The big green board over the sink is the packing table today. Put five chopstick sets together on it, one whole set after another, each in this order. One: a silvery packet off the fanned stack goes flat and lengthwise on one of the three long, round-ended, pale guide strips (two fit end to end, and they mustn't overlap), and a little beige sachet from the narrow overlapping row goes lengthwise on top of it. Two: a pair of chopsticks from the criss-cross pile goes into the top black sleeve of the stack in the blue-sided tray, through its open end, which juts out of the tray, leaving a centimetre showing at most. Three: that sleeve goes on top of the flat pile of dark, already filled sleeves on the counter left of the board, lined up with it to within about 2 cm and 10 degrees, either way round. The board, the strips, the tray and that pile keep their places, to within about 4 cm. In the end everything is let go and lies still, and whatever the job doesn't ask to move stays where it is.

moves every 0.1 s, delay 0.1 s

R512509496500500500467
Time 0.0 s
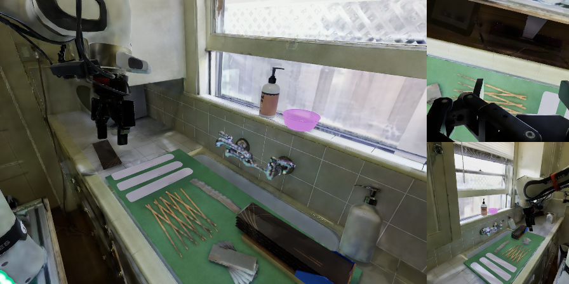C528 R441564360495595469420514558088e361469302

R525518492500501500467
R544533485502508498469
R559544479503515497479
R567551475505527496488
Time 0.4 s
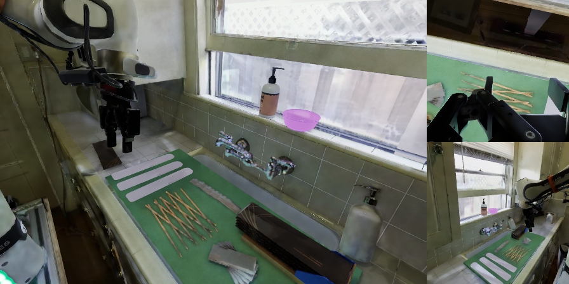C528 R450570357495596472423514563059e365467306

R571555475506537494500
R572555476507543493500
R573555477508546493500
R574553479508548493500
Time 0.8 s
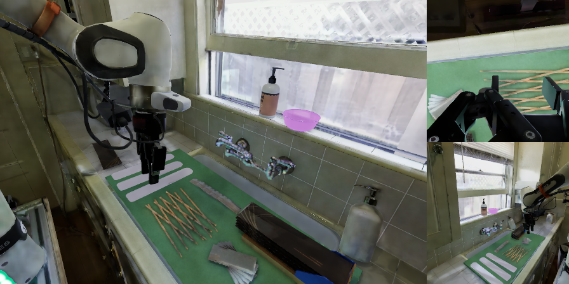C528 R469586349493598483454512588055e379464315

R574553481509549493500
R575553481509549493500
R576554481509549493500
R575554480508542494500
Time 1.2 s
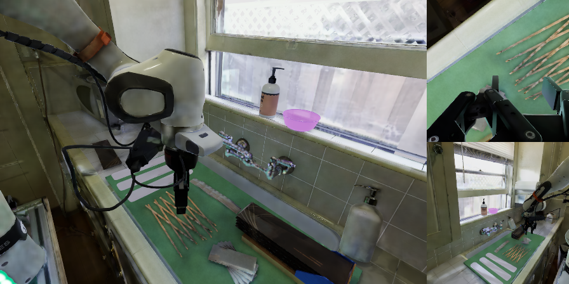C528 R489601342497600497501503600055e399465323

R574554480506535495500
R568550482504523497500
R562545484501514499500
R551536488500507500500
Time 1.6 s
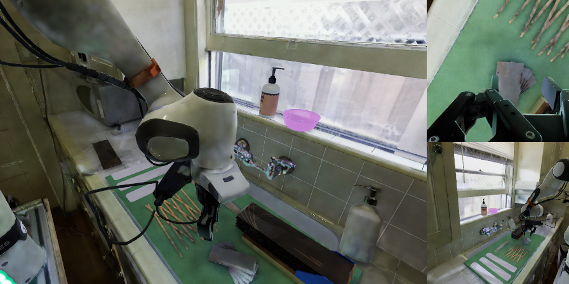C528 R507615336501600503530497595055e419471329

R543529492
R529518496
R519510500
R511504502
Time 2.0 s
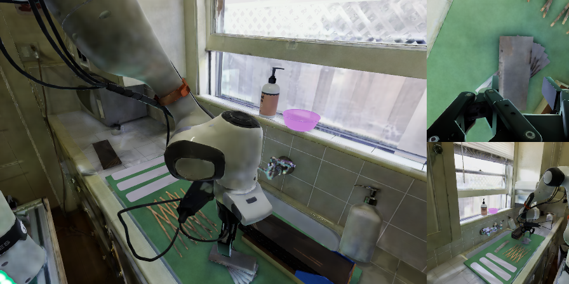C528 R516622333500600501533499594055e429477332

R506500503
R504499502
R504499502
R503500501
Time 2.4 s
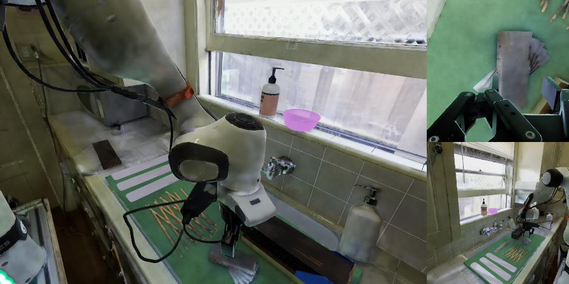C528 R517622334501600502533498595055e431478332

R502500500
hold
hold
hold
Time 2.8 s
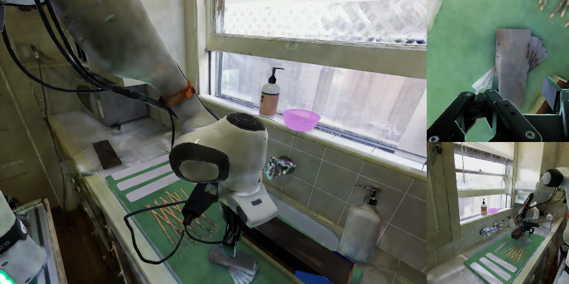C528 R518622334501600503532497595055e431478332

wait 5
R491506502
R482513504
R475519506
R471522506
R475522504
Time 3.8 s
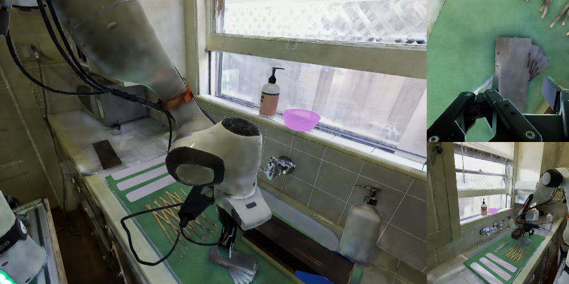C528 R514626335500600503533497595055e432479333

R481521502
R488518501
R493515500
R496511499
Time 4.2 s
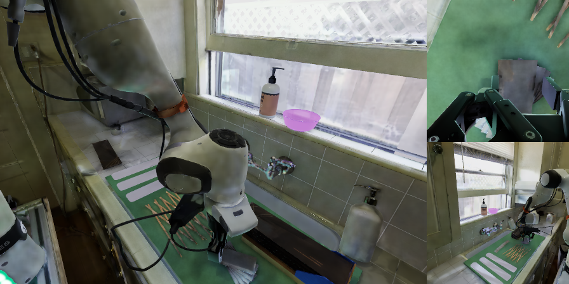C528 R510632336500600503533497595055e433480333

R497507499
R498504499
R498503499
R498502499
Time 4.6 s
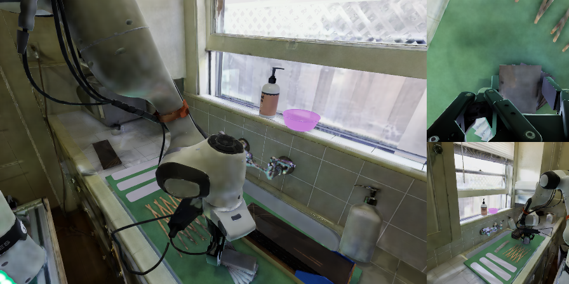C528 R509635336500600503533497595055e435481334

R498502499
R498501500
R499501500
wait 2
R498500499
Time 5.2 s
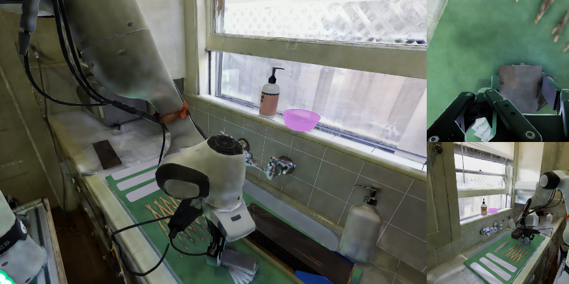C528 R509635336500600503532497595055e435481334

R498500499
R497500499
R497500499
R497500499
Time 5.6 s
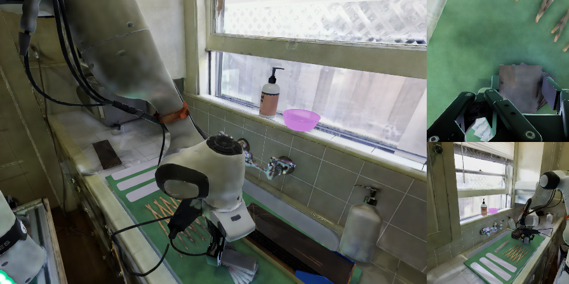C528 R509635336501600503532497595055e435481334

R497500499
R497500499
R497500499
R497500499
R497500499500500500460
R497500500500500500460
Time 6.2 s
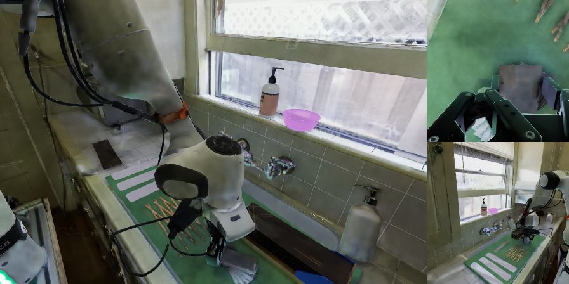C528 R509635336501600503532497595054e435481334

R497500500500500500460
R497502499500500501460
R497502499500500501460
R498502500500500501460
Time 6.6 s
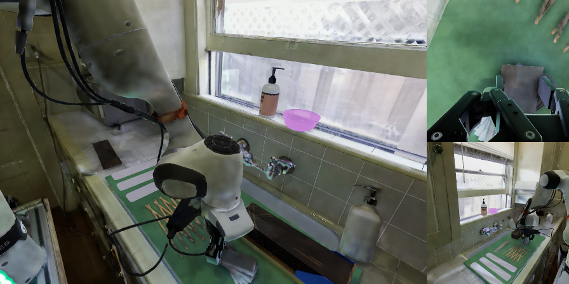C528 R509635336502600503532497595046e434481334

R498490501
R497479501
R485469511500499501490
R475459522
R457462539499487499490
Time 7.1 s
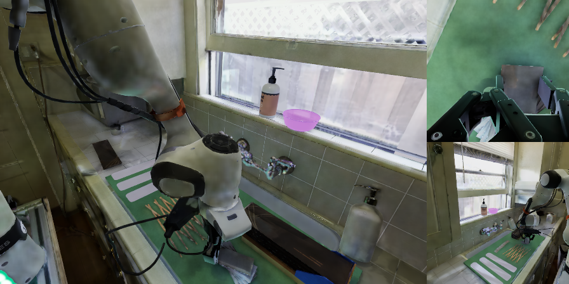C528 R506632337500600503532497595046e431478334

R442467552499478499490
R431476559499467499490
R428482561499460498490
R430485560499455496490
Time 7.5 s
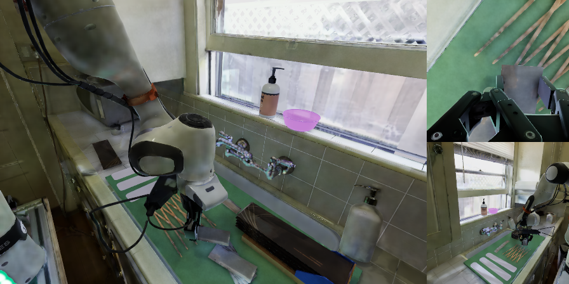C528 R486628353497600502504498600046e420472335

R433486558499453496490
R435486558500452496490
R436486559500451496490
R438486560501459496490
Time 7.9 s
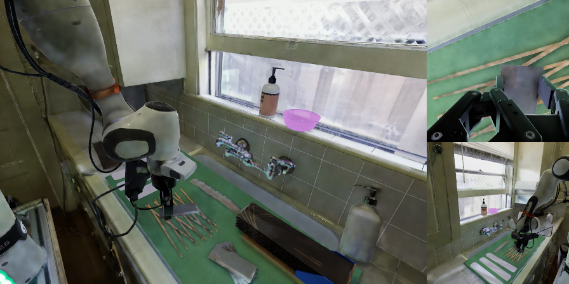C528 R463628370496600500457499590046e411469337

R438487560501466495490
R443490557501478496490
R447492554502488496490
R461502546502496496490
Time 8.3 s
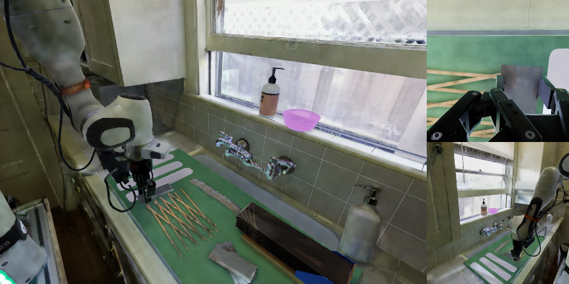C528 R442628386497600498433499574046e404468340

R471511539502500496490
R486517527502501497490
R496522520501502498490
R504520515
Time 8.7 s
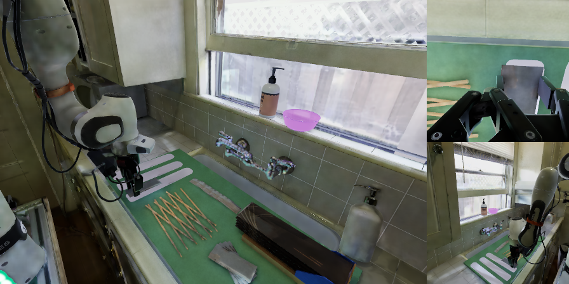C528 R433632392498600499431500573046e404469345

R508515515
R510509516502501498490
R510505517502501497490
R510502517502501497490
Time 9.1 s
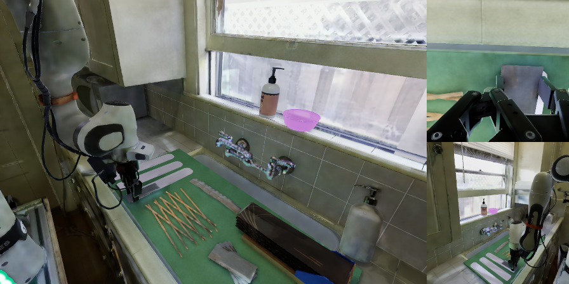C528 R433636391498600499432499573046e408471349

R510501517501501497490
R509500516501501498490
R509500516
R509499515
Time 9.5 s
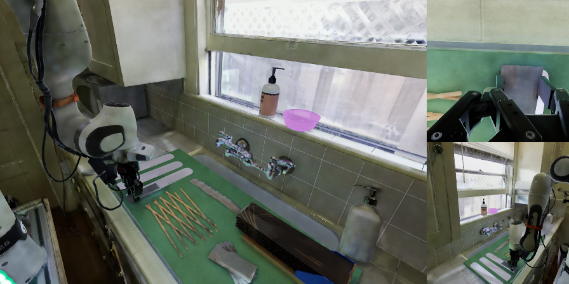C528 R433637392498600499432500573046e409472350

R508499515
R508499514
R508499514
R507499513
R505499509
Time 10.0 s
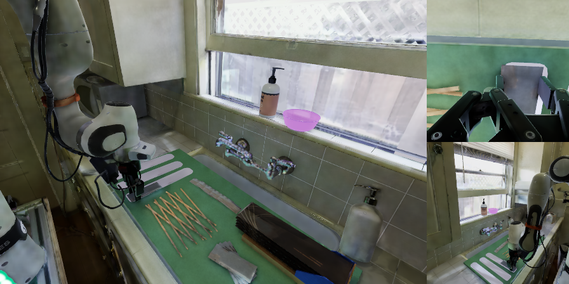C528 R434637394499600500432500573046e409472350

R503500504
hold
hold
R499499498
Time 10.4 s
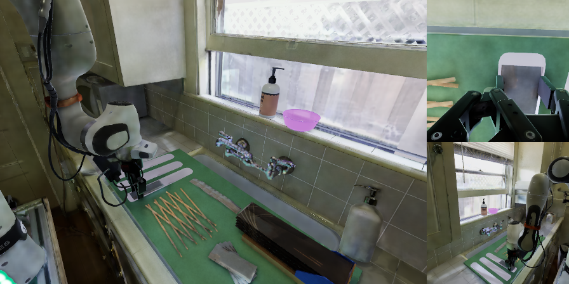C528 R435637396500600500432500574046e410473351

R499499499
R499499499
R499499499
R499499498
R499499498
R499499498
R500499499
R499499498500500500514
R499499498500500500512
R499498498500500500512
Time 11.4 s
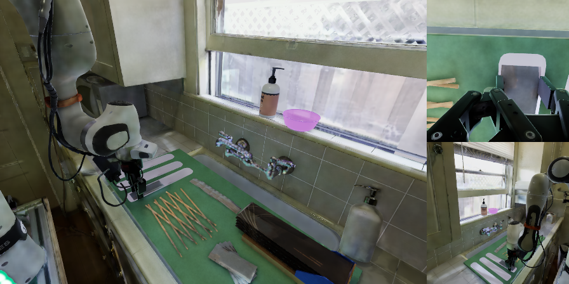C528 R435637396500600500432500574051e410473351

R499498498500500500507
R502485499
R504471500
R520460498501502499500
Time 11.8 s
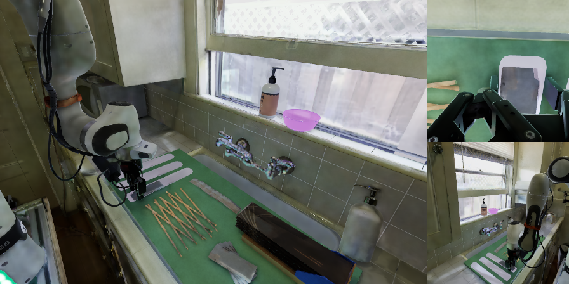C528 R435636395499600499433501574058e408472349

R535454496
R558463490501516499500
R574474488501530500500
R585487487501545500500
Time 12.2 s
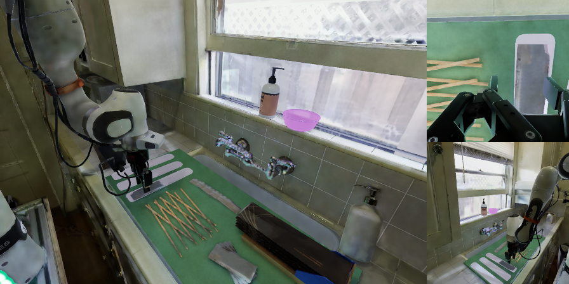C528 R448625393501600499443502582058e405468342

R590497488502556501500
R591503491502562501500
R591508493501565502500
R592511495501566502500
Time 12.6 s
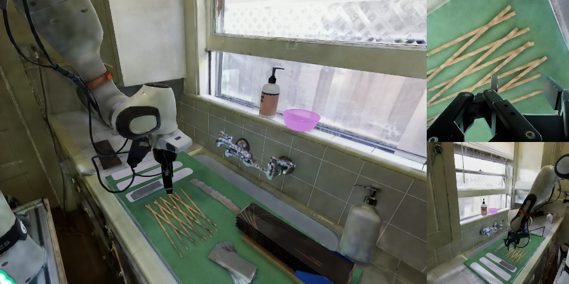C528 R474621386502600499498501600058e411470341

R593512496501567502500
R593513496501560502500
R593513496501553502500
R585514497501535502500
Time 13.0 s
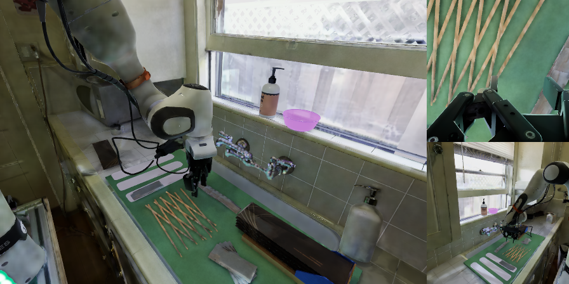C528 R500620382502600499558500582058e422476345

R577514498501521502500
R561514501501511502500
R549514502502506502500
R531513505502503502500
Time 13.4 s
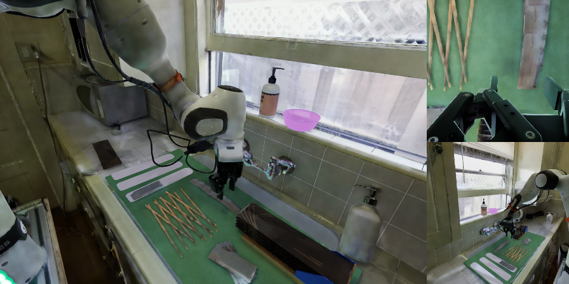C528 R519621380501600498571500571058e430482348

R518512506502501502500
R509511507
R505510507502500502500
R503509506503500502500
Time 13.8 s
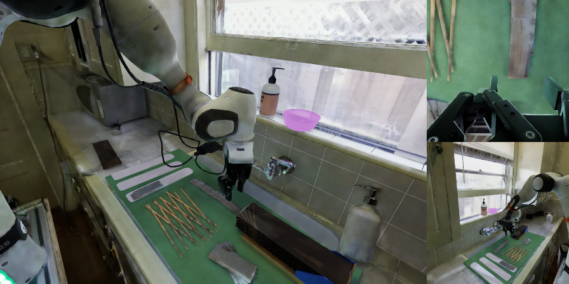C528 R523622380501600497571501570058e434485349

R503509506503500502500
R502508505
R502507503
R502504502
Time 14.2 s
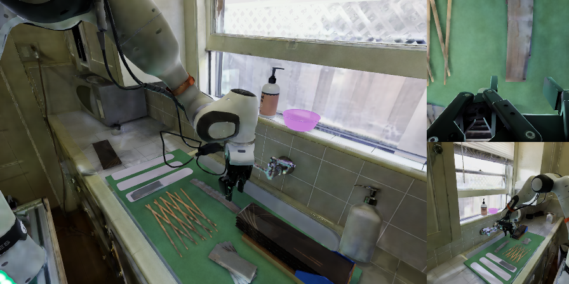C528 R523624381500600499572501569058e435487350

hold
hold
R499498500
R498498500
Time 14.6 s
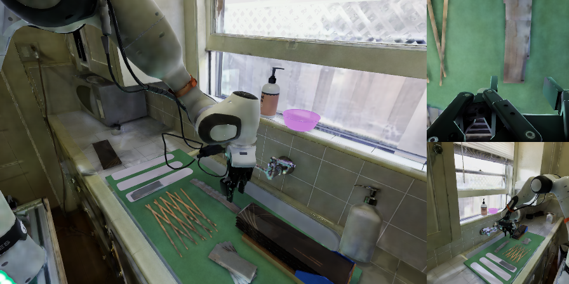C528 R524625381499600500571500570058e436487350

R498498500
R498498499
R498498499
R498498499
R498498499
R498498499
R499509498500500499484
R501520498500500499484
R501528498500500499486
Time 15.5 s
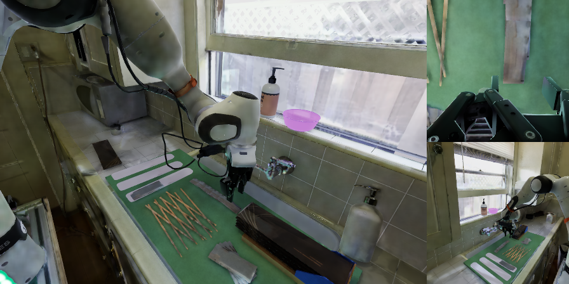C528 R524625381499600500571501570046e436488350

R504534498500500499495
R505533499
R507529500
R508522502
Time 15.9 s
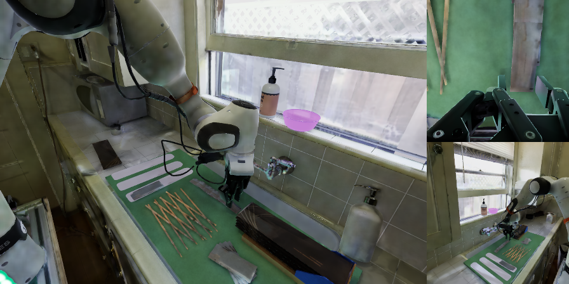C528 R522633380498600499572502570041e438490351

R510516503
R510512504
R510510504
R509509503
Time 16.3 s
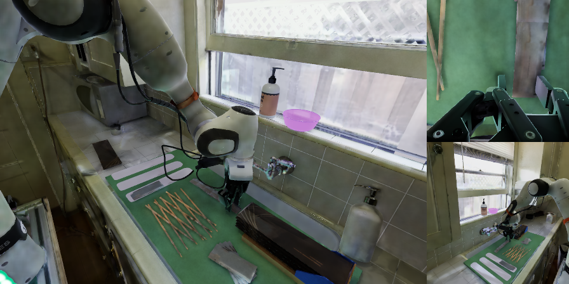C528 R522635380497600499572502570041e440492352

R509509503
R509509503
R509509503
R509508503
R507508502
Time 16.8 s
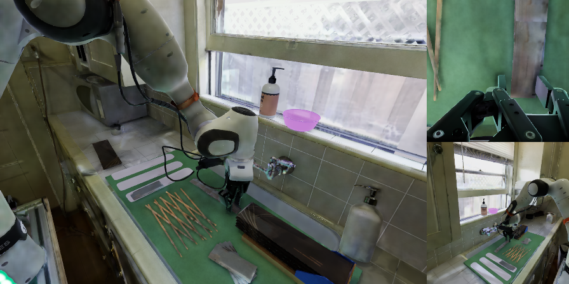C528 R523636380499600500572501570041e440493352

R505506501
R503503501
hold
hold
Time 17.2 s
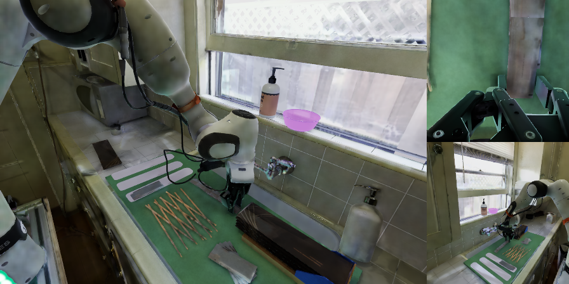C528 R525637381500600500571500570041e441494352

hold
hold
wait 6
R498499500500500500460
R498499500500500500460
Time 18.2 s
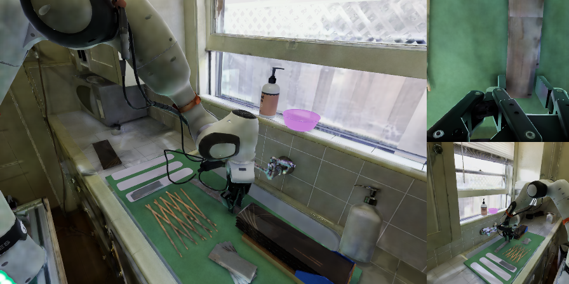C528 R525637381500600500571500570039e441494352

R498500500500500500461
R497500500500500500471
R497500500500500500471
R497500500500500500471
R497488500
R496476500
R481465505500497500490
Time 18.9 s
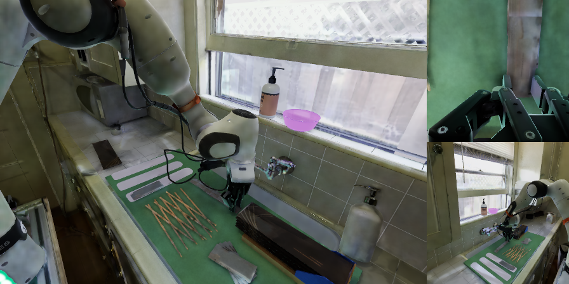C528 R525637381500600500571500570030e440493352

R464455509499493500490
R439461516499473501490
R420469519498454501490
R409479520498439500490
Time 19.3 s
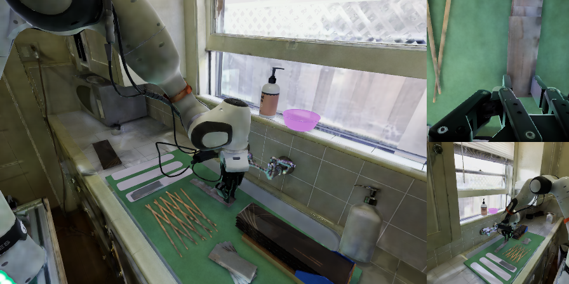C528 R514629387499600502556499583030e434486351

R408486518498431499490
R410489516499427498490
R413489515499426498490
R414488516499429497490
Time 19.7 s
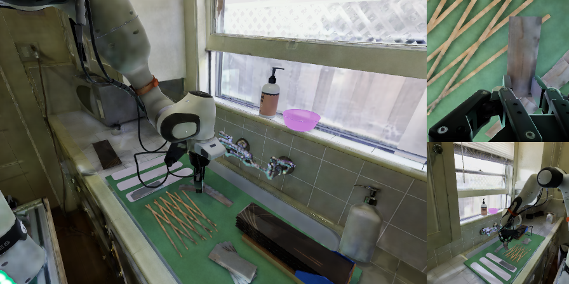C528 R486628396498600501487499599030e424478349

R415488517499432497490
R419489517500452497490
R424490517500470497490
R438498513500485497490
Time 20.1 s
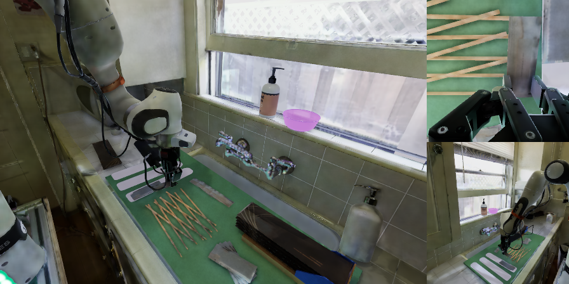C528 R460628404497600501437498578030e416474348

R451506510499492497490
R472512505499498497490
R488517502499500497490
R500515501
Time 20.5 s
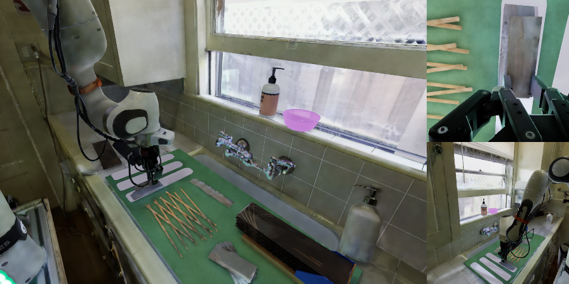C528 R446631407498600500432498573030e412473350

R506514501
R507511502
R507507503
R507505504
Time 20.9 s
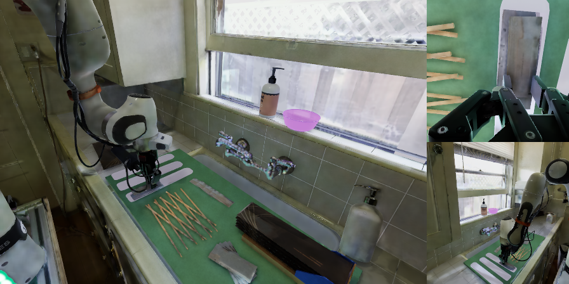C528 R445635406498600500432499573030e414475352

R507503505
R508502505
R508501505
R508500505
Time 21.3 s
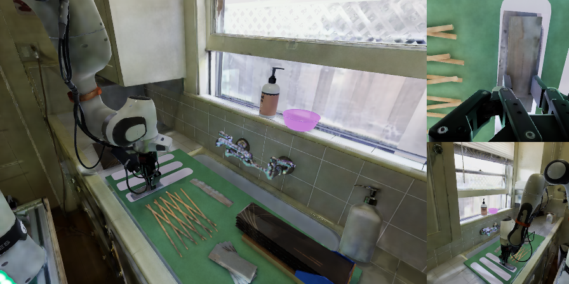C528 R445635405498600500432499573030e414475353

R508500505
R508500505
R506500505
R504501503
R502501502
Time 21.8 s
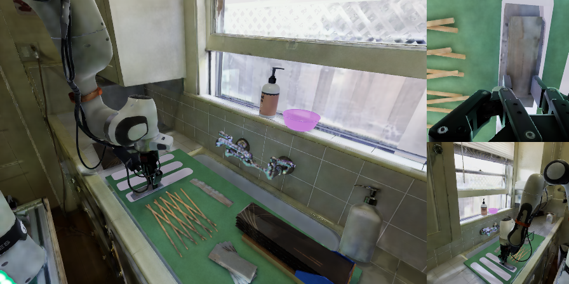C528 R447635407500600500432500573030e415476353

hold
hold
hold
hold
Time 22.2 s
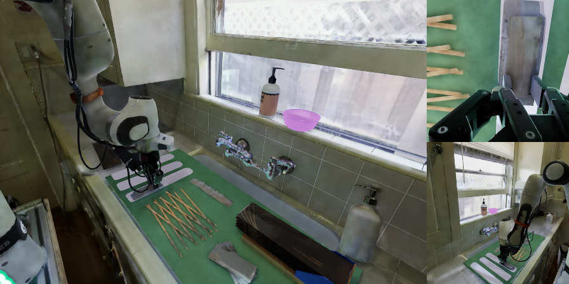C528 R448636407500600500432500574030e415476354

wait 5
R499499499500500500539
R499499498500500500539
R499499498500500500539
R498499498500500500531
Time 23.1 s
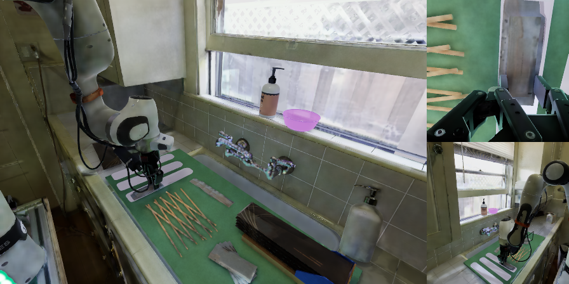C528 R448636407500600500432500574046e415476354

R499485498500500500522
R500471498500500500514
R510457490500491500505
R520446482500481500500
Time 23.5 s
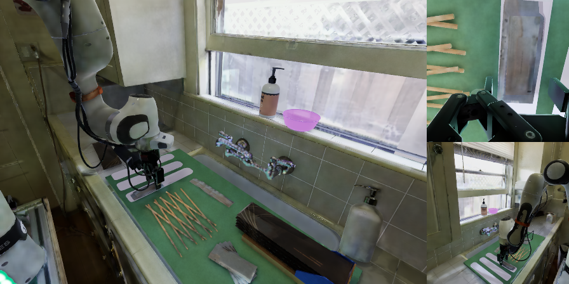C528 R448632407500600499431501573068e413474351

R530454473501465500500
R524467474501468501500
R524481471501460501500
R514491479500467502500
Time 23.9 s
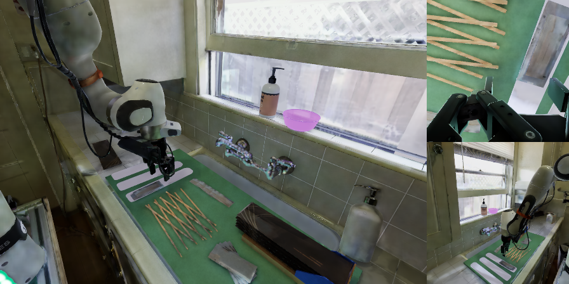C528 R458621401502600499412502548068e408469343

R519496478500459502500
R514497484501467502500
R522496480501459502500
R518496486501467502500
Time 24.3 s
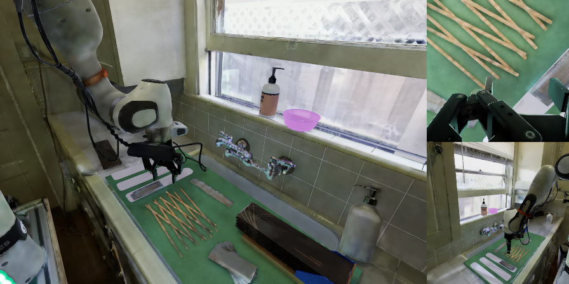C528 R464621394501600498401501512068e409469340

R525496482501459502500
R519496488502468501500
R526497484502459502500
R520498489502468502500
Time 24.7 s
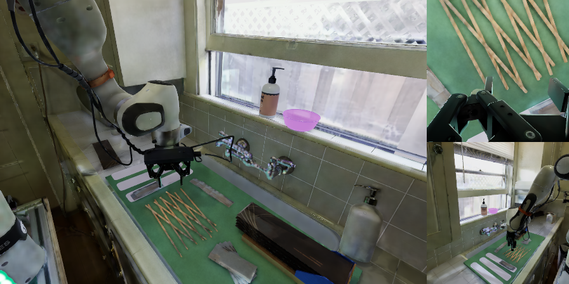C528 R470620388501600498403501476068e411469339

R527499485501459502500
R522500490501468502500
R529501485501459502500
R523502490501468502500
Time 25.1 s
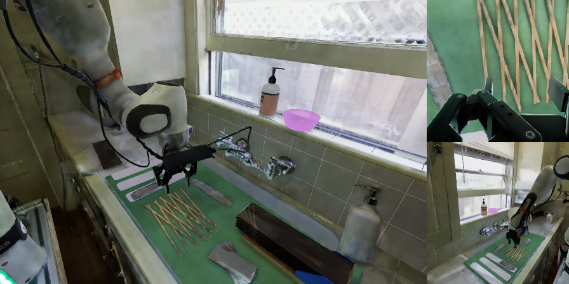C528 R477619382501600498418500443068e412469337

R531503484502472502500
R538503478502476502500
R539503478502483502500
R536503480501490502500
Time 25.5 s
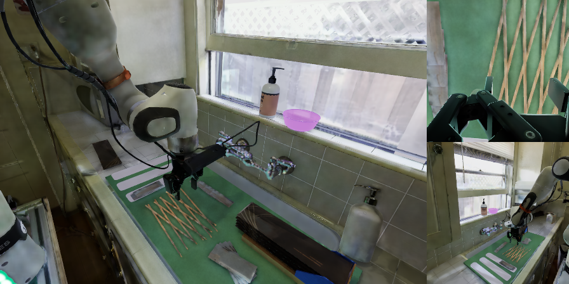C528 R486619375501600499435500424068e415470335

R525504490501495502500
R514504499502497501500
R507504504502497501500
R504503504502498501500
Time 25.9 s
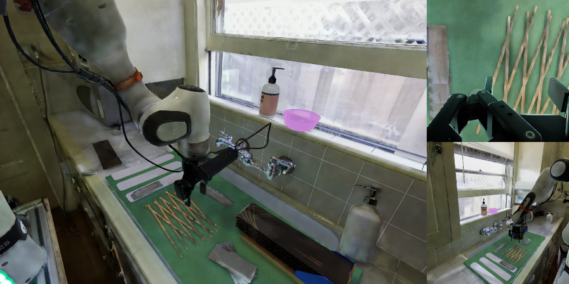C528 R491619371501600499437499423068e418471334

R504502504
R504502504
R503502504
R502502503
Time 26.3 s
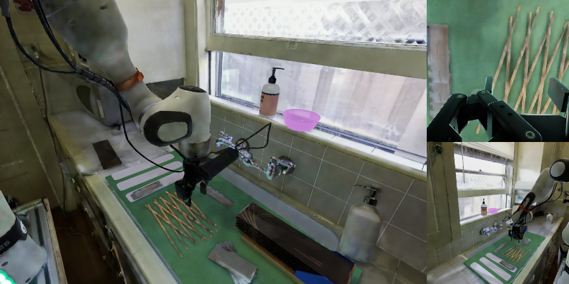C528 R492619372501600499438500422068e419471334

R501501502
hold
hold
hold
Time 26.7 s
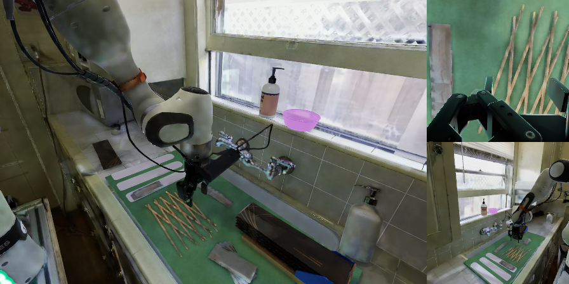C528 R492620372500600500438500422068e420472334

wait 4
R492508506
R484517512
R478525517
R474531519
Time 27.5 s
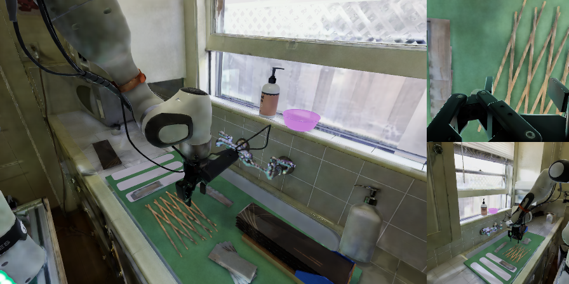C528 R490622375499600501438500421068e421473335

R479532516
R485531511
R492526505
R497521500
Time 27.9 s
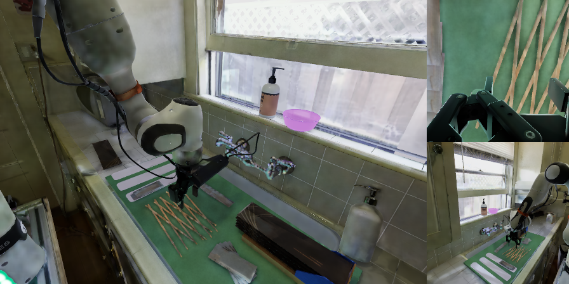C528 R484631379498600501438500421068e425475338

R500515498
R502511498
R502508499
R502506500
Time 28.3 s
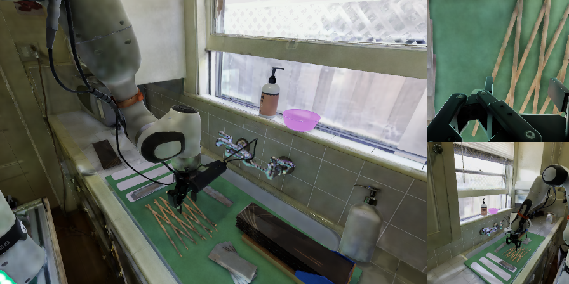C528 R483634379498600501438500421068e428477339

R502505501
R503505501
R503504501
R503504500
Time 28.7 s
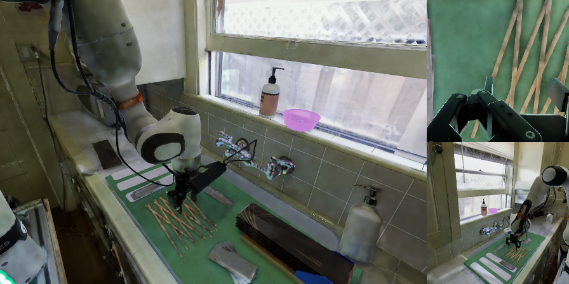C528 R483635379498600501438500421068e428478340

R503503500
R503503500
R502502501
R501502501
hold
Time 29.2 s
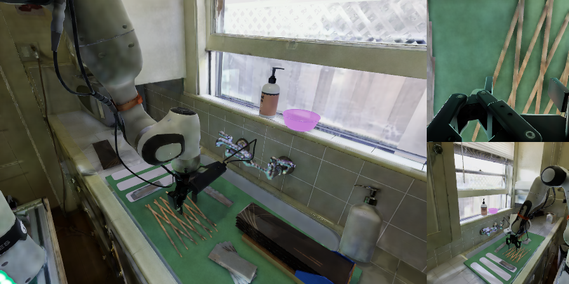C528 R484636379500600500438500422068e429478340

hold
hold
hold
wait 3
R499500500500499501460
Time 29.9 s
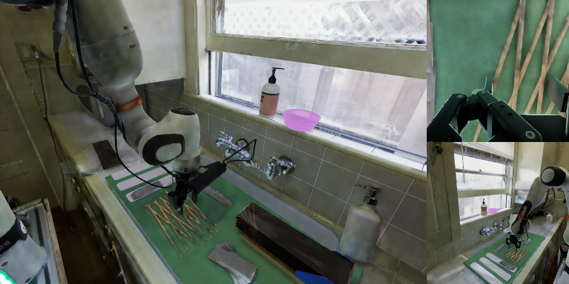C528 R484636379500600500438500422068e429478340

R499501500500499501460
R499501500500499501460
R499501500500499501460
R500500500500499500469
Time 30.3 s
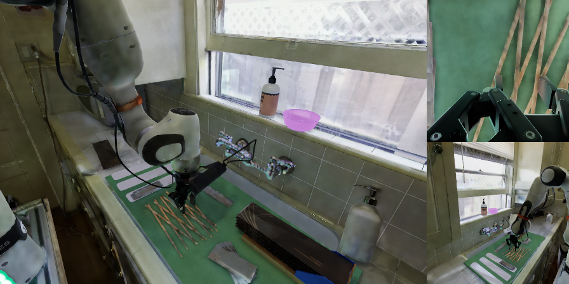C528 R484636379500600500438500422039e429478340

R500500500500499500478
R499500500500499501487
R499501499499499501495
hold
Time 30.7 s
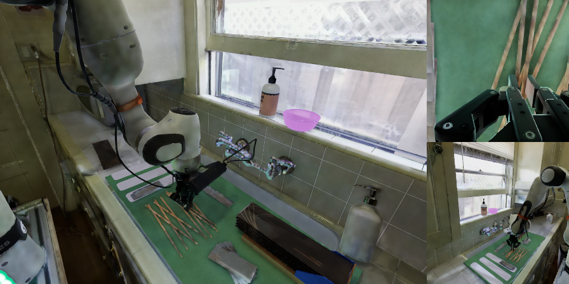C528 R484636379500600500438500422016e429478340

hold
hold
hold
hold
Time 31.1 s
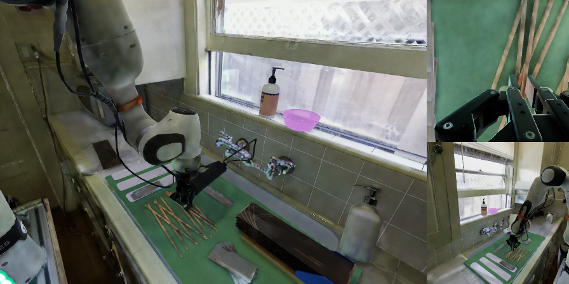C528 R484636379500600500438500421016e429478340

hold
hold
hold
R499501499500500500495
R499501499500500500495
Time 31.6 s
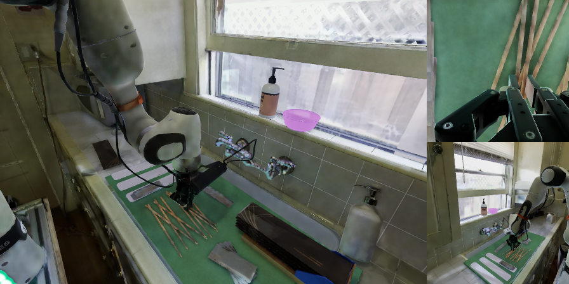C528 R484636379499600500438499421015e429479341

R499501500500500500495
hold
hold
hold
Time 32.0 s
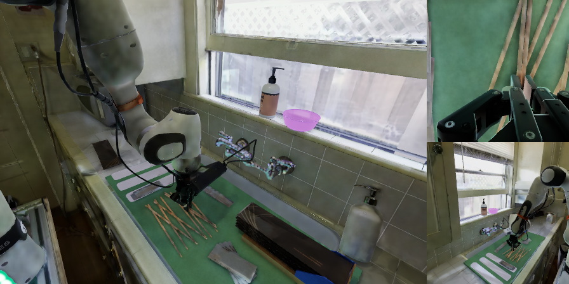C528 R484636379499600499439498421010e428478340

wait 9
R501490502
R501478502
R510465509501506500500
R519453515502511500500
R532453524502516500500
R539459531502518501500
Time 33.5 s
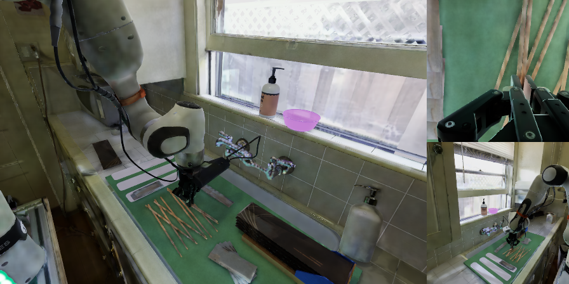C528 R488629381498600499435498424010e427477340

R540469534502519502500
R539478536503519502500
R536486535503516502500
R534492534503513502500
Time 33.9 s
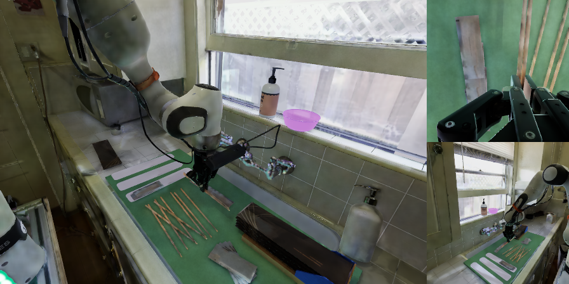C528 R500620388497600500424498435010e428478340

R531494528502509502500
R530495522502507501500
R525496511502505501500
R520496502502504500500
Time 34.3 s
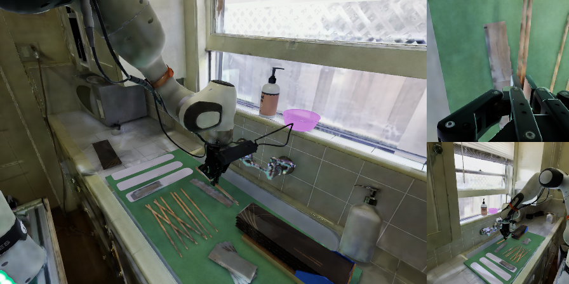C528 R508620393496600501421497438010e432481342

R514497498502504500500
R510496496502503500500
R507495499
R504494502
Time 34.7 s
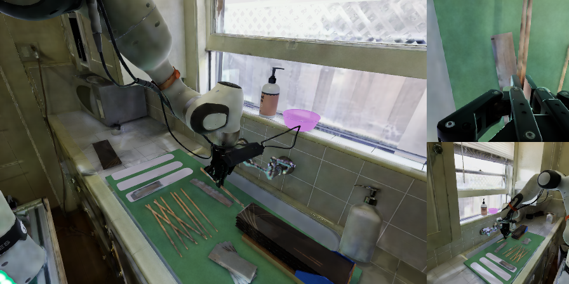C528 R511621391496600501420497440010e434483342

R503494504
R502494505
R502494505
R502494505
R501494505
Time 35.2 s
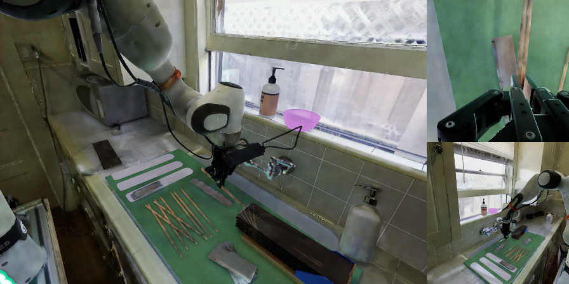C528 R512620391496600501420497440010e435483341

R500495503
R499497502
R499498500
R498498500
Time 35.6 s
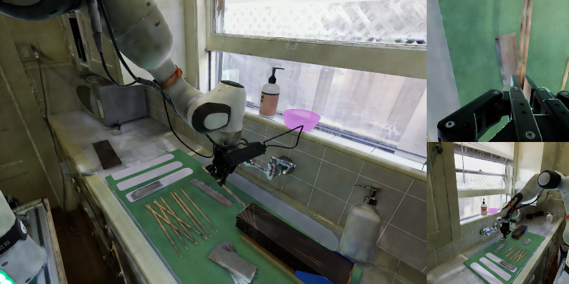C528 R512620392496600503419498441010e435483341

R499498499
R499498499
R499498499
R499498499
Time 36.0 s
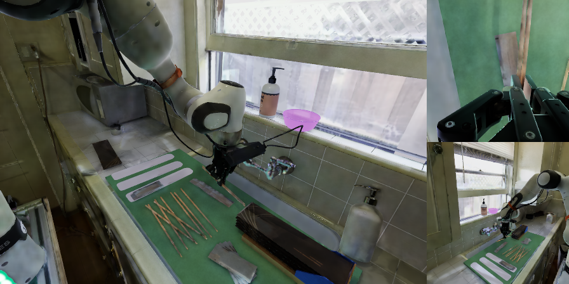C528 R512619392496600503419498441010e434483342

R499498499
R499499499
hold
hold
hold
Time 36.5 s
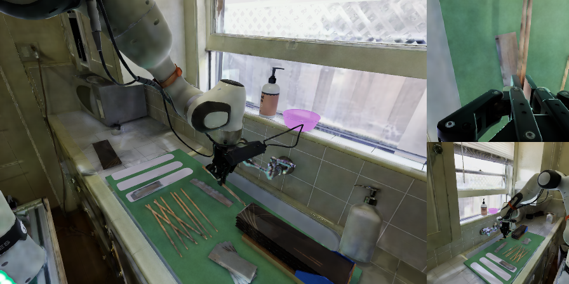C528 R512619392496600502419498441010e434483342

hold
R499501497
R501501495
R502500494
R503500494
R503499494
R503499494
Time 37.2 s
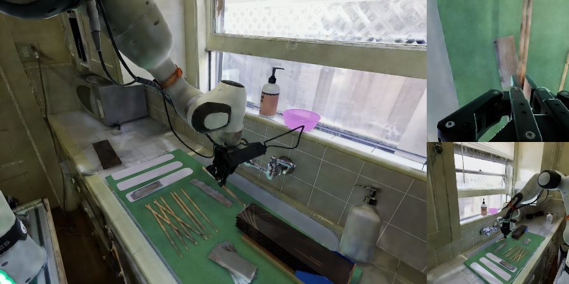C528 R513619391496600502419498441010e434483341

R502499496
R501499497
hold
hold
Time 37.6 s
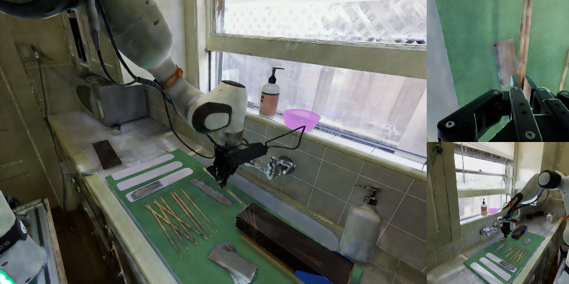C528 R513619390496600502419498441010e434483341

hold
hold
hold
R500500502
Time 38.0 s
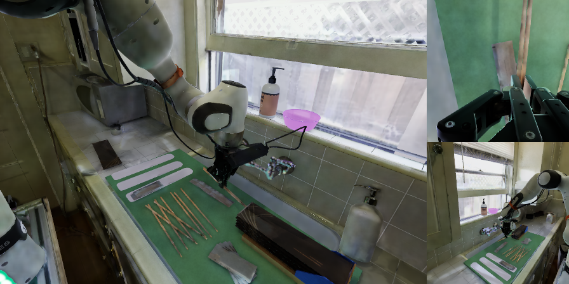C528 R513619389496600502419498441010e434482341

R501500501
R502501499500499500500
R503501496
R504501494
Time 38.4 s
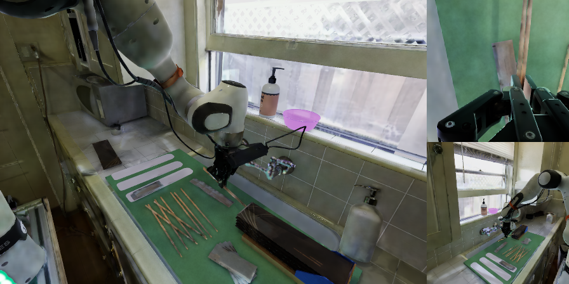C528 R514619389496600502420498440010e434482340

R503501495
R502501497
hold
hold
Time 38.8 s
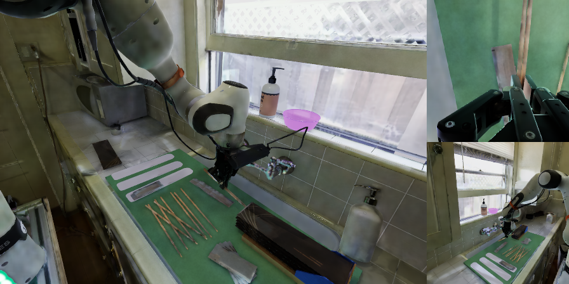C528 R514619388496600502420498440010e434482340

hold
R502500499
R503500497500499500500
R505500492
R507500488500498500500
R510500481500497500500
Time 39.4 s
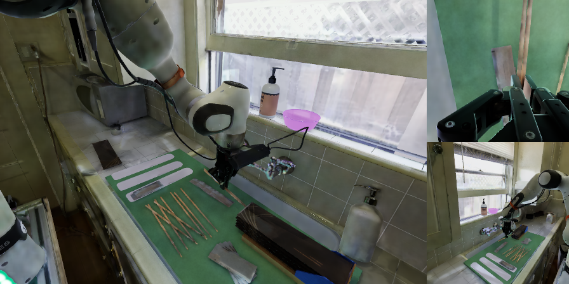C528 R515619386496600502421498439010e435482339

R512500477500496500500
R514500471500495500500
R515500468500494500500
R514500468499494500500
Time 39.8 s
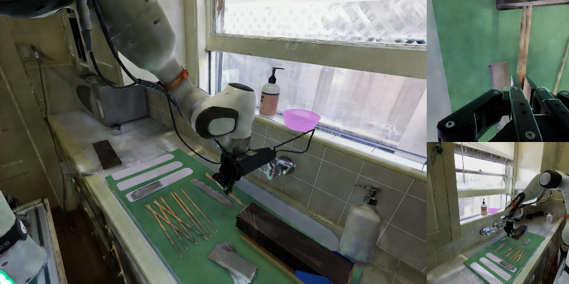C528 R519619379496600503424498436010e436482337

R513500468499493500500
R511500472499493500500
R510500475499493500500
R508500481499495501500
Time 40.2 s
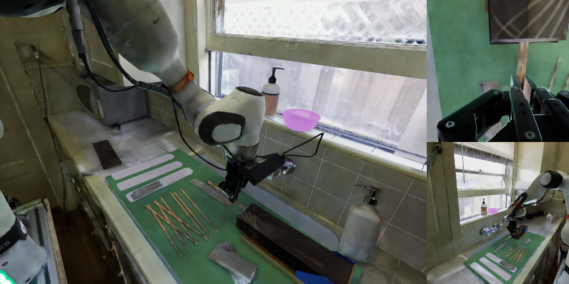C528 R522619370496600503428499431010e436482334

R506500486499496501500
R505500492
R504499496
R504499498
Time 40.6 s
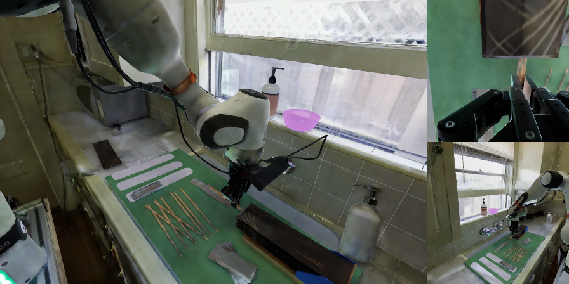C528 R522619367495600502430498429010e437482332

R504499499
R504499499
R504499499
R504499499
R504500499
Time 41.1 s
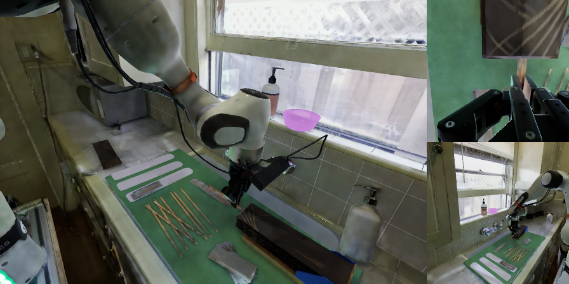C528 R523619367495600502430498428010e437482332

R503501499
R502502499
R501503499
R501503499
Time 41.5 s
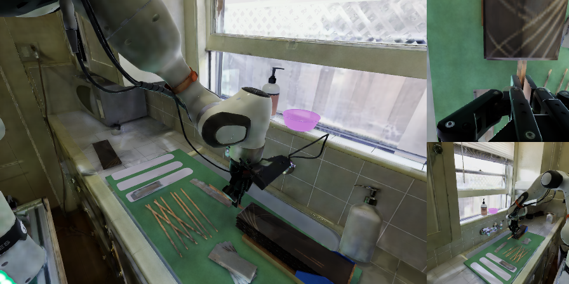C528 R523618366495600502430498429010e437482332

R501503499
R501503500
R501503500
R501502501
R501501501
hold
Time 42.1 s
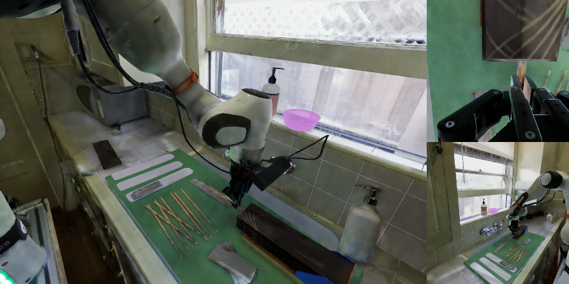C528 R523619366494600502431497428010e437483332

hold
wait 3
R501500500500501499514
R500499500500501499514
R493502507500500499513
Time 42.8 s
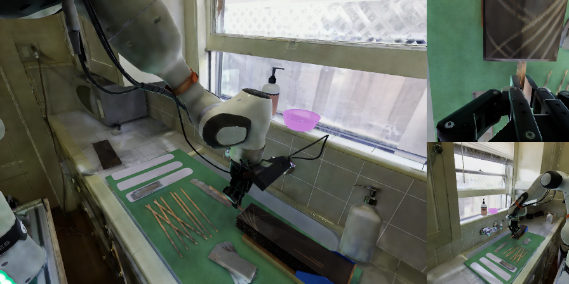C528 R523619366495600502431497428020e437483333

R486504514
R472507527500501498500
R459510537499501497500
R449511543499501497500
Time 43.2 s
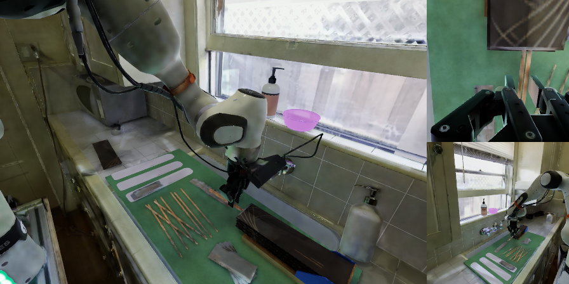C528 R519621372495600501431498428024e436483335

R444509544499501496500
R447504539499501496500
R451501532499501496500
R461498522500502497500
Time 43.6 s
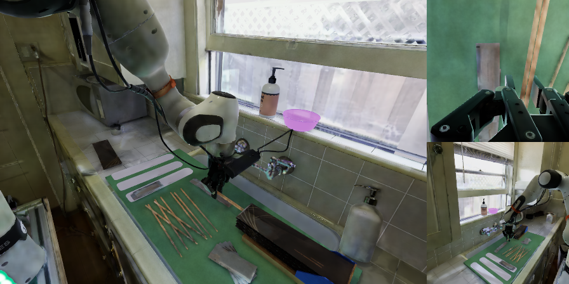C528 R505626387498600500432498427024e434482341

R469496515
R480495506
R488494499
R492493496
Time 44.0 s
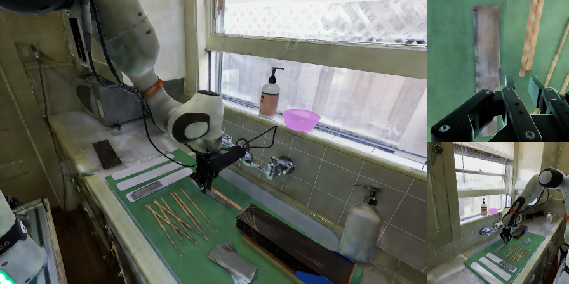C528 R499627392499600500431499428024e431481343

R494493496
R494493496
R494493496
R494493496
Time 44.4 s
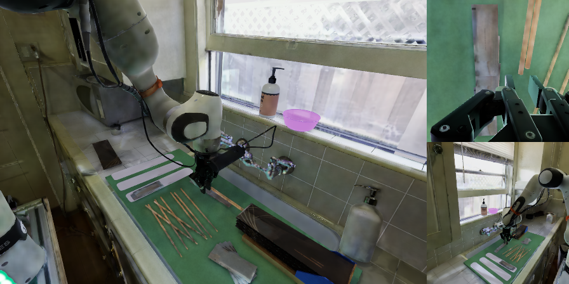C528 R498627392499600500431499428024e430480343

R495495497
R497497498
hold
hold
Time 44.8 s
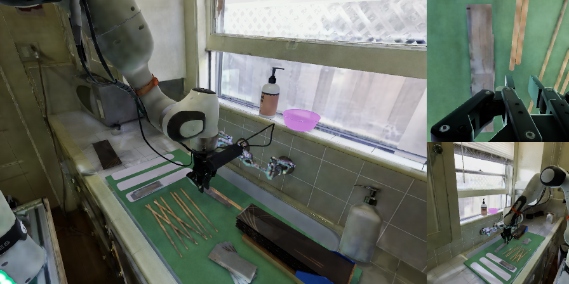C528 R497625391500600500430500429024e429479342

R502502501
R502502502
R502502502
R502502502
R502502502
R502502502
R502502502
R502502502
R505502504500499500479
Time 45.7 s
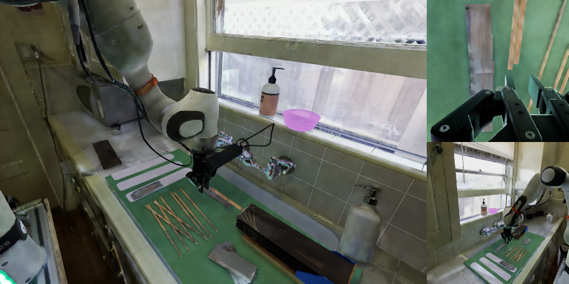C528 R497625391500600500430500429024e429479342

R508502507500498501479
R508502505500498501481
R507502502500498501491
R508502495
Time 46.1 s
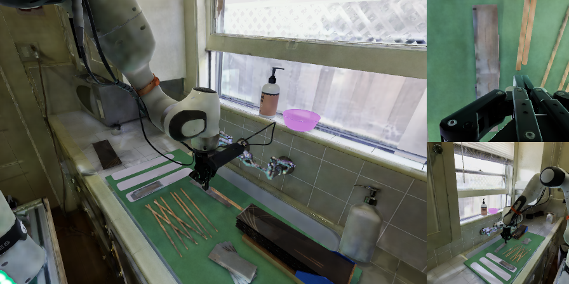C528 R499625392501600501430501428003e430479342

R511501490
R516499483
R521499479
R525499474499498502496
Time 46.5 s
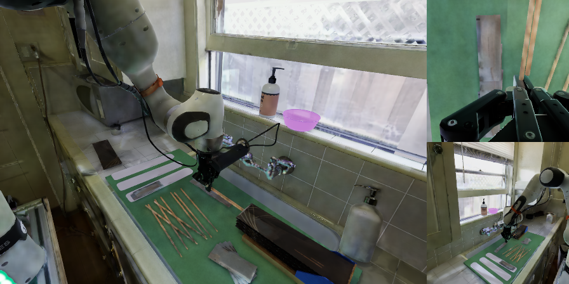C528 R503625389501600501430502429004e431480341

R527499472498498502514
R527500470498498502500
R527501470499497502500
R527501470499497503492
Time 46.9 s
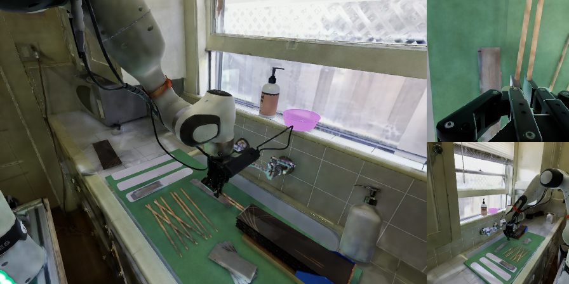C528 R512624381502600501430502429019e434481338

R527502470499497503485
R528502471499498503488
R527502472499498503500
R524503474499498503500
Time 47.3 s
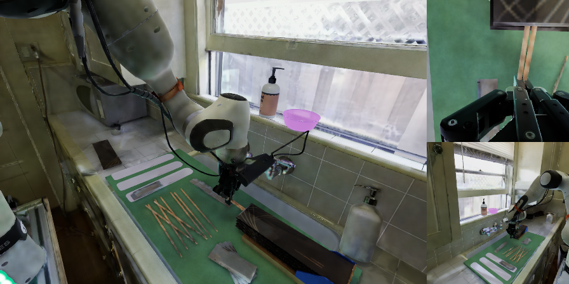C528 R520624372502600500430501429004e437483335

R522503477500498503500
R517503482500498503500
R512502487500498503496
R506502493500498503514
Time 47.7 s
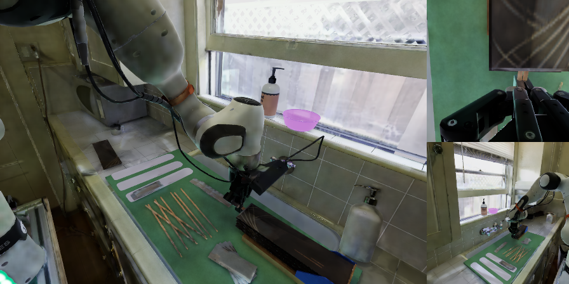C528 R527624365502600500430501429004e440485333

R501501497500498503500
R499501499500498503500
R498501499500498503493
R497500499500498503485
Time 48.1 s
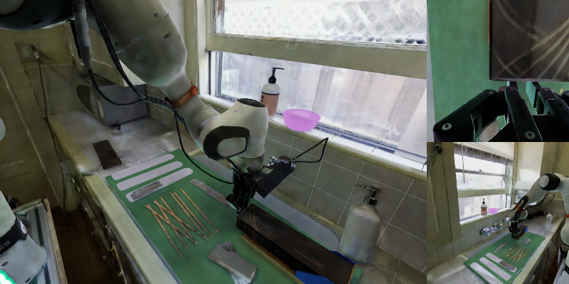C528 R528625365502600500430501429016e440486332

R497500499500498503488
R498500499
hold
hold
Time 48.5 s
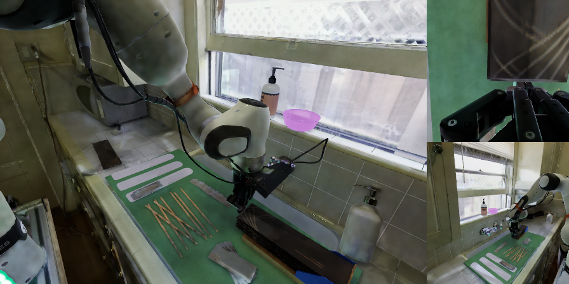C528 R527625364500600500431500427004e441486332

hold
hold
hold
hold
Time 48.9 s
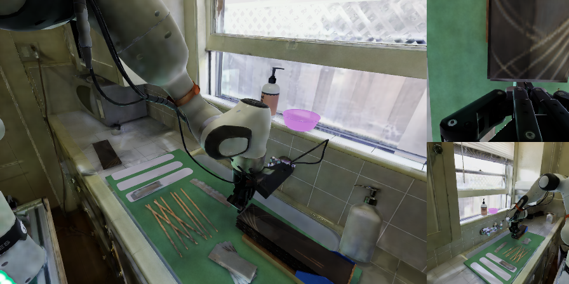C528 R527625365499600500431499427004e441486333

hold
hold
hold
R497488503500500500540
R494477506500500500540
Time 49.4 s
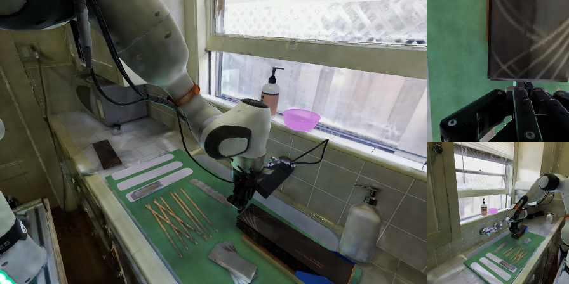C528 R527625365499600500431499427006e440486333

R495469504500500500540
R496462501500500499540
R508469488500500499540
R518478476500500500540
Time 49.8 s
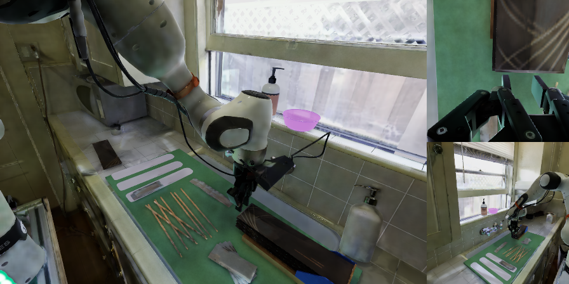C528 R528617366500600500431500427040e439484332

R530489462500500500540
R540497454500500500539
R545502452501500500531
R548506454501500501522
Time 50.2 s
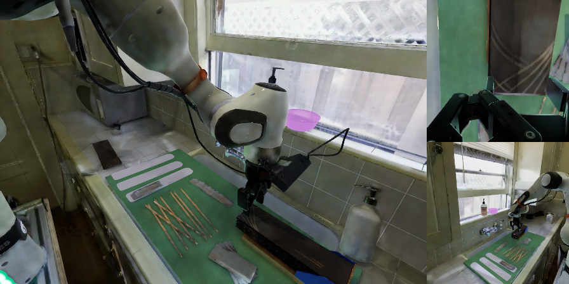C528 R537613353500600499431500427074e440485329

R545509461501500501514
R543511466501500501506
R533518476
R525525484
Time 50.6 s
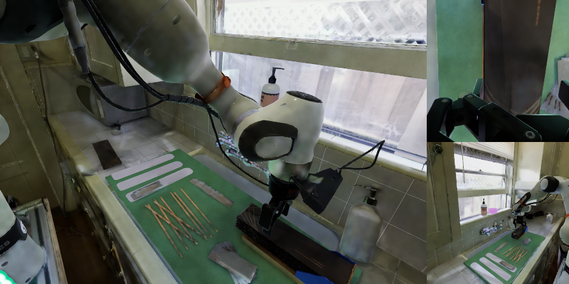C528 R549615341500600499431499428088e446491326

R516526492
R509524497
R507515500
R506507500
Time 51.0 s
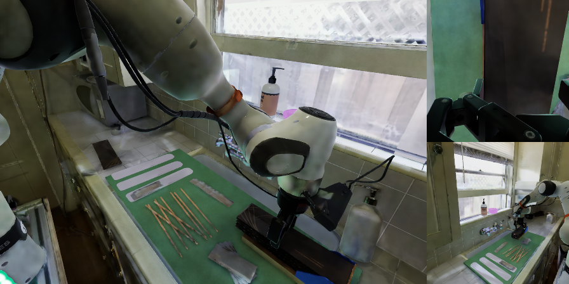C528 R551623339498600500431498428088e450496325

R506502500
R505500499
R504500499
R503501499
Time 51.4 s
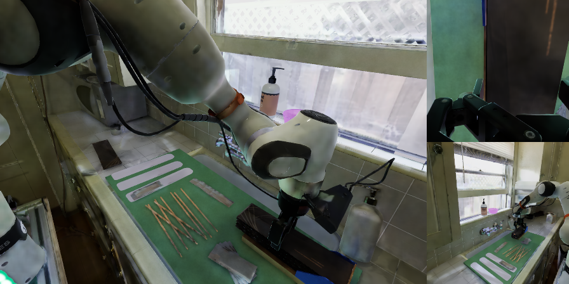C528 R552623339498600500431499428088e451497325

R502502499
R502502499
hold
hold
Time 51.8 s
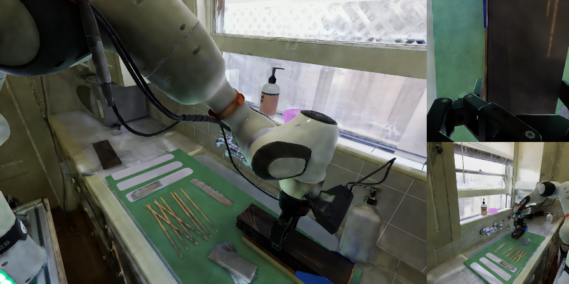C528 R553623339499600500431499428088e451497324

hold
hold
hold
hold
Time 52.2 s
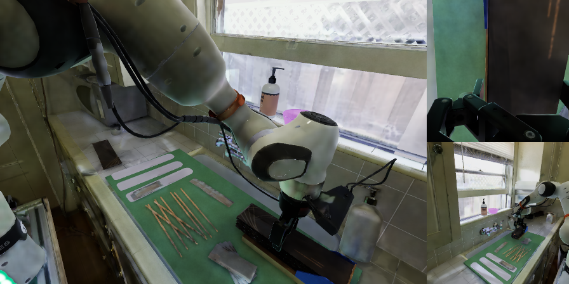C528 R553623339499600501431500428088e451497324

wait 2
R499499499499500500460
R499499499499500500460
R499499500499500500460
R499498500500500500460
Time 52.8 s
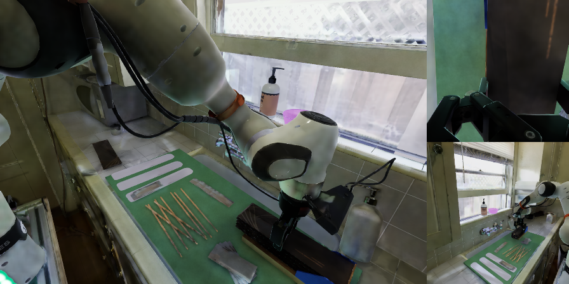C528 R553623339499600500431500427078e451497324

R499498500500500500460
R499498500500500500460
R495487501
R491477502
R480470509
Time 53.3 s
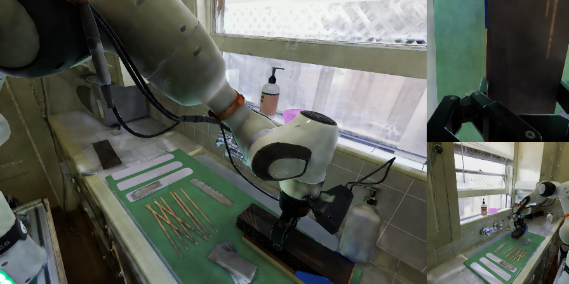C528 R553622340500600500432500427078e450496324

R467466515
R444473528
R426481538
R413488545
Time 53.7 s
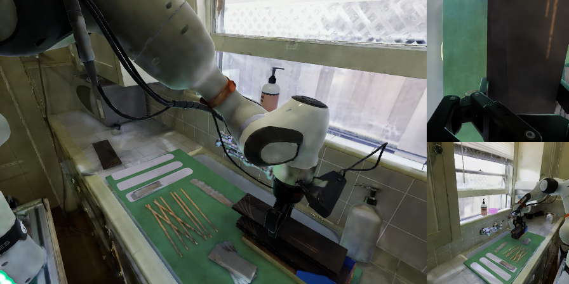C528 R545615347500600501433500426078e444489326

R407492548
R405493547499503500490
R406492545499503499490
R408491543499504499490
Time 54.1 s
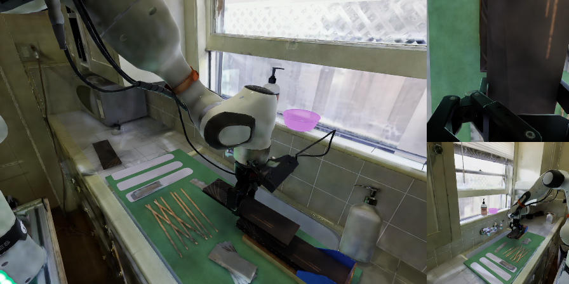C528 R521616364498600501433499426078e433480331

R410491542499504499490
R411491542499505498490
R413491543500506498490
R414491543500507498490
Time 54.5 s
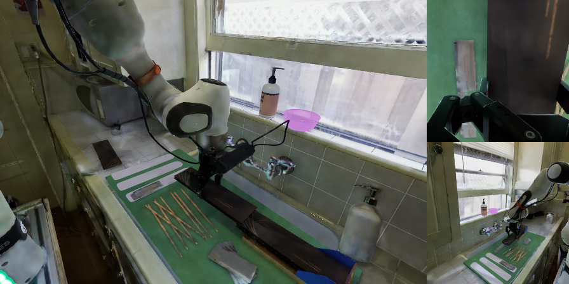C528 R496616380498600500432499427078e421473335

R415491543500508498490
R417491543500508499490
R418491544501508499490
R419491544501509499490
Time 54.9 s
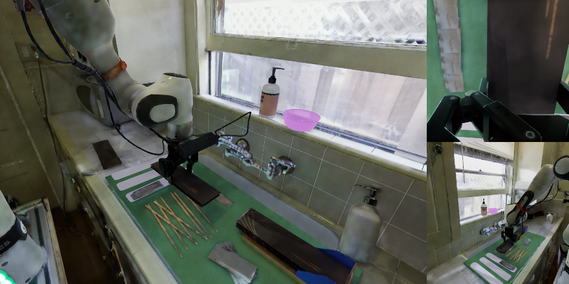C528 R471615395499600499430498429078e411469338

R420491545501509499490
R421492545501509499490
R421492546501509499490
R422493547501509499490
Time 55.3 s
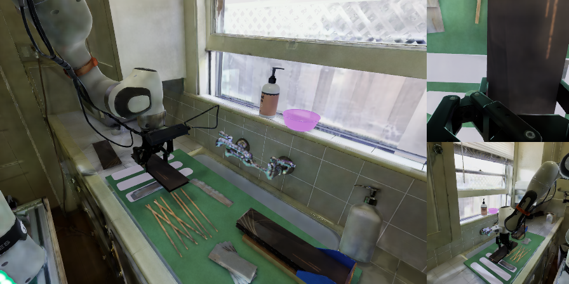C528 R446615411499600498426498432078e403468341

R423494547501508499490
R425495548501508499490
R427496551501508499490
R430499556501507499490
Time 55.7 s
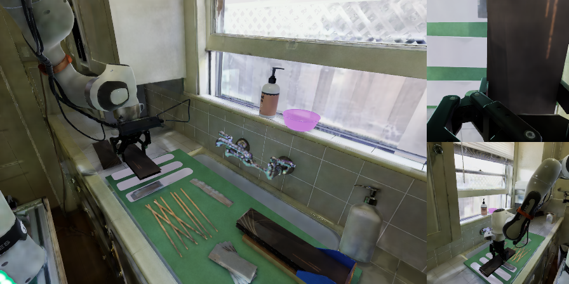C528 R422614425500600499423500437078e399468345

R431502561500507500490
R433507565499506501490
R435510568498505502490
R437512570498504502490
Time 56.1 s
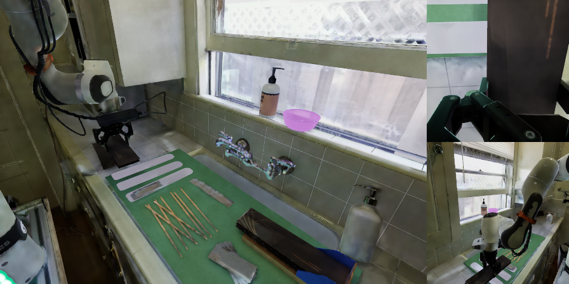C528 R400613442502600502421502439078e399471354

R438514572497504502490
R441516571497504501490
R443518570497504501490
R454531559497503500490
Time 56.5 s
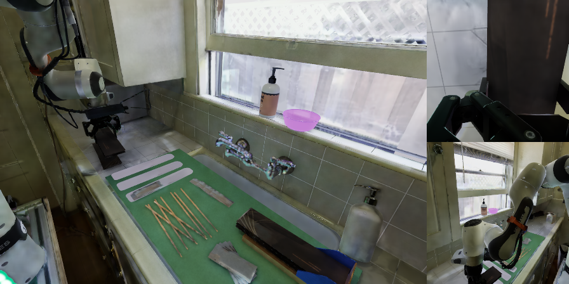C528 R380615462500600502421501439078e401480368

R464543549497503500490
R481553533497503499490
R493558520497503499490
R501551512497503498490
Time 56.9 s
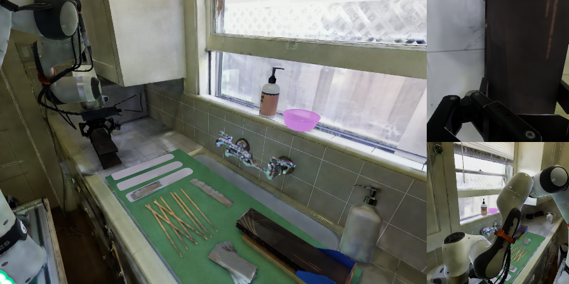C528 R370627472499600501420499439078e401491380

R503541510499503499490
R502528509
R502517508
R502511507500502498490
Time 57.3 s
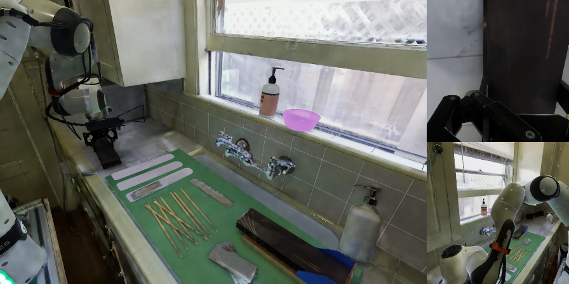C528 R370637473498600499420498440078e401498386

R502508506500502498490
R502507505500502498490
R502507504500502498490
R503506504500502498490
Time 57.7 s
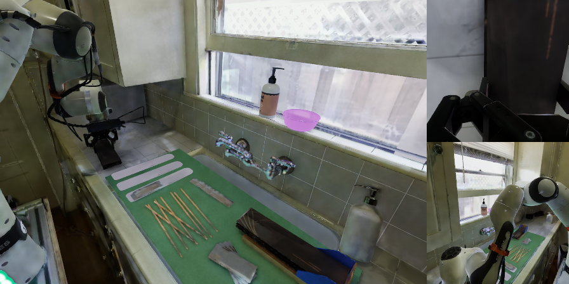C528 R370638473498600499420498440078e401499387

R503505504500502498490
R503505504500502498490
R502505503500502498490
R501504503
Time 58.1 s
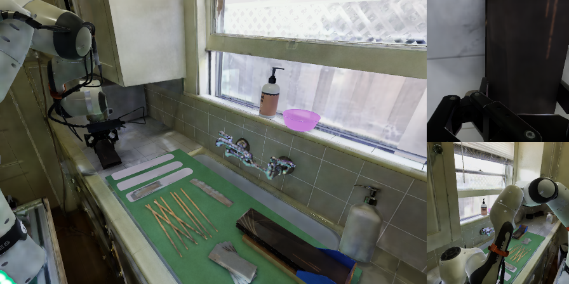C528 R371638474499600499420498441078e401499387

R500503502
R501503501
R501503500
R501503499
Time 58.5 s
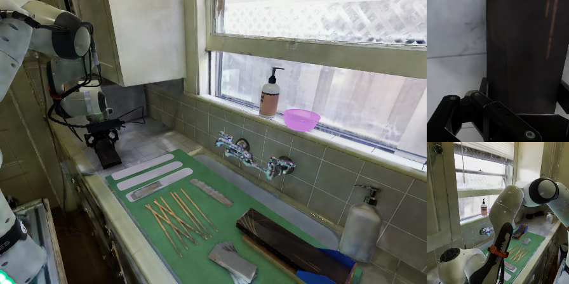C528 R371639474500600500419500441078e400499388

R501503499
R501503499
R501503499
R501503499
R501502499
R501502499
R501494499
R501485499
R502472498
R503459496
R504452492
R505447488
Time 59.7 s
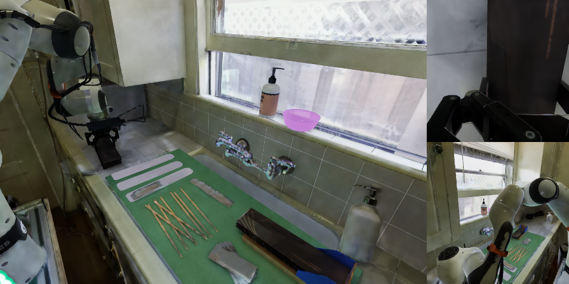C528 R372635476500600500419501442078e400498386

R503457485
R501469483
R499479482
R498485482498498501490
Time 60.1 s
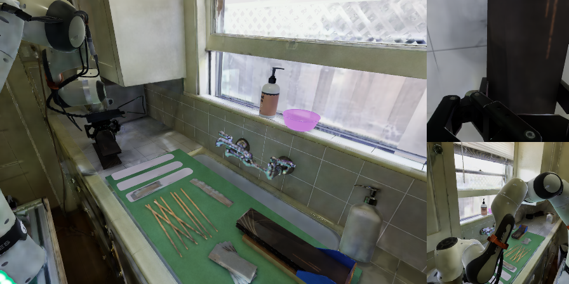C528 R373627477501600501418502443078e400494383

R497486483498498502490
R498486485498498502490
R499485488
R501487491
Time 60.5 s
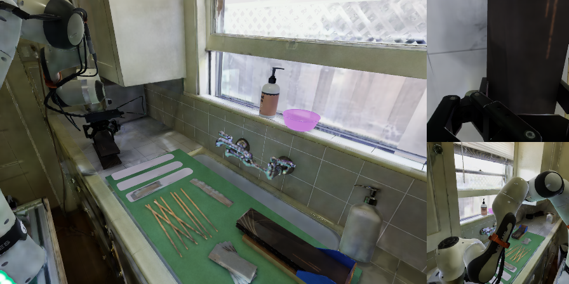C528 R372626474500600499418499442078e400492382

R501491495
R500497498
hold
R499503502
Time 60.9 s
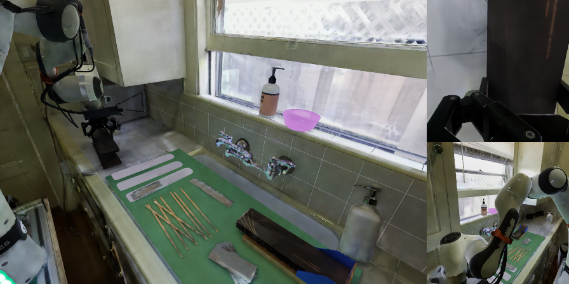C528 R373623472500600499419500441078e400490380

R499504503
R499503503
R499503503
R499503503
R499503504
R499503504
R499503504
R499502504
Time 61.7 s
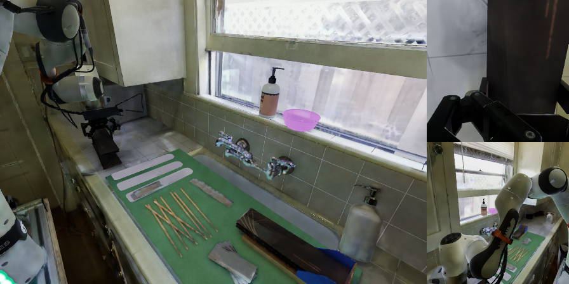C528 R372623472500600499419499441078e400490380

R500501504
R500500503
R500500502
hold
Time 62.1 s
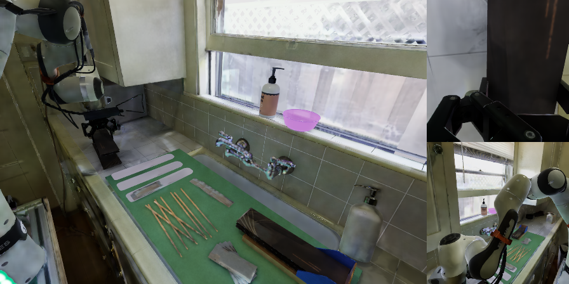C528 R372624473499600499419499442078e401490380

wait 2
R508498491
R516496483
R531493468
R544489454
R555484440
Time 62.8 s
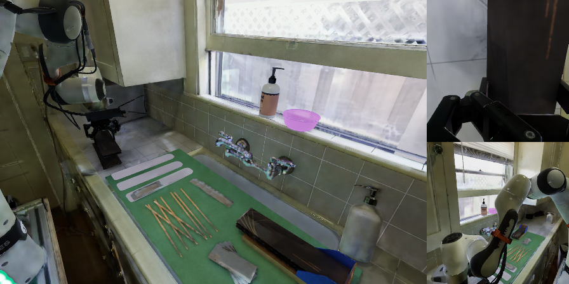C528 R378625469499600498419498442078e403488377

R560479430
R563477424
R563476421
R563478422502499498490
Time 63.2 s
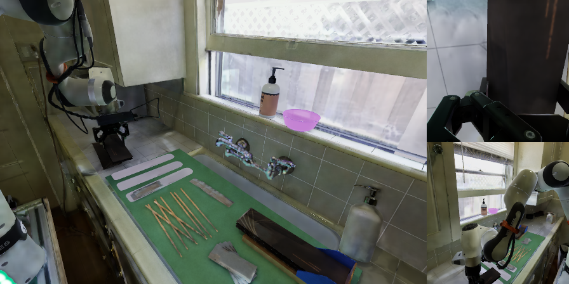C528 R397622453497600498419497442078e406480366

R564480423502499497490
R566483427502497497490
R568486431501496497490
R570489436501496497490
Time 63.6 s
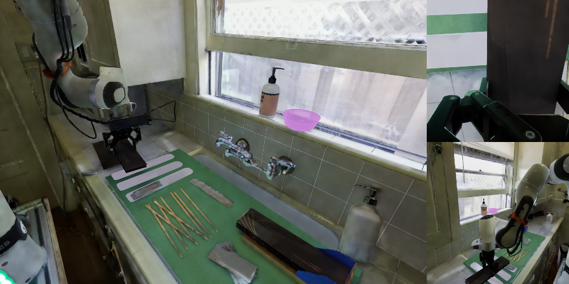C528 R417618434497600499420497440078e405472353

R572491441501495497490
R573493444502495497490
R574494446502495498490
R573495447501495498490
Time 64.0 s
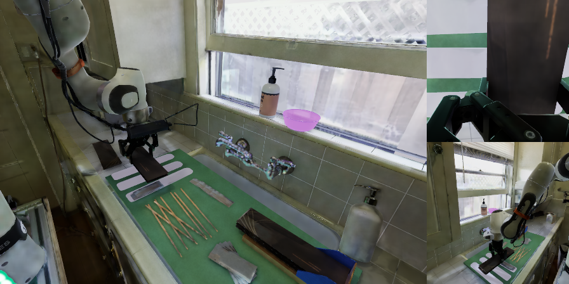C528 R440617418498600499423498437078e406469345

R573496448501495498490
R572496450501495498490
R572496453501495499490
R573496455501495499490
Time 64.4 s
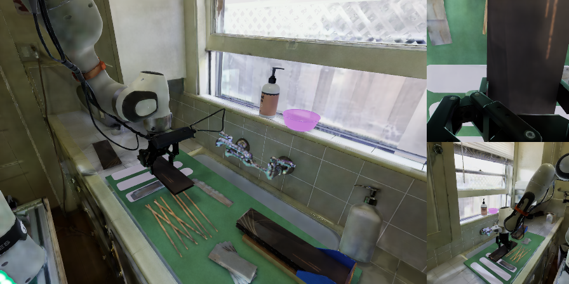C528 R463617403500600499426499433078e410469341

R573498457501494500490
R573501457500495501490
R573503457500495502490
R573504458500496502490
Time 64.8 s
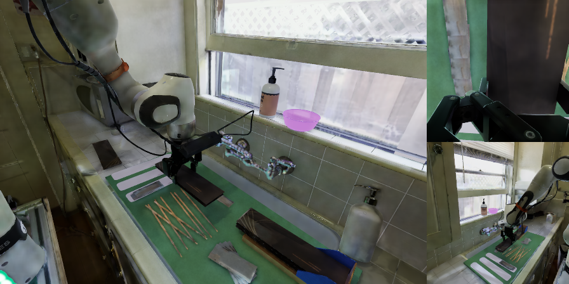C528 R486615389501600500429501429078e417471337

R574505458500496502490
R573505459500498502490
R573505460
R568506462
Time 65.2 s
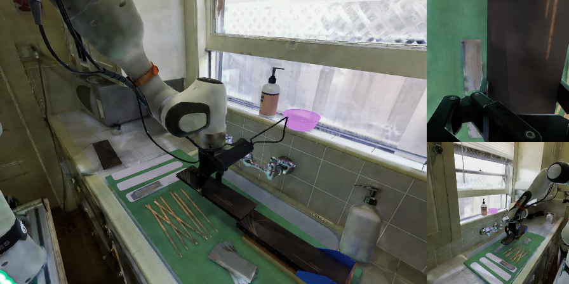C528 R508615375502600500431501428078e426475334

R564508464
R556512467
R550515468
R542517471
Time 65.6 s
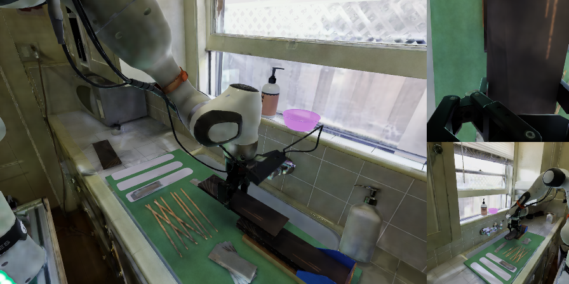C528 R526617364501600501431501428078e436481331

R536517472
R529514476
R525511478
R519507483
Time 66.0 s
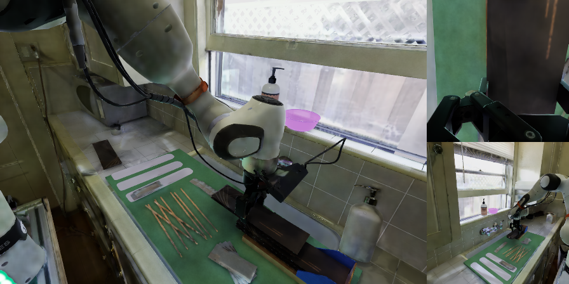C528 R536621356501600501431501428078e442487329

R515504486
R508502491
R504501494
R500501496
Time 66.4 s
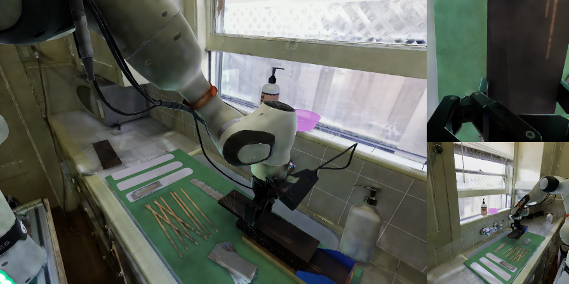C528 R540622353501600501431501428078e445489328

R499500497
R498501497
R498501497
R499501497
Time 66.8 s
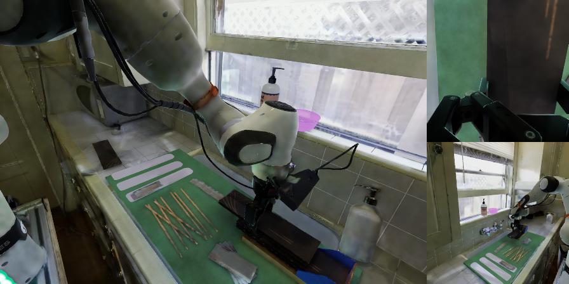C528 R539622353500600501431501428078e445490328

R500500497
R500500498
hold
hold
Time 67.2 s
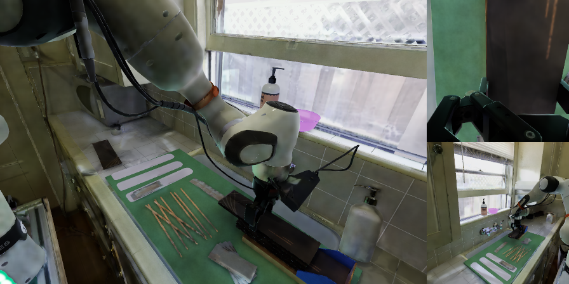C528 R539622352500600500431500428078e445490328

hold
hold
hold
hold
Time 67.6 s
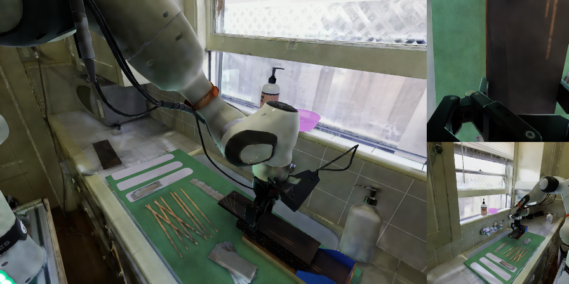C528 R539622353500600500431500427078e445490327

hold
R501500499
R502500499
R504500497
R506500496
R507500495
R508501494
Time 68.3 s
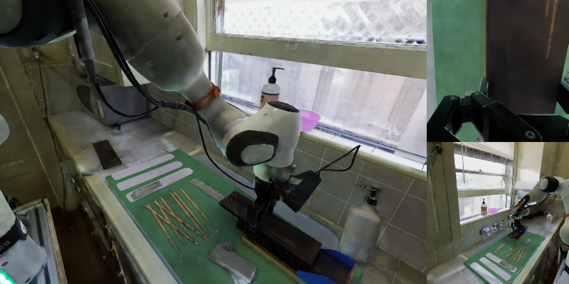C528 R540622352500600500431500428078e445490327

R507501495
R507501495
R505501497
R504500498
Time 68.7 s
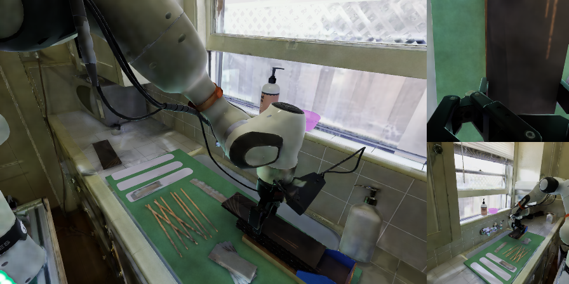C528 R542622350500600500430500428078e446491326

R503500499
hold
hold
hold
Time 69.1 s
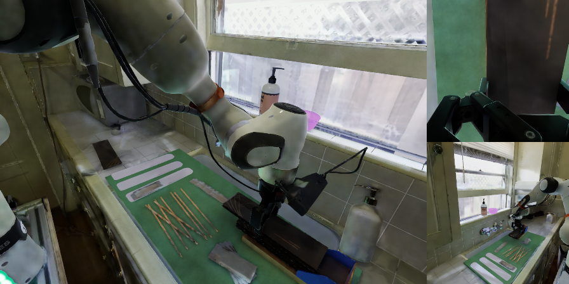C528 R543622350500600500431500428078e447491326

hold
hold
hold
hold
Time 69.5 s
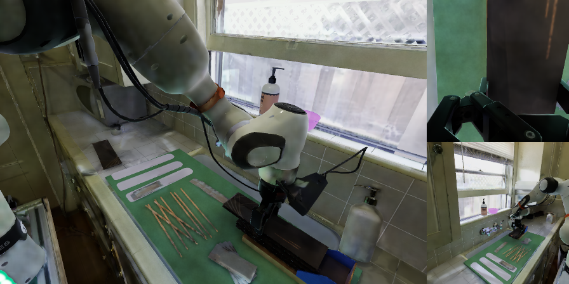C528 R543622350500600500431500427078e447491326

R501500499
R502500498
R504500496
R506500494
R507501492
R508501492
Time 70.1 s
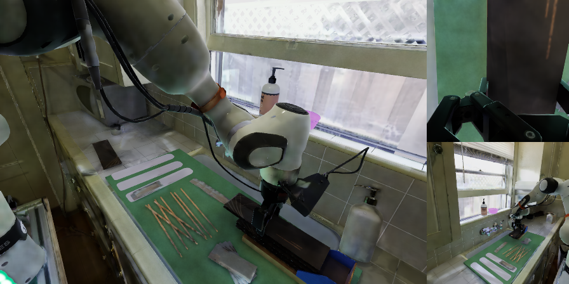C528 R544622349500600500431500427078e447492326

R508501492
R507501494
R506501496
R504501497
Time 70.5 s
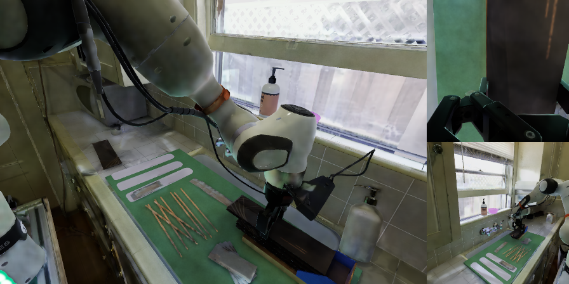C528 R546622346500600500431500427078e448493325

R503501499
hold
hold
hold
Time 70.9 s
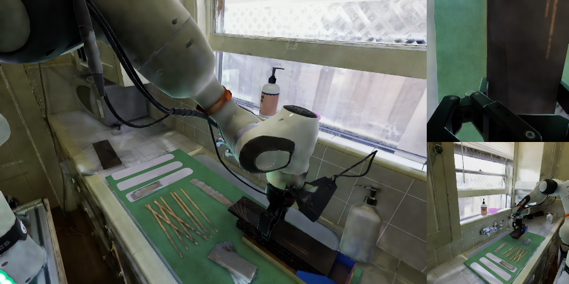C528 R547623346500600500431500427078e449494325

hold
R501500498
R502500497
R504500495
R506500494
R508500492
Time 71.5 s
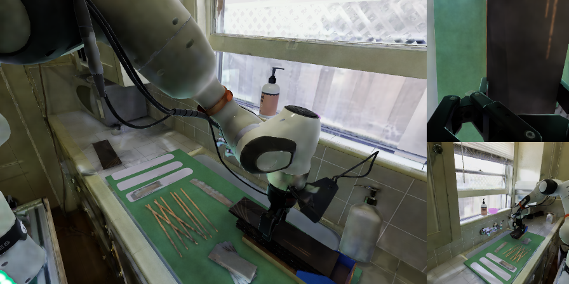C528 R548622345500600500431500427078e449494325

R510501491
R511501490
R512502490
R511502492
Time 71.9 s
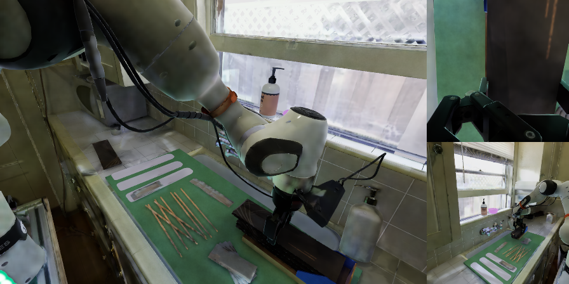C528 R550622342500600500431500427078e450495324

R509502493
R507502496
R505502498
R503501500
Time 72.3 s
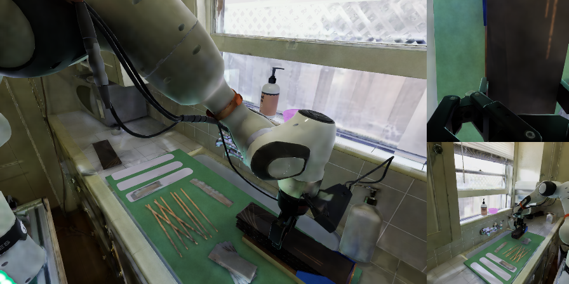C528 R553623340500600500431500427078e451497323

hold
hold
hold
hold
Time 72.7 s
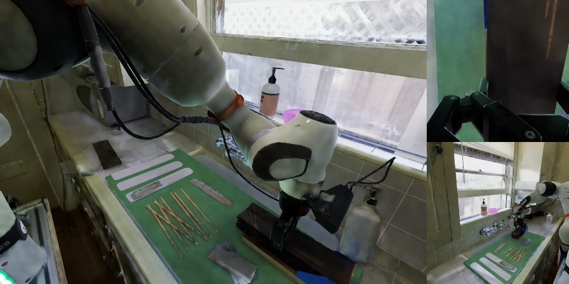C528 R553623339500600500431500427078e452497323

R500500501500500500514
R500500501500500500511
R500499501500500500511
R500498501500500500506
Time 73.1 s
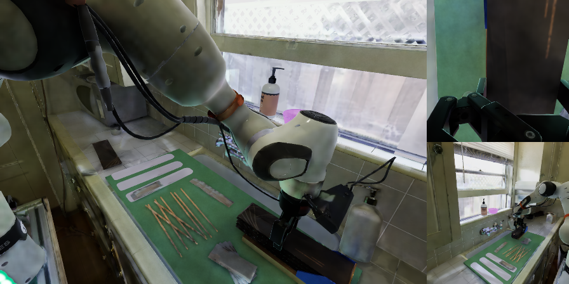C528 R553623339500600500431500427088e452497323

R500498501
R499497501
R499498501
R499498501
R499498501
R499498501
R498498501
R498498501
R498498501
R498498501
R498498500
R499498500
R499498500
R499498500
R499499500
hold
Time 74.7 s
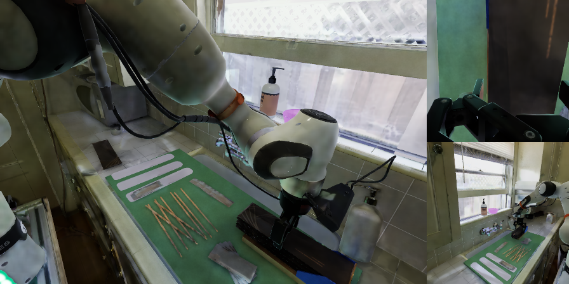C528 R553622340500600500431500427088e451497323

hold
hold
hold
R498500500500500500460
R499500500500500500460
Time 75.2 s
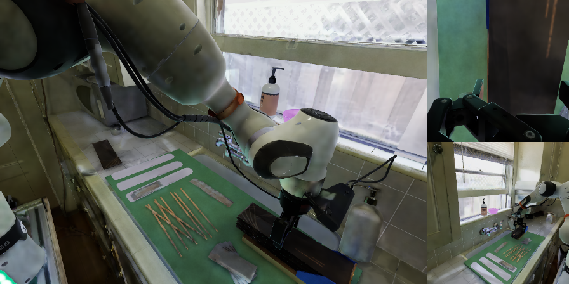C528 R553622340500600500431500427086e451497323

R498499500500500500460
R499499499500500500460
R499499499500500500460
R499499499500500500460
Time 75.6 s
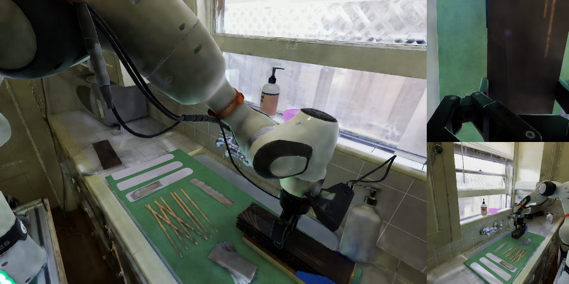C528 R553622340500600500431500427077e451497323

R495489501
R491478502
R478474510
R466472518
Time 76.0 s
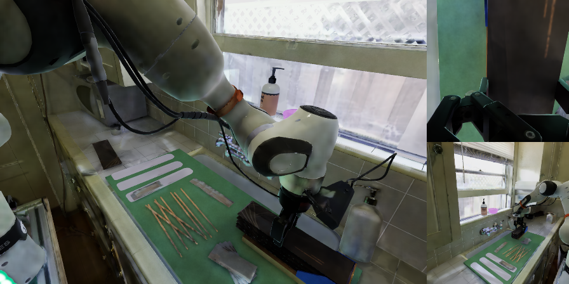C528 R552618340500600500431500427077e449494324

R446480532
R431488542
R422495549
R418498551
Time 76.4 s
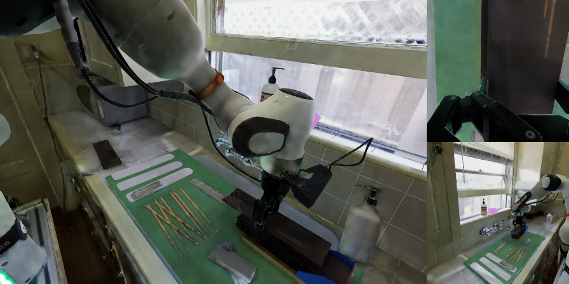C528 R536614351497600500433498426077e440485327

R417498550500502497490
R418496549500502497490
R419494548500503497490
R421493548500504496490
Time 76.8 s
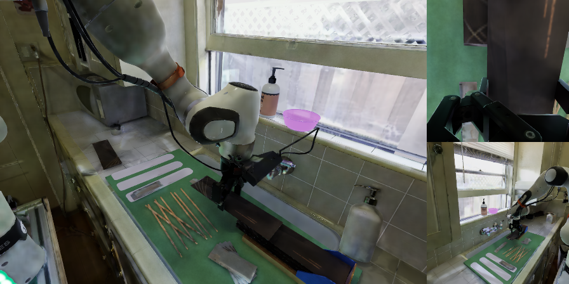C528 R511615367496600499433497426077e428476331

R423493549501505496490
R424493550501505496490
R425494550501506496490
R426493551501506496490
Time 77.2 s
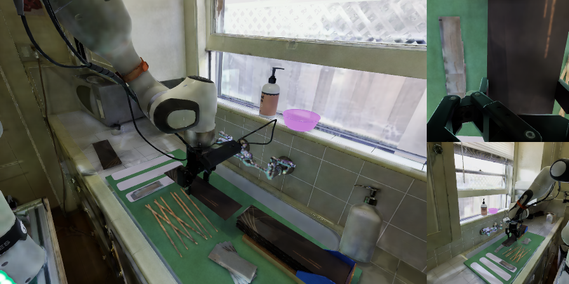C528 R486615383496600499430496428077e416471335

R427493552501506496490
R428493553501506496490
R428493554501506496490
R429494555502506496490
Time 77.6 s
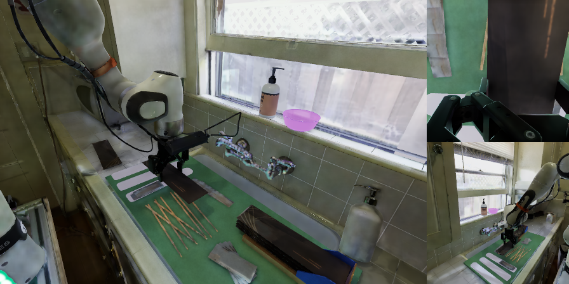C528 R462615397496600498427496431077e407468338

R429494556502506496490
R429494557503507496490
R429494558503507496490
R429494559503506497490
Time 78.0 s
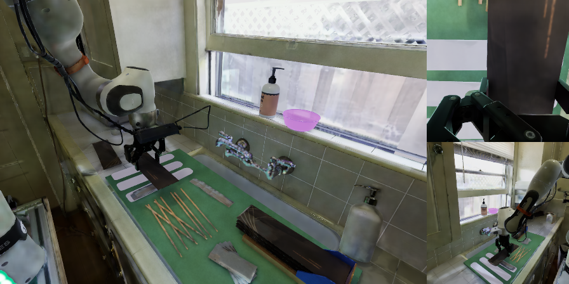C528 R438615412497600497424496435077e400467341

R430495561503506497490
R431496564503505497490
R433499570503505497490
R433503575502504499490
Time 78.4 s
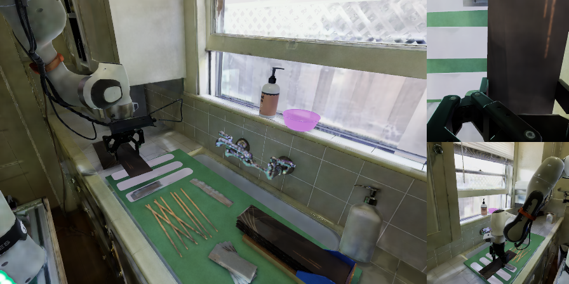C528 R416613426500600498421499439077e397468346

R434507579502504500490
R435510582501503501490
R436512585
R437513586
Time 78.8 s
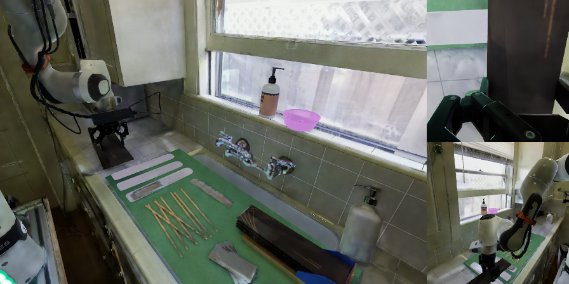C528 R395614444501600499420500440077e399472356

R440516585
R442518583
R453532572
R463544563
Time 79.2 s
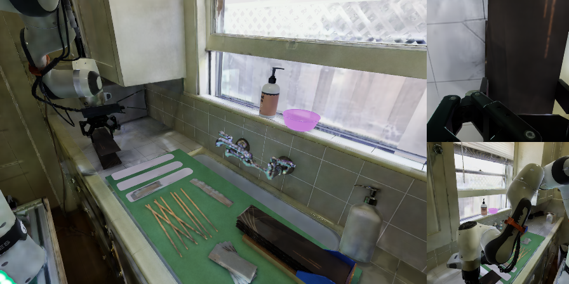C528 R376616463499600499420499440077e400482370

R480555546
R492560534
R499553526
R501543523503502499490
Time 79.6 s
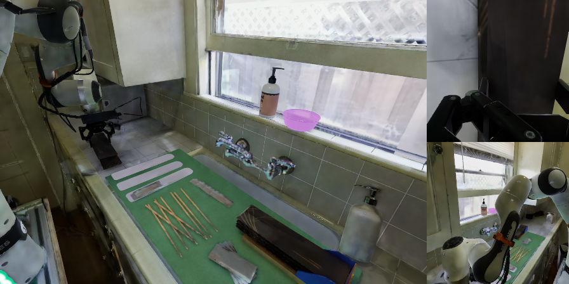C528 R371631469499600496420497440077e400492382

R500529522504502499490
R499519521504502499490
R499512520504501499490
R499509519504501499490
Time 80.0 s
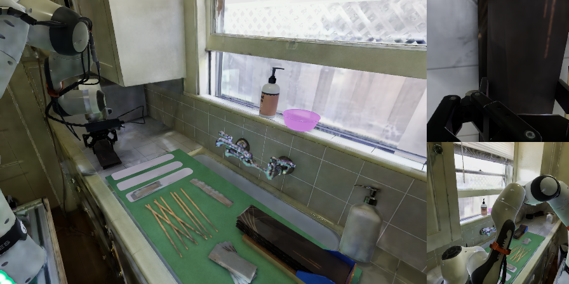C528 R371637470499600496420497441077e401497386

R499508518504501499490
R499509517504501499490
R499509517504501499490
R499508517504501499490
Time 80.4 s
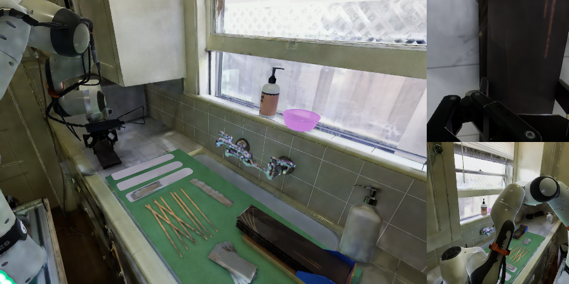C528 R371638470499600496420497441077e401498386

R499507517504501499490
R499507517504501499490
R499507517504501499490
R499507514504501499490
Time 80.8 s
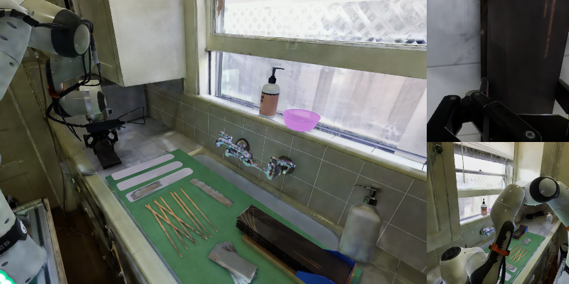C528 R371638472499600497419498441077e401499387

R499506509
R500503505
hold
R501498500
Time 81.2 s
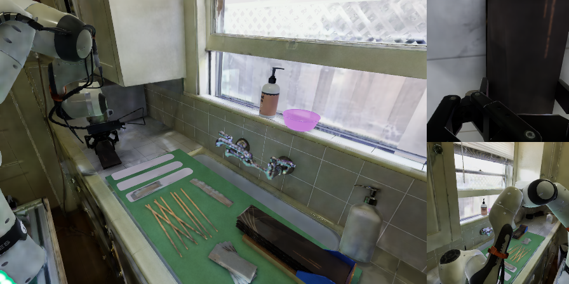C528 R371640475500600500419500441077e401501388

R501498499
R500499498
R500499498
R500499498
R500499498
R500499498
R500499498
R500499498
R500499498499500500514
R501499498499500500511
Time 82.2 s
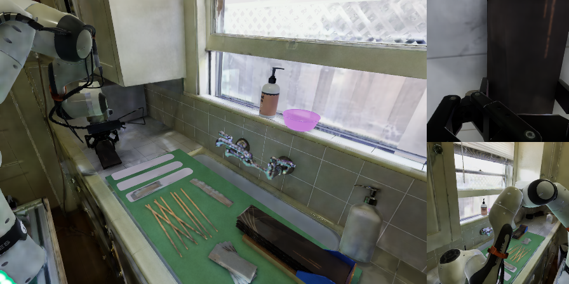C528 R371640475500600500419500441077e401501388

R501499497499500500511
R501499497499500500507
R501485497
R501470497
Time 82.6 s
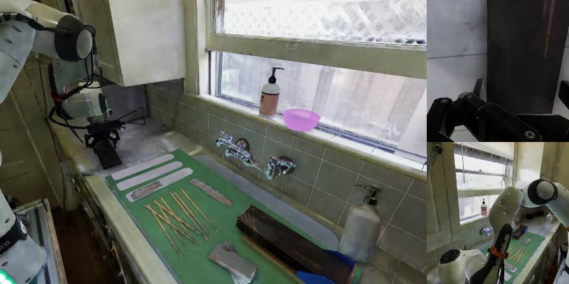C528 R371640475500600500419500441088e401500387

R510454489
R518442479
R535450459
R550462443
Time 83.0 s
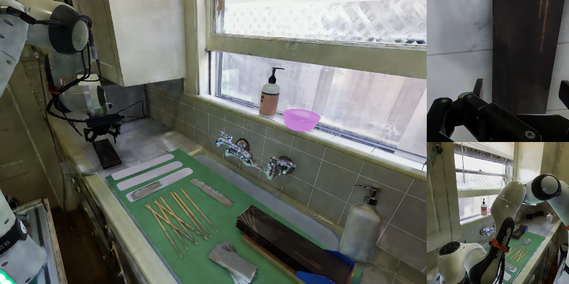C528 R374628474501600501418501442088e402493382

R561478429498498501500
R564488424499497501500
R564493423500495502500
R562493424501494502500
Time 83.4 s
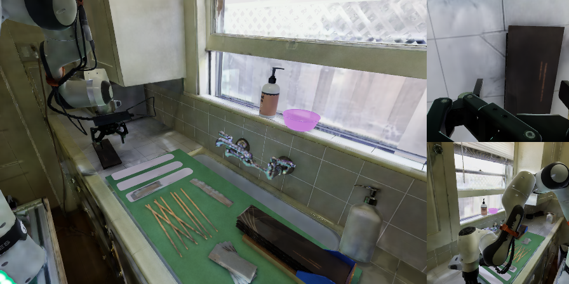C528 R394625455501600499419500441088e406482369

R560492426502492501500
R560491429502491501500
R559490430502491500500
R560489432502491500500
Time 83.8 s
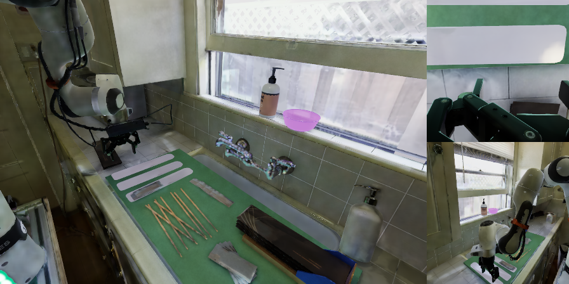C528 R414625434500600498423499436088e408475356

R560490433503490500500
R561490434503490499500
R562491435503490499500
R562491436503490499500
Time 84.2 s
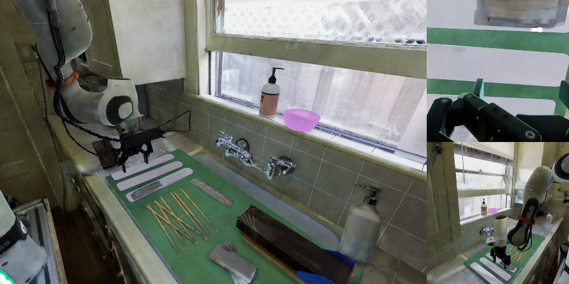C528 R433624413500600499428499431088e408470346

R563492437503490499500
R564493437503490498500
R565494438502490498500
R565494439502490498500
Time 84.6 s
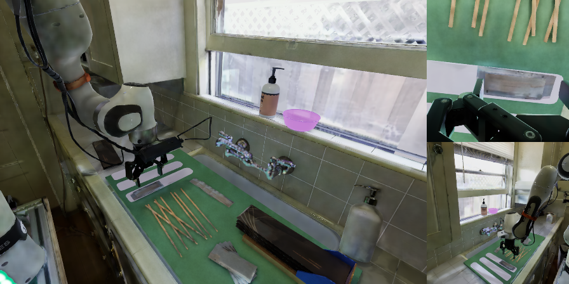C528 R453624393500600500434500425088e408468339

R566495440502490499500
R566495441503490499500
R567496442503490499500
R569497443503491499500
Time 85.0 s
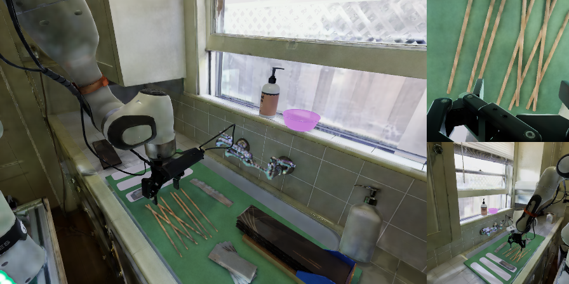C528 R472623372501600501440501420088e411468333

R570499444503492500500
R570502445502493501500
R569504445502495502500
R569506446502496502500
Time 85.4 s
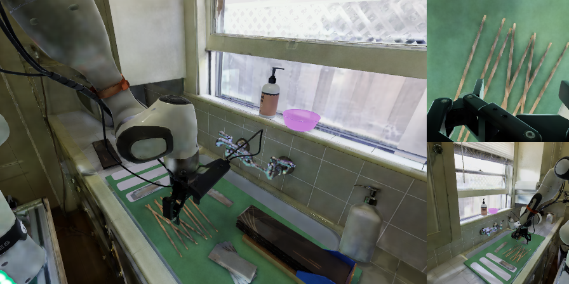C528 R491621353504600501444503417088e416470327

R563506452502497503500
R558507458502497503500
R547507469502497503500
R539507478502497503500
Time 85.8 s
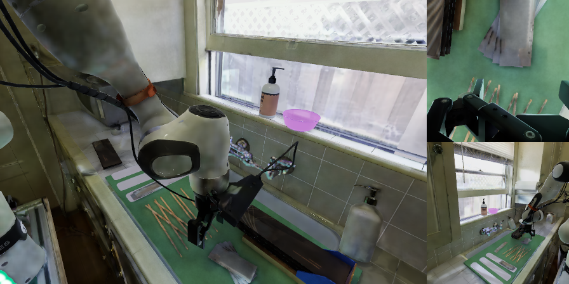C528 R507621337504600501444503417088e424473323

R525507489502497502500
R516506497502497502500
R508505501502498502500
R505504503502498502500
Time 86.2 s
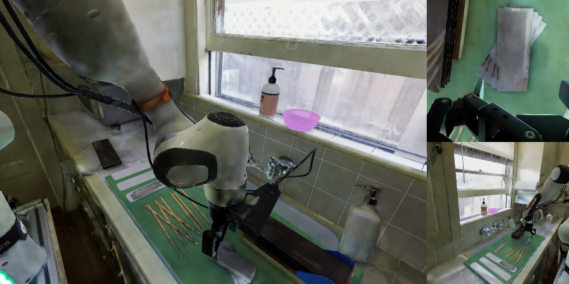C528 R512622334504600501445503417088e428475321

R505503502502498502500
R505502502502498502500
R504502502502498502500
R503502503
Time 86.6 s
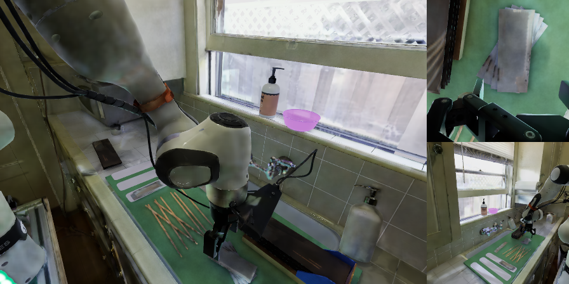C528 R513622333502600502446503416088e429476320

R502502503
R501501502
hold
hold
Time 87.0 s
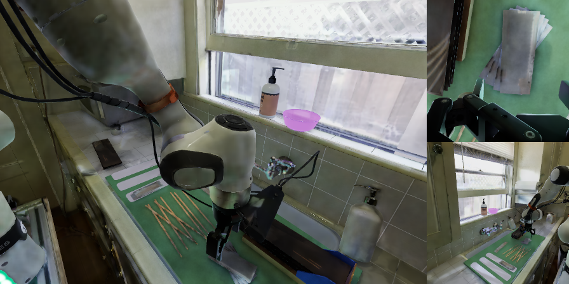C528 R514623334501600503447504416088e430476320

hold
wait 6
R493509503500500500467
R487519506500500500467
R486527507500500500469
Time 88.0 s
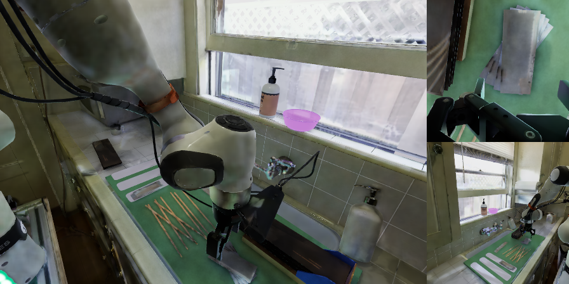C528 R513624334500600503447503415077e431477320

R488533508500500499479
R494531506499500498488
R498527503
R501520501498501497500
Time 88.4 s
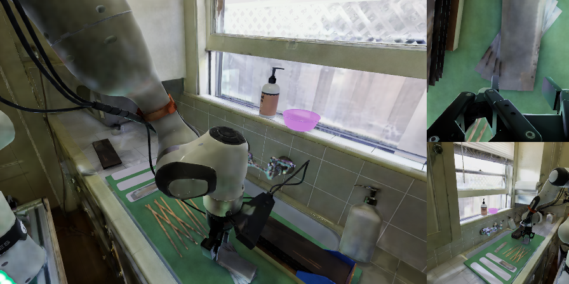C528 R509631336499600505447503415055e434479320

R503514499498501497500
R504510499498501497500
R504508499498501497500
R504507499498501497500
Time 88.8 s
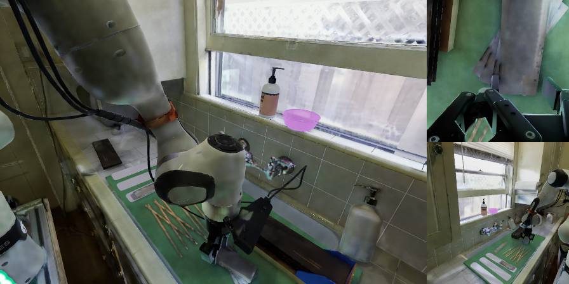C528 R509634336499600505447504415055e436481320

R504507500498501497500
R504507500498501498500
R503506500498501498500
R504506500498501498500
R504505499498501497500
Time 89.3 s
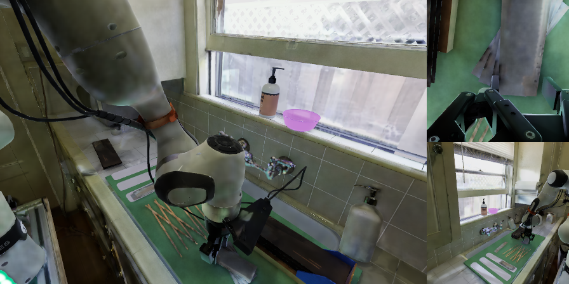C528 R509634336500600504447504415055e436481320

R504505500
R502504500
R500502500
hold
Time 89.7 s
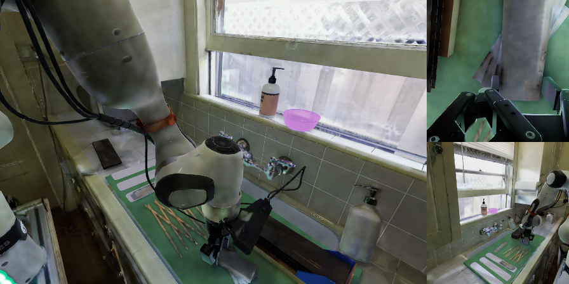C528 R510636336502600503446504416055e437482321

hold
hold
R499499499500499500460
R499499499500499501460
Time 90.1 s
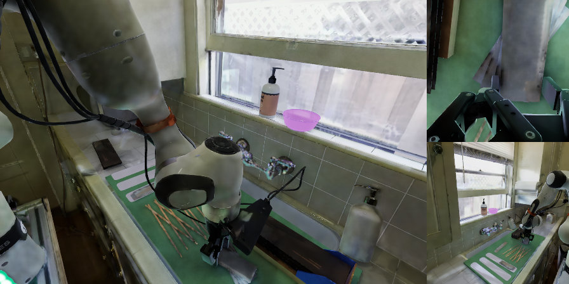C528 R510636336502600503446504416054e437482321

R499499499500500501460
R498501498500500501460
R498501498500500501460
R498501498500500501460
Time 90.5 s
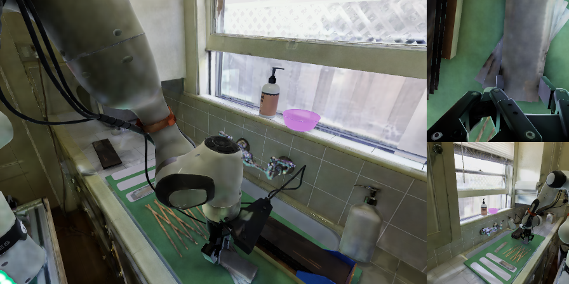C528 R510635337503600503446504416046e437481321

R497490499
R496479501
R491468515
R486459530500501501490
R476463553500516501490
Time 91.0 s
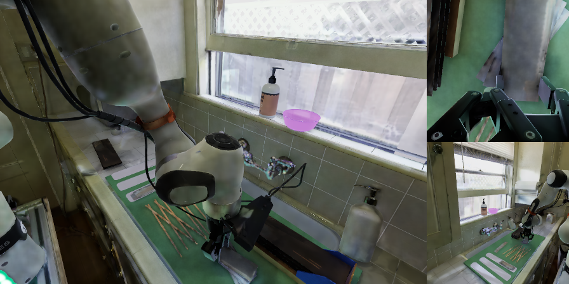C528 R510632339502600503447504415046e434480323

R468471571500530502490
R464480577500544502490
R470487560501538502490
R474491552501543502490
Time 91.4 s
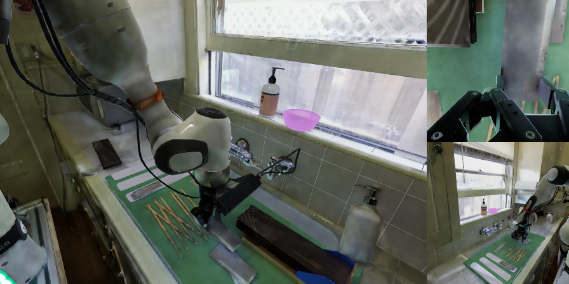C528 R502626360502600502423503437046e429476329

R483492532501535501490
R482492537500542501490
R485492531500534501490
R482491543500542501490
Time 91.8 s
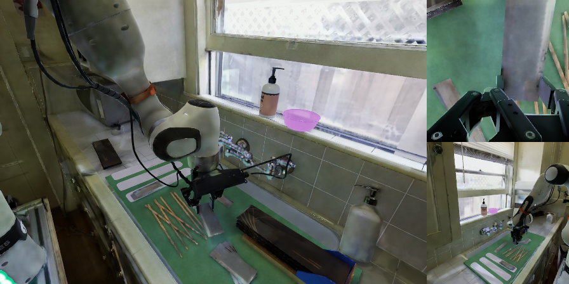C528 R497627371502600501405502469046e427476336

R485491536501534501490
R483491546501542502490
R487491537501534502490
R485491546500541502490
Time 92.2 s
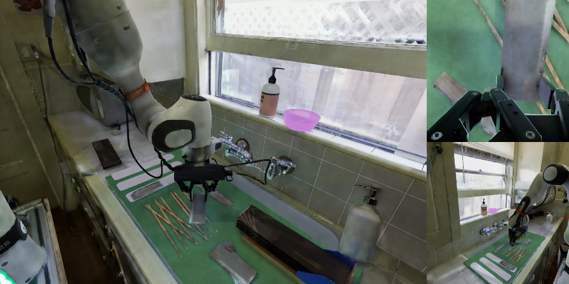C528 R492626383502600500400502506045e425476341

R489493537500533502490
R485494548500541502490
R489496539501533502490
R485498550501541502490
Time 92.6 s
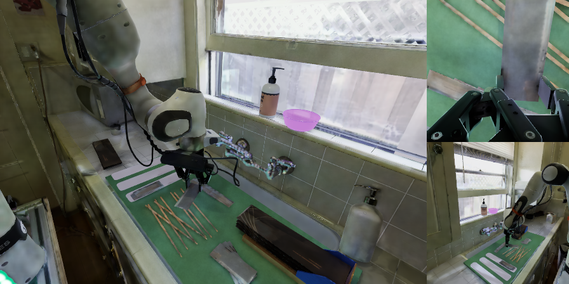C528 R488625395502600499409502541045e422476346

R489500539501532502490
R484501553500529503490
R479501566500525503490
R477503574500518503490
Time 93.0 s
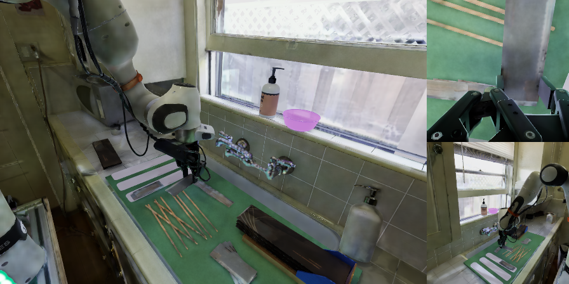C528 R483624408502600499426502567045e421478352

R476506577500511502490
R481516564500506502490
R486525550500504502490
R494530530500503503490
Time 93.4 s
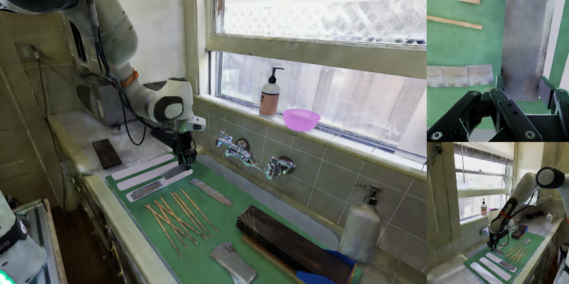C528 R475627428502600500431501572045e420482360

R500530517500502502490
R504523510
R504516509
R503509509
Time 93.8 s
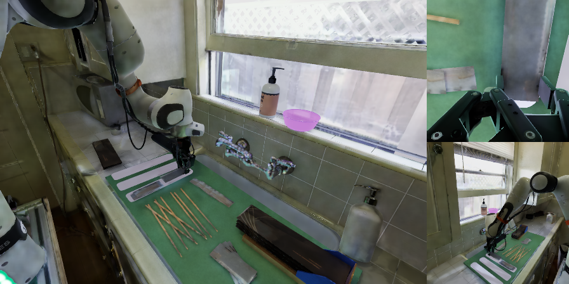C528 R474635430500600499432501573045e423487365

R503506509
R502504508
R502503508
R502503507
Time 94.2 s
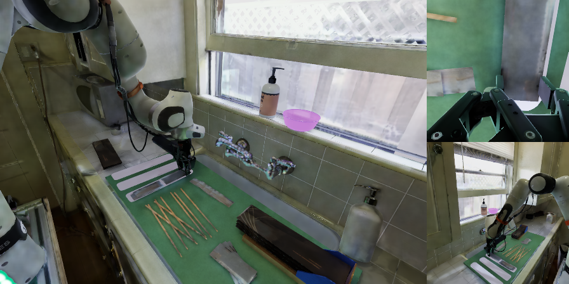C528 R475636430500600499432501573045e424488366

R502502507
R502501507
R502501507
R502501508
R501501507
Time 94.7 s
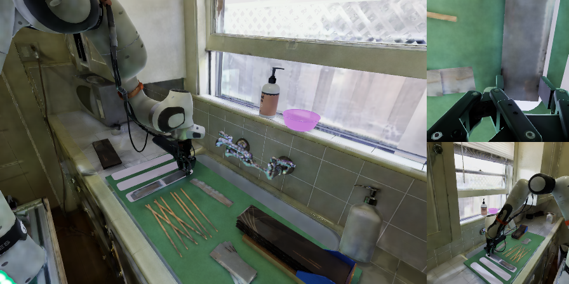C528 R475636430501600499432501573045e424489366

R500501505
R499501504
R498500502
R498500501
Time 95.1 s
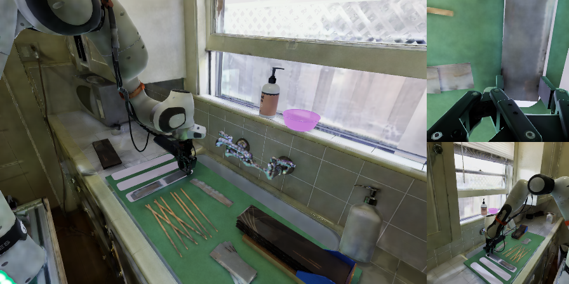C528 R476637432500600500433500574045e424489366

R498499500
hold
hold
hold
R499499499500500500514
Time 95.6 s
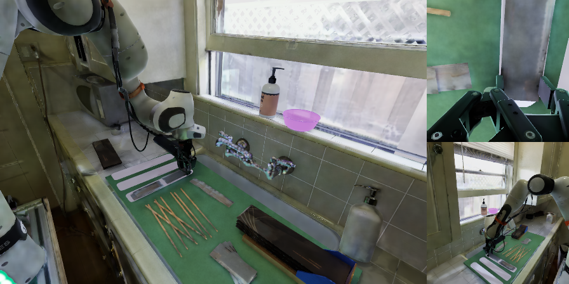C528 R475637432500600500433500574045e424489367

R499499499500500500512
R499499499500500500512
R499499499500500500507
R501485497
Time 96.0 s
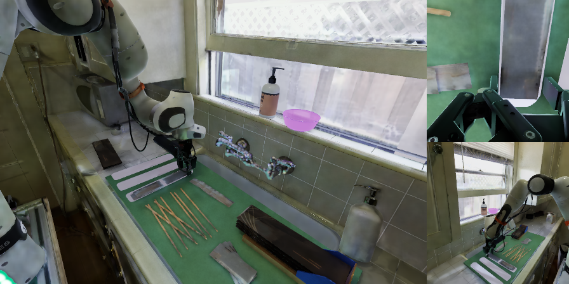C528 R475637432500600500433500574058e424489366

R503470496
R515460483499509500500
R527455467499519501500
R539464450498540502500
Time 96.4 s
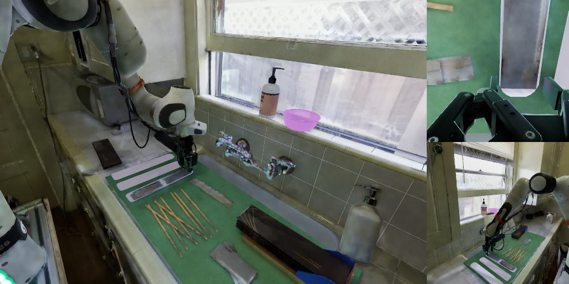C528 R479630431501600501437500578058e423487364

R546476439498557502500
R547488435498568502500
R546495437498573502500
R544498439499574502500
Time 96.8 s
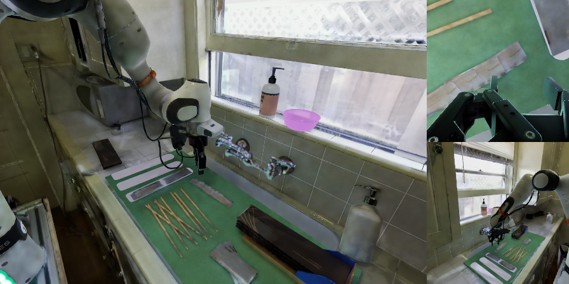C528 R496624414501600501494499600058e423483359

R545498442499575502500
R544500445499560502500
R544501448499544502500
R538503459499526503500
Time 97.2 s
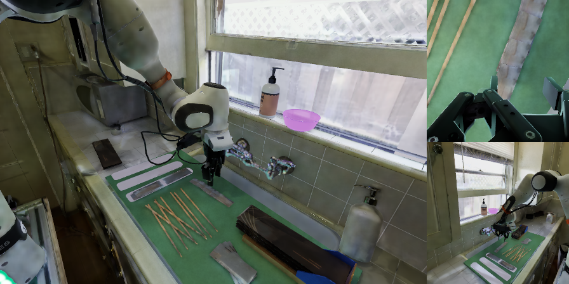C528 R509623397502600501555498584058e426484356

R532504468498514503500
R520504482498507503500
R510504493498504503500
R503503499499503502500
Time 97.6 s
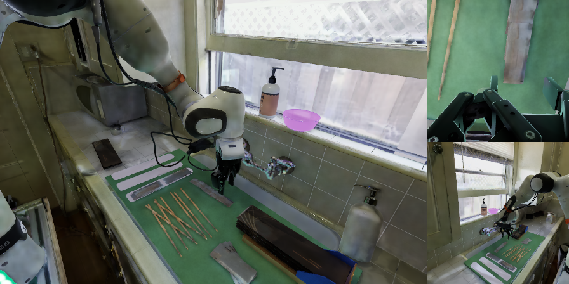C528 R517623388502600501564498577058e429485355

R501503501499502502500
R500502500499502502500
R500502500499502502500
R500502500
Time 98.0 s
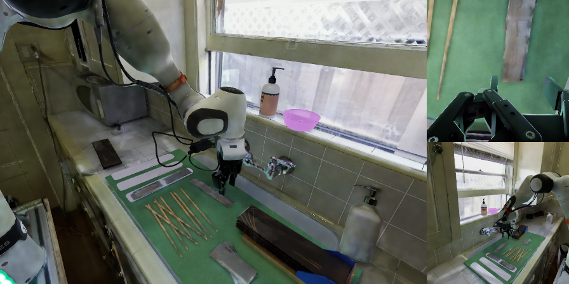C528 R517623389501600500564499577058e430485355

hold
hold
hold
hold
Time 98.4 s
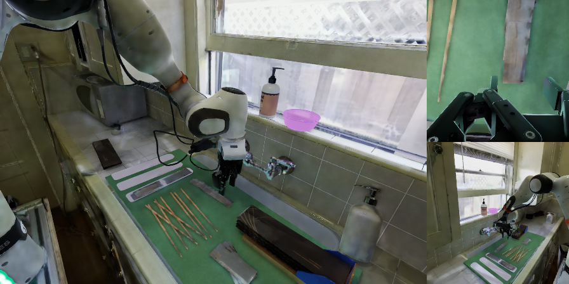C528 R517624389500600500565500576058e430486356

hold
hold
hold
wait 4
R501510499500500500484
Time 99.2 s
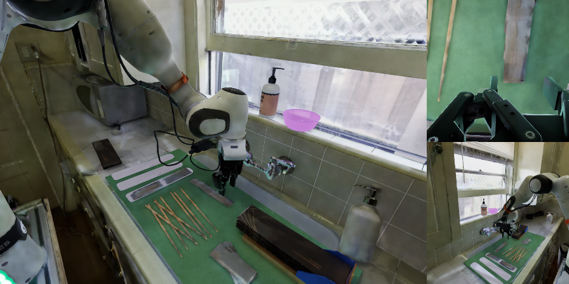C528 R518624389500600500565500576058e431486356

R502521498500500500484
R503529498500500500486
R504533499500501500495
R506530502
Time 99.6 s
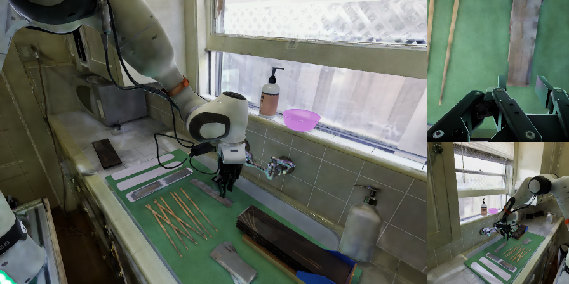C528 R517629387498600499566502575041e432488357

R507525504
R507517505502500498500
R506512505502500497500
R506508504502500497500
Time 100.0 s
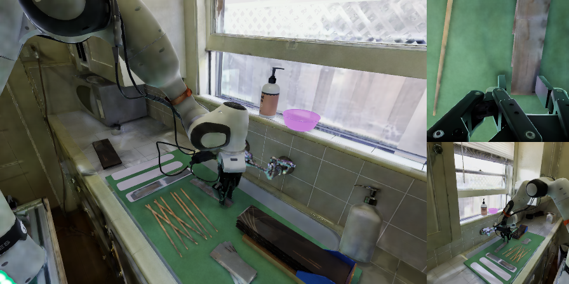C528 R517635387498600498566503575041e435492358

R505506504502500498500
R504505504
R504505504502500498500
R504505503
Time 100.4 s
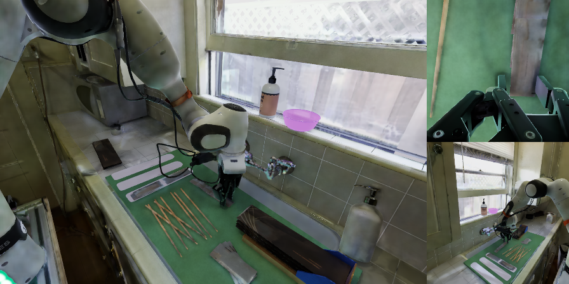C528 R517636387498600498566503575041e436493359

R504504503502500498500
R504504503502500498500
R504504503502500498500
R504504503502500498500
R503503503
R502503501
hold
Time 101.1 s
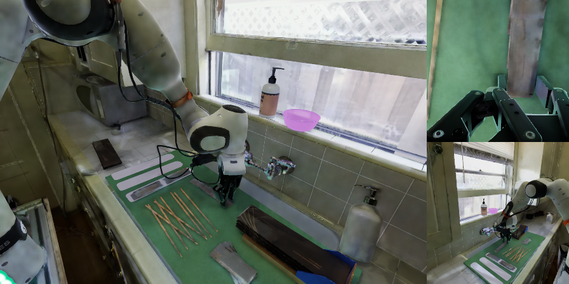C528 R518637388499600499566501575041e436493359

hold
hold
hold
hold
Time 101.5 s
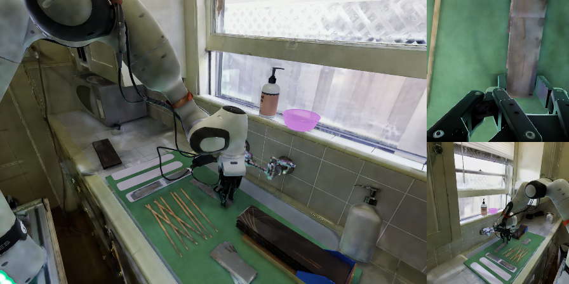C528 R518637388500600499566501575041e436494359

hold
R499499501500500500460
R499499501500500500460
R499499501500500500461
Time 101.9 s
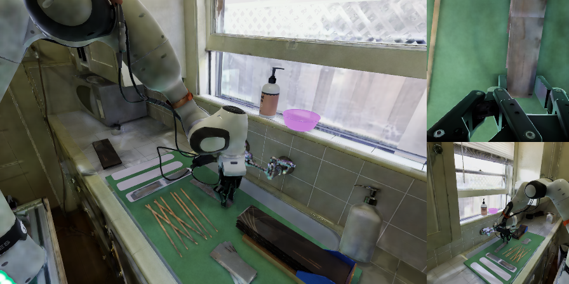C528 R519637388500600499566500575030e436493359

R498499500500500500471
R498499500500500500471
R498499500500500500471
R498487500
R497475501
R485464512500492500490
R471456522500483501490
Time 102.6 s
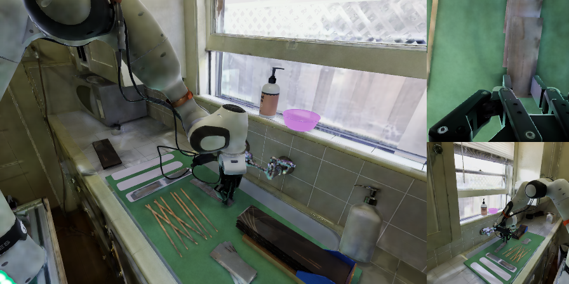C528 R519634390501600501565499576029e434492359

R453463532499462501490
R440473538498444501490
R433484539497432501490
R434492538497427500490
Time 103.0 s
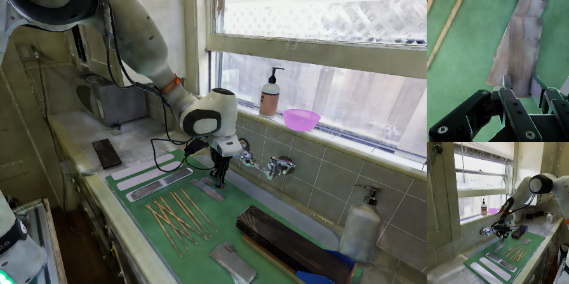C528 R507626404500600502524498597029e429486358

R437495537497425499490
R441495537498425499490
R442496538499439498490
R443497540499453498490
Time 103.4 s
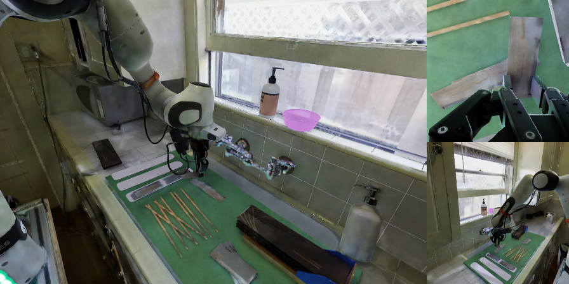C528 R488626419498600501453498588029e424483358

R451504533499472498490
R458512528499484498490
R475518515499492497490
R489524505498496497490
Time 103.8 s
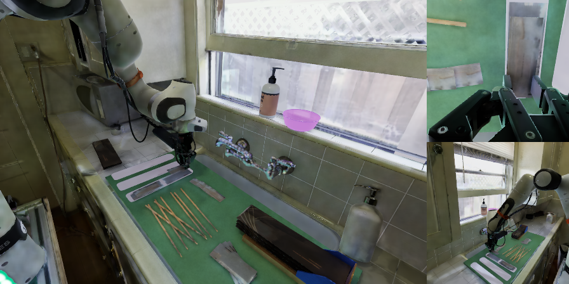C528 R473628430497600501433497575029e422484361

R500523498498499497490
R504520496498500497490
R506514496498501497490
R506509497498501497490
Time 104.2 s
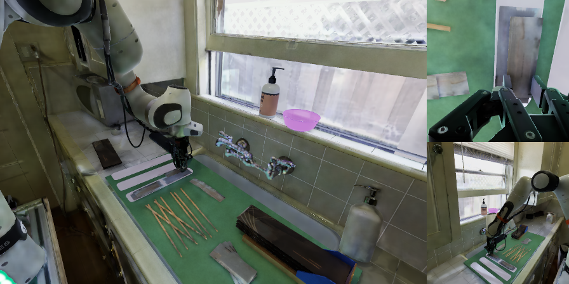C528 R471633430497600501432497573029e422486363

R506506498498501497490
R506505499498501497490
R506505499498501497490
R506504499498501497490
R506504499498501497490
R506504499499501497490
R506504499499501497490
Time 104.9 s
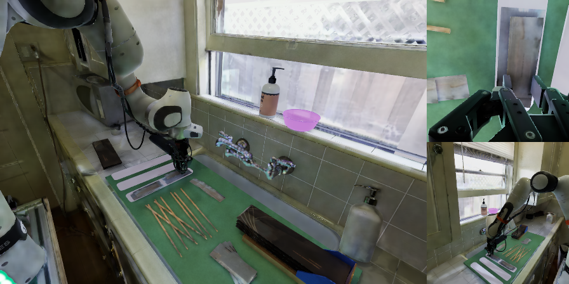C528 R471634430498600501432498573029e423486364

R505503500
R503502500
hold
hold
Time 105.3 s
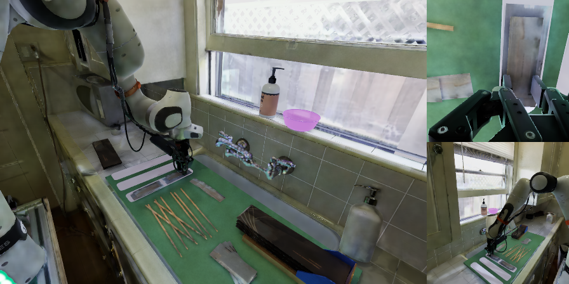C528 R473635429500600500433500574029e423487365

hold
hold
hold
hold
R499500499500500501537
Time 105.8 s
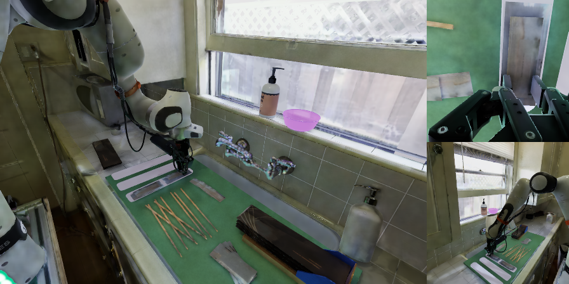C528 R473635430500600500433500574029e423487365

R499500499500500501537
R499500499500500501537
R499500499500500501529
R499487499500500501520
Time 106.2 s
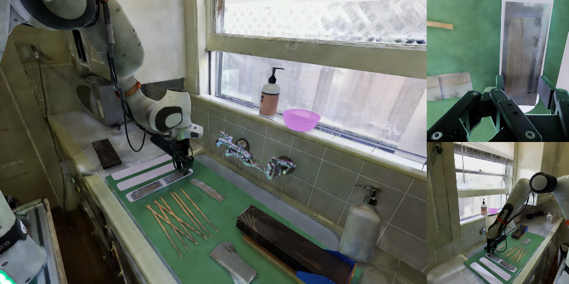C528 R473635430500600500433500574054e423487365

R499473498500500501512
R500459487500496501500
R500447474499493501500
R500452452499476501500
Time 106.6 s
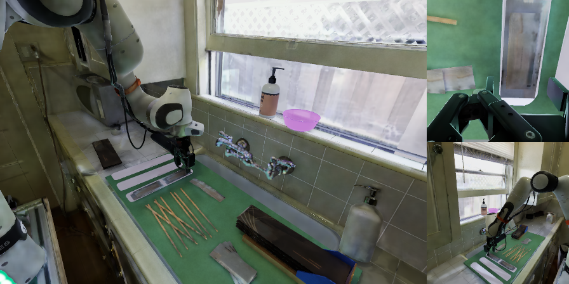C528 R475629429501600500432500573066e421484361

R498462434499459501500
R496476422499445501500
R495485419499439501500
R493490440500453501500
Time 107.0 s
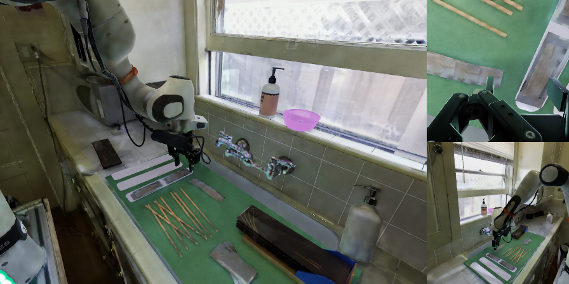C528 R477622411499600499407500536066e419477351

R494491445501452500500
R493492464501464499500
R495492458501457499500
R495492468501467499500
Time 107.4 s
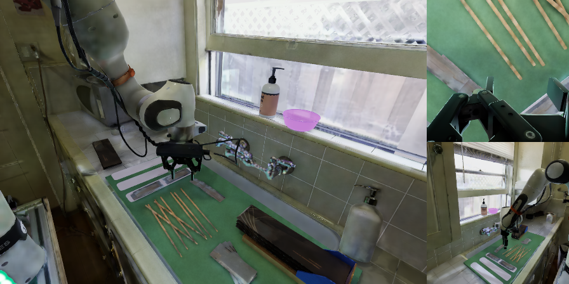C528 R478622398498600499400498496066e417473344

R498492458502459499500
R498491466502467498500
R499491457502459498500
R497491466502467498500
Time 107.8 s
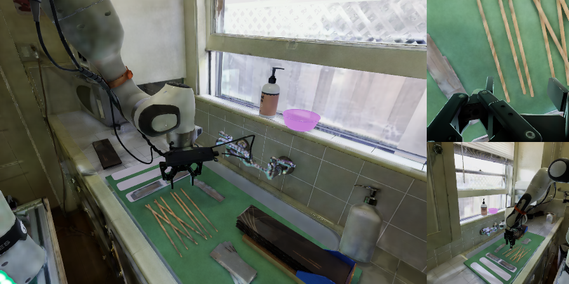C528 R479622387498600499408498461066e416472340

R498491454501461499500
R499492443502455499500
R500492437502463499500
R501492435502474498500
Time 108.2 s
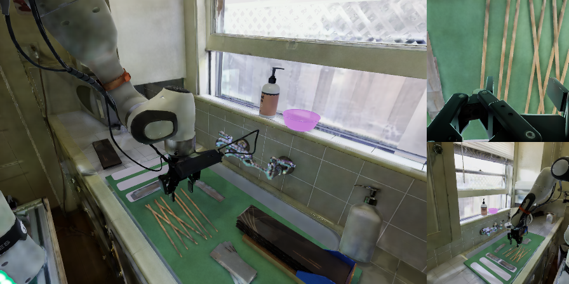C528 R480622373498600498430498429066e414470335

R499491446502486498500
R497491458502493498500
R496491477502496498500
R495491489502497498500
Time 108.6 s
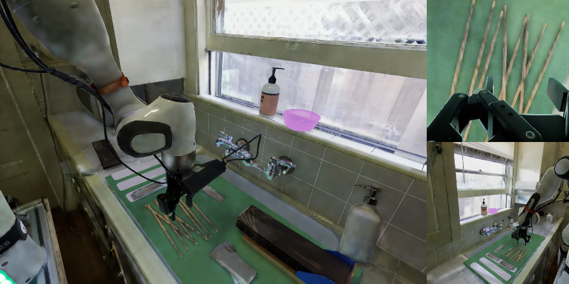C528 R481621358499600498438498422066e412468331

R495492497502498499500
R495493499
R496493499
R496493499
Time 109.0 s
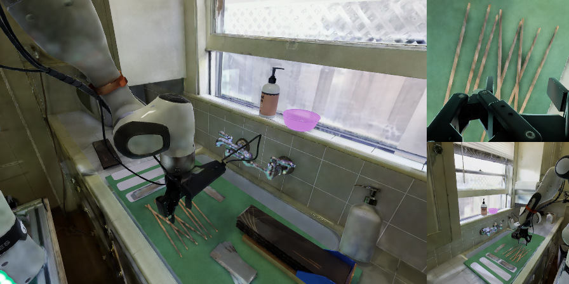C528 R481621357499600499438498421066e411468331

R496493499
R497495499
R498497500
hold
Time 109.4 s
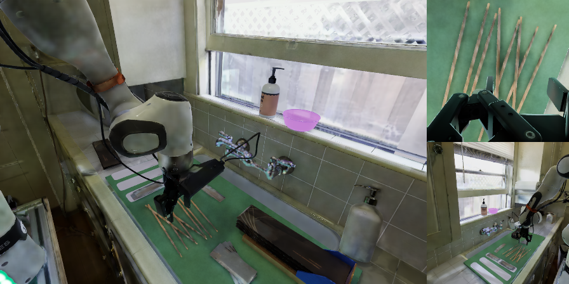C528 R480619357499600500439500421066e409467330

hold
R501502501
R501502501
R501502500
R501502500
R501502500
R501502500
R501502500
R501502501
R493511507
R485520513
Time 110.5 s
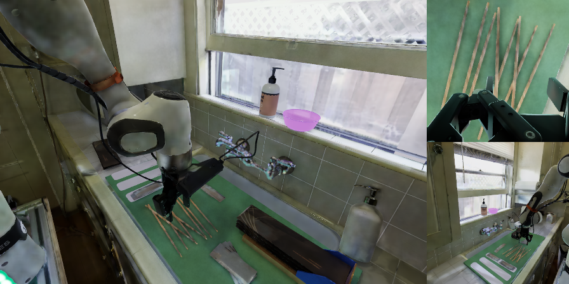C528 R480619357500600500439500421066e409467331

R479527517
R476531519
R480531516
R486529511
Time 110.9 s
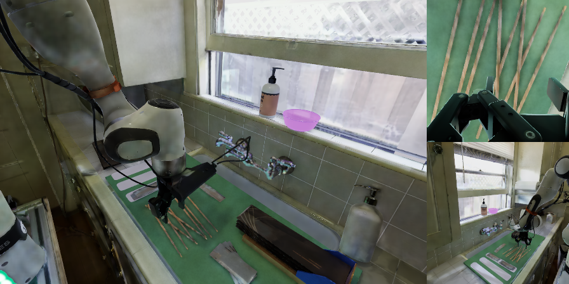C528 R473627362499600501440501420066e414469333

R493525506
R497521503
R500515501
R502511500
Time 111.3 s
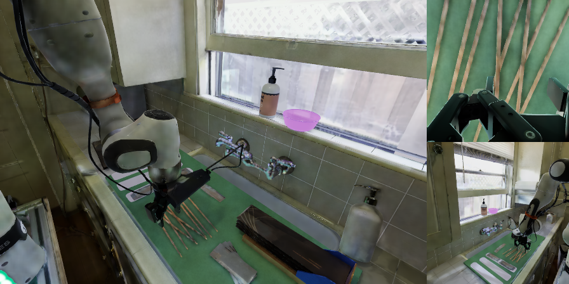C528 R471633363499600501439500420066e419472335

R503507501
R504505501
R504504502
R504503502
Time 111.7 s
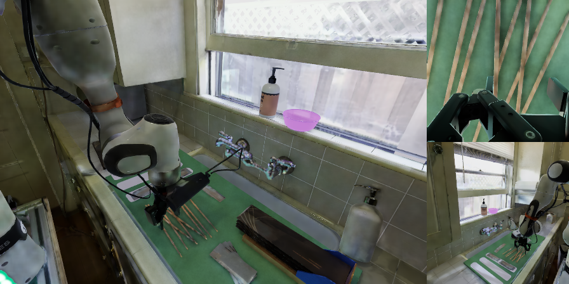C528 R471635363499600501439501421066e421473335

R504503501
R504502501
R503502501
R503502501
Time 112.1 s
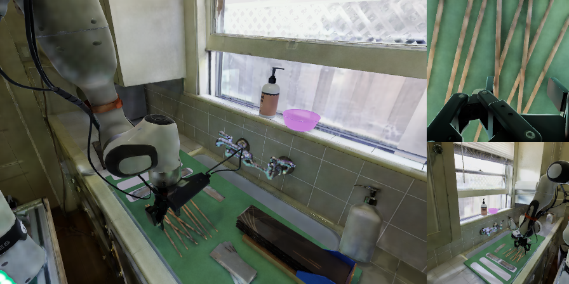C528 R471635363499600501439500421066e422473336

R501501501
hold
hold
hold
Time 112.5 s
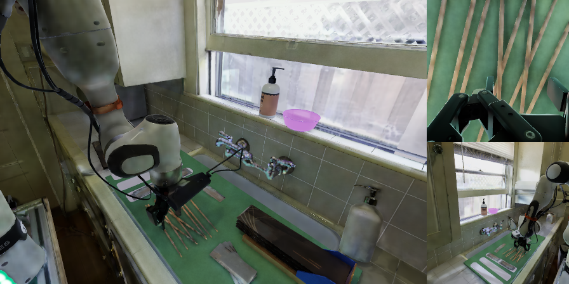C528 R472636364500600500439500421066e422473336

hold
R500500499500500500460
R500501500500500500460
R500501500500500500460
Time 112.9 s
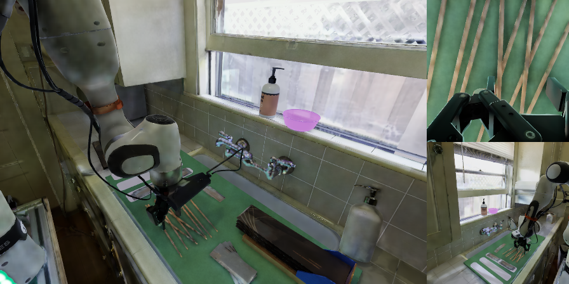C528 R472636364500600500439500421055e422473336

R500501500500500500462
R500501500500500500470
R500501500500500500480
R500501500500500500488
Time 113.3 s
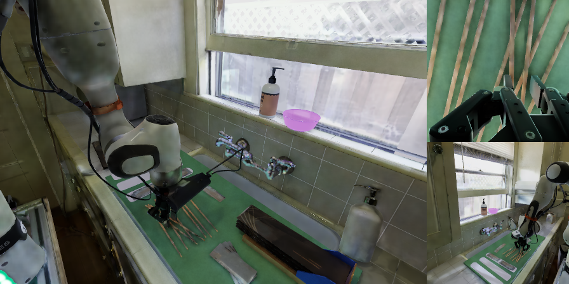C528 R472636363500600500439500421019e422473336

hold
hold
hold
hold
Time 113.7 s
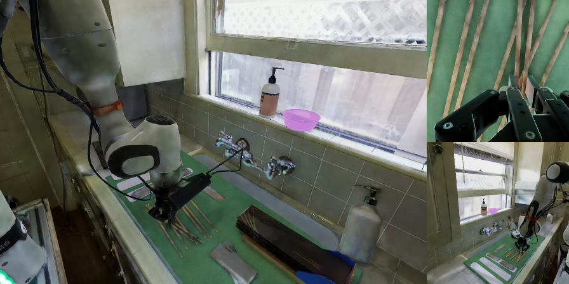C528 R472636363499600500439500421016e422474336

R500500500500500500495
R500500500500500500495
hold
hold
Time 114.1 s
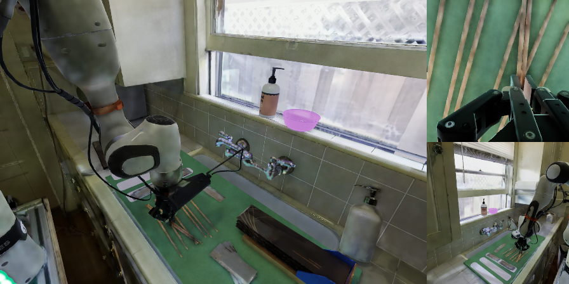C528 R472636363499600500439500421011e422474336

hold
hold
R500488501
R500477501
R508466508500503500500
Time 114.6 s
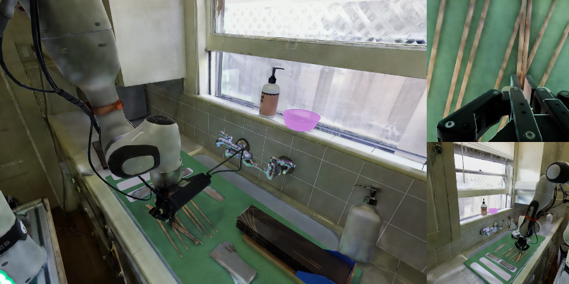C528 R472635364500600500439500421011e421473336

R514456514501505500500
R526461525502510500500
R533469534502514501500
R538480540503517502500
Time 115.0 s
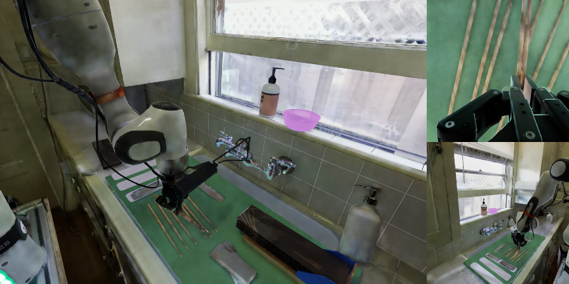C528 R480626370502600501434503425011e418471336

R540489544503518503500
R540496546503518504500
R539501546504518504500
R537503543503515504500
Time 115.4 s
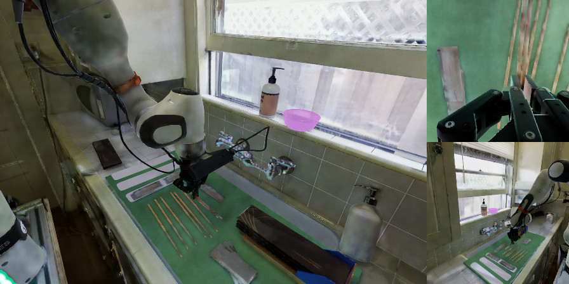C528 R493621382504600504422505438011e421473338

R535503540503512504500
R532502535502508504500
R530501532501505504500
R527501525501503504500
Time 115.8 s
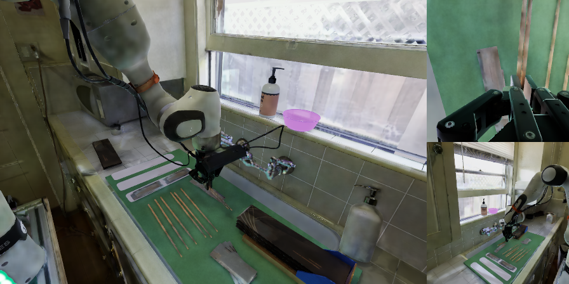C528 R503622392504600505417506445011e428478342

R526501518500502504500
R521501507500501504500
R516502497500501503500
R510502493500501503500
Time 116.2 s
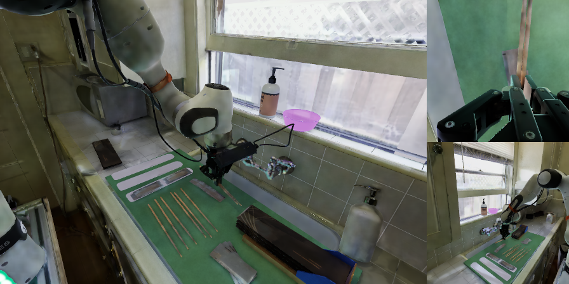C528 R511622395504600505416506446011e432482344

R505501492501500503500
R501500494501499503500
R499499497501498503500
R497498499501498503500
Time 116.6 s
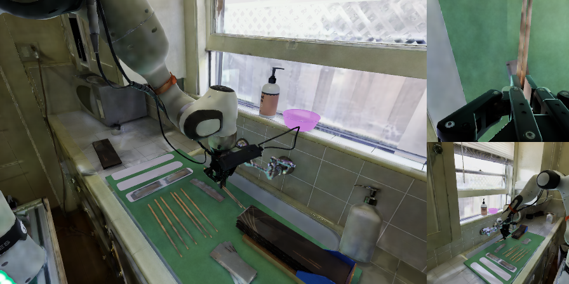C528 R513623393504600505415506448011e433483344

R497498501501498503500
R497498501501498503500
R497498501501498503500
R497498501501499503500
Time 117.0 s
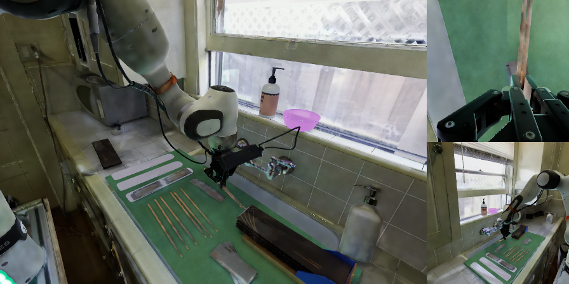C528 R513622393503600505415505447011e433483343

R497499501
R498499502
R498500502
hold
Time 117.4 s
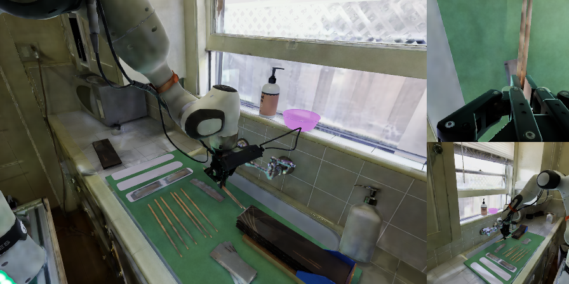C528 R513622393501600506416504446011e434483343

hold
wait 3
R501500498
R502500496
R503499495500499500500
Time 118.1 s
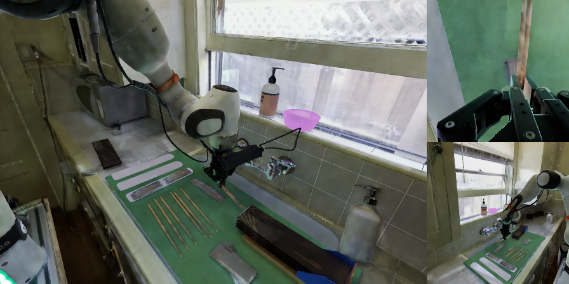C528 R513622393501600506415504447011e434483343

R503499494
R503499494
R503499495
R502499497
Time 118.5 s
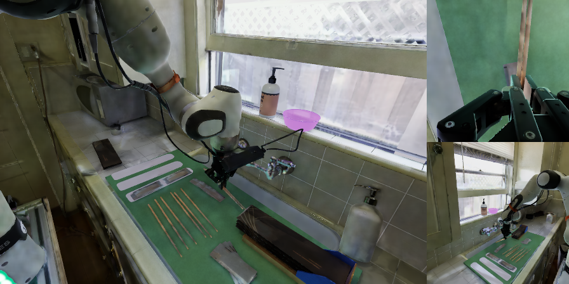C528 R514622391501600506416504446011e434483342

hold
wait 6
R501500498500499500500
R502500496
R503500494500498500500
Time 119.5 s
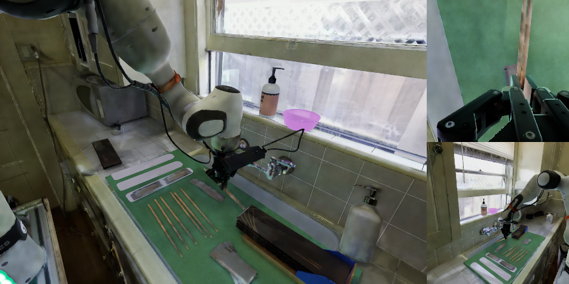C528 R514622390501600506416504445011e434483342

R503500493
R503500493
R503500494
R502500496
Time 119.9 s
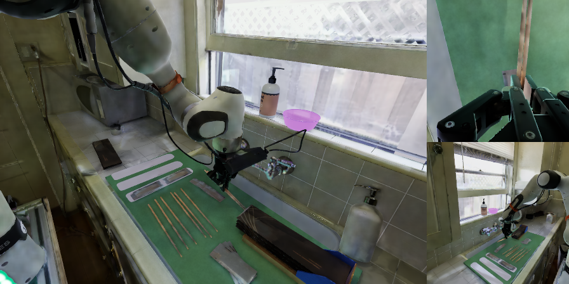C528 R515622388501600506417504444011e434483341

hold
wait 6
R501500498500499500500
R502499496
R504499492500497500500
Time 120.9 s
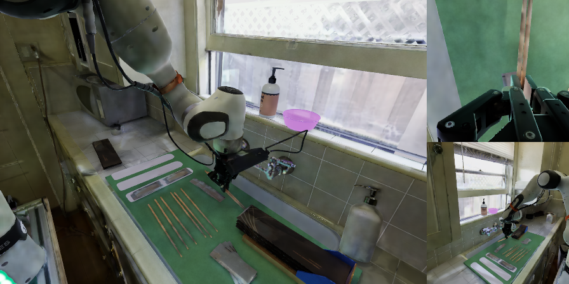C528 R516622387501600506417504444011e435483341

R506499488500497500500
R508499483500496500500
R510500478500495500500
R512500474500493500500
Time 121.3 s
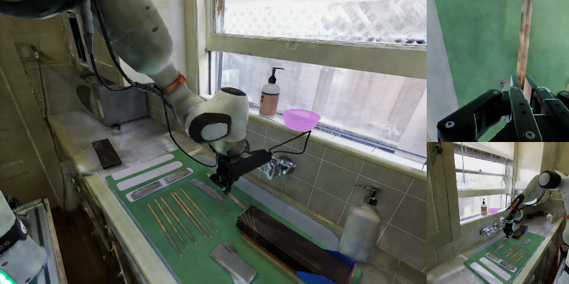C528 R518622383500600506420504441011e435483339

R513500471500492500500
R513500471500491500500
R512500472500491500500
R510501475500491500500
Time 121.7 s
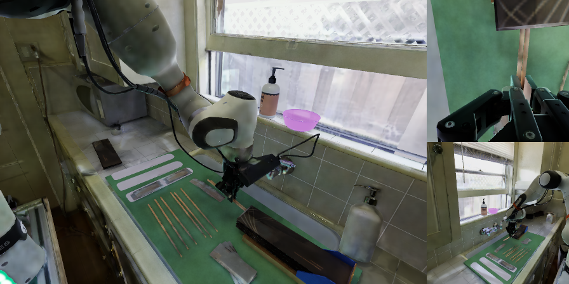C528 R522622373500600506425504434011e436483335

R509501479500492500500
R506501485500494500500
R504502490500495500500
R502502496500497500500
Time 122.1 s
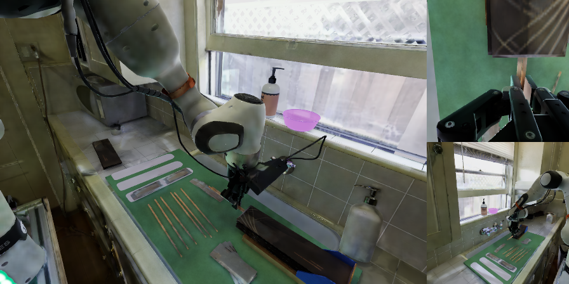C528 R524621367500600506429504429011e437483333

R501502499
R501502501
R501502501
R501502501
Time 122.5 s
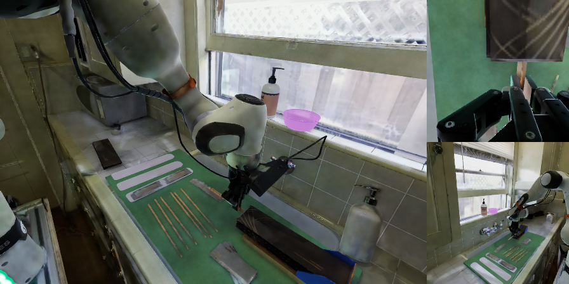C528 R524622367500600506430504428011e437483332

hold
hold
hold
hold
hold
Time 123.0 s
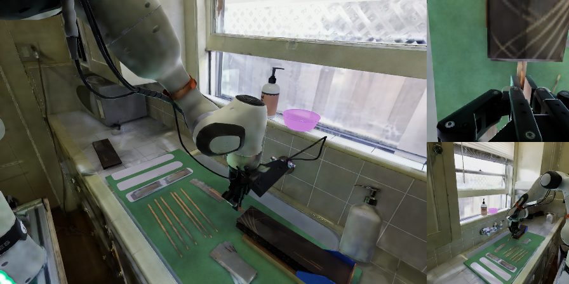C528 R524622367499600506430504428011e438483332

R500499499500500500520
R500499499500500500520
R493501506500500500518
R485503513500500500509
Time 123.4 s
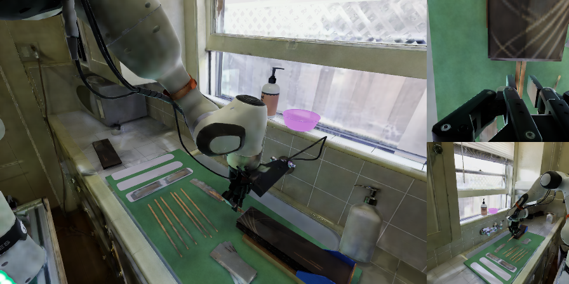C528 R524622367499600506431504428030e438483333

R471506526498500500500
R459509536497501499500
R450511543495501499500
R447510545494502497500
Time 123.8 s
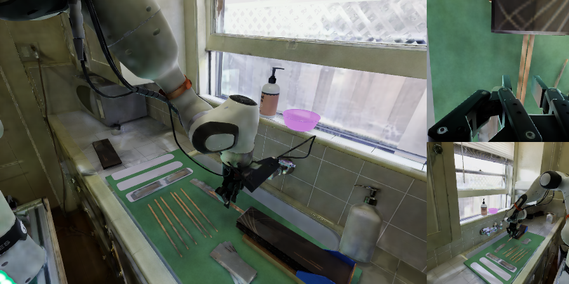C528 R516625377497600505432501427031e437483336

R451507539495502497500
R456503532496502496500
R467500521497502496500
R475497513498503496500
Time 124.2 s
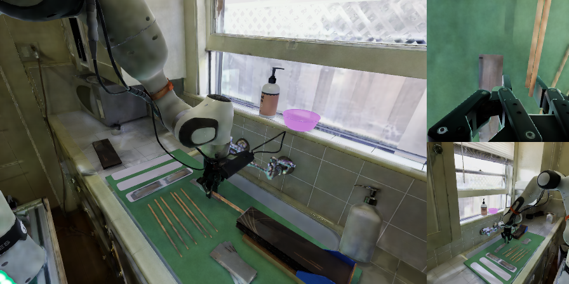C528 R502629391496600501432498426031e434483342

R485495503499503496500
R492494497499503496500
R496493494499502496500
R497493494499502496500
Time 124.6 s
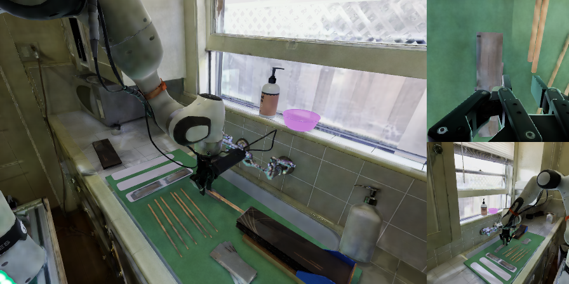C528 R499630393496600501432498427031e433483344

R498493494499502496500
R498494494499502496500
R497494495499501496500
R497495497
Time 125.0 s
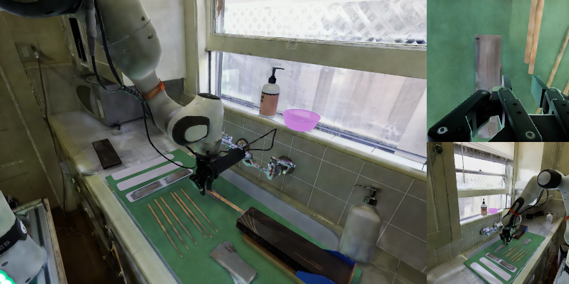C528 R499629392499600500431499428031e432482344

R497497499
hold
hold
R502502500
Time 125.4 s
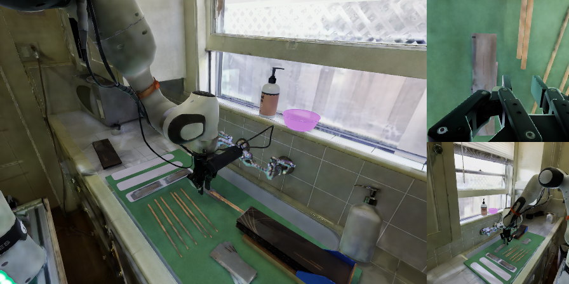C528 R497627392500600500431500428031e430480344

R502502500
R502502501
R502502501
R502502501
R502502501
R502502501
R502502501
R503502502500499501473
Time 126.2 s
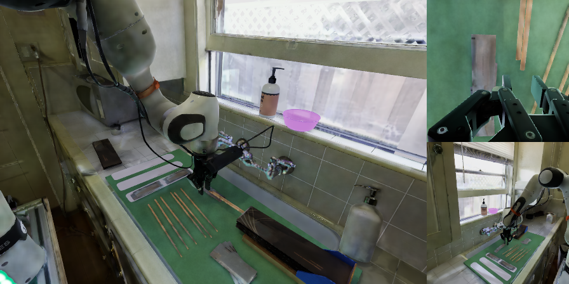C528 R498627391500600500431500428031e430480344

R504502503500497501473
R505502501500497501476
R505502500500498501485
R507501495500498501494
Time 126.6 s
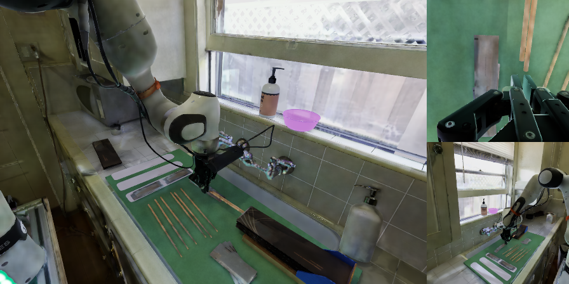C528 R499628392501600500431500427004e431481344

R511500490
R517499484
R522499479
R525499475
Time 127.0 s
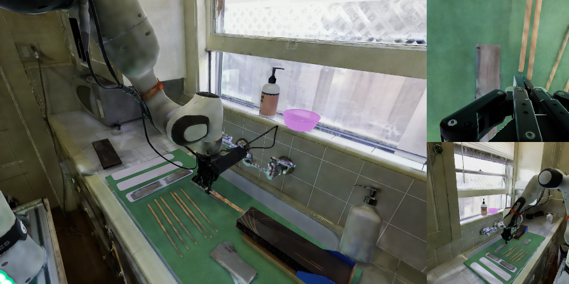C528 R503627389501600500431501427004e432481342

R527499473
R528500472
R528500472
R528501472500499503496
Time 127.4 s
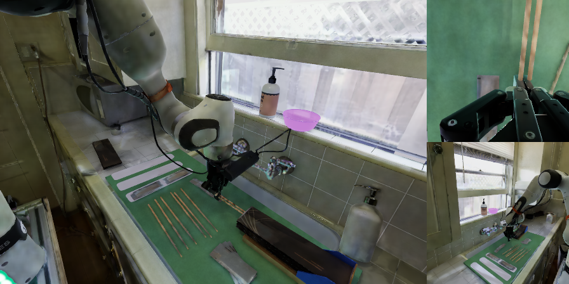C528 R511627380502600500432502427004e435482339

R527501473500499503514
R527502473500499503500
R526502474500499503500
R524502477500499503493
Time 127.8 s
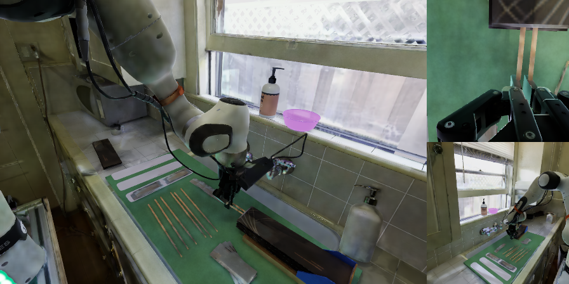C528 R520627371502600499431501427019e438484336

R521502480501499503485
R516502486501499503488
R512502490501499503500
R506501495501499503500
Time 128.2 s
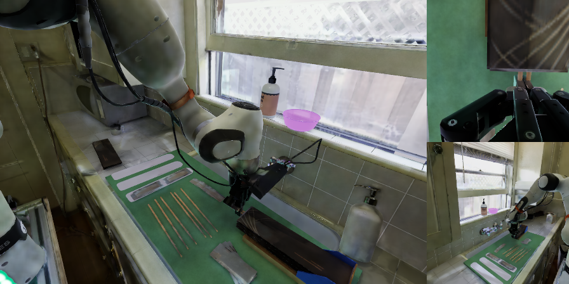C528 R527627365503600499431501427004e440486334

R502501499501499503500
R499500501501499503500
R497500502501499503496
R497500502501499503514
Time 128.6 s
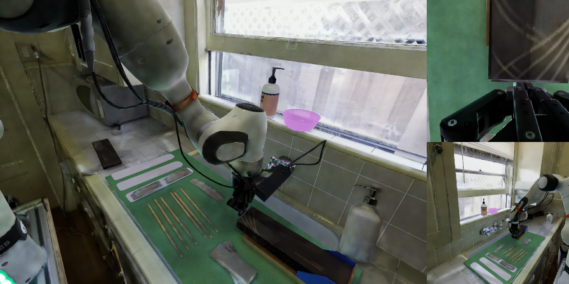C528 R528627364503600499432501427004e441487334

R497500502501499503500
R497500502501499503500
R498500502501500502493
R499500502501500501485
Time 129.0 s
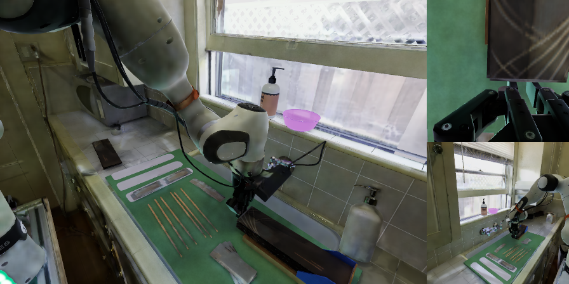C528 R527627364500600499432500426016e441487334

R499500502501500501488
hold
hold
hold
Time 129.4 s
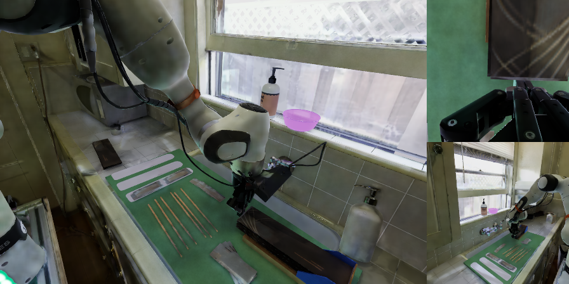C528 R527627364500600500432500426004e442487334

hold
hold
hold
hold
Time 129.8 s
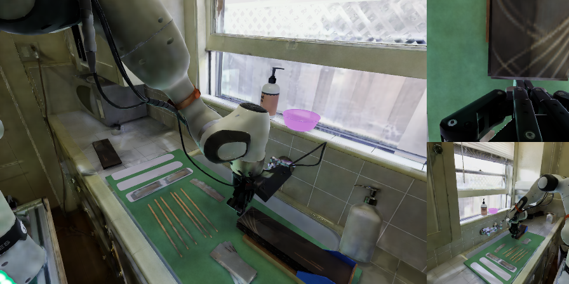C528 R527627364500600500432500426004e442487334

hold
hold
R497488503500500500540
R495477505500500500540
R495467503500500500540
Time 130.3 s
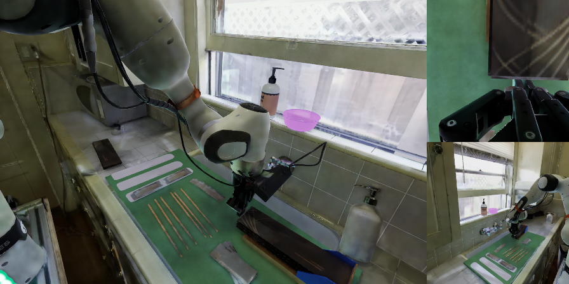C528 R527627365499600500433500426015e441486334

R496459500499500499540
R507466486499501499540
R518475474499501499540
R530487462500501500540
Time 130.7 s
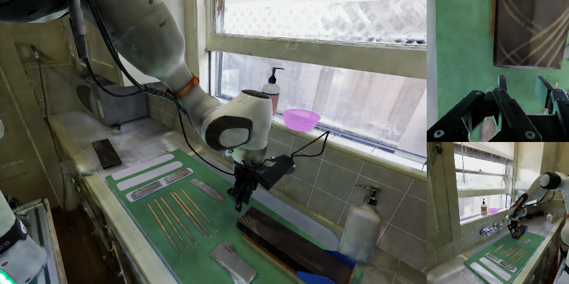C528 R529618364500600500433500426049e439484332

R540496454500500500539
R546501451500500500531
R549505453500500500522
R547509459500500500514
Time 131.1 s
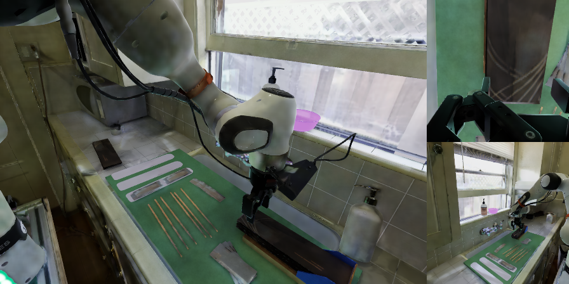C528 R540615349500600500432500426083e442487328

R545511465500500500506
R535518475
R527524483
R517525492
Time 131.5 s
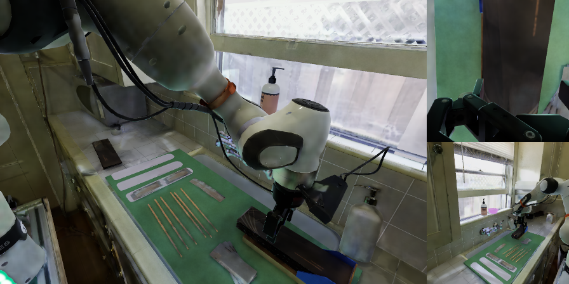C528 R550619339500600501432500426088e448493324

R510524498
R507515500
R506508500
R506502500
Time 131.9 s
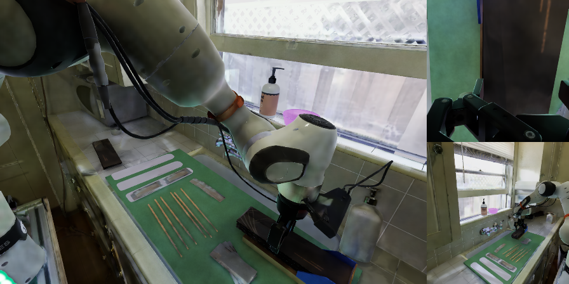C528 R551625339498600501432500426088e451497324

R506500500
R505500500
R504500500
R503501500
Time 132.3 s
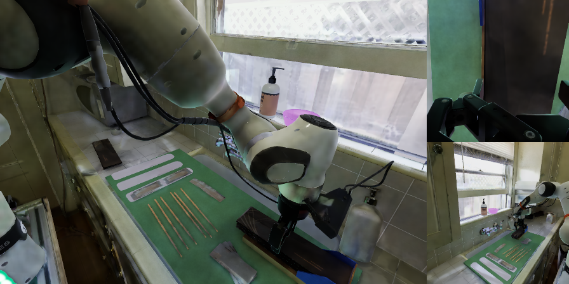C528 R552625339499600501432500426088e452498324

R503501499
R502501499
R502501499
hold
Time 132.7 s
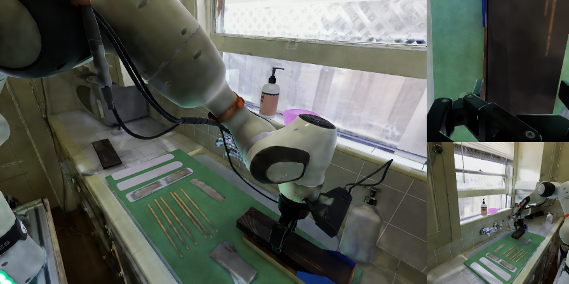C528 R553625339500600500433500426088e452498325

hold
hold
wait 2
R500500500500500500460
R500500500500500500460
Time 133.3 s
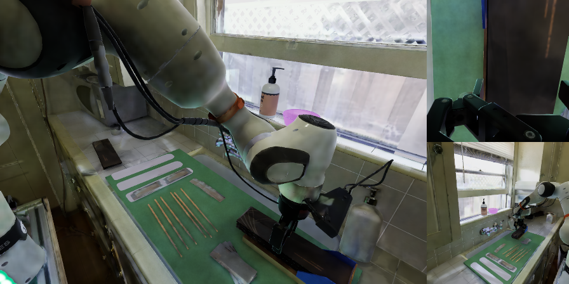C528 R553625339500600500433500426086e452498325

R500499500500500500460
R499499500500500500460
R499499500500500500460
R499499500500500500460
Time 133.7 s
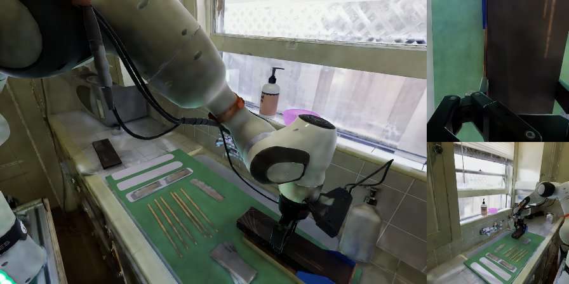C528 R553625339500600500433500426077e452498325

R496488501
R493476502
R484467507
R475459511
R452465523
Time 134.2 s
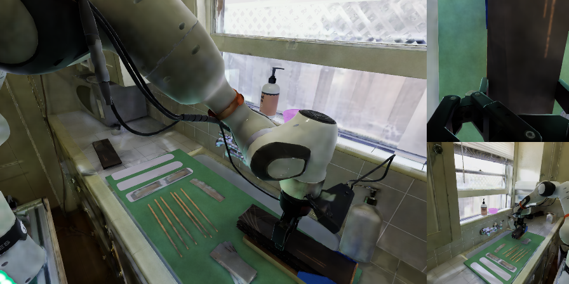C528 R554620340502600500433502426077e449495325

R432474534500501503490
R414483544499502503490
R406489549
R402491550
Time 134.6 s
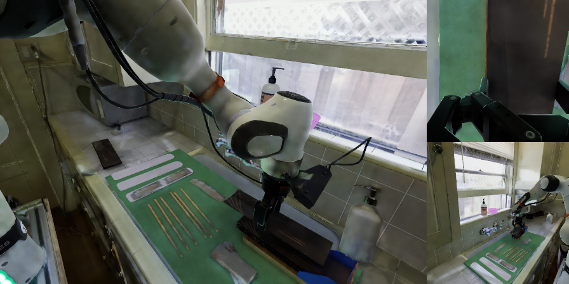C528 R537616353500600500433500426077e441486328

R402491547
R403490544
R405489542
R406489542500504499490
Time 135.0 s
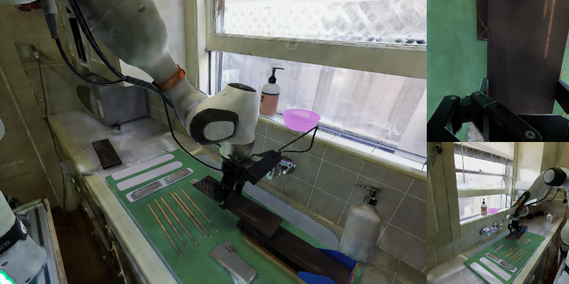C528 R512616370498600500433499426077e429477333

R407490542500505498490
R409490542500506498490
R410490541499506498490
R412490541499507499490
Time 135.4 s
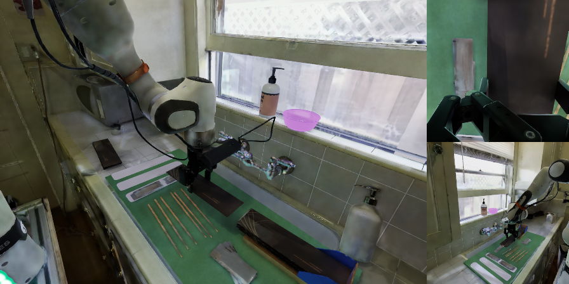C528 R487616386499600500431499428077e417471337

R413490542500507499490
R415491542500507498490
R416492541500507498490
R417492541500507498490
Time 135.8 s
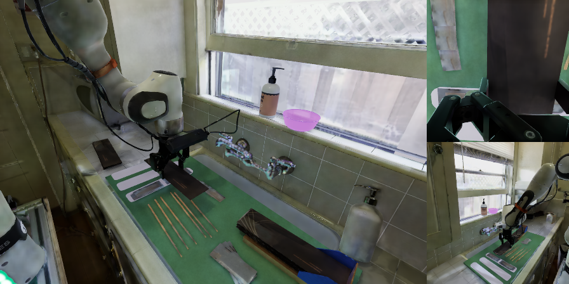C528 R462615402498600500427499431077e408469340

R419493541500507498490
R420493542500507498490
R421493542500506498490
R423494543500506498490
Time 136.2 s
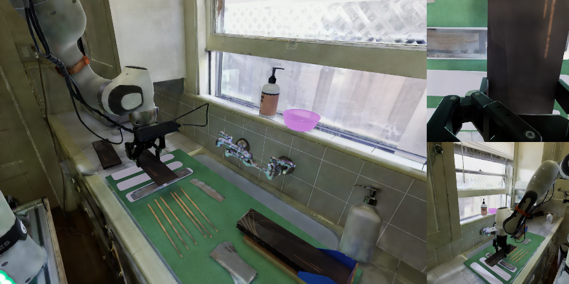C528 R437615418498600500424499435077e401468343

R425495545499506498490
R429497549499505498490
R431501554499505498490
R433505557498504499490
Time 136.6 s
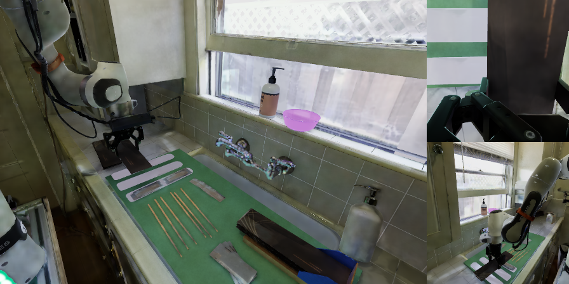C528 R413613433500600502421501439077e398469348

R435509560497504500490
R436511564497503500490
R438512567497502500490
R440513568497501500490
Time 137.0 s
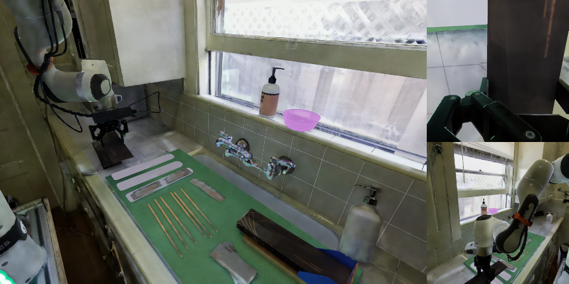C528 R392614451499600502420501440077e400474360

R442514568497501499490
R451523561497501498490
R459532554497501498490
R475544538498501498490
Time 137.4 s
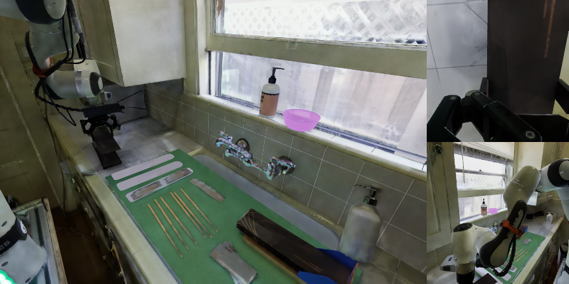C528 R373618469498600501420499440077e400484374

R489551525498502498490
R500547514498502497490
R504538510499501497490
R504524508
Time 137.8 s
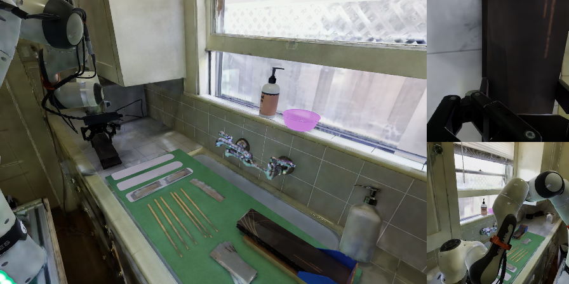C528 R370632473498600498419497441077e400494384

R503513507
R502506506502500497490
R502503505502500497490
R503502504501501497490
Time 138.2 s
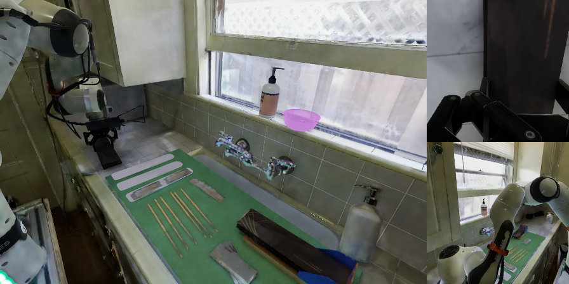C528 R370636474498600499419498441077e400498387

R503502503
R503502503
R503501503
R503500503
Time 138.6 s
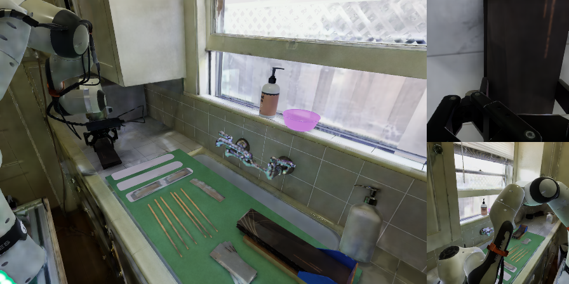C528 R370637474498600499419498441077e400499387

R503500503
R503500502
R503500501
hold
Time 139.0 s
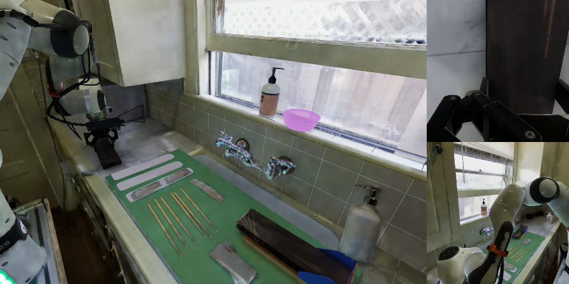C528 R370637475500600499419499442077e399499387

hold
hold
hold
hold
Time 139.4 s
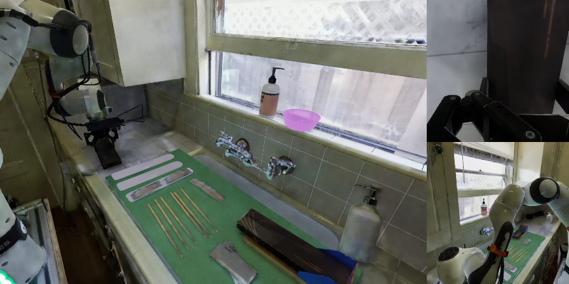C528 R371637475500600499419500442077e399499387

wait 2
R500499499500499500514
R500499499500499500511
R500499499500499500511
R500499498500500500507
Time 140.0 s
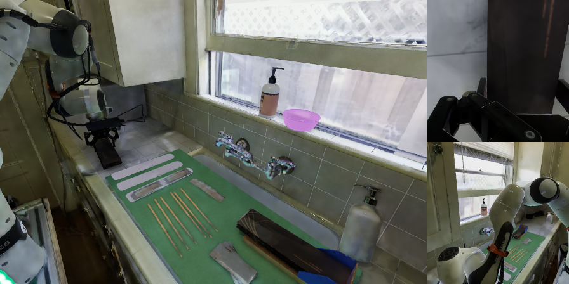C528 R371637475500600500419500442088e399499387

R501484498
R502470497
R515459484
R528452470
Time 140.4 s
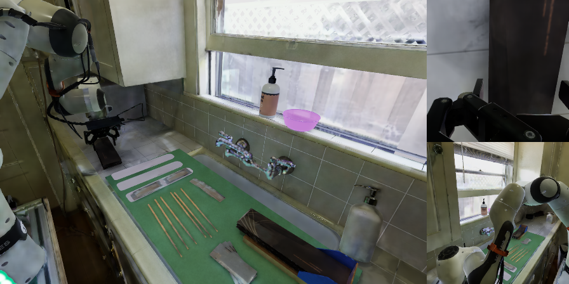C528 R371633476501600500419501442088e400496385

R547462447
R561474429
R568485418499498502500
R568491415500497503500
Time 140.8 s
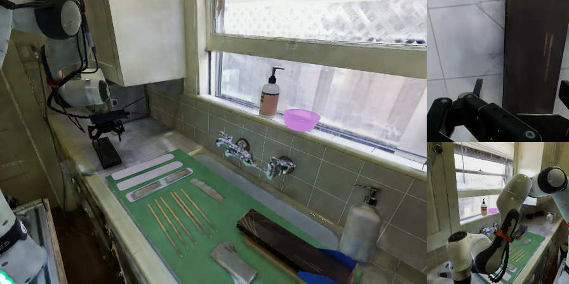C528 R388625463502600499419501442088e404486375

R565492416501496502500
R563491417502496502500
R562490420502495501500
R562490421503495501500
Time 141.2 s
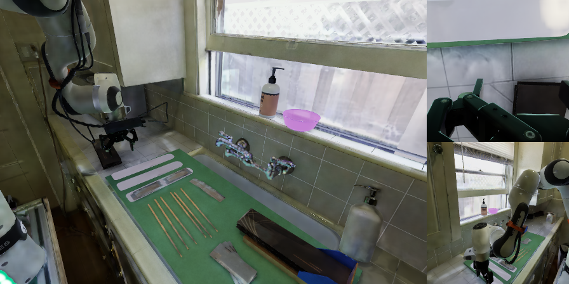C528 R409626441501600498420499439088e408478361

R563490423503494500500
R563490424503494500500
R563490425503494499500
R564491426503494499500
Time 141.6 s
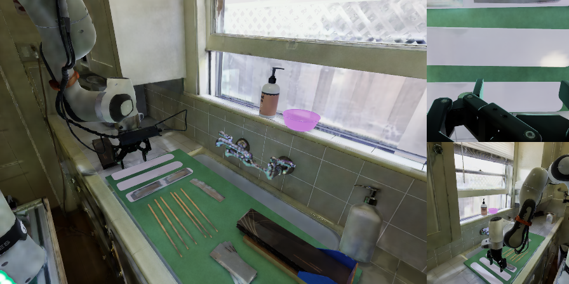C528 R430625420500600498424499435088e409472350

R565491427504494498500
R566492427504494498500
R566493428503494498500
R566494429503494498500
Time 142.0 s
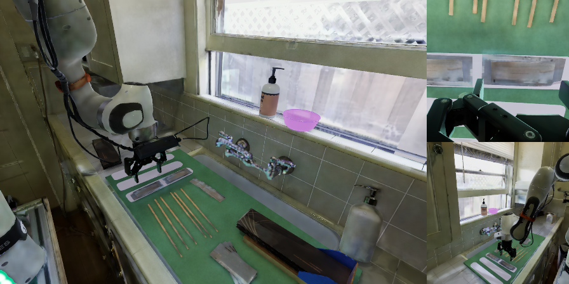C528 R450625398500600499427500432088e410469341

R566494431503494498500
R566495432503494498500
R566495432503495498500
R568496434503495498500
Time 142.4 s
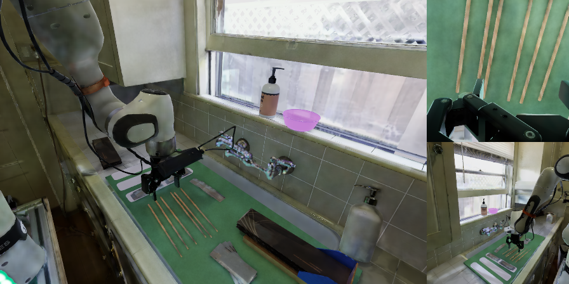C528 R471624377501600500431500428088e413469335

R569497436503495499500
R570499437503496499500
R569502438502497501500
R569505439502498502500
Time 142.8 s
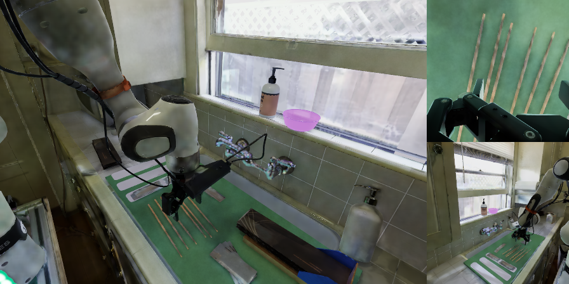C528 R491622355504600501433503426088e418470329

R563506446502498502500
R558507452503499502500
R546507464503499502500
R537506473503499502500
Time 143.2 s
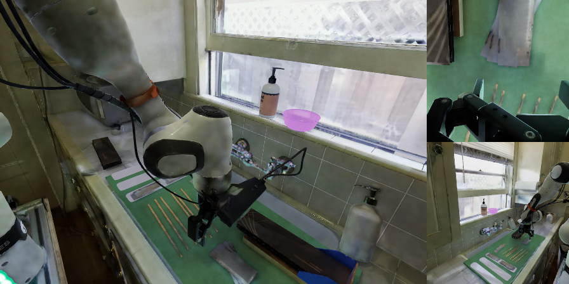C528 R509622338503600500433502425088e426474324

R523505487503499502500
R512504496503499501500
R505504502503499501500
R501503503
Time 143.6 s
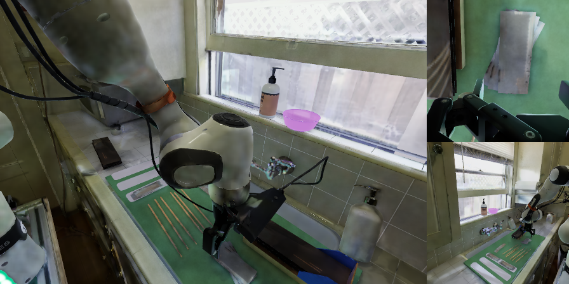C528 R514623334503600500434502425088e430476321

R500502502
R500502502
R501501502
hold
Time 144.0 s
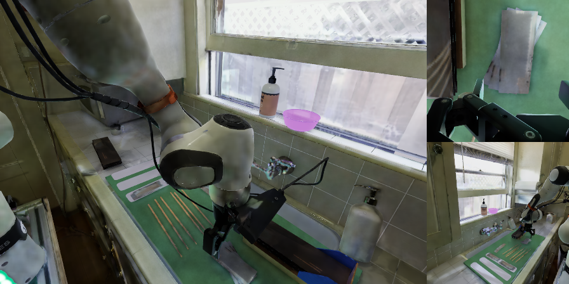C528 R514623334503600502434503425088e430477321

hold
hold
hold
hold
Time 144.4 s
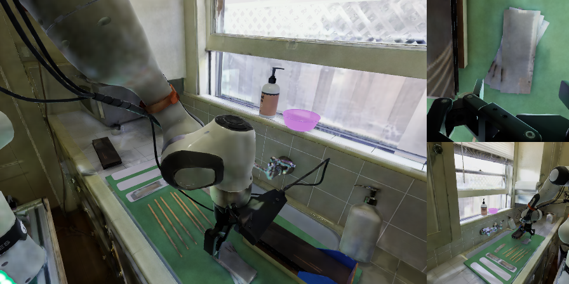C528 R514623335502600503434504425088e431477321

hold
hold
R494510504500500500467
R489520508500500500467
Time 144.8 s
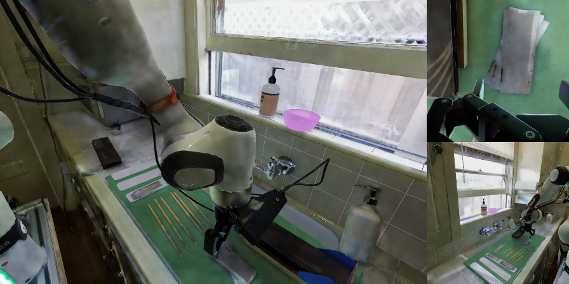C528 R514624335502600503434504425086e431477321

R488528509499500500469
R490532509499501499479
R494529506499501498488
R497524502498501498500
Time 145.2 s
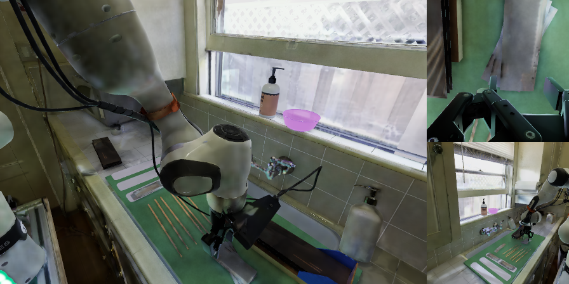C528 R511631338500600504435503424055e434480321

R500516498498501497500
R502510497498501497500
R503506497498501497500
R503504497497501497500
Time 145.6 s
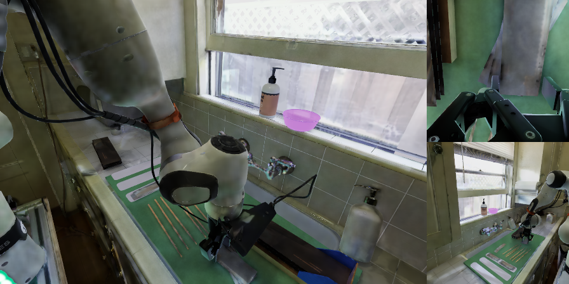C528 R510635338499600505435503424055e437482321

R504503497497501497500
R504503498497501497500
R504503498498501497500
R504503499498501497500
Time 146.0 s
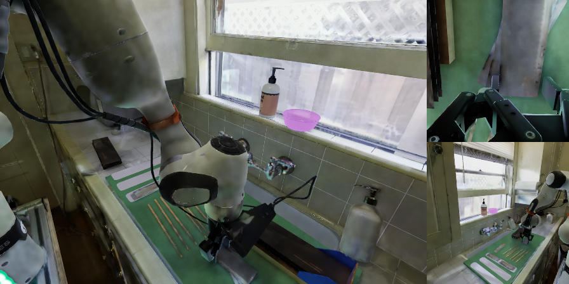C528 R510636338499600505435503424055e438482321

R504502498498501497500
R504502498498501497500
R503502499498501497500
hold
hold
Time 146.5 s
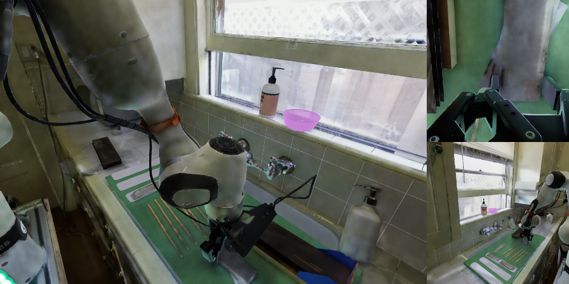C528 R511636337502600503434503425055e438483322

R498500500
R497499499
R497499498
R497499498
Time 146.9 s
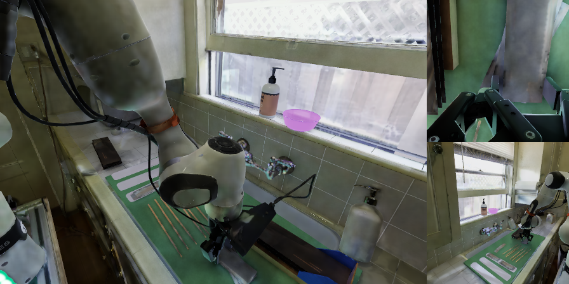C528 R512637338503600503434504425055e438483322

R497499498
R497499498
R497499498500500501460
R497499498500500501460
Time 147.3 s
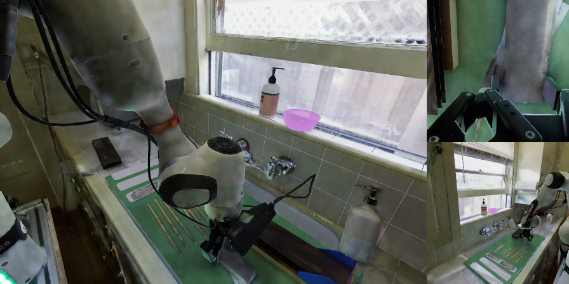C528 R512637338503600503434504425054e438483322

R497499498500500501460
R497501498500500501460
R498501498500500501460
R499501499500500501460
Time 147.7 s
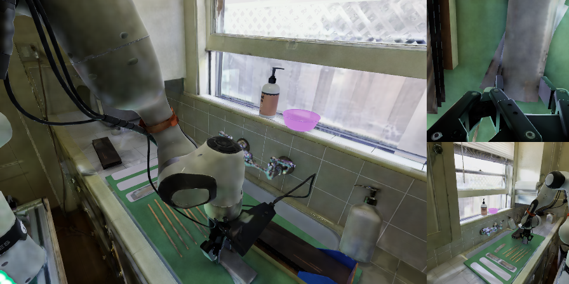C528 R511636337503600503434504425046e438482322

R497489500
R496477502
R485466515
R477457530
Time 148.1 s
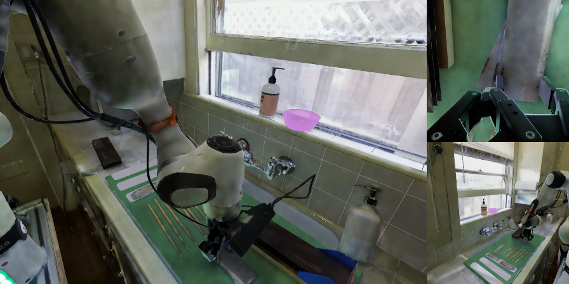C528 R510634337501600502434503425046e435480323

R461462551501513500490
R448470566501527500490
R442480571500541500490
R454486557500536499490
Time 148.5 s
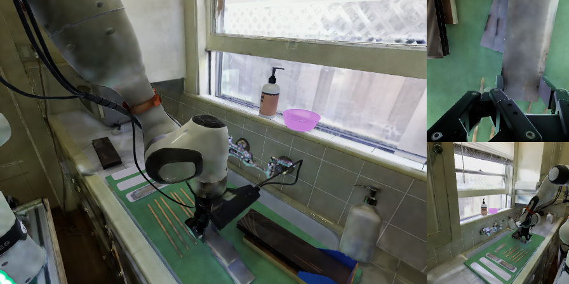C528 R497628352500600501421501439046e427475327

R460488552501541498490
R476489536501533497490
R474490540501539497490
R481491535502533497490
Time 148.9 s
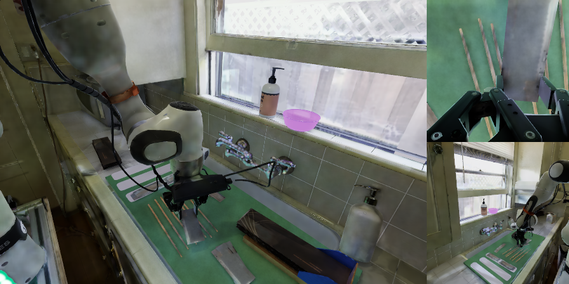C528 R484627365499600499404499471046e420472333

R474491545502539497490
R479491539502533497490
R472491547502539498490
R479490540502532497490
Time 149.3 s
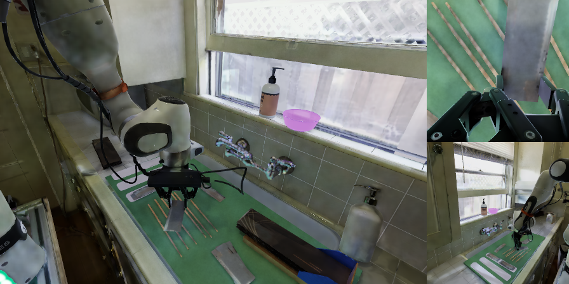C528 R475627375499600498400499506046e417471337

R473490547502539498490
R478491540502532498490
R471491548502539498490
R477491540502531498490
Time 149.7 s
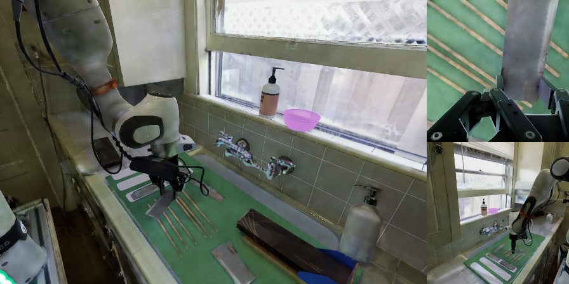C528 R465627386499600498408500540046e413471341

R470491548502538498490
R477491540502531499490
R467491551502527499490
R458491562502523499490
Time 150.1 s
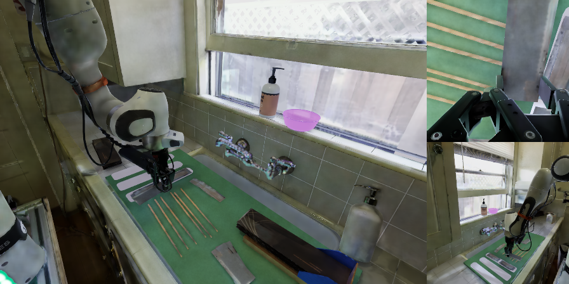C528 R456627396499600498425501566046e410471345

R452493570502516499490
R449496574502510500490
R458507564501505500490
R469519553
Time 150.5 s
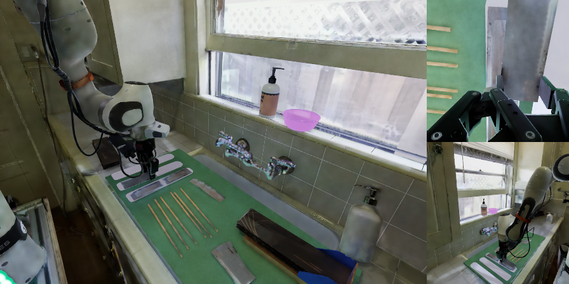C528 R440625414500600500434500575046e407471350

R485527536
R496531526
R504526520
R507520518
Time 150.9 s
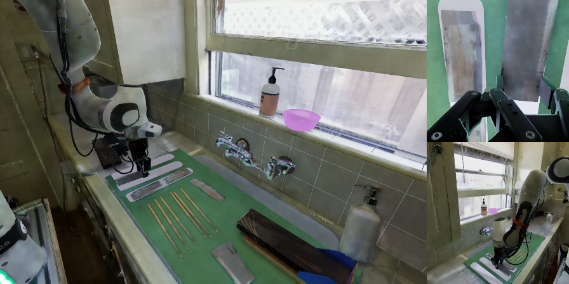C528 R434632419499600498435501576046e409475356

R507513518
R505508518
R504505518
R504504517
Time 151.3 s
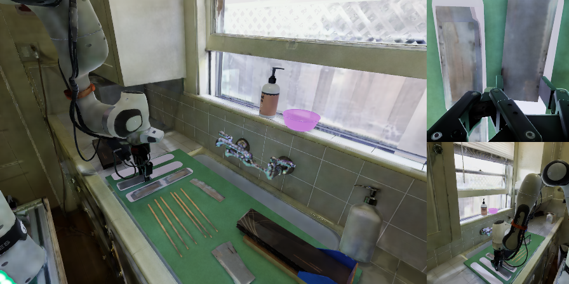C528 R435636419499600498435501576046e411477359

R504503517
R504502516
R504501516
R503501516
R503501516
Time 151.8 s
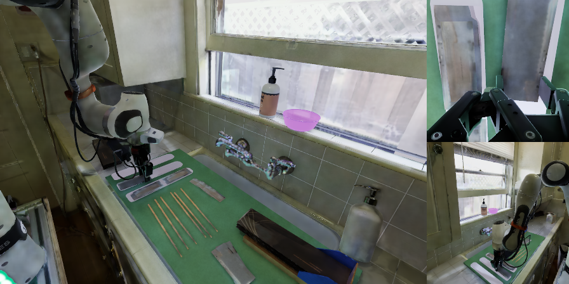C528 R436636420499600498435501576046e411478360

R503501514
R502502509
R502502505
hold
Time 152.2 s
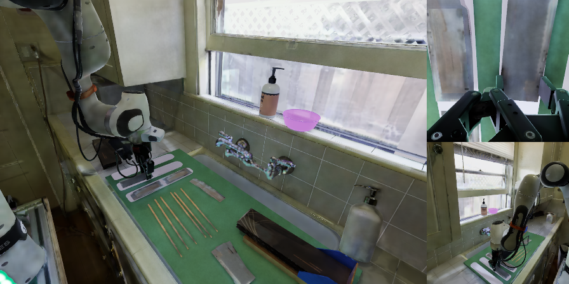C528 R436636423500600500435500576046e412478361

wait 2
R499498499
R499498499
R499498499
R499498499
R499498499
R499498499
R499498499
R499498499500500500514
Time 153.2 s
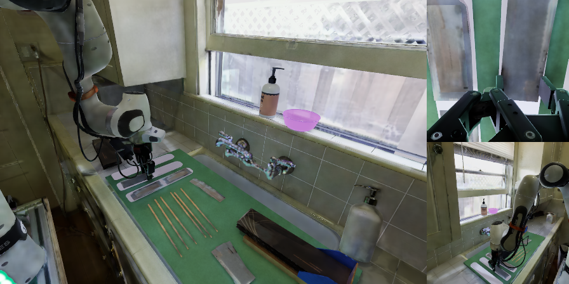C528 R436637423500600500435500576046e412479361

R499498498500500500512
R498498498500500500512
R498498498500500500506
R500484498
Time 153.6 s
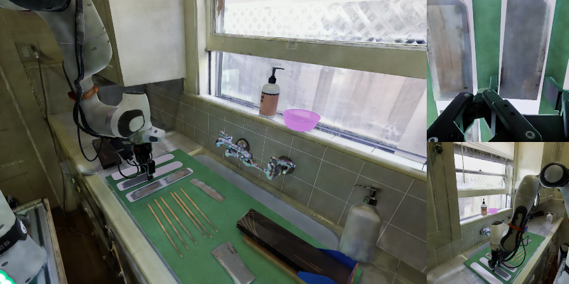C528 R436637423500600500435500576058e412478361

R503470497
R518462491500503500500
R534457483499506501500
R556468472499524501500
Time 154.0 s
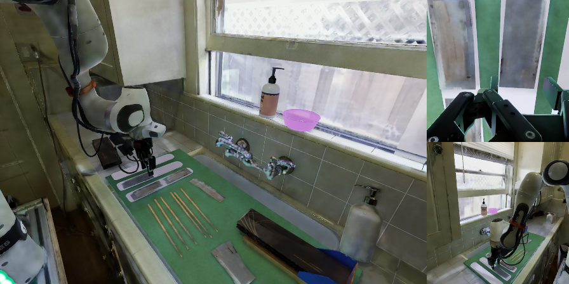C528 R440629423501600501438500578057e410476357

R571480465499540502500
R580492462499556503500
R583500464499565503500
R584503469500569503500
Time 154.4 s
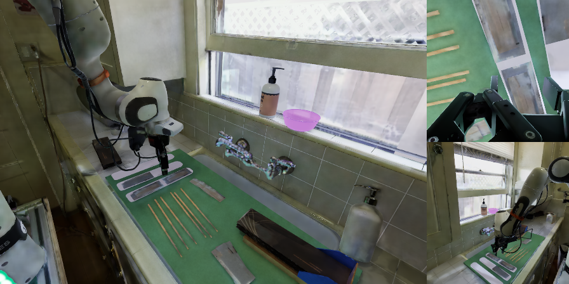C528 R463622411502600500480500598057e412473350

R584506473500571503500
R584509475500568504500
R584512476500564504500
R578513479500545504500
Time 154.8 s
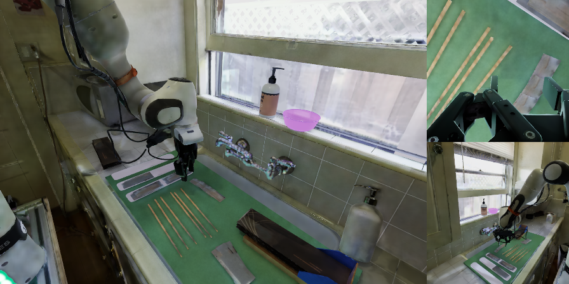C528 R488620401503600500548499588057e418476350

R571514482500528503500
R556514487500514503500
R544513491500507504500
R527512498500504504500
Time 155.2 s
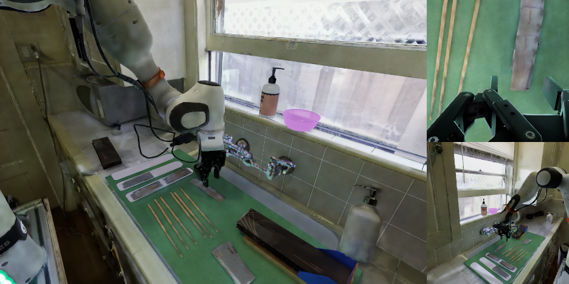C528 R507621394503600500567498574057e425480351

R515511502500502504500
R506511504500500504500
R502510504500500504500
R501510503500500504500
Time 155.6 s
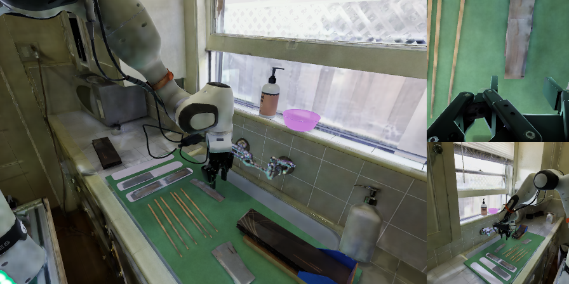C528 R510622394503600499568499573057e427482352

R501509503501500503500
R502508503
R502507502
R501504501
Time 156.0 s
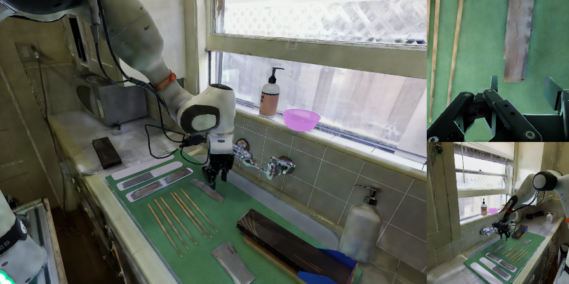C528 R510624395500600500569500573057e428483353

hold
hold
R500497499
R499498499
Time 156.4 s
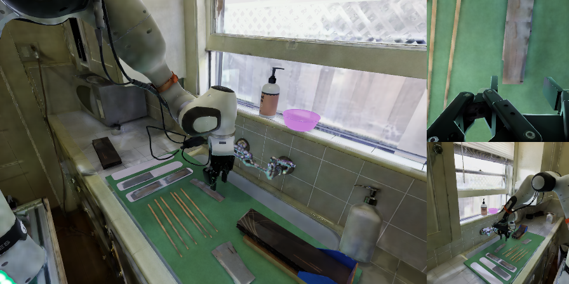C528 R510624395500600500568500573057e429484354

R499498498
R499498499
R498498499
R498498499
R498498500
R498498500
R499509499500500500484
R500520499500501500484
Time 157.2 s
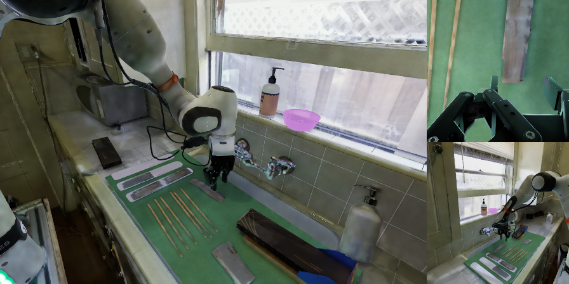C528 R511624395500600500568500573055e430485354

R500528499500501500486
R502534499
R504533500
R506529501
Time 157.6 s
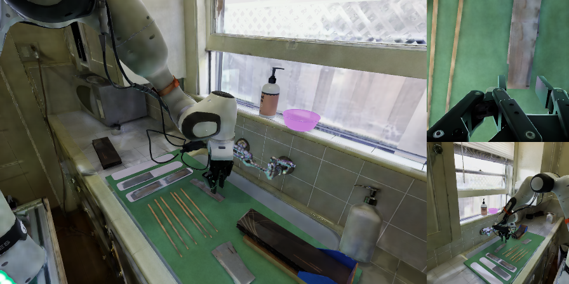C528 R509630394498600499569502573041e431486355

R507522503
R508516504
R509512505
R509510504
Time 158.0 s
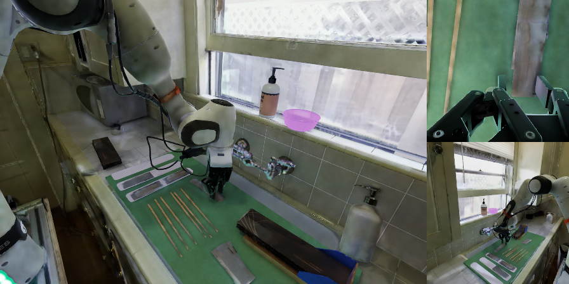C528 R509634393498600499569502573041e433489356

R509510504
R508510504
R508510504
R508510504
R508509503
R508509503
R507508503
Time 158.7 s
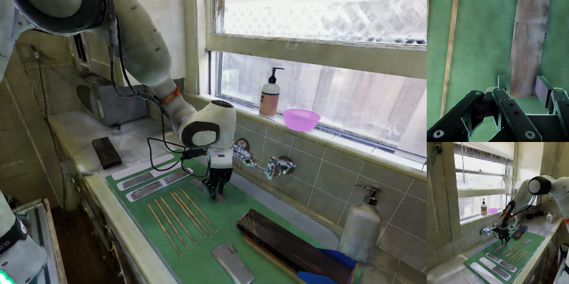C528 R510635394499600500569501573041e434490357

R505506502
R503503502
hold
hold
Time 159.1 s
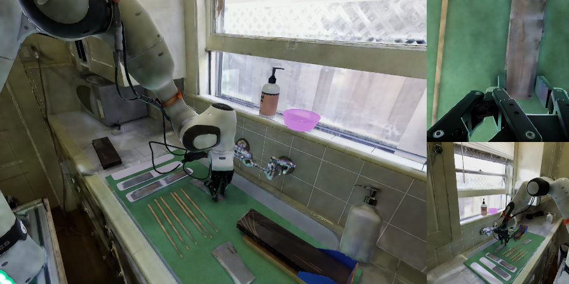C528 R511637395500600500569500573041e435491357

R499498500
R498498499
R498499499
R498499499
R498499499
R498499499
R498499499
R498499499
R498499499500501501460
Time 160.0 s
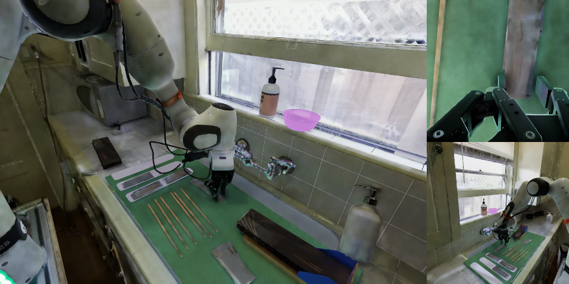C528 R511637395500600500569500573041e435491357

R498499499500501501460
R497499499500500501461
R497499499500500501470
R497499500499500501471
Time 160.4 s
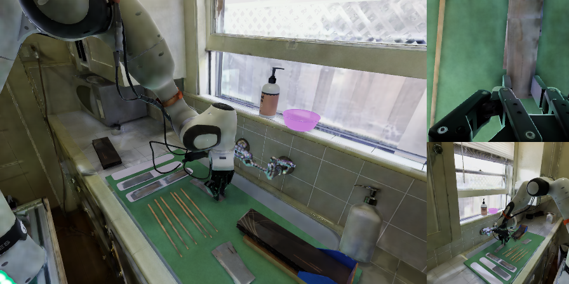C528 R511637395500600500569500572030e435491357

R497499500499500501471
R496487500
R496476500
R483464505500497500490
R469456510500494499490
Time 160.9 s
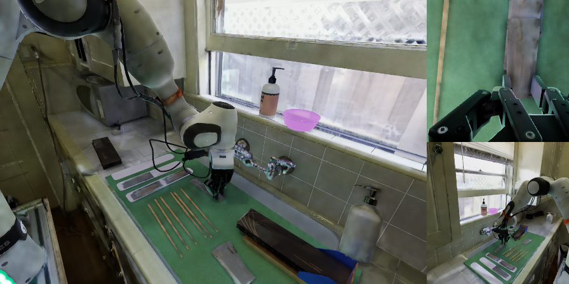C528 R510634395499600500569501572030e433489356

R444464516499475499490
R424474520499457499490
R412485522499441499490
R411491521499433498490
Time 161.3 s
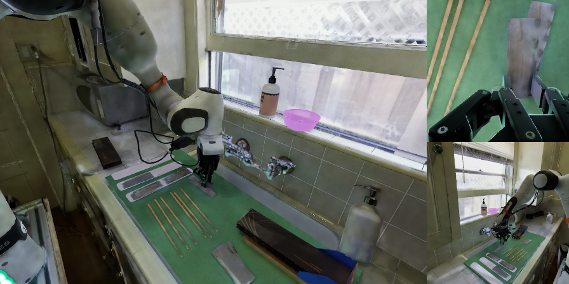C528 R492626403497600500541501591030e424481354

R414493521500429497490
R417494521501427496490
R418493522502431496490
R419493523502435496490
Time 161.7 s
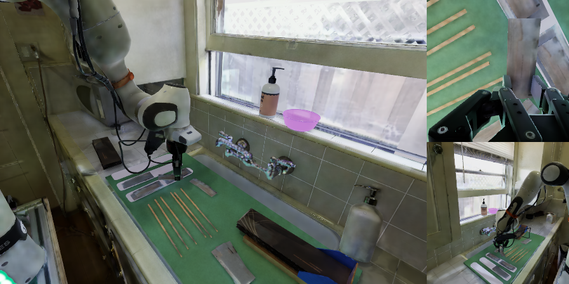C528 R464626411496600499470500595030e416476352

R424494523502455496490
R429495523502473496490
R444503519502487496490
R456511516502494496490
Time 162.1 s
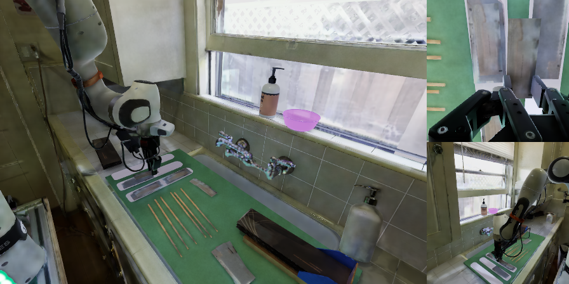C528 R440626418497600498437499577030e409473353

R476517511502498496490
R490522508502500497490
R500521507502501498490
R506518507501502498490
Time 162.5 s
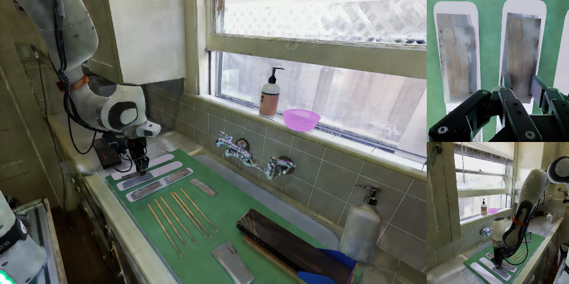C528 R432631419498600498434500575030e408474355

R507514507501502498490
R507510510502501497490
R507508511502501497490
R506507511502501497490
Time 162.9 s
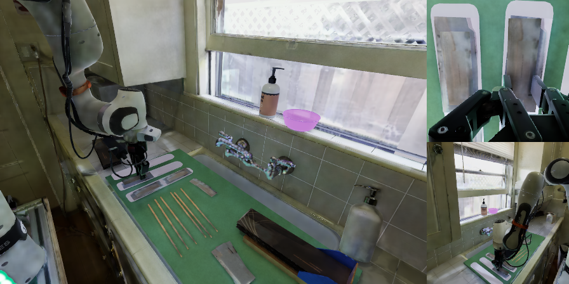C528 R432634418497600498435500576030e409475357

R506506511502501497490
R506505511502501497490
R506504511502501497490
R506503511501501497490
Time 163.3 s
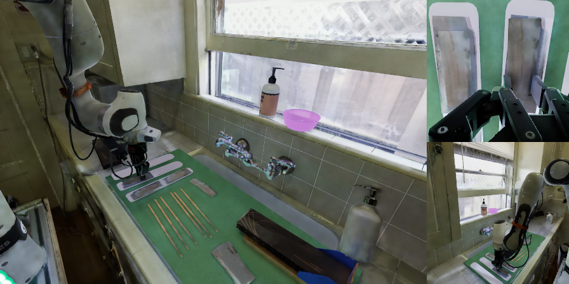C528 R432634418498600498435500576030e410476358

R506503511501501497490
R505503509
R503503506
R502502503
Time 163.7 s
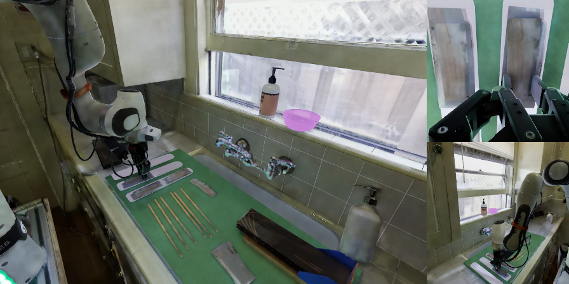C528 R433635421500600499435501576030e410477359

hold
hold
hold
hold
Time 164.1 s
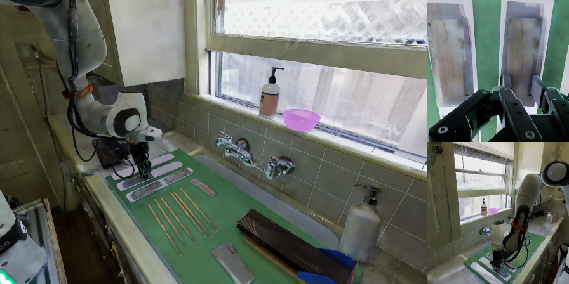C528 R434635421500600499435501576030e410477360

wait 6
R499499499500500500515
R499499499500500500515
R499499498500500500515
R499499498500500500509
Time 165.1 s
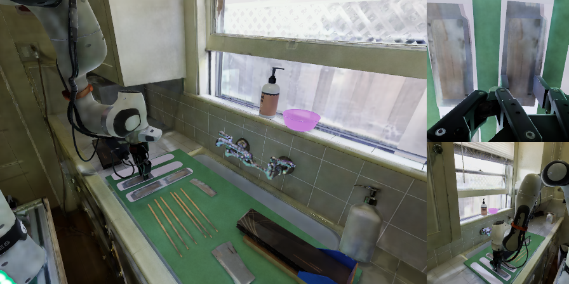C528 R434635421500600499435501576044e410477360

R500484498
R501470497
R508457483500497501500
R515450468500494501500
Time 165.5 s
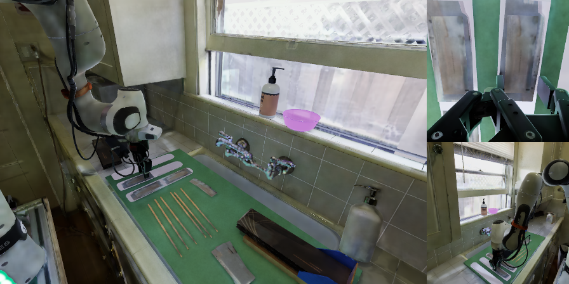C528 R435631422501600500435501576045e408475356

R528459445499475501500
R537471427499457501500
R541484416499441501500
R543493411499431502500
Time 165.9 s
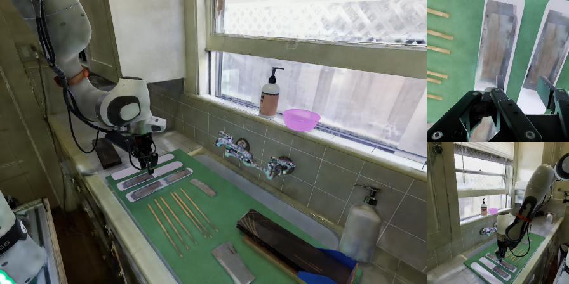C528 R445621407502600500416502555045e404469345

R545496409500423502500
R550497407500416502500e496492469
R554497403501414502500e498494470
R559496398502411501500e501495471
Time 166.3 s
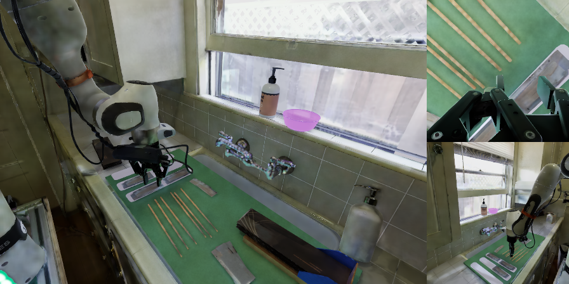C528 R455621388500600498400500504045e404467338

R559496399502425501500e503496473
R557496401503439501500e506497475
R551496412503454500500e506498478
R542497426503468500500e506499482
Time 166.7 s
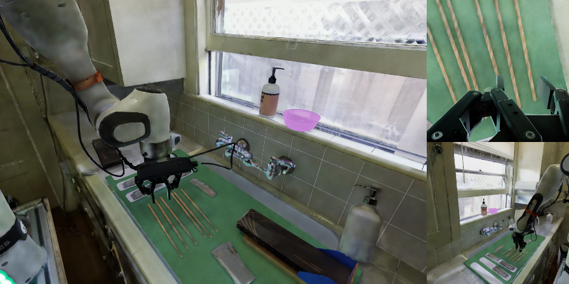C528 R467621367499600498411498455045e405466333

R528497451503481499500
R513498479502490499500
R504498498502495499500
R501498505502497500500
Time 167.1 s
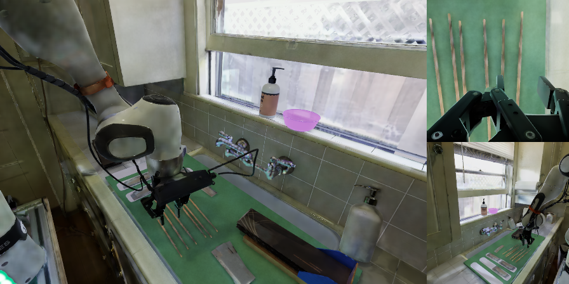C528 R474621354499600498418498443045e406466330

R501498504502498499500
R501498503
R501498503
R500498501
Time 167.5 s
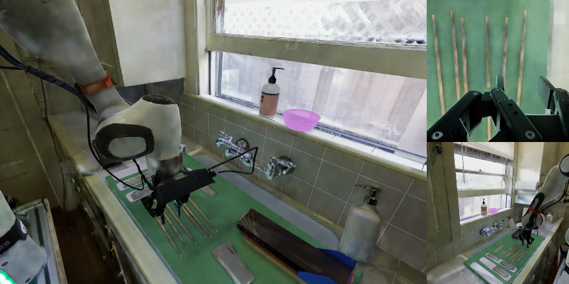C528 R474621354500600499419499441045e406466330

R500499500
hold
hold
hold
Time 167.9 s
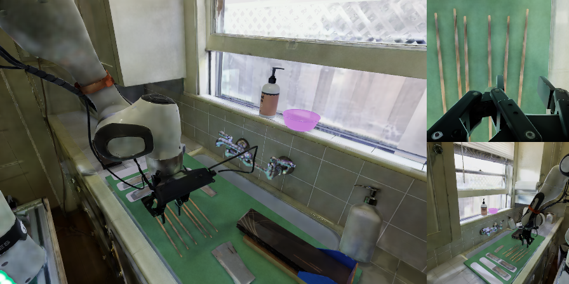C528 R474620355500600500419500441045e406466330

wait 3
R495509507
R489518515
R484526522
R482533525
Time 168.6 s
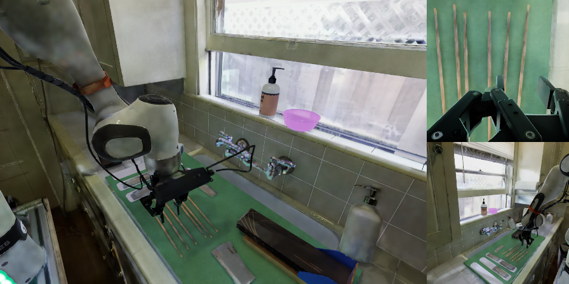C528 R472622357501600501420501440045e407467331

R485536522
R490537518
R495533511
R499528507
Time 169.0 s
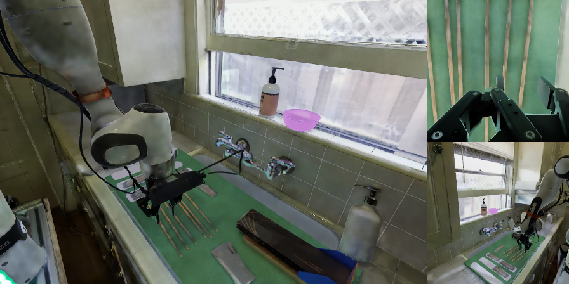C528 R467630362501600501420501439045e412469335

R502522506
R504517506
R504514506
R504512506
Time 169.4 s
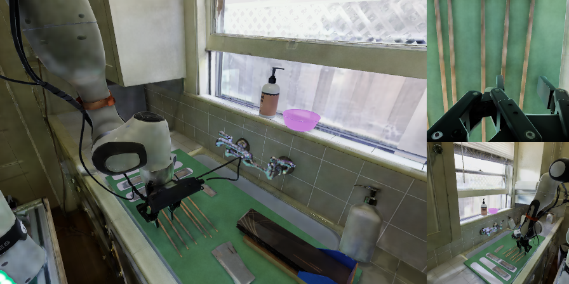C528 R467634362501600500420501440045e416471337

R503511506
R503511506
R503510506
R503509506
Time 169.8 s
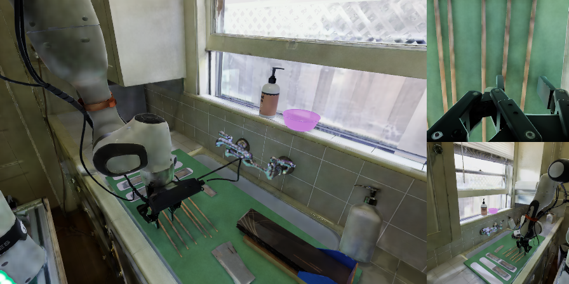C528 R467634362501600500420501440045e418472338

R503509506
R503509506
R502508505
R501506504
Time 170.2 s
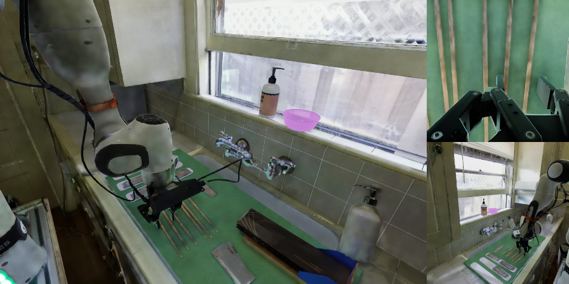C528 R468636363501600500419501441045e419472339

R501504501
hold
R501499498
R501498498
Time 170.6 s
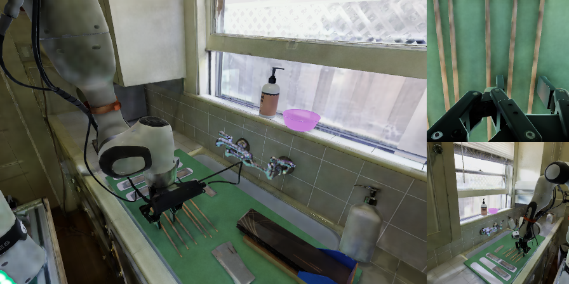C528 R468637364500600500419500441045e421474340

R500497498
R500497499
R499497499
R499497499
R499497499
R499497499
R499497499
R499498499500499500471
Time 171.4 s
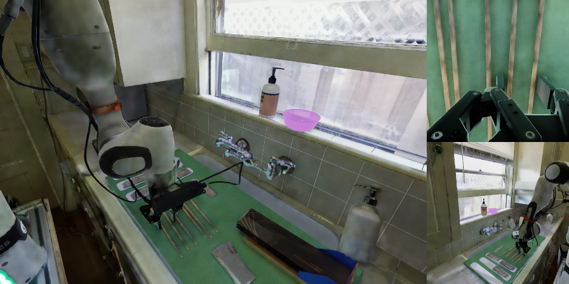C528 R468637363500600500419500441045e421474340

R498499499500499500471
R498500499500499501474
R498501499500499501483
R498501499500499501492
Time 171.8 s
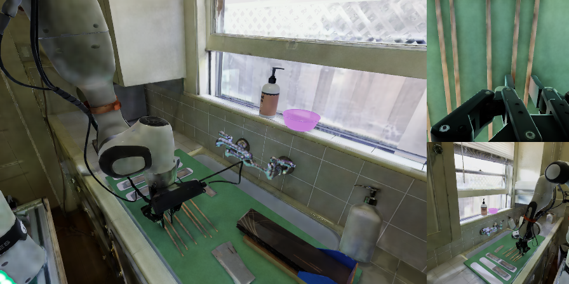C528 R468637363500600500419500441016e420473340

hold
hold
hold
R499501499500499500494
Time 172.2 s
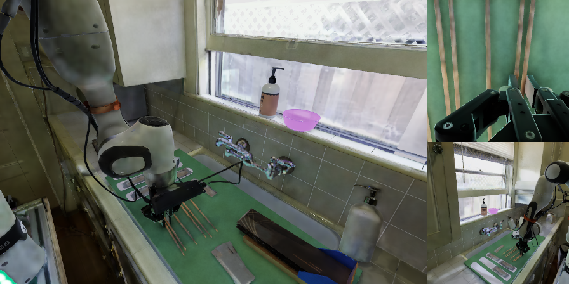C528 R468637363500600500419500441016e420473340

R500501499500500500494
R500501499500500500495
hold
hold
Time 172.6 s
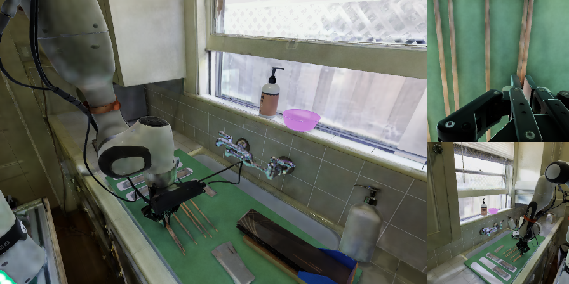C528 R468637363500600500419500441010e420473340

hold
R500489500
R501477501
R510466508500501501500
R519458516
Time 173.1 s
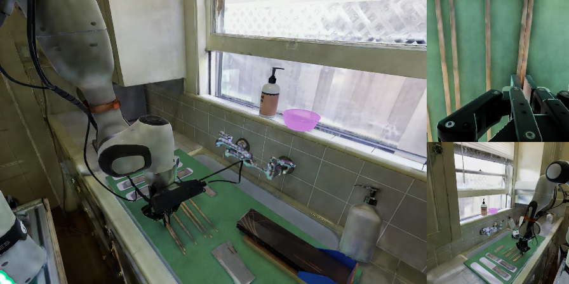C528 R468634363500600500419500441010e418472338

R533465528500502502500
R543475537500503502500
R550488543500505503500
R553498547500506504500
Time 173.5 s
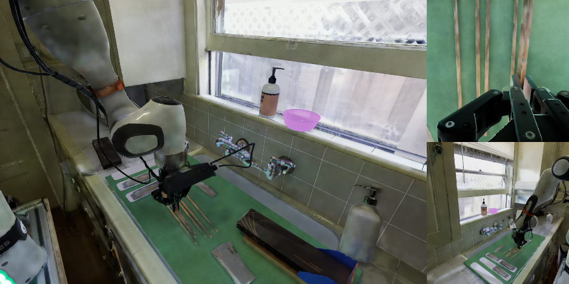C528 R479623370500600500419500441010e415470337

R553505549500506505500
R552510550500507506500
R549512548500506505500
R546512547501506505500
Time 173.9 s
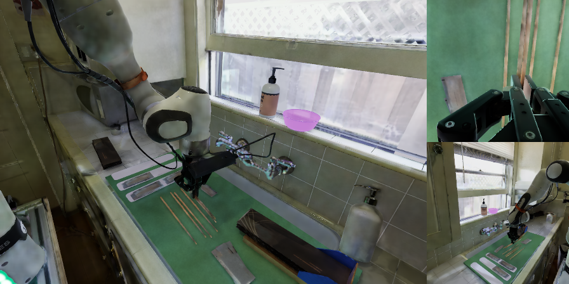C528 R493621381497600500418498443010e421474341

R542512544500505504500
R538511541500505503500
R535511534500504503500
R532511527500504502500
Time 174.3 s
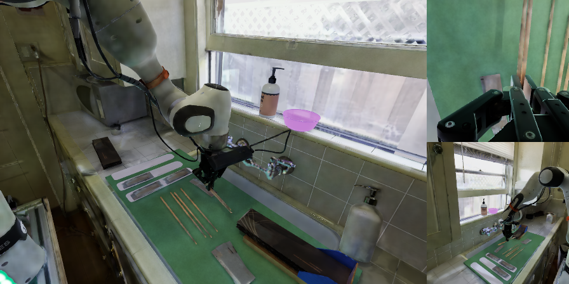C528 R505621390496600501417497444010e429480345

R526511515500503502500
R521512505500503502500
R516511499500503502500
R512510496500503502500
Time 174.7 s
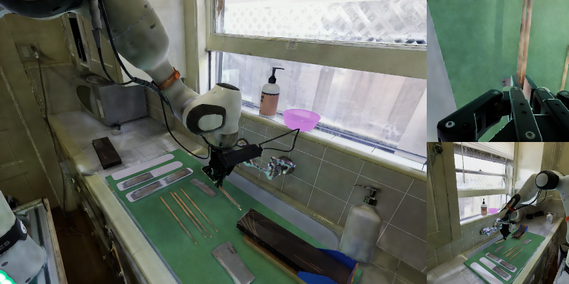C528 R511622392496600501416497445010e432483346

R508509499500502502500
R504508503
R502508506
R501508507
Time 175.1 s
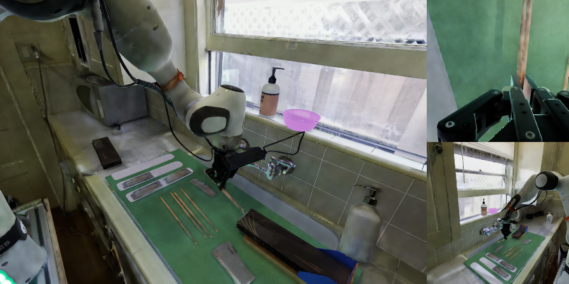C528 R513622390496600501416497446010e434484346

R501508507
R501508507
R501508507
R501506505
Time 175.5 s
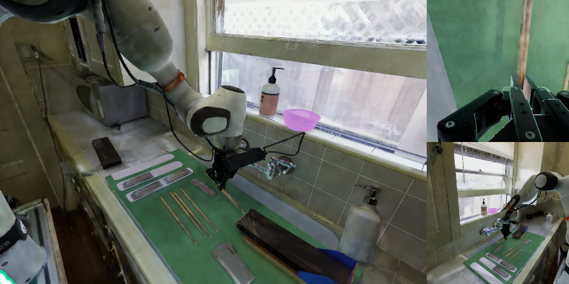C528 R513624391494600501416496447010e434485347

R501504503
hold
hold
R500497498
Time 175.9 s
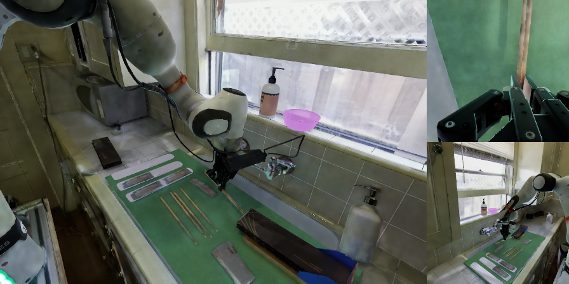C528 R513625392494600501415495447010e435486348

R499498498
R499498499
R498498499
R498498499
R498498499
R498498499
R498498499
R499498499
R499498498
R499498498
R499499497
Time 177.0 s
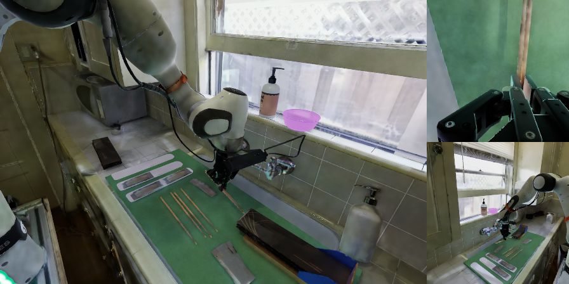C528 R513625392494600501415495447010e435486348

R499499497
R499500497
R499500497
R500500497
R500500498
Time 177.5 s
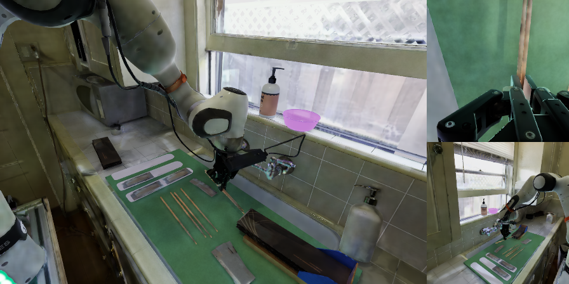C528 R513624391494600501416495447010e435486348

hold
hold
hold
hold
hold
R500501501
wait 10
R502500498500499500500
R503500497
R503500496
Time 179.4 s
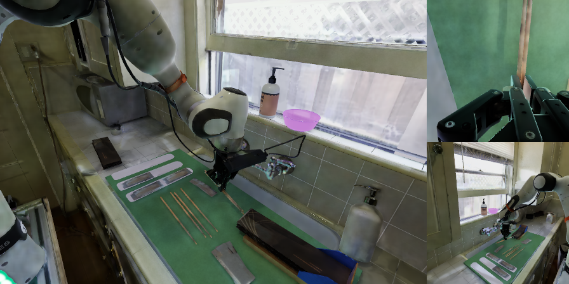C528 R513624390494600501416495446010e435485347

R504500495500498500500
R503500496
R502500498
hold
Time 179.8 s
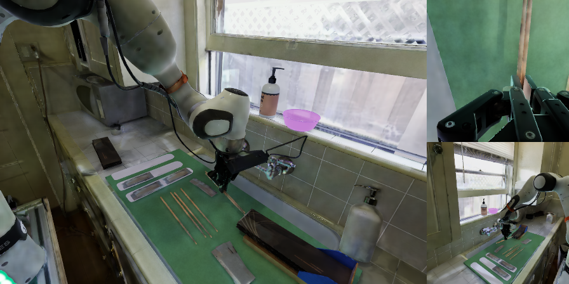C528 R514624389494600501416495445010e435485347

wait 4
R500500501
R499500503500501500500
R499500503
R499501503
R500501503
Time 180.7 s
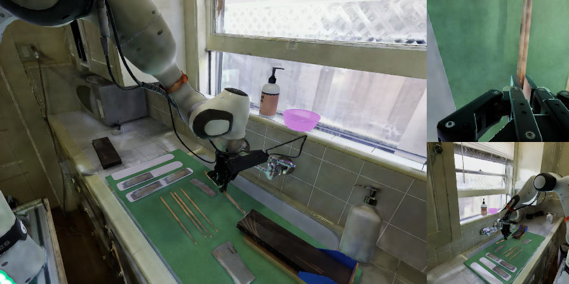C528 R514624390494600501417495445010e435485347

R500501502
hold
hold
hold
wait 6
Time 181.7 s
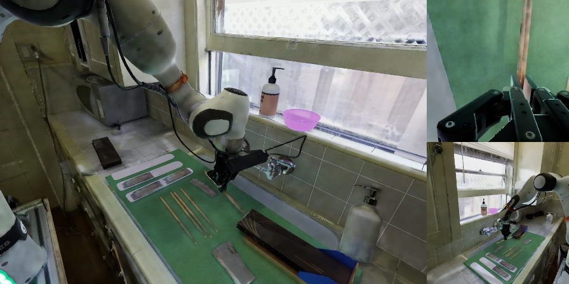C528 R513624390494600501416495446010e435485347

hold
R502501498
R503501496
R504501494499499500500
R505501493
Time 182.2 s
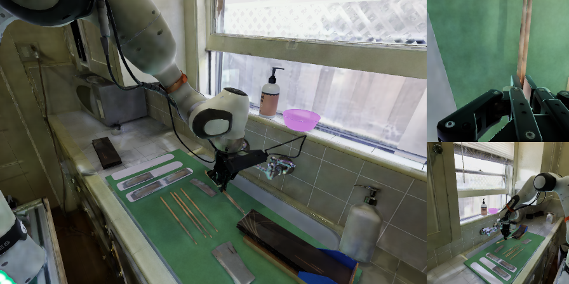C528 R513624390494600501416495446010e435485347

R504501494
R504501495
R503501496
R503501496
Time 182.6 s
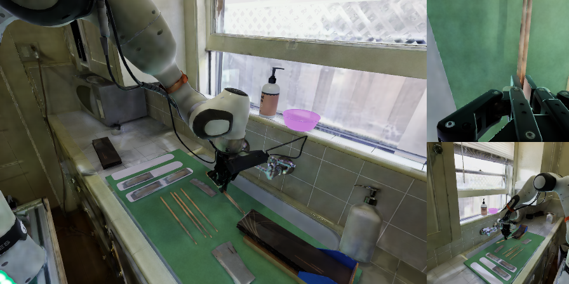C528 R514624389494600501416495446010e435486347

R503501496
R503501497
R502501497
R502500498
R501500498
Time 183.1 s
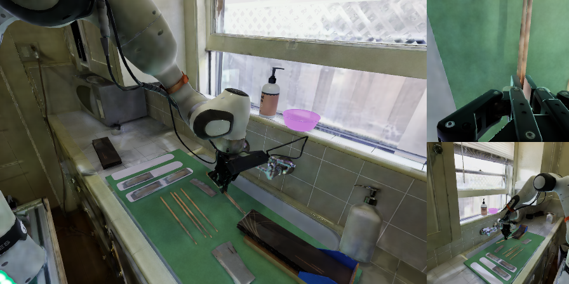C528 R514625389494600501416495446010e435486347

R501500498
hold
hold
hold
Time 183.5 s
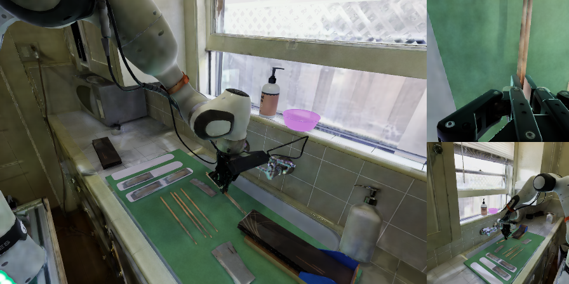C528 R515625389494600501417495445010e436486347

hold
R499500501
R498500503
R497500504
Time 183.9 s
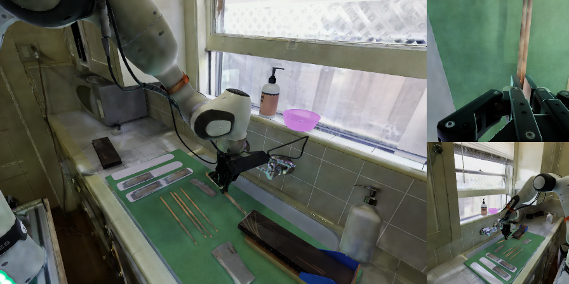C528 R515625388494600500417495445010e436486347

R497500505
R497500505
R497500504
R497500504
R497500504
R497500504
R498500503
R499500502
hold
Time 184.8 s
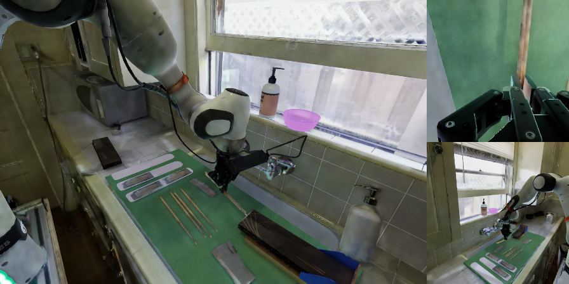C528 R514625389493600501417495444010e436486347

hold
hold
hold
R501500498
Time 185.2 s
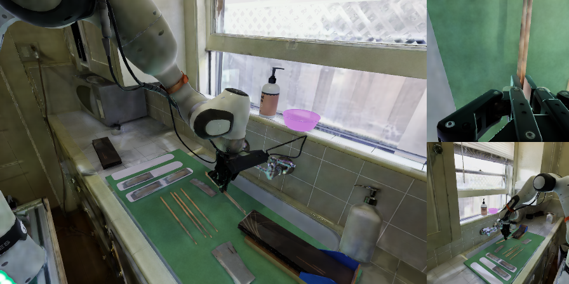C528 R514625390493600501417495445010e436486347

R502500496
R503500494
R503500493500499500500
R503500493
R503500494
R502500495
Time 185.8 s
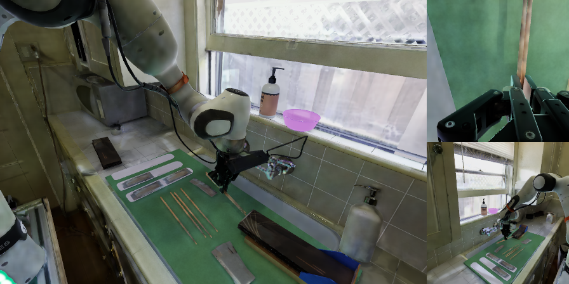C528 R514625389493600500416495445010e436486347

R502500496
R502500496
R501500497
hold
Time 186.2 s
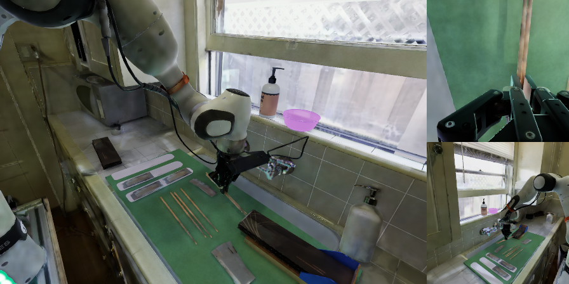C528 R515625388494600500417495445010e436486347

hold
hold
hold
hold
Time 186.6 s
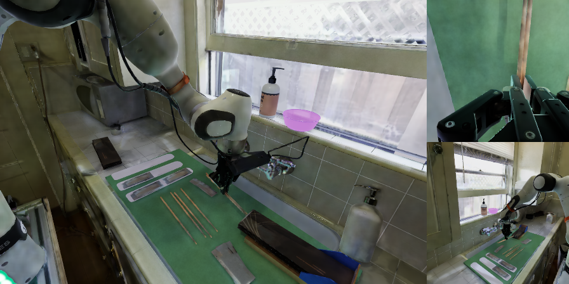C528 R515625388494600500417495444010e436486346

R500500499
R501500497500499500500
R502500495
R503500494
R503500494501499500500
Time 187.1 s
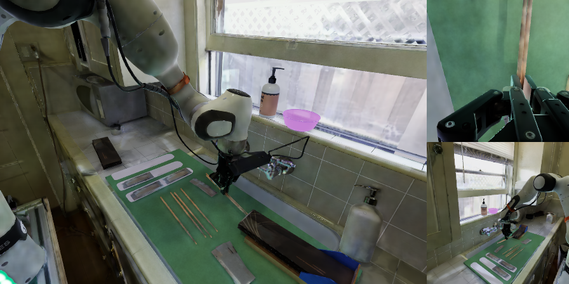C528 R515625387494600500418495443010e436486346

R503500494
R502500496
hold
hold
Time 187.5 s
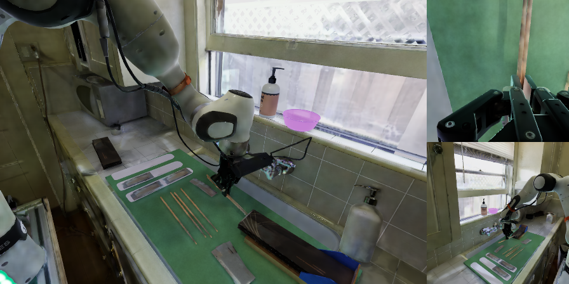C528 R516625385494600500418495443010e436486346

R499500502
R499500502
R499500502
R499500502
R499500502
R499500502
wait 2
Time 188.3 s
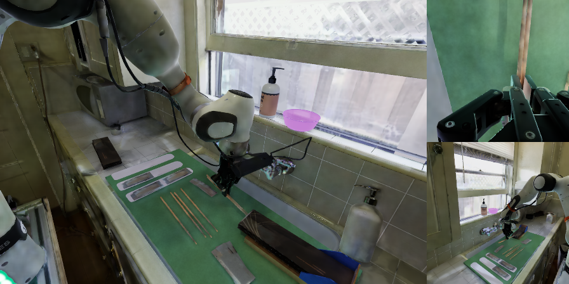C528 R516625385494600501418495442010e436486345

hold
hold
hold
R502499499
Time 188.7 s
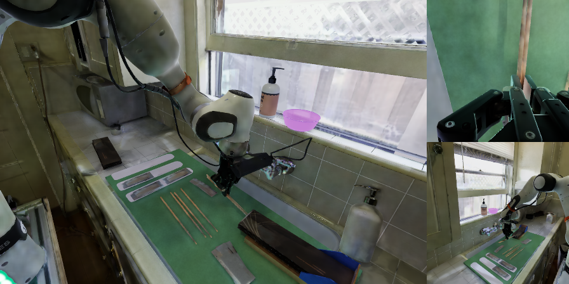C528 R516625385493600501418495443010e436486345

R505499498500501500500
R507499493500500500500
R509499489500498500500
R511499483500496500500
R513499478499494500500
R515499473499492500500
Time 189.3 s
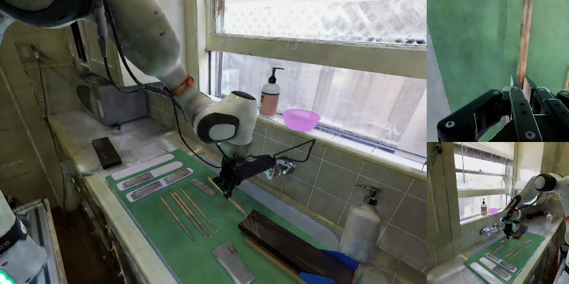C528 R518625381493600501419495441010e437486343

R516499470499490500500
R516499468499489500500
R515499468499489500500
R513499471498490500500
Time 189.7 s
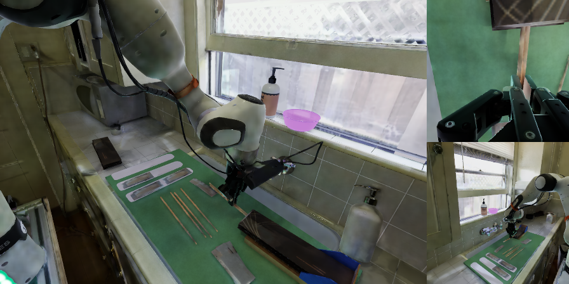C528 R522625372494600502425496434010e438486340

R511499475498490500500
R509499482498492500500
R507499486498493500500
R505499491498495500500
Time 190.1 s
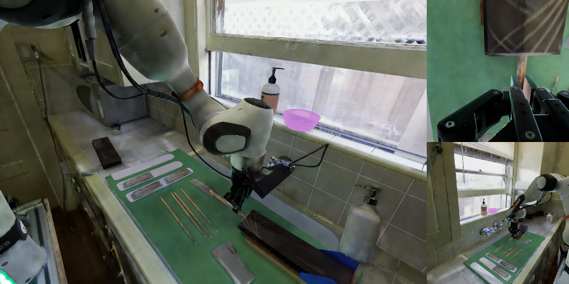C528 R524625366494600502430497429010e439486338

R504499495497497500500
R503499497497498500500
R503499498497498500500
R503499498497498500500
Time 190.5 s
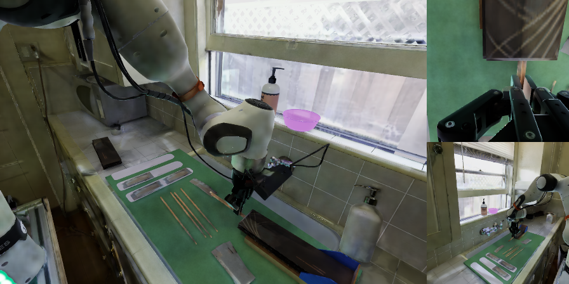C528 R524625365494600502431497428010e439486338

R503499497497498500500
R503499498
R502499499
R502500499
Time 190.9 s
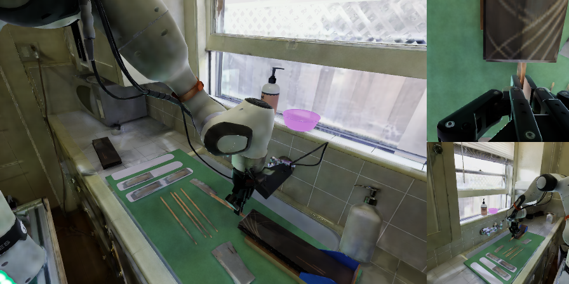C528 R525624364494600500433496426010e439486338

hold
hold
hold
hold
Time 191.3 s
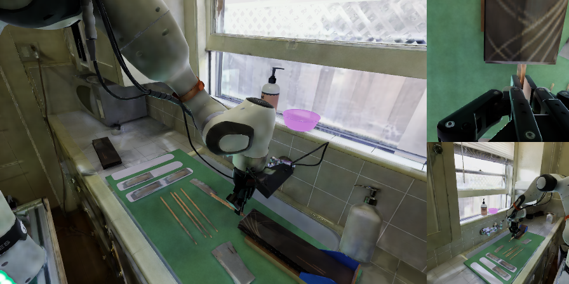C528 R525624364494600499433495426010e440486338

hold
hold
R500499500500500500520
R500499500500500500520
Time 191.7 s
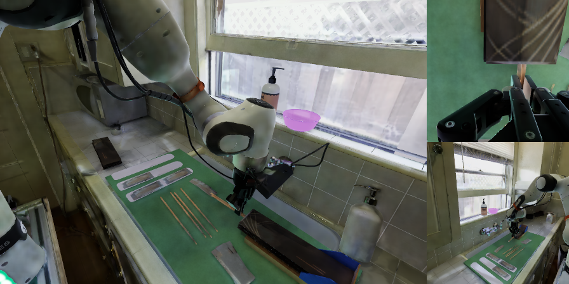C528 R525625364494600499432495427012e440486338

R492501507500500500518
R484503513500500500510
R470507526500500498500
R458510535500499497500
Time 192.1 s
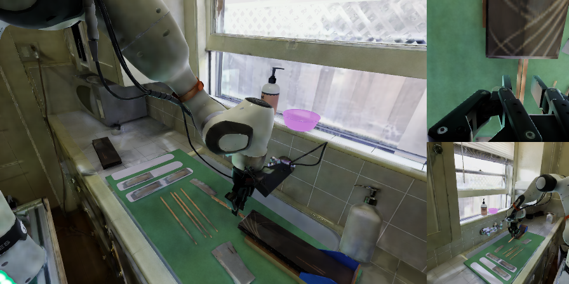C528 R523625368493600499432494427030e439486340

R449511541501499495500
R444508543501499494500
R447504538502499494500
R451500532502500494500
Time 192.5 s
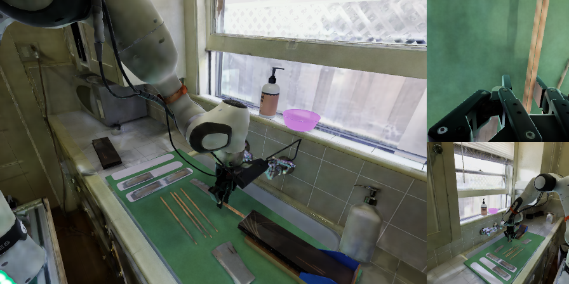C528 R510631382496600498433496426030e436485345

R461498523502500495500
R469496515501500496500
R480494506501500497500
R489493501
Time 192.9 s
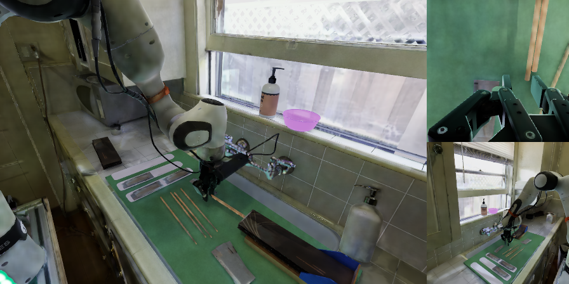C528 R500633390498600498433497426030e432484348

R494492497
R497493496502501498500
R496493496
R496493496
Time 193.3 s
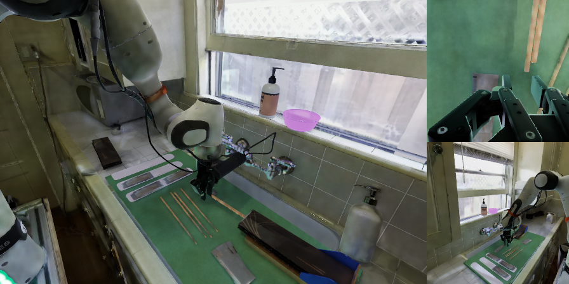C528 R500632390498600498433498426030e431483348

R496494496
R497495497
R498497499
hold
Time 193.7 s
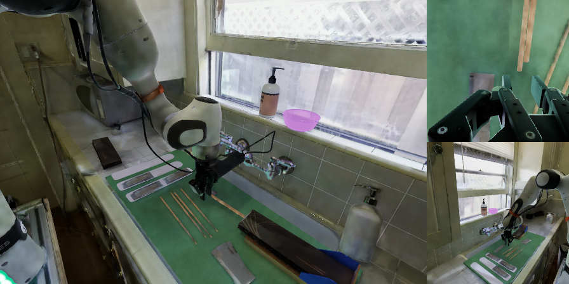C528 R499631388500600499432499426030e430482347

R500501502
R500502502
R501502502
R501502501
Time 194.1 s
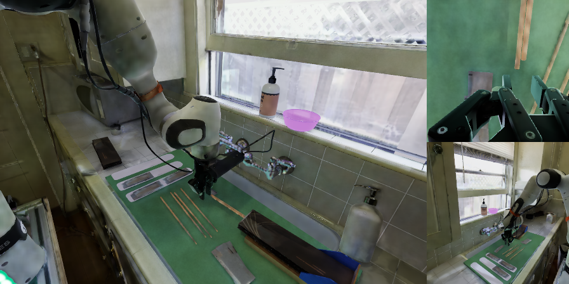C528 R498630388500600500433500426030e430481347

R501502501
R501502501
R501502501
R501502501
R501502501
R503502502500500500474
R505502504500500500474
R506502503500500500476
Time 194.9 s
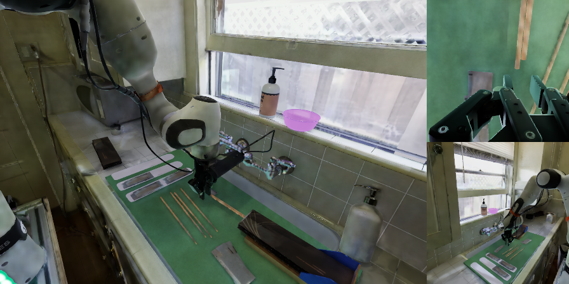C528 R498630389500600500432500426019e430481347

R507502501500500500485
R510501497500500500494
R513501493
R520500487
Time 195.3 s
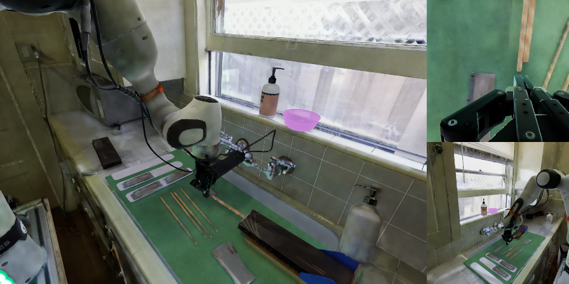C528 R500630388500600500432500427004e430482346

R525500482
R529500478
R531500475
R531501473
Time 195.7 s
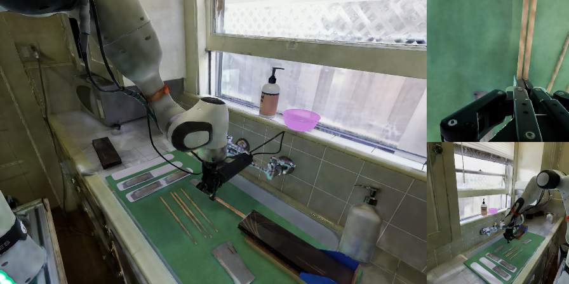C528 R507630382502600501432502427004e433482344

R531502473
R531502473
R531502474499499503497
R531503475499499503497
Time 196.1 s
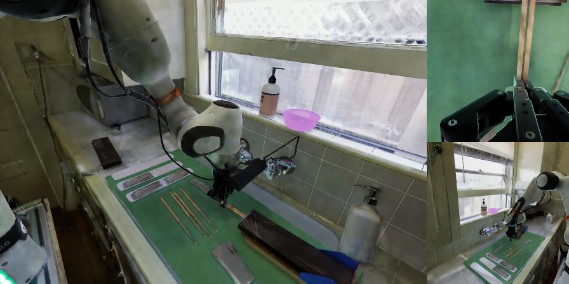C528 R516629373502600500431502427004e436484341

R531503475
R528503477
R525504479
R520503484
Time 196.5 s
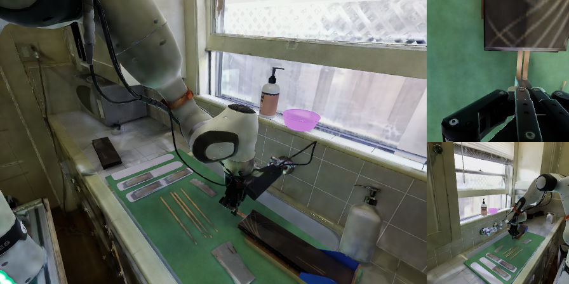C528 R524629366502600500431501427001e439486339

R516503488
R510503494
R505502497
R502502499
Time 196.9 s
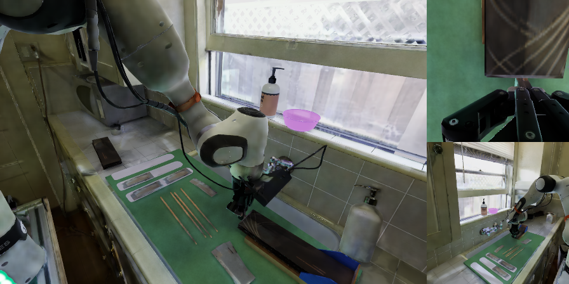C528 R528630363502600500431501427001e441488338

hold
hold
hold
hold
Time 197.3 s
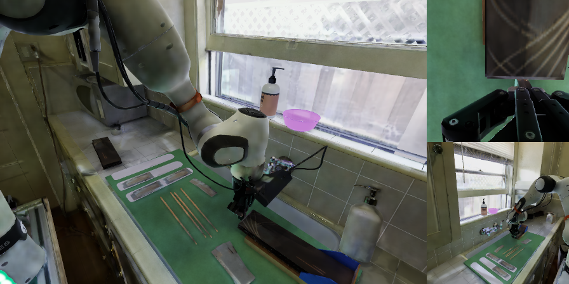C528 R528630363500600500432500427001e442488338

hold
hold
hold
hold
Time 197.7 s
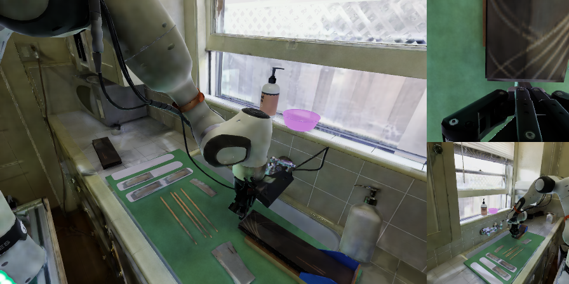C528 R528630363499600500432499426001e442489338

hold
hold
hold
hold
R497488502500500500540
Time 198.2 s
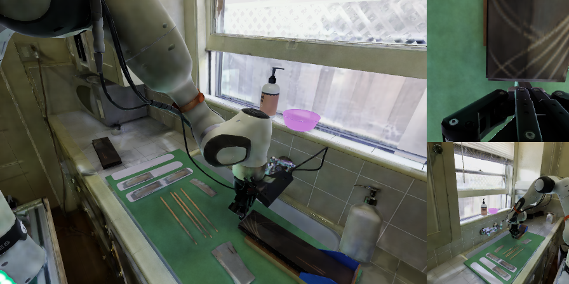C528 R528630363499600500432499426001e442489338

R494476505500500500540
R494466504500500500540
R495459502500500499540
R506465490500501499540
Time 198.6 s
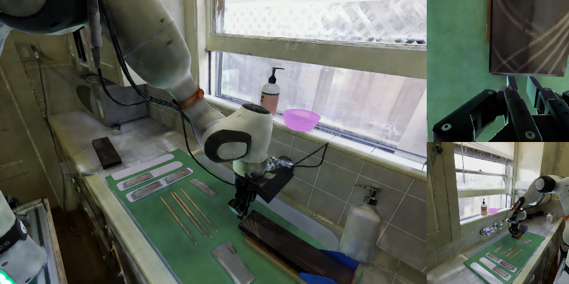C528 R529625364499600500433499426028e441487338

R516476477500501500540
R529488464500501500540
R539496455501500500540
R546501452501500500534
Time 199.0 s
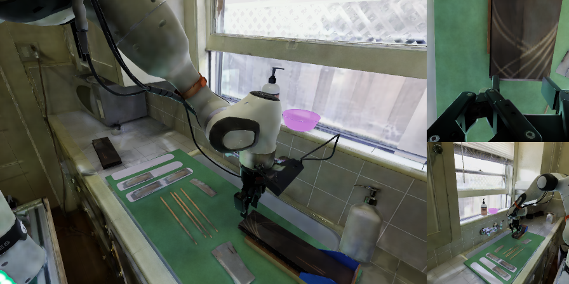C528 R535618356500600499432500426062e440486335

R550506454501500501526
R548510460500500501517
R545512466500499501509
R535519476
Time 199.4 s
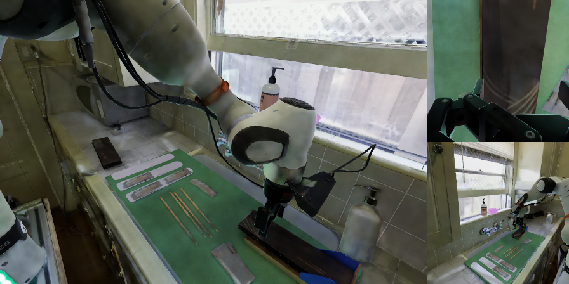C528 R547619342500600499432499426088e446491331

R527525484
R517526492
R510525497
R507517499
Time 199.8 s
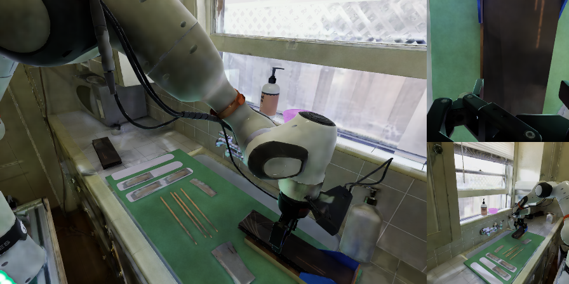C528 R553626338499600499433498426088e451498330

R506509500
R506503500
R505500500
R504500500
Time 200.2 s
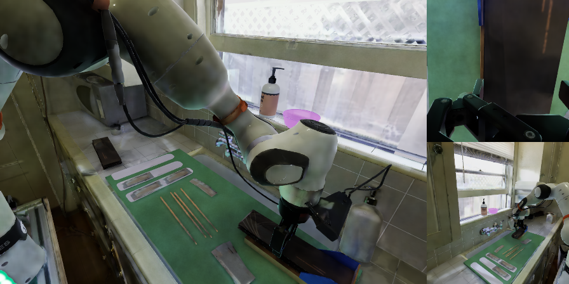C528 R553627338499600499433498426088e453500330

R503501499
R502502499
R502502500
R502502500
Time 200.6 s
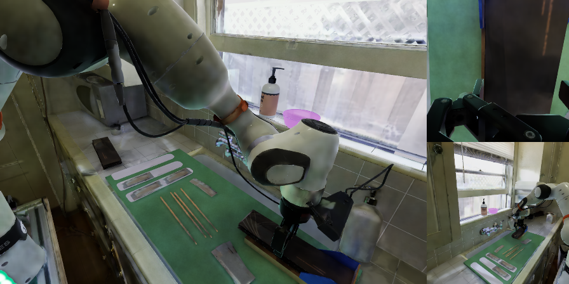C528 R554627338499600499433499426088e453500330

R501501501
hold
hold
hold
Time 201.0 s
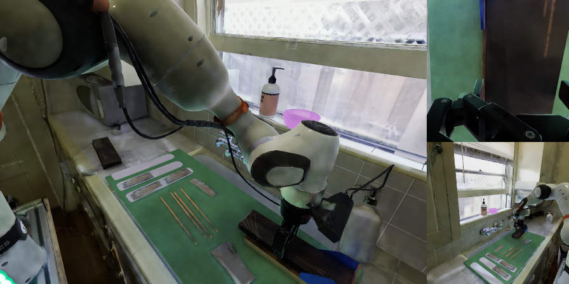C528 R554628338499600500433499426088e453500329

hold
hold
R500499499500500500460
R500499499500500500460
R500499499500500500460
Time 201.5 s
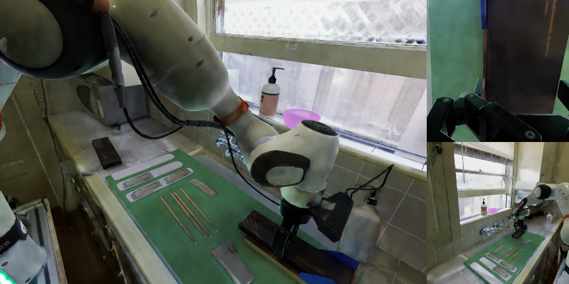C528 R554628338499600500433499426078e453500329

R499499500500500500460
R499499500500500500460
R499498500500500500460
R496486500
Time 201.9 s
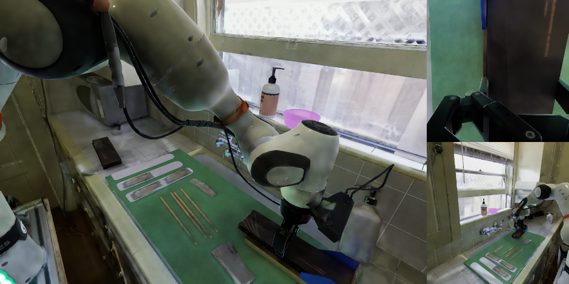C528 R554628338500600500433499426078e453500329

R494475501
R489462504
R482452506
R461457516
R443467526
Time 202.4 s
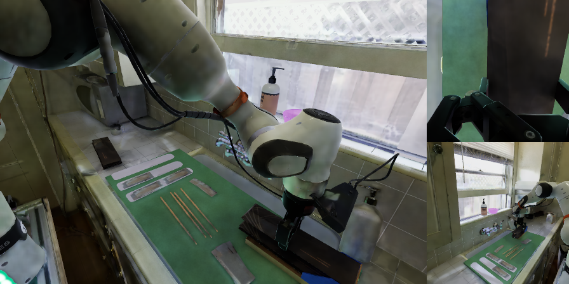C528 R555618340502600501433502426078e449495330

R422480539
R410489547499502502490
R404493550
R401493549498503500490
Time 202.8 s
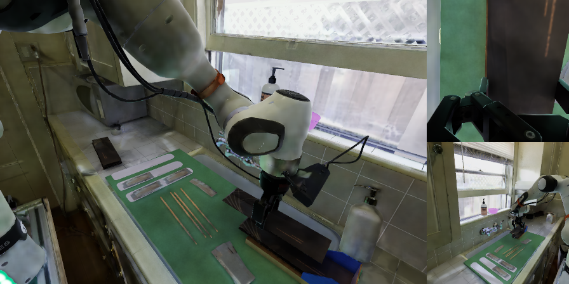C528 R536615354499600501434501425078e439485333

R401492546498503499490
R403490544498504499490
R405490542498504499490
R407490541498505498490
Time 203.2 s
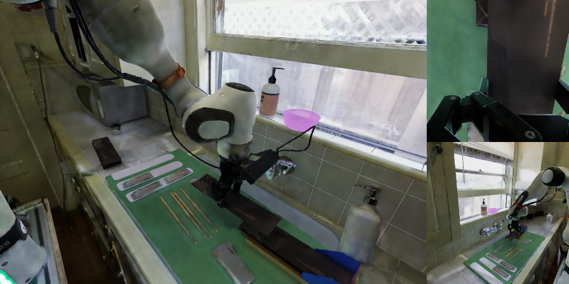C528 R511616371498600502433500426078e427476337

R409490540498506498490
R410491540497506498490
R412491540497506498490
R414491541498506497490
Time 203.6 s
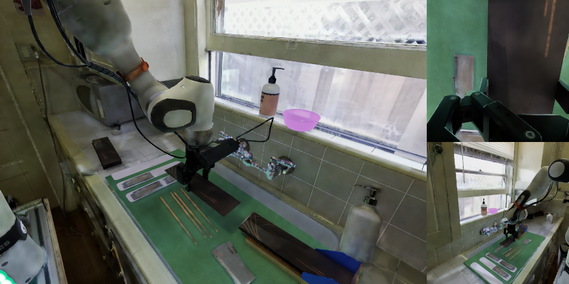C528 R485615388497600501430499429077e415471339

R415491541498506497490
R416492540498507497490
R418492540498507497490
R420493541498507496490
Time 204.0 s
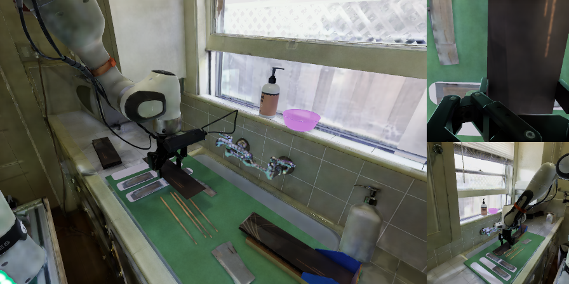C528 R460615404497600501427498432077e406468341

R421493541499506496490
R422494542499506496490
R423495542499507497490
R425495543499507497490
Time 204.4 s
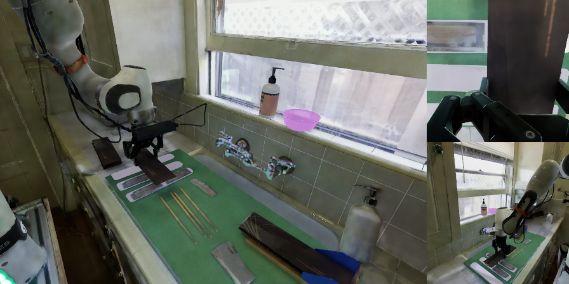C528 R435614419497600500424498436077e400468344

R427497547499506497490
R429499552499506497490
R431503557499505498490
R433507560498505499490
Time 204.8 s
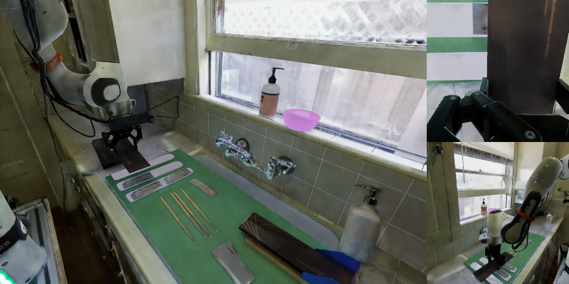C528 R411613434499600502421501439077e397469349

R435510563497504499490
R437512566497503499490
R438514569497503499490
R439515570497502499490
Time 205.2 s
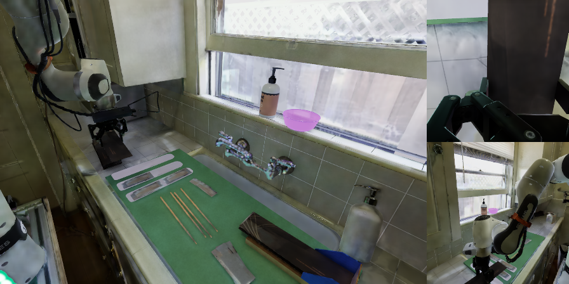C528 R390614453498600503420500440077e397475361

R445520565497502498490
R451526561497502497490
R467537546497503496490
R481546533497503496490
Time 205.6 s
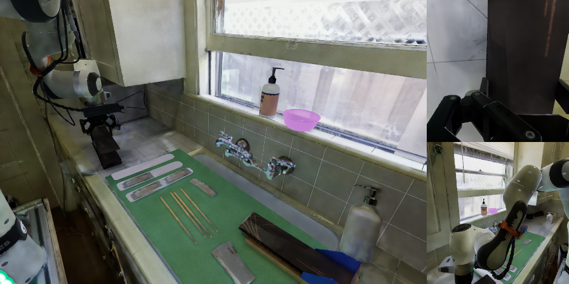C528 R372618470497600502420499440077e397484374

R495546519497502496490e500537535
R503541511498502496490e502530526
R506528507499502496490
R506518506500502496490
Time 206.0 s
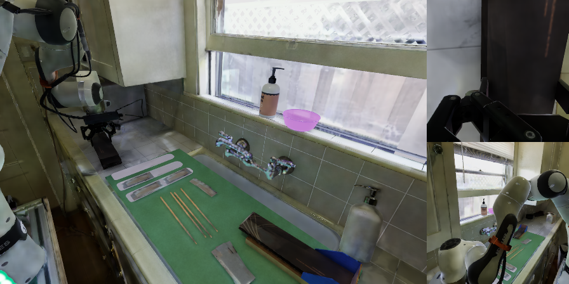C528 R369631474497600499420497440077e397493383

R505510505500501496490
R505506504501501496490
R505505503501501496490
R505505502501501496490
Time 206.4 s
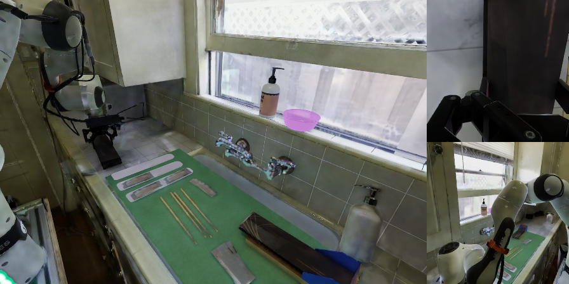C528 R370633474497600499420497440077e397495385

R505505502501501496490
R505505502501501496490
R504504502500502496490
R504504502500502496490
R503503501500501497490
R502502501
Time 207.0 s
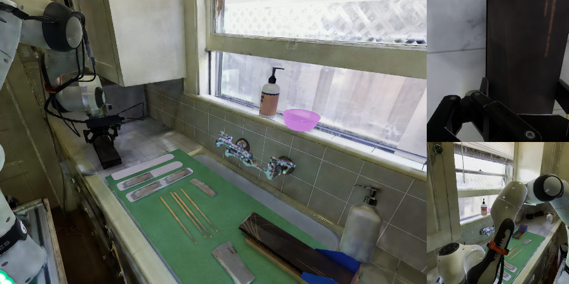C528 R370634475499600500419499441077e397496386

hold
hold
hold
hold
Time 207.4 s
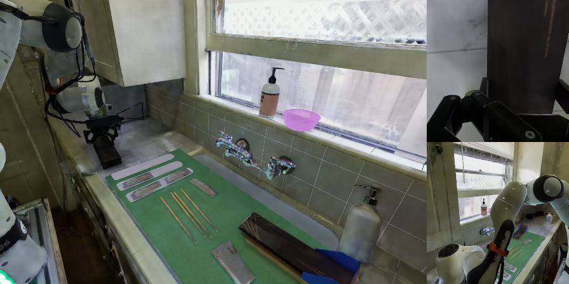C528 R371634475500600500419500441077e396496386

hold
R500500498
R500500498
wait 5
R500499499500500500514
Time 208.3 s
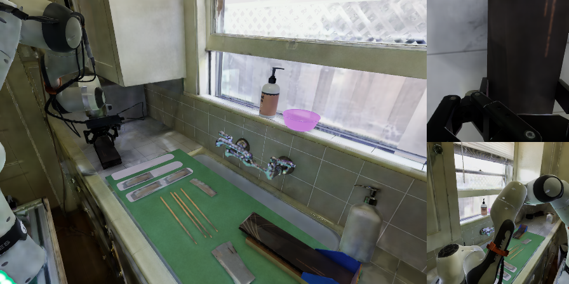C528 R371634475500600499419499441077e396496386

R500499499500500500511
R500499499500500500511
R500499499500500500507
R502485497
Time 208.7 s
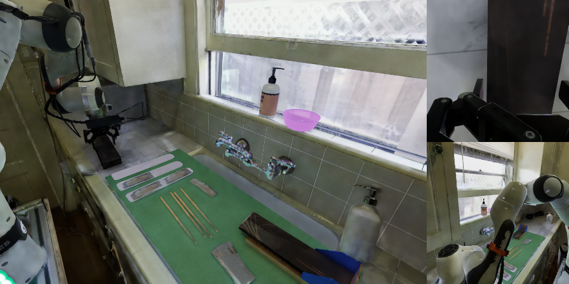C528 R371634475500600499419499441088e396496386

R503471496
R518463482
R532459467
R551469446
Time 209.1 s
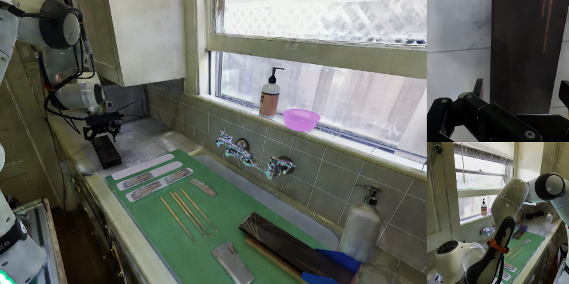C528 R374628474501600500419501442088e398492382

R563480429
R568489420
R568493418
R566494418502499502500
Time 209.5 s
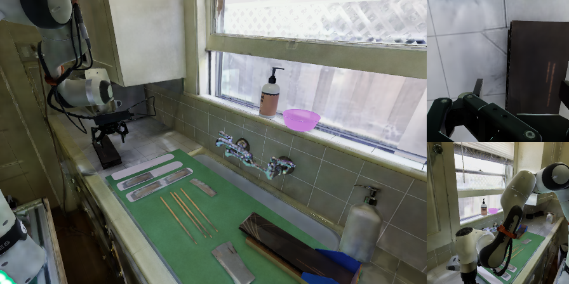C528 R394625456502600497419500442088e403482371

R564492420503499501500
R563491422504498501500
R563490424504498500500
R564491425504499500500
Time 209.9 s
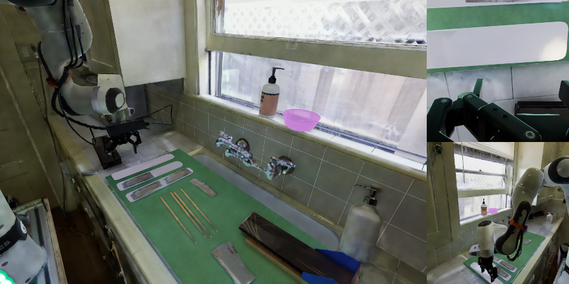C528 R415625435500600497419499441088e406475358

R565491426504499499500
R566492427504499499500
R566492428504499499500
R566492429504498499500
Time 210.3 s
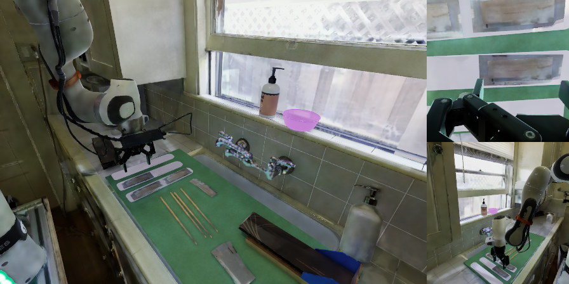C528 R435625414500600497419499441088e407471348

R566493430504498498500
R567493430504498498500
R567494431504499498500
R567494432504499498500
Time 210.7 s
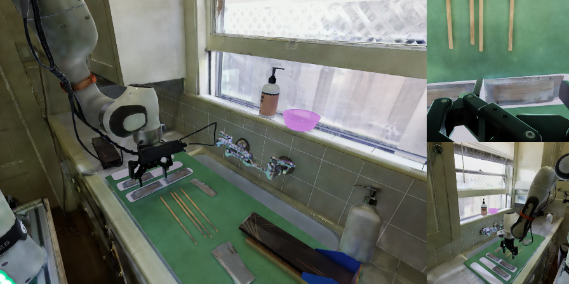C528 R456625392500600498420499441088e409469341

R567495433504499497500
R567496434503498497500
R568496436503498497500
R570498438503498498500
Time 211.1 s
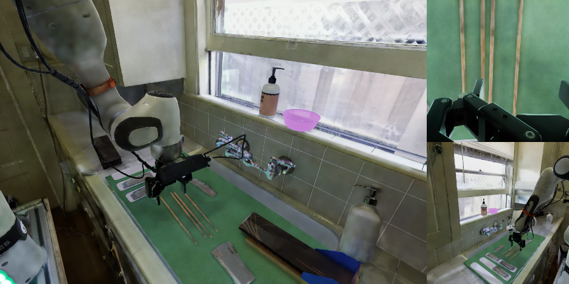C528 R476624371502600499420501440088e414469335

R571500438503499499500
R571504438
R571506438
R565507445
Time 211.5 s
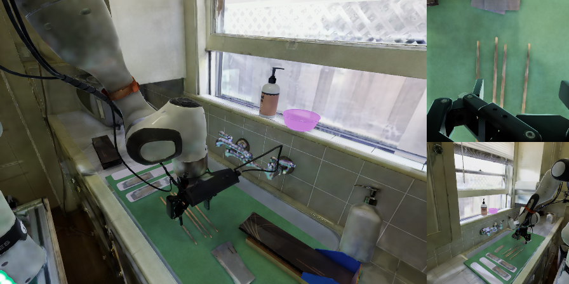C528 R496622351504600500420503440088e420471330

R560507451
R548507463
R538506472
R524505485
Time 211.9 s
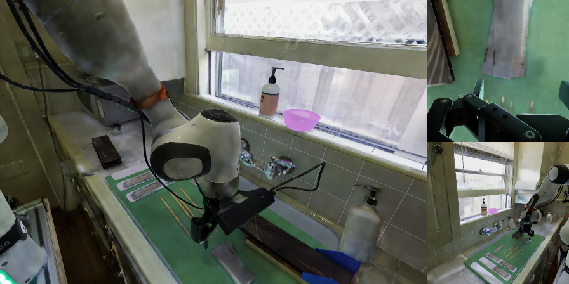C528 R511623336503600500420502440088e428475326

R514504494
R507503500
R503502501
R502502501
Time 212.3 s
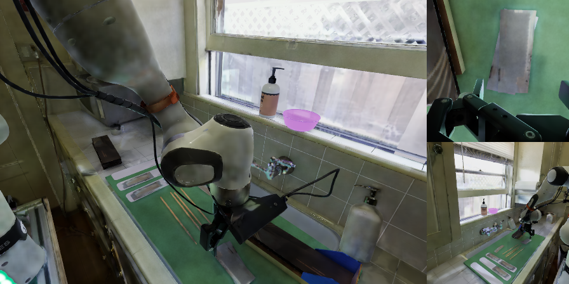C528 R514624335503600500420502440088e430477325

R502502501
R502502500
R501501500
hold
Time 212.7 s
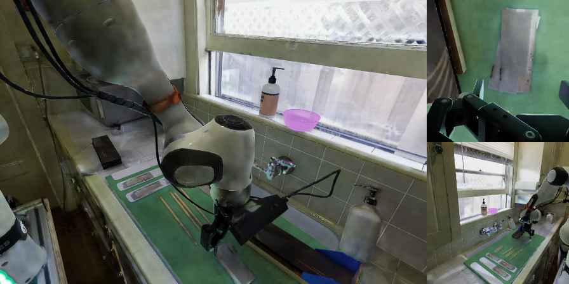C528 R515624335503600501420503439088e431477325

hold
hold
hold
hold
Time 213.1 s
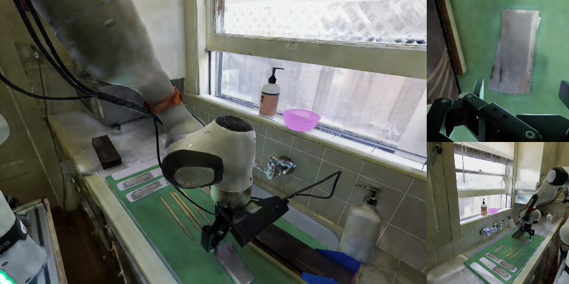C528 R515624335502600502420503439088e431477325

R496510505500500500467
R492520510500500500467
R491528511500500500469
R492532510500501499479
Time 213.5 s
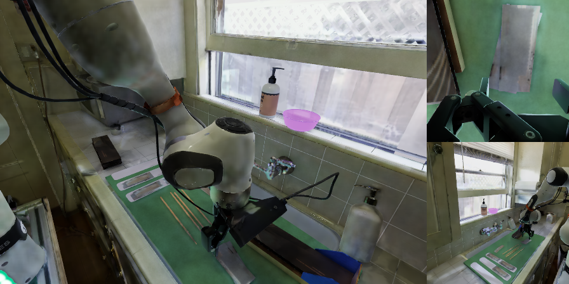C528 R513627337501600502421502439068e433479325

R495529507500501498488
R498524504
R500516503499502497500
R501510502499502497500
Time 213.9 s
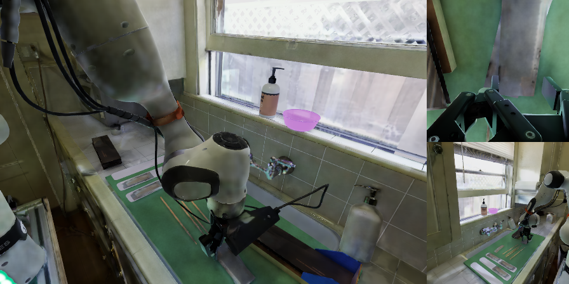C528 R511635338500600503421502438055e437482325

R502505502499502497500
R503503501499502497500
R503503501499502498500
R503503501499502498500
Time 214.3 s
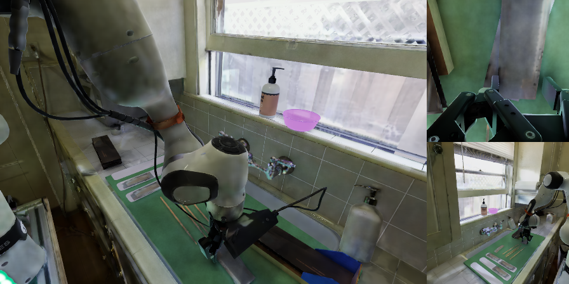C528 R511637338500600503421502438055e438483325

R503503501499502498500
R503502501499502498500
R503502501499502497500
R503501501499502497500
R502501501
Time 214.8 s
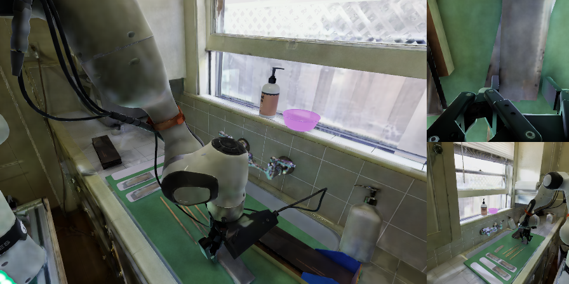C528 R512637338501600503421503439055e439483326

hold
R499501498
R498500498
R498500497
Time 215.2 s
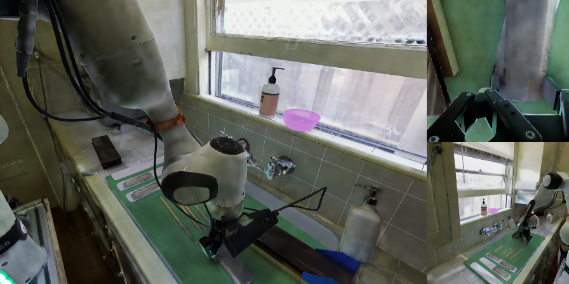C528 R513637339503600503420504440055e439484326

R498499498
R498499498
R497499499
R497499499
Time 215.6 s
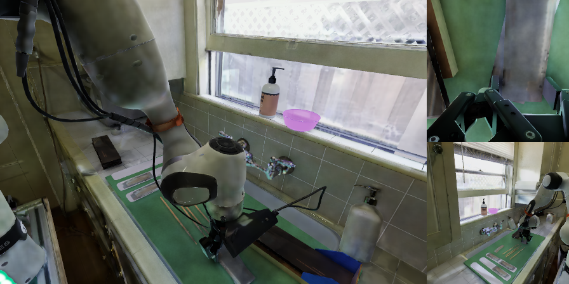C528 R513637339503600502420504440055e439483326

R498499499500500501460
R498499499500500501460
R498499498500500501460
R497501498500500501460
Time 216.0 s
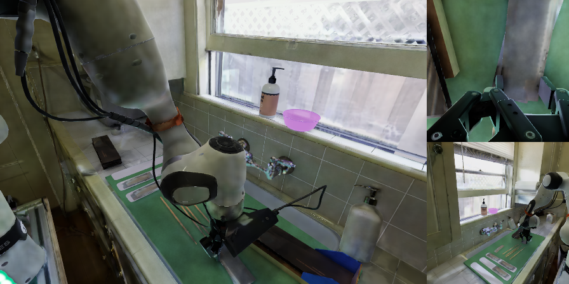C528 R513637339504600502420504440046e439483326

R497501498500500501460
R497501498500500501460
R497490499
R496479501
R491467513
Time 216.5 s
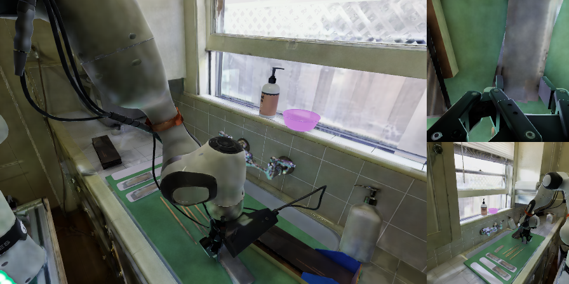C528 R512637338503600502420504440046e437482326

R487455526
R478459550500507500490
R469467569500514500490
R462478582500528501490
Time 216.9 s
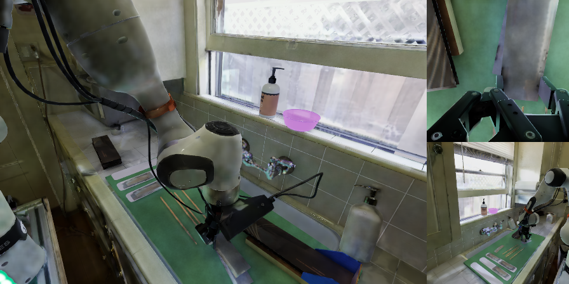C528 R508628348503600502417503445046e431478330

R458487586500540501490
R460491584500548501490
R463492581500552501490
R465492580500554501490
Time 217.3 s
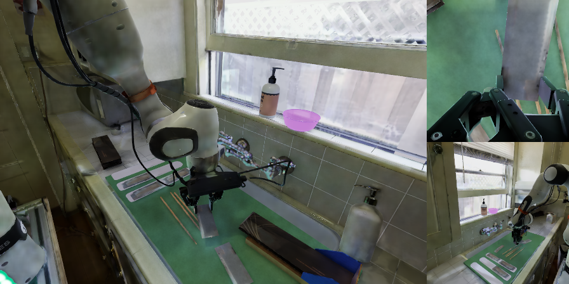C528 R494627374502600501401502484046e424475339

R466492580500555501490
R467492581500555501490
R469492583500555501490
R470493585500552502490
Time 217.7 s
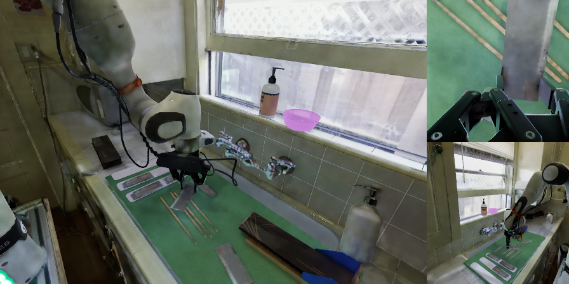C528 R482626397502600500408502539046e419476348

R471496587500549502490
R471500589501536502490
R471502590501525502490
R473507584500514502490
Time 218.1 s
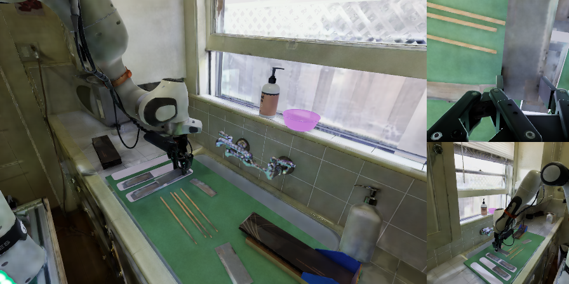C528 R470624421502600500430501572046e415478357

R475509579500508502490
R482519566500504502490
R487527554500502502490
R494531537
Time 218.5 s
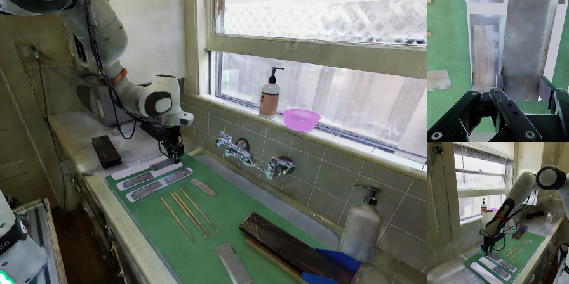C528 R462626439502600500434501576046e414483366

R498531525
R501524519
R502517517
R502510517
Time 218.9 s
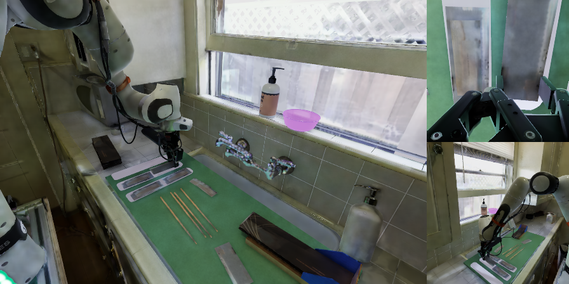C528 R462634441500600497435502576046e416488371

R502507516
R502505516
R501505515
R501504515
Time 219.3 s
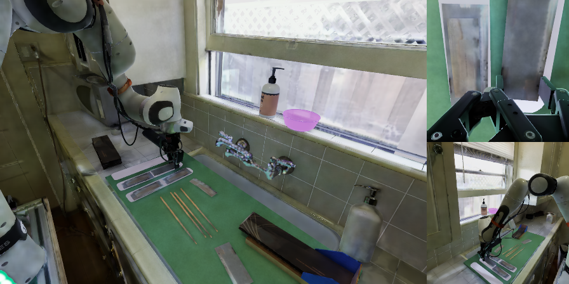C528 R462635441500600497435502576046e416489372

R501504515
R501503515
R501503515
R500503513
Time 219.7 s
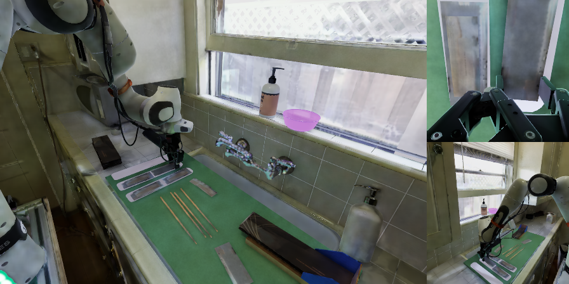C528 R462636442501600498435502576046e417490372

R499503510
R499502506
R499501502
hold
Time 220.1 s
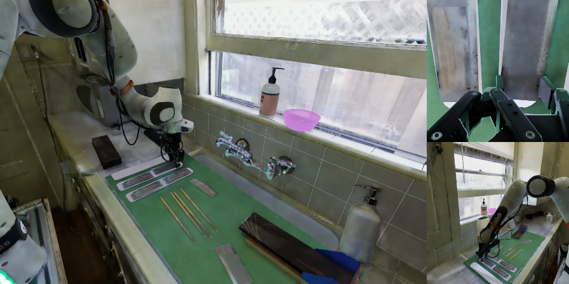C528 R462637445500600499436500576046e417491374

R500498498
R500498498
R500498498
R500498498
R500498498
R500498498
R500498498
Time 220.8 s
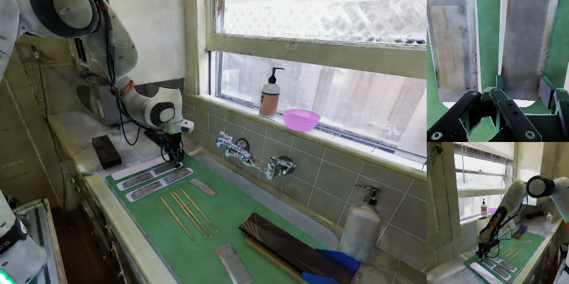C528 R462637445500600499435500576046e417491374

R499498499
R499498499
R498498499
R499498499
R499498499500500500514
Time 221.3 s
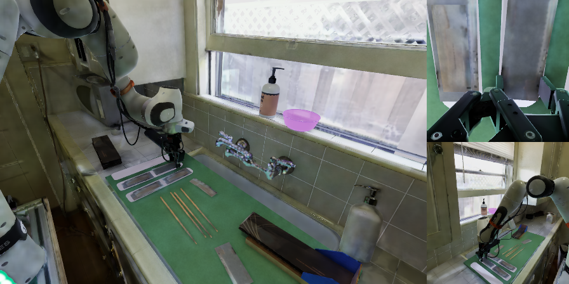C528 R462637445500600500435500576046e417491374

R499498498500500500512
R498499498500500500512
R498500497500500500506
R500485496
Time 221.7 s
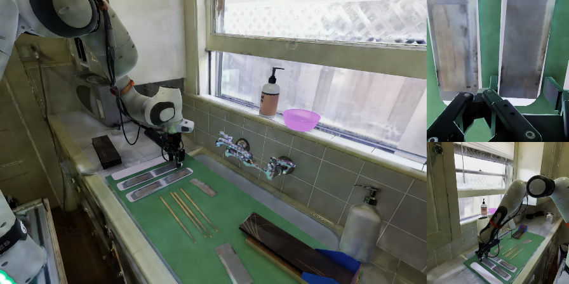C528 R462636445500600500435500576058e417490373

R503470496
R516462483500511500500
R527459468499522501500
R539470452498543501500
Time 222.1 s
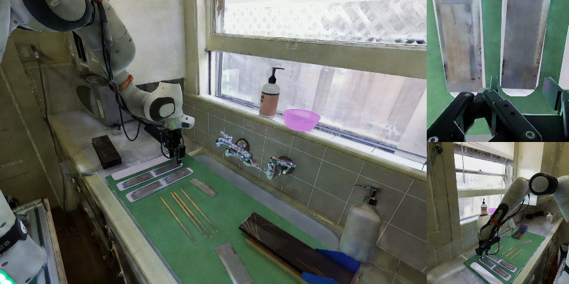C528 R466628443500600502440499580057e416487369

R545482443498559501500
R547493440498570501500
R545499441498575501500
R545501444498577501500
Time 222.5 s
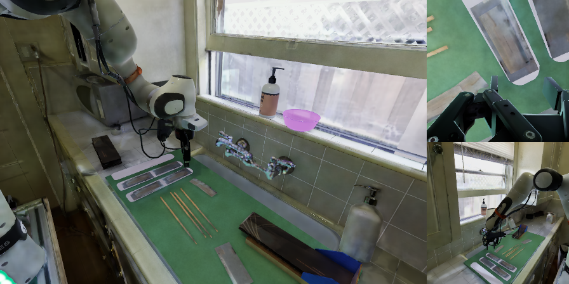C528 R481624426500600501499499600057e417482363

R546501447498577501500
R546500450498562500500
R545500452498547500500
R538501461498529500500
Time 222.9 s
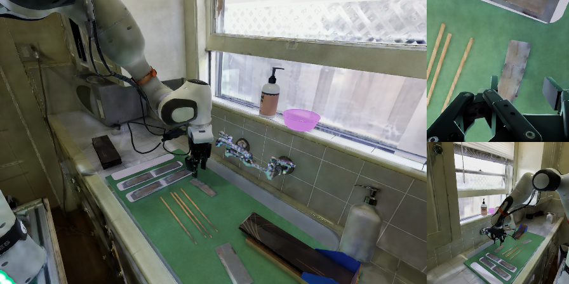C528 R495623409500600501561499579057e419482361

R531503469498516501500
R520504483498508501500
R511504494498505501500
R506504502498503501500
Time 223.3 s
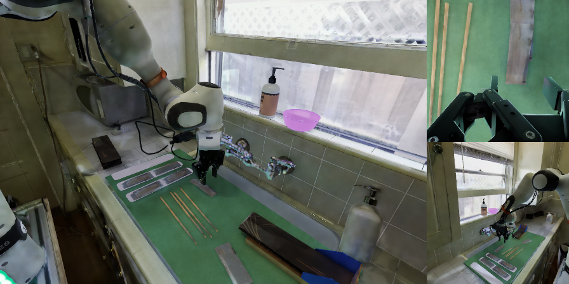C528 R502623400501600501570499571057e421482359

R504504504
R504504504
R504504504
R505504504
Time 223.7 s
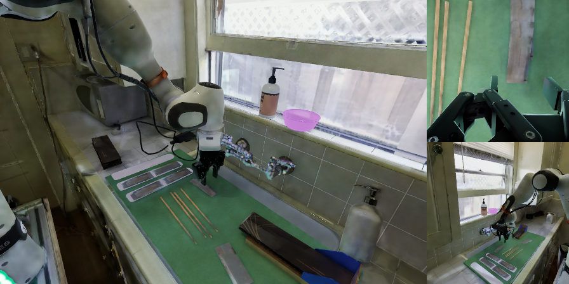C528 R502623400500600501571499570057e421482359

R505504503
R504503501
R503502500
hold
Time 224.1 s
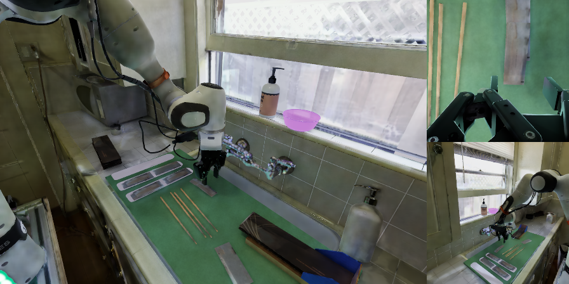C528 R503624401500600500572500570057e422483361

hold
R499498499
R498498499
R498498499
R498498499
R498498499
R498498499
R498498499
R499509498500500500484
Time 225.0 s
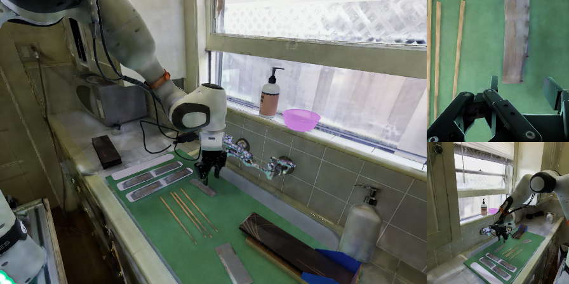C528 R503624401500600499572500570057e422484361

R501520497500500500484
R501528497500500500486
R503534498
R505533501
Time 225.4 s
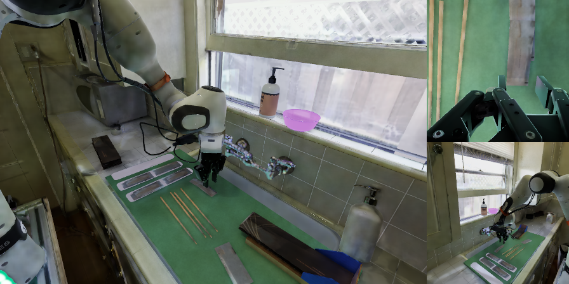C528 R502628400499600498572502569041e423485362

R506529503
R507522504503499499500
R508516505503498499500
R509512505503498499500
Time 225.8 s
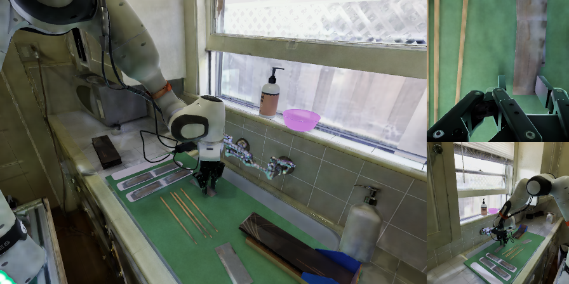C528 R501634399498600497573503569041e425488364

R509510505503498498500
R508509505503499498500
R507509505503499499500
R507509505503499499500
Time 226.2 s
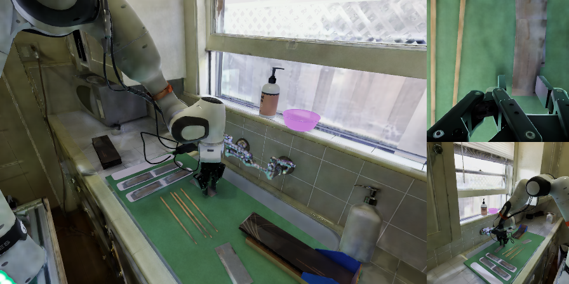C528 R502635399499600498573503569041e426489365

R507509505502498499500
R507508505502498499500
R506507504
R505506502
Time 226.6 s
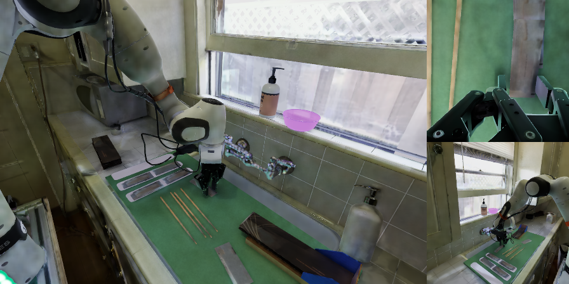C528 R503636400499600499572501570041e427490365

R503503501
hold
hold
R499498501
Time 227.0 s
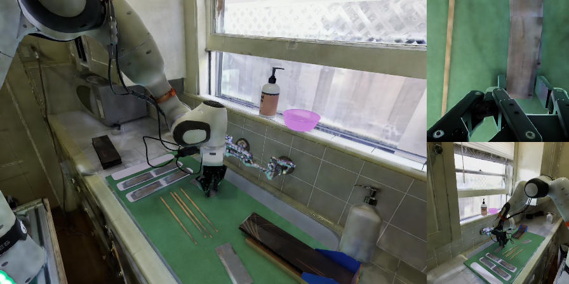C528 R504637400499600499571501570041e428491365

R498498500
R498499500
R498499499
R498499499
R498499499
R498499499
R498499499
R498499499500500500460
R498499500500500500460
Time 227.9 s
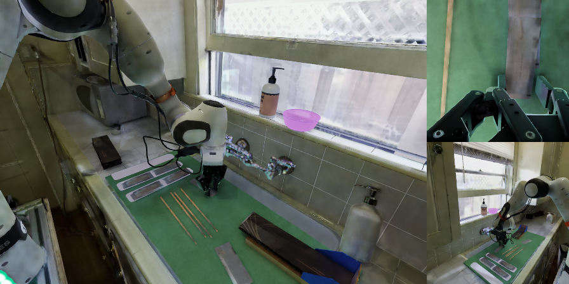C528 R504637401500600500571501570039e428491365

R498499500500500500461
R497499500500500500471
R497499500500500500471
R497499500500500500471
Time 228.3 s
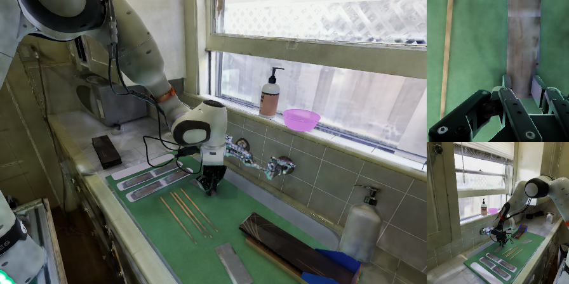C528 R504637401500600500571501570030e427490365

R497487500
R497474501
R485464512500491500490
R474457522500482500490
R459465532499461501490
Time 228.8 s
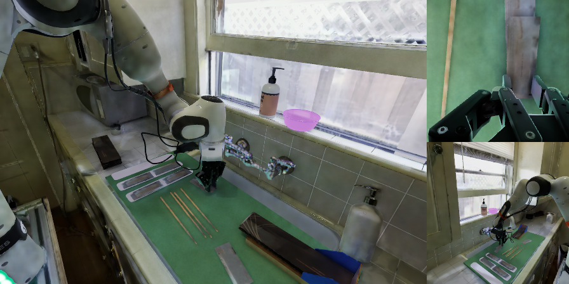C528 R502631405500600501567499574030e424487364

R450475538498443500490
R446487541498432500490
R447494540498426500490
R451497540498424499490
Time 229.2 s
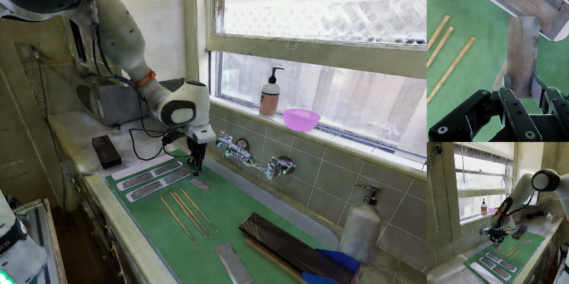C528 R485625419499600501512499599030e418482362

R454498541498423499490
R455499543499437499490
R455499545499451499490
R463506541499470498490
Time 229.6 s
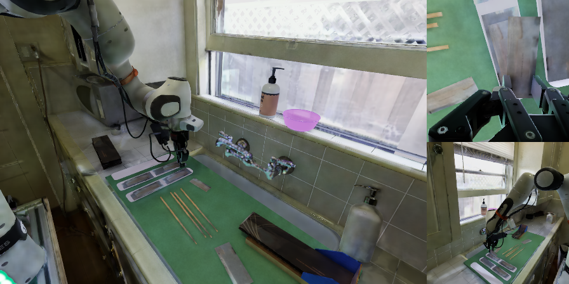C528 R468626433498600501447498585030e415482364

R470514537499483498490
R486522525499492498490
R499529517499496498490
R510528510499499497490
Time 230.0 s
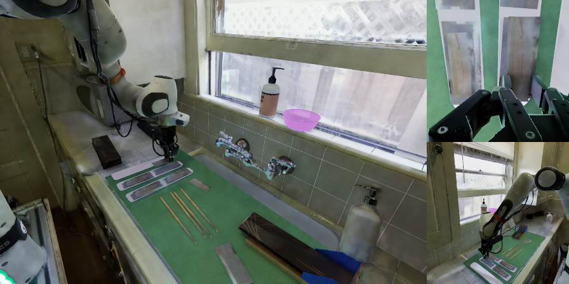C528 R456628441497600501436498576030e413483367

R514523507
R515517507
R514512507
R514509506
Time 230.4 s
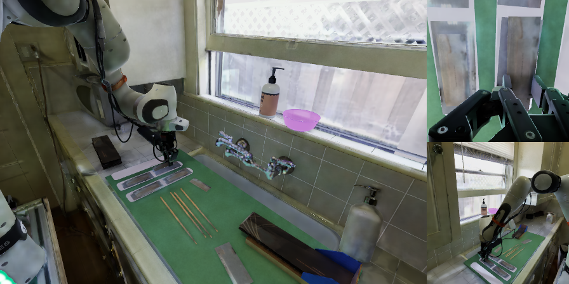C528 R456633442498600500436498576030e415486370

R514508506
R513508505
R513507505
R513507505
R513506505
R513506505
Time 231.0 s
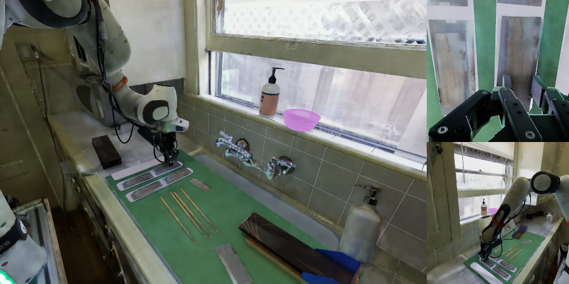C528 R457634442498600500435499576030e415487371

R512506505
R508505503
R504503502
hold
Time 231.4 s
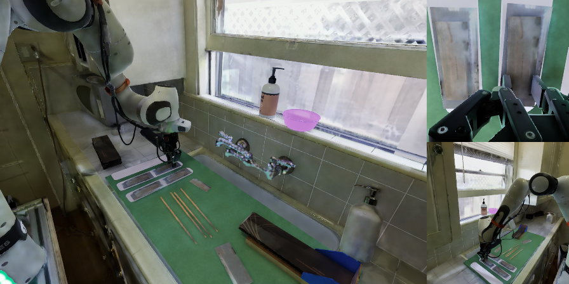C528 R460635443500600500435500576030e416488372

hold
R499498499
R499498499
R499498499
R499498499
R499498499
R499498499
R499498499
R499498499
R498498499500500501514
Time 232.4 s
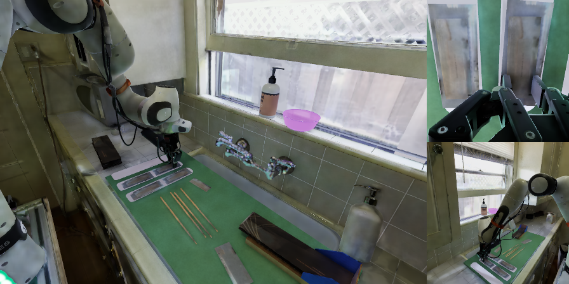C528 R460636443500600500436500577030e416489372

R498498498500500501512
R498498498500500501512
R498498498500500501506
R499485496
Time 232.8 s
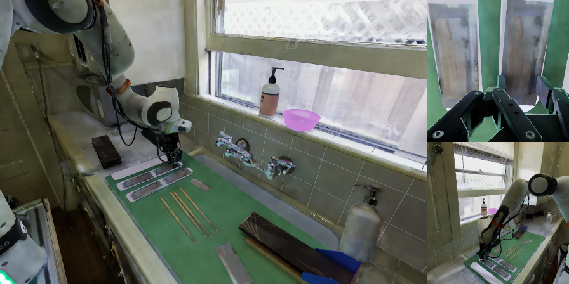C528 R460635443500600500436500577042e416488371

R500471495
R507464478499496501500
R513460461499492501500
R523471438499473501500
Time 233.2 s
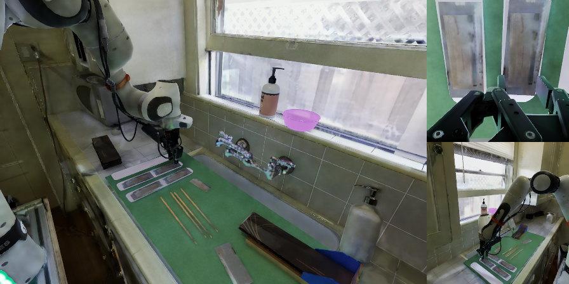C528 R463628441501600500435500576042e416485367

R528482424499457501500
R521492437499461501500
R520497439499455501500
R511499461501465500500
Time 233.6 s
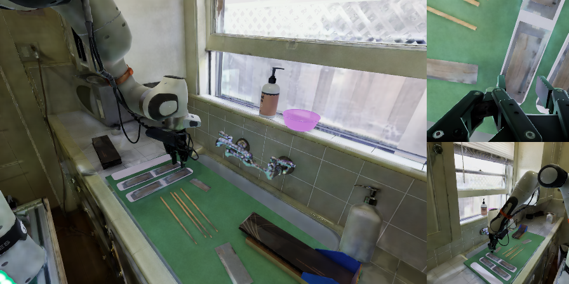C528 R472623421499600499412500547042e417479357

R515500458501457500500
R512499469502465499500
R518499459502457499500
R515498467502465499500
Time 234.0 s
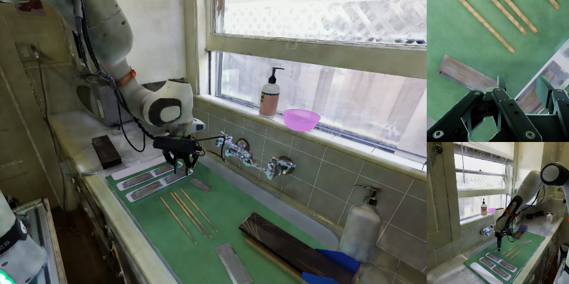C528 R476624409499600499401499511042e419477351

R520498457501457499500
R516498466501465499500
R522498455502458499500
R527498446502453499500
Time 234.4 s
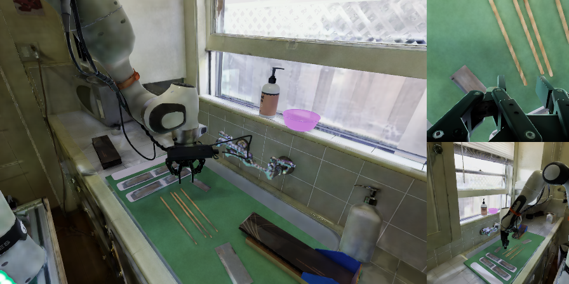C528 R482624397499600498403498475042e421475345

R522498456502461499500
R523498454502473499500
R522497456501483498500
R520497462501489498500
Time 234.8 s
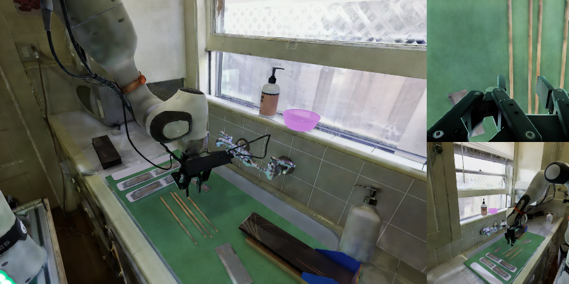C528 R489624381498600499416498446042e422474340

R518498467501493498500
R512498479501495498500
R507498490501497498500
R504498498501497499500
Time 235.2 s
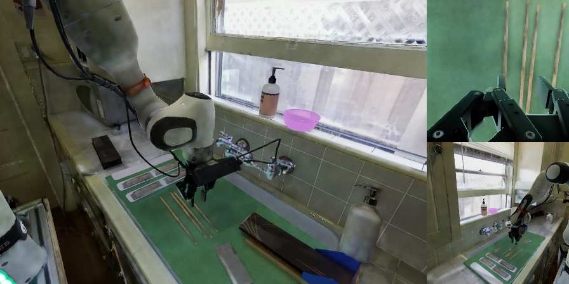C528 R493624373498600499418498443042e423474337

R503498501501497499500
R503498501501498499500
R503498501
R502499501
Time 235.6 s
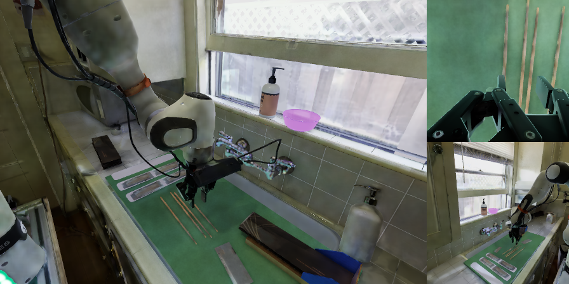C528 R493624373499600499419498442042e423474336

R502499501
hold
hold
hold
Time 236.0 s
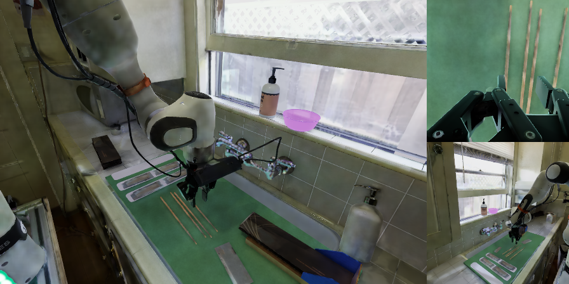C528 R494623373500600499419499441042e423474336

hold
hold
hold
hold
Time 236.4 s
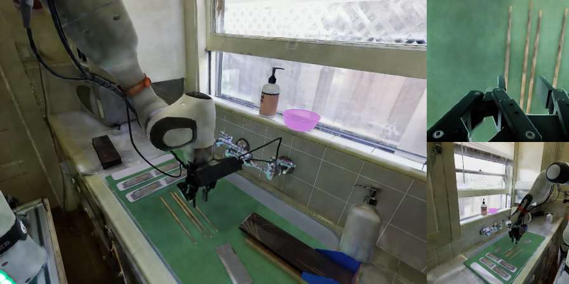C528 R494623373499600499419499441042e423474336

R493509509
R487518517
R485527519
R486534519
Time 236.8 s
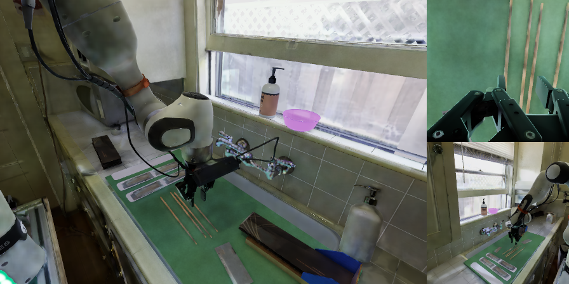C528 R491625376500600500420500440042e424475338

R493534512
R499531506
R503524502
R506517501
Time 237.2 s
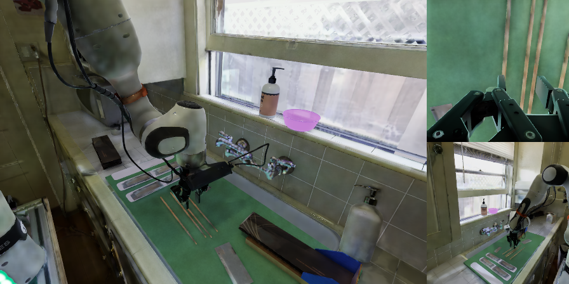C528 R487632378499600501420500440042e426477340

R507512502
R507509503
R507508504
R506508504
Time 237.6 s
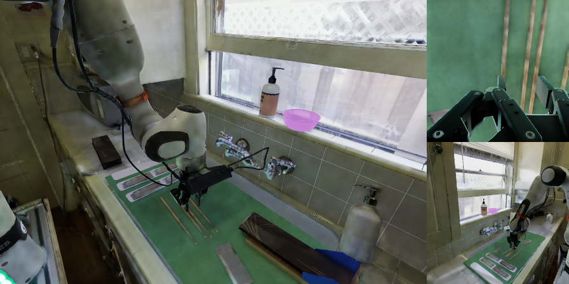C528 R487633378499600501420500441042e428478341

R506508504
R505508503
R504506502
R503504501
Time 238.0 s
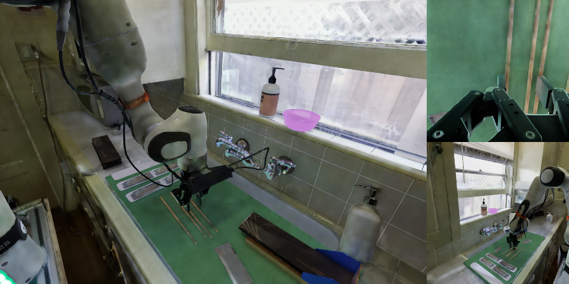C528 R489635379499600500419499441042e429479342

hold
hold
R499498499
R498498499
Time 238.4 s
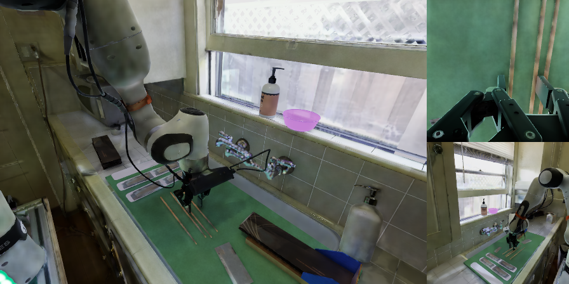C528 R489636379499600499419499441042e431480342

R498498499
R498498499
R498498499
R498498499
R498498499
R498498499
R498499499
R499500499
R499501499
R499501499
R499502499
R500502500
R500502500
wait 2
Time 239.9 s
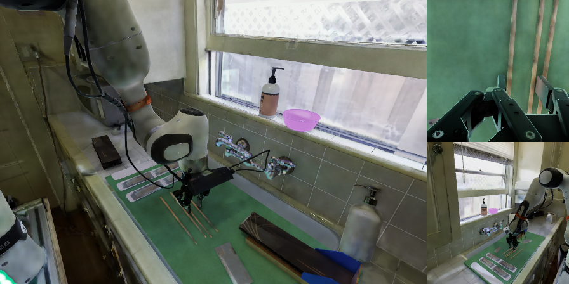C528 R489636379499600499419499441042e431480342

hold
hold
hold
hold
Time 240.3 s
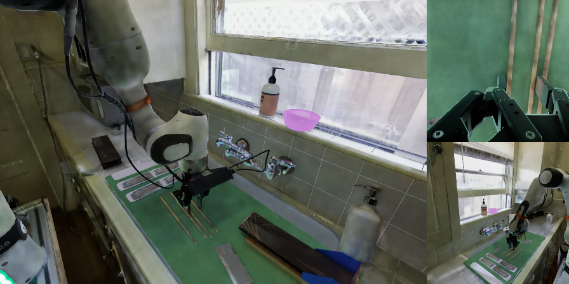C528 R489636379499600499419499441042e431480342

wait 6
R501502500
R501502501
R502501501
R502501501
R502500501
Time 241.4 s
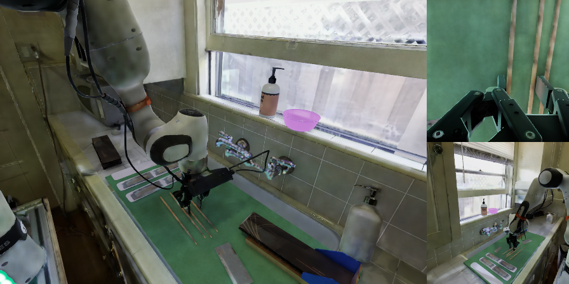C528 R489637379499600499419499441042e431480342

R502500501
R502500501
R502500501
R502500501
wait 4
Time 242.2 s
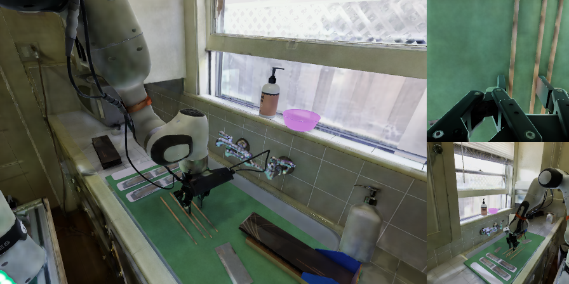C528 R489637379500600500419499441042e431481342

R499500500500499500475
R499500499500499500475
R499500499500500500477
R499500499500500500486
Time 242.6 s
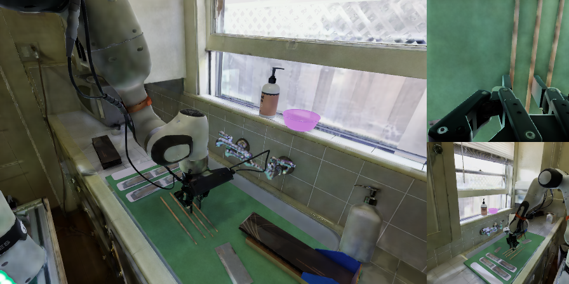C528 R490637379500600500419499441021e431481342

R499500499500500500495
hold
hold
hold
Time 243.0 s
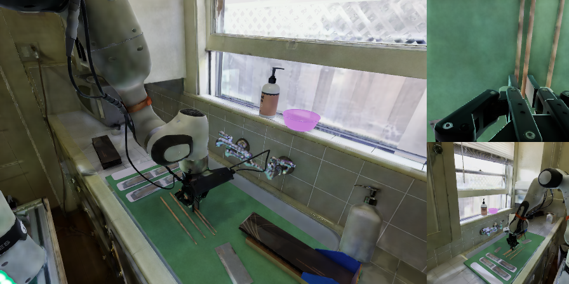C528 R490637379500600500419499441016e431481342

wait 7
R499501499500500500494
R499501499500500500494
R499501499500500500495
hold
hold
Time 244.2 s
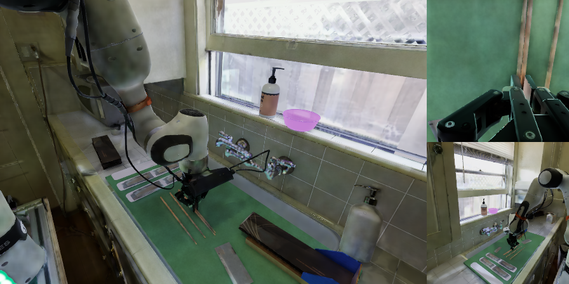C528 R489637379500600499419499441010e431480342

hold
R500490500
R500479500
R507469506501501501500
R515459512501502501500
R525463521501504503500
R534471529502505504500
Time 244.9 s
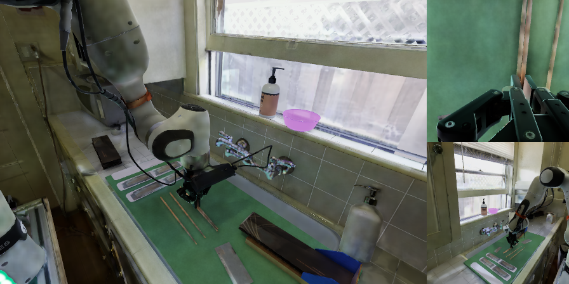C528 R493631380501600499419500442010e429479341

R537482533502505505500
R537492534503506505500
R535500533503505505500
R533504531503504505500
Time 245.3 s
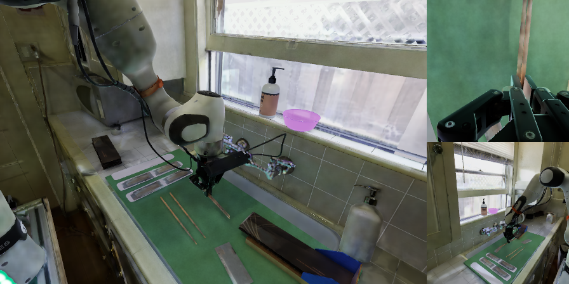C528 R503626387500600500416500445010e431481342

R531505525502503505500
R529503520502503504500
R524501511502503504500
R519500502502502504500
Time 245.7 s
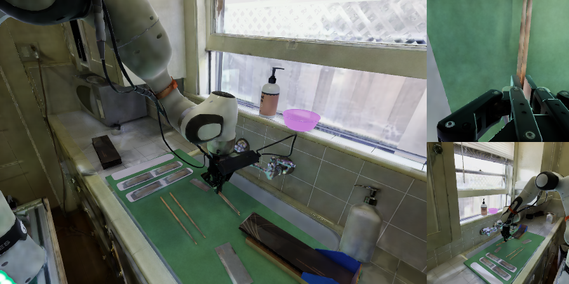C528 R512627391499600501416500446010e436485344

R513499498502502504500
R509498497502501503500
R505497501502500503500
R502496505502499503500
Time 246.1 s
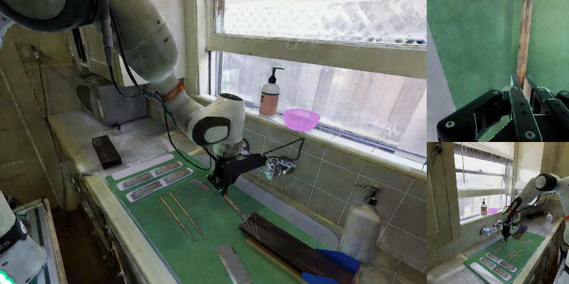C528 R515628389498600501414499448010e438487343

R501496507502499503500
R501496507502499503500
R501496507502499503500
R501496507502499503500
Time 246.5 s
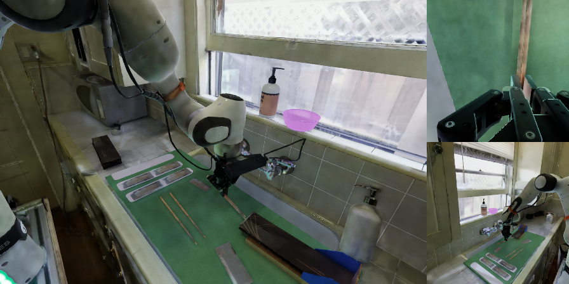C528 R515628389498600501415499448010e438487343

R501498505
R500499503
hold
hold
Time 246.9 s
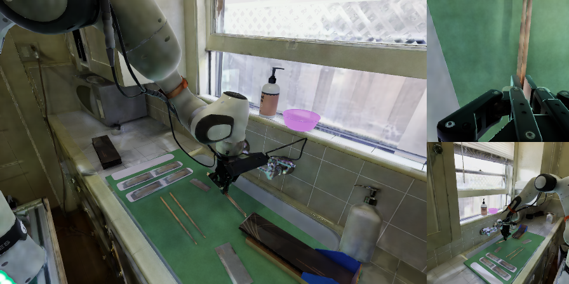C528 R515627390496600503415498447010e439487343

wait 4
R501500498
R502500496
R503500495500499500500
R503500494
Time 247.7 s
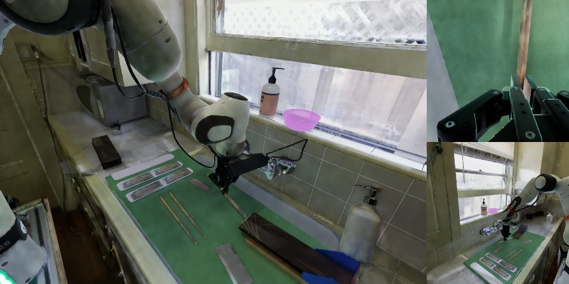C528 R515627390495600503415497447010e439487343

R503500494500498500500
R503500494
R502500496
R501500498
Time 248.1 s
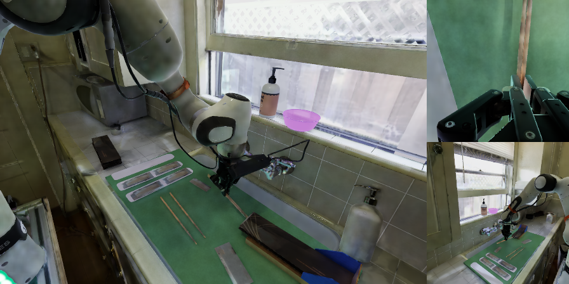C528 R516627388495600503416498446010e439487342

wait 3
R499500501
R498500503
R498500503
R499499503499501499500
R499500501
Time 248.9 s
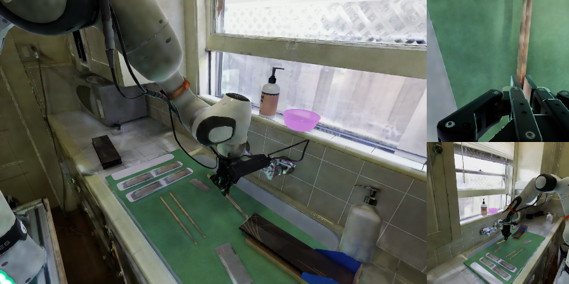C528 R516627389495600503416498446010e439487342

hold
hold
hold
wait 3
R501500498
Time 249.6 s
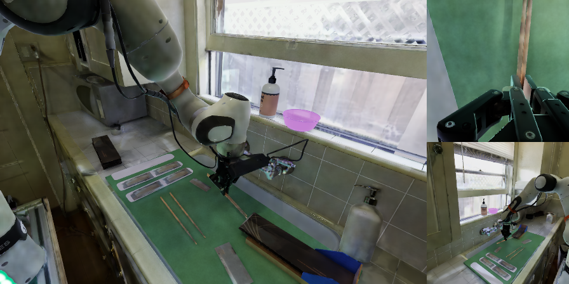C528 R516627389495600503416497446010e439487343

R501499498
R501499498
R501499498
hold
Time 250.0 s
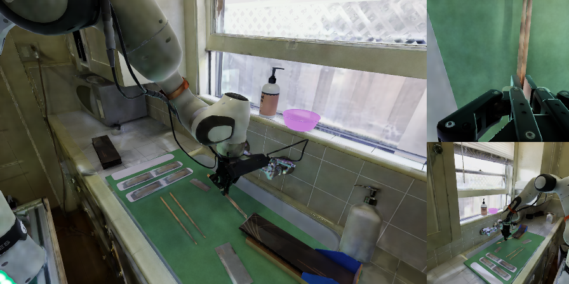C528 R516627389496600502415497447010e439487343

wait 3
R500499499
R501499497501499500500
R502499495
R502499493
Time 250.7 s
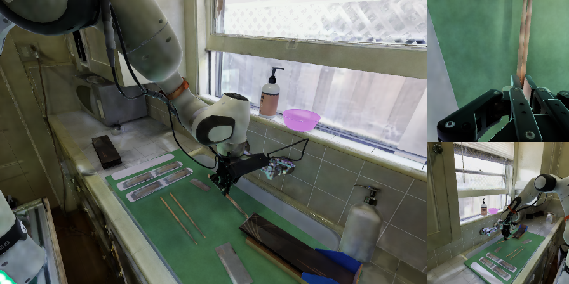C528 R516627389496600502415498447010e439487343

R502499494
R501499495
R500499497
R499499498
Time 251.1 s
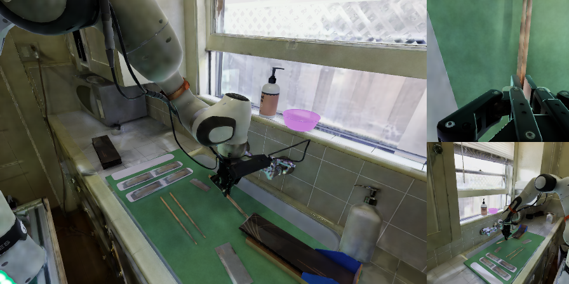C528 R517627388496600502415498447010e439487342

R499499498
R499499498
R499499498
hold
hold
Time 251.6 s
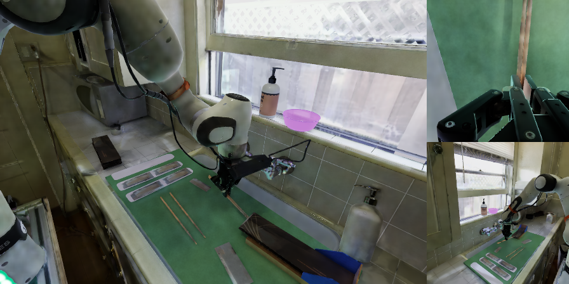C528 R517627387496600502416498446010e439487342

R498499501
R498499502
R499500502
hold
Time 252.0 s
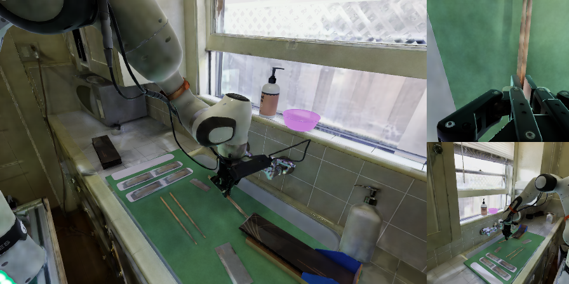C528 R517627387496600502416498445010e439487342

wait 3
R501501500500499501500
R501501498
R502501497
R502501496
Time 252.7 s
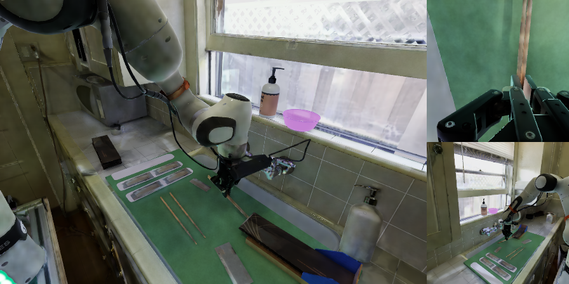C528 R517627386496600502417498445010e439487341

R502501498
R501501499
hold
hold
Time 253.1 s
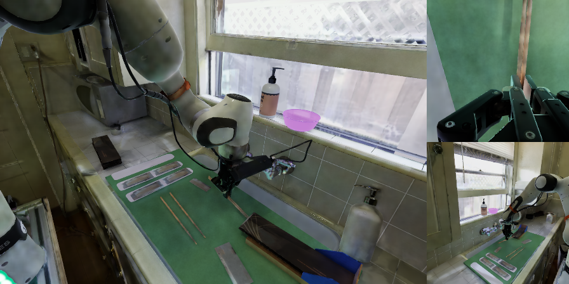C528 R517627386496600502417498445010e439487341

hold
R502500499
R503499498
R506499493500498500500
R508499489500497500500
R510499482500495500500
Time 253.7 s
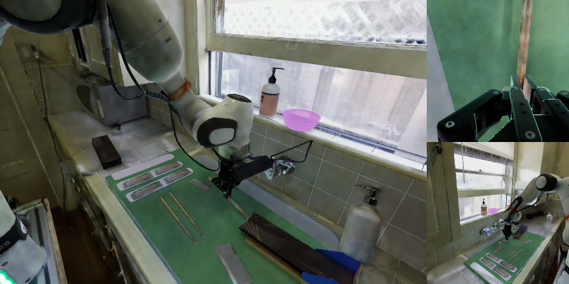C528 R518627384496600503417498444010e440487340

R512499477499494501500
R514500472499492501500
R515500469499490501500
R515500468499489501500
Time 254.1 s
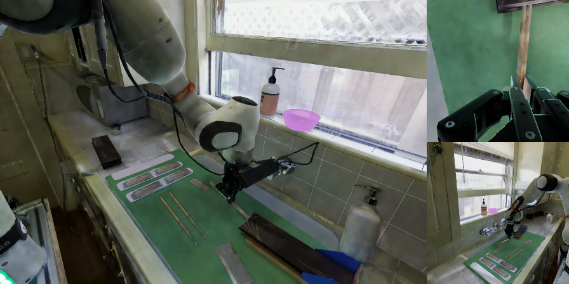C528 R521627376496600503422499438010e441487337

R514500468499489501500
R512500472499489501500
R511500475499490501500
R509501482499492500500
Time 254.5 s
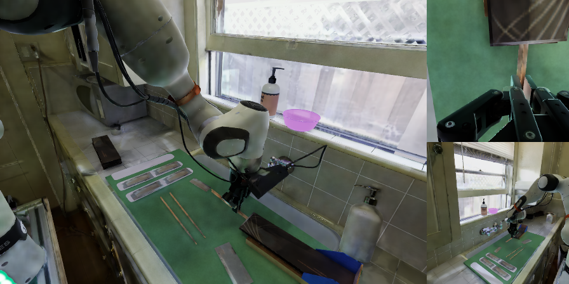C528 R525627367496600503428499430010e441487334

R507501487498493500500
R505501493498495500500
R503501496498497500500
R503501498498498501500
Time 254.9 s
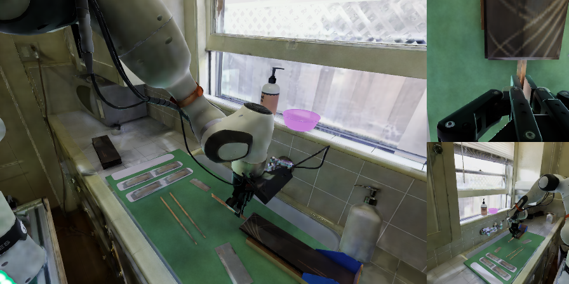C528 R526627365496600503431499427010e442487332

R503501498
R503501497
R503501497
R504502497
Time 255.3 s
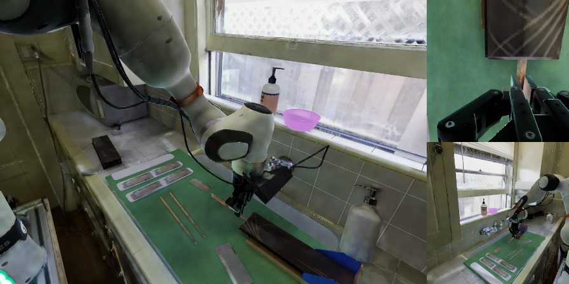C528 R526626364495600503432499427010e442487332

R503502498
R502503500
R501503501
R501502501
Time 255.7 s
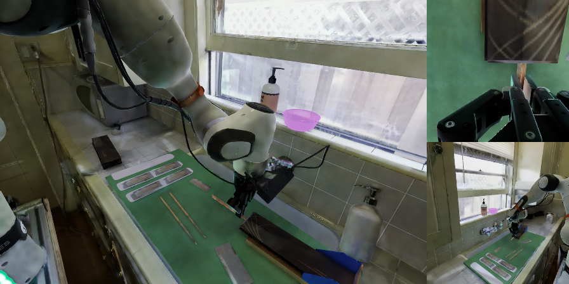C528 R526627364495600502433498426010e442487332

hold
hold
hold
hold
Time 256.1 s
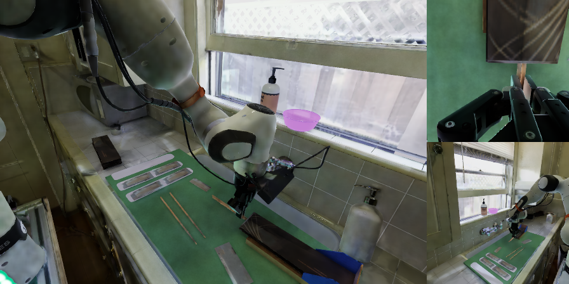C528 R527627364495600502433498426010e443488332

hold
R499499500500500499520
R499499500500500499520
R492501506500500499518
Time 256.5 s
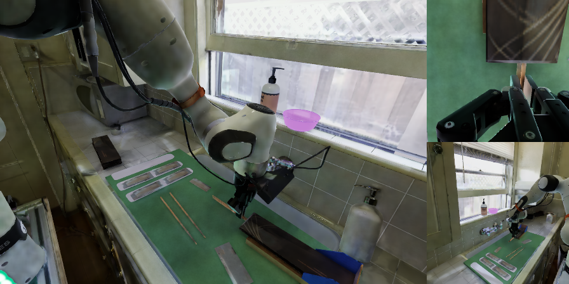C528 R527627364495600501432498426021e443488332

R484503513500500499510
R470507525
R459510535499499497500
R451510542499499495500
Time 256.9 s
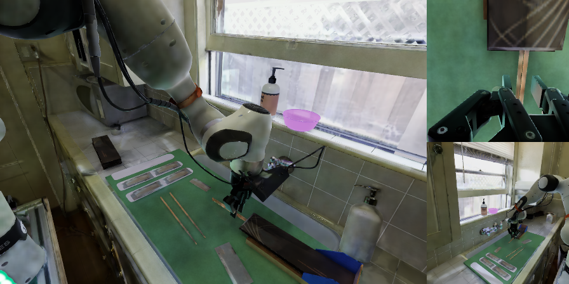C528 R521630370494600501432497427030e442488334

R446509543499499494500
R449505538499500495500
R454502531499500495500
R465499521499500496500
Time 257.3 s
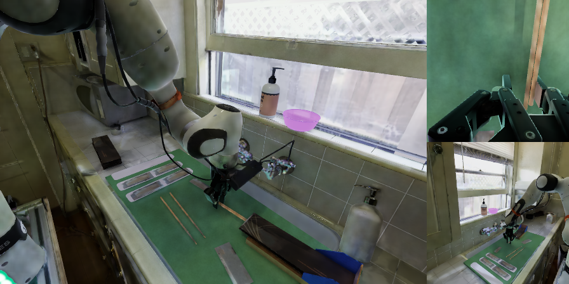C528 R507634385496600500433498426030e439487340

R473497514500500496500
R485496504500501497500
R492495498500501497500
R497494494500500497500
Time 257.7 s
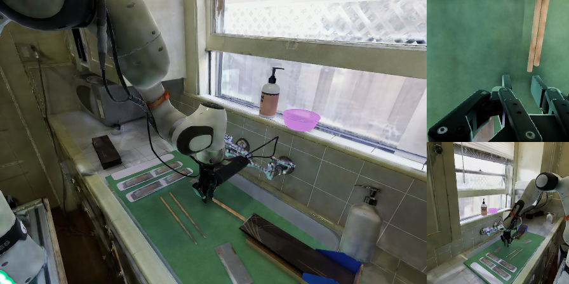C528 R500635390497600500433498426030e437486343

R499494494500500497500
R499494495500500497500
R499494495500500497500
R498494496
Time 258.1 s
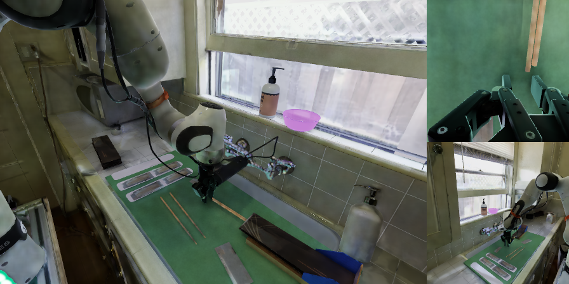C528 R501635389498600500433498426030e436485343

R498495497
R498497499
hold
hold
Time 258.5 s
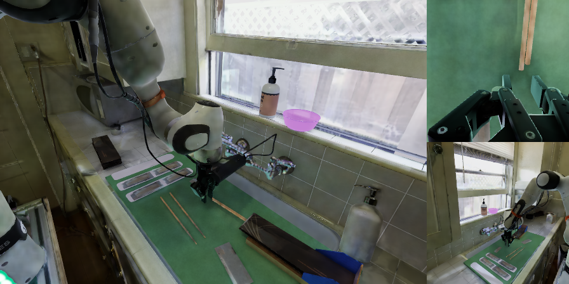C528 R500633388500600499433499426030e435484343

R501502500
R502502501
R502502501
R501502501
R501502501
R501502501
R501502501
R501502501
R502502501501500500474
R503502501501499500474
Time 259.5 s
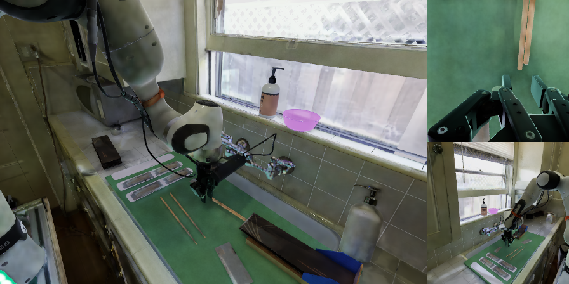C528 R500633388500600499433499426028e434483343

R504502500501499500476
R504502499500499500485
R509501495500499500494
R513500492
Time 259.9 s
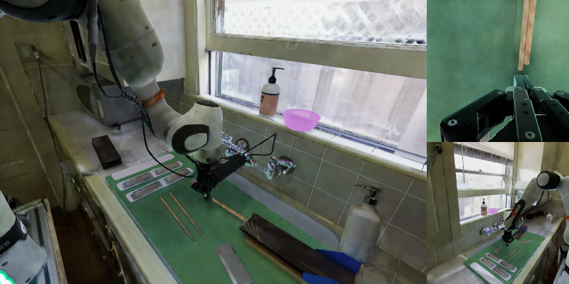C528 R500633388500600499433500426004e435484343

R520500486
R524500481
R528500476
R530500473
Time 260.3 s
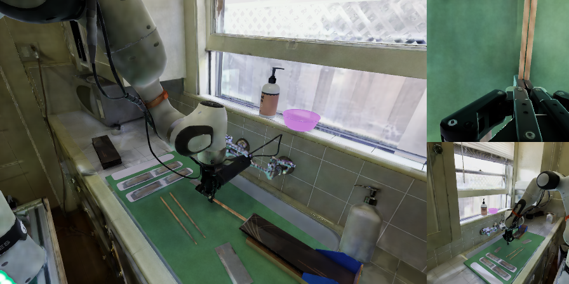C528 R506633383502600500432501427004e436484341

R531501472500498502497
R531501473500498503497
R530501474500498503497
R530502475500498503500
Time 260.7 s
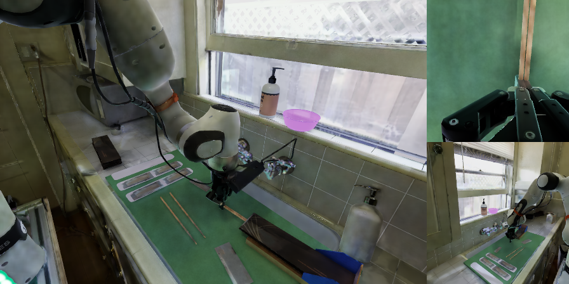C528 R515632374502600500432501427001e439486337

R529502475500498503500
R529503476500498503500
R526503478500498503500
R524503480501498503500
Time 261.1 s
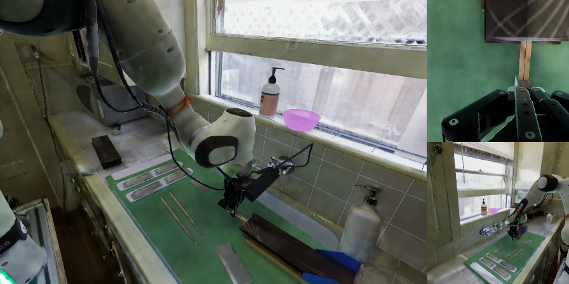C528 R524632366502600499432501427001e442488334

R518503485501498503500
R514502489501498503500
R508502495501498503500
R503501499501498503500
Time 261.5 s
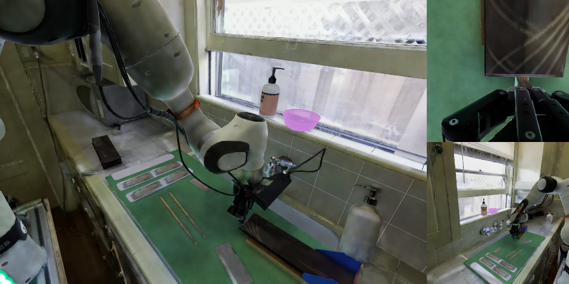C528 R529633362503600499432501427001e445490333

R500501501501498503500
R499501501501498503500
R499501501501498503500
R499501501501498503500
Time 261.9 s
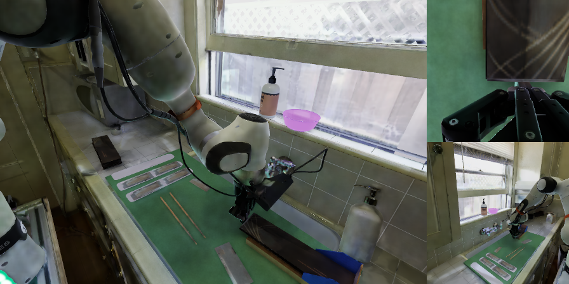C528 R529633362502600499432501426001e445490332

R499500502501499503500
R499500502
R499500502
hold
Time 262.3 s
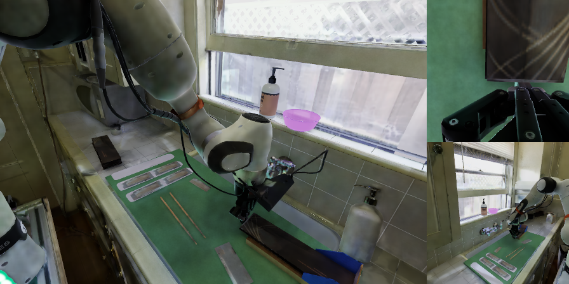C528 R529633362500600499433499426001e445491332

hold
hold
hold
hold
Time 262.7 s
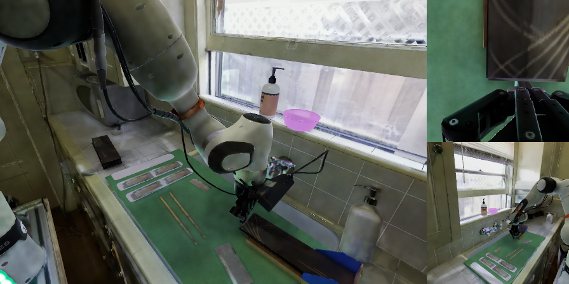C528 R529633362500600500433500426001e446491332

hold
R497488502500500500540
R495476505500500500540
R495467503500500500540
R496459500500500499540
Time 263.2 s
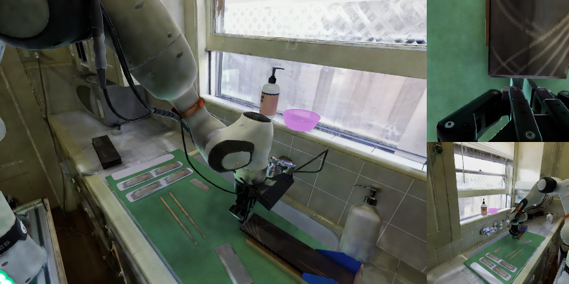C528 R529631364499600500433500426020e445490332

R508466487499500499540
R518475475499500499540
R530487462499500500540
R540496455500500500540
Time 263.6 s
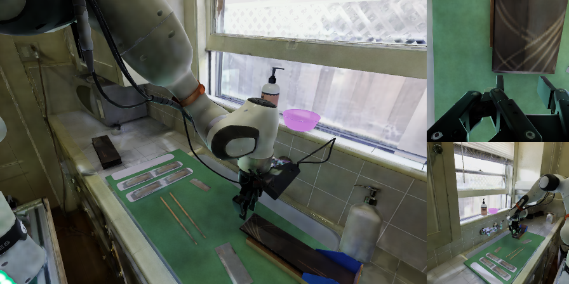C528 R533622359500600500433500426054e443488330

R547501453500500500534
R551505455500500500526
R549510461499500500517
R546512466499500500509
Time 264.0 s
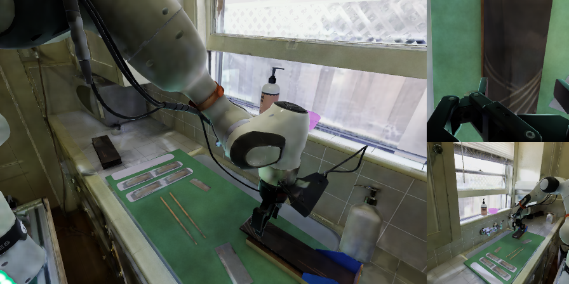C528 R546621344500600500433500426088e447492325

R536519476
R527525484
R517526492
R511524496
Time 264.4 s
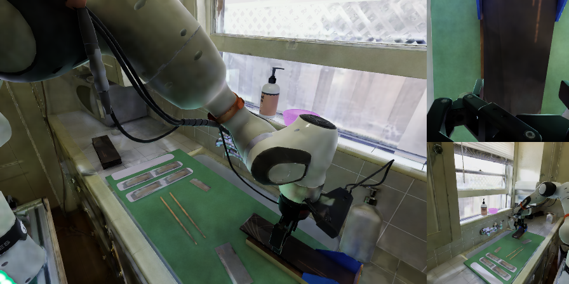C528 R553627338499600501433500426088e453499322

R508516498
R507508498
R506502498
R506500498
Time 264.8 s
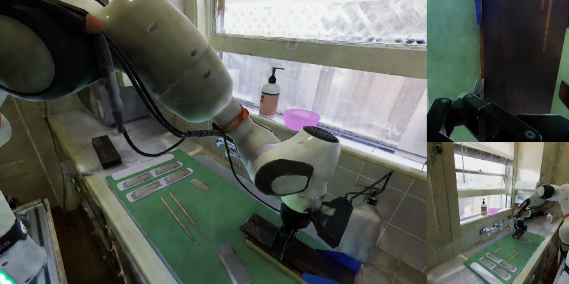C528 R554631338498600501433500426088e455502322

R505500498
R504500498
R503501498
R502501498
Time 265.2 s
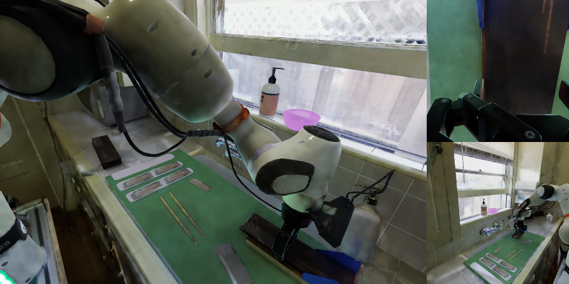C528 R555630338499600501433500426088e455503323

R502502499
R502501499
R502501499
hold
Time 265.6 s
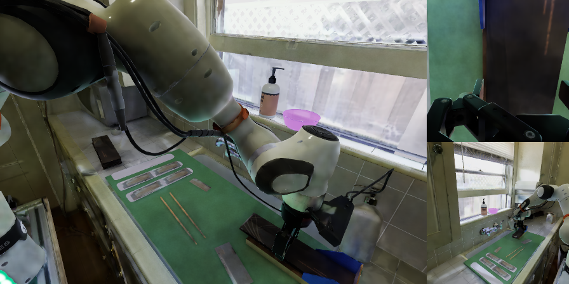C528 R555630338499600500433500426088e455503323

hold
hold
hold
hold
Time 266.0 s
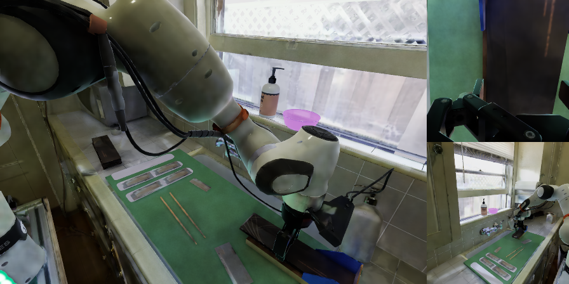C528 R555631337500600499433500426088e455503323

hold
R500500500500500500460
R500499500501500500460
R500499500501500500460
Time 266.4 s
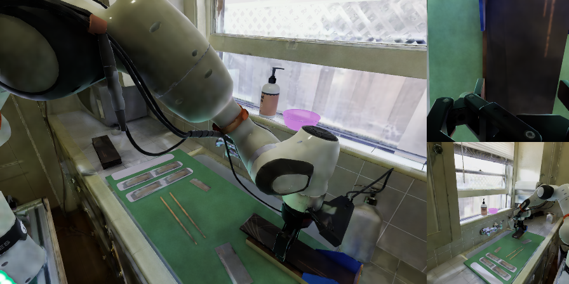C528 R556631337500600499433499425078e455503323

R500499500501500500460
R499499500501500500460
R499499500501500500460
R495488503
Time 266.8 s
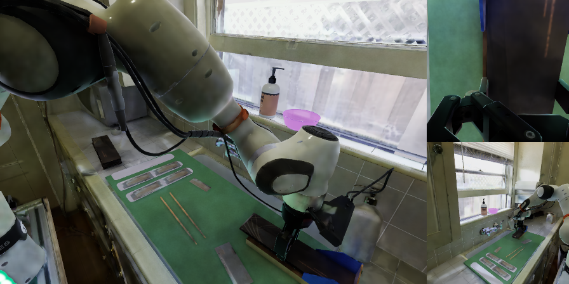C528 R556630337500600499433500426077e455502323

R491476505
R485460508
R478446509
R462448516
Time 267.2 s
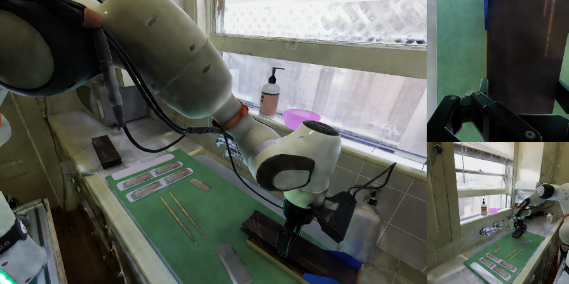C528 R557625339502600500434502425077e452499323

R447455522499501503490
R426471534499501503490
R411483542499502504490
R403491548499502502490
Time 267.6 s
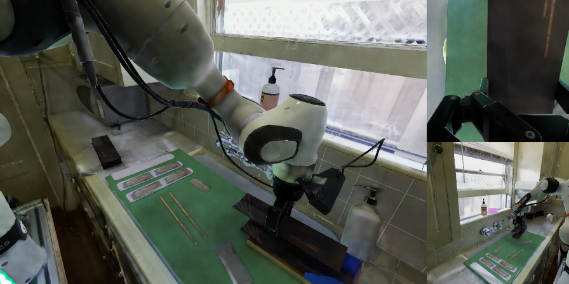C528 R545615348501600500434501425077e444489325

R400493550
R400492548
R401490545499503500490
R402489543499505500490
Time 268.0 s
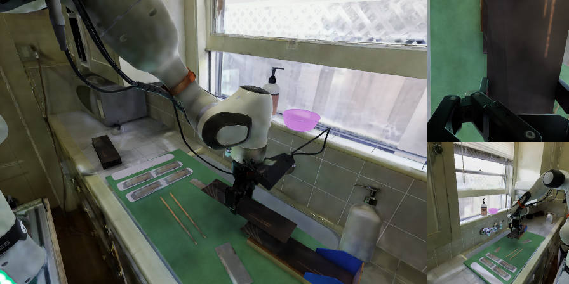C528 R520616366499600500435500424077e433479330

R404488542500506499490
R406489543500507499490
R407489543500507499490
R408490543500508499490
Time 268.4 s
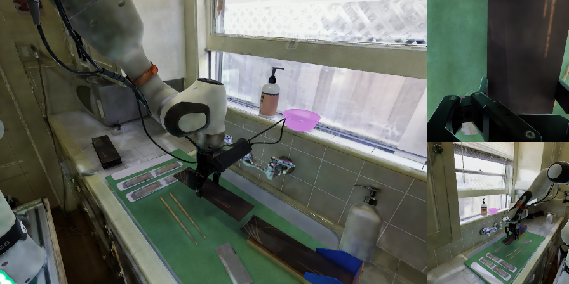C528 R494616382499600500432499426077e421473335

R410490543500508499490
R411490542500508499490
R413491541500508499490
R414491541500508499490
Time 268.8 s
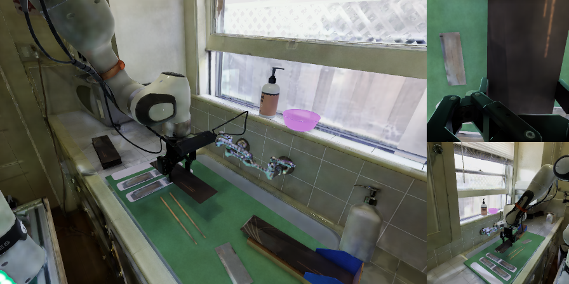C528 R469615398498600500429499430077e411469339

R416492541500508498490
R417492542500509498490
R418493542500509498490
R420493543500508499490
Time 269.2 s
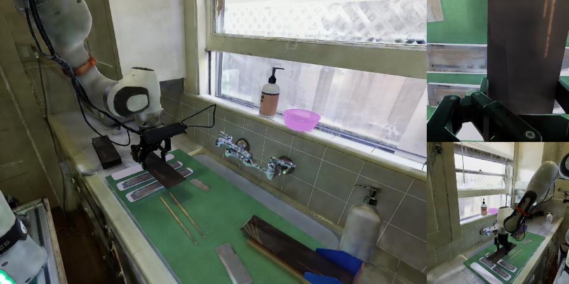C528 R443615414499600500425499434077e403468342

R422494543500508498490
R425495545500507498490
R427497549500507498490
R429501555499505499490
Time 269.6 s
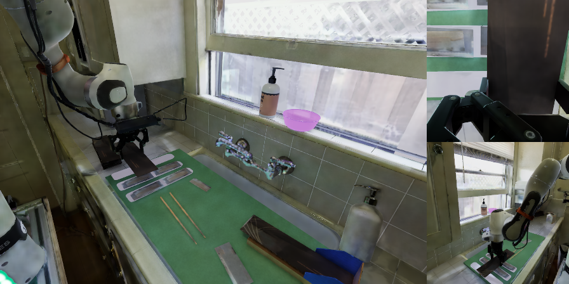C528 R419613429500600501421501438077e399468347

R430504559498505500490
R432508562498504501490
R434510565497503501490
R436512567497503501490
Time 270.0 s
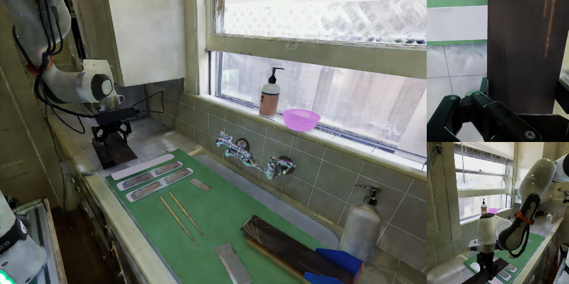C528 R397613447500600503420502440077e400473356

R438513568496503501490
R443516565496502500490
R448519561496502499490
R462530548497502498490
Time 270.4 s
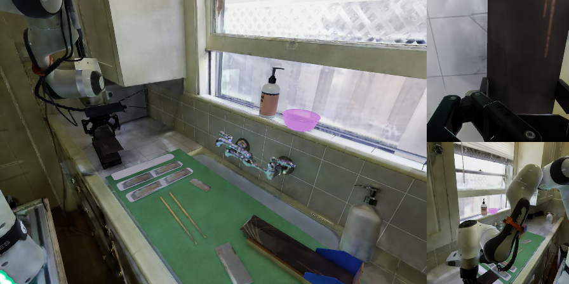C528 R377615466498600502420500440077e402482370

R474539536497502498490
R489541521497502498490
R499538510497502498490
R503527505498502497490
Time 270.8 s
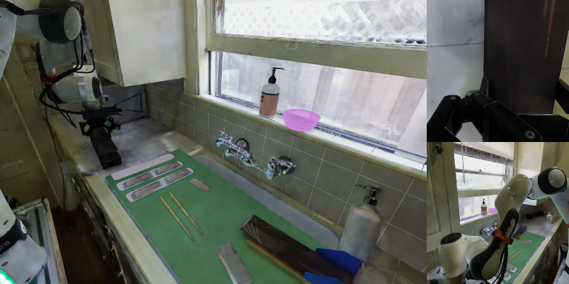C528 R370626474498600500420498440077e401491381

R504517504499501497490
R502509503
R501505503
R501504502
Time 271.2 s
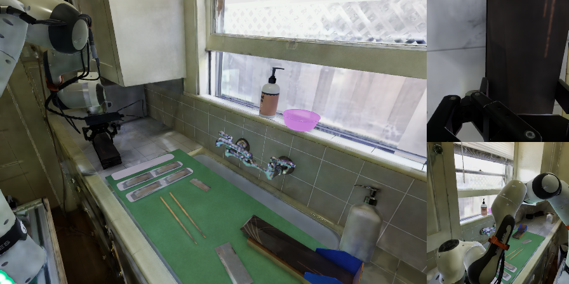C528 R370630475498600499420498441077e402495384

R501504501
R502504501
R502503501
R502503501
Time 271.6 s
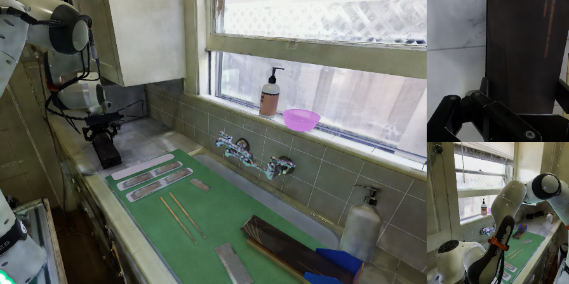C528 R370631475498600499420498441077e401496384

R502502501
R501502500
hold
hold
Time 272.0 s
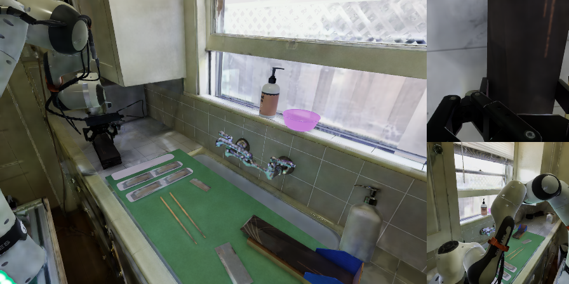C528 R370631475499600500419499441077e401496385

hold
hold
R502499500
R502499500
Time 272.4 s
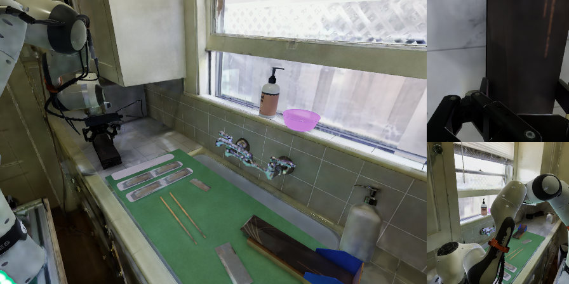C528 R370631475500600500419500441077e400496385

hold
hold
hold
R500499499500500500514
R500499498500500500511
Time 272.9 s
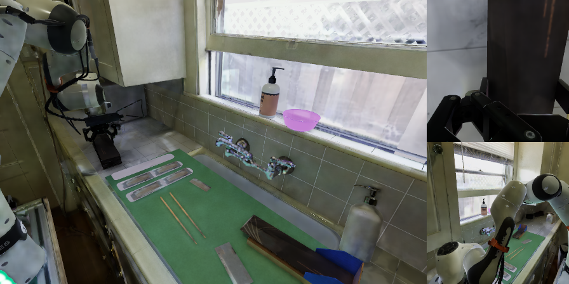C528 R371631475500600500419500441077e400496385

R501499498500500500511
R501499498500500500507
R502485497
R504471495
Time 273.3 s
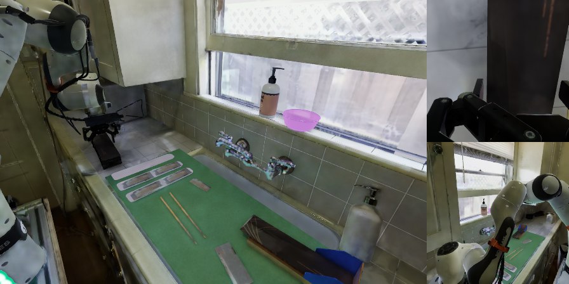C528 R371631475500600500419500441088e400495384

R519464481
R533462464
R551472441
R562483426497499501500
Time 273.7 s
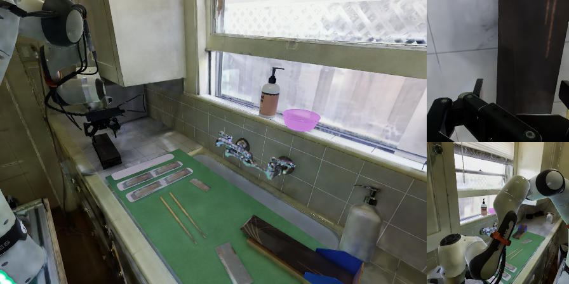C528 R378623472501600501419502442088e402489378

R567491419
R567496417499500502500
R565496418499501502500
R563495419500502501500
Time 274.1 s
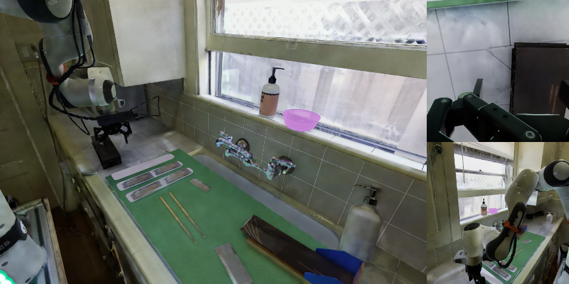C528 R400623451501600499418500443088e407479365

R562494422500502501500
R562493423501502501500
R563493425501502501500
R564494426501502500500
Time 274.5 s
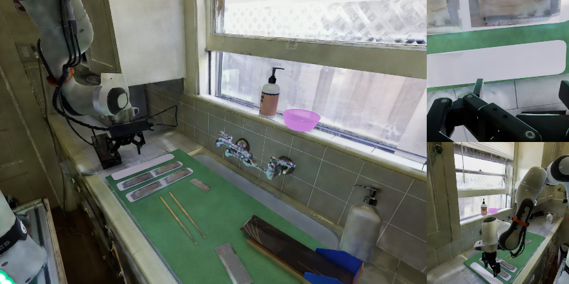C528 R421623430499600499416499446088e408473353

R565495427501502499500
R565495428501502499500
R564496430501502500500
R564496431501502500500
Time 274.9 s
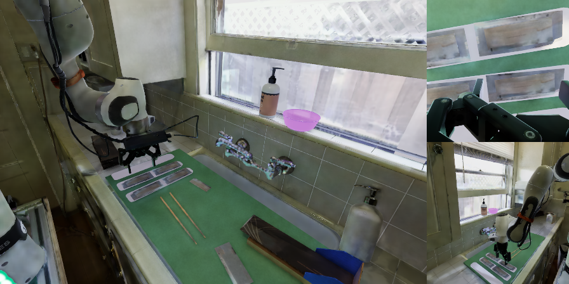C528 R442623409500600499414499449088e408470344

R565497432501502500500
R565497433501503500500
R565498434502503500500
R564499435502502500500
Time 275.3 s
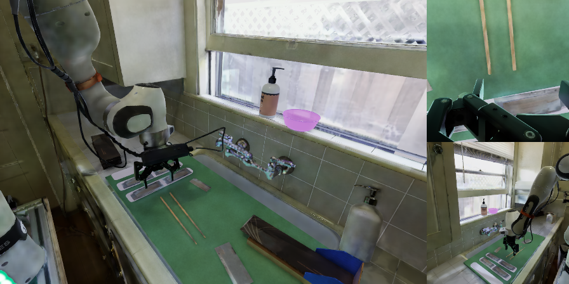C528 R463623387500600498412499453088e410469338

R565499437502502500500
R567500439
R568502441502501501500
R569505442502501502500
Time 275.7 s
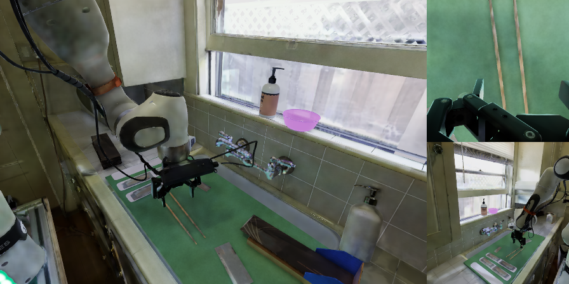C528 R483622366503600499410502456088e415470332

R569508442501501504500
R569510442501500504500
R563510449501499504500
R558511455502499504500
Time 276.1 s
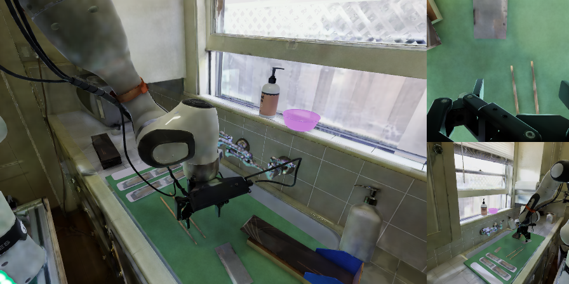C528 R503622346503600498410502457088e423473327

R545511467502498504500
R536510476502498504500
R522508489502498504500
R511507498503499504500
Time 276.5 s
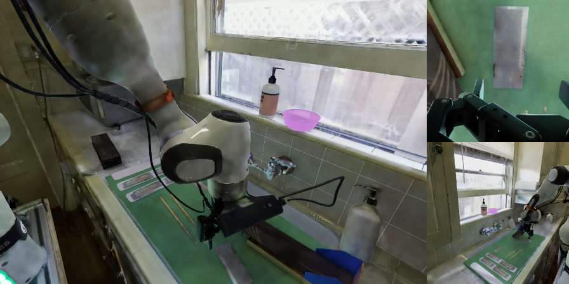C528 R515623335503600497410501457088e430477324

R504506504503499504500
R500505505503499503500
R499504505502499503500
R499504505502499503500
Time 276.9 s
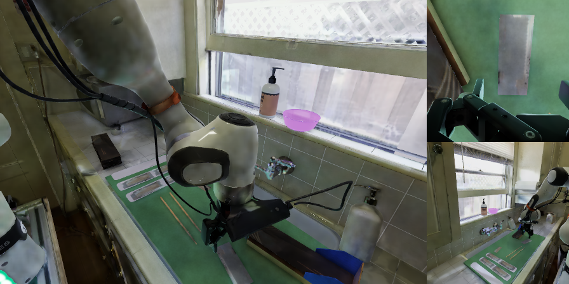C528 R516624335502600498410501457088e432478324

R500503504502499503500
R501502504
R501502502
hold
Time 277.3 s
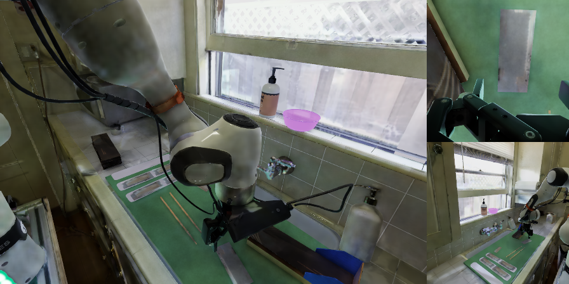C528 R516624336500600500410499456088e433478324

hold
hold
hold
hold
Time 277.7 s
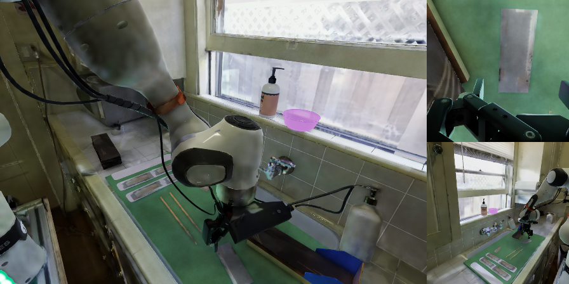C528 R516625336499600500410499456088e433479323

hold
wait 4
R496509505500500499467
R494519511500500499467
R493527513500500499469
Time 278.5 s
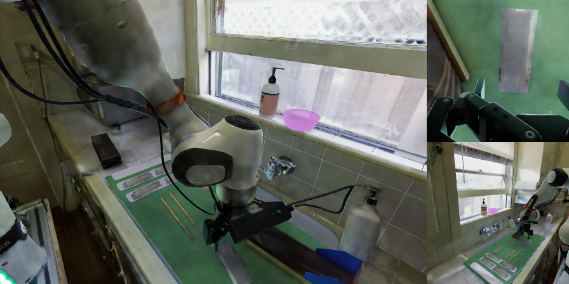C528 R516626337499600500410499456077e434479324

R494533513500501499479
R497531509499501499488
R500527505
R503519501499501498500
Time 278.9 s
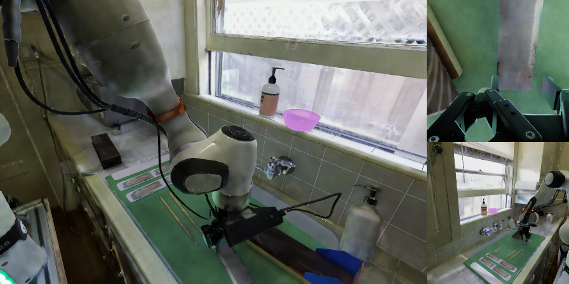C528 R513633340497600501411498455055e437482324

R505513499498501497500
R507509498498501497500
R507507498498501497500
R506506498498501497500
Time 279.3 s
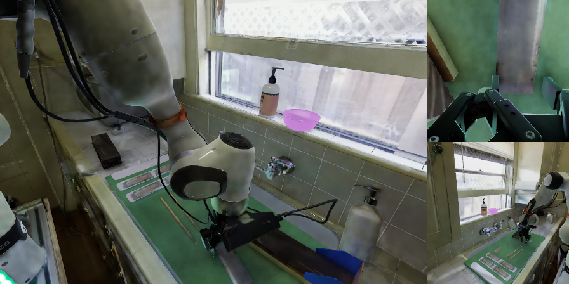C528 R513636340497600502411498455055e439484324

R506506498498501497500
R505506498498501497500
R505506498498501497500
R505505498498501497500
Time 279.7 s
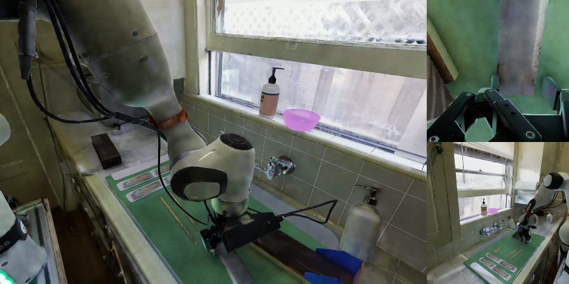C528 R513636340497600502410499455055e440484324

R505505498498501497500
R504504499
R502503500
hold
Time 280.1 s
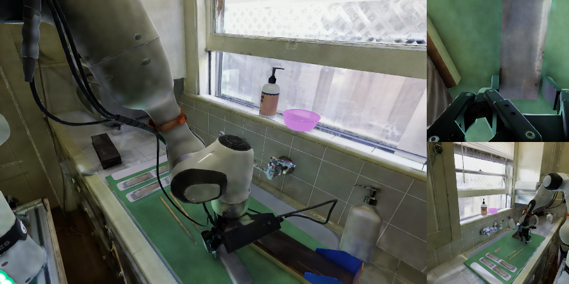C528 R514638340500600500410500456055e440485325

hold
hold
hold
R500499499500500500460
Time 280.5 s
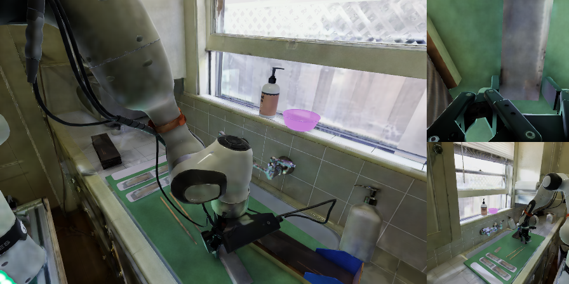C528 R514638340500600500410500456055e440485325

R500499499500500501460
R500499499500500501460
R499501499500500501460
R499501499500500501460
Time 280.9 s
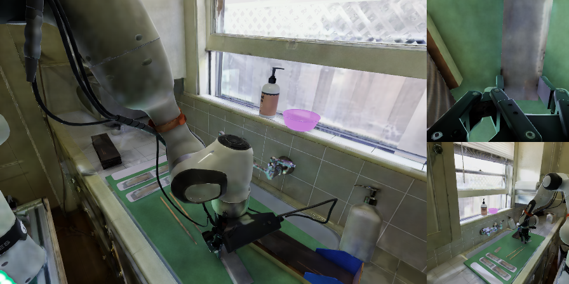C528 R514637340500600500410500456045e440485325

R499501499500500501460
R498489500
R497478502
R488466512
R478454522
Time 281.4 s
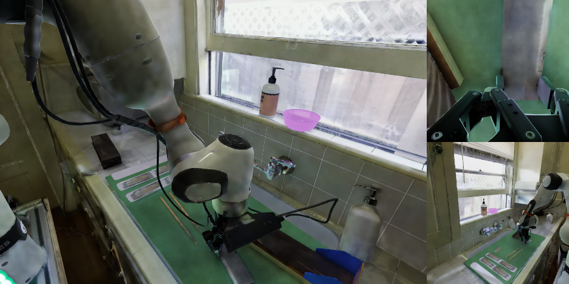C528 R515636340500600500410500456045e438483326

R459458540500505501490
R442466554500509501490
R428478564500520501490
R422485567500529501490
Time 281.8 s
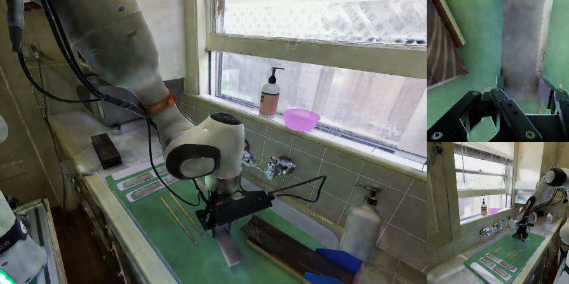C528 R505627354500600499407499463045e431478330

R423489566501537500490
R427490564501541498490
R430490563501543498490
R431490562501543498490
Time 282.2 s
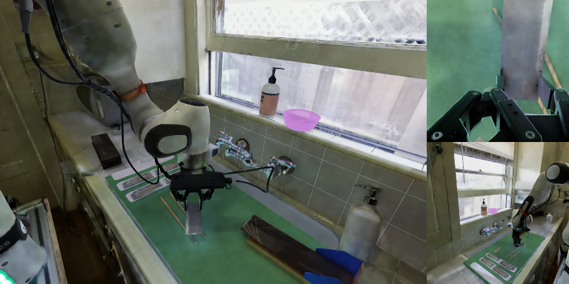C528 R484627376498600498400498500045e422474338

R433490562501544498490
R434490561501544498490
R435490561502544498490
R435491561502544498490
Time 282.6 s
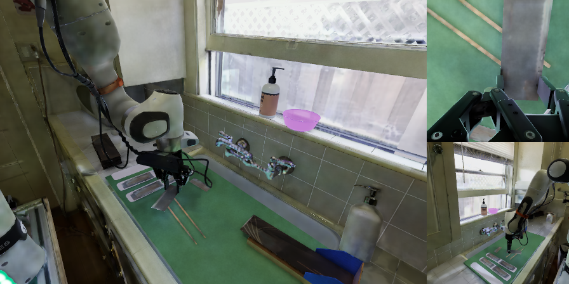C528 R465627396499600498409500542045e415472345

R436492561502539499490
R436492561501534499490
R438493563501524499490
R439494565501515500490
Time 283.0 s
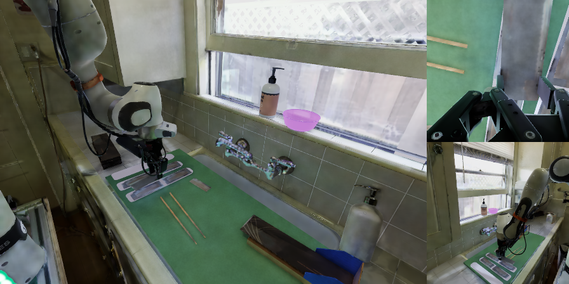C528 R445625416500600500429500571045e409473351

R444499560500508500490
R449504555499504501490
R461516543
R471525534
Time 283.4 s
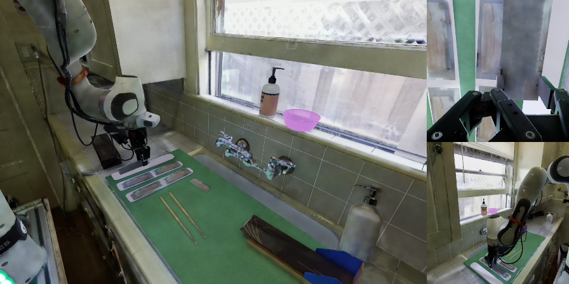C528 R428625434500600502434499575045e406475358

R484530520
R494531511
R500524506
R503517504
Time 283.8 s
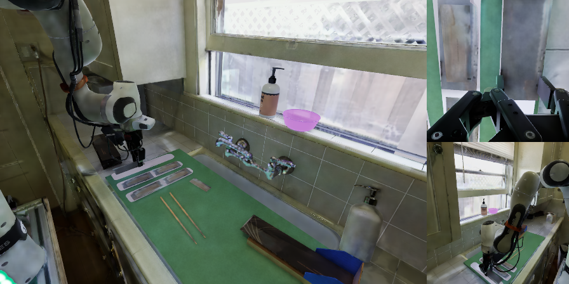C528 R424633438499600499434500575045e407479365

R502510504
R501506504
R500504503
R499503503
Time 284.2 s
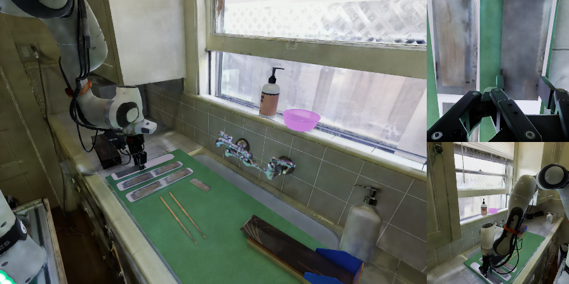C528 R424636438499600499434500575045e409481367

R499502502
R499501502
R500501502
hold
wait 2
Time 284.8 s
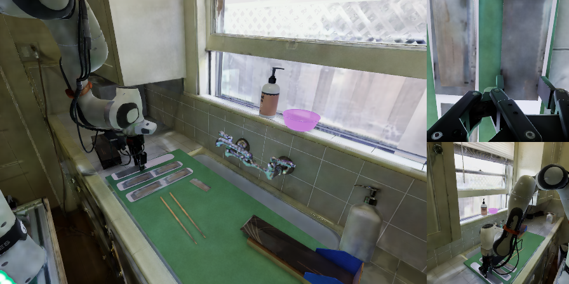C528 R424636439499600499434500575045e409482368

hold
hold
hold
hold
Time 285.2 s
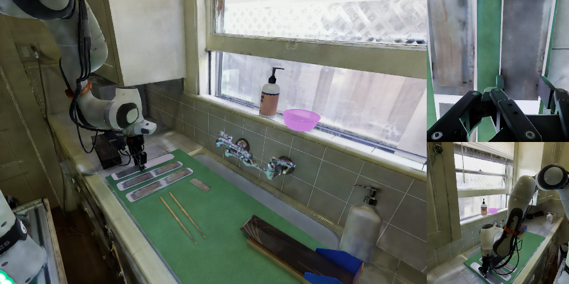C528 R424636439500600500434500575045e408482368

hold
R500500500500500500514
R499500499500500500512
R499500499500500500512
R499500499500500500507
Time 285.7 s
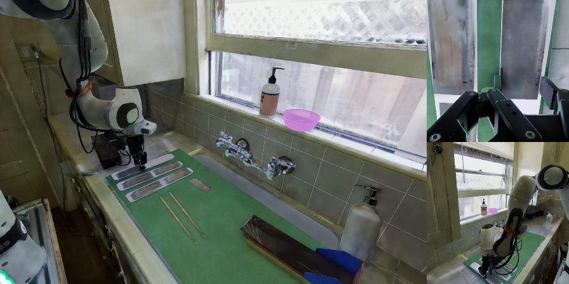C528 R424636439500600500434500575057e408482368

R501486499
R503472498
R519462492500503500500
R533455483499505500500
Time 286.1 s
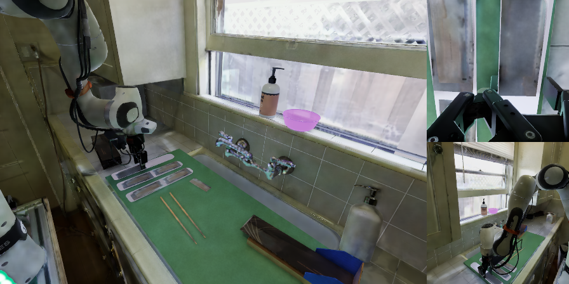C528 R426634440501600501435500576057e408481366

R554462470498523501500
R568472461499540502500
R576483455499555502500
R577491453499564503500
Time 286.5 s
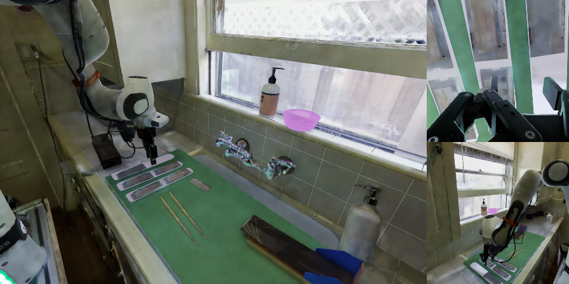C528 R447625433502600501462500593057e410477360

R574494455499568503500
R573495460500570503500
R573495465500566503500
R573498468501562504500
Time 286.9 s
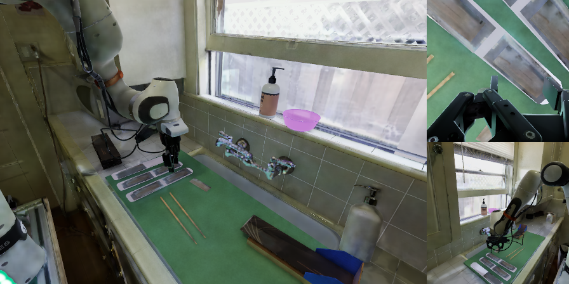C528 R472624419503600500530499595057e414477357

R566501472500544504500
R560503476500527504500
R545504483500514504500
R534504489501507505500
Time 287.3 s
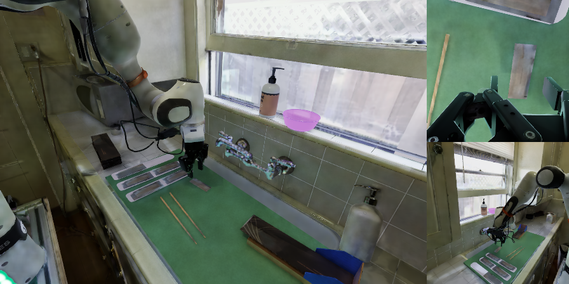C528 R493623409504600499562498578057e420480357

R517504496501504505500
R505503501501501505500
R498502503501500505500
R494501503501499505500
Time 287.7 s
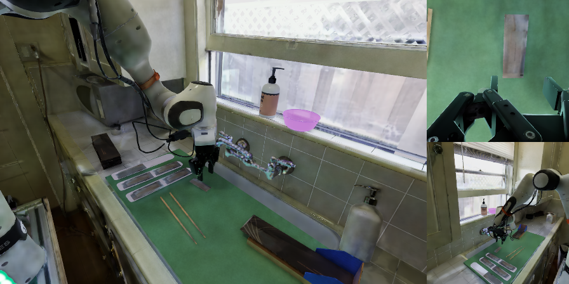C528 R499624408504600499566499576057e423482357

R493500503501499505500
R493500503501499505500
R495499503501499504500
R497500502
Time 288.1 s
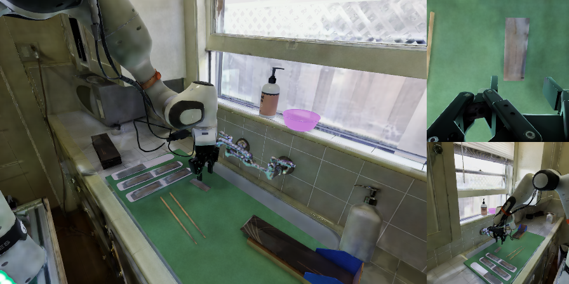C528 R497624408500600499565500576057e423482358

hold
hold
hold
hold
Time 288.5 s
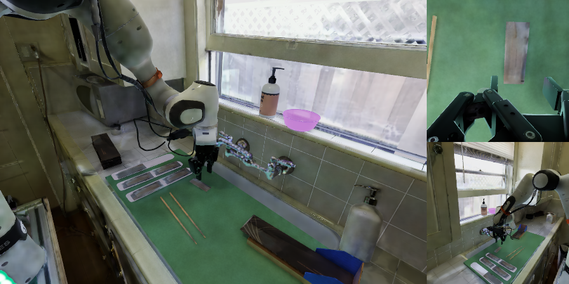C528 R497624408499600499565501576057e424482357

hold
hold
hold
R501510499500500499484
R503521498500500499484
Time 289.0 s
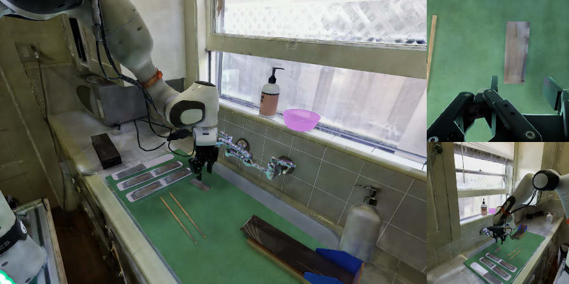C528 R497624408499600499565501576055e424483358

R503529498500499499486
R505532500
R506528501
R506523502
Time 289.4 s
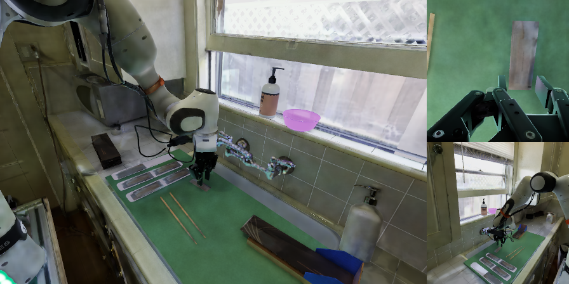C528 R496632407498600498564503577041e427486360

R505515503
R505509503
R504505503
R504503503
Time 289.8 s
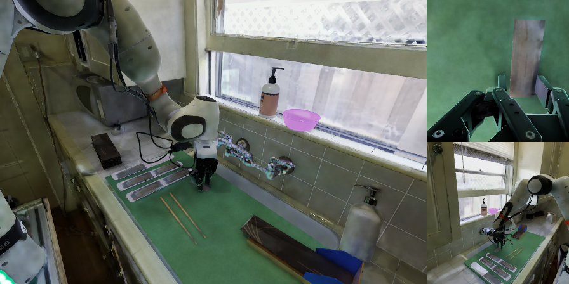C528 R497636407498600498564503577041e429489362

R504503502
R504503502
R504503502
R504502502
R503502502
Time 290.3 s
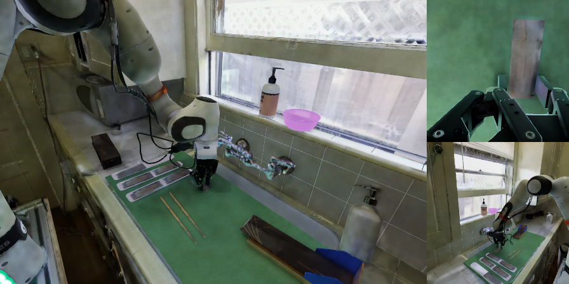C528 R497637407498600498564503577041e429489362

R503501502
R502501501
hold
hold
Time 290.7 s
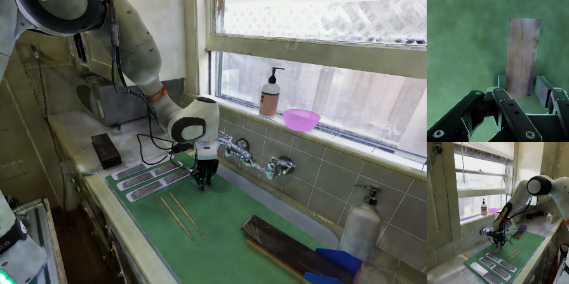C528 R498637408500600499564501577041e429490362

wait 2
R498500499
R498500499
R499499499
R499499499
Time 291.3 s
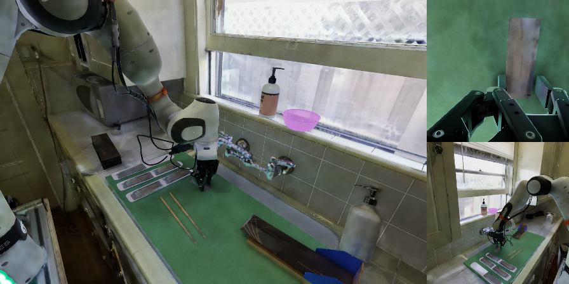C528 R498637408500600499564501577041e429490362

hold
hold
R499499500500500500460
R499499500500500500460
R499499500500500500462
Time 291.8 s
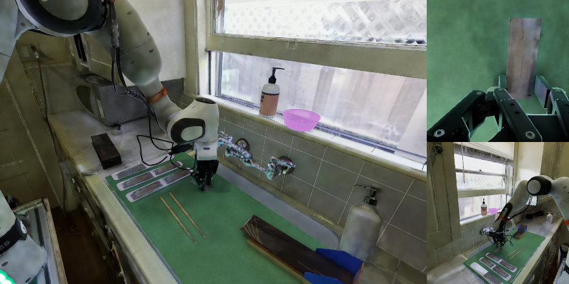C528 R498637408500600500564500577030e429490362

R498499499500500501471
R498499499500500501471
R498499499500500501471
R497488499
R497476499
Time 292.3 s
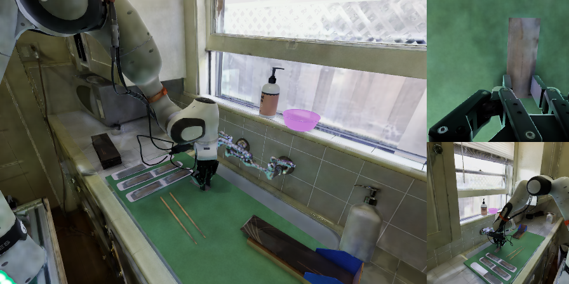C528 R498637408500600500564500577029e428489362

R483465505500498501490
R469456509500495501490
R444463517499477500490
R425472523499459500490
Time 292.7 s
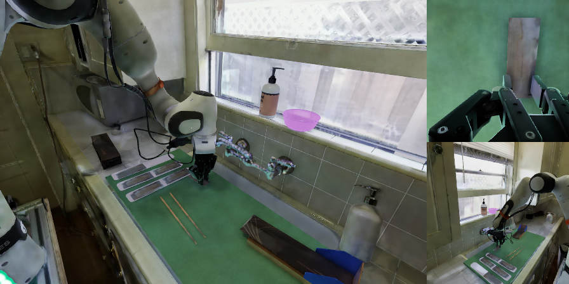C528 R493629412499600502560499580029e424484360

R412484525498443499490
R410491525498434499490
R414494524499430498490
R418495524500428497490
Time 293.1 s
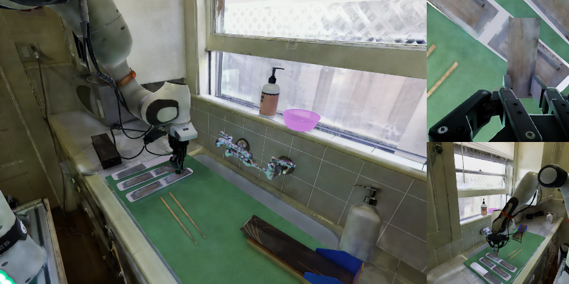C528 R465626421497600500502500600029e415478357

R421494525501433497490
R422494527501438497490
R427495526501458497490
R432497526501475497490
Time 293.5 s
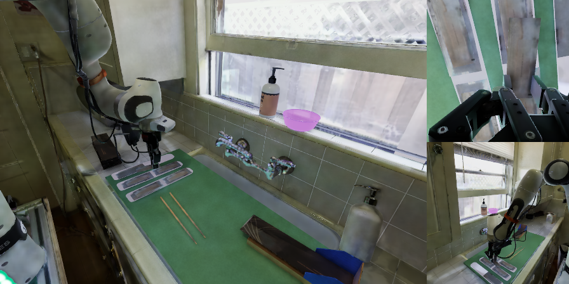C528 R438626430497600499443499582029e409476358

R446505522501488497490
R458513519501494497490
R478519513501499497490
R492525509
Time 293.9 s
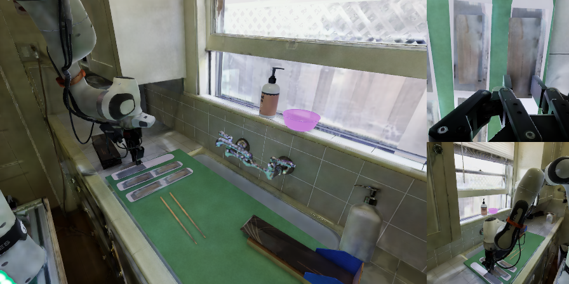C528 R421627435498600499433499575029e405476361

R501523507
R506520506500501497490
R507515507500501497490
R506510509501501497490
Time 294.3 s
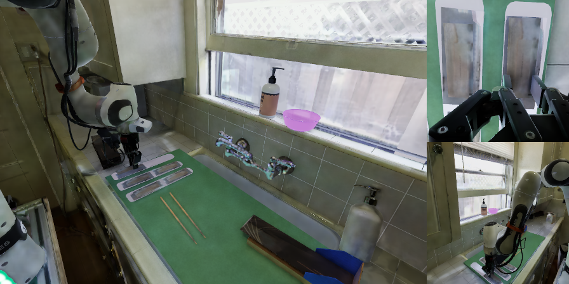C528 R420633434497600499433499574029e406478363

R505507511501502497490
R505506511501502497490
R505506510500501497490
R506505510
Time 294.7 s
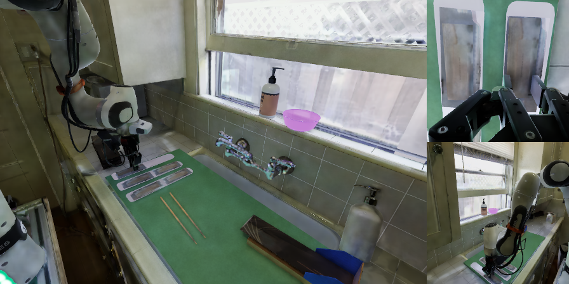C528 R420634434498600499433499575029e406479364

R506505510
R506504510501502497490
R506504510501502498490
R505504509
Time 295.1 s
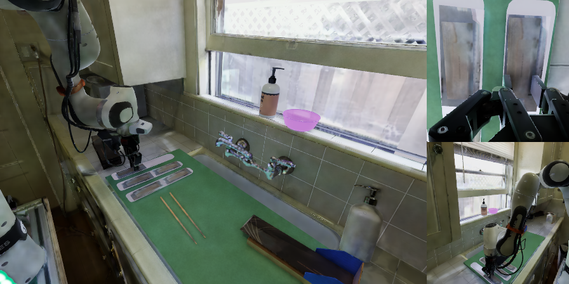C528 R421634435499600499434500575029e406479365

R503504507
R502503504
R501501502
hold
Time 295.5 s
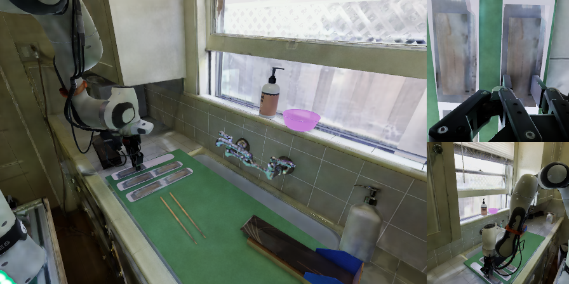C528 R422635436499600500435500576029e407480367

R500498499
R500498499
R500498498
R500498498
R500498498
R500498498
R500498498
R500498498
R499498498500500500522
R499498498500500500522
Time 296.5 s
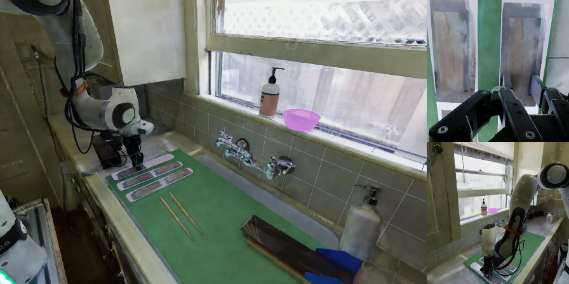C528 R422636437499600500435500576029e407480367

R499498498500500500522
R499498498500500500515
R500483497500500500506
R501469497
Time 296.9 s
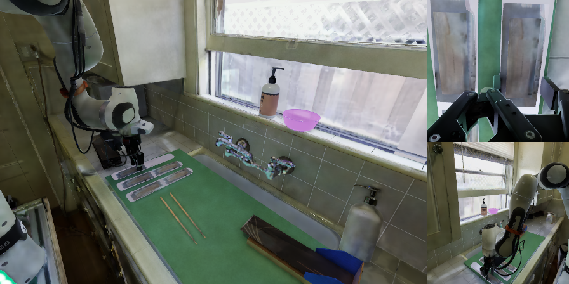C528 R422635437500600500435500576051e406479365

R512458485499498500500
R520451471499497500500
R536462450498483501500
R547474434498469501500
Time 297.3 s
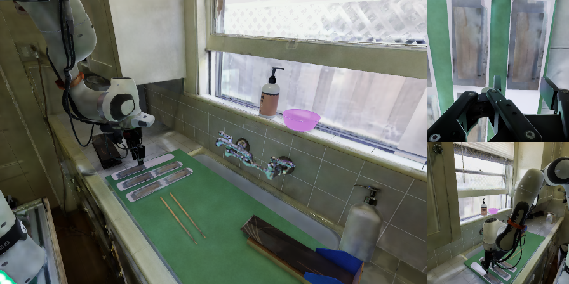C528 R428624432501600501432500573051e404474357

R551487428498457502500
R537495443498464502500
R534498449499461502500
R521498467500468502500
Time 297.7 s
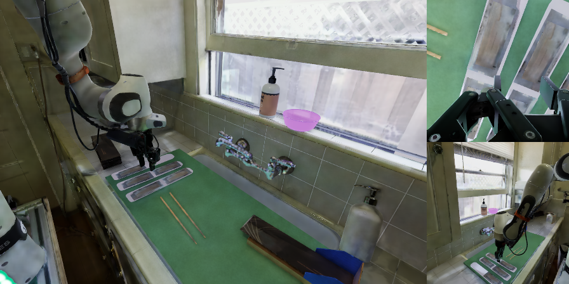C528 R443621412501600498410502543051e404470347

R528498464501463502500
R523497473502470502500
R536497461502460501500
R546498450502451501500
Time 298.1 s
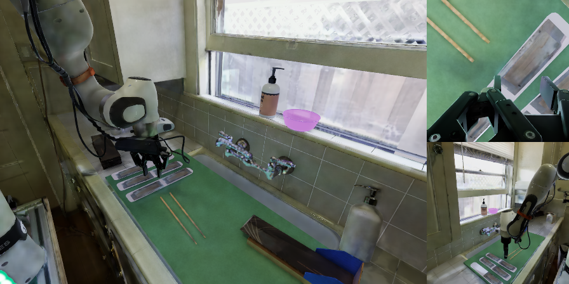C528 R451621402500600498401500511051e406468342

R557498438502441501500
R564498430502442501500
R568498426502443501500
R564498430502457501500
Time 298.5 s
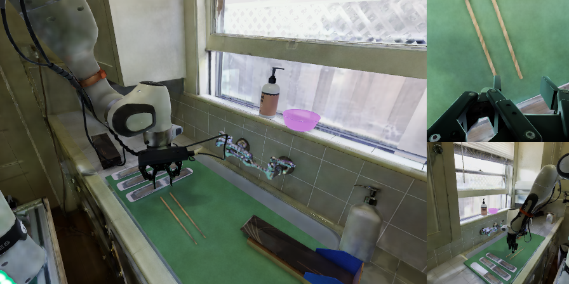C528 R466621384500600498407499463051e408468338

R560498436502470500500
R549498452502483500500
R538499469502491500500
R523501489502495501500
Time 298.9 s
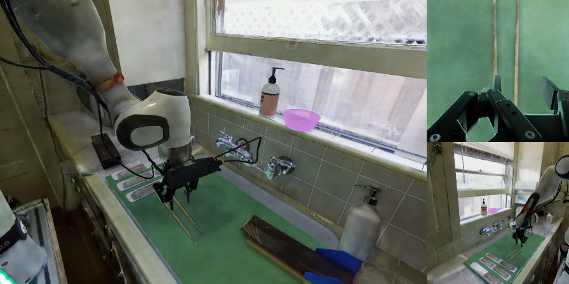C528 R481620364501600499418500443051e411468333

R514503500501497501500
R508505506501498502500
R506505506501498502500
R506505506501498502500
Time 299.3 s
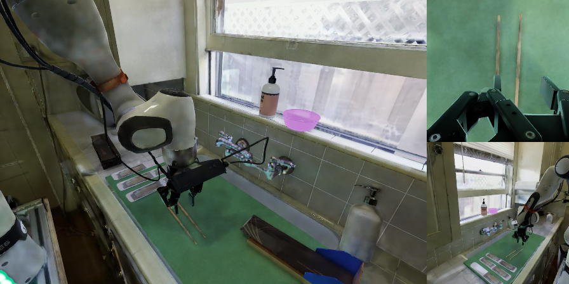C528 R483619362501600499419501442051e411468333

R506505506
R506505506
R504504505
R501502503
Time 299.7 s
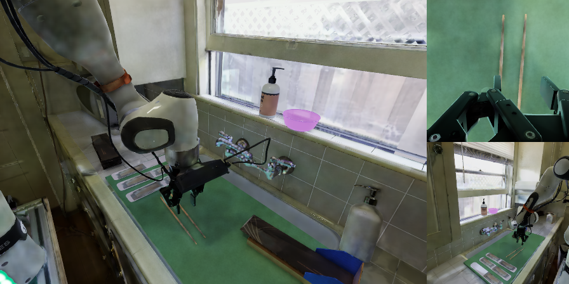C528 R485620364501600500420500440051e413469333

R500501502
hold
R498498500
R498498499
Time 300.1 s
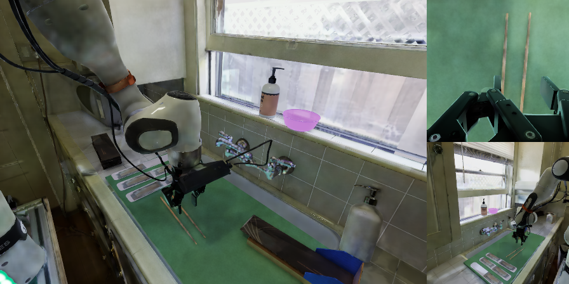C528 R485621364499600500420500440051e415470334

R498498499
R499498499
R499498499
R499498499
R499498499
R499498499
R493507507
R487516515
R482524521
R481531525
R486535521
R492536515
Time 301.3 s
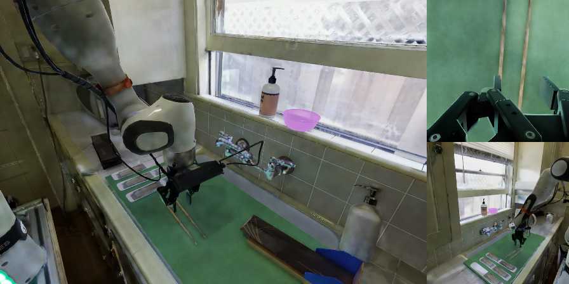C528 R479626370498600500421499439051e416471337

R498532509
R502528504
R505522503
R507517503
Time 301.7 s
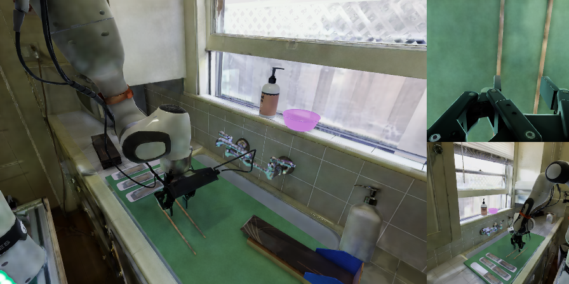C528 R476633372498600500420498440051e421474340

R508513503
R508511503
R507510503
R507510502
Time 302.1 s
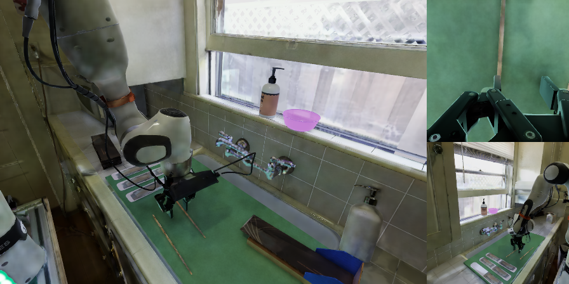C528 R477634372498600500420498440051e423475341

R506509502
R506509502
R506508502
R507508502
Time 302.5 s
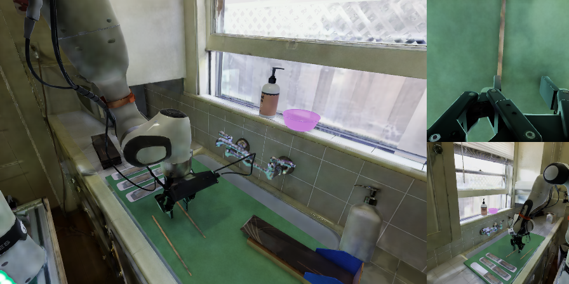C528 R477635372498600500420499440051e423475341

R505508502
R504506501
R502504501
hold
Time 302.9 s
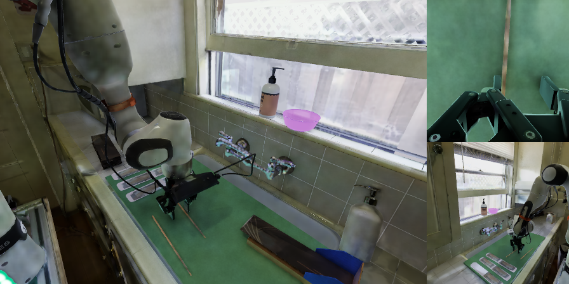C528 R478637372500600500420500440051e425476342

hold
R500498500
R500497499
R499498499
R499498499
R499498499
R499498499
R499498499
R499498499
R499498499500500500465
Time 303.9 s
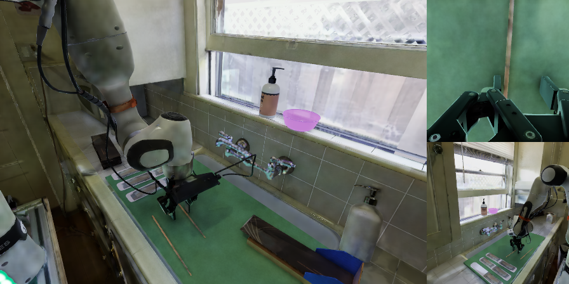C528 R478637373500600500420500440051e426477342

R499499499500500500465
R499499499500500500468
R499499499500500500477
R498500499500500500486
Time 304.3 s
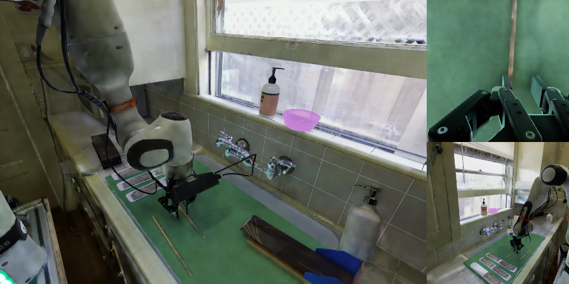C528 R479637373500600500420500440021e425477342

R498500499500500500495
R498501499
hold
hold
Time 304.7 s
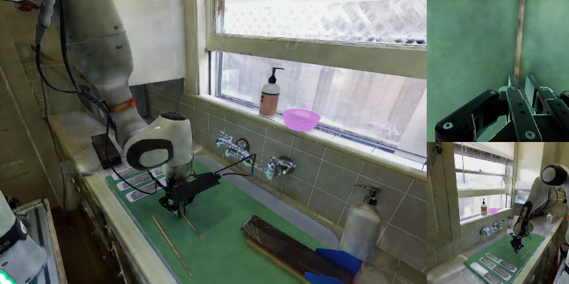C528 R478637373500600500420500440016e425477342

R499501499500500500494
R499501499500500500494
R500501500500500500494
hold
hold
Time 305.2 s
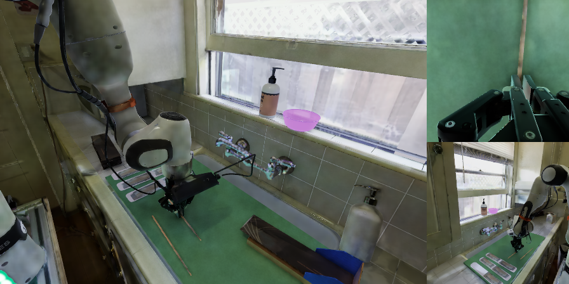C528 R478637372500600500420500440010e425477342

hold
R501501500500500500491
R501501500500500500491
R501501500500500500492
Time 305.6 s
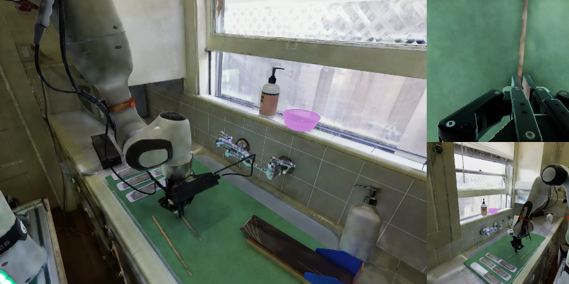C528 R478637372500600500420500440005e425476342

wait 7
R501492499
R500483498
R499480485
R496478472
R491481457499498501496
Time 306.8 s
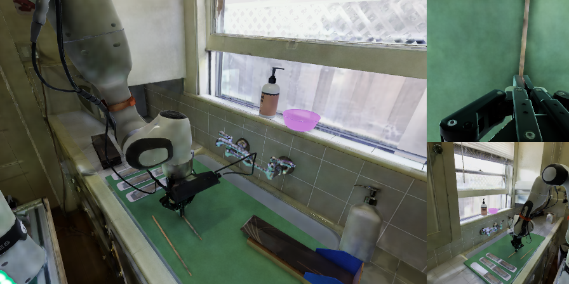C528 R479635371501600500419501441005e424475340

R487485448499497502496
R487490450499497502496
R487493455
R490499469
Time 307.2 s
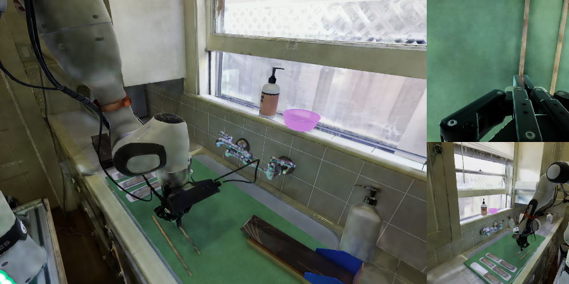C528 R477633356500600499420499440005e422473335

R492503481
R494505491
R496505497
R498506498
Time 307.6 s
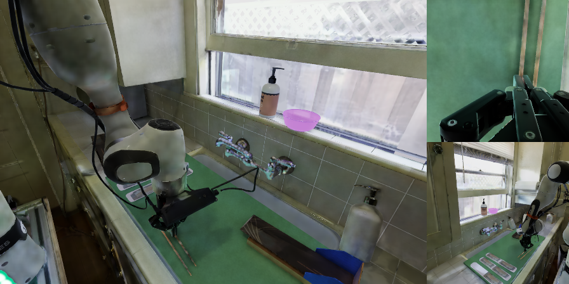C528 R476634352500600499420499440005e422473333

R499506499
R499506499
R499505499
R500504499
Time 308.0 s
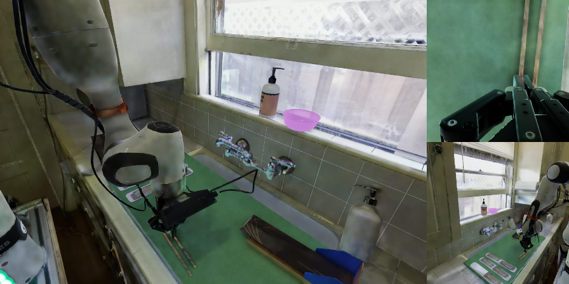C528 R475636352500600499420499440004e423473334

R500502499
hold
hold
hold
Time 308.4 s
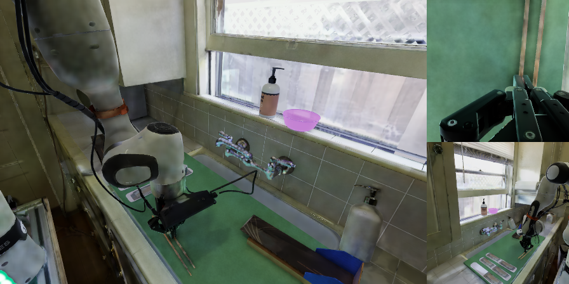C528 R475636352500600499420499440004e423474334

hold
hold
hold
hold
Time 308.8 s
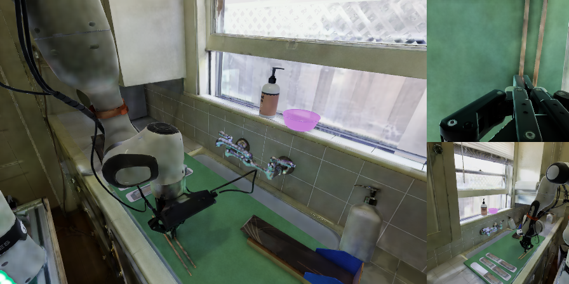C528 R475636352500600499421499439004e423474334

hold
hold
hold
hold
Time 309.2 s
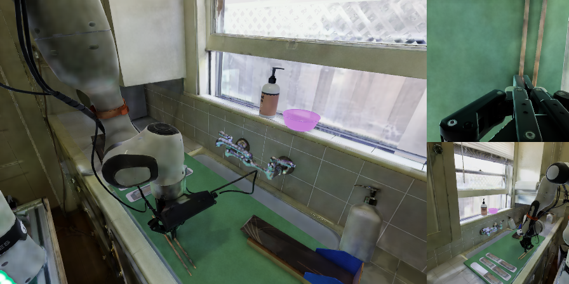C528 R475636351500600499421499439004e423474334

R500500501501500500514
R500500501501500500507
R500494501500500500507
R499488500
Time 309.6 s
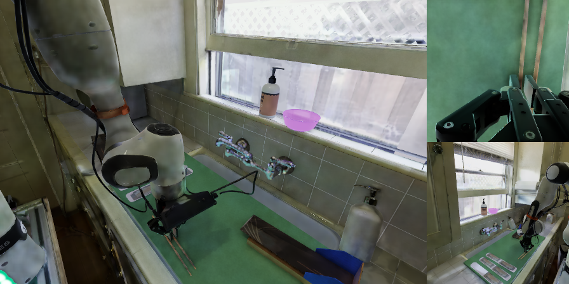C528 R476636351500600500421500439011e423473334

R497485497
R494483493
R493484493
R491487493
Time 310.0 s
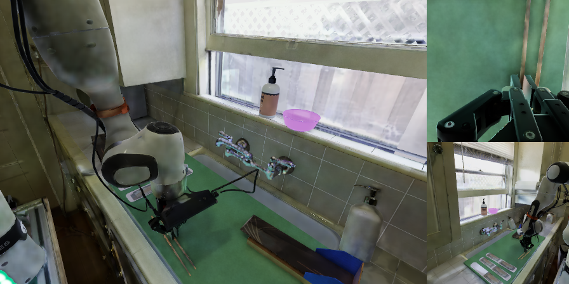C528 R476635351501600500421501439011e422473333

R491489495
R491490497
R492491498
R492491498
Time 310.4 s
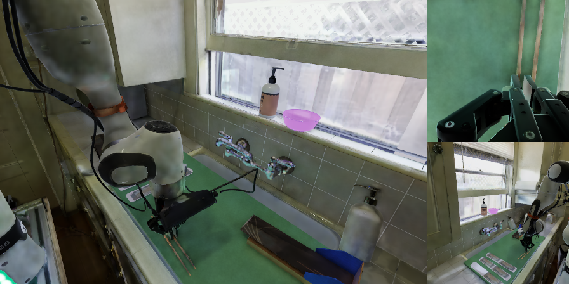C528 R476634350500600500421500439011e421472332

R494492498
R496493499
R497496500
hold
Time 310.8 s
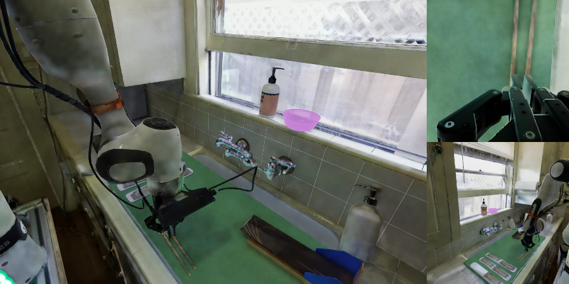C528 R474632350500600499421499439011e418471332

hold
R501502500
R502503500
R502503500
R502503500
R502503501
R502503501
R502503501
R502503501
R501504500500500500527
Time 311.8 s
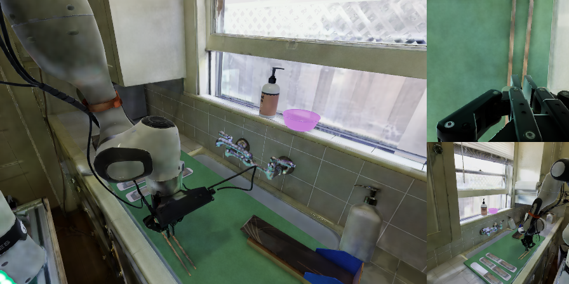C528 R474632349499600499421499439011e418470332

R501506500500500500527
R502508500501500499525
R502510500501500499516
R503510500501500499508
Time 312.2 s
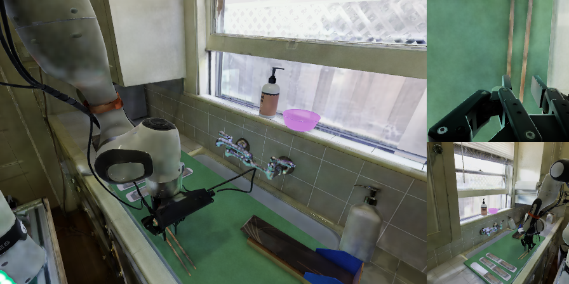C528 R473633349499600499421499439039e419471332

R503510501
R504509501
R504508501
R504507501
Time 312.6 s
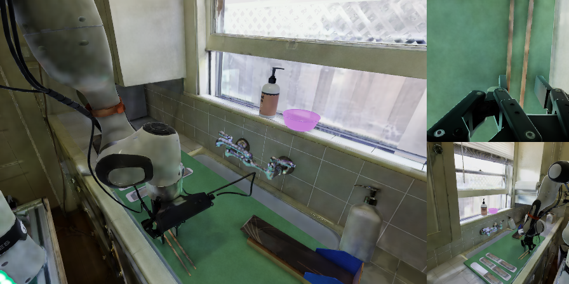C528 R473636349498600499420498439039e422472332

R504506501
R504504501
R504502501
R504501501
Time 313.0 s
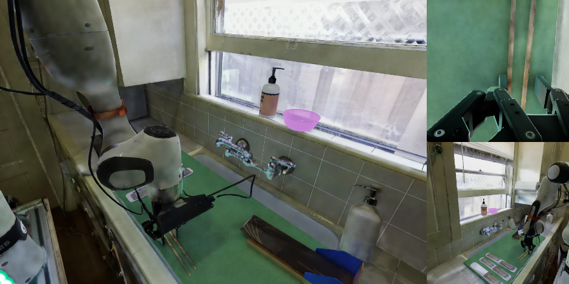C528 R473637349498600500420498439039e423473333

R504500501
R503500500
hold
hold
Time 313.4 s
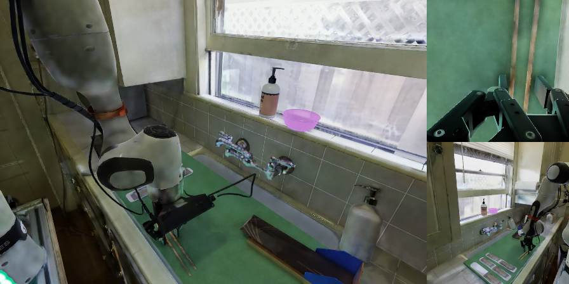C528 R474637350499600500421500439039e423473333

hold
hold
R500500499500500500478
R499500499500500500478
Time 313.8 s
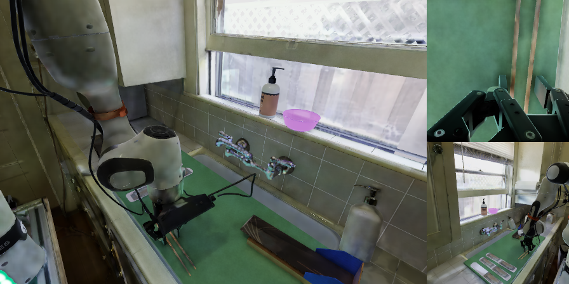C528 R474637349500600500421500439037e424474333

R499500500500500500480
R498497500500500500489
R497495500
R497495500
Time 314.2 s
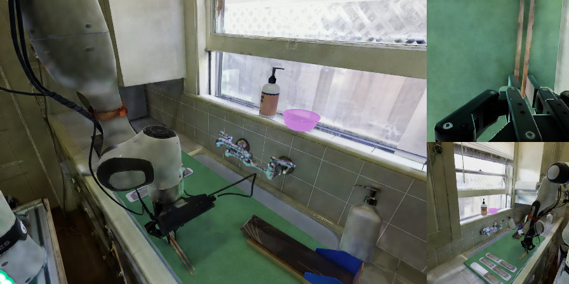C528 R474637349500600500421500439016e423473333

R497495500e500500501
R497495500e500500501
R497495500e500500501
R497495500e500500501
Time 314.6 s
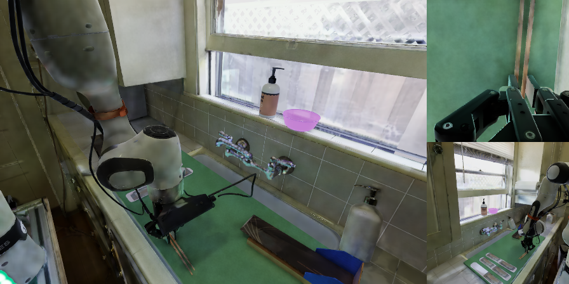C528 R474637349500600500421500439016e423473333

R497495500e500500501
R497495500e500500501
R497495500e500500501
R496496500e500500502
R496497500e501501502
R497498500e503502502
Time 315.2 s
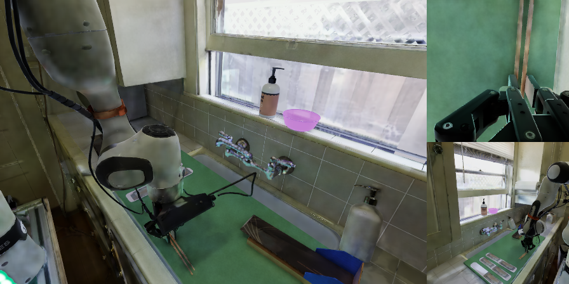C528 R474636349500600500421501439016e422473332

R498499500e505503503
Re506504503
Re507504503
Re508504503
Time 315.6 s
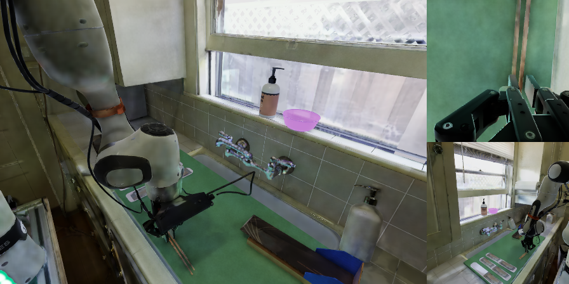C528 R473635349500600500421500439016e421472332

Re508504502
Re508504502
Re508504502
Re508504502
R501501500499500500494
R501501500499500500494
R501501501500500500495
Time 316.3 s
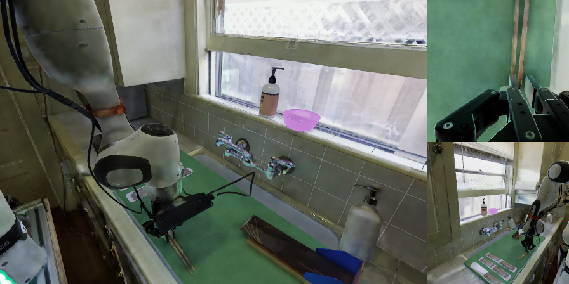C528 R473635349500600500421500439010e421472333

hold
hold
hold
hold
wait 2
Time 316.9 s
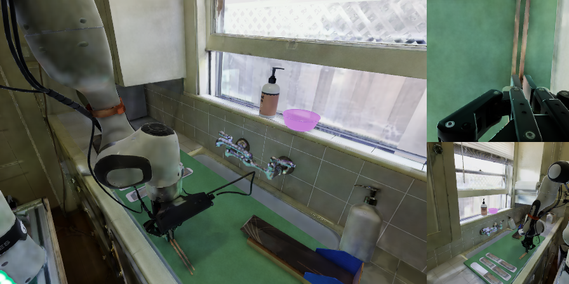C528 R473635349500600500421500439010e421472333

hold
hold
hold
hold
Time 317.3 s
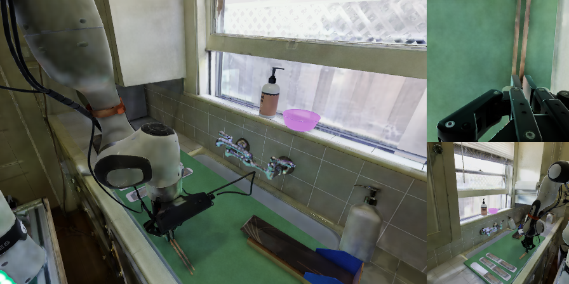C528 R474635349500600500421500439010e421472332

hold
R500501501500500500513
R500501501500500500513
R500501500500500500511
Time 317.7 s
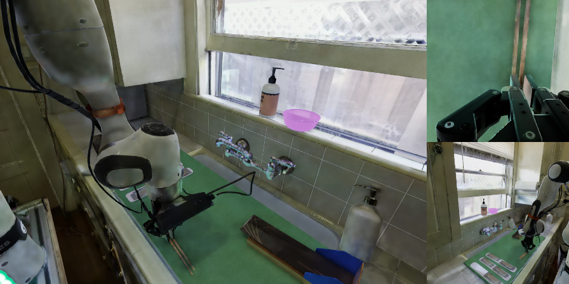C528 R473635349500600500421500439021e422472332

R500502500
R501503500
R501503500
R501502500
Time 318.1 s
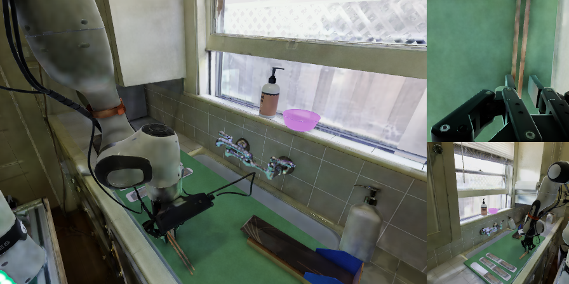C528 R473636349499600500421499439023e422473333

hold
hold
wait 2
R502501500500500499493
R502502500500500499493
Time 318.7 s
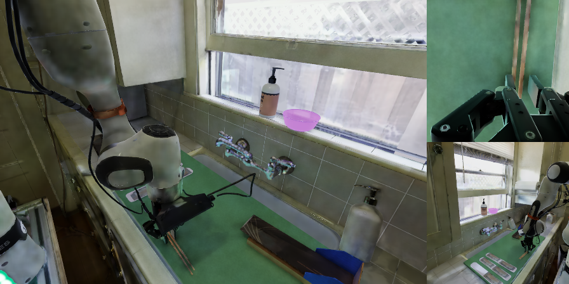C528 R473636349499600500421499439022e423473333

R502502500500500499494
R502502500
R502502500
R502501500
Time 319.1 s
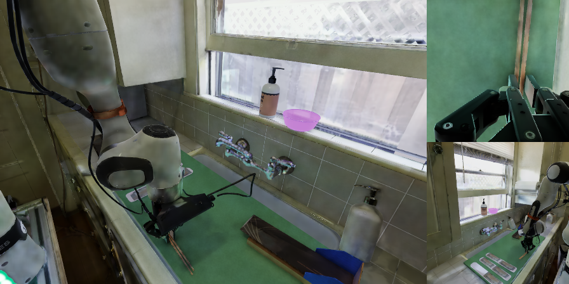C528 R474637349499600500421500439016e423473333

hold
hold
hold
hold
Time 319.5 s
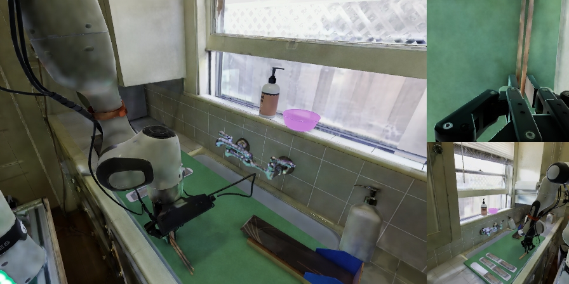C528 R474637349500600500421500439016e423473333

hold
R499500500500500500494
R499501500500500500494
R499501500500500500495
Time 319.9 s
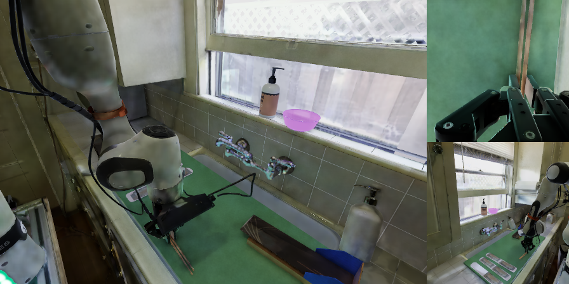C528 R474637349500600500421500439010e423473333

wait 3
R500490501
R501480502
R511474513
R519470524500501501500
R528474537500502502500
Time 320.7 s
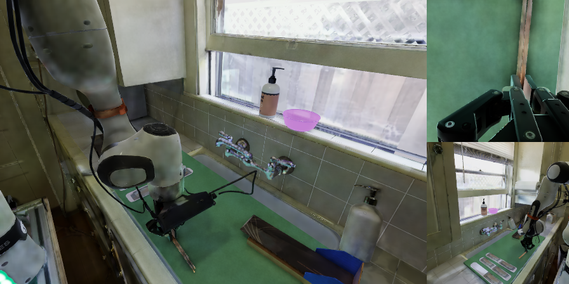C528 R477634351501600500421501439010e422473333

R533480545500503503500
R536488548501504504500
R538494549501505504500
R539500549501506505500
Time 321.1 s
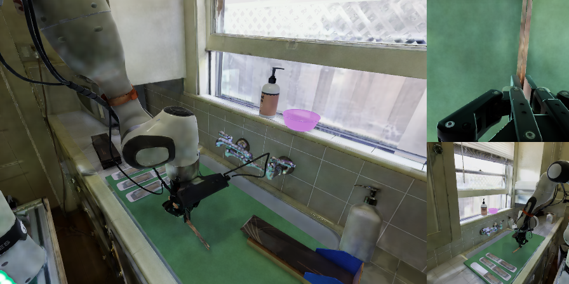C528 R487628364501600501419501441010e422474336

R540504550501506505500
R538505549501506505500
R537504548501505505500
R534503545501504505500
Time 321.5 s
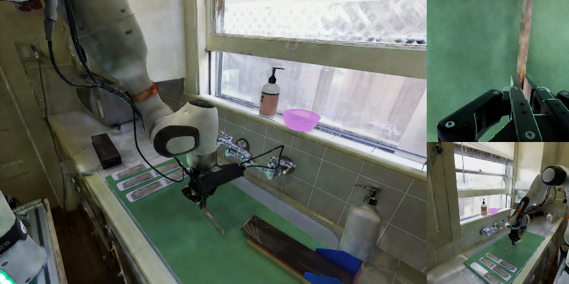C528 R499629377499600501416500445010e429479341

R532502542501503504500
R528501538502502504500
R525501535501502504500
R524501527501502504500
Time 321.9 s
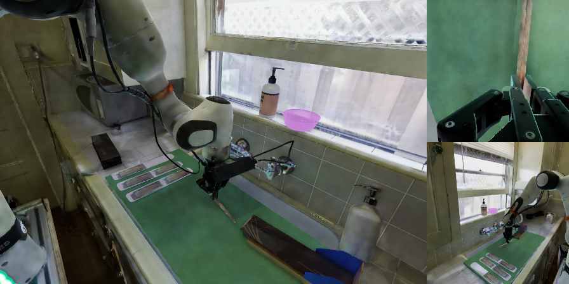C528 R508630388499600501415500447010e434484345

R523500521501501504500
R519500509501501503500
R515499500501501503500
R510499494501501503500
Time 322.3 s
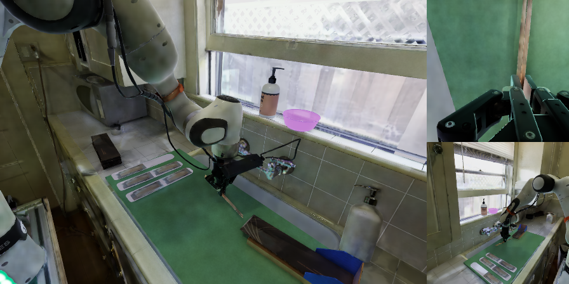C528 R514631392499600501415499447010e438488347

R507498492501500504500
R503497494501500504500
R501496497501499503500
R499495500501498503500
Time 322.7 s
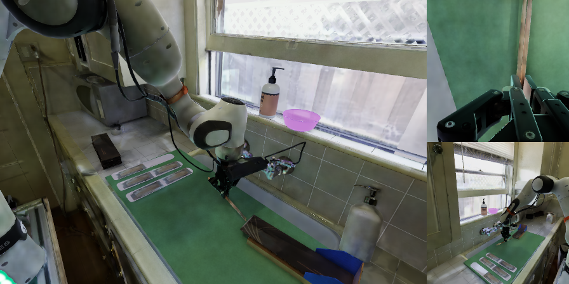C528 R516631389498600501414499449010e439489347

R498495501501498503500
R498495501501498503500
R498495501501498503500
R499495502502499503500
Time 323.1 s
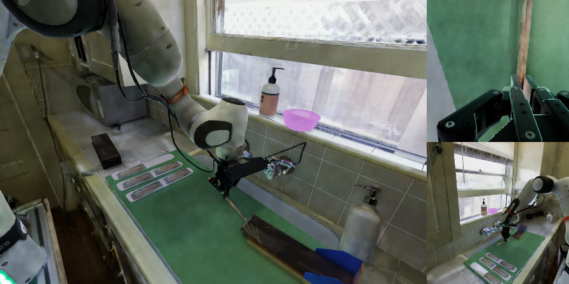C528 R516631389497600501415498448010e439489347

R499496502
R499497502
R498499501
R498499501
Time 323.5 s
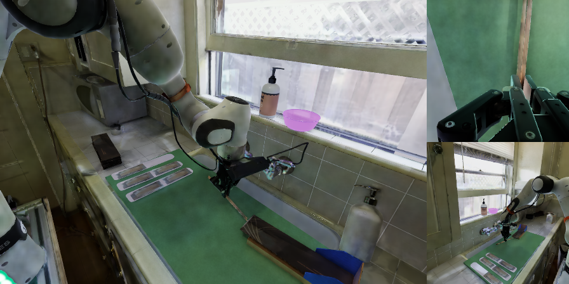C528 R516630389495600502415497448010e439489346

R498500501
hold
hold
hold
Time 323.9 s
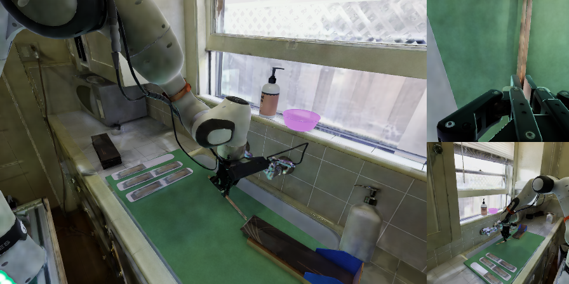C528 R516630390495600503415497448010e439489346

hold
hold
R499500498
R498500498
R498500498
R499500498
R499499498
hold
R500499498
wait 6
R500498500
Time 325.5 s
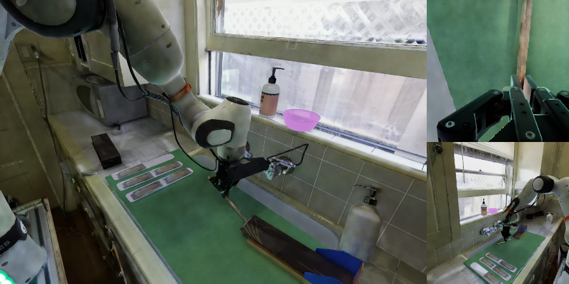C528 R516630389495600502415497448010e439489346

hold
R501500500500499499500
R501500499
hold
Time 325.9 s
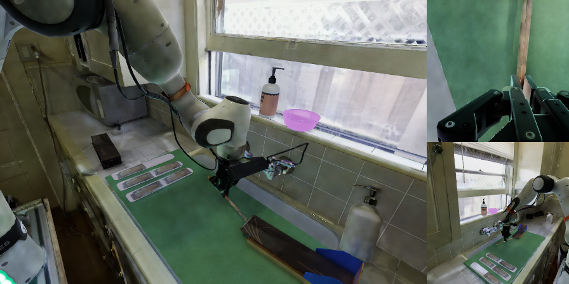C528 R516630389495600503415497447010e439489346

hold
hold
hold
hold
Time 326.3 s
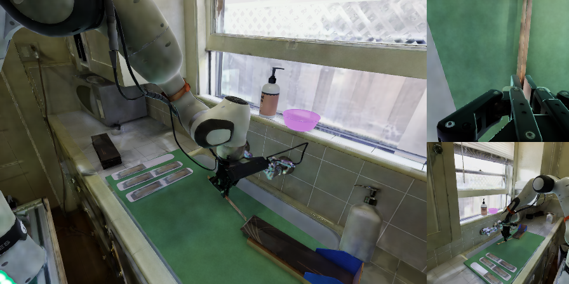C528 R516630389496600503415498447010e439489346

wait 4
R501501498
R502501497499499500500
R503501495
R503501494499498500500
R502501495
R502501497
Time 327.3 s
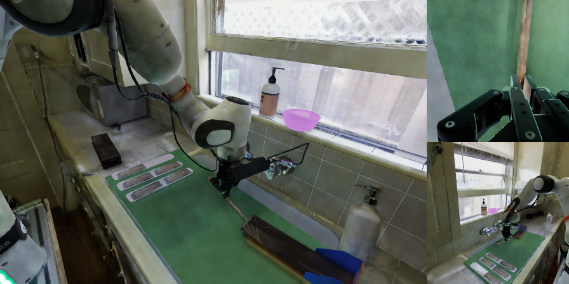C528 R517630388496600502416498446010e439489345

R501501498
hold
hold
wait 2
R501501498
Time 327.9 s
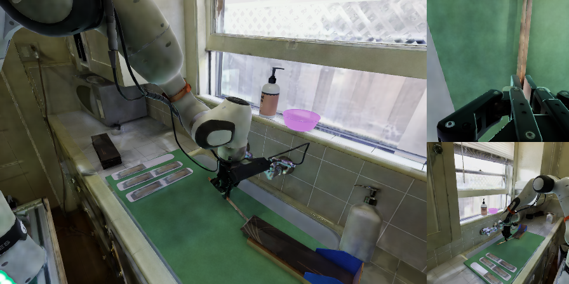C528 R517630387496600502416498446010e439489345

R502501497
R503501496500499501500
R503501495
R502501496
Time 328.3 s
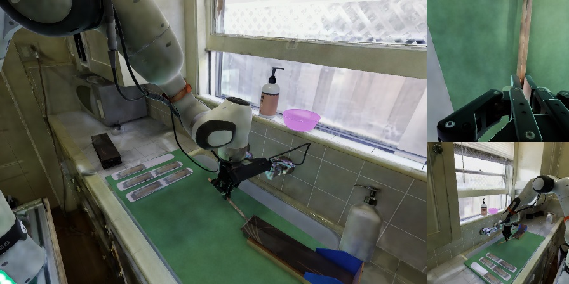C528 R518630386496600502416498445010e439489345

R501501499
hold
R499501502
R499501503
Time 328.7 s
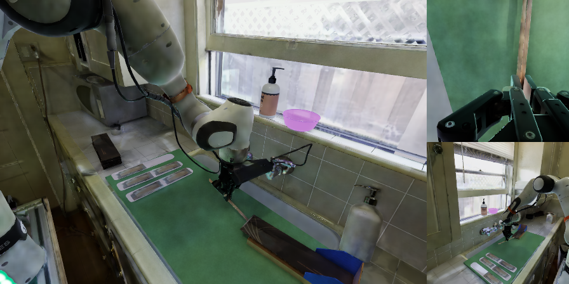C528 R518630385496600502417498445010e440489344

R499501503
R499501503
R499501502
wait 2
R502501501
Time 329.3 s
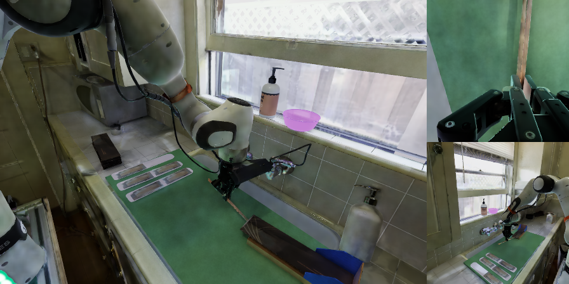C528 R517630385495600502417497445010e440489344

R502501501
R502501501
R502502501
R501502501
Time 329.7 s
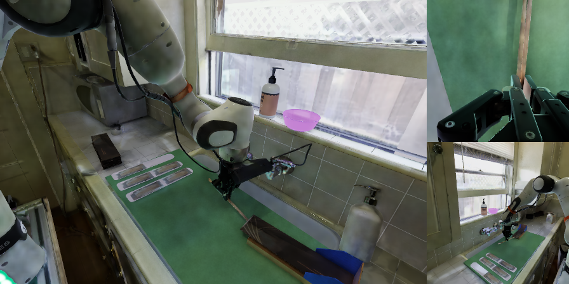C528 R518630385495600502417497445010e440489344

R501502501
hold
hold
hold
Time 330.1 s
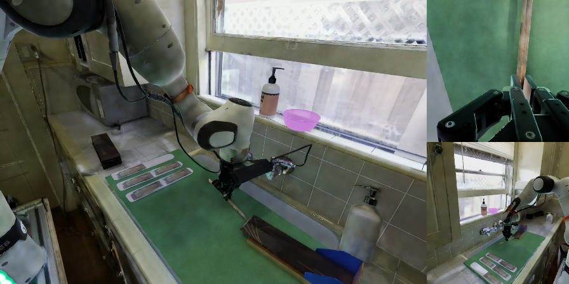C528 R518630386495600502417497445010e440489344

hold
R500499499500499500500
R501498498
R503498493500497500500
R505498488500496500500
R508499481500495500500
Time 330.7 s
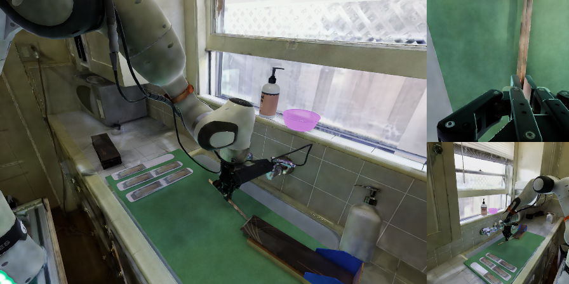C528 R519630384495600502418497443010e440489344

R510499476500493500500
R512499471500491500500
R513499468500489500500
R513499467500489500500
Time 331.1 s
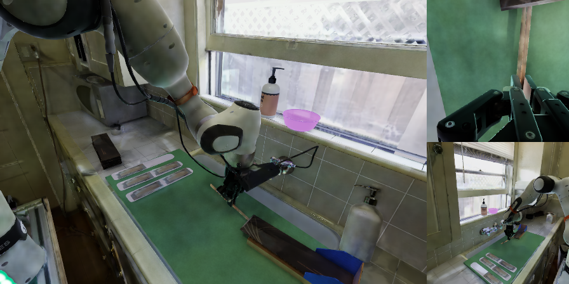C528 R522630377495600502422497437010e442489341

R512499468499488500500
R510499471499489500500
R508500476499489500500
R505500483500491500500
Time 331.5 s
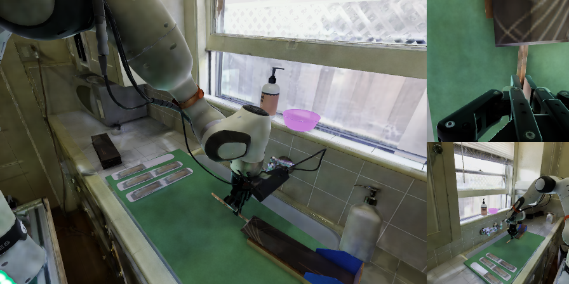C528 R526630367495600502430497429010e443489337

R504500488500493500500
R502500493499496500500
R501500497
hold
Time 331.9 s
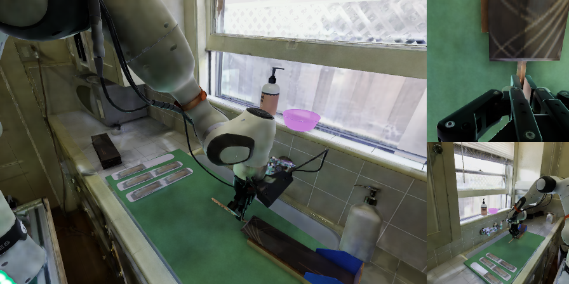C528 R526630364494600502433497426010e443489335

hold
hold
hold
hold
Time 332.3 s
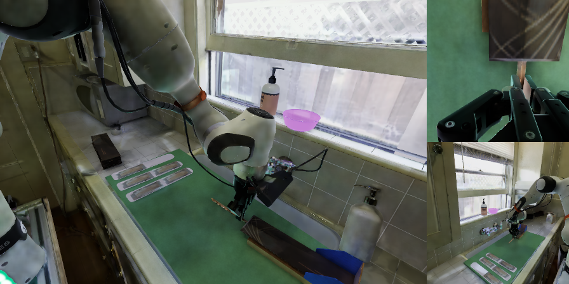C528 R526630364494600501434497425010e443489335

hold
hold
R500500500500500499520
R500499500500500499520
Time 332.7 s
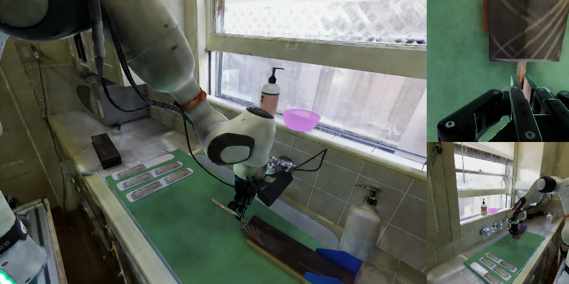C528 R526630364494600501434497425012e443489335

R492501507500501499518
R485503514500501499510
R470506526
R458508536500501497500
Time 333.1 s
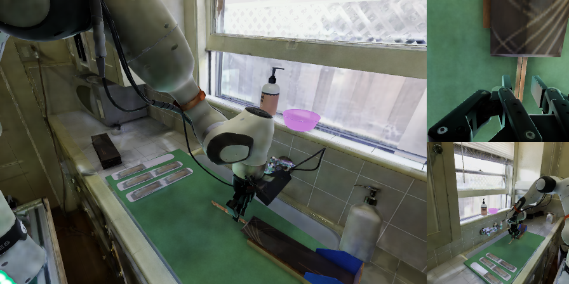C528 R524631367494600500435496425030e443489337

R450508542500502495500
R445505543499502494500
R447501537499502495500
R452498530500502495500
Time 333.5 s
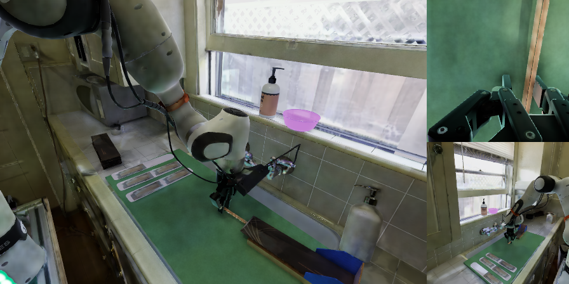C528 R510636382496600500435497424030e440488343

R463495520500502496500
R472494512500502496500
R483493503500502497500
R490493497500502497500
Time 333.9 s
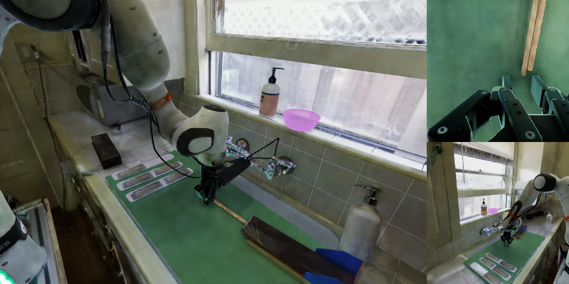C528 R501637390497600499434498425030e437487346

R495493494500502497500
R498493493501502497500
R498492493501502497500
R497492494501502497500
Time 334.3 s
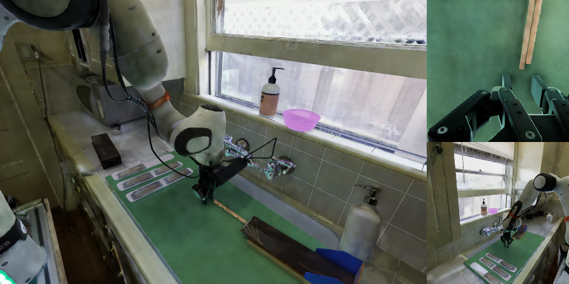C528 R501637389498600499434498425030e436486347

R496493495
R497494497
R498496499
hold
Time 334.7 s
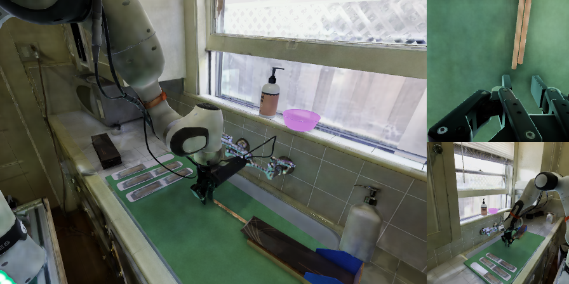C528 R500635388500600500433500426030e434484346

hold
R501502501
R501503501
R501503501
R501503501
R501503501
R501503501
R501503501
R501503501
R504503503500498500474
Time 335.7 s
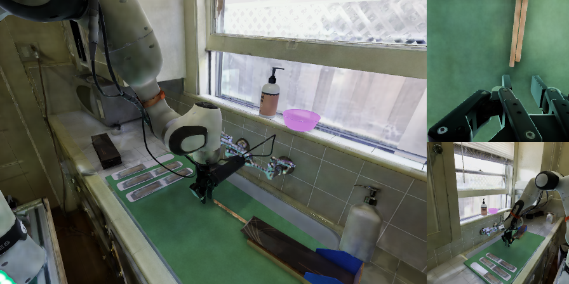C528 R499635388500600500433500426030e434484346

R507502506500497500474
R509501505500497500476
R509501503500497500485
R512500497500497501494
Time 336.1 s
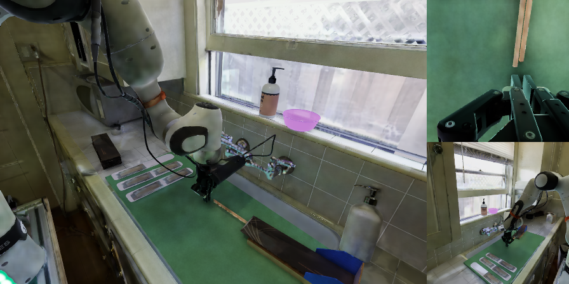C528 R500635389500600500433500426004e434484346

R514500492499497501500
R520499485499497501500
R525498479499497501500
R529498475499497502497
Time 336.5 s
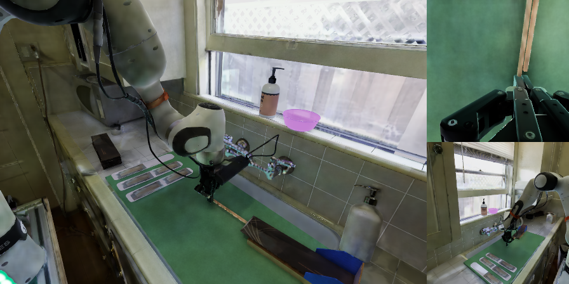C528 R505635386502600500433501425004e435485345

R531498472499497502497
R532499471500497502497
R532500471500497502500
R531500472500497503500
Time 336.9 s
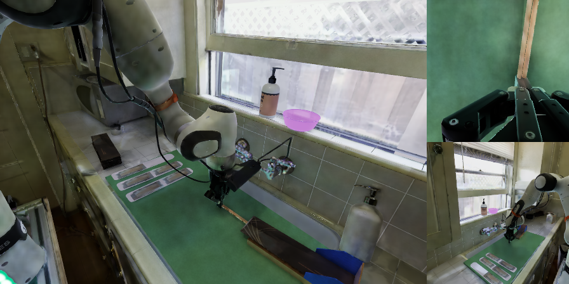C528 R514634378503600500434502425001e438486342

R531501473500498503500
R531501474500498503500
R530501475500498503500
R527502477500498503500
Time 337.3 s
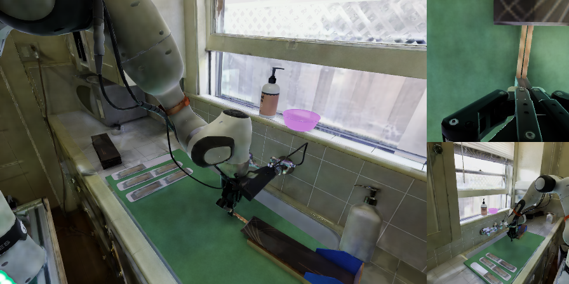C528 R522634369503600499434501425001e442489339

R525502479501498503500
R520502484501498503500
R516501488501498503500
R509501494501498503500
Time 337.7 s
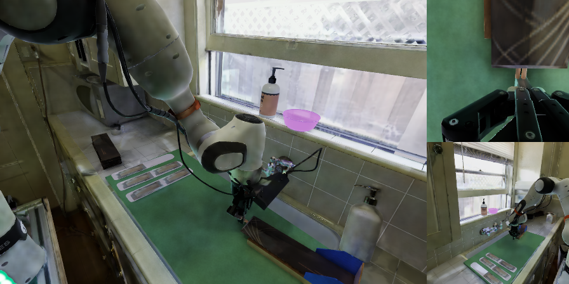C528 R529634363503600499433501425001e444491337

R505500499501498503500
R501500501501498504500
R500499501501498504500
R500499501501498503500
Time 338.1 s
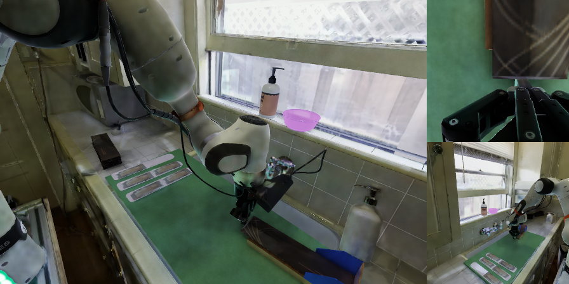C528 R530635362502600499434500425001e445492336

R500499501501498503500
R500500501501498503500
hold
hold
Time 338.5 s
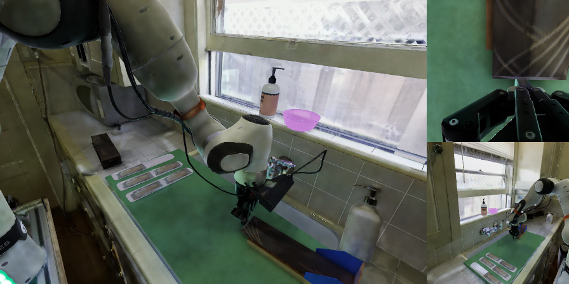C528 R530634362500600499435499424001e446492336

hold
hold
hold
hold
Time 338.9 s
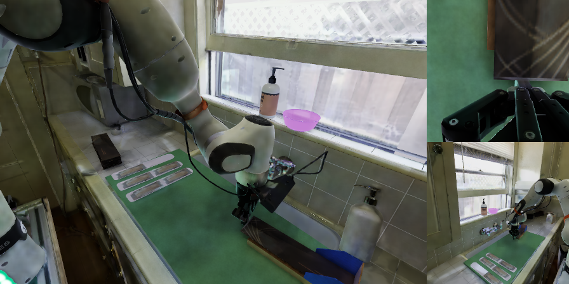C528 R530635362499600499435499424001e446492336

hold
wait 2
R496486503500500499540
R493474506500500499540
R498467500500500499540
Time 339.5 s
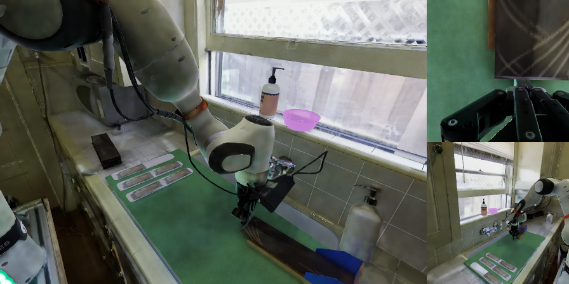C528 R530634363500600500436499423012e445492336

R502464493500501500540
R516472476500501500540
R530482462500500500540
R543492452500500500540
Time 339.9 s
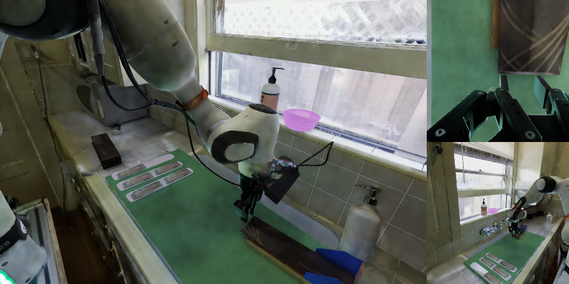C528 R534626360500600500435500424045e444490333

R551500447500500500540
R553506450500500500534
R552510456499500500526
R543520468499499500517
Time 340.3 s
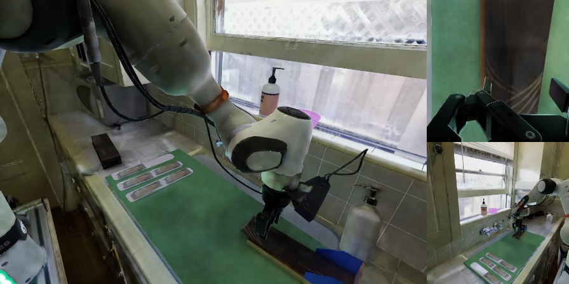C528 R548624343500600500435500424079e449494328

R535527478499499500509
R523529489
R514528496
R509519499
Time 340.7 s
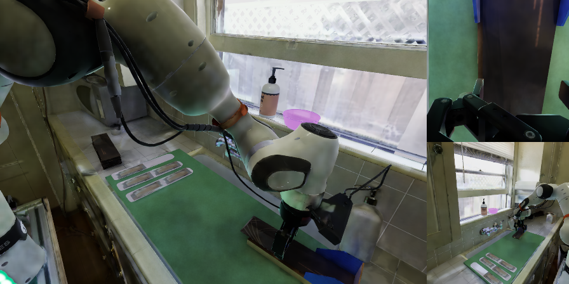C528 R555631337499600501435500424088e454502326

R507510499
R506503499
R505500499
R504500499
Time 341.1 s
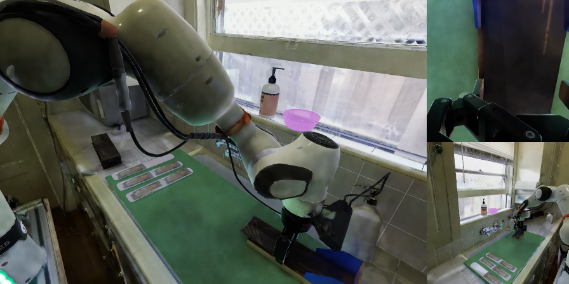C528 R556633337499600501435500424088e456505326

R503501499
R502501499
R501502499
hold
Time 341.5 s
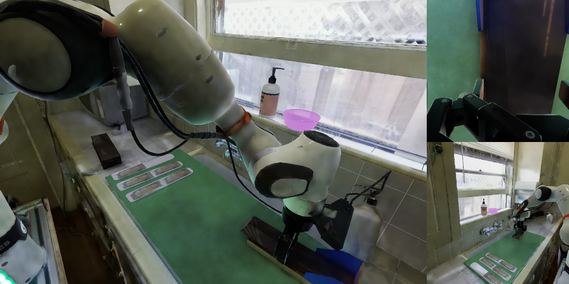C528 R556633337499600500436500424088e456505326

hold
hold
hold
hold
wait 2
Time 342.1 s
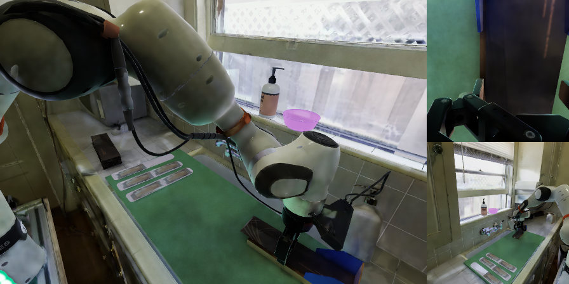C528 R556634337500600499436499423088e456505327

hold
hold
R499500501500500500460
R499500500500500500460
R498499500500500500460
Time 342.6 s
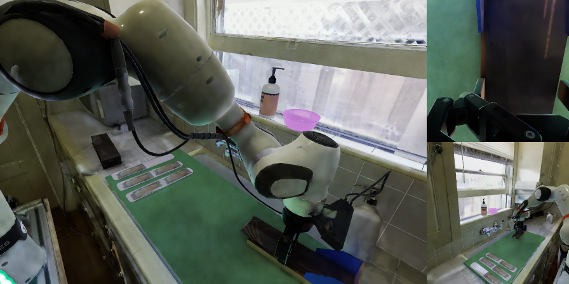C528 R556634337500600500436500423078e456505327

R498499500500500500460
R497499500500500500460
R496499500500500500460
R492487501
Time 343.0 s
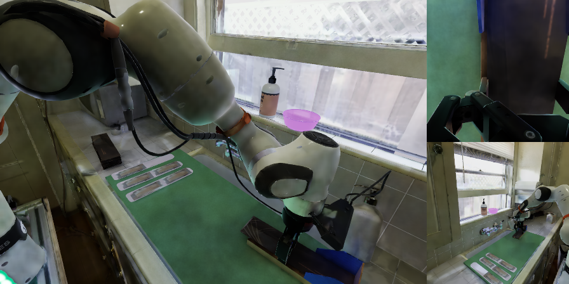C528 R557633337500600500436500423078e456504327

R489476502
R485457504
R481441506
R472439511
R463444514
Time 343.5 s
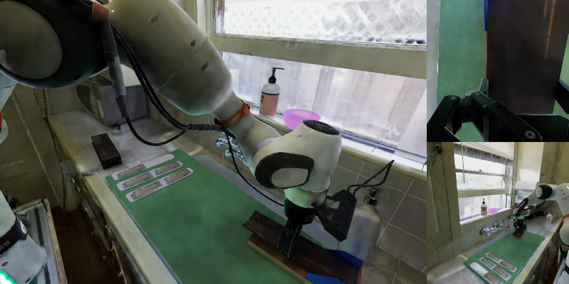C528 R557623338503600499436501423078e452499327

R444461526500501503490
R428476535500502504490
R413487544500502503490
R406491548500502502490
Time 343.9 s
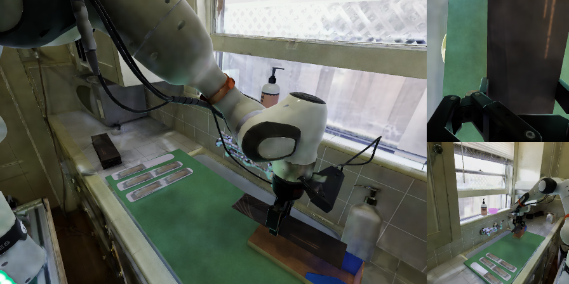C528 R545615348500600500437500422078e443489330

R403492548
R402490546500503500490
R404488544500504500490
R405488542499505499490
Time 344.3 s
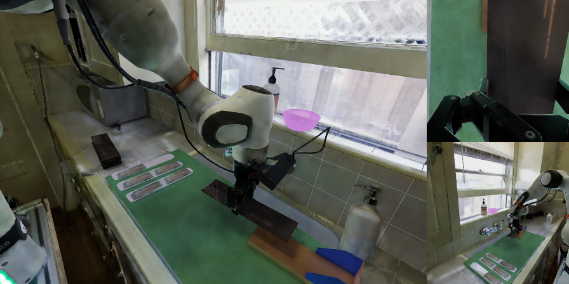C528 R520616365499600500437500423078e432479334

R407488542499506499490
R408488542499507499490
R409488541499507499490
R411489541499507498490
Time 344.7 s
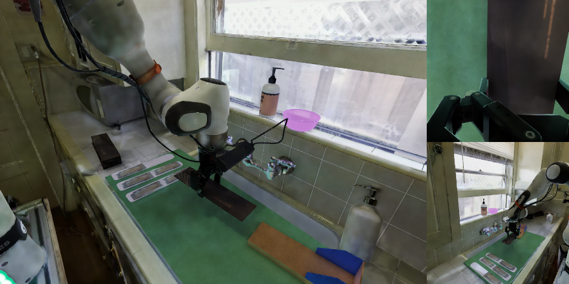C528 R496615381498600500433499425078e420473337

R413489540500508498490
R414489540500508498490
R415490540500508498490
R416490540499508498490
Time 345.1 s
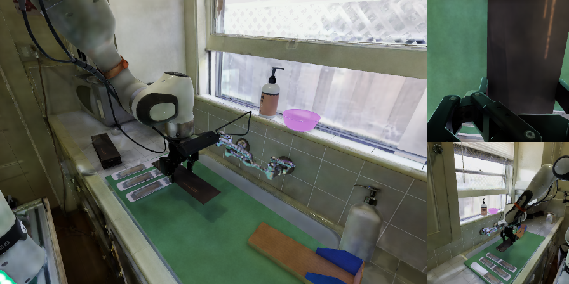C528 R471615397498600500429499429077e410469339

R417491540499508498490
R419491540499508498490
R420492541500507498490
R422492541500507498490
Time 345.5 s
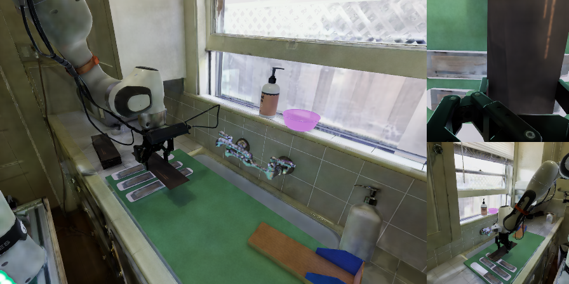C528 R447614412498600500425498433077e403468342

R423493541500507498490
R424494542500508498490
R427495545499507497490
R430496550499506497490
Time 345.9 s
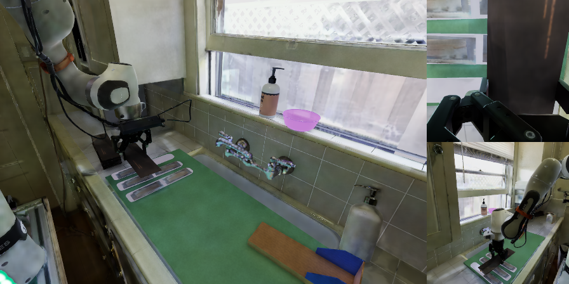C528 R422613426498600501421499438077e398468346

R433499554499504498490
R435503557498504499490
R438505560497503499490
R439507564497502499490
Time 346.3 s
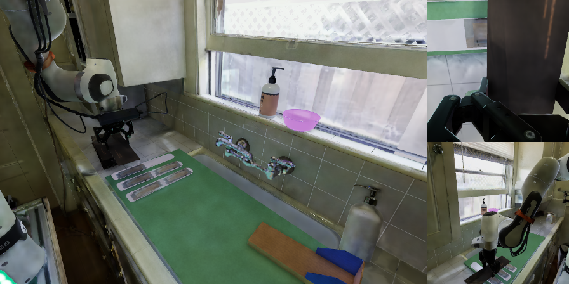C528 R401612443499600502420501440077e398471353

R440508566497502499490
R440508567497502499490
R446512563497502499490
R452515560497501498490
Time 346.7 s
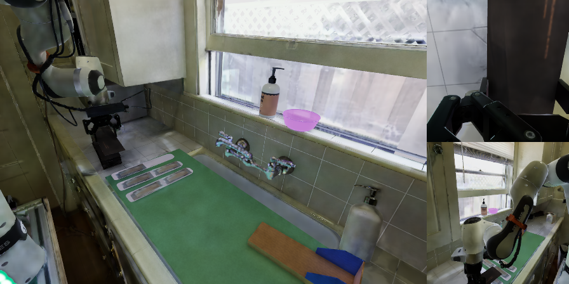C528 R380613462498600502420499440077e399478366

R467526547497501497490
R479535535497501497490
R493536521498502497490
R502533512498502497490
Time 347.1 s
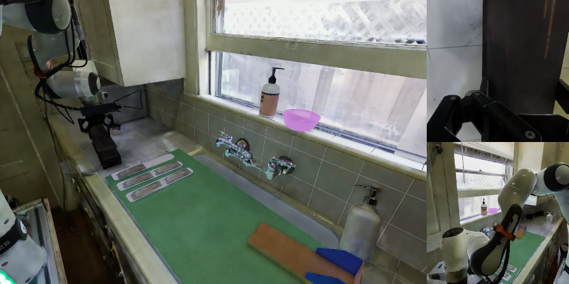C528 R369621473497600500420498440077e398488378

R506523508499502496490
R506513507500501496490
R504506506501501496490
R503502505501501496490
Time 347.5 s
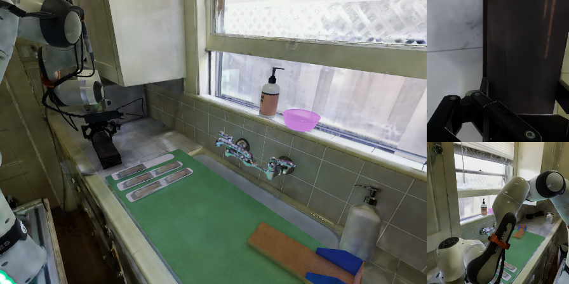C528 R370628474497600498419497441077e399493383

R503501504501501497490
R503501503501501497490
R504500503501501497490
R504500503501501497490
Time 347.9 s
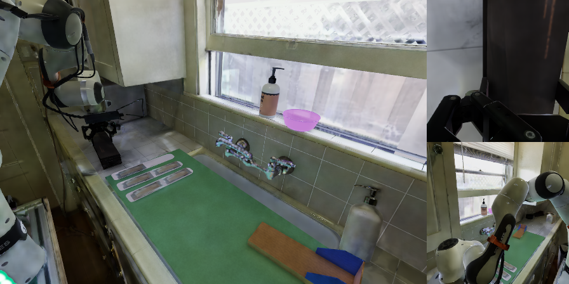C528 R370629474497600498419497441077e398494383

R504499503502500497490
R504499503502500497490
R503499502501500497490
hold
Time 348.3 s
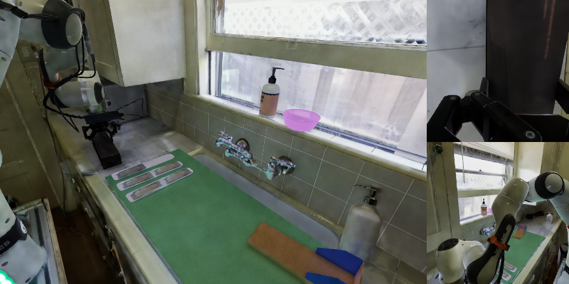C528 R371629475499600499419499441077e398494384

hold
hold
hold
hold
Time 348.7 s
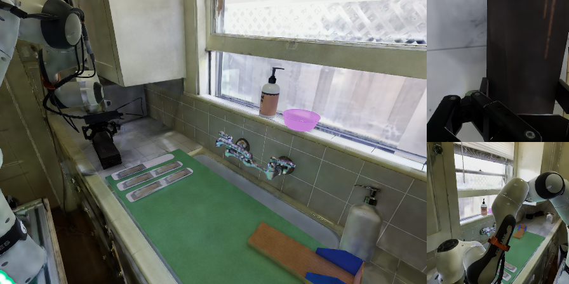C528 R371629475500600500419500441077e398494384

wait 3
R500499498500500500514
R501499498500500500511
R501499498500500500511
R501499498500500500507
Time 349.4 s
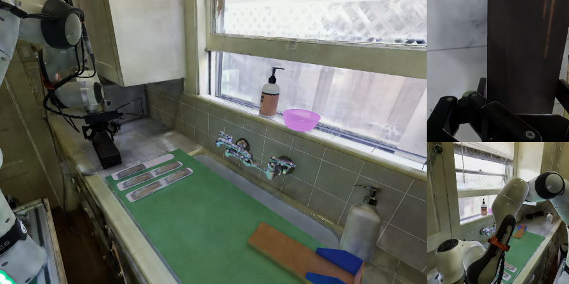C528 R371629475500600500419500441088e398494384

R501483498
R501468497
R509452486
R516441473
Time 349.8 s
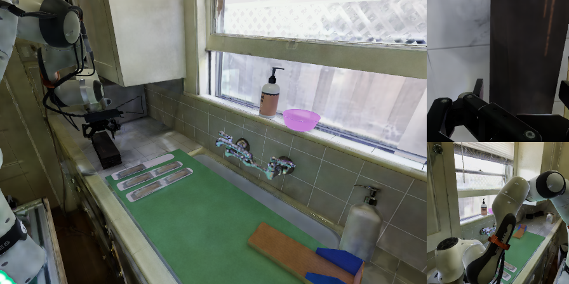C528 R372624476501600501419501441088e398490380

R531451448
R544466427
R548482418
R546492419
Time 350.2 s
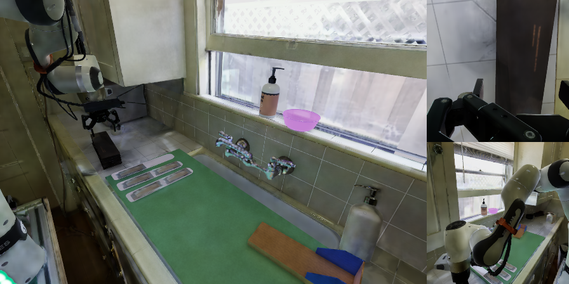C528 R382612463501600499418501442088e398480369

R535496433
R525496446
R511495466
R502495481502499502500
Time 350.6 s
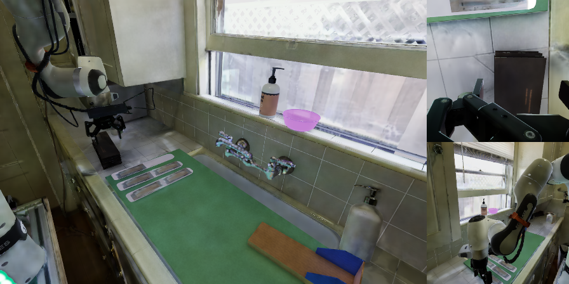C528 R393612447502600498418500442088e398473358

R497495491502499502500
R495496497502498502500
R495497499502498503500
R496497499502499503500
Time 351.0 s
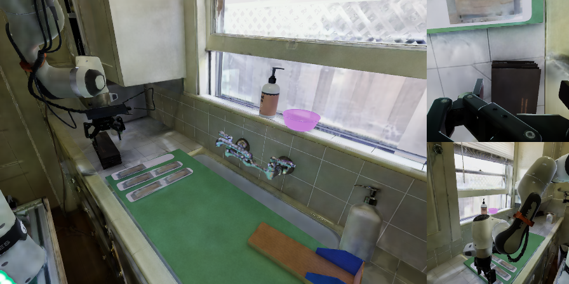C528 R393612445502600498419500442088e396471355

R497498499
R499498499
hold
hold
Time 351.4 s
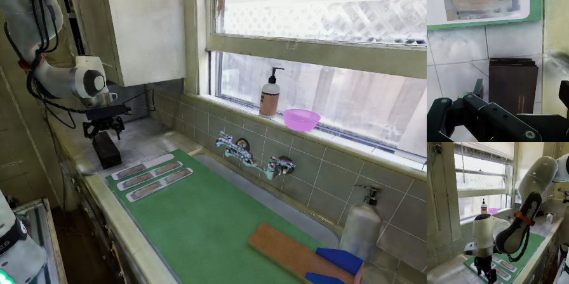C528 R393611444500600499419499442088e396471354

hold
hold
hold
hold
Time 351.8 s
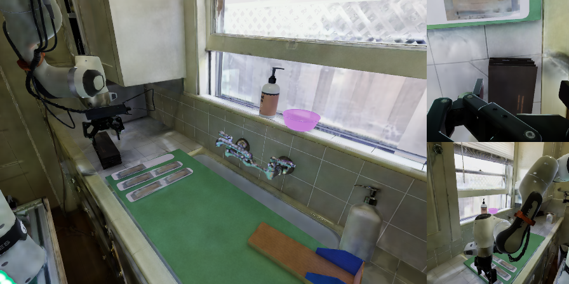C528 R392611444500600500419500442088e396471354

hold
hold
hold
hold
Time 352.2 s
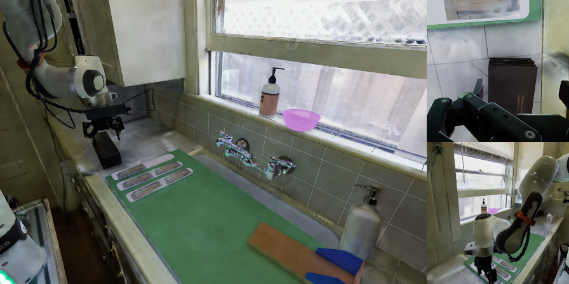C528 R392611444500600500419500442088e396471354

hold
hold
hold
hold
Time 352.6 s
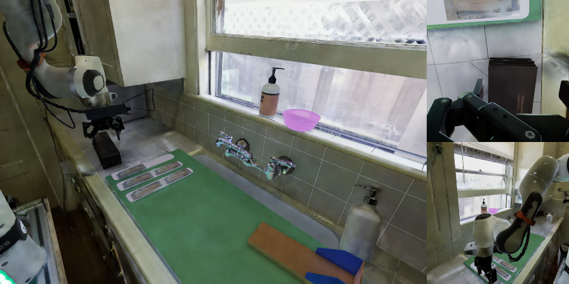C528 R392611444500600500419500442088e396471354

hold
hold
hold
hold
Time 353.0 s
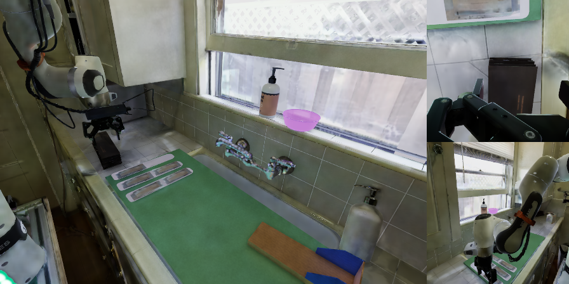C528 R392611444500600500419500442088e396471354

done
